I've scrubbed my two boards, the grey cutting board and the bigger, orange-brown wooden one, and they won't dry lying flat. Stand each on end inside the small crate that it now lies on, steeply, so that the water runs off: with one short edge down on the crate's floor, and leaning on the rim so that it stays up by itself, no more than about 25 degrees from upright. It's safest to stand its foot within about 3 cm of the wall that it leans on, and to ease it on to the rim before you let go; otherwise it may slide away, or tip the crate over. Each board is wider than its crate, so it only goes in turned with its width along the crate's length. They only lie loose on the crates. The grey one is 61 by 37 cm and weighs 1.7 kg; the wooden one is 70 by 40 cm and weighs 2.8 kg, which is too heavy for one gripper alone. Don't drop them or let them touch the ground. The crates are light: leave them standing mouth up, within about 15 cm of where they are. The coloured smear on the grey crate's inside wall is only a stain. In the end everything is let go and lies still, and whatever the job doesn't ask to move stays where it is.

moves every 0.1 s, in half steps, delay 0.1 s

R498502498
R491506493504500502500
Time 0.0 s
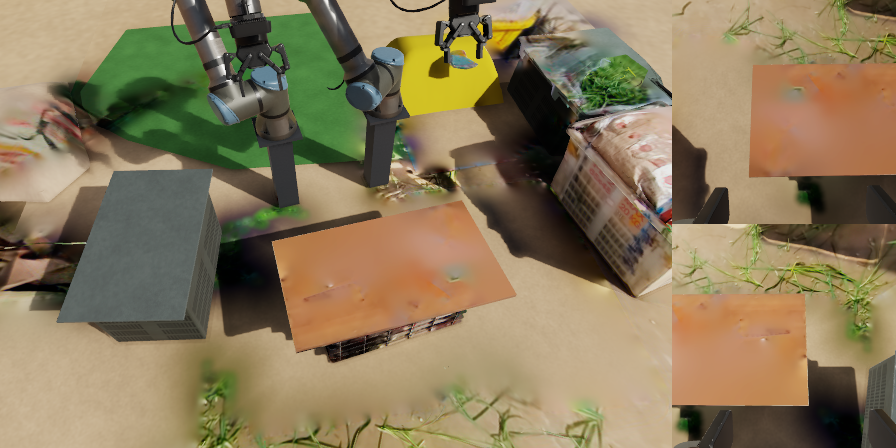C553 R456665472513588454403501474087 L585668508510588454403498476087

R479514486509502507500
R464522479517502509500
R450530472523502510500
R436538469527502510500
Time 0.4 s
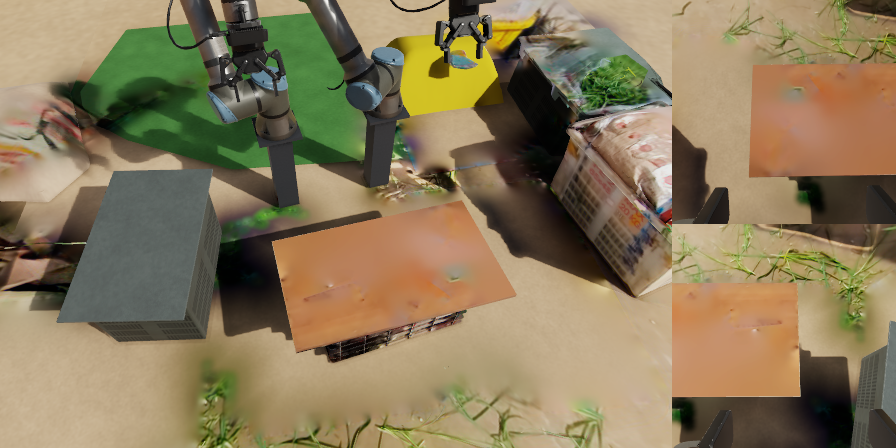C553 R452668469509591460403498475087 L585668508510588454403498476087

R423546465531504509500
R407554464538504507500
R389562465542504502500
R374570469545506496500
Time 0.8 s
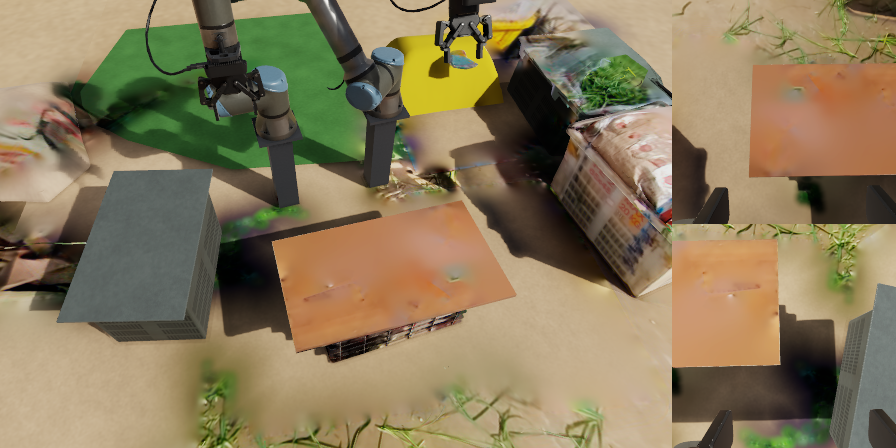C553 R437677463503598480403498477087 L585668508510588454403498476087

R359578478545508486500
R345584487546510478500
R331592500543512469500
R320598515539516463500
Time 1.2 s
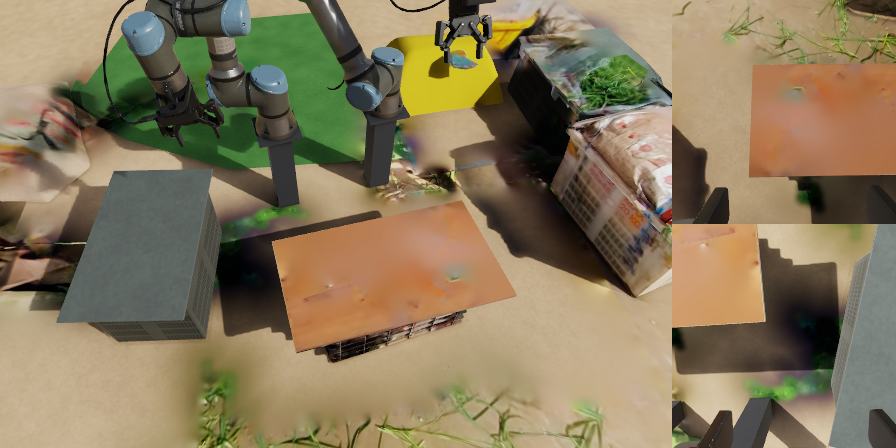C553 R411691460512599509402514483087 L585668508510588454403498476087

R314604535534518457500
R309608552526522450500
R309612572519526445500
R314616591511530441500
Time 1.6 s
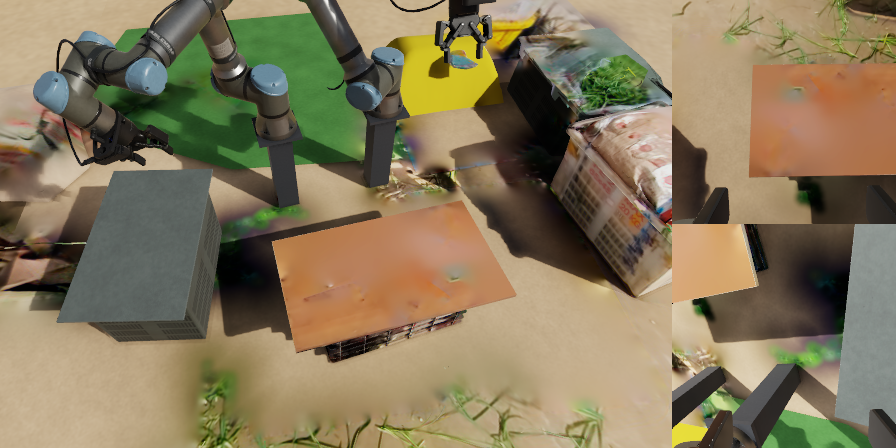C553 R377710466541588525409542500087 L585668508510588454403498476087

R320616609501534440500
R331620624493538441500
R344618637486540447500
R361618647482542450500
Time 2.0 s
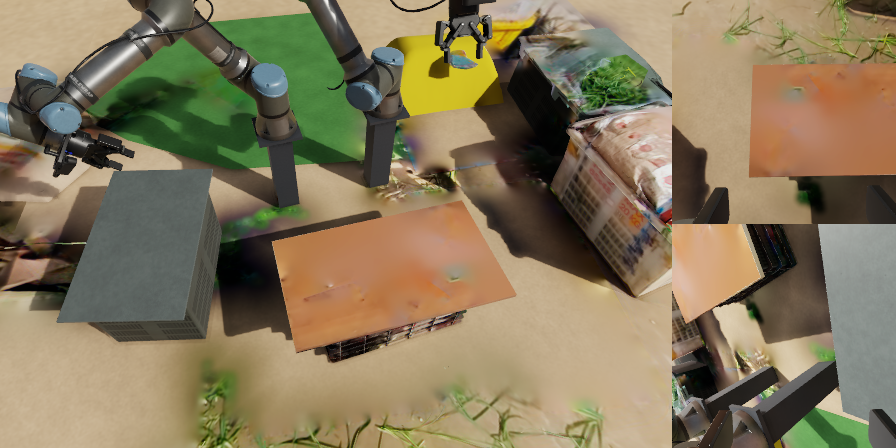C553 R345731487574566512433572517087 L585668508510588454403498476087

R381612653480544454500
R399608654477544460500
R417602650477544466500
R432596641474540472500
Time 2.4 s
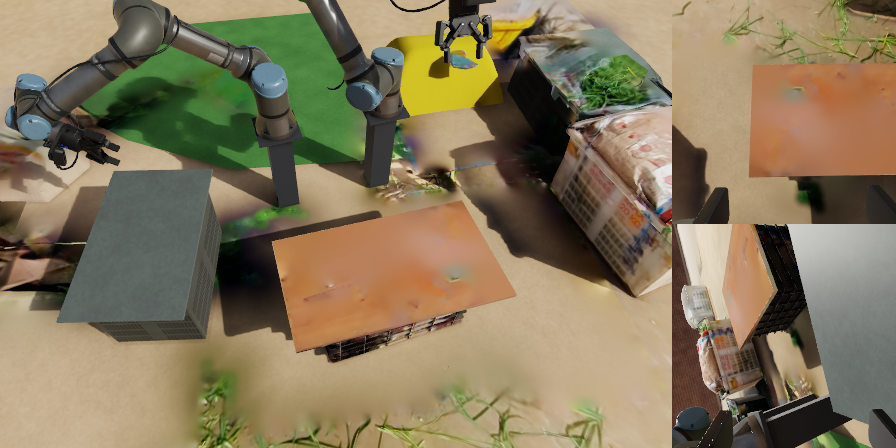C553 R324751514589542483461590521087 L585668508510588454403498476087

R449586626478538476500
R463574611479532482500
R474560590485528487500
R482544567487520491500
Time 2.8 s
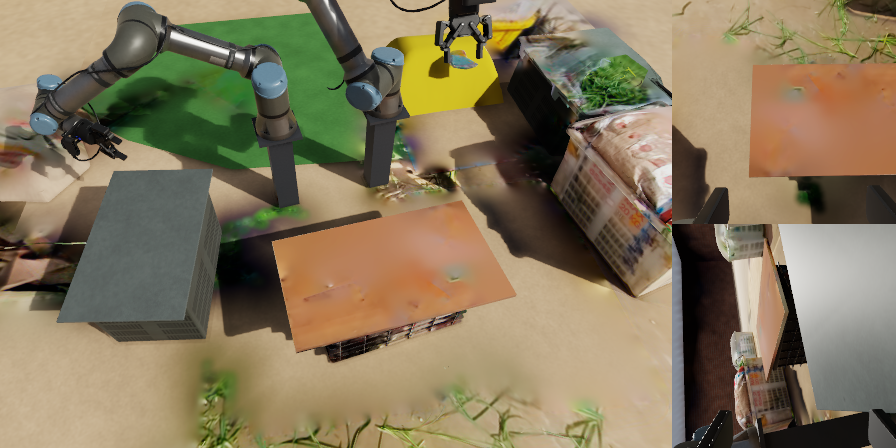C553 R315766536587526458479597515087 L585668508510588454403498476087

R491526539493514493500
R497512518496506498500
R500504504
hold
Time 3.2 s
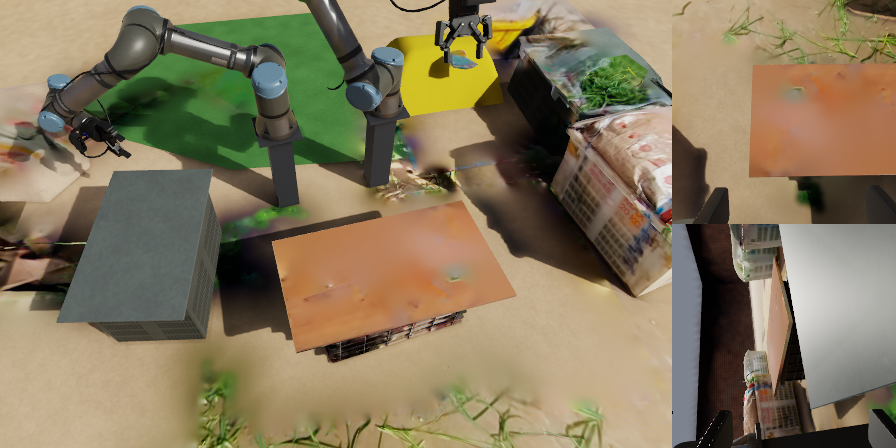C553 R313771543584521450483598512087 L585668508510588454403498476087

hold
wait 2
R504504500498504498500
R512516501496512496500
R524532502491526493500
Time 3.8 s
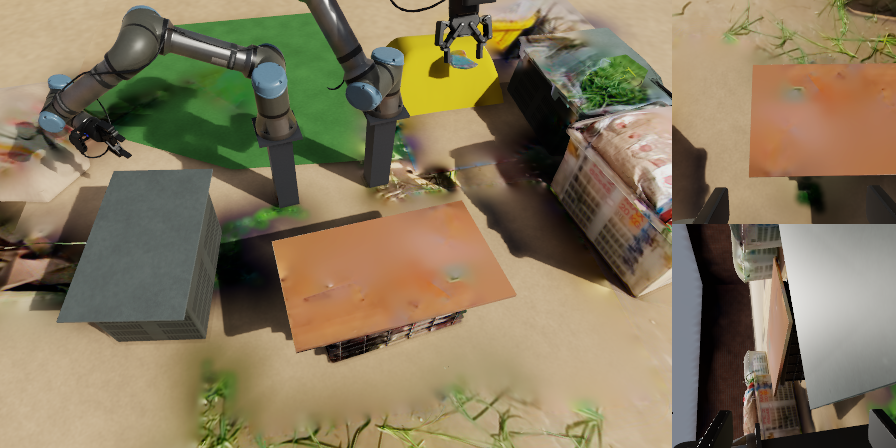C553 R314771543583520449484598512087 L585668508510588454403498476087

R536546503487540491500
R544550506485550491500
R549554508485558491500
R553552510487560491500
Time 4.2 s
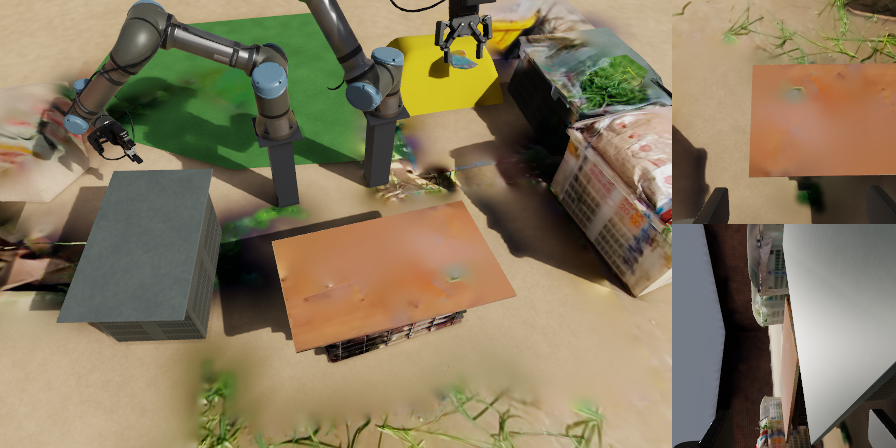C553 R321780544569511428492599507087 L585668508510588454403498476087

R555548513489562493500
R553540514491558493500
R547530514492552495500
R535522513494540496500
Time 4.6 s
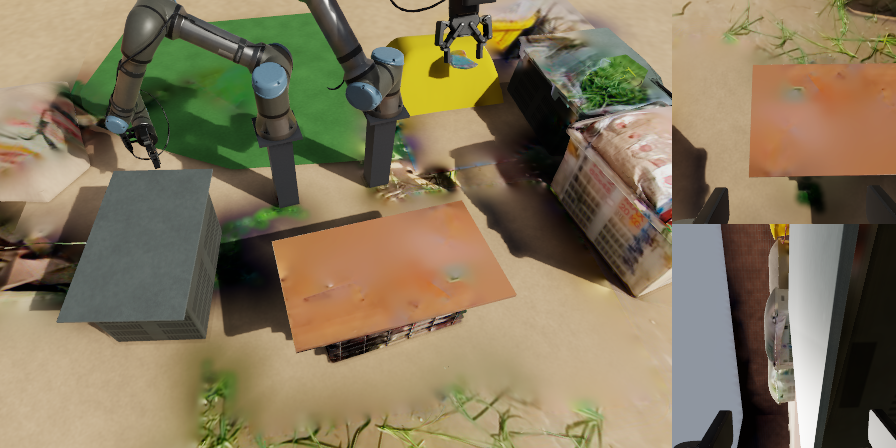C553 R331788546538502408499600502087 L585668508510588454403498476087

R521512508498524498500
R508504505500510500500
hold
hold
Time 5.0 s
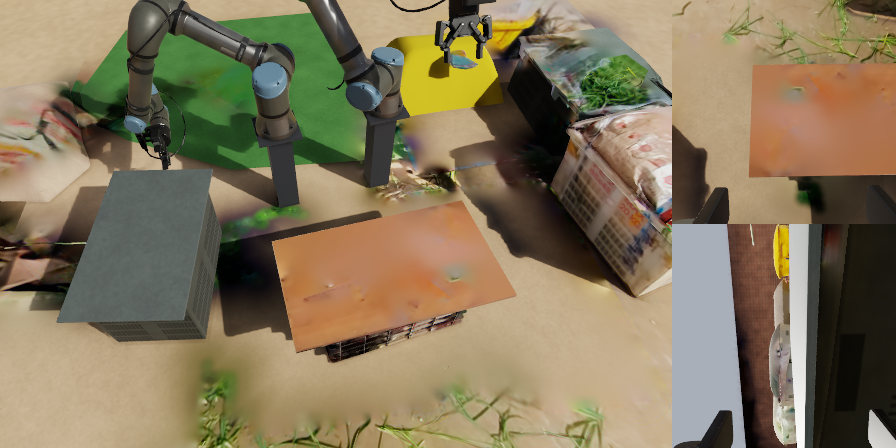C553 R335791547524500403500600500087 L585668508510588454403498476087

hold
hold
R501502490500496500482
R504504478500492500482
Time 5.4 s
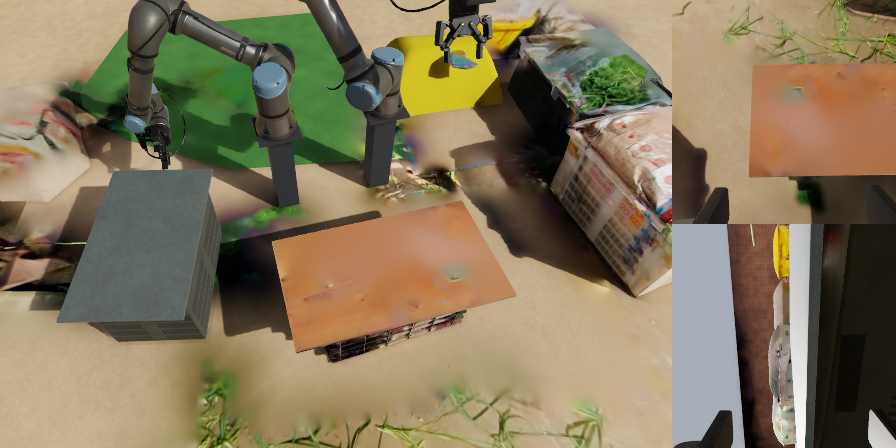C553 R335791547524500403500600500087 L585668508510588454403498476087

R507506468500488500484
R507508468500490500500
R506508472500490500500
R506508474500490498500
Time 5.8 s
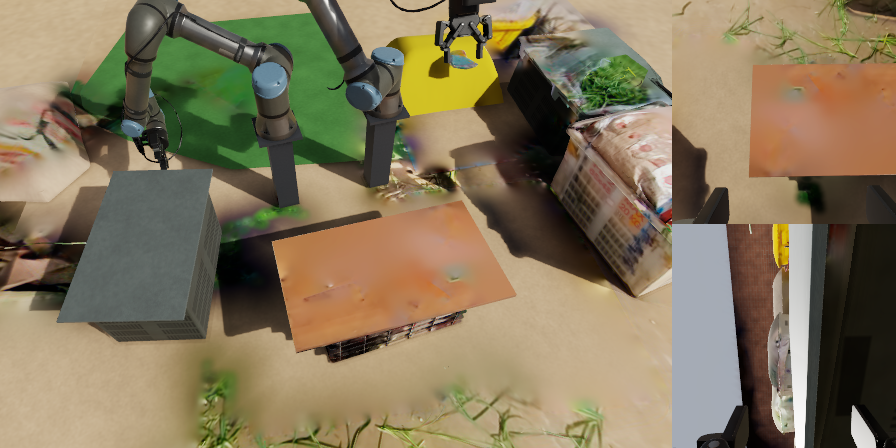C553 R336791542530500405500600500070 L585668508510588454403498476087

R506508476500490498500
R506506478500494498474
R505504482500498500474
R507502485500500500475
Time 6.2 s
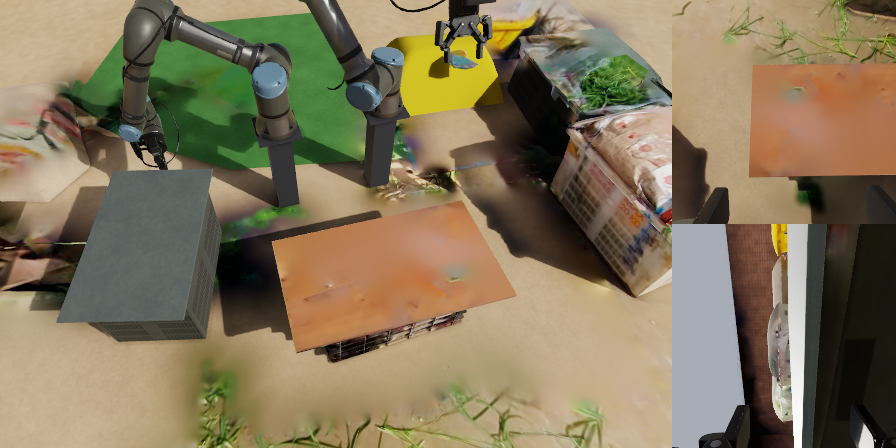C553 R336792539534500406500600500060 L585668508510588454403498476087

R507500485500500500492
R505500486
R503500486
R503500488
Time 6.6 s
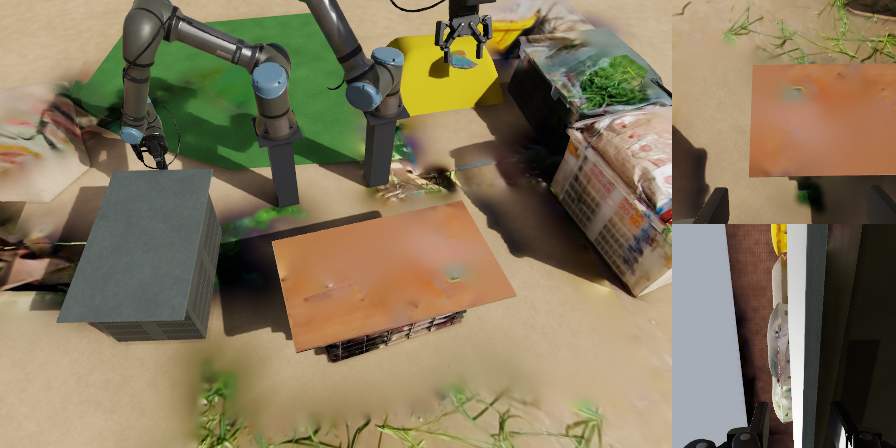C553 R337792536534500406501600500044 L585668508510588454403498476087

R503500488
R503500490
R503500492
R503500492
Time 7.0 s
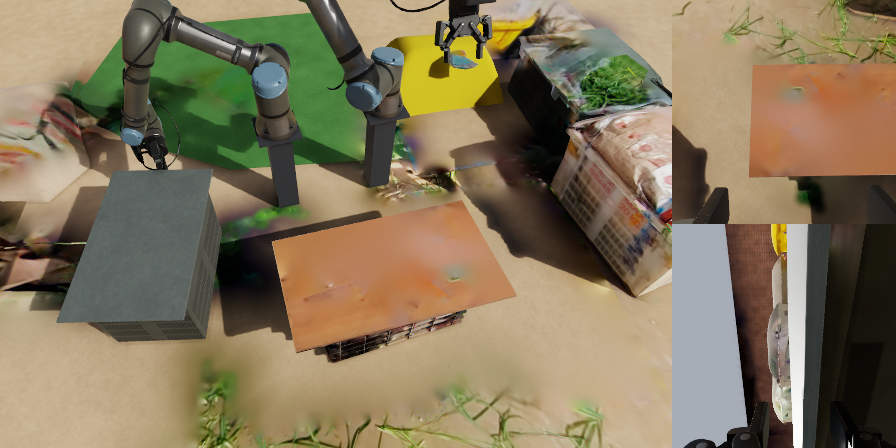C553 R338792534534500406501600500044 L585668508510588454403498476087

R503500492
R503500492
R502498494
R502498494
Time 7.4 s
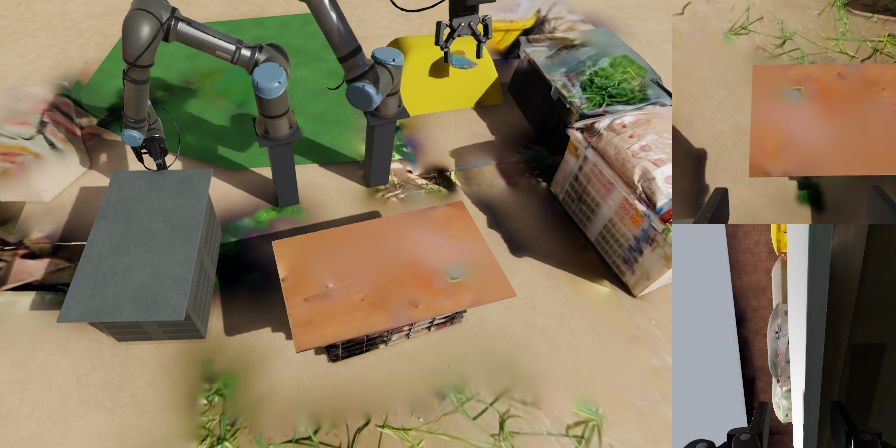C553 R338792533534500406501600500044 L585668508510588454403498476087

R502500494
R502500494
R500500494
R503500492
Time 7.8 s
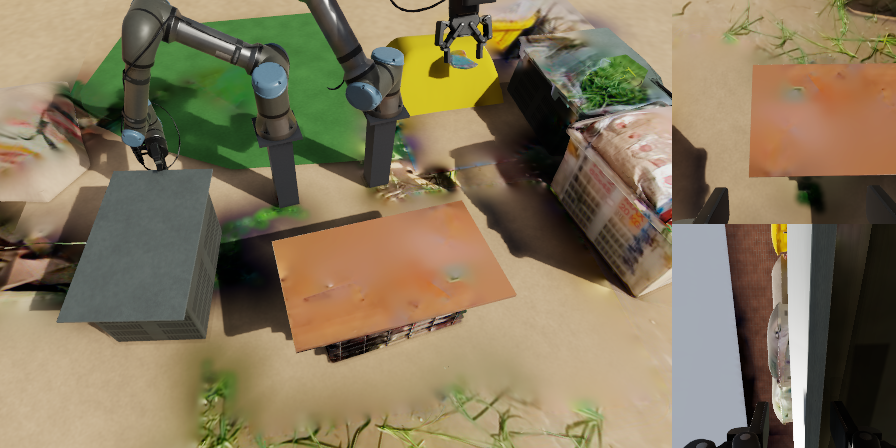C553 R339792532534500406501600500044 L585668508510588454403498476087

R501500492
R503500492
R500500494
hold
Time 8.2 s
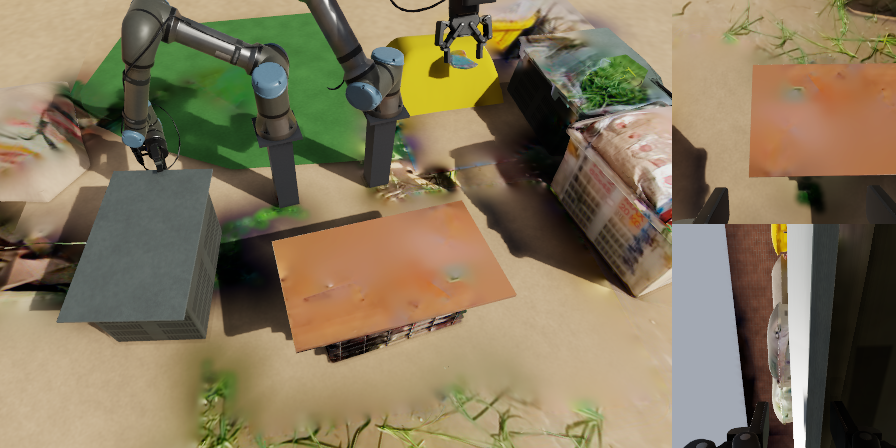C553 R339792531534500406501600500044 L585668508510588454403498476087

hold
hold
hold
R500500500500500500460
R500500500500500500460
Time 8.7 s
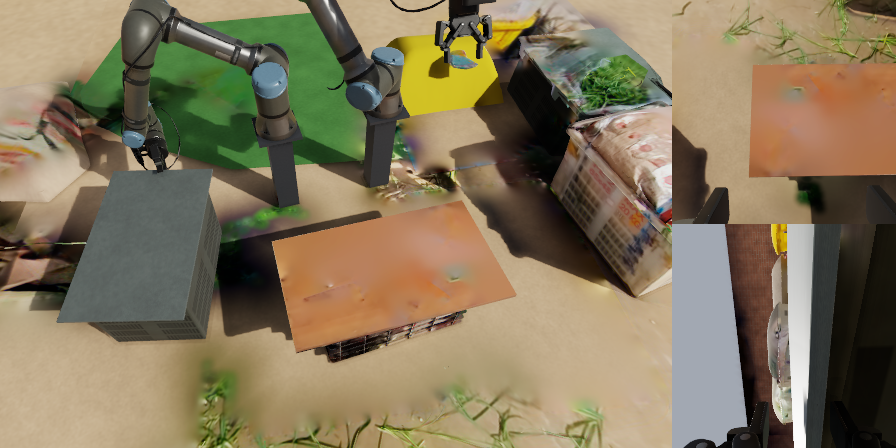C553 R339792531534500406500600500043 L585668508510588454403498476087

R500500500500500500460
R500500500500500500475
R500500500500500500490
R500500500500500500491
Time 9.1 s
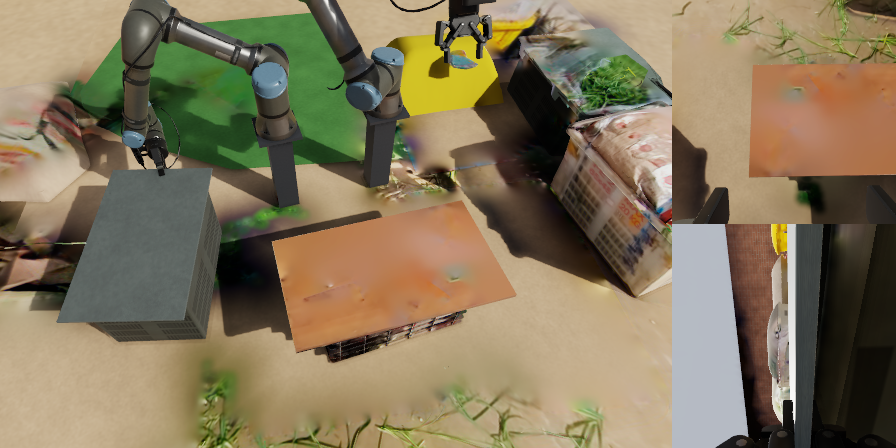C553 R339792531534500406500600500009 L585668508510588454403498476087

R500500500500500500491
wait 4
R502488500502500500491
R502476498504500500491
R502466498508500501491
R502466498508500501491
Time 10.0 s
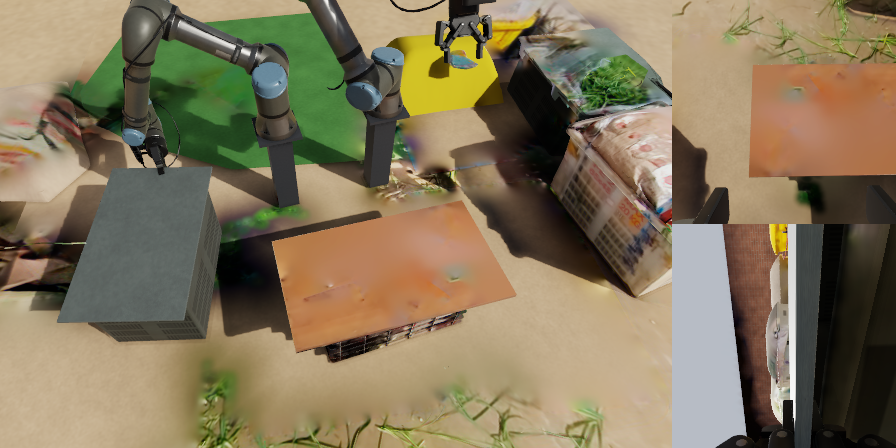C553 R339790531534502406500600502009 L585668508510588454403498476087

R502466498508500501491
R502468498508500501491
R502468498508502499491
R502468498508502499491
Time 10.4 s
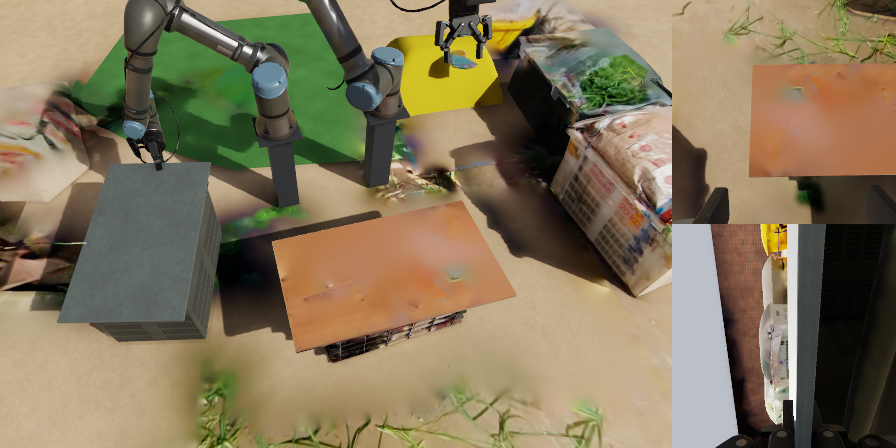C553 R340784531534507406500600507009 L585668508510588454403498476087

R502478498
R502478496504500500491
R504476496506500500491
R506466495508500501491
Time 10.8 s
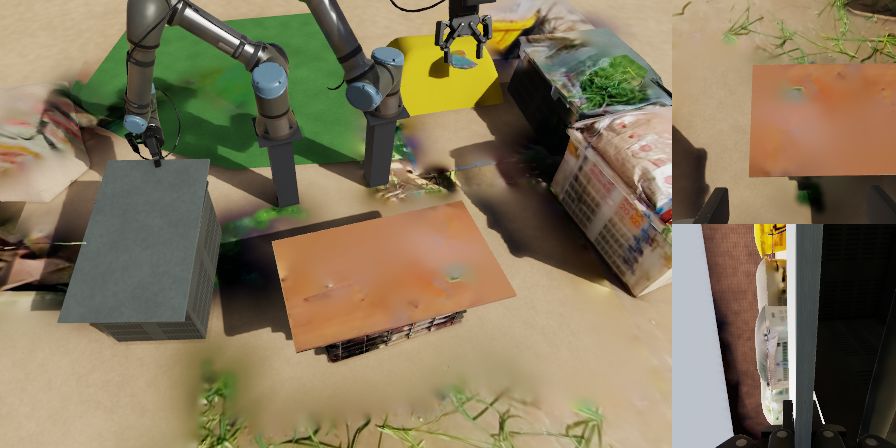C553 R340780530533510406500599511009 L585668508510588454403498476087

R506466495508500501491
R506468495506500500491
R504468494506502500491
R504468494508502501491
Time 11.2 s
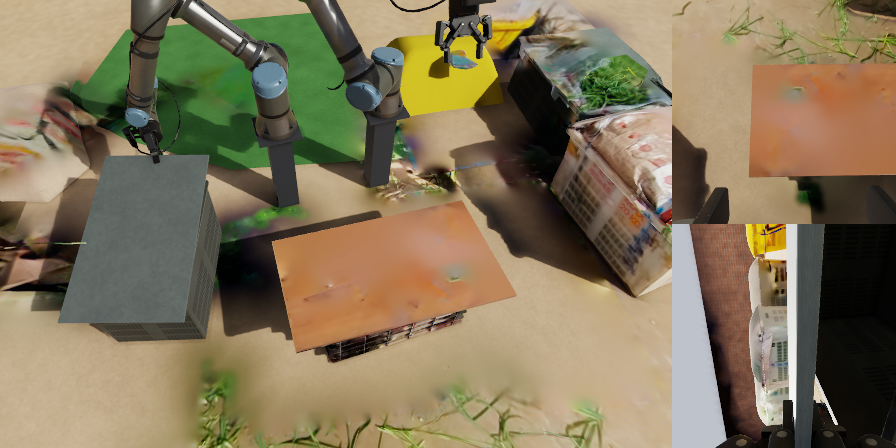C553 R341774529533514407500599515009 L585668508510588454403498476087

R504466494508502501491
R502478496
R504478496504500500491
R504478494506500500491
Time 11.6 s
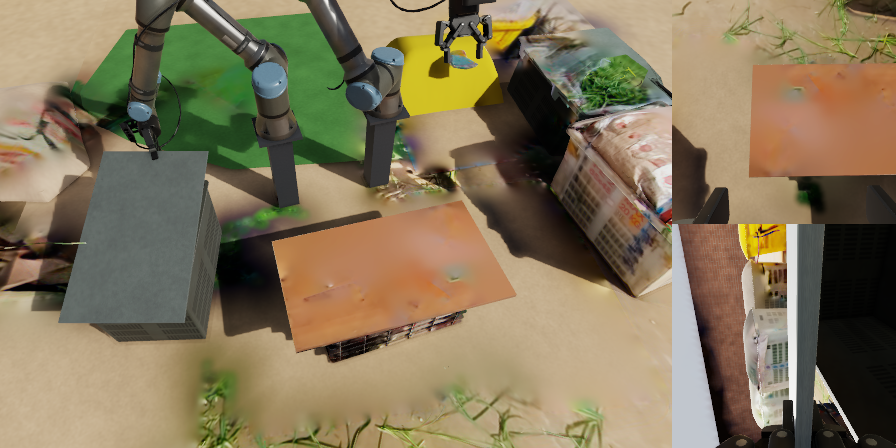C553 R342769528532518407500598519009 L585668508510588454403498476087

R507468491508500501491
R507470491508502499491
R507468491506502499491
R507468493506502500491
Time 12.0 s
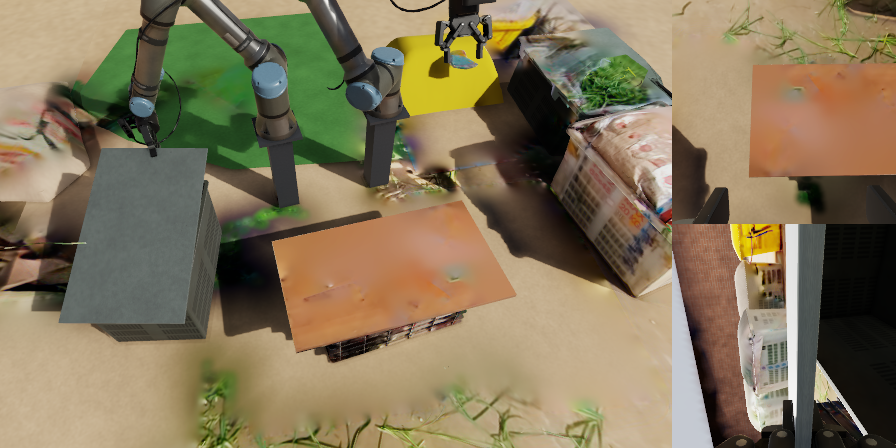C553 R343764527532522408500597523009 L585668508510588454403498476087

R505468492506500500491
R507468493508500501491
R504480494
R504478494506502500491
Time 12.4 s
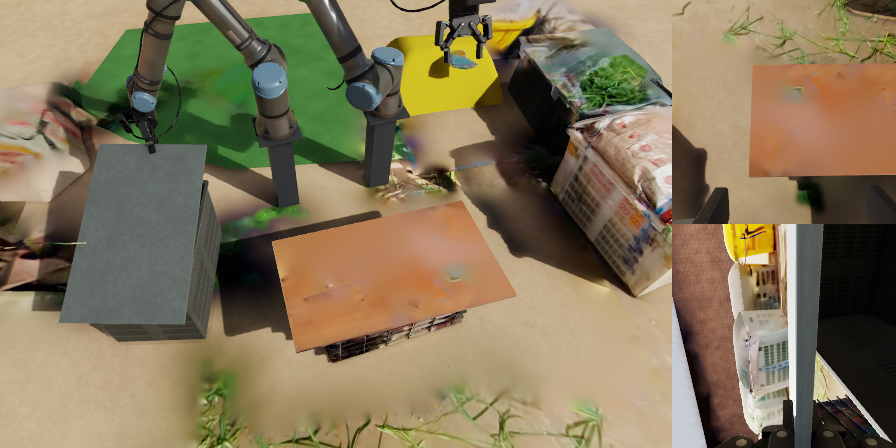C553 R344758525531526409500596527009 L585668508510588454403498476087

R503478492
R505468488506502500491
R507470489506500500491
R507468489508502501491
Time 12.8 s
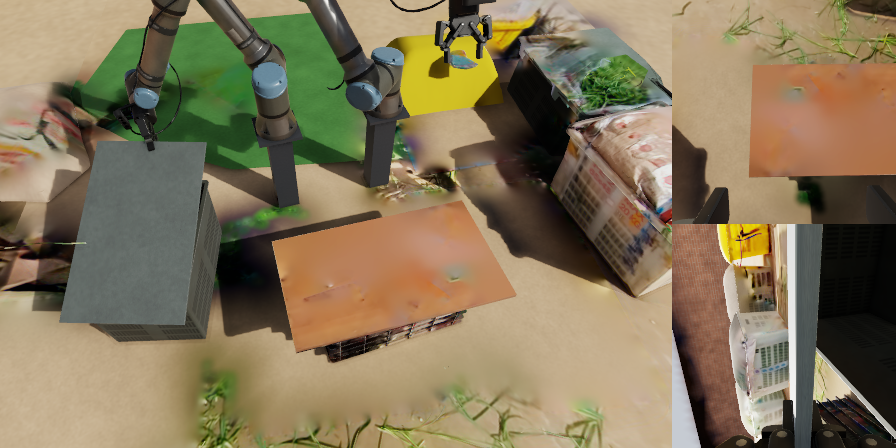C553 R345754524530529409500595530009 L585668508510588454403498476087

R507470489508502501491
R505470488508502501491
R505470488508500501491
R505480492
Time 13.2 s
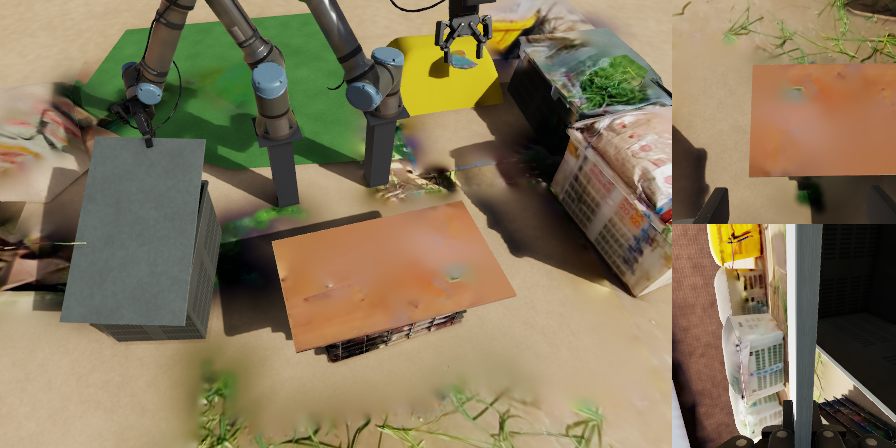C553 R346748522529533411500594535009 L585668508510588454403498476087

R505480492504500500491
R503478490504502500491
R503470486506502500491
R503470486508502501491
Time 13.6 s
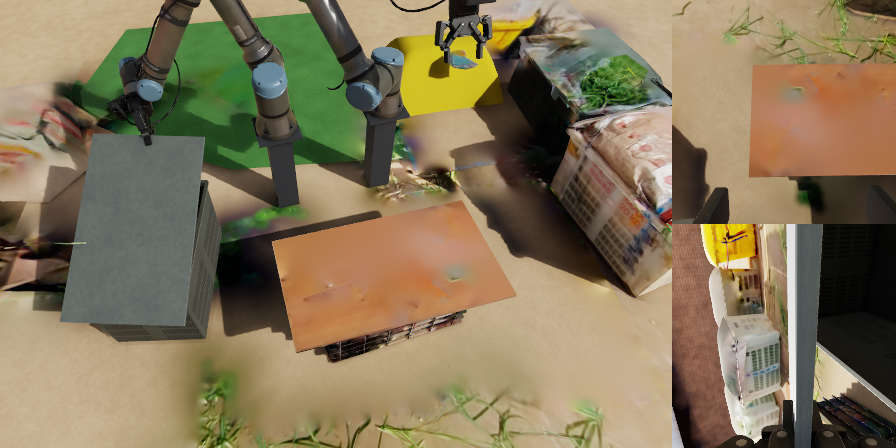C553 R347744520529536411500593538009 L585668508510588454403498476087

R503470486508500501491
R503470486508500501491
R505472486506500500491
R503470486506500500491
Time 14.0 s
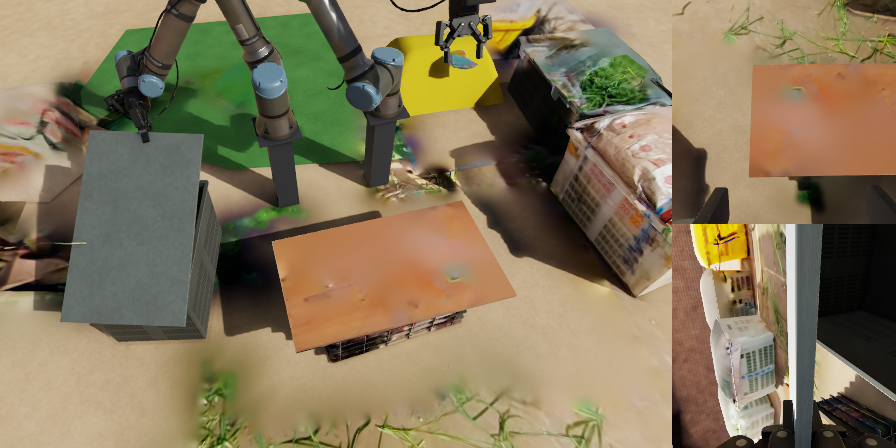C553 R347739518529541413500591542009 L585668508510588454403498476087

R503480490
R501478488506500500491
R499478488506502500491
R500470482508500501491
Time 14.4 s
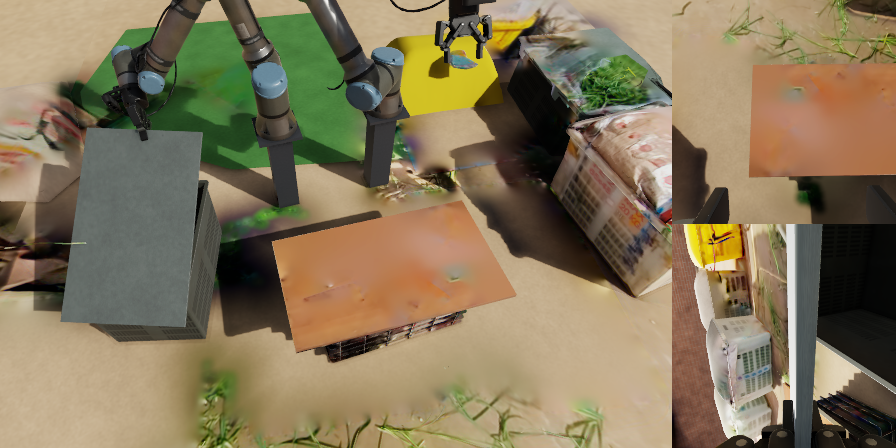C553 R348735516529544415500589545009 L585668508510588454403498476087

R501472484506500500491
R501470482506500500491
R499470484506502500491
R499470484508500501491
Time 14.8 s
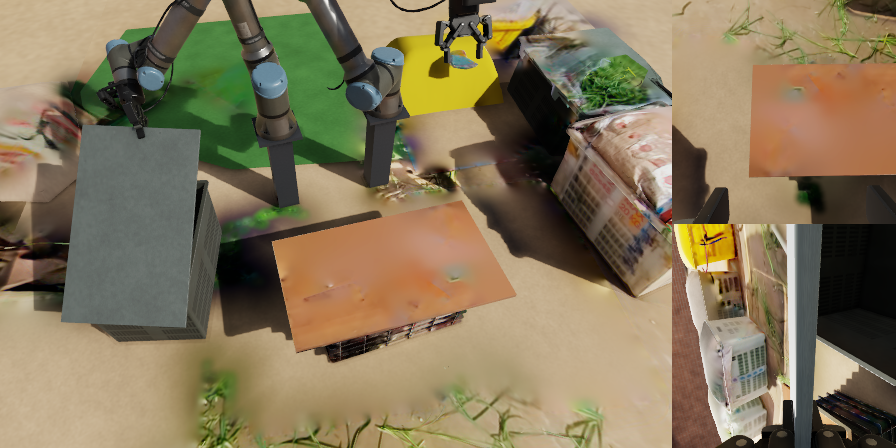C553 R348730513528547417500587549009 L585668508510588454403498476087

R499470484508500501491
R499480488
R499480488504500500491
R497478486506500502491
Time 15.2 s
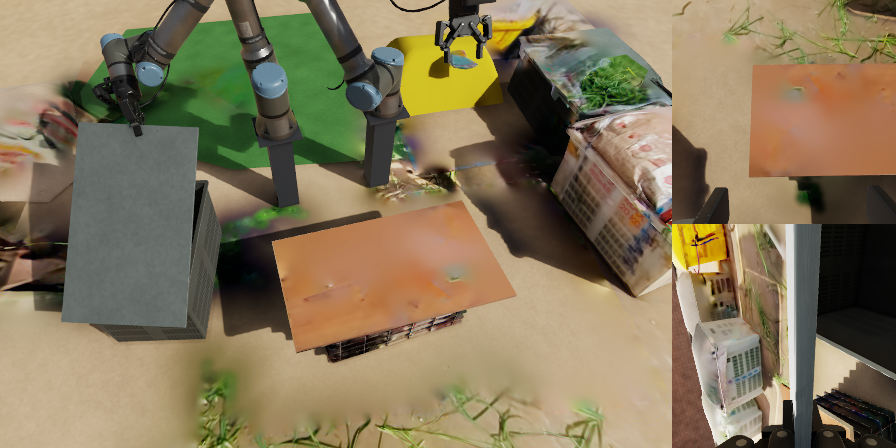C553 R348726510528551419500585553009 L585668508510588454403498476087

R498470480508500501491
R498472480506500500491
R498472480506500500491
R500472482506500500491
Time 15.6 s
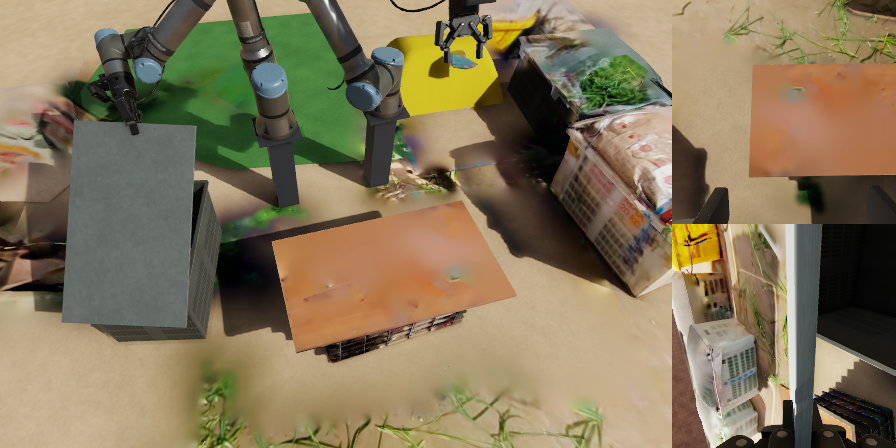C553 R348721507528554421500583556009 L585668508510588454403498476087

R500470480508500501491
R498470480506500500491
R497478486
R497480486504500502491
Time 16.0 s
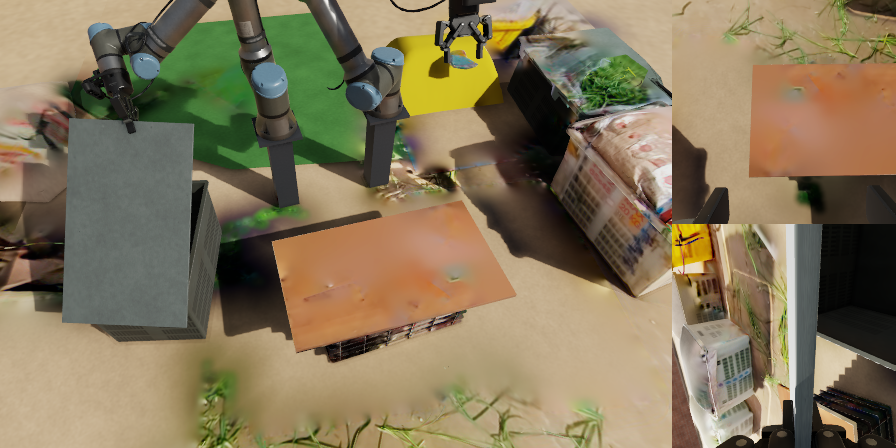C553 R348717503528557423500580560009 L585668508510588454403498476087

R499478484506500500491
R500472478508500501491
R500474478508500501491
R498474478506500500491
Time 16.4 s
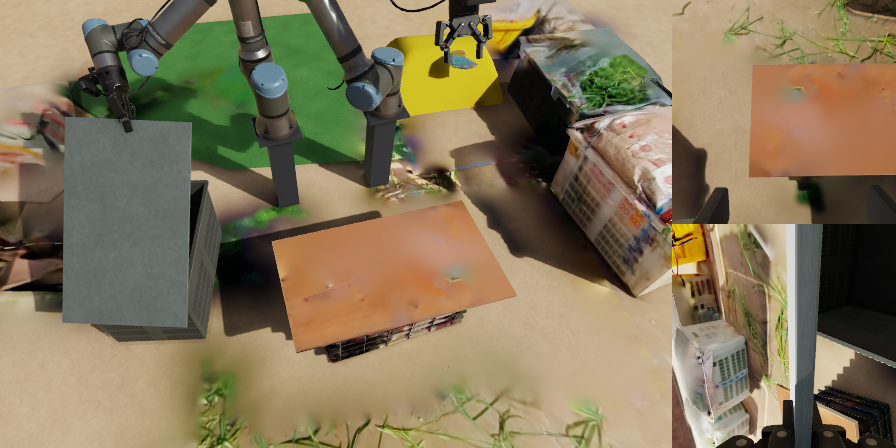C553 R348713500528560425500578563009 L585668508510588454403498476087

R498472478506500500491
R498472480506500500491
R500472478508500501491
R499480486
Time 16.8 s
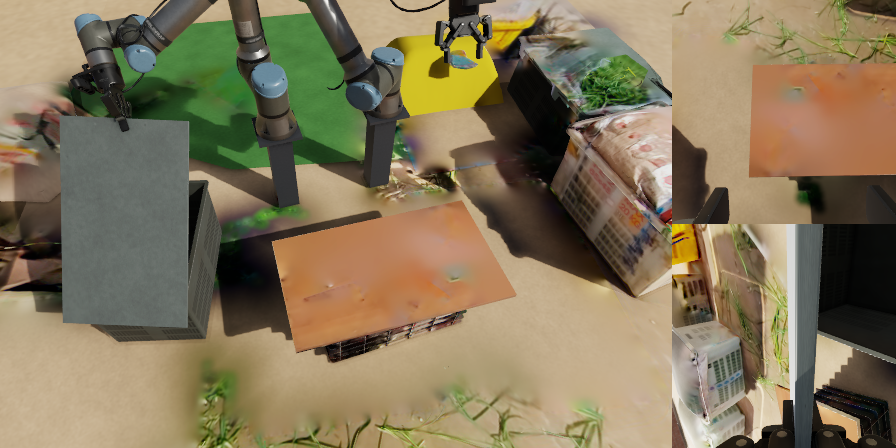C553 R348709497529564428499575566009 L585668508510588454403498476087

R499480484504502500491
R500480482504500500491
R498472476506500502491
R498474476508500503491
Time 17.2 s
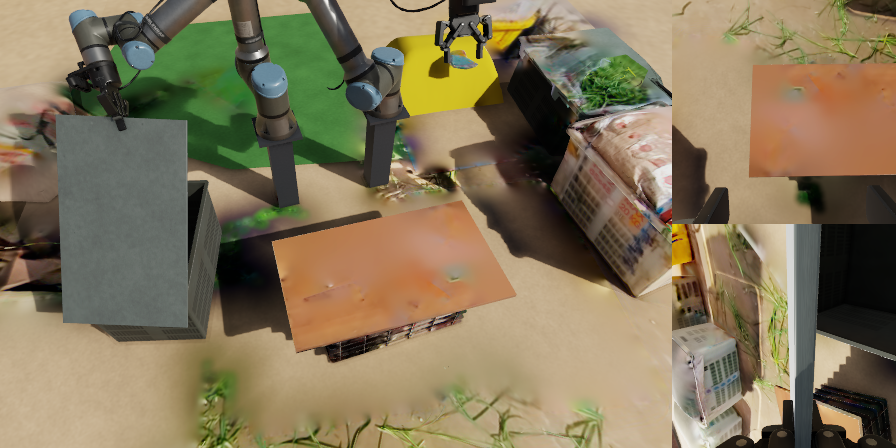C553 R348705493528566430500573569009 L585668508510588454403498476087

R498474476508500501491
R498474476506500500491
R498474476506500500491
R498476476506502500491
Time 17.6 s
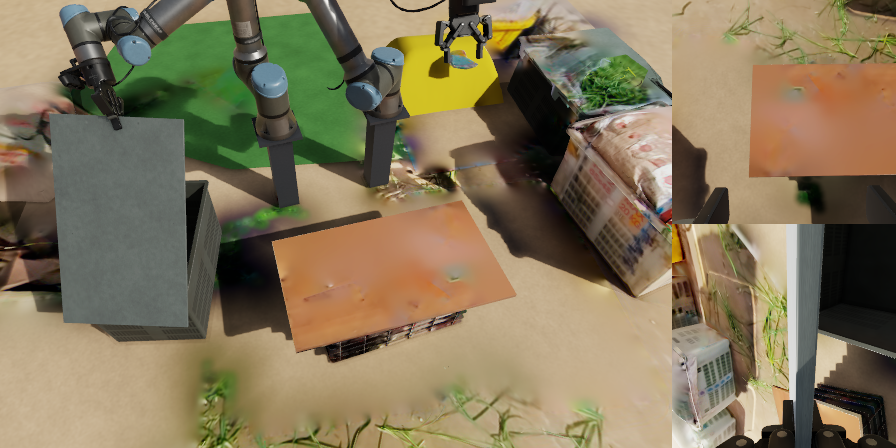C553 R348701489528569434499569572009 L585668508510588454403498476087

R499480484
R499482484504500500491
R500480480506500500491
R498474472508500501491
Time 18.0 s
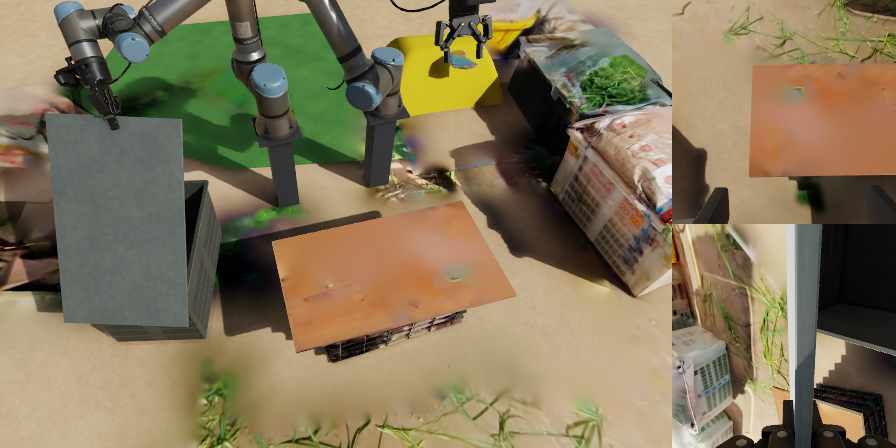C553 R348698486528571436500567574009 L585668508510588454403498476087

R498478474508500501491
R498478474506500500491
R498478474506500500491
R498478474506500500491
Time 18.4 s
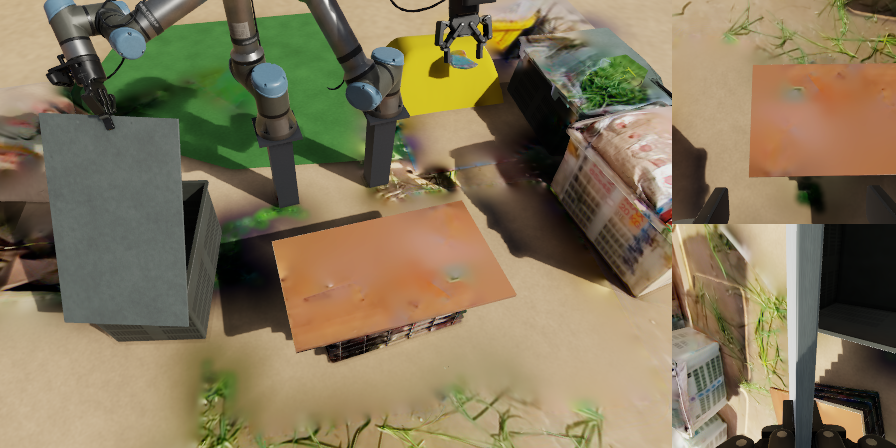C553 R348694481528575439499563577009 L585668508510588454403498476087

R498478474508500501491
R498484482
R498484482
R498484480504500500491
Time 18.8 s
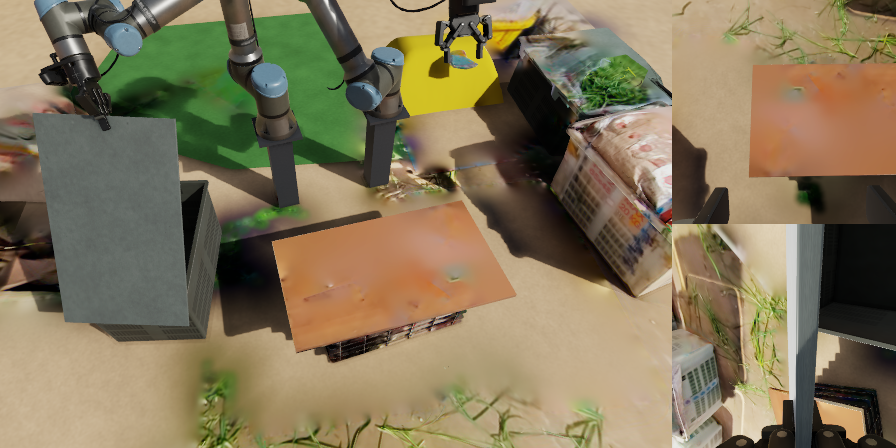C553 R348691477528577443499560580009 L585668508510588454403498476087

R498480472506500500491
R499480470508500501491
R500480472508500501491
R500480472508500501491
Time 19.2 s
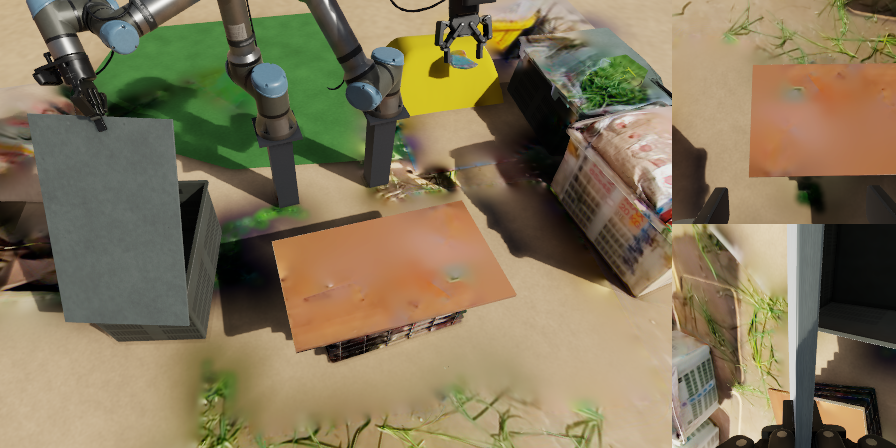C553 R348688473528579446499557582009 L585668508510588454403498476087

R498480472506500500491
R498480472506500500491
R498486480
R500486480504500500491
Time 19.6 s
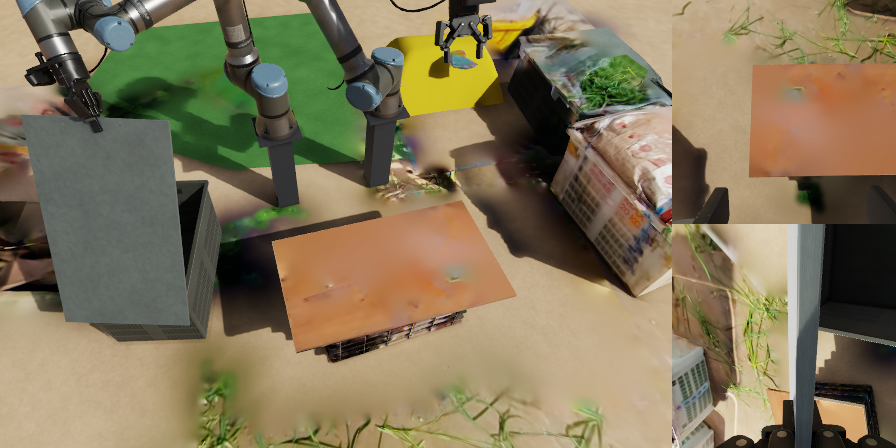C553 R349685468528581449499553585009 L585668508510588454403498476087

R498486478506500500491
R499480470508500501491
R499482470508500501491
R498482472
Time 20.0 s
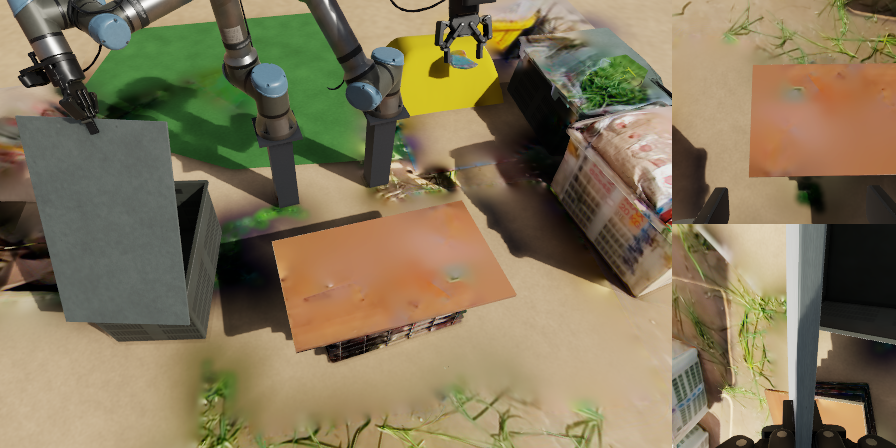C553 R349683464528584453499550587009 L585668508510588454403498476087

R499482470506500500491
R499482470506500500491
R499482470508500501491
R500486480
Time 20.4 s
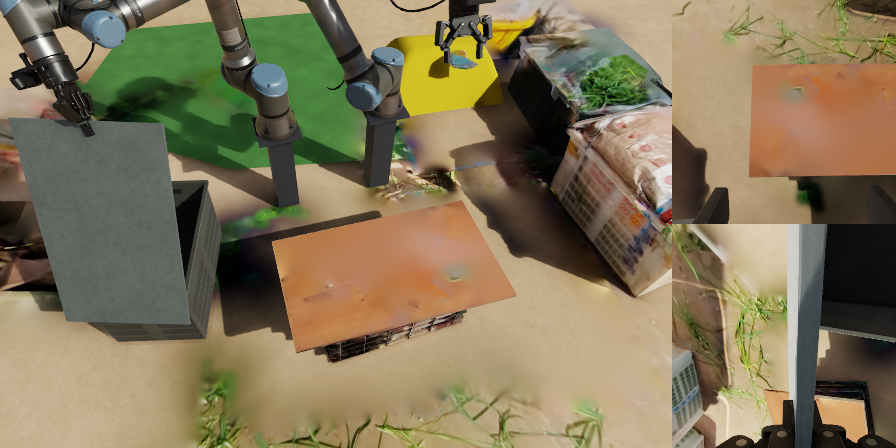C553 R349680459528585456499546589009 L585668508510588454403498476087

R498486480504502500491
R498486476504502500491
R499484468506500500491
R501484468508500501491
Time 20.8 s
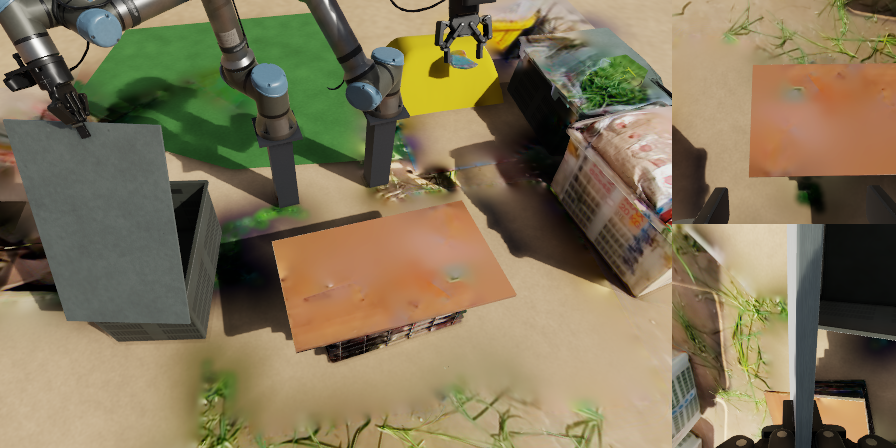C553 R349678455528587459499543590009 L585668508510588454403498476087

R499486470508500501491
R499486470508500501491
R499486470
R501484468506500500491
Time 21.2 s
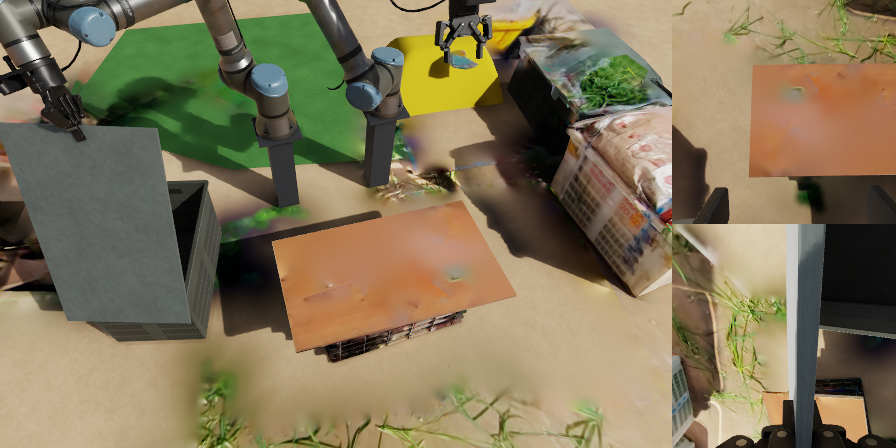C553 R349676449528589463499538592009 L585668508510588454403498476087

R500488478
R498488478506500500491
R498488476
R499486468506500500491
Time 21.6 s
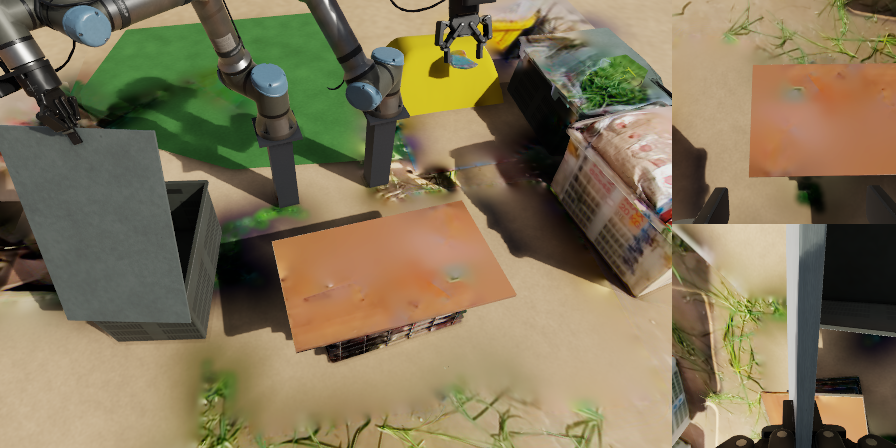C553 R349674445528590467499535594009 L585668508510588454403498476087

R501486468506500500491
R499486468508500501491
R499486468506500500491
R499486468506500500491
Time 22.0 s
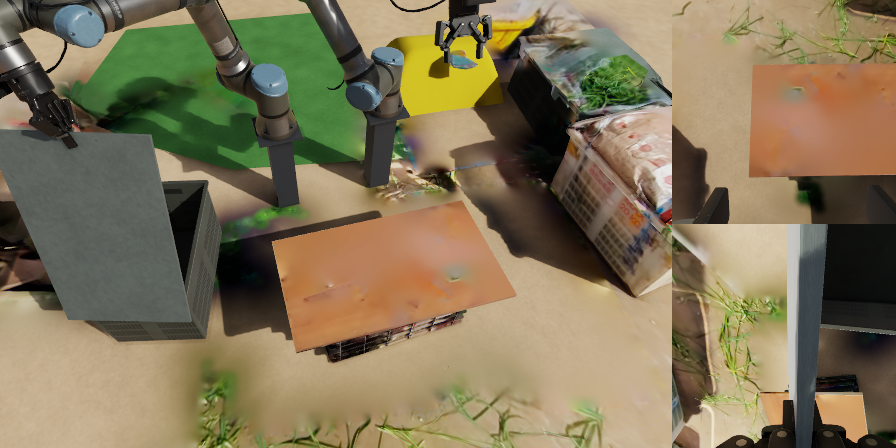C553 R349672439528591471499531595009 L585668508510588454403498476087

R499486468506500500491
R500490478
R504488480504502500491
R508484481
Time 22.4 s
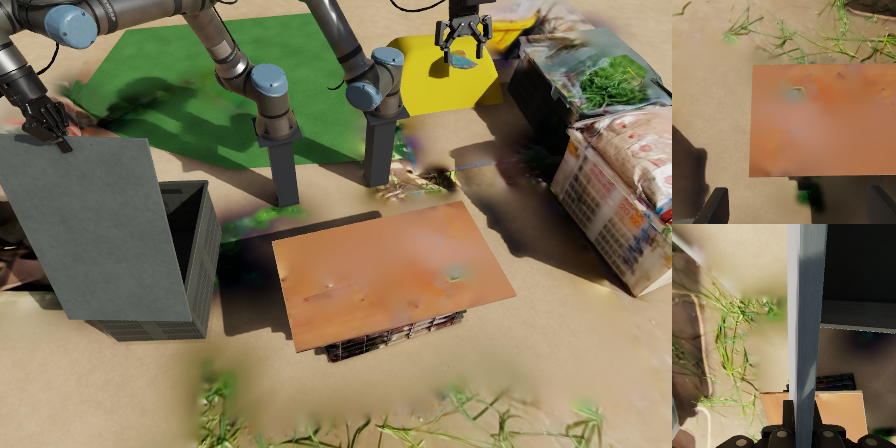C553 R349670435528593474499527596009 L585668508510588454403498476087

R510476473504500500491
R510476475504500500491
R510476475506500500491
R510480475
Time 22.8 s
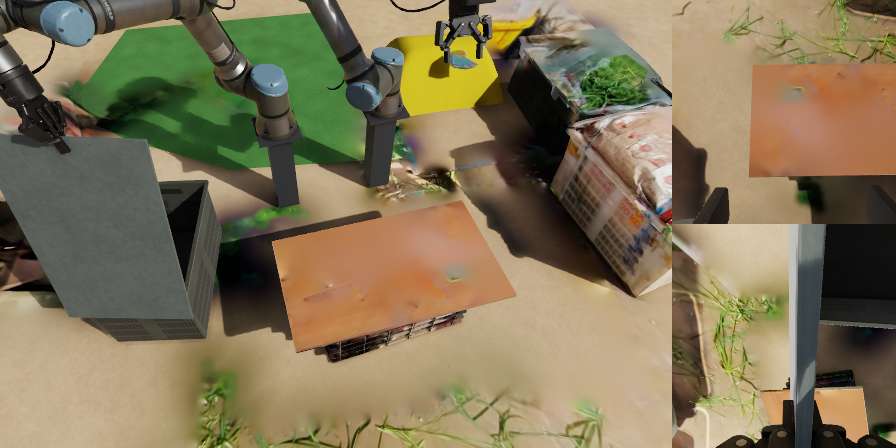C553 R351667431528593477499525597009 L585668508510588454403498476087

R508478473504500500491
R508480475504500500491
R511474483
R515474491
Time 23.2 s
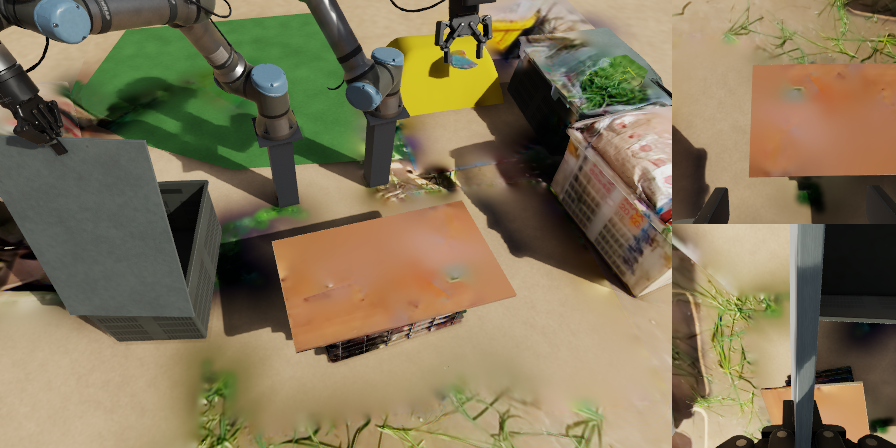C553 R352664426528594480499521598009 L585668508510588454403498476087

R518470496500500498491
R518468496
R518468496502500498491
R518468496
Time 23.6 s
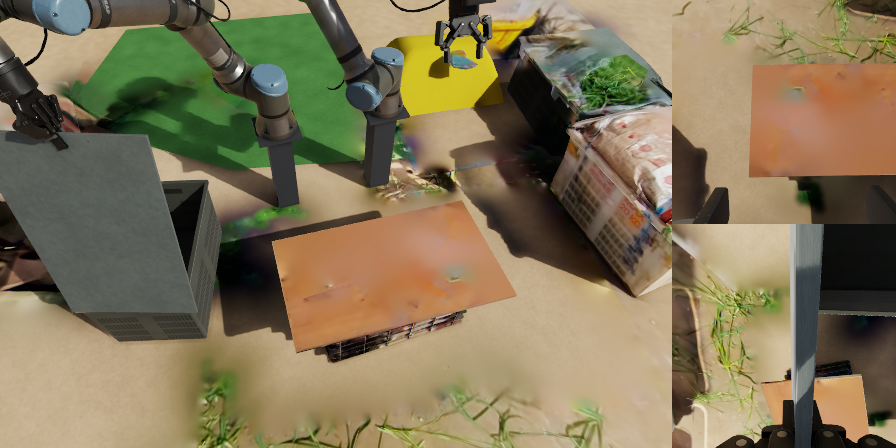C553 R356659426529594481499520598009 L585668508510588454403498476087

R518470496502500498491
R518472496
R516472503502502498491
R513472511502506498491
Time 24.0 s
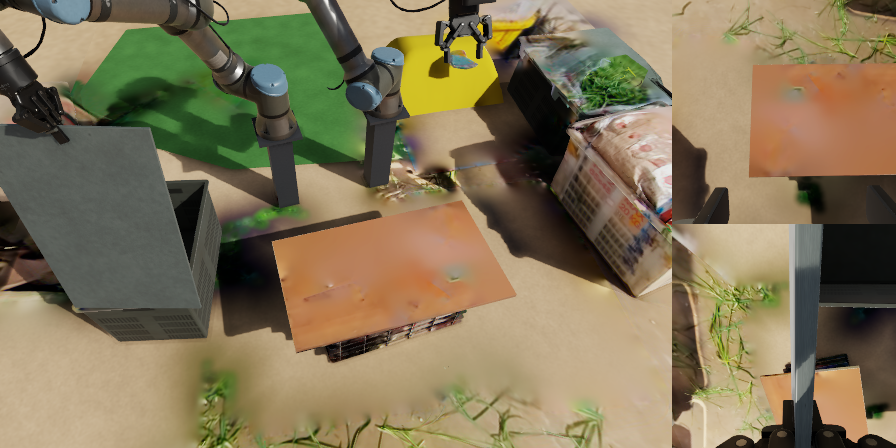C553 R359654425529594482499519598009 L585668508510588454403498476087

R512474519502508496491
R512474521502508496491
R512470523502508496491
R510470521504508498491
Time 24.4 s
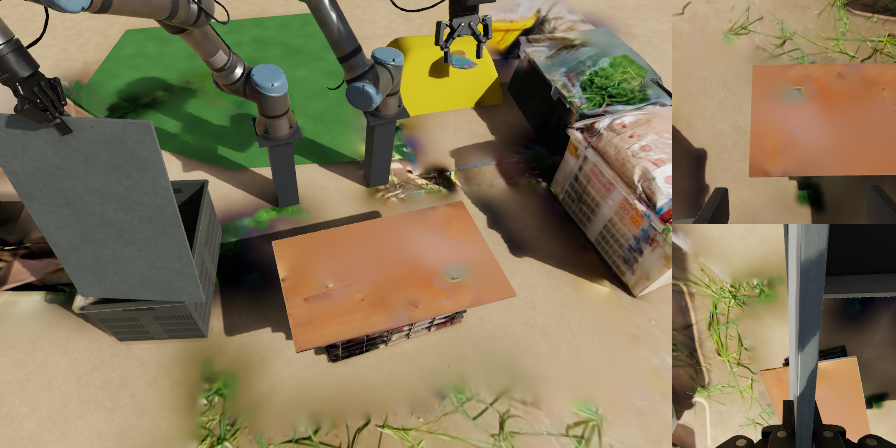C553 R361650428531594483504516599009 L585668508510588454403498476087

R510470521502508498491
R508476523502508500490
R508486529502510498491
R503490534502510498491
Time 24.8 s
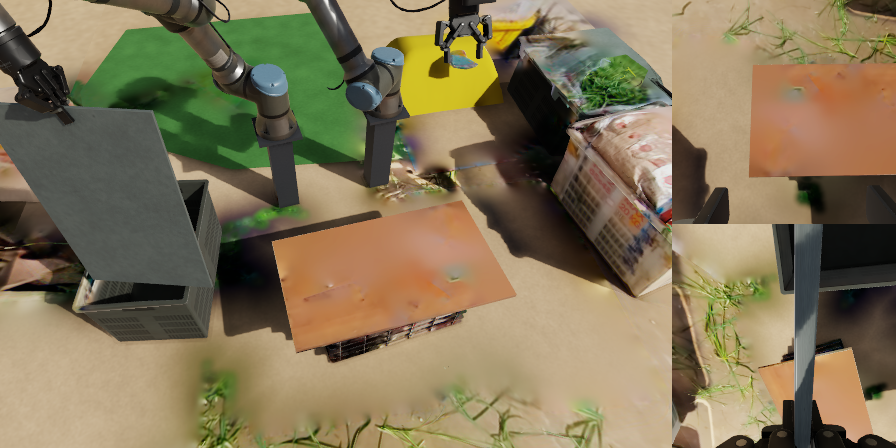C553 R363647432531594484509514599009 L585668508510588454403498476087

R503490534500510498491
R503488532500510500491
R503490532500510500491
R501490532500510500491
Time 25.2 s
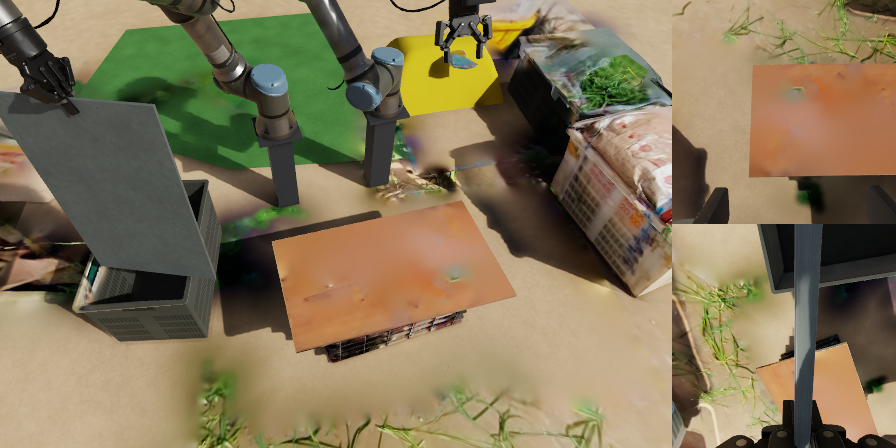C553 R364646438531594484515512598009 L585668508510588454403498476087

R501490530500510500491
R503490530502510500491
R501492530502510500491
R499494534502512500491
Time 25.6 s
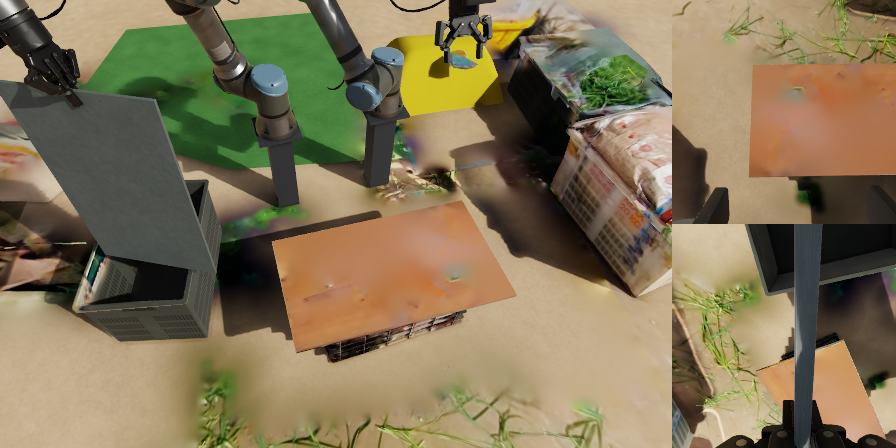C553 R364645444530594483521510597009 L585668508510588454403498476087

R499494534500512498491
R499494534500512500491
R501494534500512500491
R502494528502512500491
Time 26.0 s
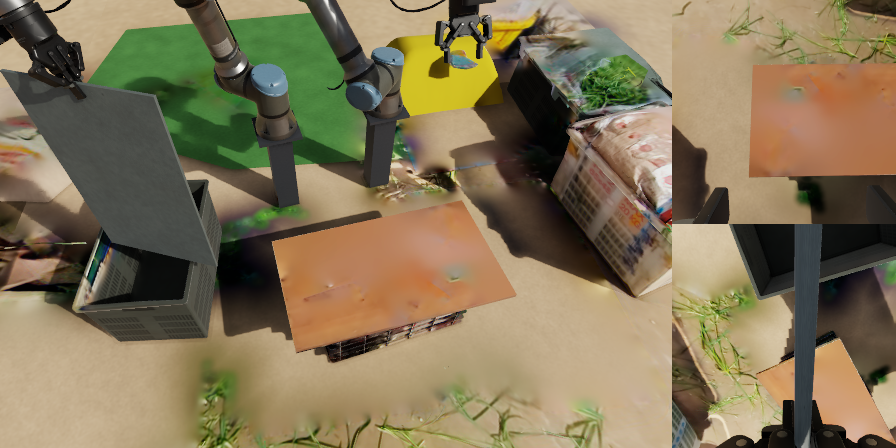C553 R365645450530594483528509596009 L585668508510588454403498476087

R500494528502512500491
R498494528502514498491
R497496534502514500491
R497494532500514500491
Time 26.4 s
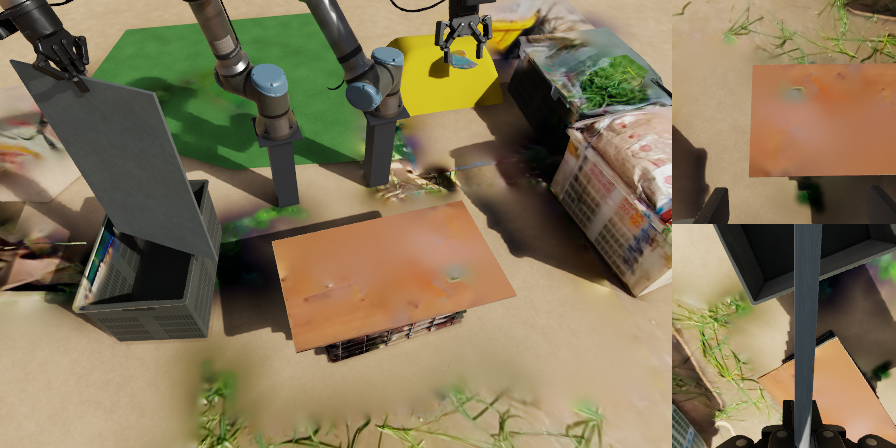C553 R365644455529594482536507593009 L585668508510588454403498476087

R500496528500514500491
R498494522500512500491
R498496520500512498491
R497494518500512500491
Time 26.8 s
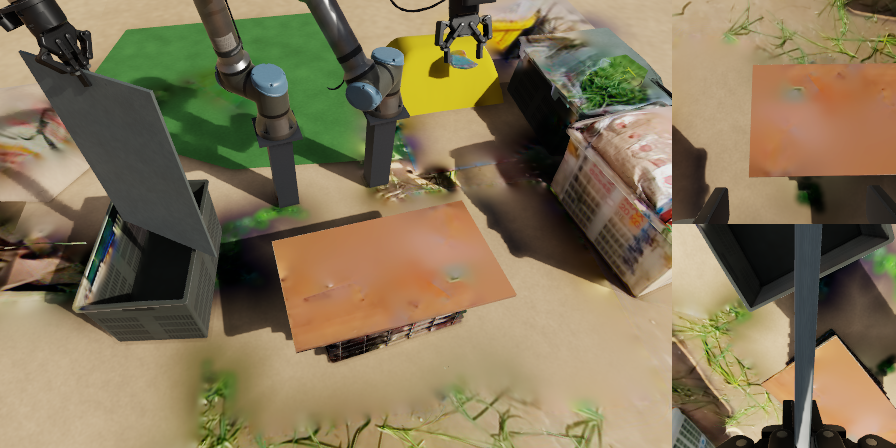C553 R365644460528594481543506590009 L585668508510588454403498476087

R494496520502514498491
R497494516502514500491
R495496516500512500491
R497496514500512500491
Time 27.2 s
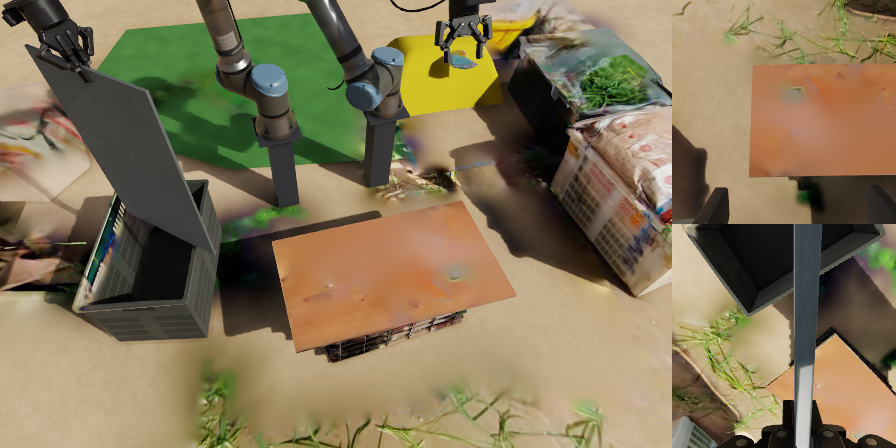C553 R364644463527594480550504587009 L585668508510588454403498476087

R497496510500508500491
R497496508500514498491
R495496508500518500491
R491496507500522500491
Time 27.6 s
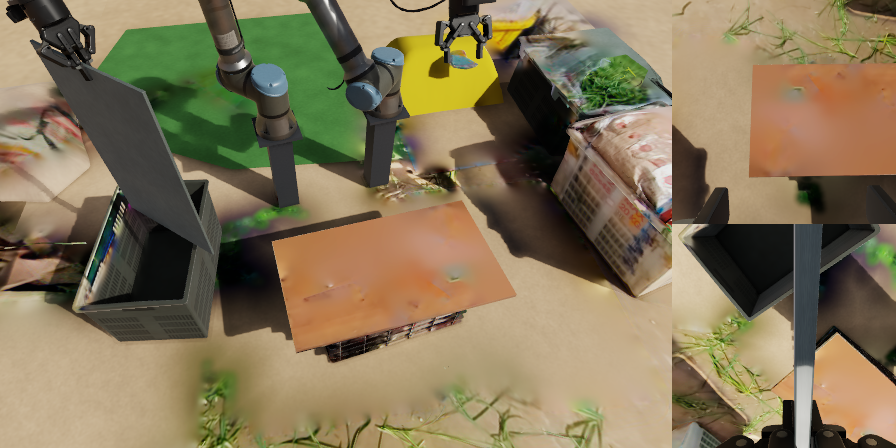C553 R363644465526594479556503583009 L585668508510588454403498476087

R494494505502518500491
R494496501500516498491
R494496498500514500491
R495496494500514500491
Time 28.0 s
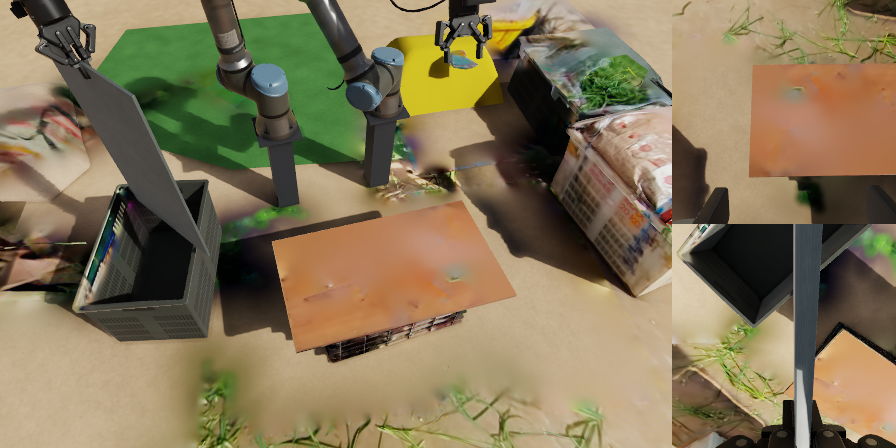C553 R362644466524594477565501576009 L585668508510588454403498476087

R497496494500512500491
R496496496500512500491
R495496494500510500491
R496494496500508500491
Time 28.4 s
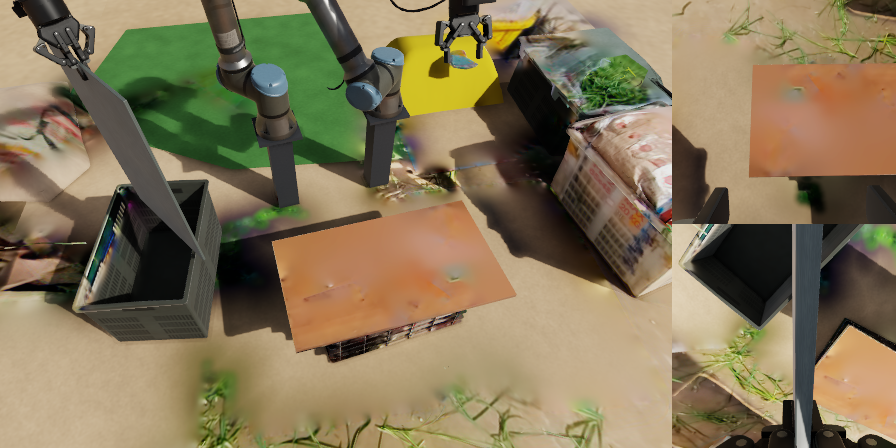C553 R362644465523594476571501571009 L585668508510588454403498476087

R496496496500510500491
R496498496498512500491
R496498496498516500491
R496496496498516500491
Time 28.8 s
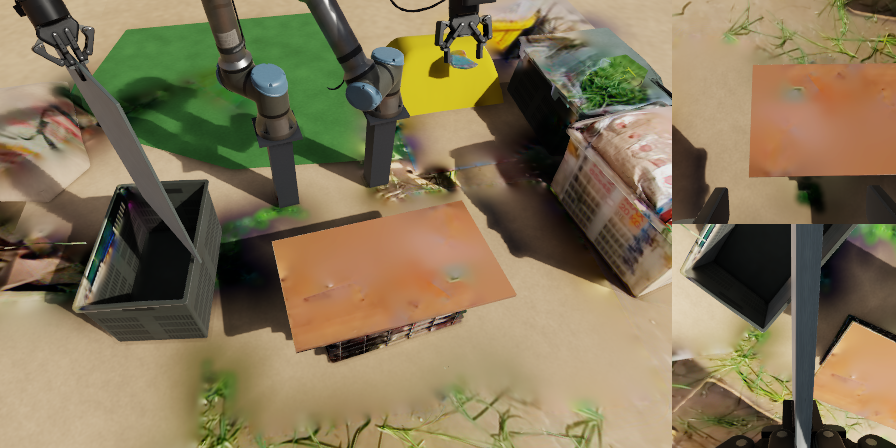C553 R361644464522594475575500566009 L585668508510588454403498476087

R496494496500516500491
R496496496500510500491
R496496496500518500491
R496494496500530500491
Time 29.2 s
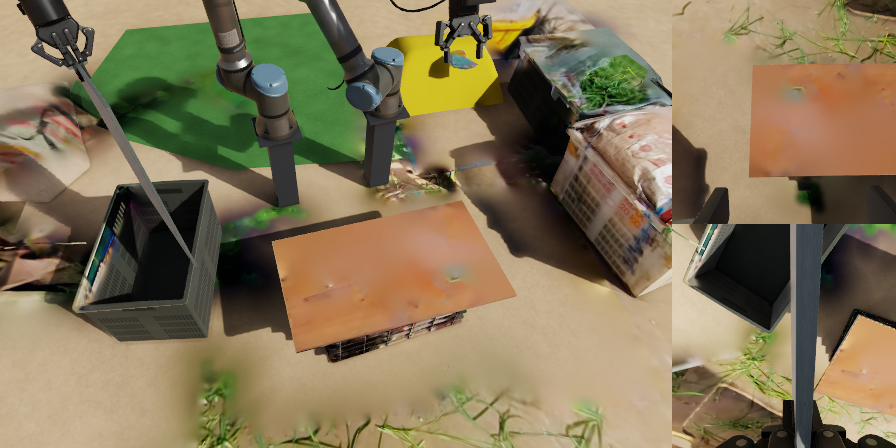C553 R360644463520594473581500559009 L585668508510588454403498476087

R496496498500540500491
R498496498498540500491
R498496500498538502491
R498494498498538502491
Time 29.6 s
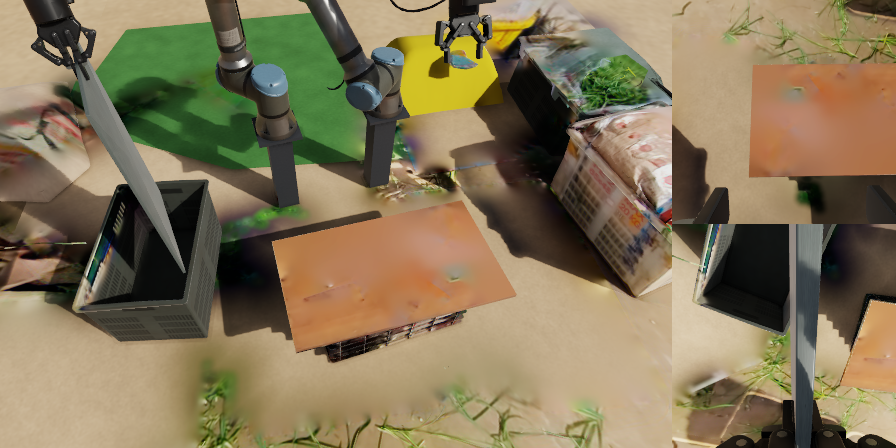C553 R360644463514594470592499539009 L585668508510588454403498476087

R498494500500538502491
R498496498498540500491
R500496500498540500491
R498496498498540500491
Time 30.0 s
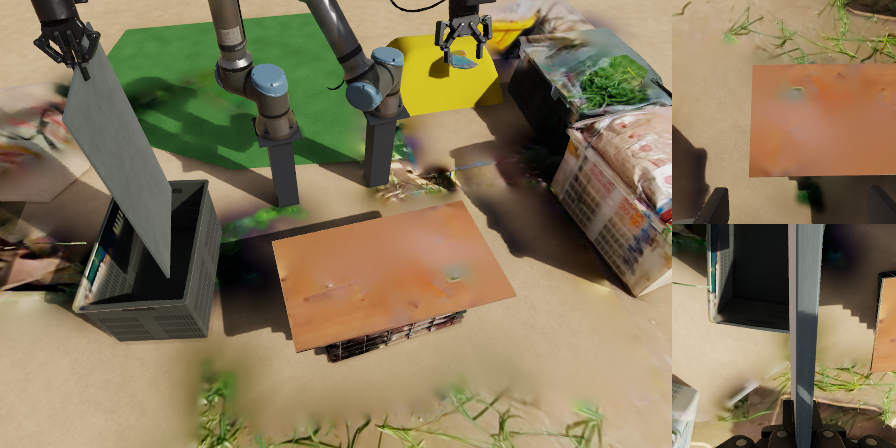C553 R360644463506594468599499515009 L585668508510588454403498476087

R500494500500524502491
R498494498500510502491
R500494500
R500496500
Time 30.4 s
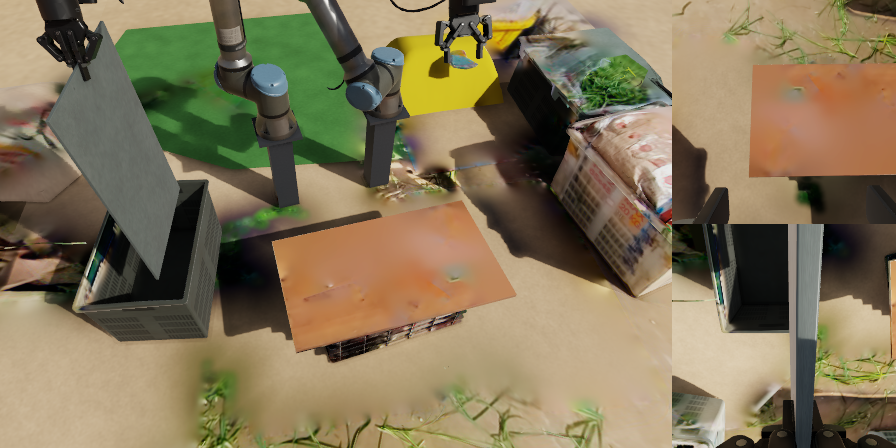C553 R360644463501595468600500501009 L585668508510588454403498476087

R500496500
R500496500
R498496498
hold
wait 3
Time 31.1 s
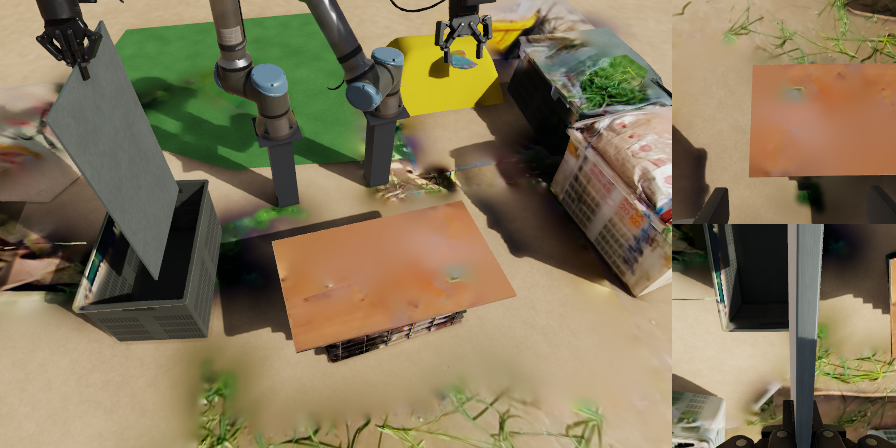C553 R360643463500594467600500502009 L585668508510588454403498476087

hold
R488502499
R476504500
R466504501
R468504499
R468504499
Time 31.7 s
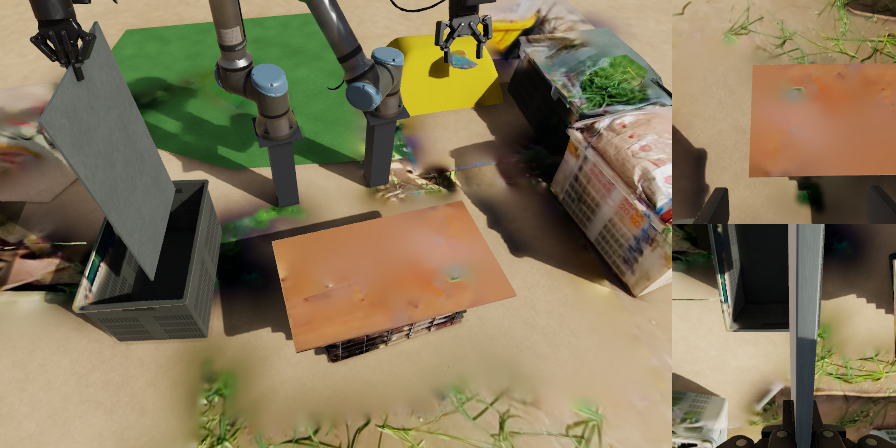C553 R355644463500594467600500502009 L585668508510588454403498476087

R468506499
R466506501
R472506500
R474508500
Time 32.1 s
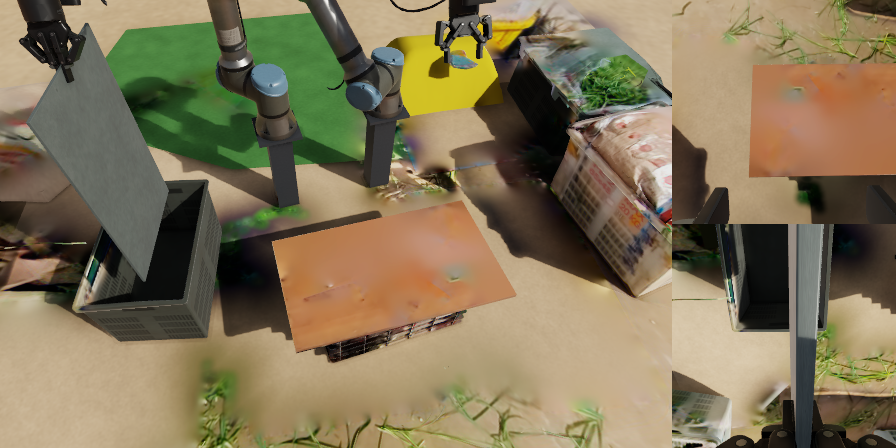C553 R349645463500594467600500502009 L585668508510588454403498476087

R474510500
R470514501
R470514499
R470514499
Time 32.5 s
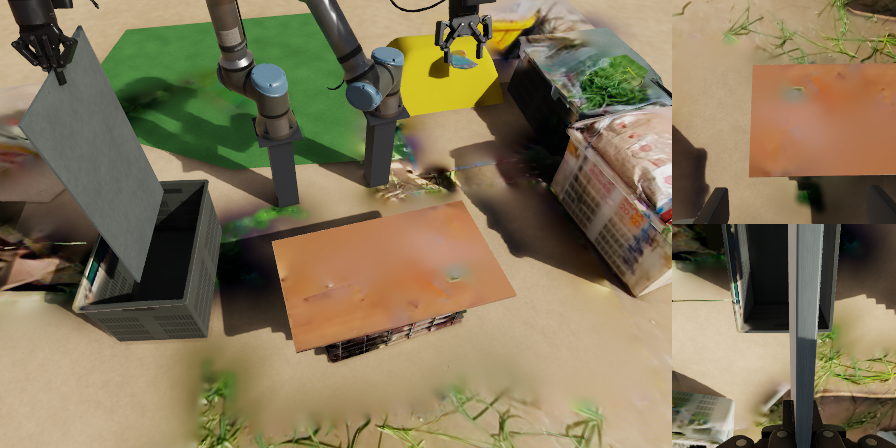C553 R344647463500594467600500502009 L585668508510588454403498476087

R470512499
R470512499
R474512500
R476514498
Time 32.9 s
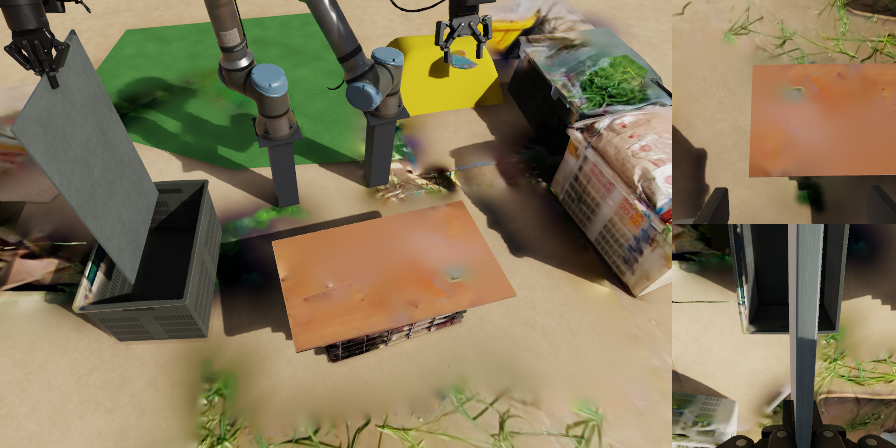C553 R339649463500594467600500502009 L585668508510588454403498476087

R476518500498500500491
R476522500
R476524500
R476524500
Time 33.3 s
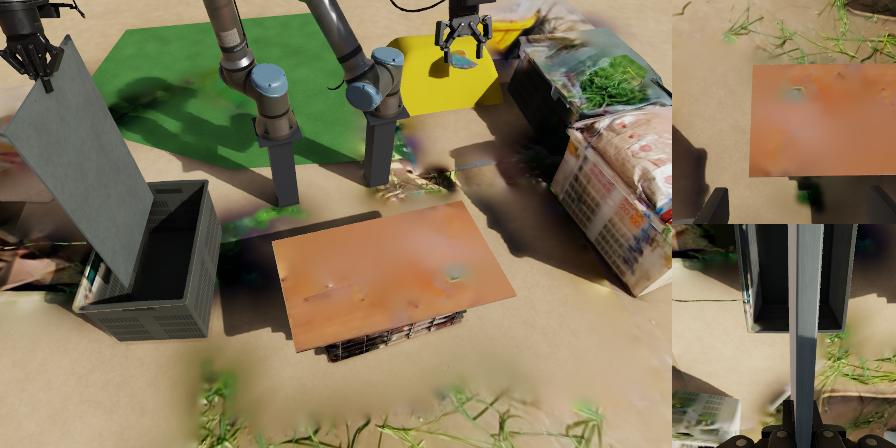C553 R335652463500594466600500502009 L585668508510588454403498476087

R474524500
R474524500
R478520500
R480522500
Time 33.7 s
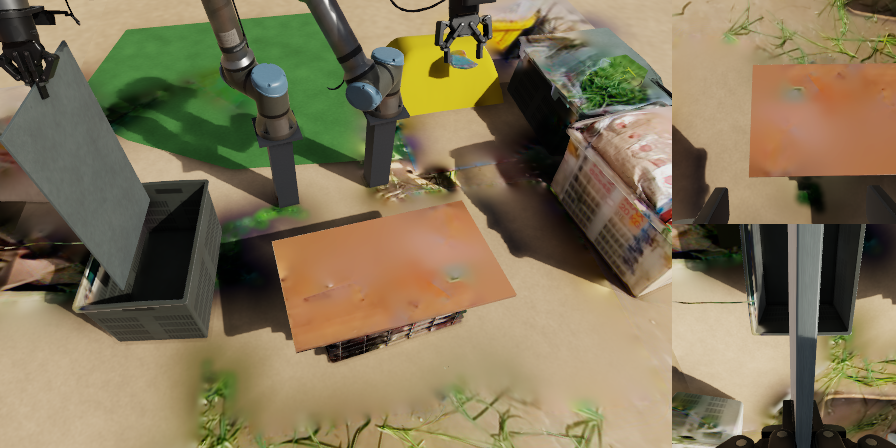C553 R330656463500594466600500502009 L585668508510588454403498476087

R482524500
R480530500
R482530500
R480530500
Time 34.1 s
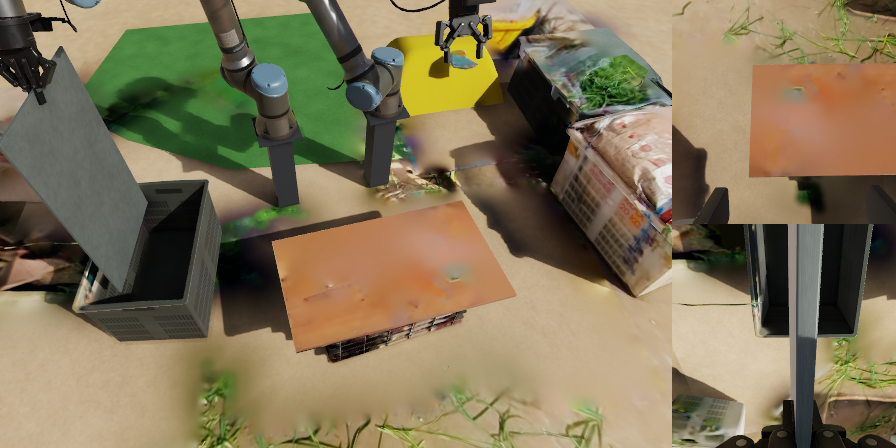C553 R326660463500594466600500502009 L585668508510588454403498476087

R480528500
R480528500
R484526501
R486528501
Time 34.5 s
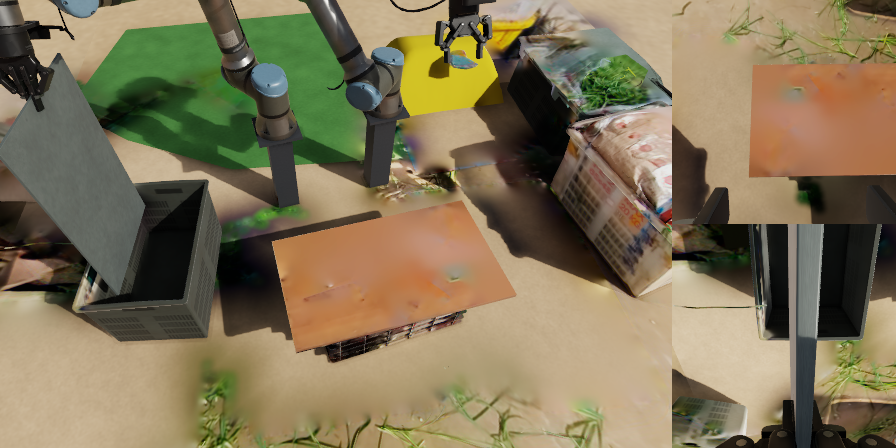C553 R323664463500594466600500502009 L585668508510588454403498476087

R486530501
R486532501
R486532499
R486532501
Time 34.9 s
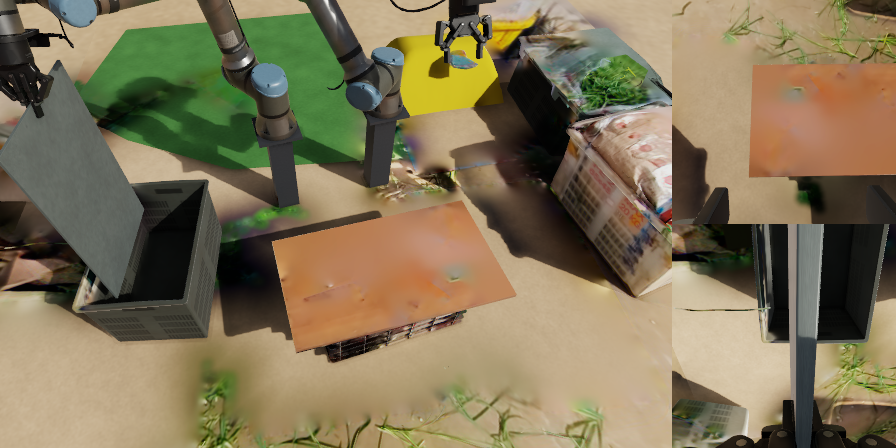C553 R320669463500594466600500502009 L585668508510588454403498476087

R486532501
R486532501
R488528499
R490530499
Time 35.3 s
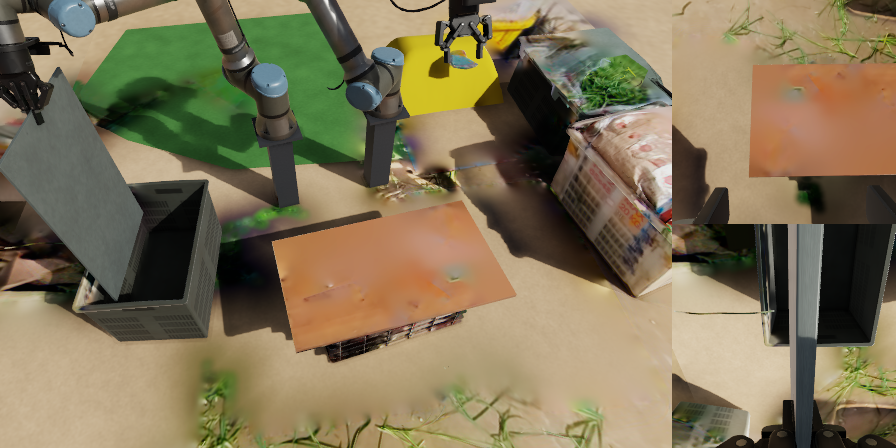C553 R317674463500594466600500502009 L585668508510588454403498476087

R490532501
R490536501
R490534501
R492534499
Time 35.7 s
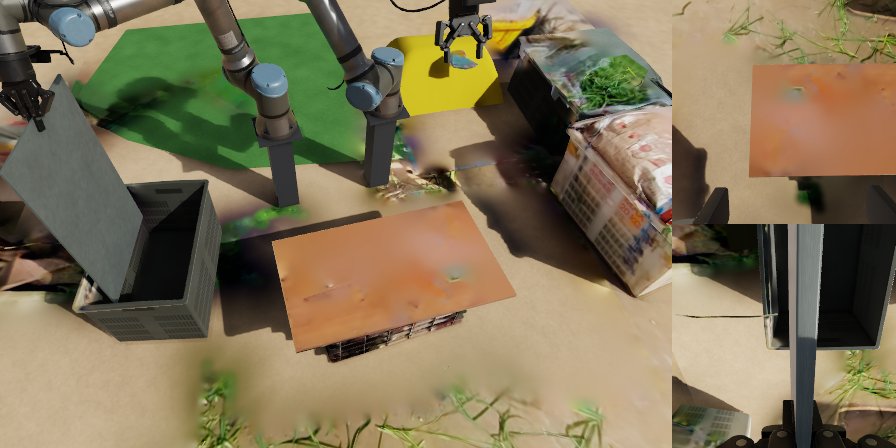C553 R315680462500594466600500502009 L585668508510588454403498476087

R492534501
R490534501
R492530501
R494530500
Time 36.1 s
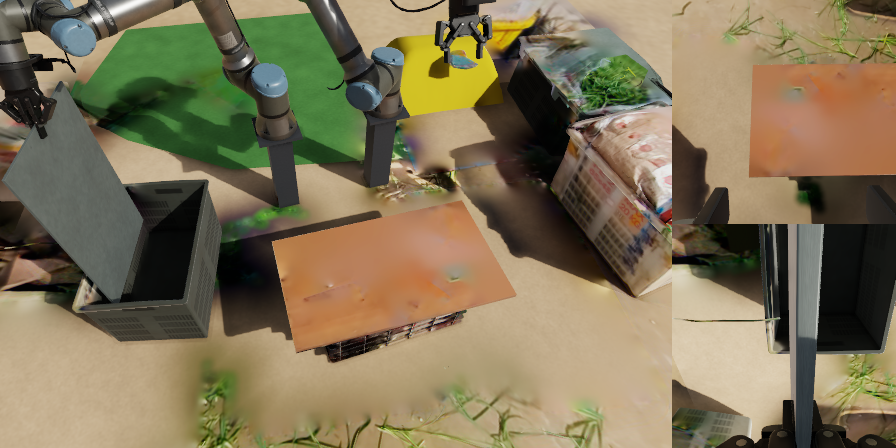C553 R313685462500594466600500502009 L585668508510588454403498476087

R496532500
R496536502
R496536502
R496536502
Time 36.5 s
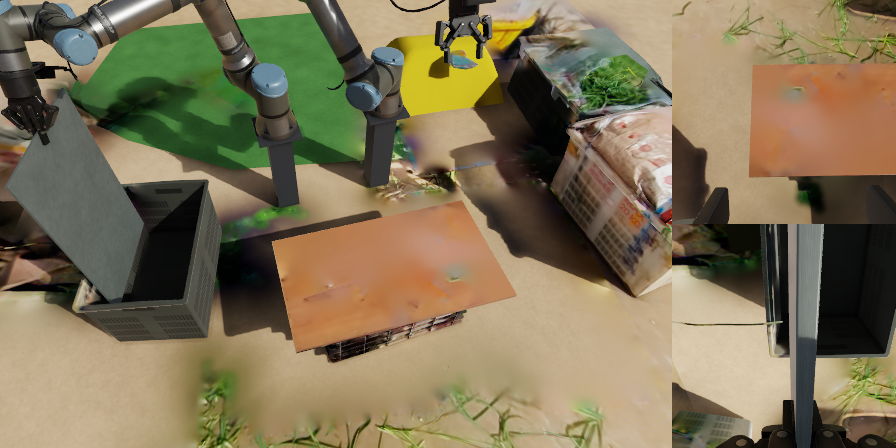C553 R312690462500594466600500502009 L585668508510588454403498476087

R494536500
R494536501
R496530502
R498530502
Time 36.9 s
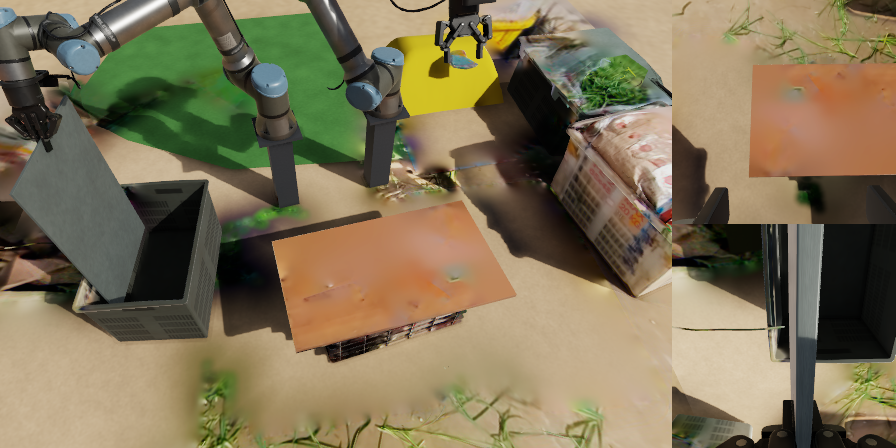C553 R311696462500594466600500502009 L585668508510588454403498476087

R500532500
R502538500
R502536500
R500536500
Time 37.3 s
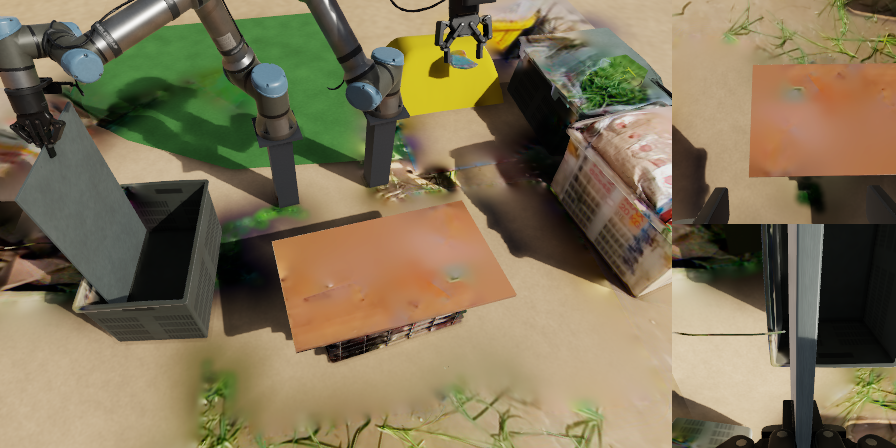C553 R311702462500594466600500502009 L585668508510588454403498476087

R500536500
R500536500
R502532502500500500491
R502528502
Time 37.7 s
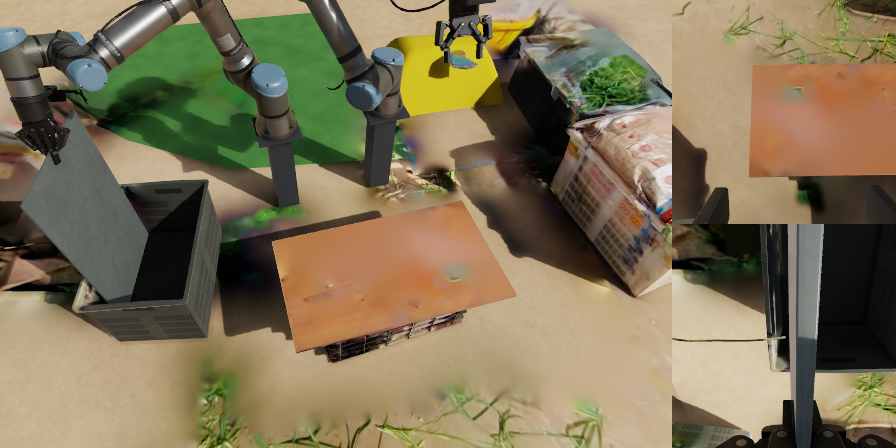C553 R311708462500594466600500502009 L585668508510588454403498476087

R502526502
R500524500
R500524500
R502522502
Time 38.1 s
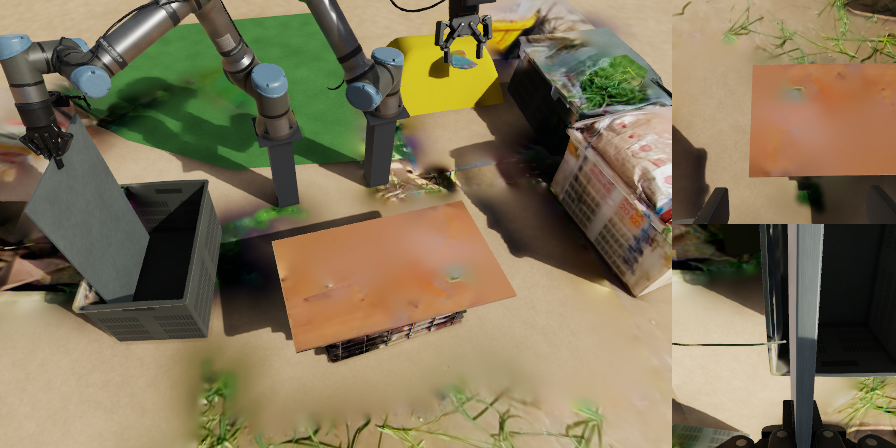C553 R311712462500594466600501502009 L585668508510588454403498476087

R502520502
R502518502
R500516500
R502516502
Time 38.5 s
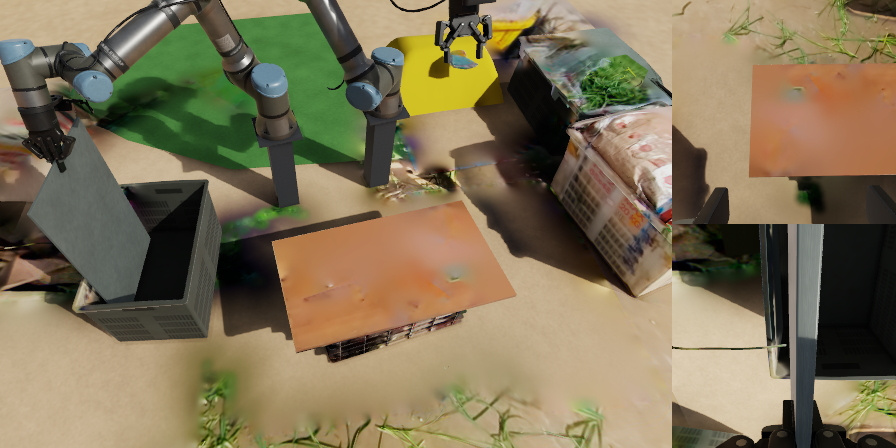C553 R311715462500594466600501502009 L585668508510588454403498476087

R502514502
R502512502
R502512500
R502510500
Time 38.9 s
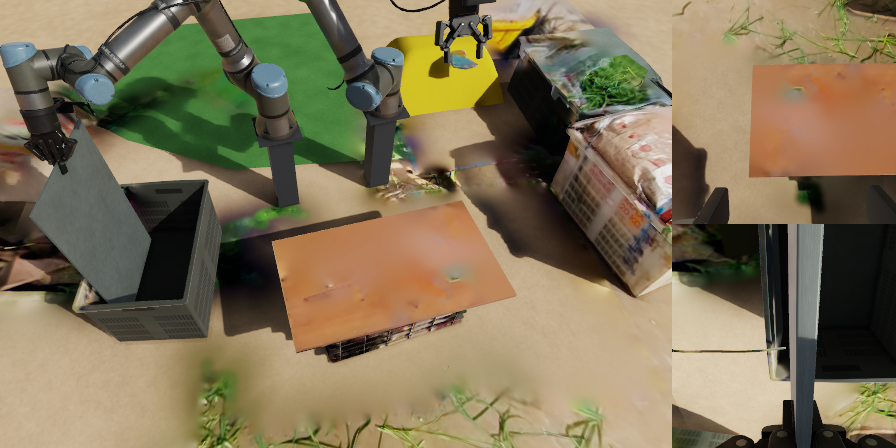C553 R311717462500594466600501502009 L585668508510588454403498476087

R502510502
R502510500
R502510500
R502510500
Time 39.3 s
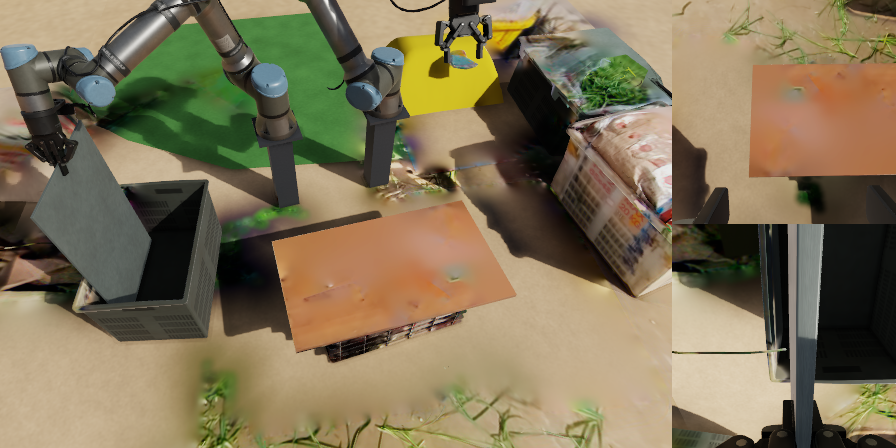C553 R311718462500594466600501502009 L585668508510588454403498476087

R502508502
R502508502
R502508500
R502508500
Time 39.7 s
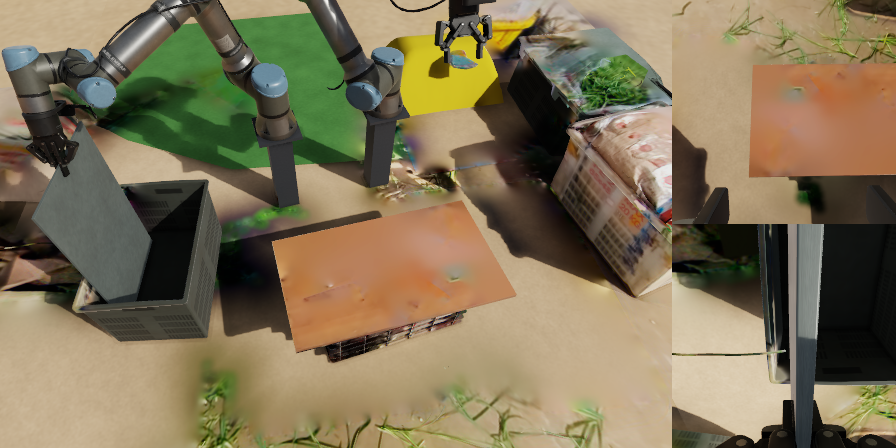C553 R311719462500594466600501502009 L585668508510588454403498476087

R502510500
R502510502
R502508500
R502508502
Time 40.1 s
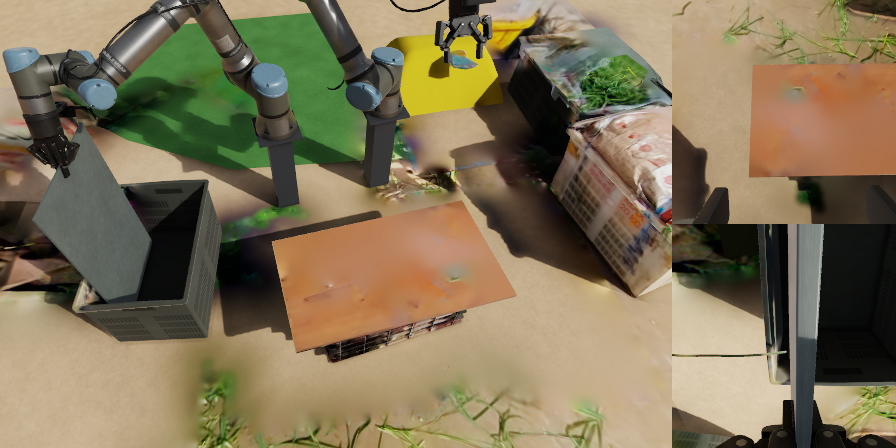C553 R310720462500594466600501502009 L585668508510588454403498476087

R502506500
R502504500
hold
hold
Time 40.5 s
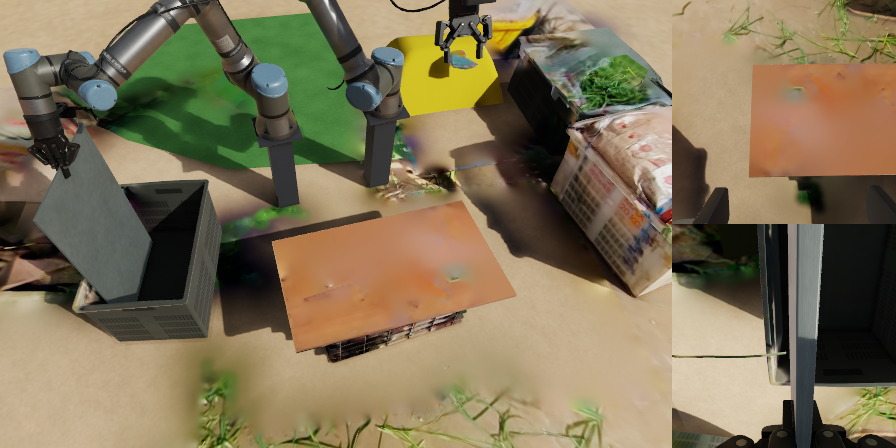C553 R311721462500594466600501502009 L585668508510588454403498476087

R505502508500496500491
R509502515500494500491
R512502519500490500491
R511498517500492500491
R511498515500492500491
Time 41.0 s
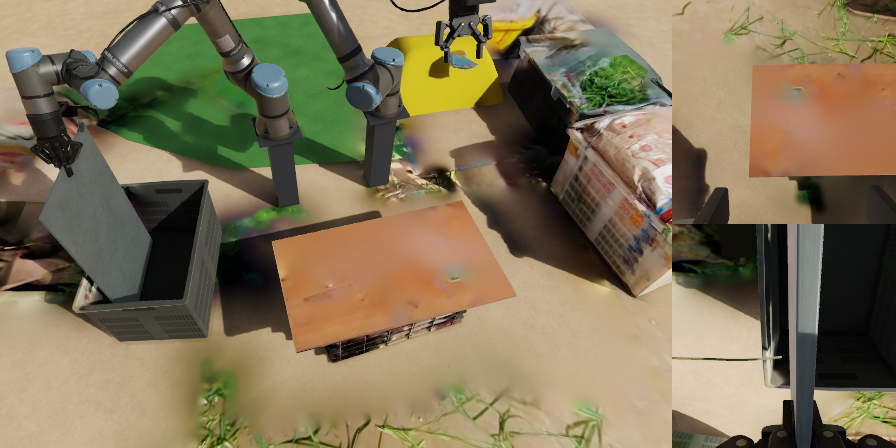C553 R312721465501594466600501506009 L585668508510588454403498476087

R509498515500494500491
R507498511500494500491
R505500510500494500491
R505498510
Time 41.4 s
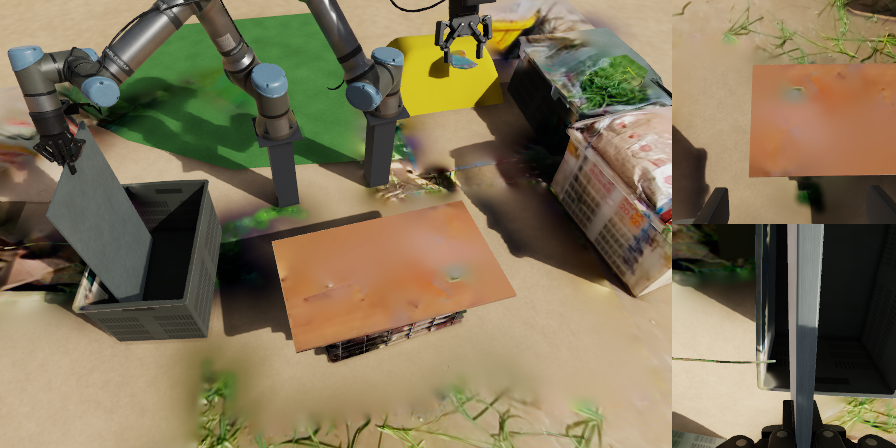C553 R313721467503594466600500510009 L585668508510588454403498476087

R505498510500496500491
R507498511500496500491
R505498508
R505498508500496500491
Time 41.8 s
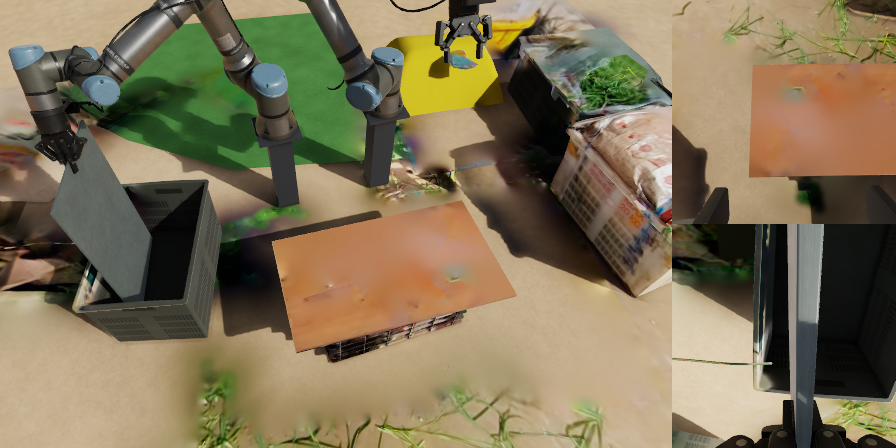C553 R314721468504594466599501512009 L585668508510588454403498476087

R503498506
R505498506500496500491
R505498506
R505498506500496500491
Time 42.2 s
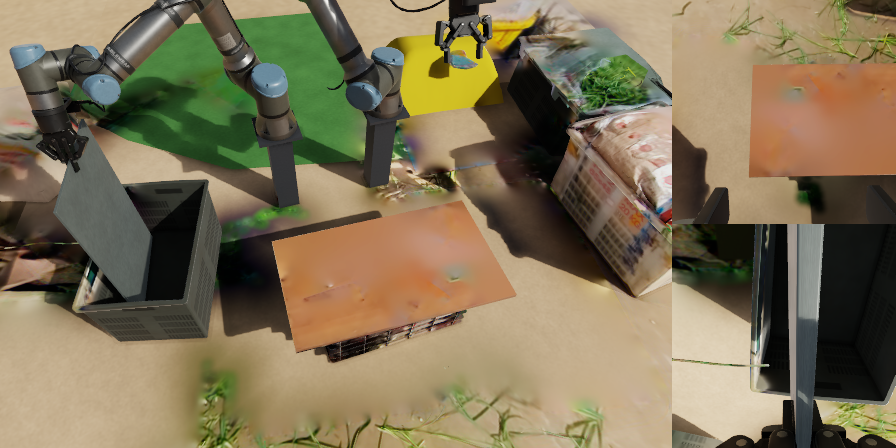C553 R315721469504594466599501514009 L585668508510588454403498476087

R503500506
R503498506
R503498506500498500491
R505498506
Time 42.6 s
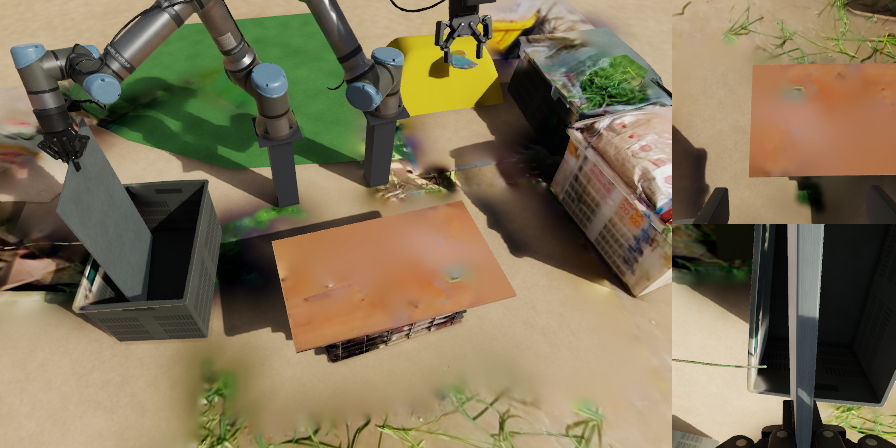C553 R315722470505594466599501516009 L585668508510588454403498476087

R503498506500496500491
R503498506
R503498506500496500491
R502496504
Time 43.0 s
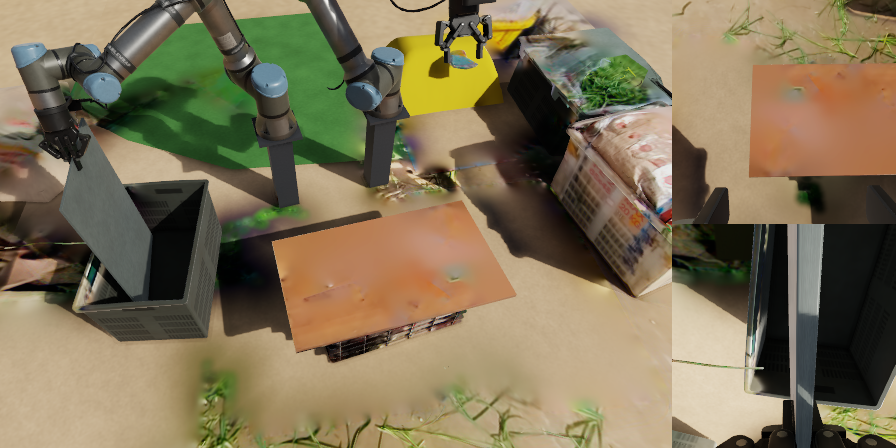C553 R316722471506594467598501518009 L585668508510588454403498476087

R502498502
hold
hold
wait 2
R500498500498500500514
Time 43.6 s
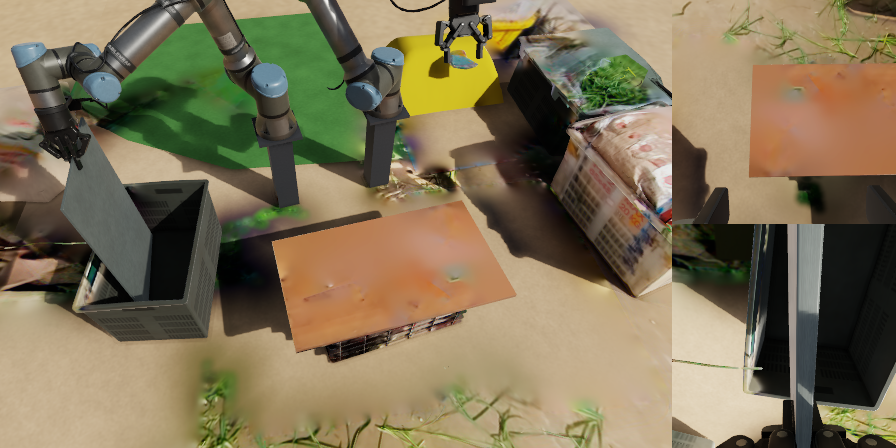C553 R316722471506594467598500519009 L585668508510588454403498476087

R500500500498500500512
R488502499500500498516
R480508498502500496506
R468508495502500494500
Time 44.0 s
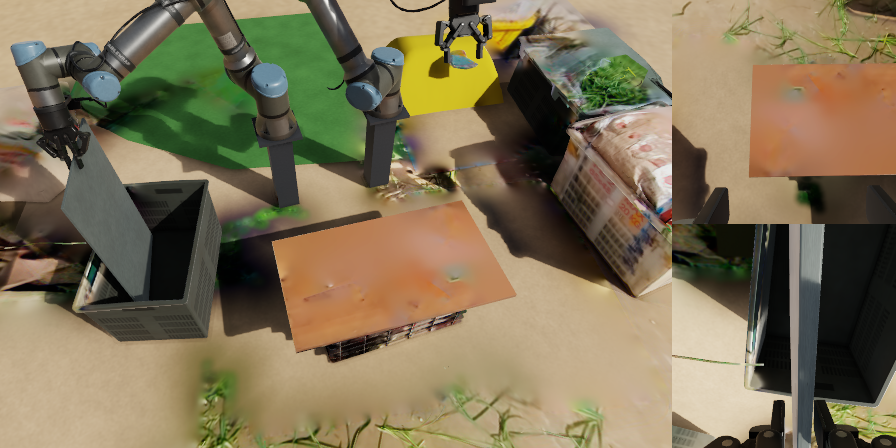C553 R315721471506594466598501519024 L585668508510588454403498476087

R468508495503500492500
R468508495503500492500
R476508498502500494500
R478508496502500494509
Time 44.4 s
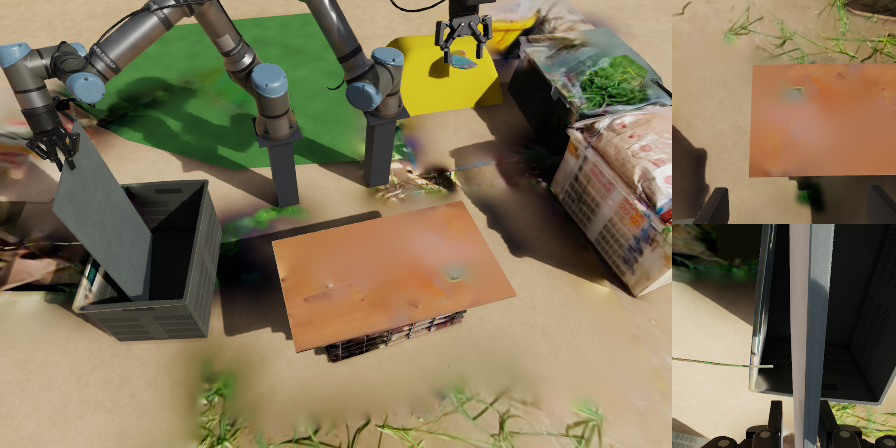C553 R309721470509594467598497519025 L585668508510588454403498476087

R478510496502500494509
R474510496500500494522
R476510498500500494514
R478508498502500494540
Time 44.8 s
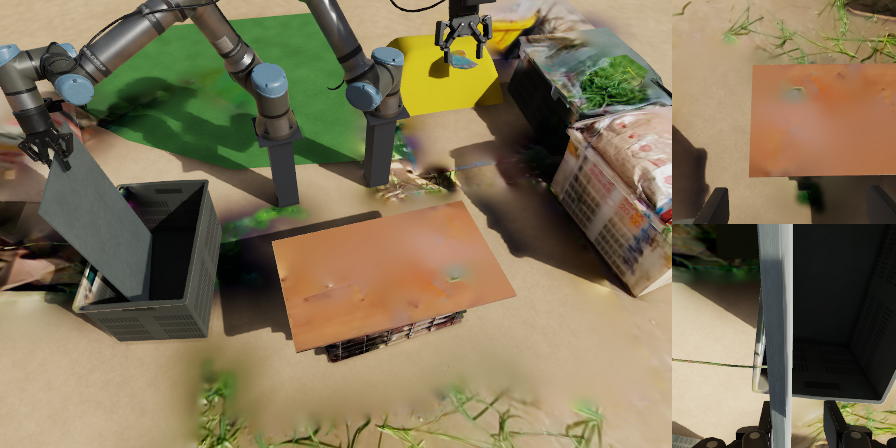C553 R305721469512594467598494519041 L585668508510588454403498476087

R480508496502500494536
R486498499502500496538
R492486499500500498525
R498474500500500500512
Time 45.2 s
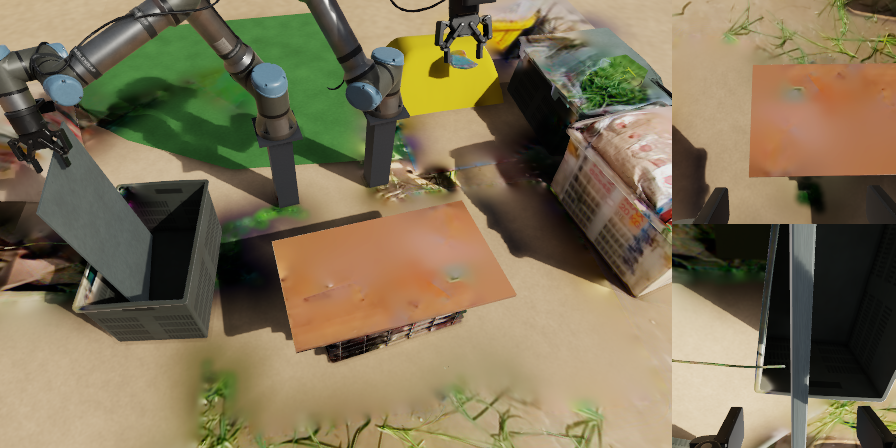C553 R302720468514594468598491519081 L585668508510588454403498476087

R498472502
R498474502
R496476502
R496474500
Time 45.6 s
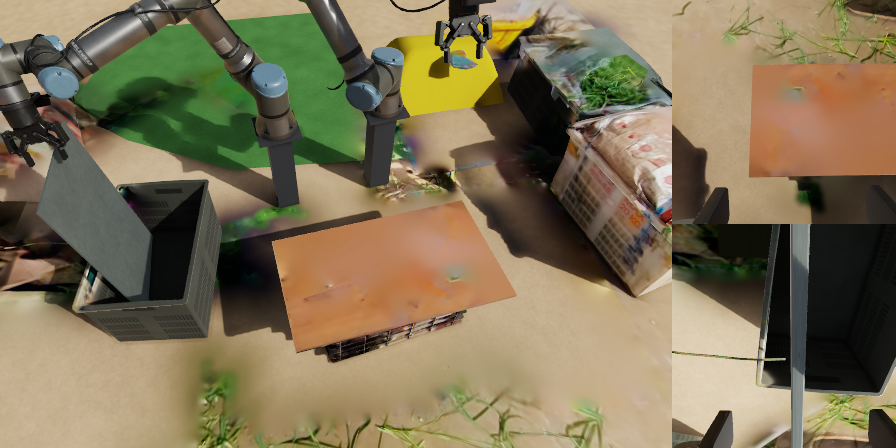C553 R301715468514594468598492519087 L585668508510588454403498476087

R496470500
R498470500
R498470502
R496472502
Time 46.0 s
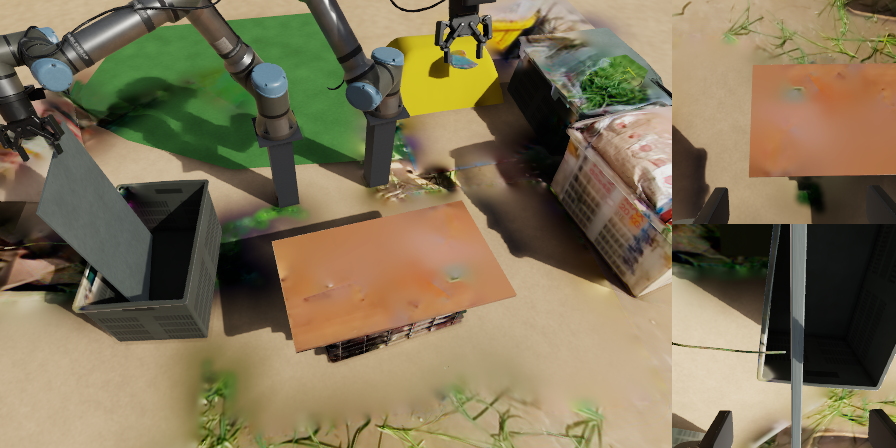C553 R301709468514594468598492519087 L585668508510588454403498476087

R496474502
R498486500
hold
hold
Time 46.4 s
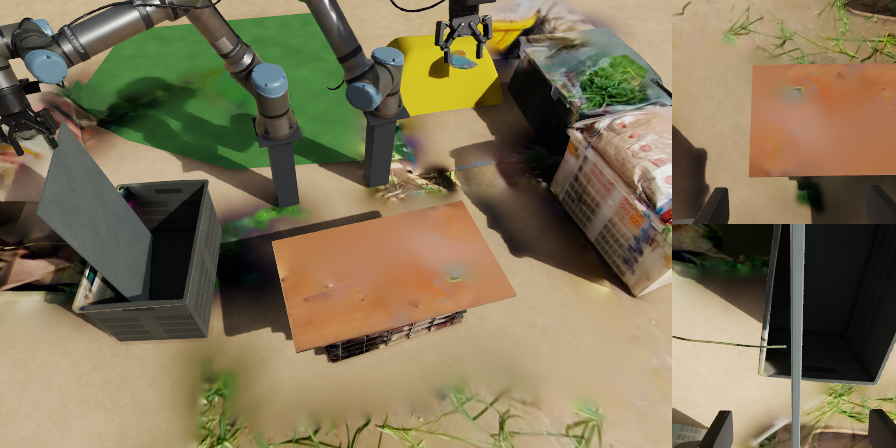C553 R300705468514594468598492519087 L585668508510588454403498476087

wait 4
R502502496500496500500
R503502492500490502500
R505500486500482504500
R506496480499476508500
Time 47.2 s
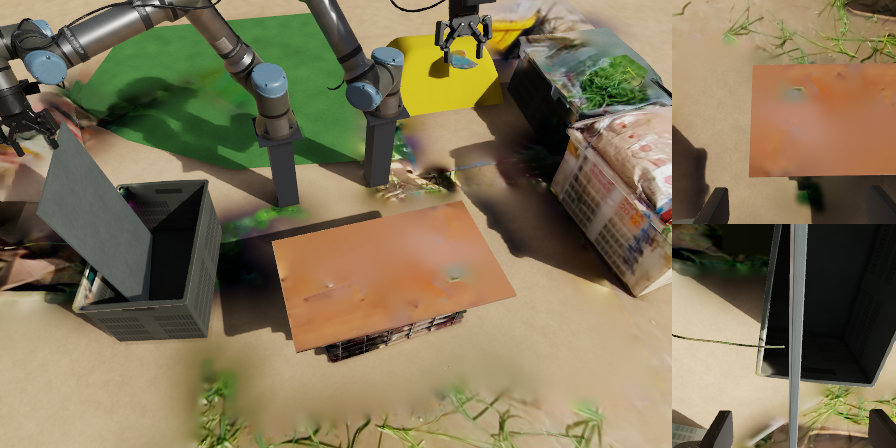C553 R301705468515594468597492522087 L585668508510588454403498476087

R508496477499470510500
R508496473497466512500
R510498471497462512500
R513496467497456514500
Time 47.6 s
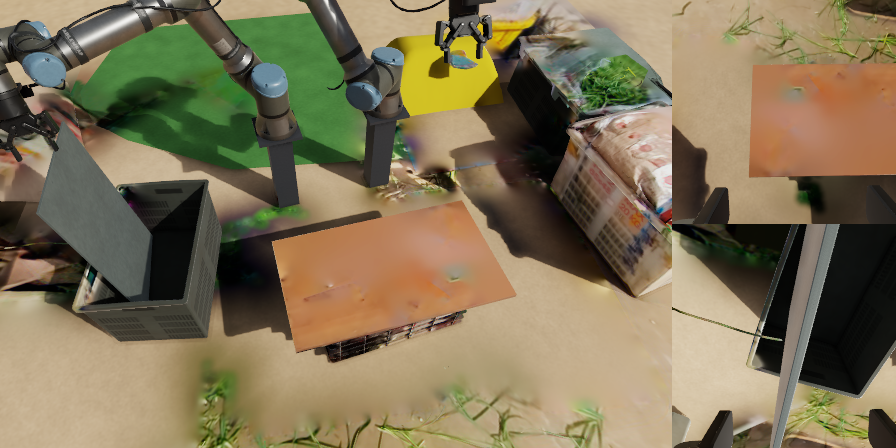C553 R302705463515594470592498540087 L585668508510588454403498476087

R515496463497452514500
R515494461495448516500
R517496459495446516500
R520496457495442516500
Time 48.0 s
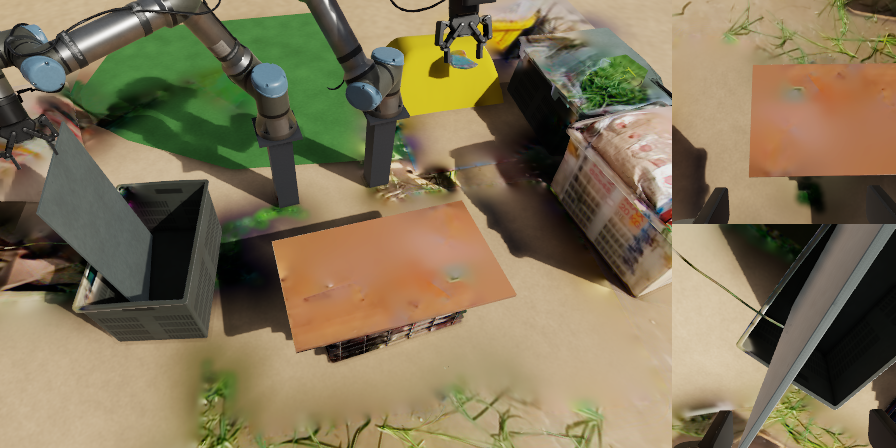C553 R305704457516595472575507566087 L585668508510588454403498476087

R522496454495440516500
R522494454495438518500
R524494452495436518500
R526494452495434518500
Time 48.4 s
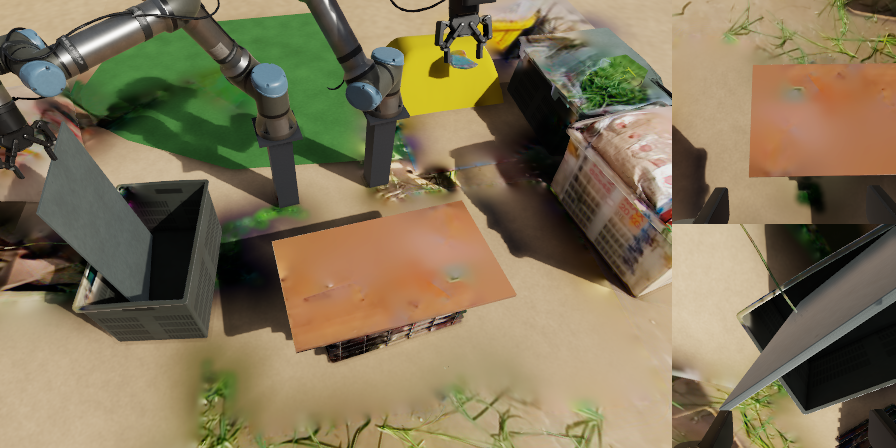C553 R309703449516595475544516588087 L585668508510588454403498476087

R526494452493432515500
R528494452493432515500
R528494452493432515500
R530494452493432515500
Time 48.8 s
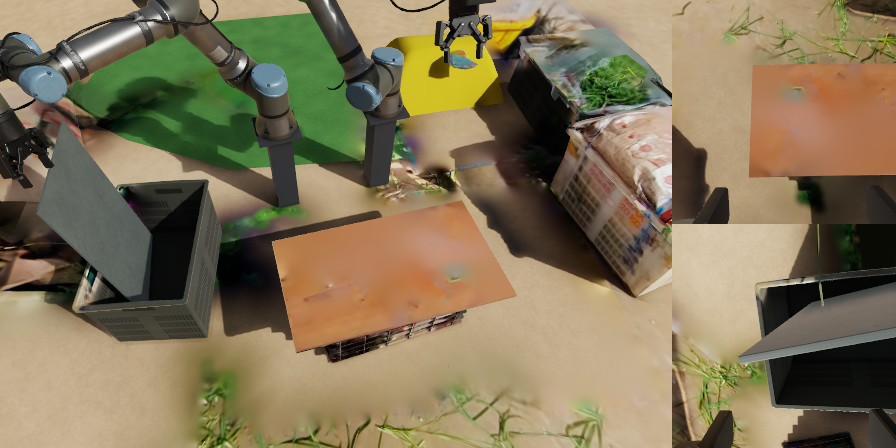C553 R314702441517596477502523597087 L585668508510588454403498476087

R532496454491434515500
R532496454491434513500
R532496456491436513500
R532494456493436511500
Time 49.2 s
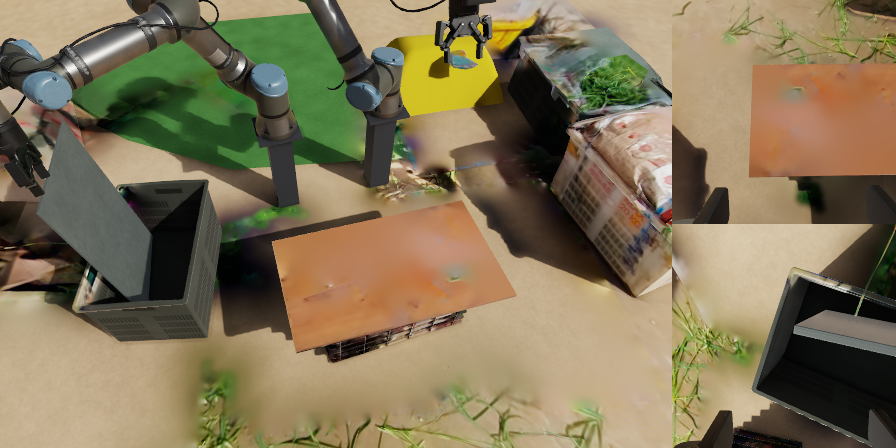C553 R320702432517596479460526588087 L585668508510588454403498476087

R531494460493440511500
R531494460493442511500
R529496464493444511500
R529496466493448509500
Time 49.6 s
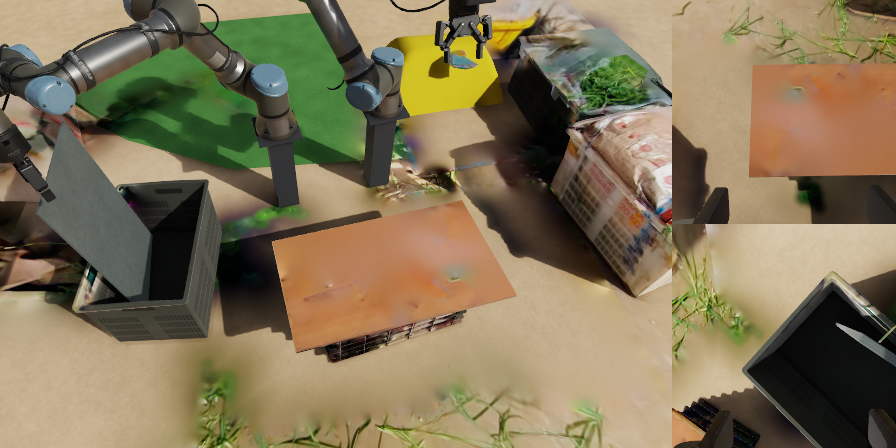C553 R325701425518597482429526565087 L585668508510588454403498476087

R527498470493452507500
R526496472494456505500
R524498476496460506500
R520496478496466506500
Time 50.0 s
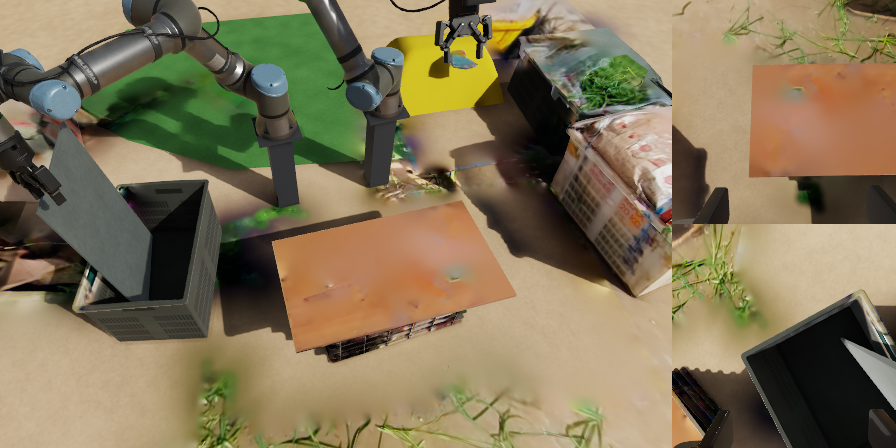C553 R330700420519597483412524540087 L585668508510588454403498476087

R516498481496470506500
R513498485498476504500
R511500491498482504500
R507500493500490502500
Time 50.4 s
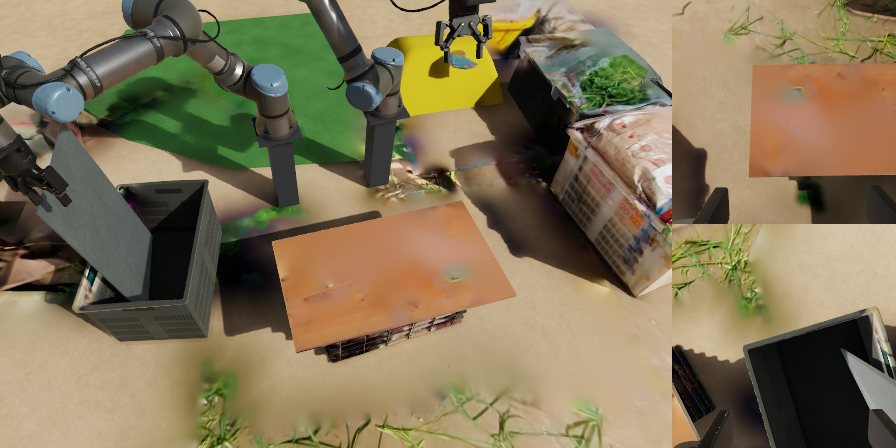C553 R333700417519597485405523523087 L585668508510588454403498476087

R502500496
R500496498
hold
hold
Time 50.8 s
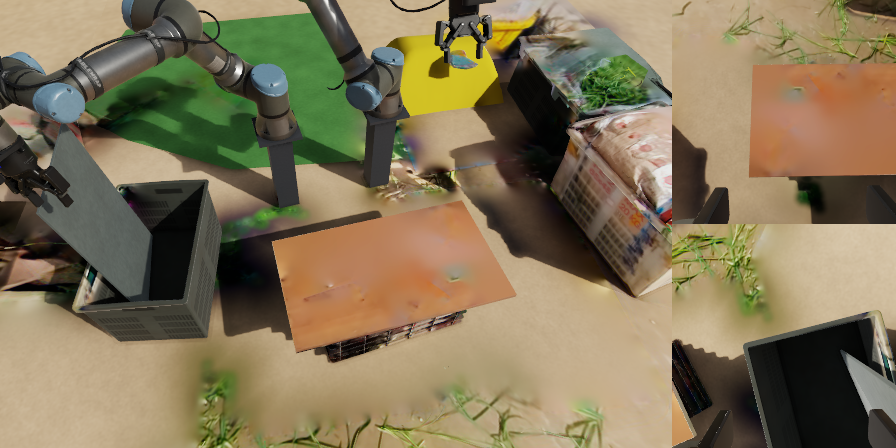C553 R334700417519597485405522520087 L585668508510588454403498476087

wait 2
R515516489500496496500
R561564463503482482500
R630632431509464463500
R702696411515450443500
R648638438509466459500
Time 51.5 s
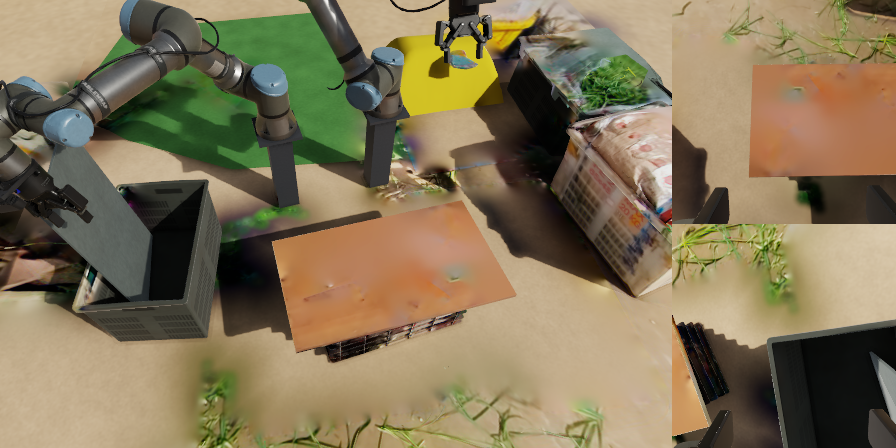C553 R348714409535593492407535508087 L585668508510588454403498476087

R679656443510464449500
R725682447511460437500
R700662455511466445500
R705656469511472445500
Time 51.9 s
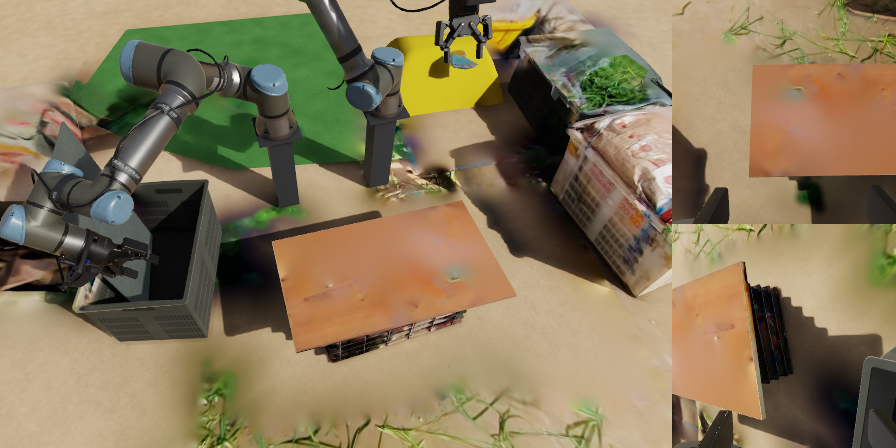C553 R385746398565575511425566490087 L585668508510588454403498476087

R726670481513478439500
R700652485511480445500
R683638497510490451500
R678638507512496453500
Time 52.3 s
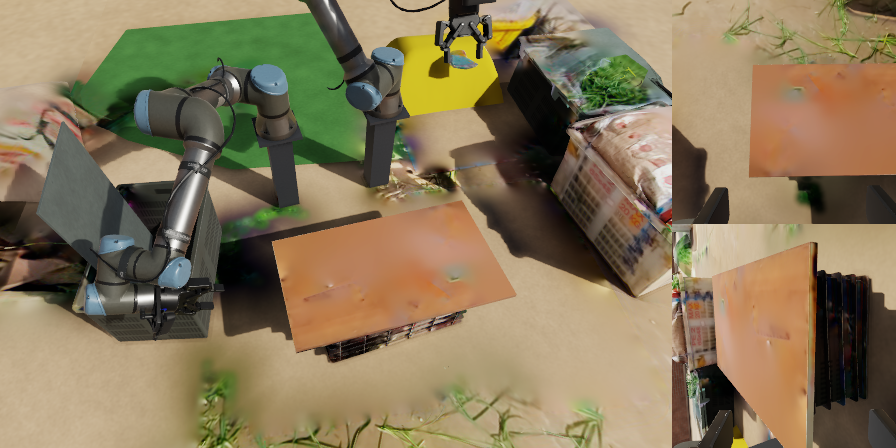C553 R421773394584549525453587486087 L585668508510588454403498476087

R656624507511496461500
R624602510510502471500
R601586512508502479500
R603590515508504479500
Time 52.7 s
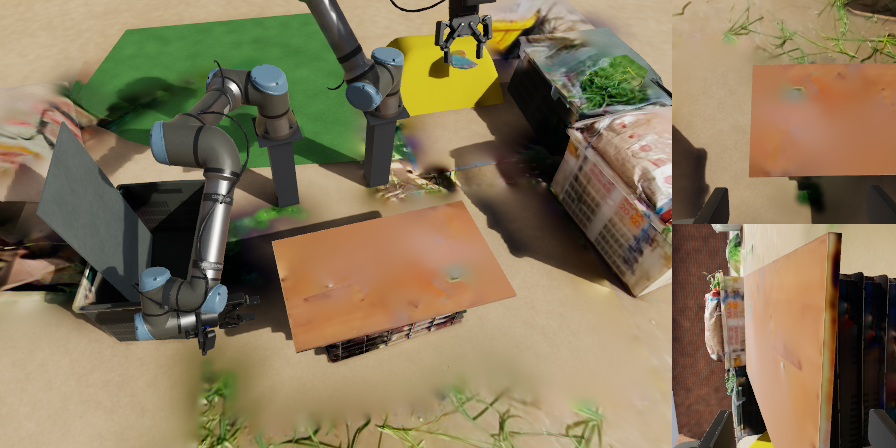C553 R447793396592527529474596492087 L585668508510588454403498476087

R544540508503502490500
R510512503
hold
hold
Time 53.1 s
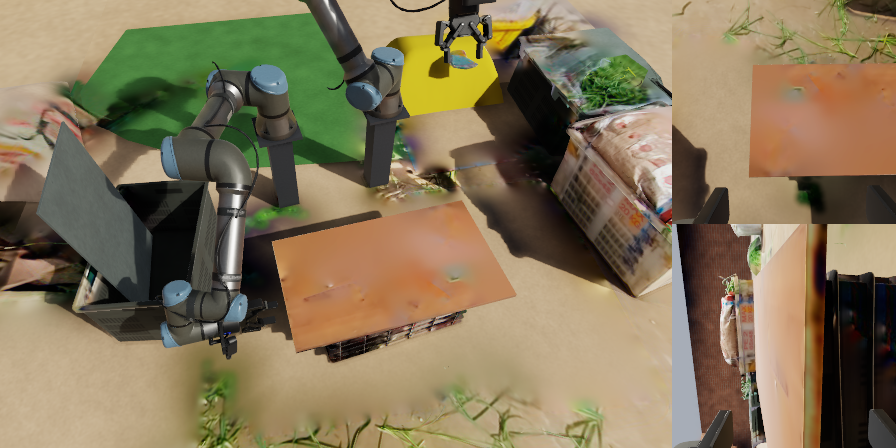C553 R456801397594520528481598494087 L585668508510588454403498476087

hold
L496508498502500504500
L483528491505498514500
L461558481509498533500
L436586473516494549500
L410610472527492564500
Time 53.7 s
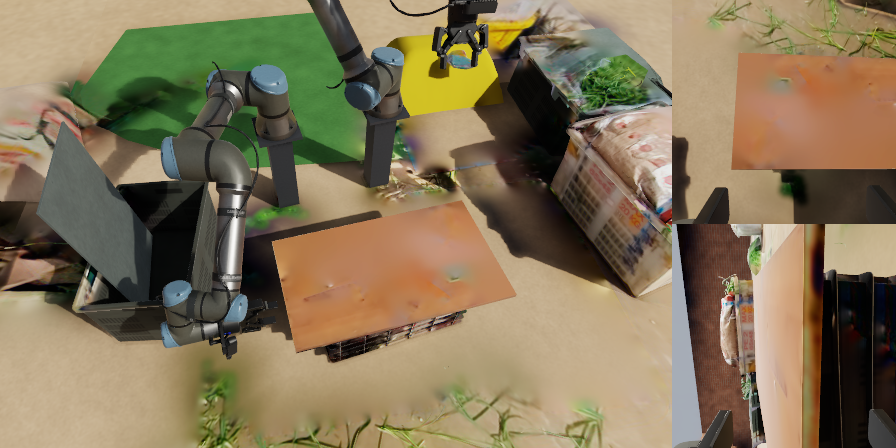C553 R456802397594520528481598494087 L581674506500590457404487474087

L380624476538488575500
L353628488551486583500
L331624502567484586500
L313612523583482585500
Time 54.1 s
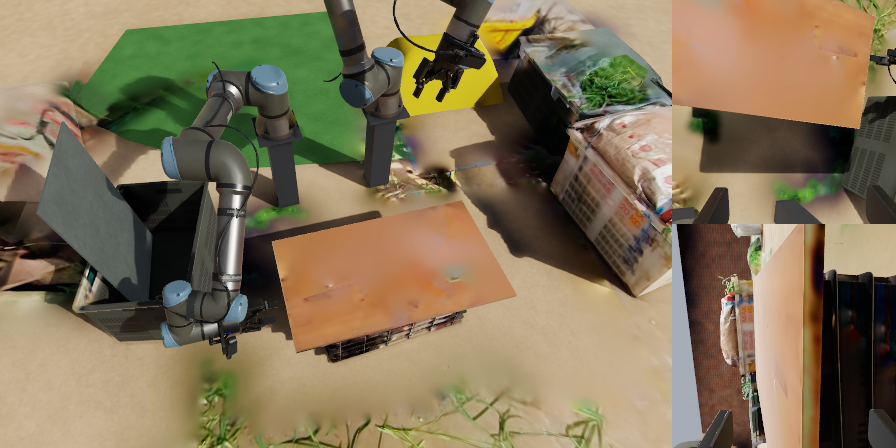C553 R456802397594520528481598494087 L558696502459589479421454459087

L304594542600482581500
L300572560614484572500
L307548570629488561500
L317526577638492550500
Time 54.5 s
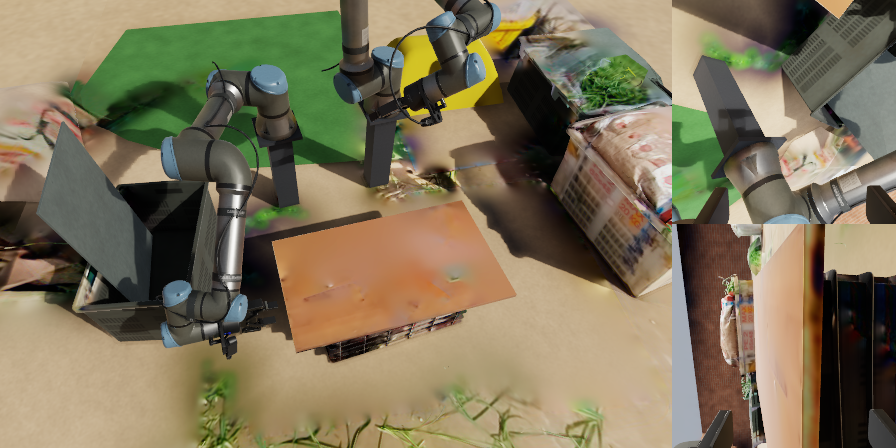C553 R456802397594520528481598494087 L523712510421557521451461422087

L333508580645498536500
L351494576648508524500
L370488567649516512500
L385486555644522504500
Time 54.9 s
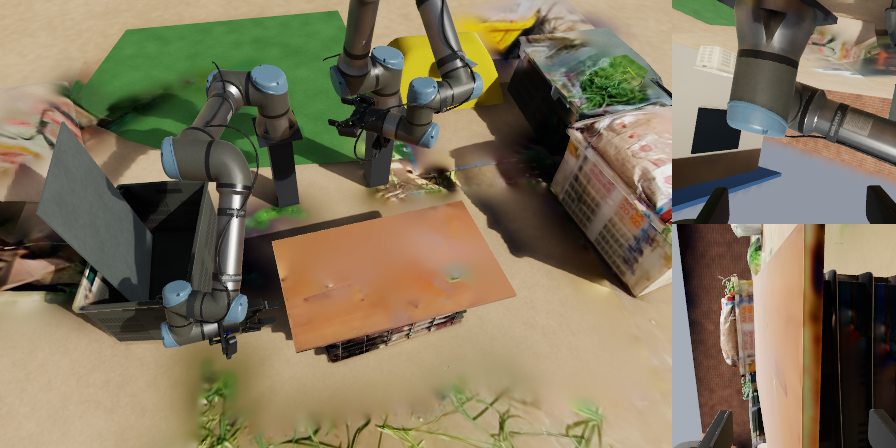C553 R456802397594520528481598494087 L494714524413503550453530417087

L400488546635526495500
L413492535625530490500
L425498528611532487500
L436504521595530488500
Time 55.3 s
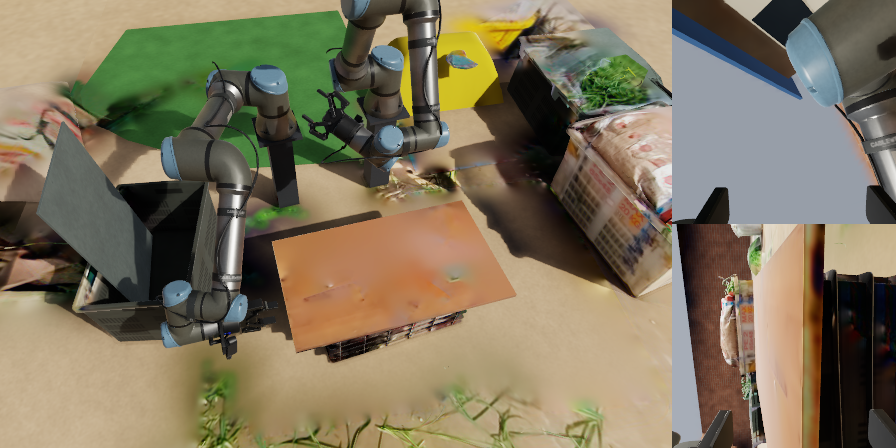C553 R456802397594520528481598494087 L476711532421462548446580475087

L447508516577526488500
L461510509557520491500
L475508506535512493500
L490504503514506497500
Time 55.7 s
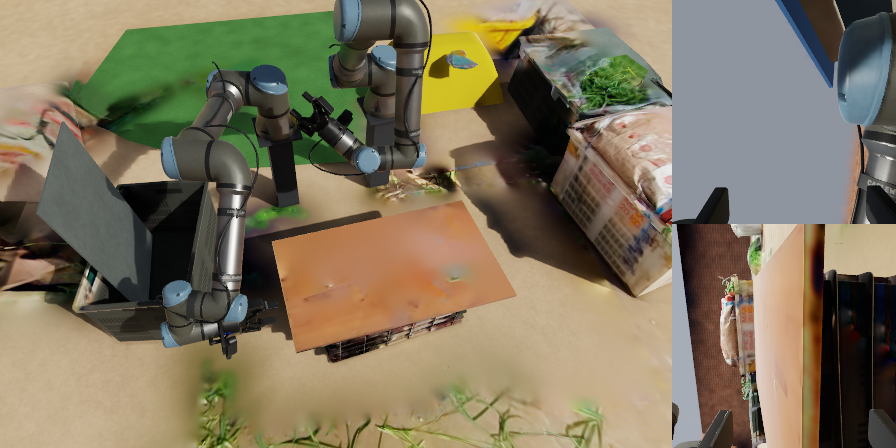C553 R456802397594520528481598494087 L467713535425447539451585522087

hold
hold
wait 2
L500496500504502500500
L502490498514504503500
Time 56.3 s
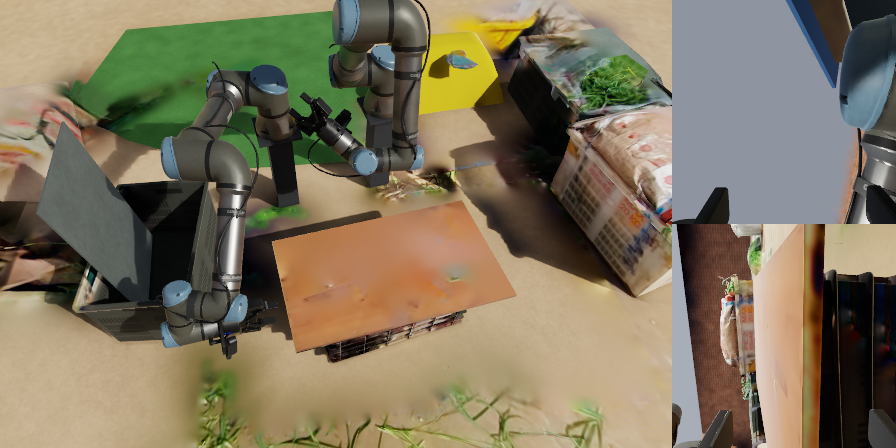C553 R456802397594520528481598494087 L466713535425446538453584526087

L504480496526510504500
L509470493540516507500
L511462487553524510500
L512458473565526513500
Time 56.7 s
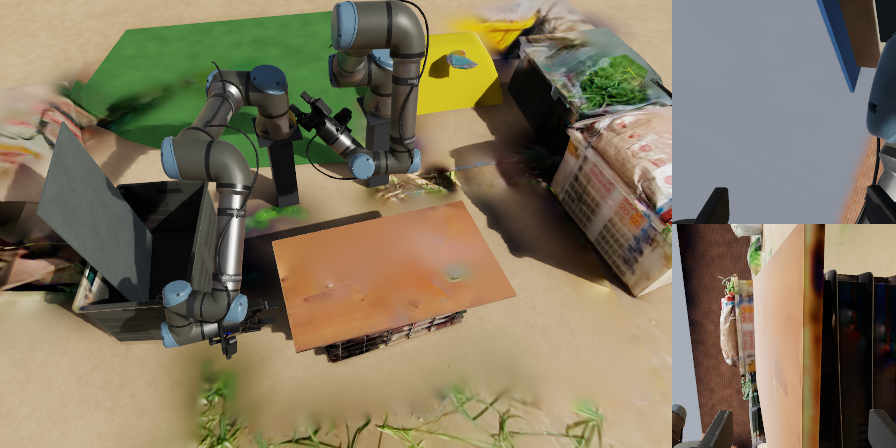C553 R456802397594520528481598494087 L467709534429437532453576544087

L514458455575530516500
L513464435583532517500
L513478413591534520500
L509498392596532522500
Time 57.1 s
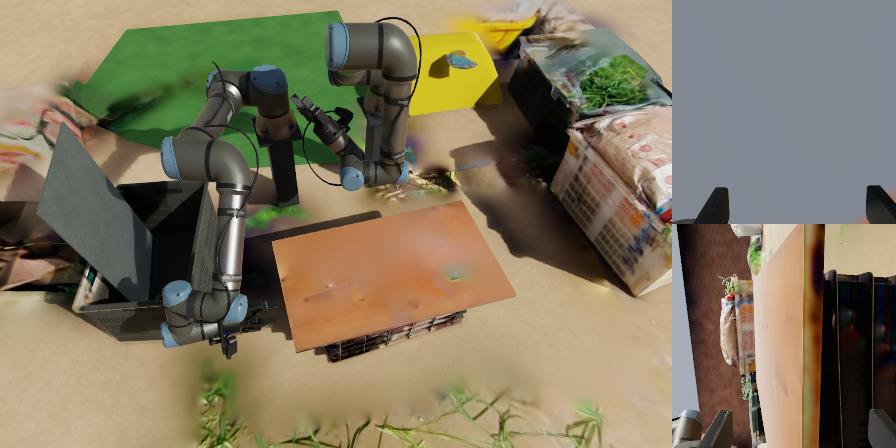C553 R456802397594520528481598494087 L469702525441420510459540582087

L505522374602530525500
L498554361604528525500
L492588355606526525500
L486622356604520523500
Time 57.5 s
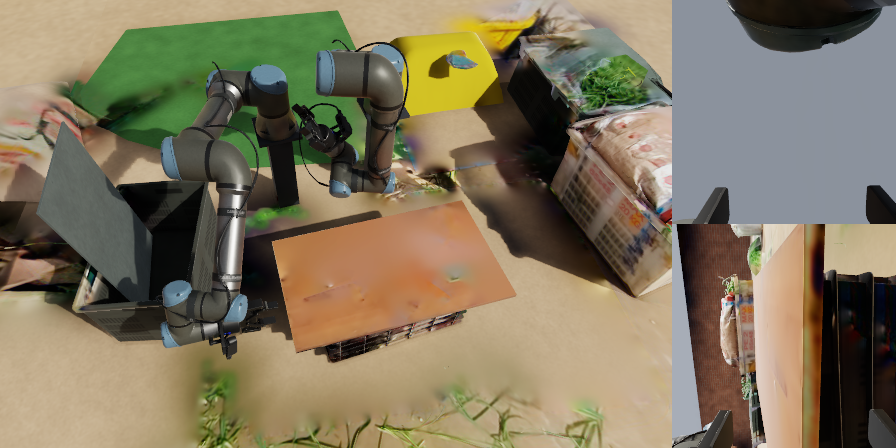C553 R456802397594520528481598494087 L470707502451420466475476594087

L483654366604514523500
L480684382601510518500
L478706404599504516500
L480718428591500512500
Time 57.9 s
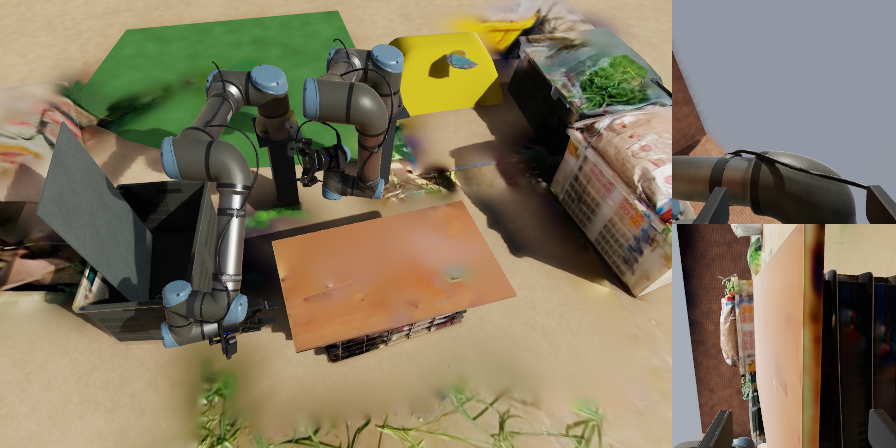C553 R456802397594520528481598494087 L467736478456450426489421560087

L484720454586496509500
L490712475576494506500
L492696495568494502500
L497672508556492499500
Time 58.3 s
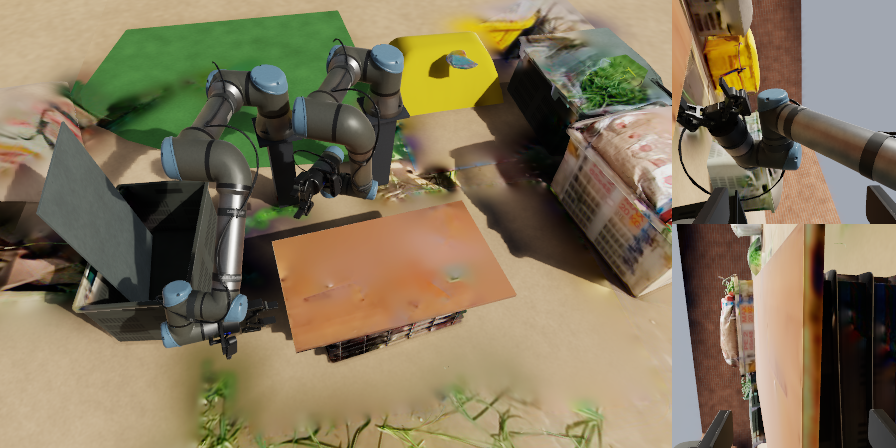C553 R456802397594520528481598494087 L464775470460492409494401511087

L501644516546494498500
L503606516532494499500
L503564510520496500500
L501528506508498499500
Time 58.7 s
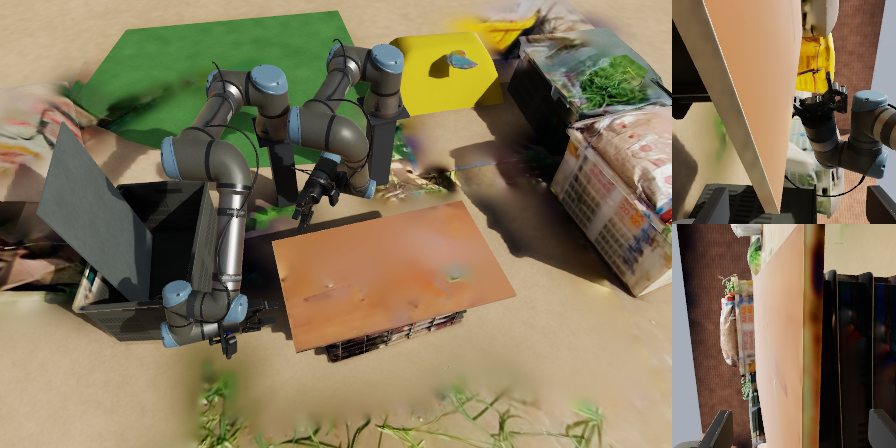C553 R456802397594520528481598494087 L464799472463518409493402484087

L500508502
hold
hold
hold
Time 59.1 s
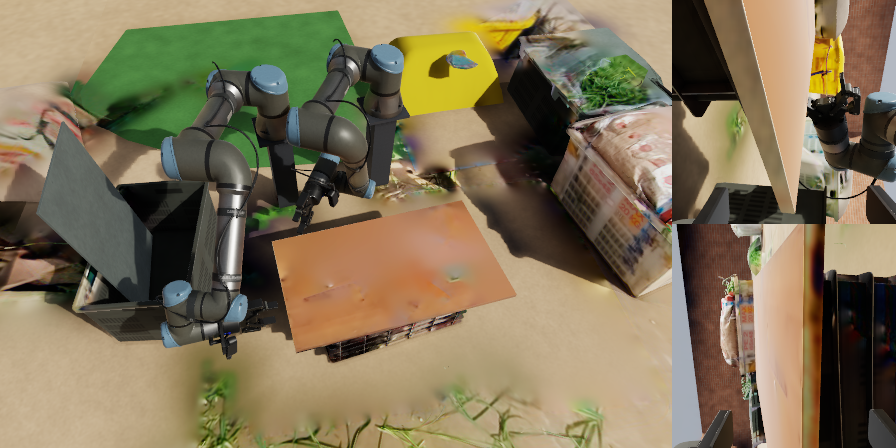C553 R456802397594520528481598494087 L464801473464520409492402481087

hold
R510504503502500494483 L497504490494500503483
R520506506503500490483 L494506481490500505483
R528510506503500486484 L492508477485500507483
R526508506503500488500 L492508479488500505500
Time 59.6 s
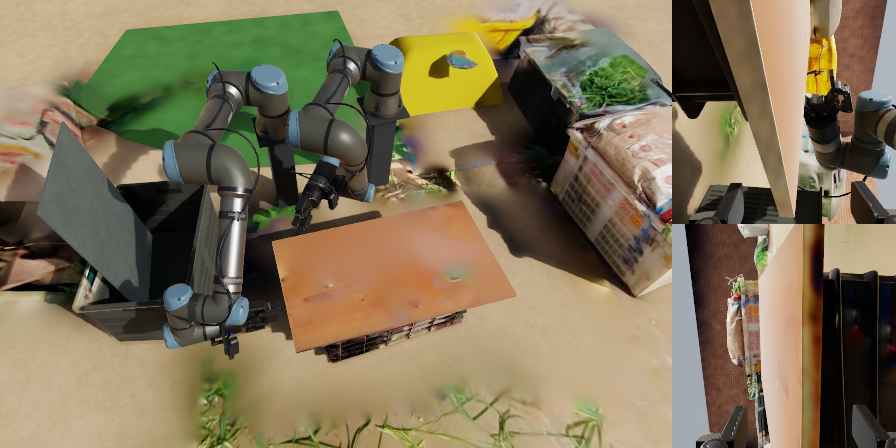C553 R458802398595516528485599496070 L463802471463516408494401485071

R522508506503500488500 L494508481488500505500
R520506506503500490500 L493506483490500503500
R520506506503500490500 L495506486492500503500
R514504503502500494500 L497504490494500501500
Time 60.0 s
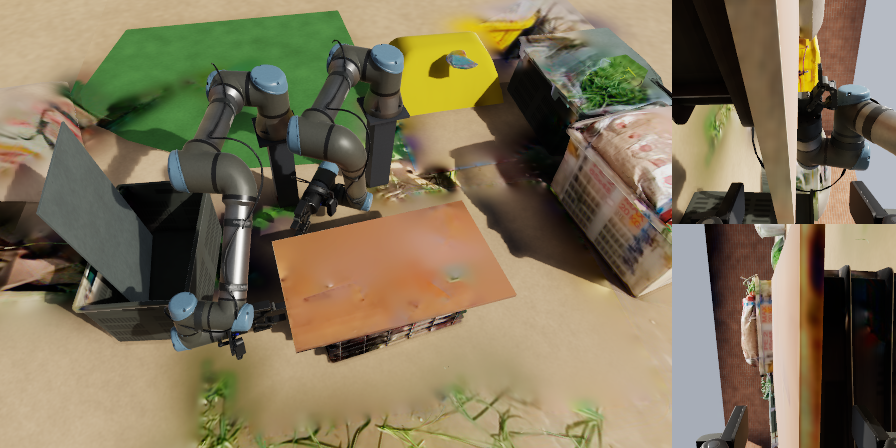C553 R461804399596508528492600498070 L462804467463508407497400492070

R514504503502500494474 L497502490496500502474
R514502503500500496474 L497500490496500502474
R516502503500500496475 L495500488498500502475
R514500503500500498492 L495502488498500502491
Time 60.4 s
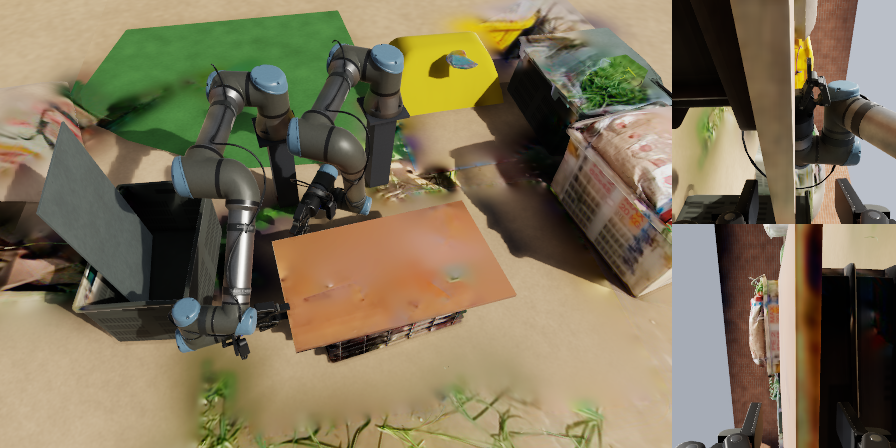C553 R464804400596505528495600499048 L461804465463505407498400495049

R512498503 L495500490
R512500503500500498500 L497498490496500502500
R510500503 L497500492
R510496499500500498500 L497500492
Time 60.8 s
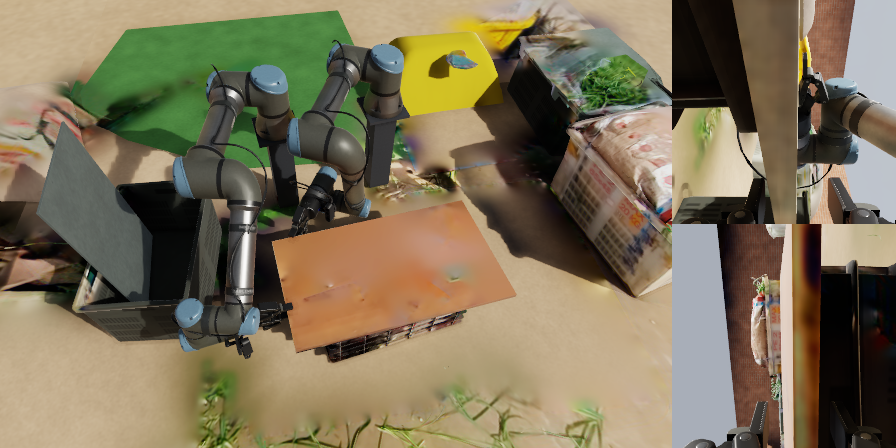C553 R466804400596504528497600499044 L461804464463504407499400497044

R510500503 L499500494
R510500503500498498500 L499500494
R508500503 L499500494498500502500
R506498499500500498500 L499500492
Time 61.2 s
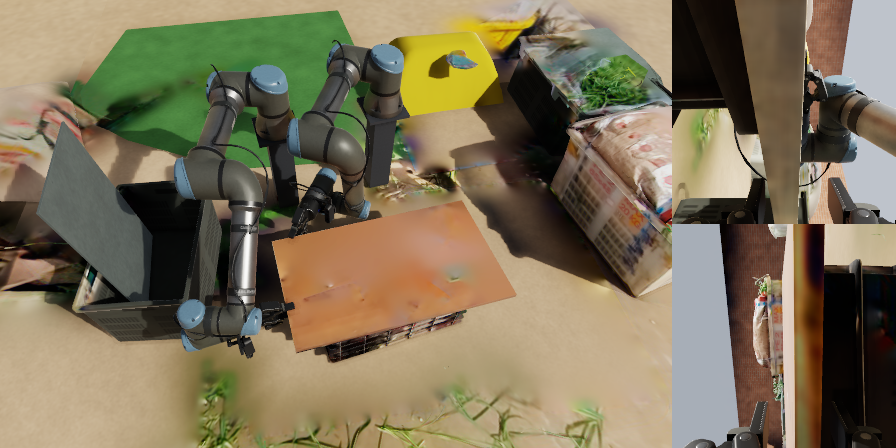C553 R467804401596503528498600499044 L460804463463503407499400497044

R506500502 L499500494
R508500503 L499500494
R508500503500498498500 L499500494498500500500
R508496499 L499498494
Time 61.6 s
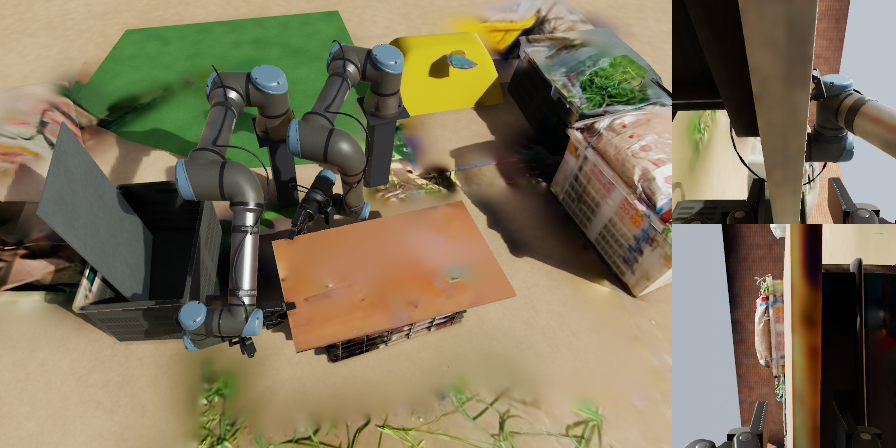C553 R468805401596502528498600500044 L460804462463502407500400498044

R508498499 L498500496
R508502503 L498500496
R508500503500500498500 L499500494498500502500
R506498500 L498500496
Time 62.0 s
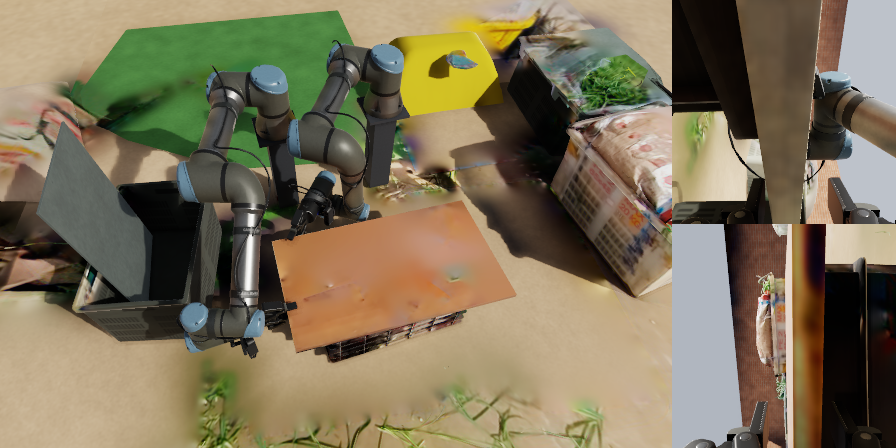C553 R469805401596501529499600500044 L460804461463501407500400499044

R504498500
hold
hold
hold
R502500500500500500460 L500500500500500500460
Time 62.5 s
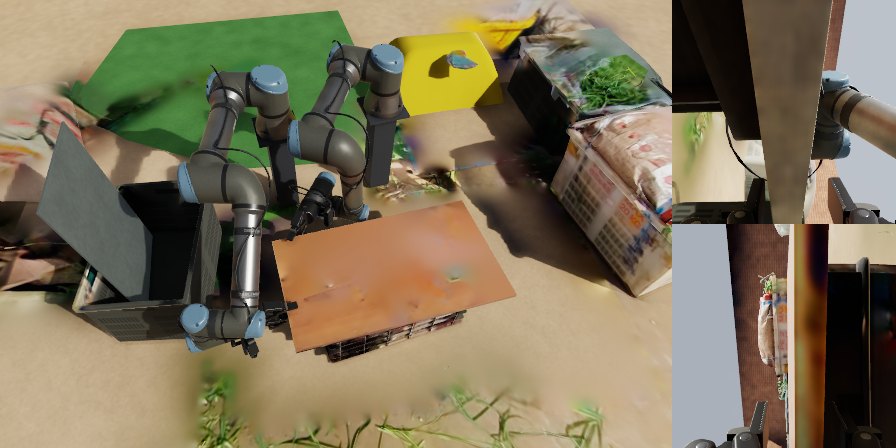C553 R469804401596500529500600500044 L459804460463500407500400500044

R502500500500500500460 L500500500500500500460
R500500500500500500460 L500500500500500500460
R500498500500500500475 L500498500500500500473
R500498500500500500484 L500496498498500500484
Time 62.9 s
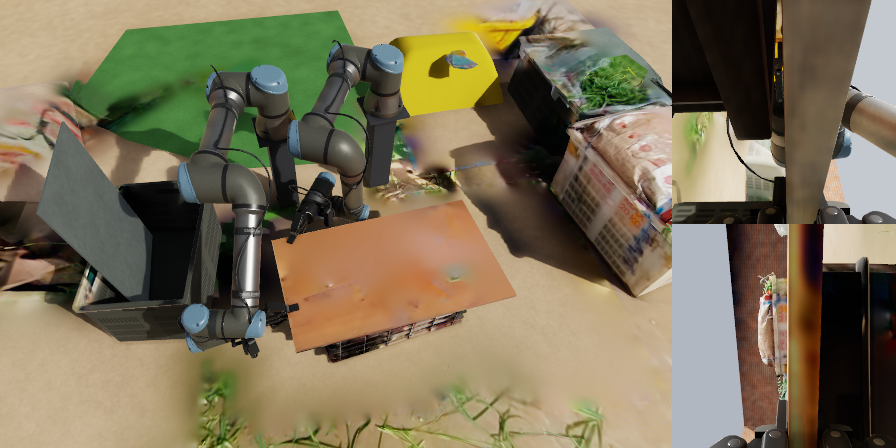C553 R469805401596500529500600500016 L459805460463501407500400499016

R500498500500500500484 L500496498498500500484
R500498498500500500484 L500496498498500500484
hold
hold
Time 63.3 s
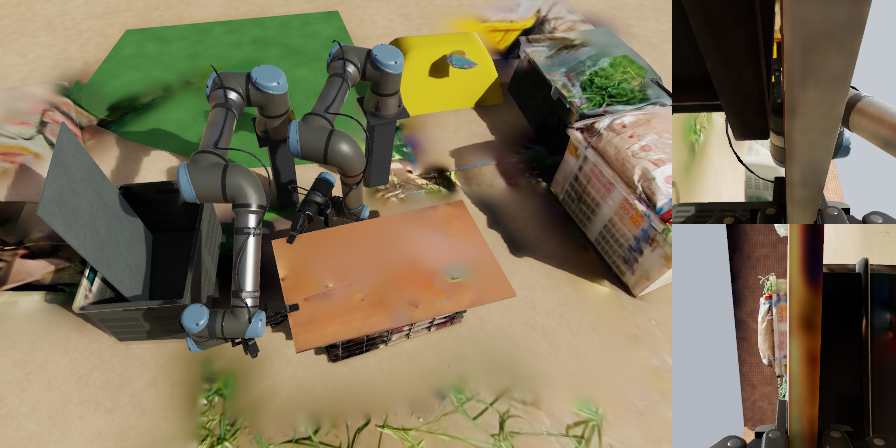C553 R469804401596500529500600500016 L459805460463500407500400500016

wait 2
R500498500 L500496500
R500494500 L500492500
R500490500500500502490 L500488500500500502490
R498484498 L498484498
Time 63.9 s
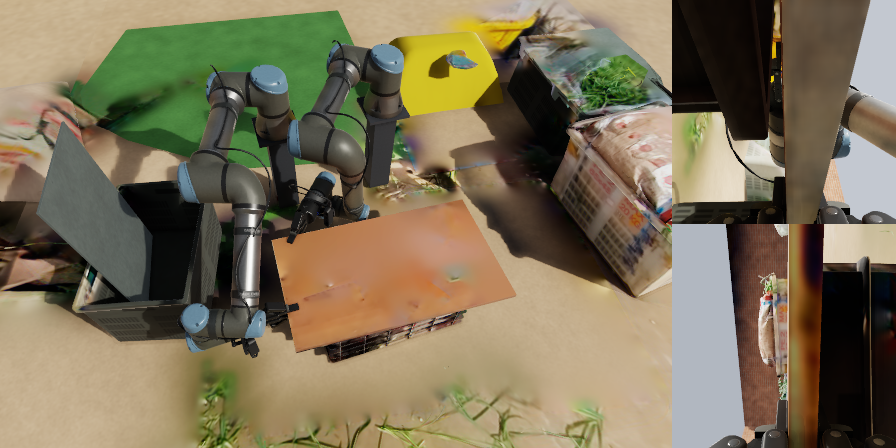C553 R469804401596500529500600500016 L459804460463500407500400500016

R496482498500500504490 L496482498500500504490
R492480497 L492482497
R488478499500500504490 L488480497500500506490
R484478497 L486480497
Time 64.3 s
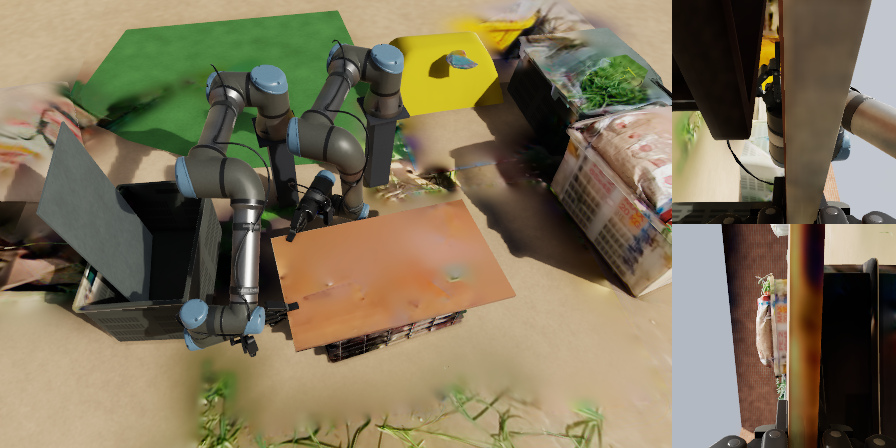C553 R469801401596502529498600500016 L459801460463499407502400500016

R484478497500500504490 L484478497500500506490
R484478497500500504490 L484478497
R484478497500500506490 L484480497500500504490
R484478497 L486482497
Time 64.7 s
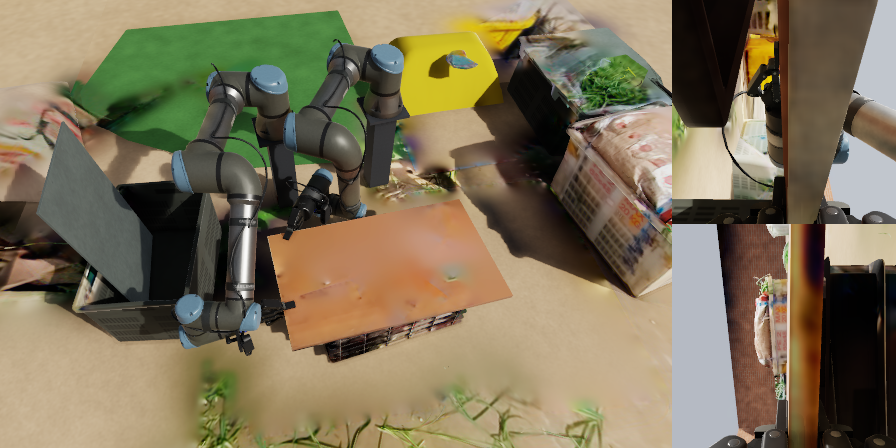C553 R467798400596504528496600500016 L457797459463498407505400500016

R484478497 L486482497502500504490
R482478497500500504490 L484482497
R482478497 L484482497500500504490
R482478497 L484482497500500504490
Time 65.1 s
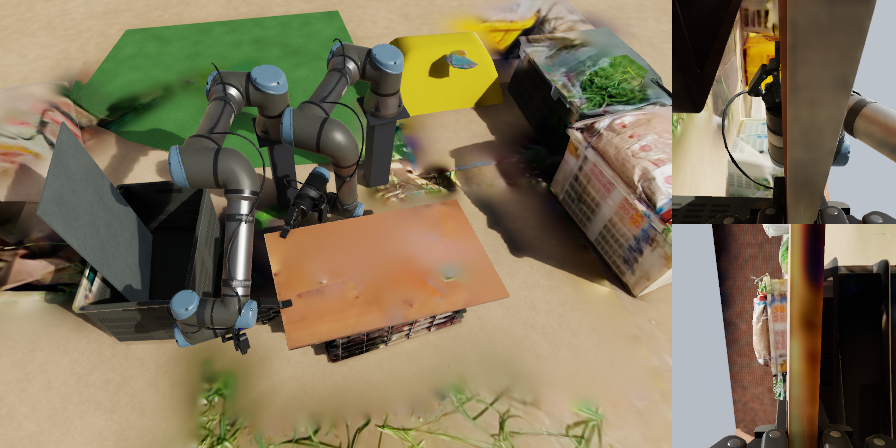C553 R465795400596506529493600500016 L454794459463498407507400500016

R482480497498500504490 L486482497
R484478497 L486480497500500504490
R484476497 L488480497
R484476497500500504490 L488480497500500506490
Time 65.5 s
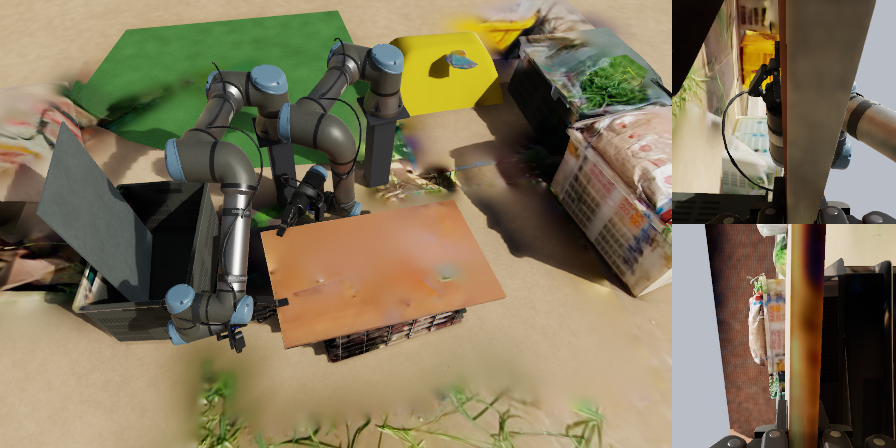C553 R462792399595509529491600500016 L452791458463496407509400500016

R484470497 L488474497
R484468499500500506490 L488472499500500506490
R484464499498502506490 L488468499500500504490
R484464499498502506490 L488470499500500506490
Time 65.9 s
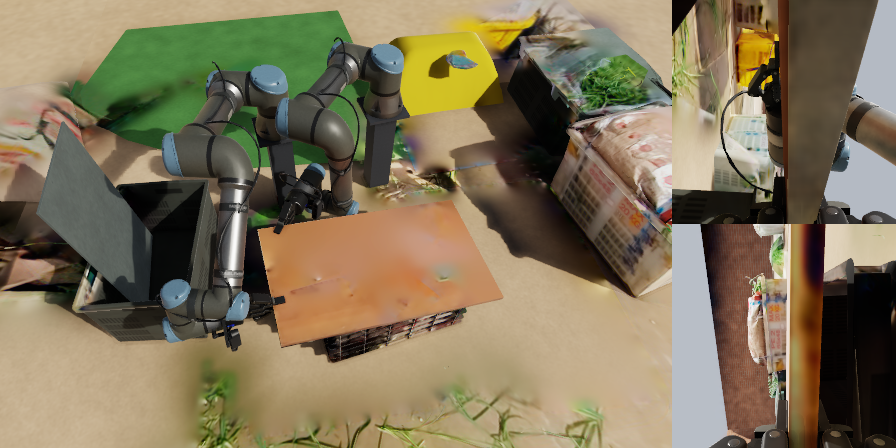C553 R460787399595511529489599500016 L450786458463495407512401501016

R486464497498500506490 L488468497500502506490
R486466497 L488470497500502506490
R484466499500500506490 L488468499500500506490
R484464499500500506490 L488470499500500506490
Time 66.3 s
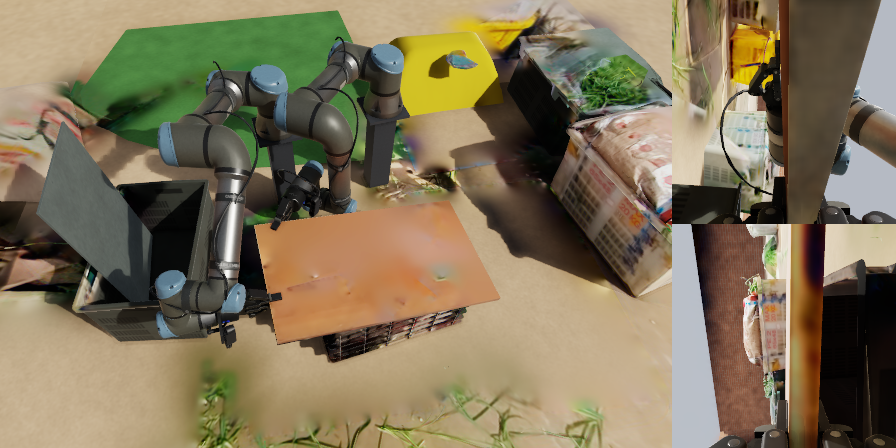C553 R458782399595514528485599499016 L448781458463493407515401501016

R488474499 L492480499
R490474499498500504490 L492480499498500504490
R490472499 L492476499
R488464499498502506490 L490468499498500506490
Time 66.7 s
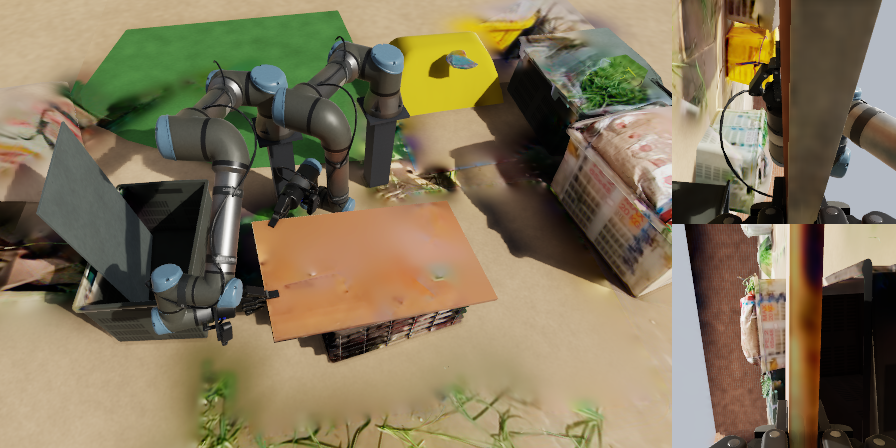C553 R457777399594517528483598498016 L447777457463491407518402502016

R488464499 L492468499
R488464499498500506490 L490468501500502506490
R486464499498500506490 L490468499
R486464499498500506490 L490468499500500506490
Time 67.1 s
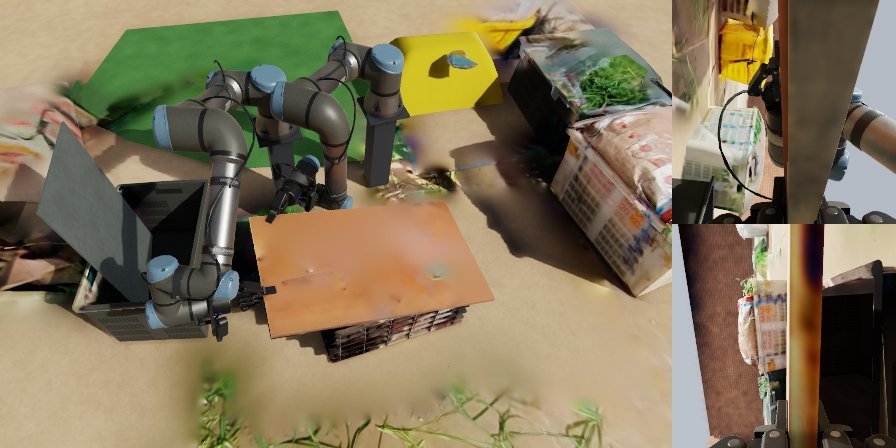C553 R455772399594520528480598498016 L445771457463490408520402503016

R488464499498502506490 L490468501
R490474499 L494478500500500504490
R492474499 L496478502500500504490
R494472501500500504490 L496478502500502506490
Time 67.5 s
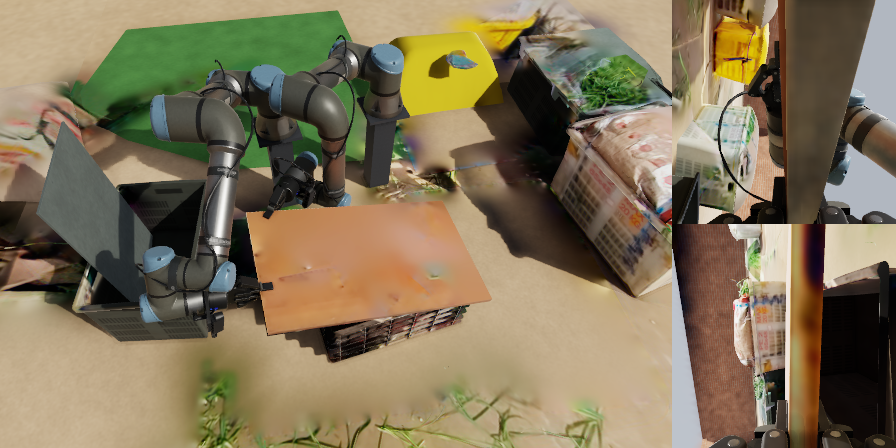C553 R454767398593523527477597497016 L444766457464488408523403503016

R494462501500500506490 L498468502498500506490
R494462501497500508490 L496466502498502506490
R494462501498500506490 L498466502498500506490
R494462501498500506490 L498466504500500506490
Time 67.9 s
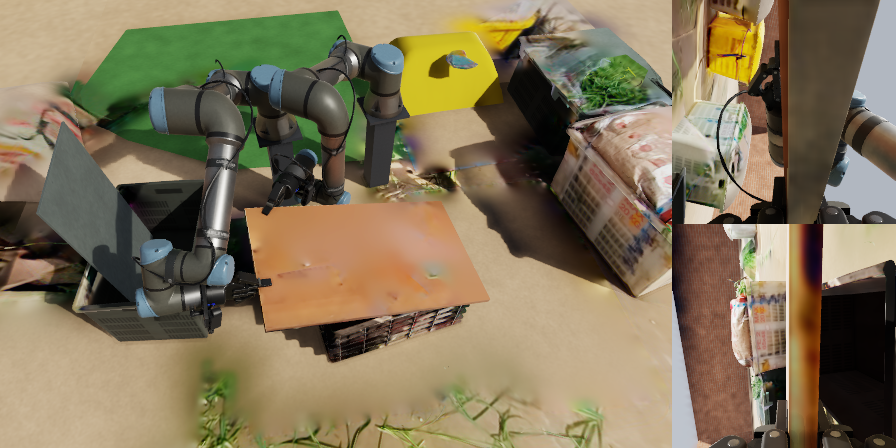C553 R454762399593526527474596496016 L444761458464486408526404504016

R494462501 L498468502500500506490
R494464501498500506490 L498468502500500506490
R496474500 L498480502
R496474504498502506490 L500478504500500504490
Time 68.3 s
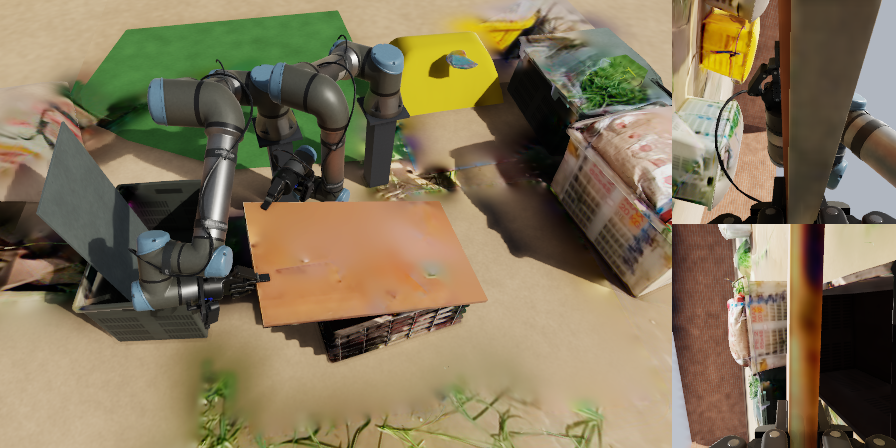C553 R453756399592529527471596496016 L444755458464484408530405505016

R500472504 L502476504500502504490
R500462506498502506490 L503468506500502506490
R500464504498500506490 L501468506498502506490
R500464506497500508490 L503468506498500506490
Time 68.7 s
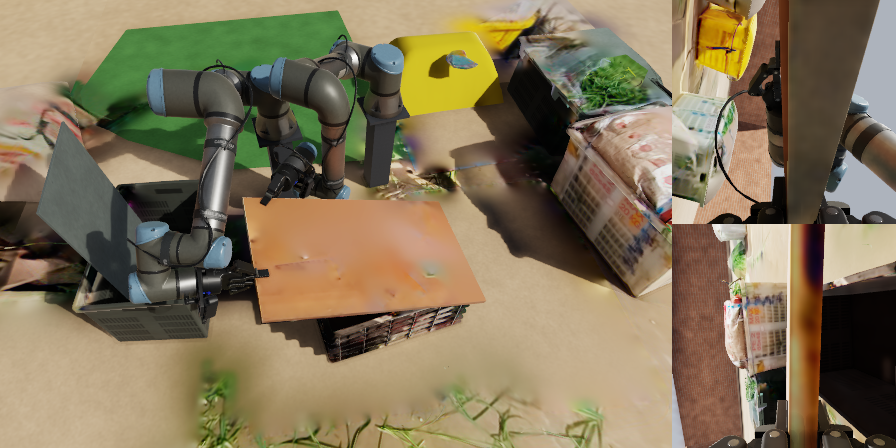C553 R453751400591532526468595495016 L444751459464483408532405505016

R500464504498500506490 L503468506498500506490
R500464506498502506490 L503466506500500506490
R501462506498502506490 L503466506500502506490
R500474504 L502478504
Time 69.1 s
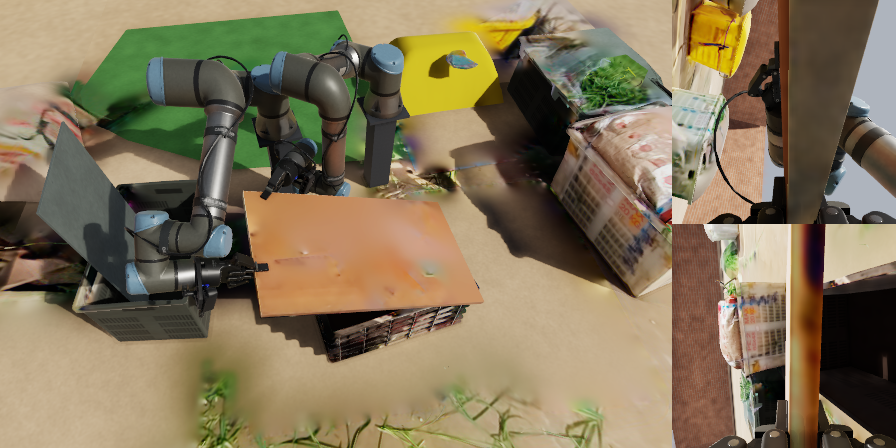C553 R453745401590536525464593494016 L445745460464481409535407506016

R502474504500500504490 L503480506500502504490
R503474506500500504490 L505478506500500506490
R505464508500502506490 L507468511499502508490
R503464508498502506490 L507468509498502506490
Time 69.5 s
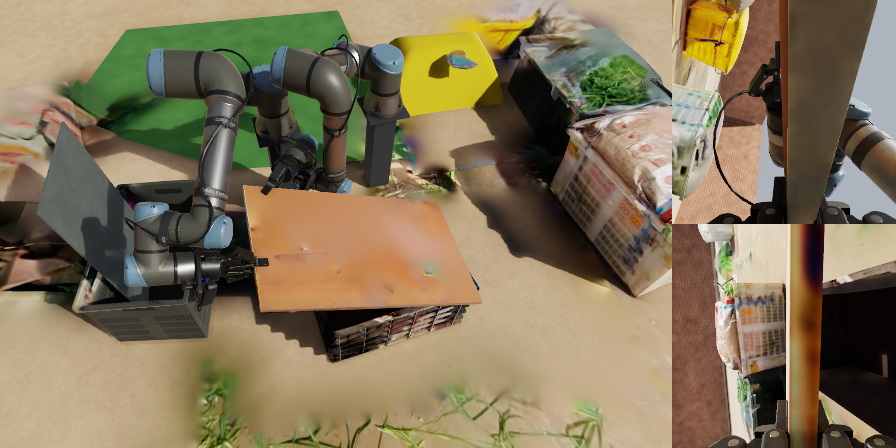C553 R454741402589538525462592495016 L446741461464479409538408506016

R503464508498502506490 L505468510498502506490
R503464508498500506490 L507468509
R505464508498502506490 L507468509500502506490
R505466508498502506490 L507468509500502506490
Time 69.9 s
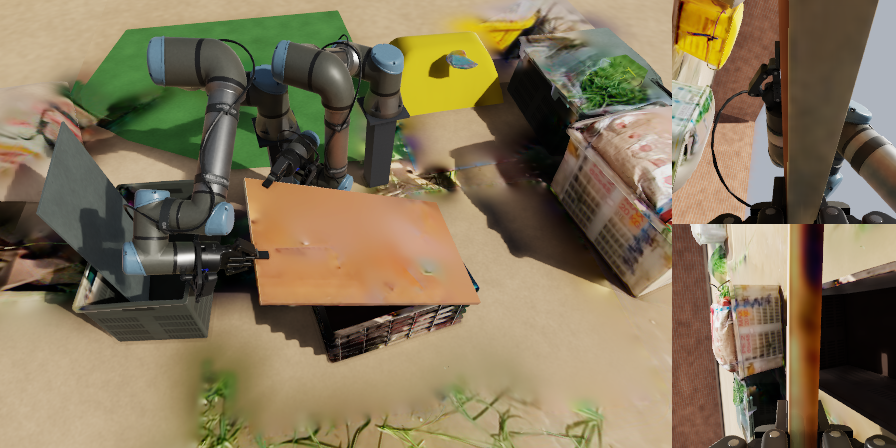C553 R455735403588541523459591494016 L447736462464477409541409507016

R502476504 L503480506
R503476506500500506490 L505480506500500504490
R505474508 L509478509500502504490
R507466511498502506490 L513470513498502506490
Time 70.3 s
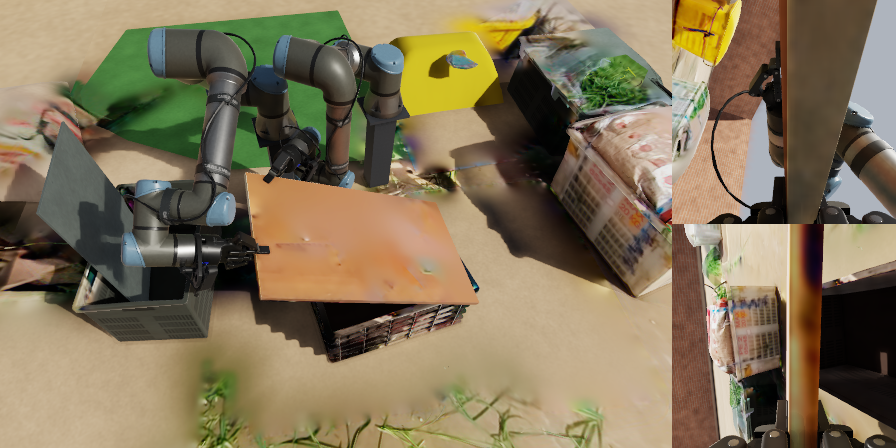C553 R456731405587544523456590494016 L448732464464476410544410506016

R507466511498502506490 L511470513498502506490
R507466509497502508490 L511470511497502508490
R507466509498502506490 L511468511500502506490
R507466509498502506490 L511470511500502506490
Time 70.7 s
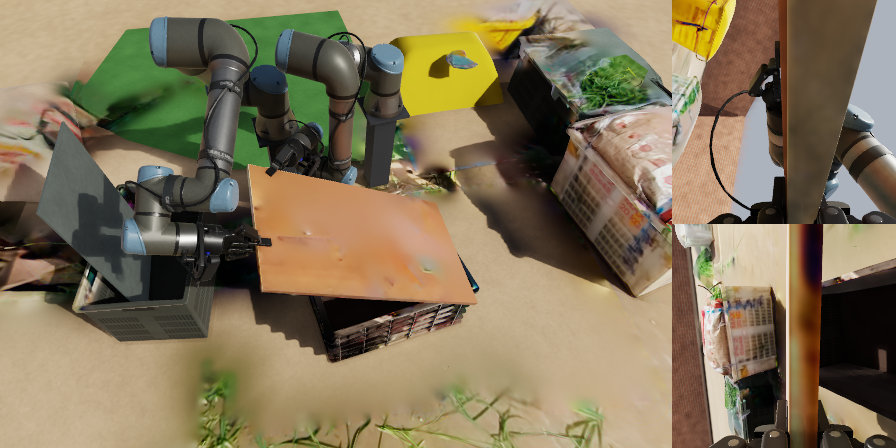C553 R457726407585548522452588494016 L450726466464474411547412507016

R507466511498502506490 L511470511500502506490
R505476506 L507480507
R505476506498502504490 L509480509
R507476507498502504490 L511478509500502504490
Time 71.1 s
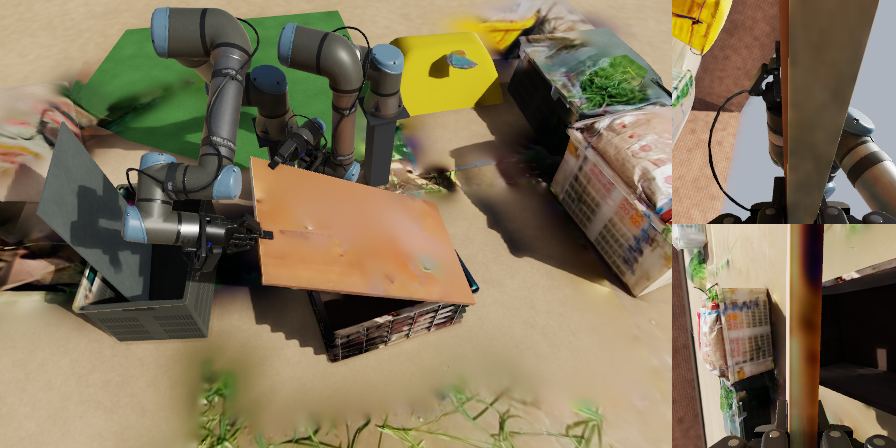C553 R458721408584550520450586494016 L452722467464472411550414507016

R511468511498502506490 L515472511500502506490
R511468511498502506490 L513472511499502508490
R511468511498502506490 L515472511500502506490
R511468511500502506490 L515472511500502506490
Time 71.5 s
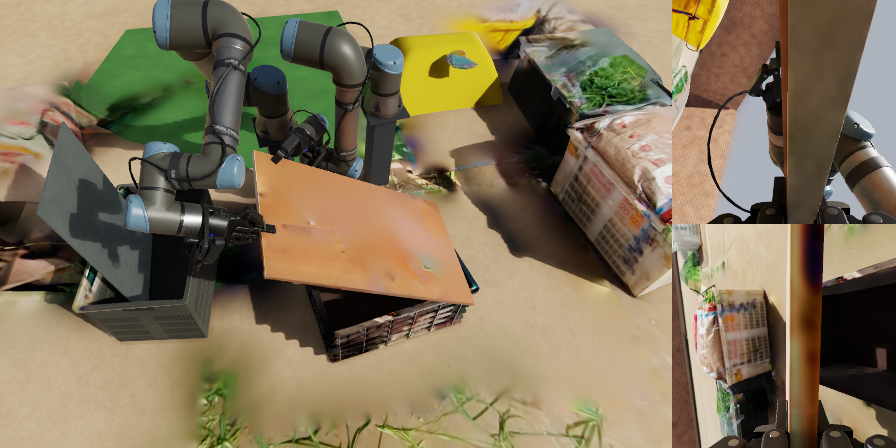C553 R460716410583553519447585494016 L455717469464471411553416506016

R511468511500502506490 L515470511498502506490
R509468511500502506490 L515470511500502506490
R505478506 L509480509
R507478507498500504490 L509482507500502504490
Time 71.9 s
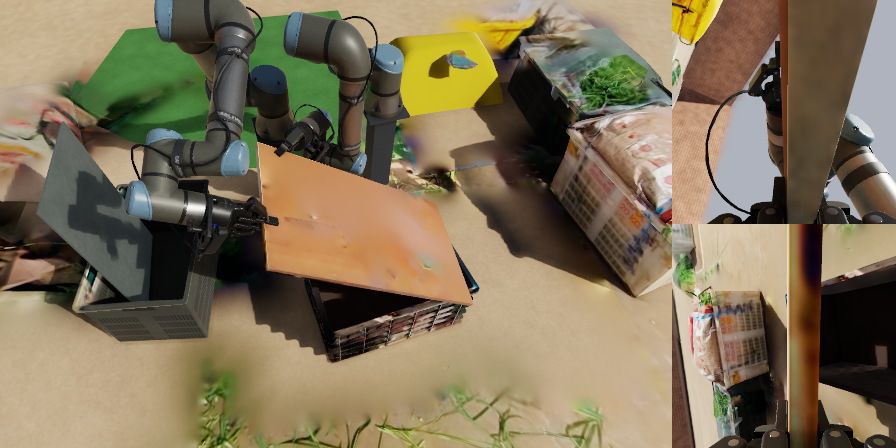C553 R463711412581556518444583495016 L458712471464469412556417506016

R509476507498500506490 L511480507500502504490
R513468509498502506490 L517472509500502506490
R513470509498502506490 L517472509500502506490
R513470509498502506490 L517474509500502506490
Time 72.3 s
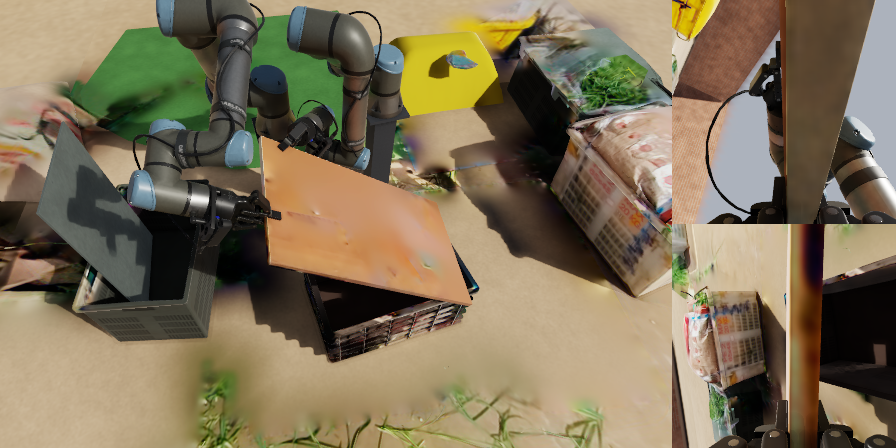C553 R465708413579558517442581494016 L460708472464468412558419506016

R513470509499502508490 L517472511500502506490
R511470509500502506490 L517472511500502506490
R511470509500502506490 L515472509500502506490
R507478507 L509482507
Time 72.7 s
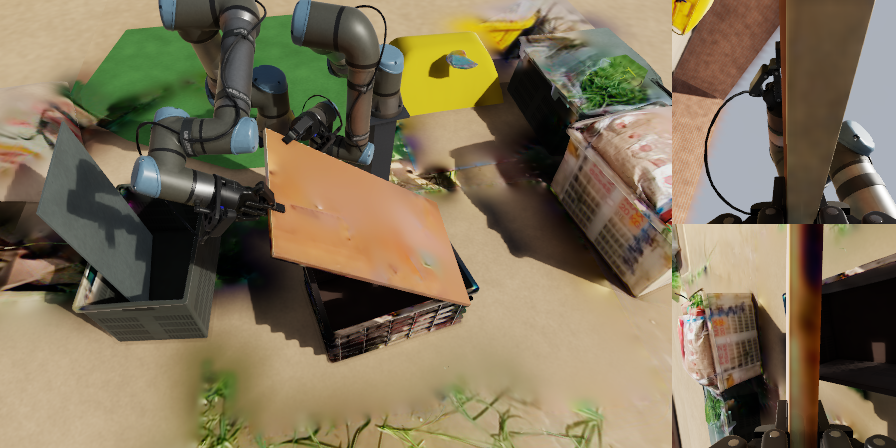C553 R467703415577561516439579495016 L463704474464466413561421505016

R508478505498502504490 L511482507500502504490
R509478507498502504490 L513480507500502504490
R513470507498502506490 L519472510500502506490
R513470507497502508490 L517472509500502506490
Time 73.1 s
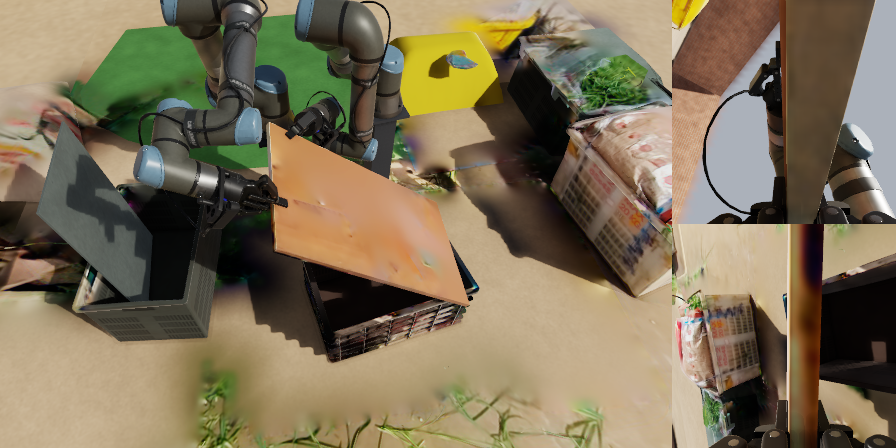C553 R469699416576563515437577495016 L466700475464465413563423505016

R513472507499502508490 L517474507499502508490
R513470507500502506490 L517472507499504508490
R513470507500502506490 L519474508500504506490
R515468507498502506490 L519472510500502506490
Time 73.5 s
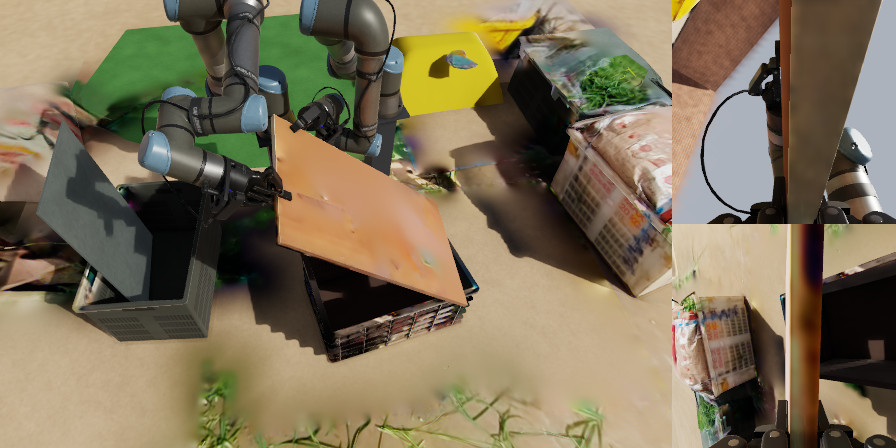C553 R472695417574566514434575496016 L469695477465463414567426504016

R510478505 L511482507
R508478505498502504490 L512482505500500504490
R508478505500502506490 L514480505500502504490
R512470505499502508490 L518472505500504506490
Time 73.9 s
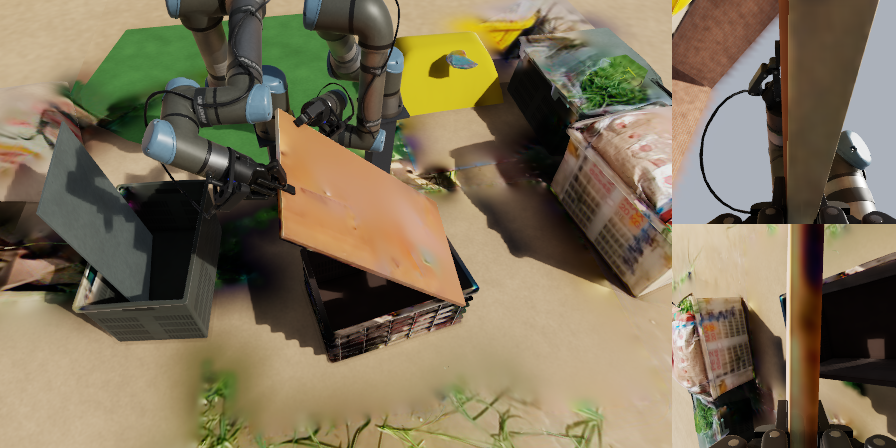C553 R474691418572568513431573497016 L472692478465462414569427504016

R512468505499502508490 L518472505501504508490
R512468505498502506490 L518472505501504508490
R513468507498504506490 L517474507501502506490
R514468505498504506490 L518474505500502506490
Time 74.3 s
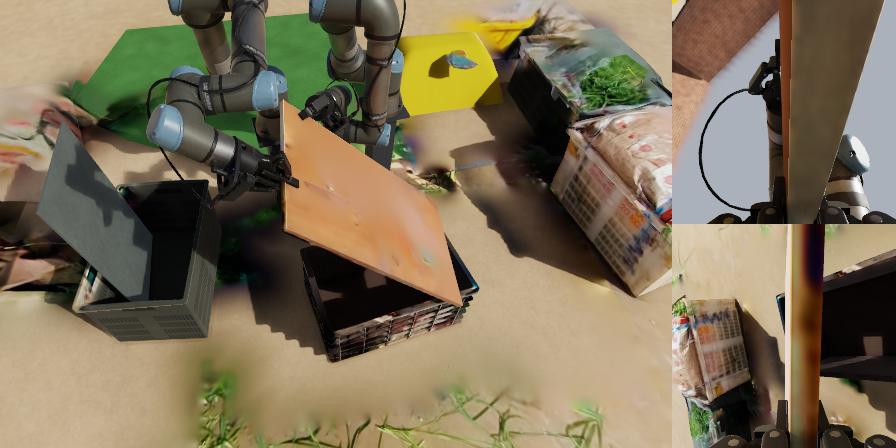C553 R476686419569571512428570498016 L475686479465461415572431502016

R514468505499504508490 L518474505500502506490
R508478503 L512482503
R506476504 L512482503502502504490
R506474504500502506490 L512480503501502506490
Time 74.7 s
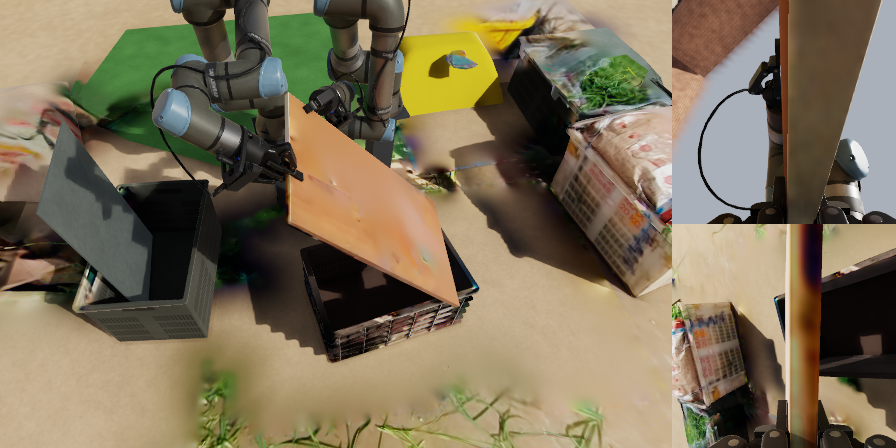C553 R479682420566574511426567499016 L478682480465459415574433502016

R508466505499502508490 L518472503501504508490
R508466505499504510490 L518472503499504508490
R508468503497504508490 L518472503501504508490
R508466503497504508490 L518472503501502508490
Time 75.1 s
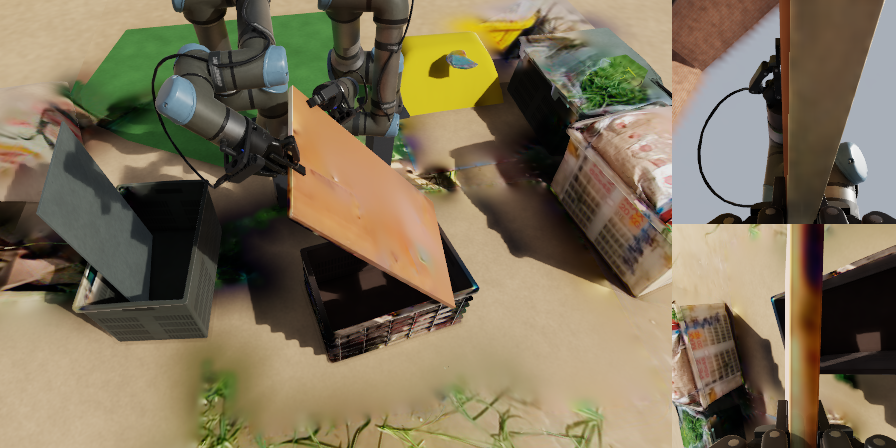C553 R480677421563577511423564501016 L481678481465458416577436500016

R510466503498504506490 L518472503501502508490
R508466505500504506490 L516472503500504506490
R504476502 L510482503
R504476500500502506490 L510482501501504506490
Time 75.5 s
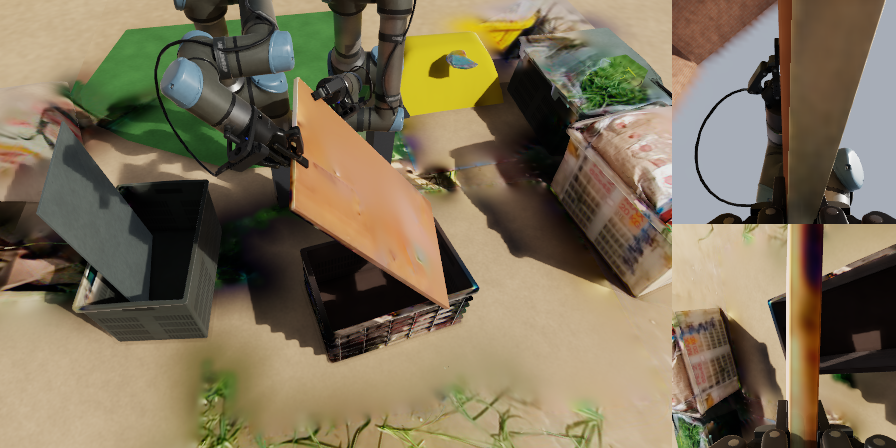C553 R482673422561579509420561502016 L484673481466457417580440498016

R504474500499502508490 L512480499501502508490
R506466500499504510490 L518472500501504510490
R506466500499504510490 L518472500501504508490
R506466500499506508490 L518472500501504508490
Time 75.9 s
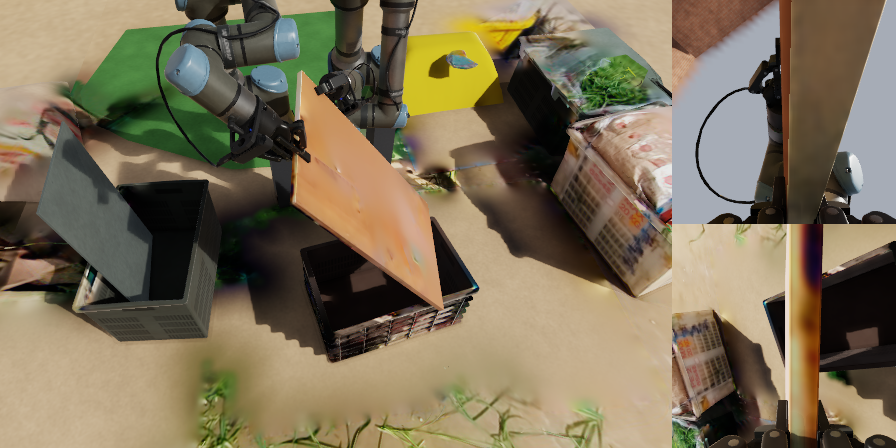C553 R483669422557582509418557504016 L486669482466455417582443497016

R506466500499506508490 L516472499503504508490
R504468502499506508490 L516472499501504508490
R504466502499504510490 L518472500501506508490
R504466500499504510490 L518472500501506508490
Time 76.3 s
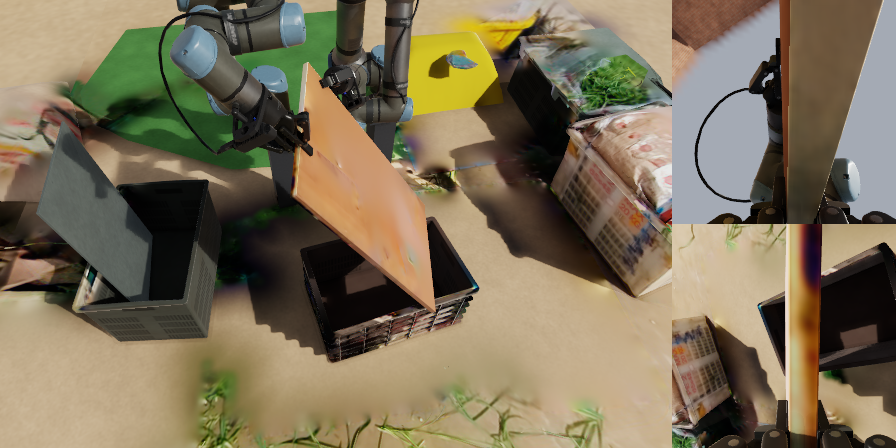C553 R484663422553585507415552507016 L489663482466454418585448494016

R504466498499506510490 L520472496503506510490
R504470498499508510490 L520474496503506510490
R504472498499508510490 L520474496501506510490
R504472498499506510490 L521474494501506510490
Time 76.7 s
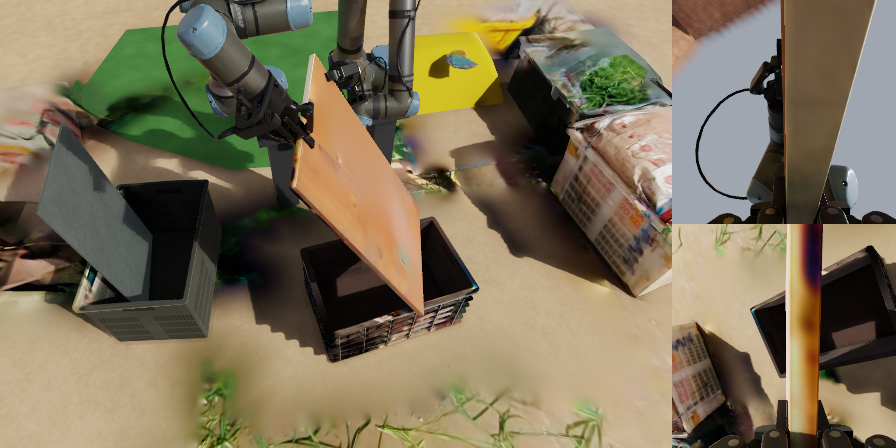C553 R486658422548588506412547510016 L492658482465453419588453490016

R504470498501506508490 L521474494501506510490
R504470498501506508490 L521474494503506510490
R506472499501508508490 L523476494503506510490
R508474499499508510490 L525478494503508510490
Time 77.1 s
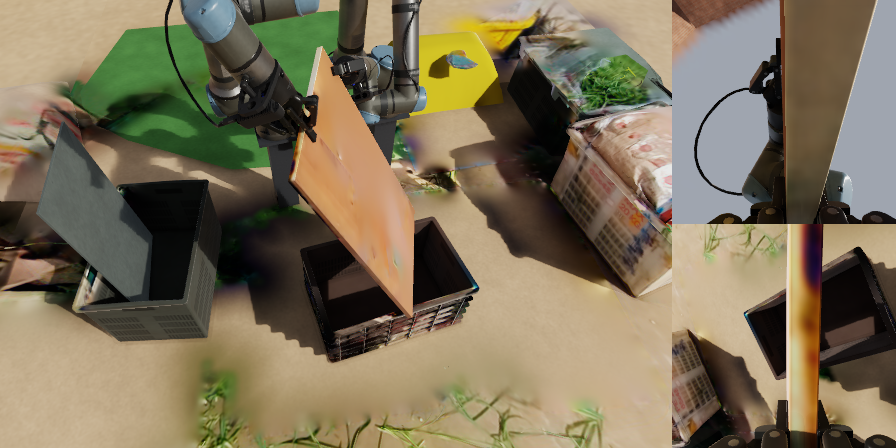C553 R487654422543590505410542514016 L496654481465452420590458486016

R508476499501508510490 L527480492501508510490
R508476499501508510490 L527480492501508508490
R506476499501508510490 L527480492501508508490
R508476499499508510490 L529480492503508508490
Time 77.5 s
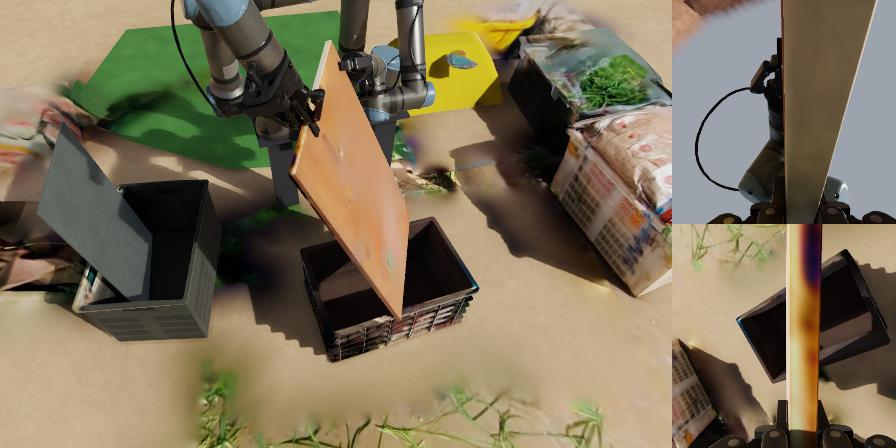C553 R488650422538593504409536519016 L500650480464450421591463481016

R506480499499506508490 L523484494503506508490
R508482499500506506490 L525486494503506508490
R510484499501508506490 L527488492501506508490
R514484499501508506490 L533486493501508506490
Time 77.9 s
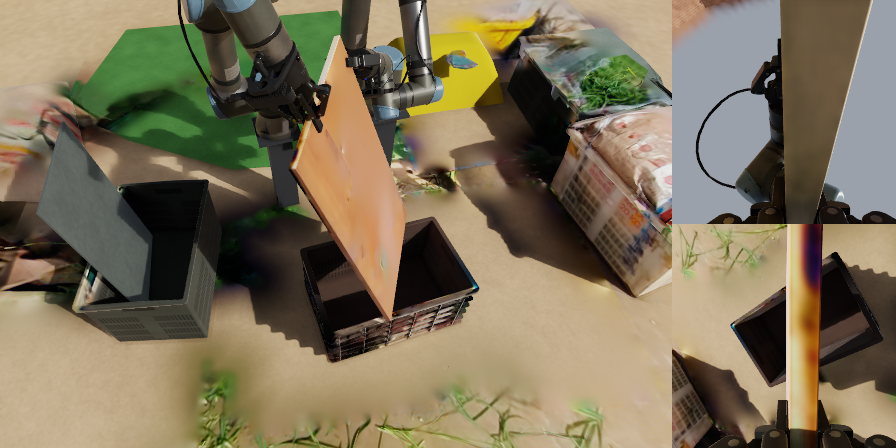C553 R490647422533594503408532523016 L504647480463450422592468476016

R514484499501508506490 L531488493501508506490
R514484499500506506490 L533488493503508506490
R514484499500508506490 L531488493501506508490
R514484499500508506490 L533486493503506506490
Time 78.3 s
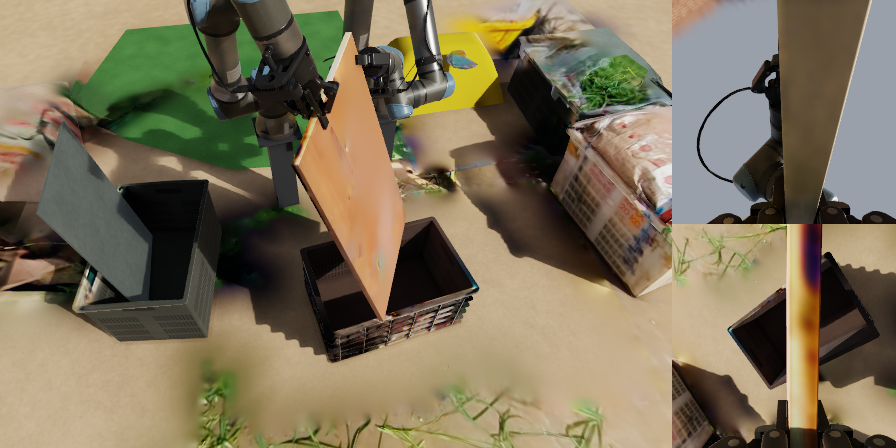C553 R493644422530595503408528528016 L510645479461449424592472472016

R512484499501508506490 L529488492501506506490
R514486499501506506490 L531490493503506506490
R516486501502506504490 L531492495501506506490
R518488501500506504490 L535492495502506504490
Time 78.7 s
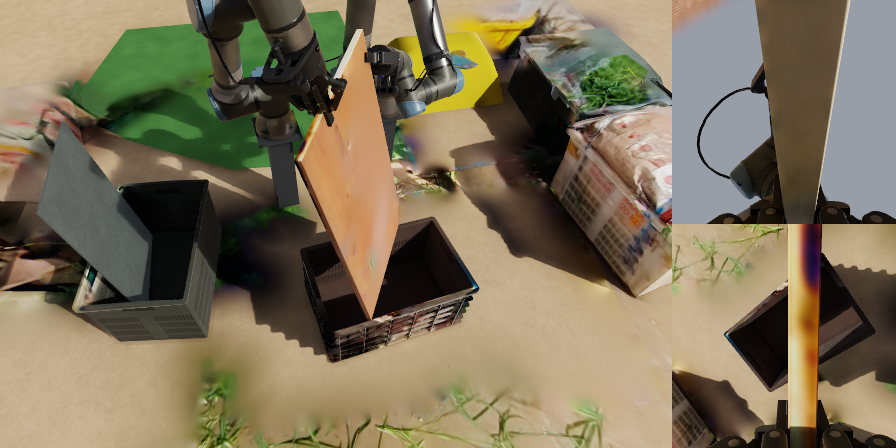C553 R495643422526597503408524533017 L515643478460448425591476468017

R520486502500506502490 L533490495502506504490
R520486502500506504490 L533490495502506504490
R520486502500506504490 L533490495501506506490
R520486502500506504490 L535490495502508504490
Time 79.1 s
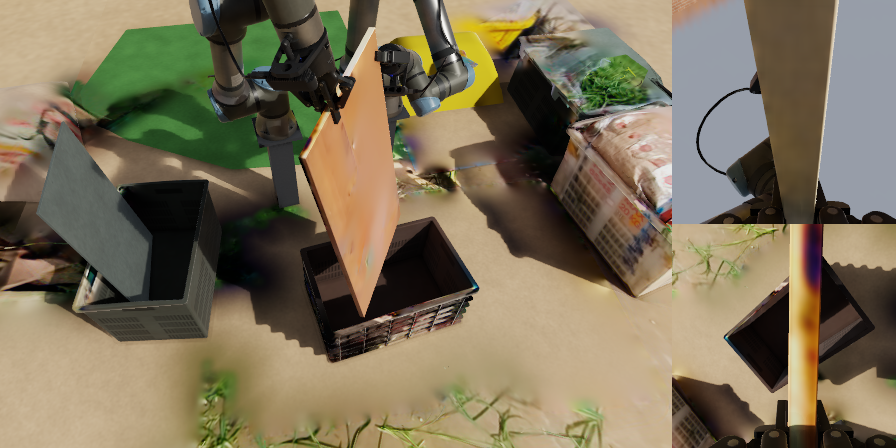C553 R499641422524597503409521536017 L521641477458448426591478464016

R520488502500506504490 L533492495502508504490
R512490501 L524494496502504504490
R510490505500506502490 L522496498502506504490
R507490509500510502490 L526496498504508504490
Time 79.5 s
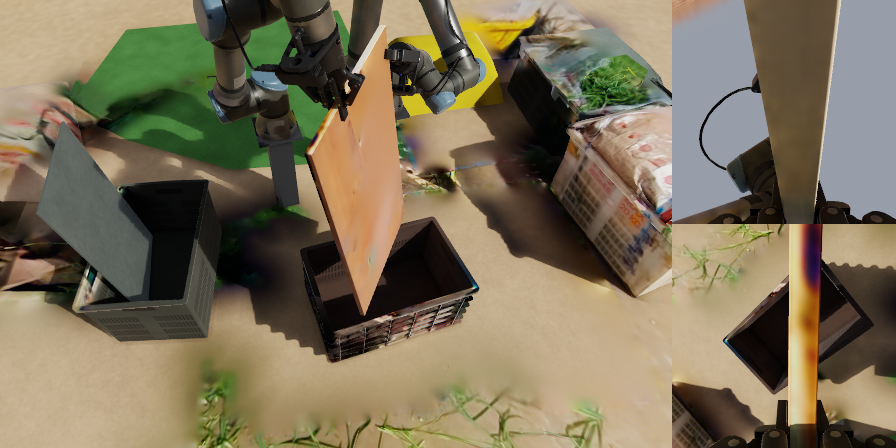C553 R502640422521598502410519539016 L526640477456447427590480460016

R511488511500512504490 L534494499504512504490
R511488513500512504490 L534494499504510504490
R511486513500510502490 L534494499502512504490
R511486513500512502490 L534494499502510504490
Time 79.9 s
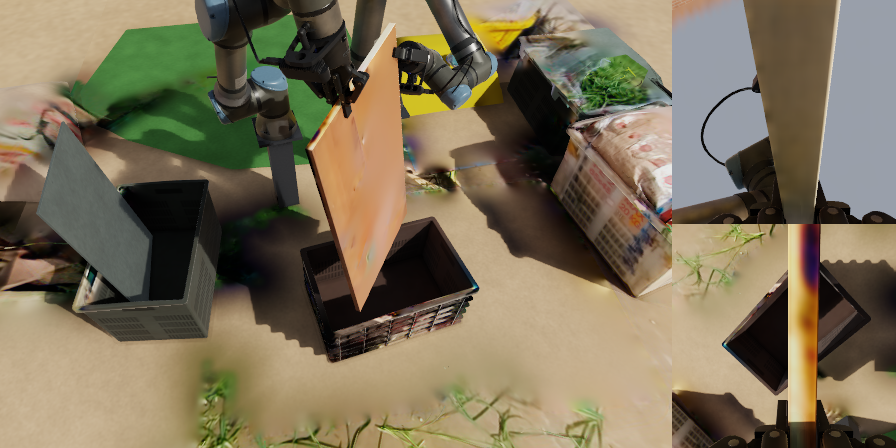C553 R504639424519598502413516546016 L531639477453447429587483454017

R509486513500510502490 L530494499502510504490
R504486518500512502490 L530494501502510504490
R500488522500512502490 L528496502502514504490
R500490524500514502490 L528496504502514504490
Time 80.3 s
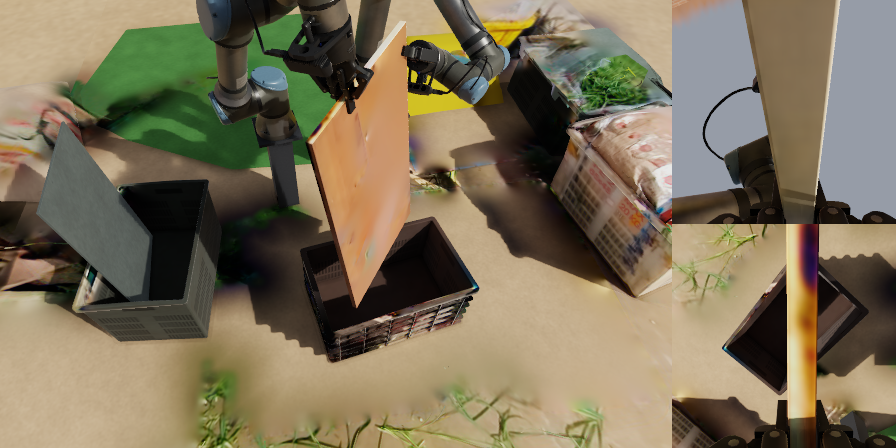C553 R505638426518598502416514552016 L536638477449447432584484449017

R500490522500512502490 L526496504504514502490
R500490520500512500490 L524496502502512502490
R500490518500510500490 L520498502502510502490
R499490514498508500490 L516498501502508504490
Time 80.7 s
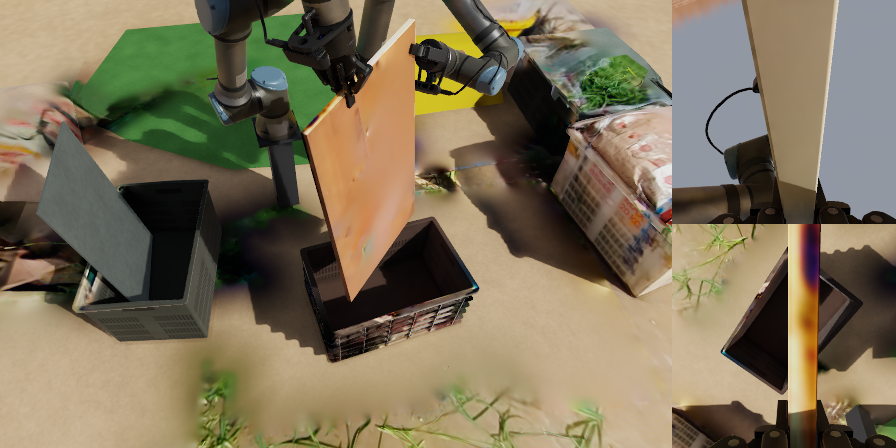C553 R505637430517599502420512559016 L540637478444447436580486442017

R501490514498506500490 L516496501502508502490
R499492514498508500490 L514496501502508502490
R499492514498508500490 L514498501500508502490
R497492514498506500490 L510498501502506502490
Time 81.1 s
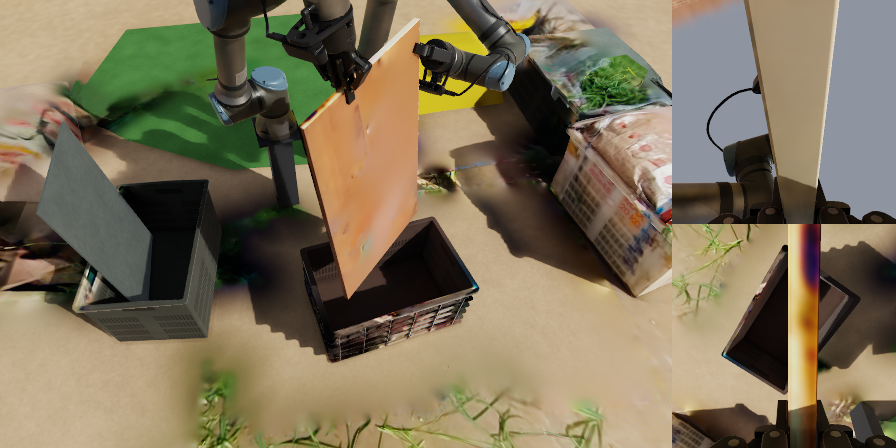C553 R505637432516599501423512563016 L542637479441447439577486438017

R499490512498504500490 L510496501500506502490
R499492512500504500490 L510496501
R499492510500506500490 L508498501500506502490
R499494510 L508498501
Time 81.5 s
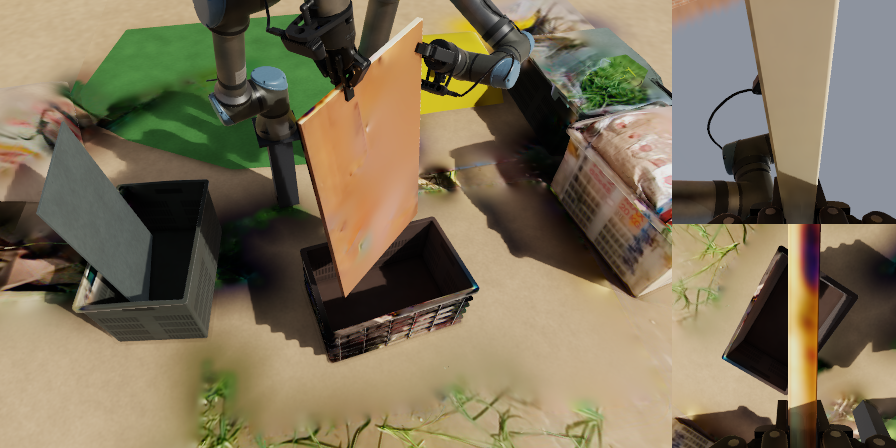C553 R505637434516599500425512565016 L544637479439447441575487435017

R499494510498504500490 L508496501502506502490
R499494508 L508496501
R499492508498504500490 L508496501
R500492506 L506498500500502502490
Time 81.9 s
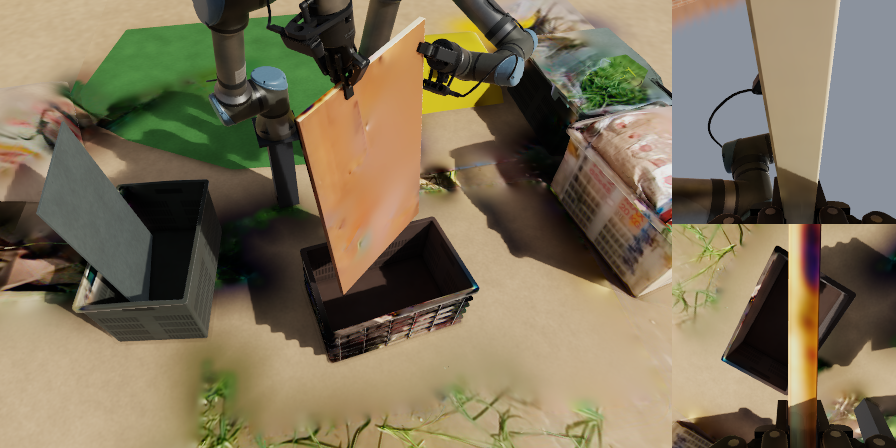C553 R505637436515599500426511567016 L545637480438447442573487433016

R499492508500504498490 L506498500500504502490
R499494508 L506498500
R499494508498504498490 L506496500500504502490
R499494508 L508496501
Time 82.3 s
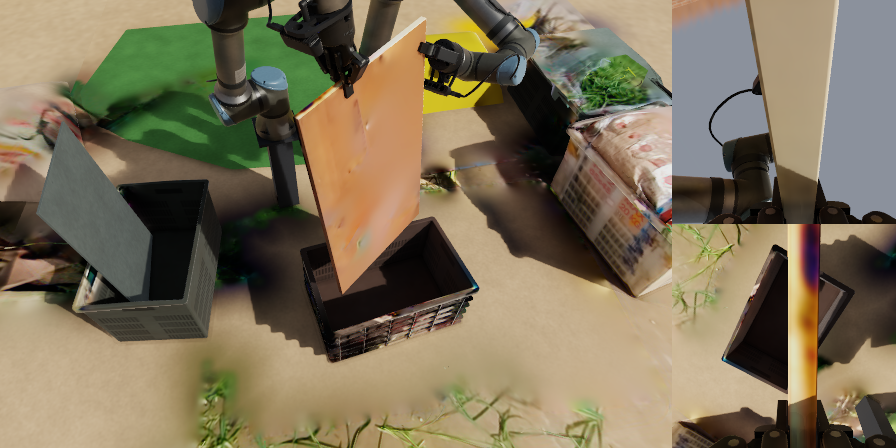C553 R505636436515599500428511568016 L545637480437447443572487432016

R499492508498504500490 L508496501500504502490
R499492508 L508498501
R499492508500504500490 L506498500502504502490
R500494504 L506498500
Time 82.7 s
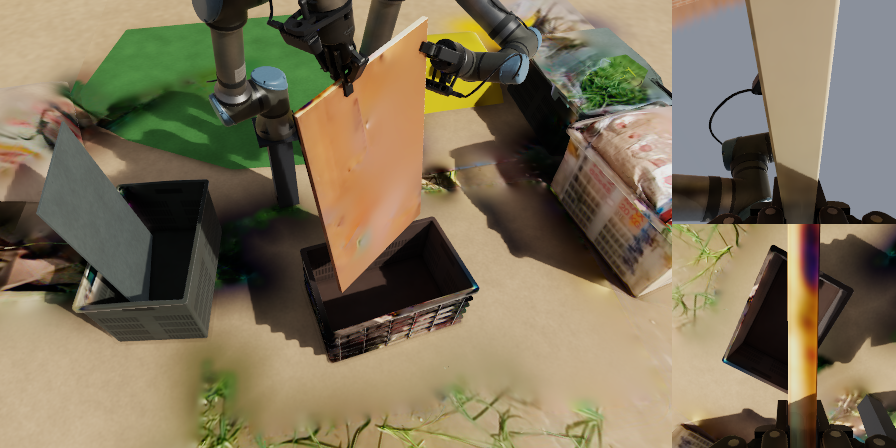C553 R505636438515599500429511570016 L546636480436447444571487431016

R500494502 L504498498
R498494502
R498494502
R498494502
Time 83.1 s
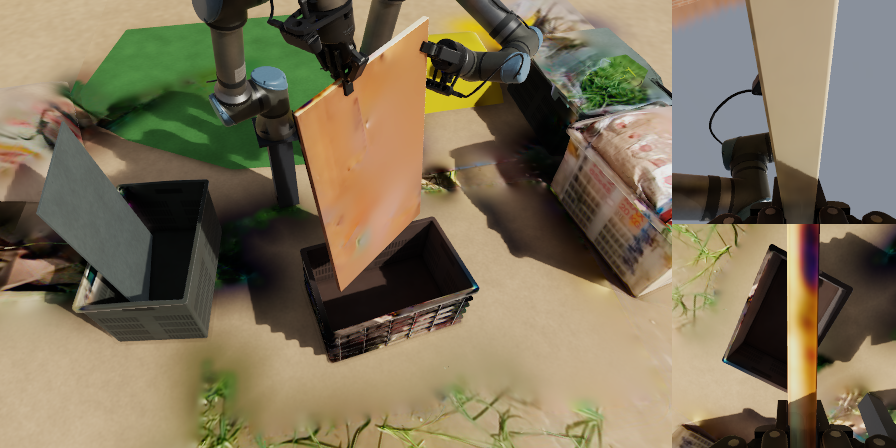C553 R505636438515599500430511570016 L547636480436447444571488430016

hold
hold
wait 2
R500500502 L502498500500502500490
R502500502
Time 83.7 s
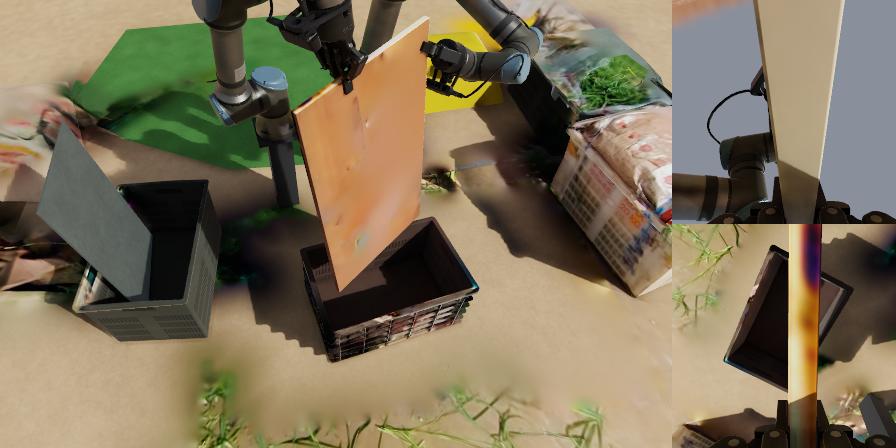C553 R505635438516599499430512570016 L547636480436447444570488430016

R502500504500504500490 L504500500500504500490
R501502506500506502490 L506500499500504502490
R501502512502510502490 L512500497500510502490
R501500516502512502490 L516498497502512500490
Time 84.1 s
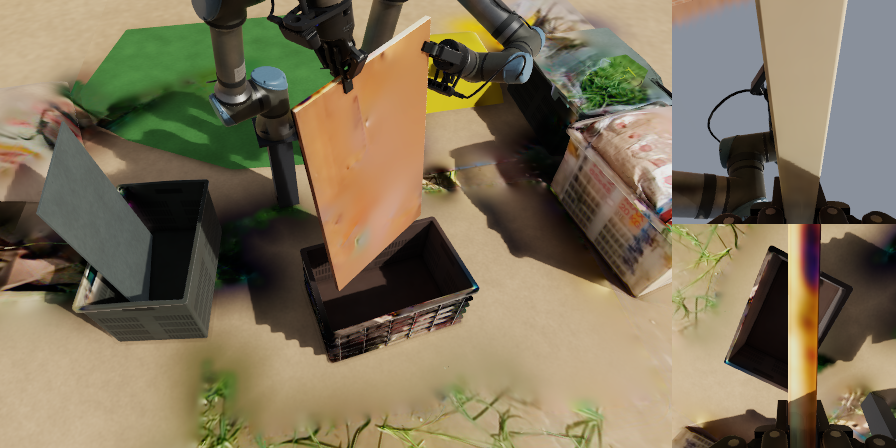C553 R505635439515599499432511572016 L548636480435447446569489428016

R502502524504516500490 L522498496502518500490
R501500530504520500490 L527498494504522500490
R503500532504524502490 L531500493504524502490
R502500522502518502490 L520500496502518500490
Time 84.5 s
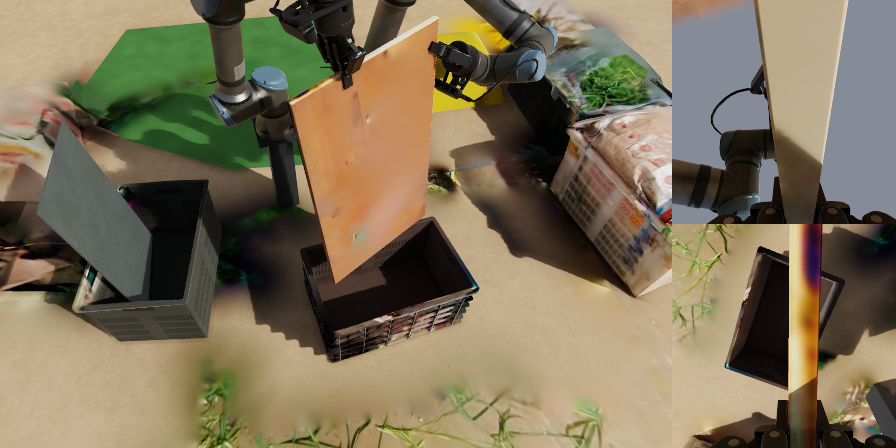C553 R505635443514599499440510579016 L552636479430447453560491421016

R502506522502516502490 L519506494502516502490
R502510524504518500490 L521508490502520500490
R501512532504524502490 L527510486504524502490
R502508522504516502490 L517506491502516500490
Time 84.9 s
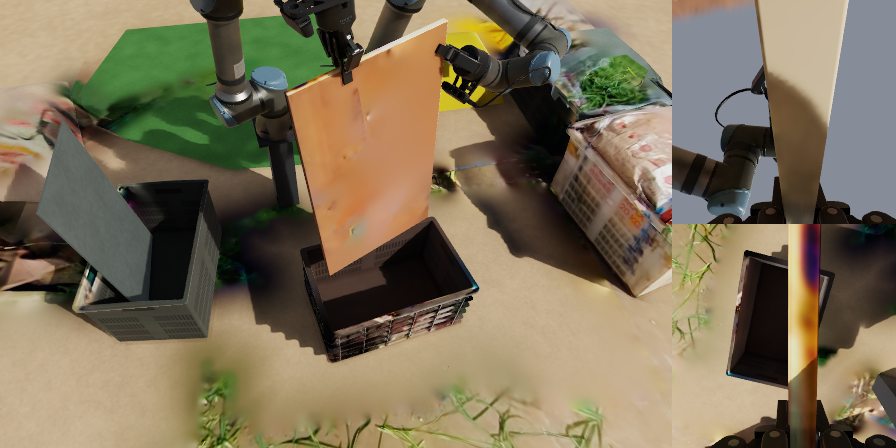C553 R505636448513599499450508586016 L556636477425447461550493414016

R501514514502510502490 L508514495502510500490
R499524508502508500490 L504524496502508500490
R501534512502510500490 L508532495502510500490
R501532512502510500490 L508532495502510500490
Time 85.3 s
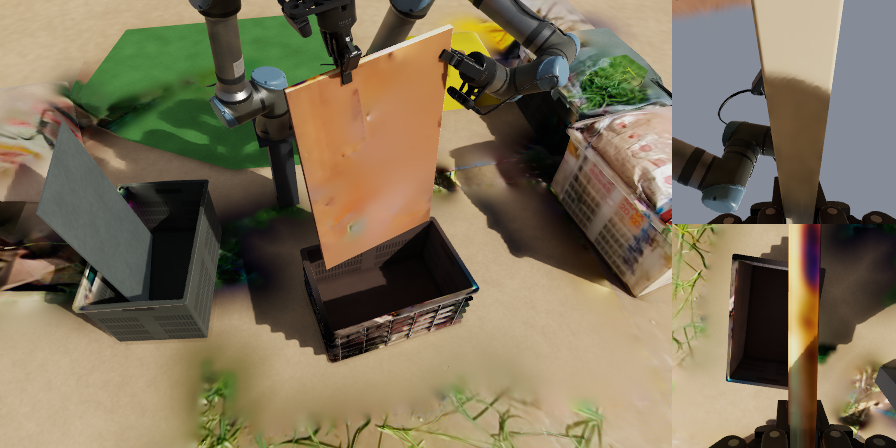C553 R505639451512599499456506590016 L558639476423447466544494410016

R501532512502510502490 L508532495502510500490
R501532512502510502490 L507532493502510500490
R501532512500510502490 L507530493500510500490
R501532508500506500490 L504530494500508500490
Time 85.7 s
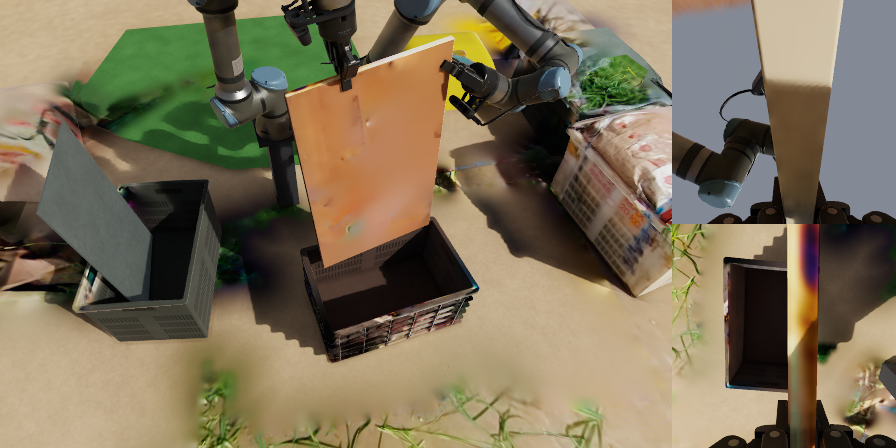C553 R505644453511599499462505592016 L560645475421447470538495408016

R501534506500504500490 L504532496
R502534504502502500490 L502534498502504500490
R501534506502504500490 L502534498
R500534506 L502536496502504500490
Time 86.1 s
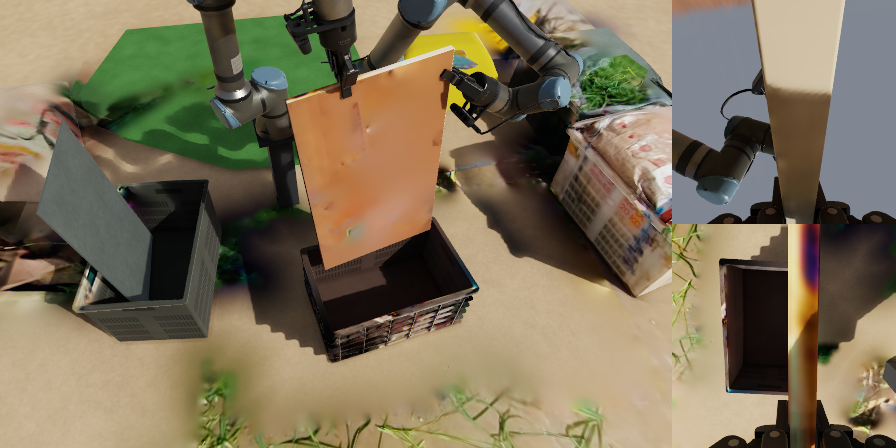C553 R505650454511599499465505593016 L561650475420447473535495407016

R500534506500504500490 L502534496
R500534506502504500490 L502534496500504500490
R501532506 L502532498
R502534504 L500534498500504500490
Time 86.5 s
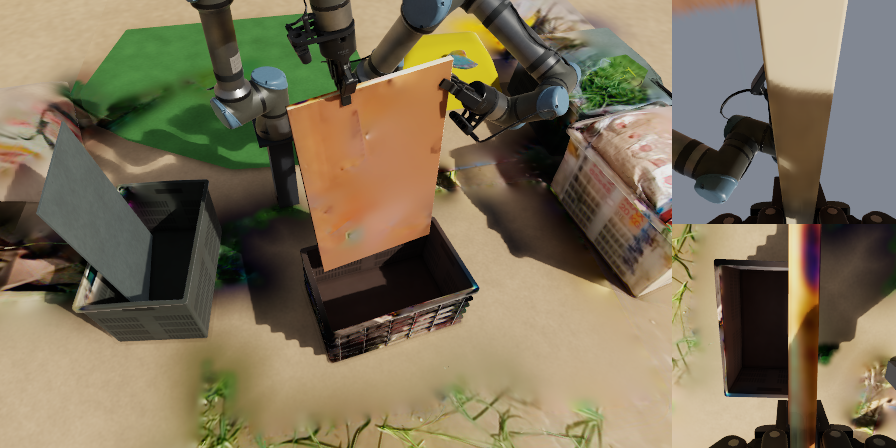C553 R505656455511599499467504594016 L561656474420446474534496406016

R500534502500502500490 L500534498
R500536502 L500534498
R500534502 L500534500
R500536502 L500534500502502500490
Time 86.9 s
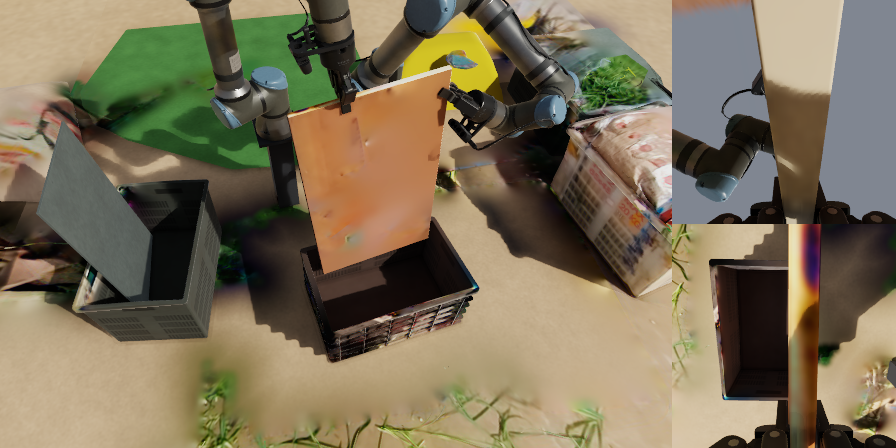C553 R505662455511599499468504595016 L562662474419446475532495405016

R502536502500502500490 L500534498
R502536502 L500534498
R500532502 L500532498
R504532502502502502490 L502534500
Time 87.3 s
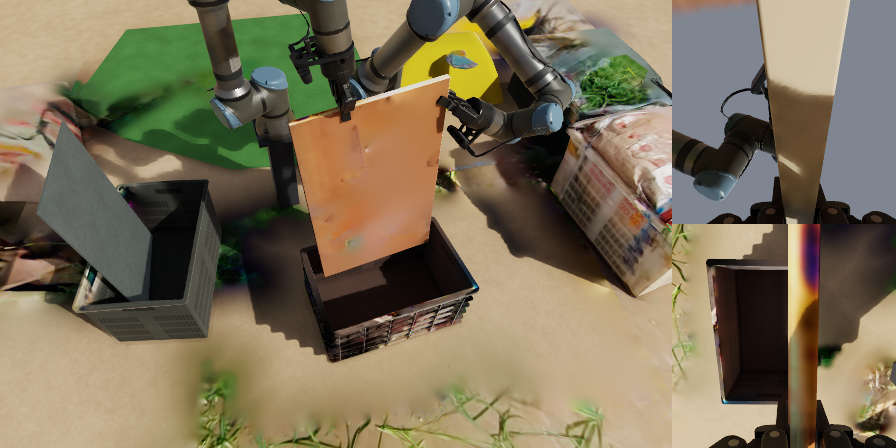C553 R505668455512599499469505595016 L562668474419446475532496405016

R506530502 L504534500500502500490
R510530505 L506534502
R510532503500500502490 L508534503500502502490
R510532503 L508532503
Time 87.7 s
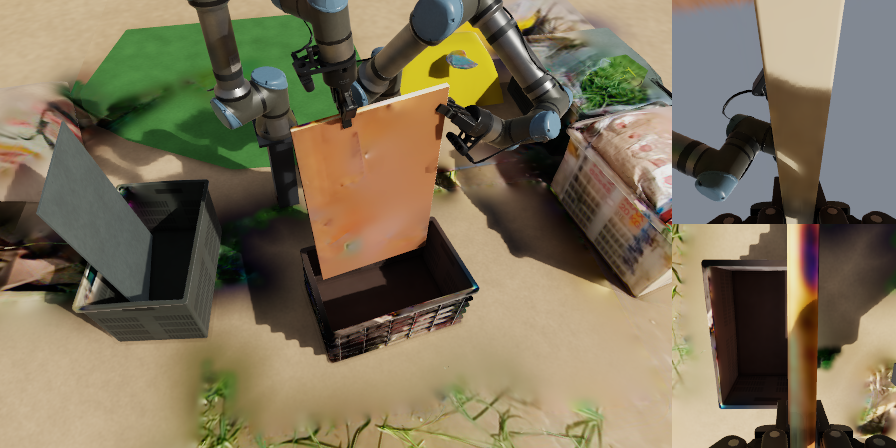C553 R506673456511599499469504595016 L563674474419446476531496405016

R510532503 L508534501
R510530505500500502490 L508532503500500502490
R510528505 L506532502
R510526505 L508530503
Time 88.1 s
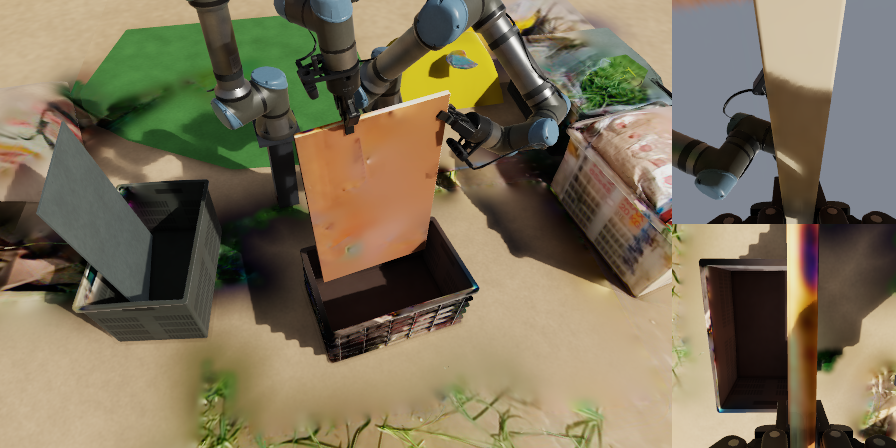C553 R508678456509600499469504595016 L564680475420445476531496405016

R512526505500500502490 L510530503500500502490
R516526505 L512532503
R516526505500500504490 L512532503498500504490
R516528505 L512532503
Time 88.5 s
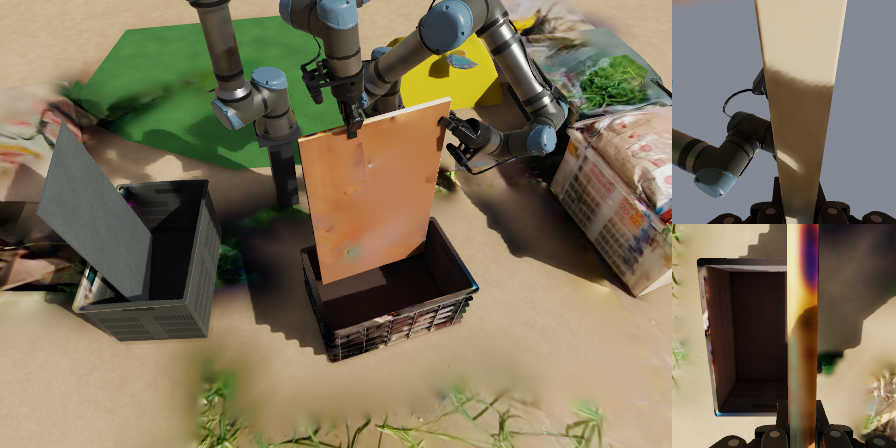C553 R510682457508600498469504595016 L566685475421443477531496405016

R516528505500500504490 L514532503
R516530505 L514532503500500502490
R516526505500498504490 L512530503
R510518503 L506520500
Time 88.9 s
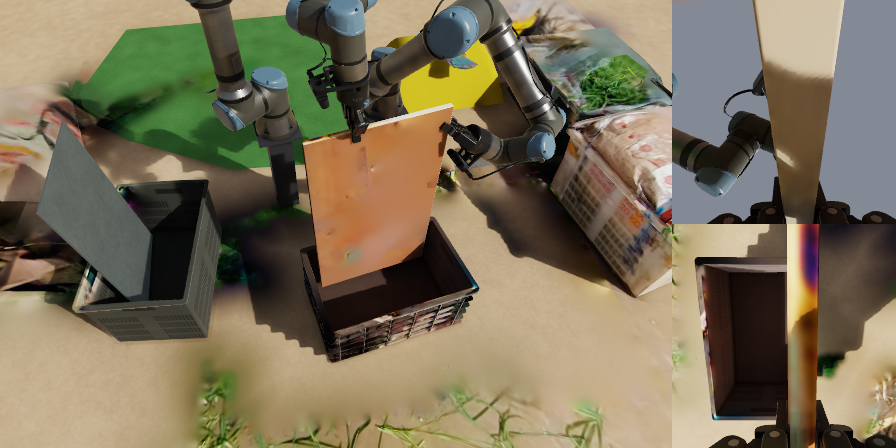C553 R512686458506600498469504595016 L569690476422442477531496405016

R508518503 L504518500
R506520502 L504520500
R508524503 L506524500500500500490
R508522503500500502490 L506522500
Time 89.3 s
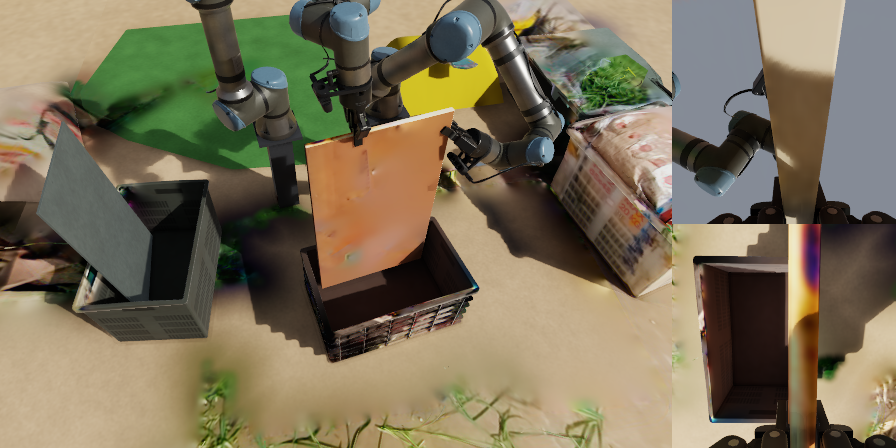C553 R513689458505600498468504595016 L570694477422441477531496405016

R508520503 L504520500
R506518502 L504518500500500502490
R506518502 L504518500
R506516502 L502516500
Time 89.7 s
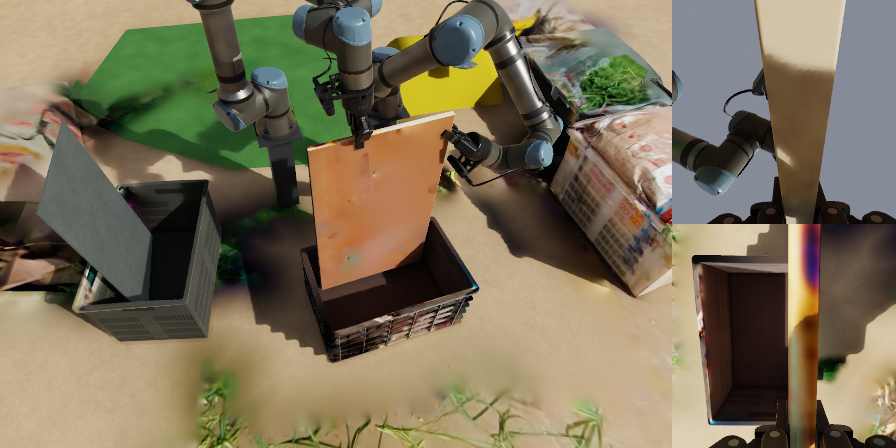C553 R514692458505600497468504595016 L571697477423440477531496405016

R504516502 L502514500
R504514502 L502512500
R506512502 L502512500
R506510502500500502490 L502510500
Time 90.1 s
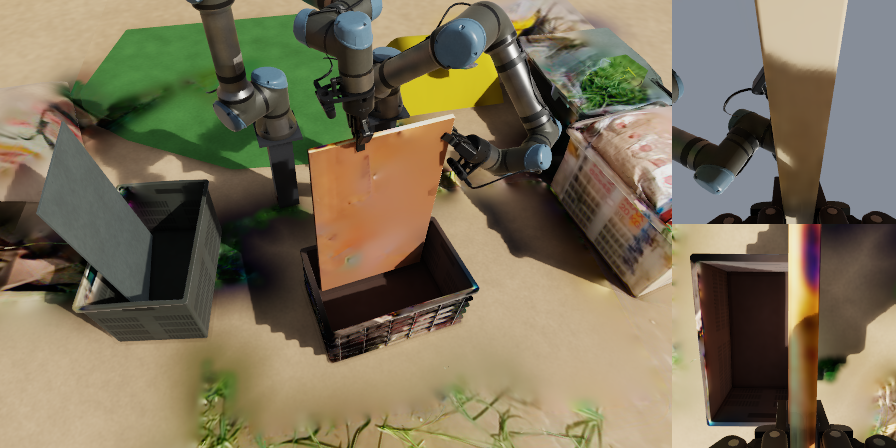C553 R515694458505600497468504595016 L571699477423440477531496405016

R504510500 L502510498
R504510500 L502510498
R504510502 L500508498
R504510502 L500508500
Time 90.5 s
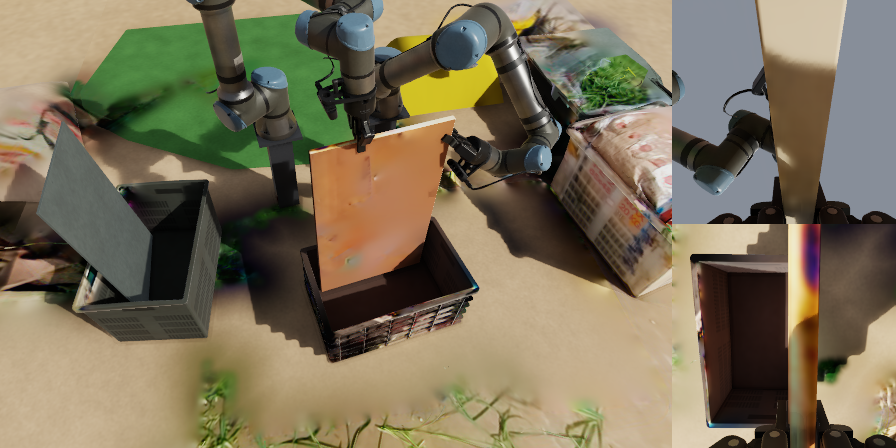C553 R515695458504600497469504595016 L572700477423440477531496405016

R504510502 L500508500
R504508502 L500508500
R504508502 L500508500
R504508502 L500508500
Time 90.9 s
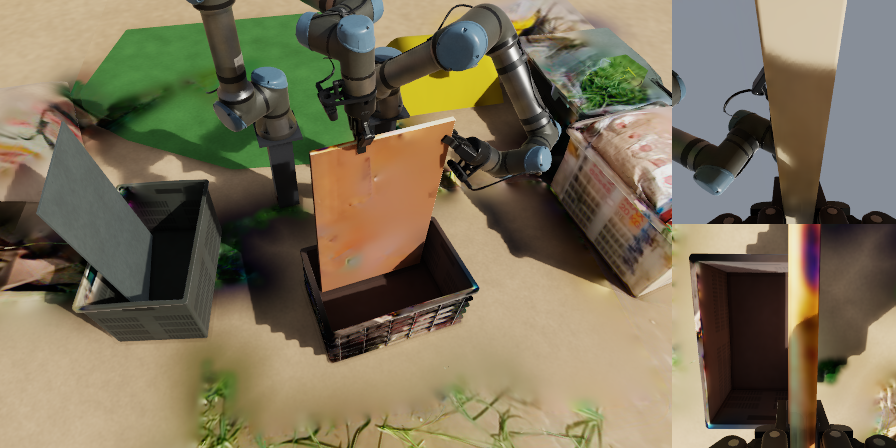C553 R516696459504600497469504595016 L572701477423440477531496405016

R504510502 L500508500
R504510500 L500508498500500502490
R504508500 L502508498
R504508502 L502508498
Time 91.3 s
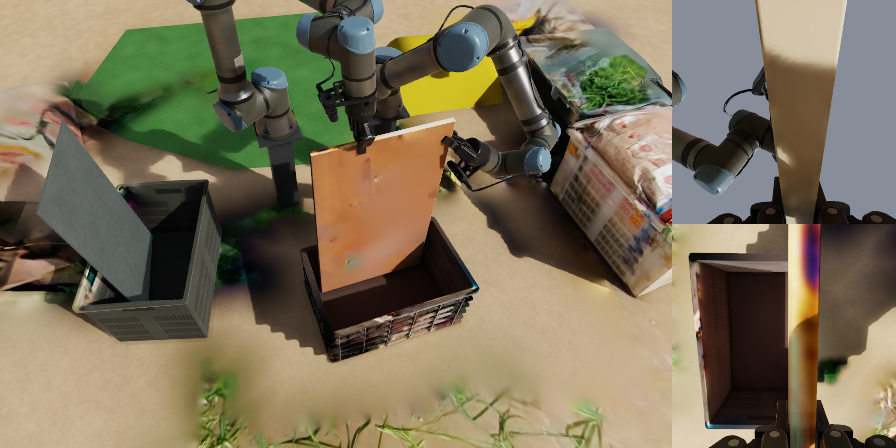C553 R516697459504600497468504595016 L572702477424440477531496405016

R504508502 L500506500
R502506502 L500504500
R502504502
R502504502
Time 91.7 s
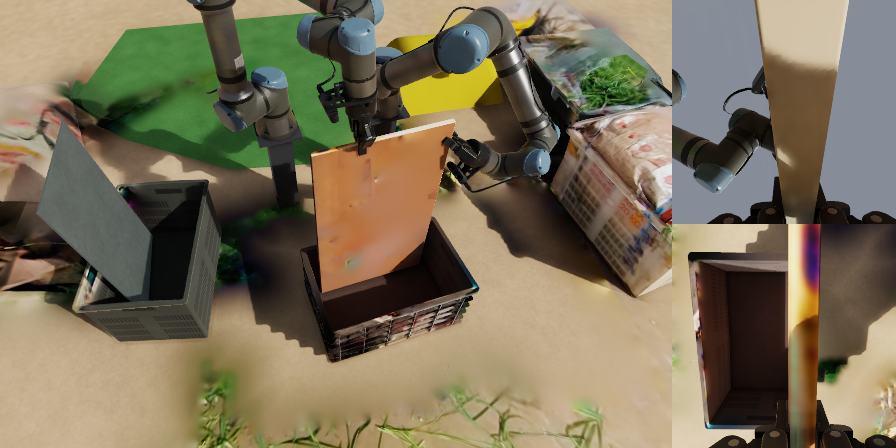C553 R516698459504600497469504595016 L572703477424439477531496405016

R502504502
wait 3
R500506506 L498506504
R499508510 L495508508
R499508510500500502514 L495508508500500500514
R502502504500500502512 L498502504500500500512
R502500502500500500512 L498500500500500498512
hold
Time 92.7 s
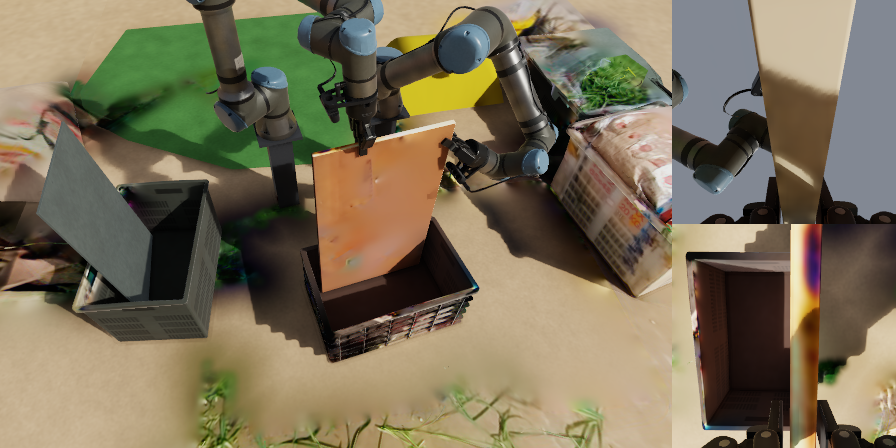C553 R516698460503600497468504595027 L572704478424439477531497405026

R496504502
R496504500
R496504500
R498504500
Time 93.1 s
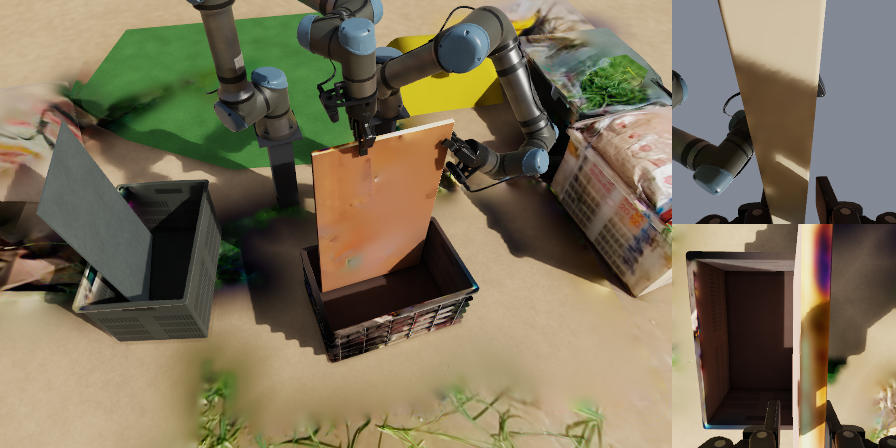C553 R516698460504600497469504595028 L572704478424440477531496405029

hold
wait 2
R497500512498500500500 L497500512498500500500
R492502521496500500500 L494500522496500500500
R489500531494500498500 L491500531494500500500
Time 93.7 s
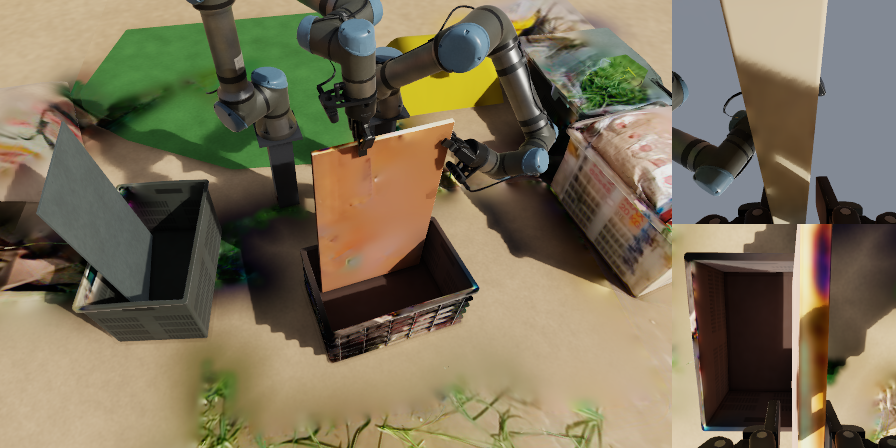C553 R516699461503600497469504595028 L571704479423440477531496405029

R491500531494500498500 L492500529494500500500
R491498533494500498500 L489502531494500498500
R491498531 L490502529494500498500
R489498531494500498500 L489500531
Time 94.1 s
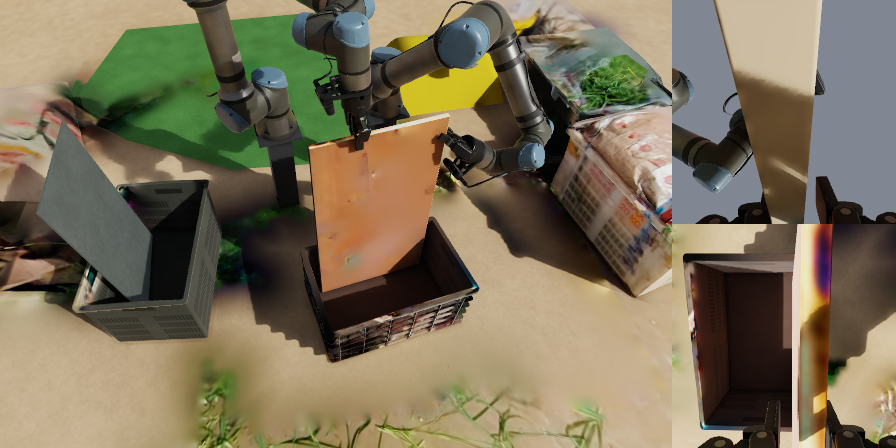C553 R514699467504600493469508595028 L570705485423440480531492405029

R494500520 L494500520
R494500522494500498513 L494500522496500500513
R494500524496500500512 L494502522494500500513
R494500524496500500512 L494502522494500500512
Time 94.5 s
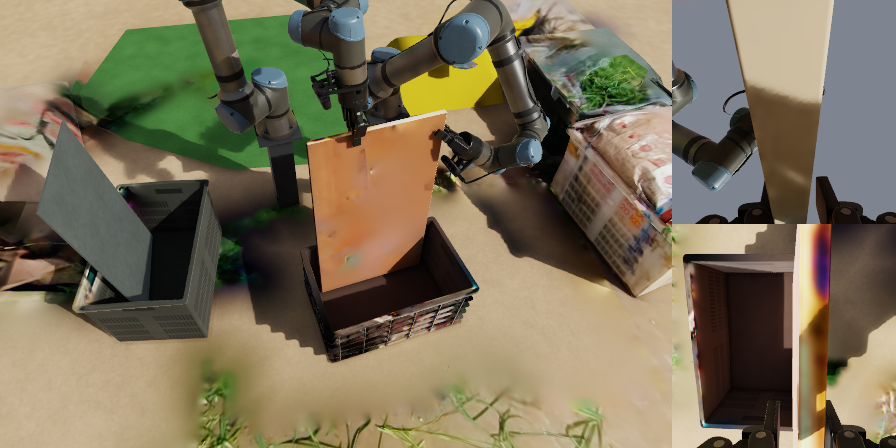C553 R512699471505599490469511594035 L568705489422440481531490406035

R494500522496500500514 L494502522496500498514
R494502524496500498514 L494502524496500498514
R492502529496500498540 L492502527496500498540
R492502527496500498529 L492502525494500500533
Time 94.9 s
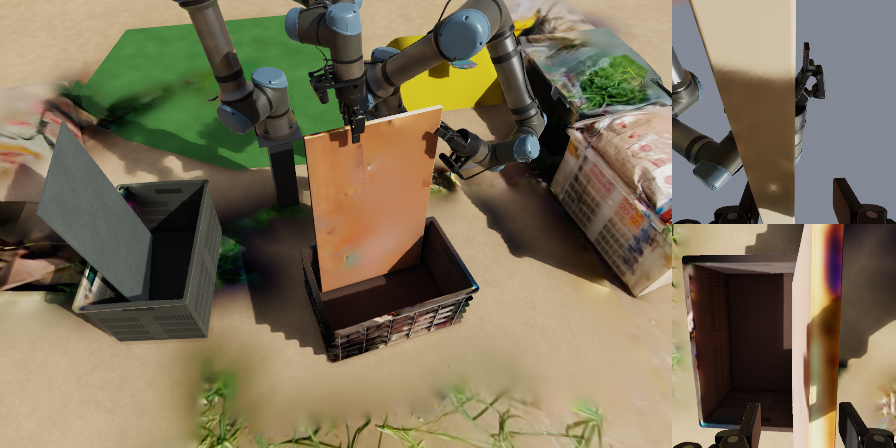C553 R511700475506599488469513594055 L567705493422440482531487406053

R495488518496500500531 L502494520496500500532
R497476510498500500518 L515488515498500500520
R500464504500500500505 L523482510500500500507
R500464504 L523482508
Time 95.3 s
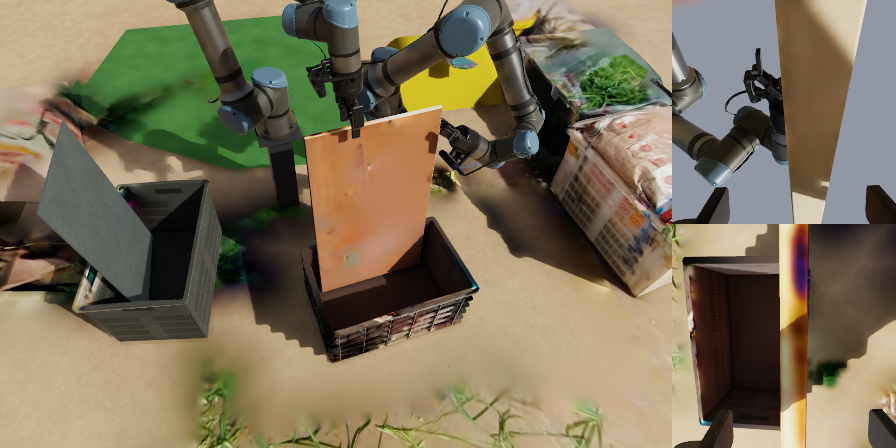C553 R510698478506599487469515594087 L568704496422440483531485406087

R500470504 L519484508
R500470504 L519486508
R501468506 L521484510
R501464506 L523482510
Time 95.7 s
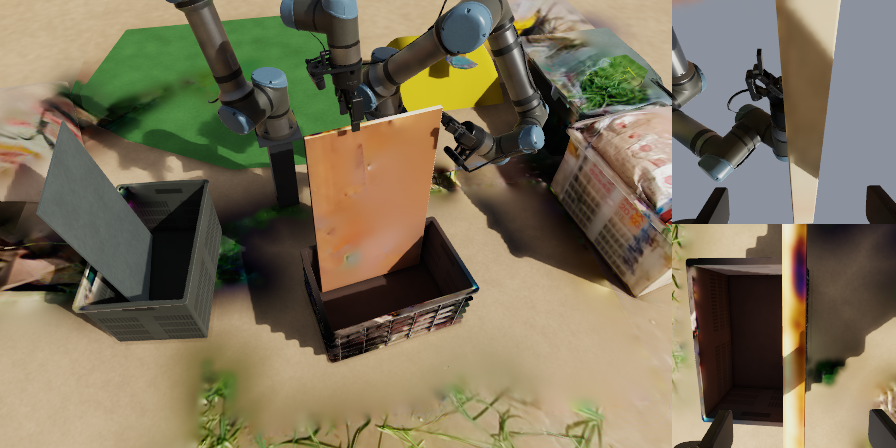C553 R510692479506599487469515594087 L572701498422440483531485406087

R500464506 L523482510
R500464504 L523482508
R500464504 L523482510
R500466504 L521482510
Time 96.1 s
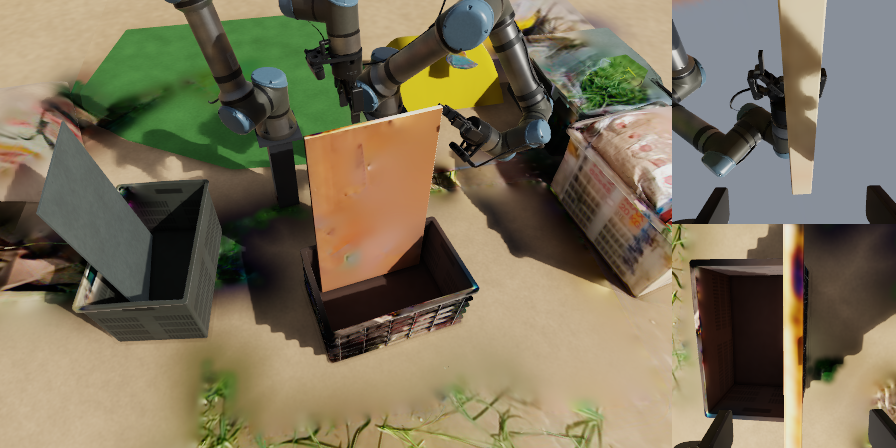C553 R509686480506599487469515594087 L576698500422440483531485406087

R500478504 L514490505
R502490502 L506494500
L502500500
hold
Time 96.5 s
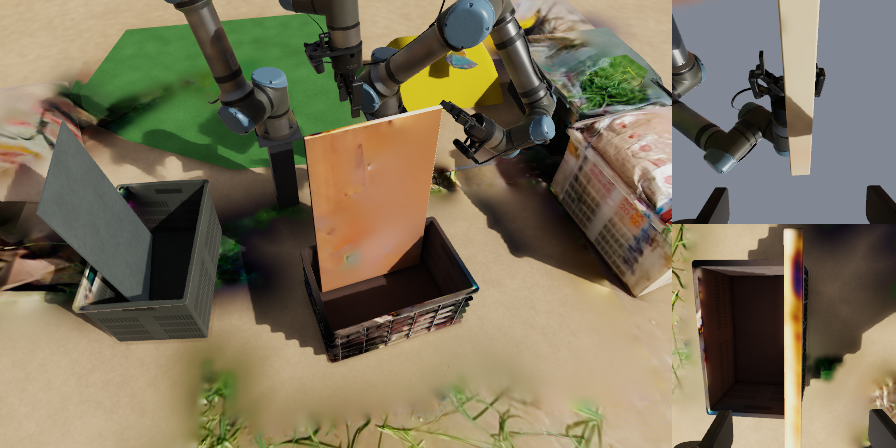C553 R509683480506599487469515594087 L578697500422440483531485406087

hold
hold
hold
hold
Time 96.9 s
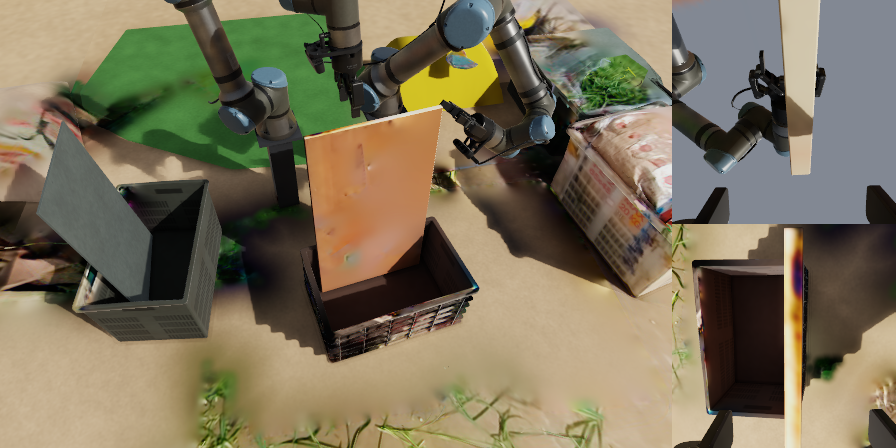C553 R510683480506599487469515594087 L578697500422440483531485406087

hold
hold
hold
hold
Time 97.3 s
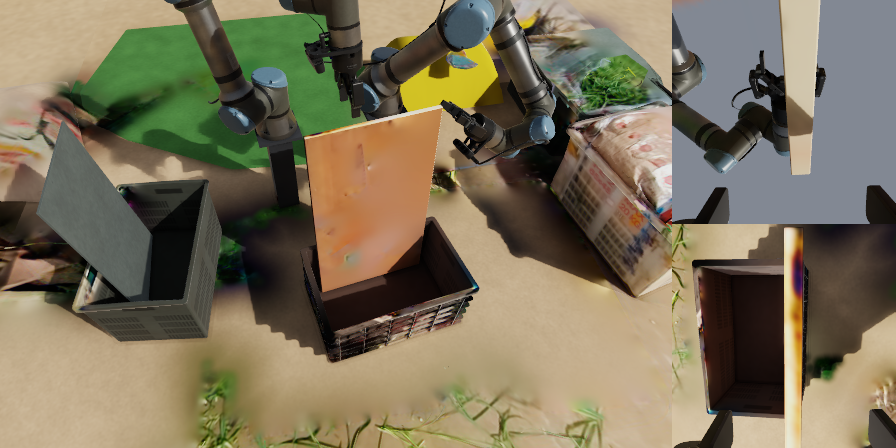C553 R510683480506599487469515594087 L578697500422440483531485406087

hold
hold
hold
hold
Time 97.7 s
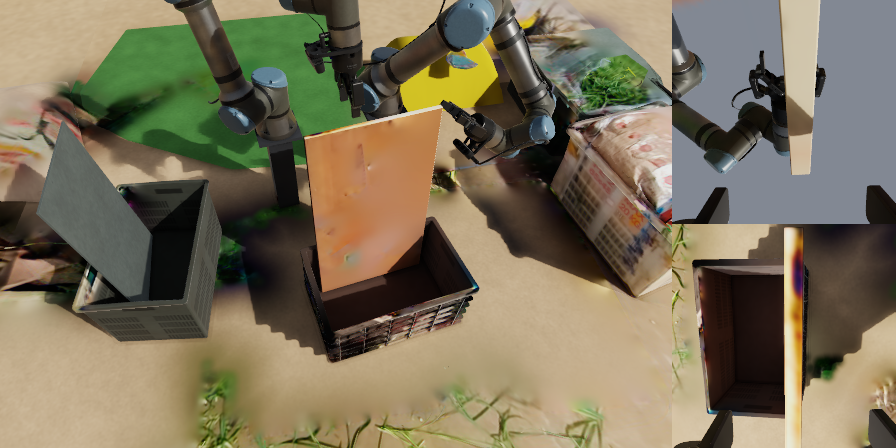C553 R510683480506599487469515594087 L578697500422440483531485406087

done
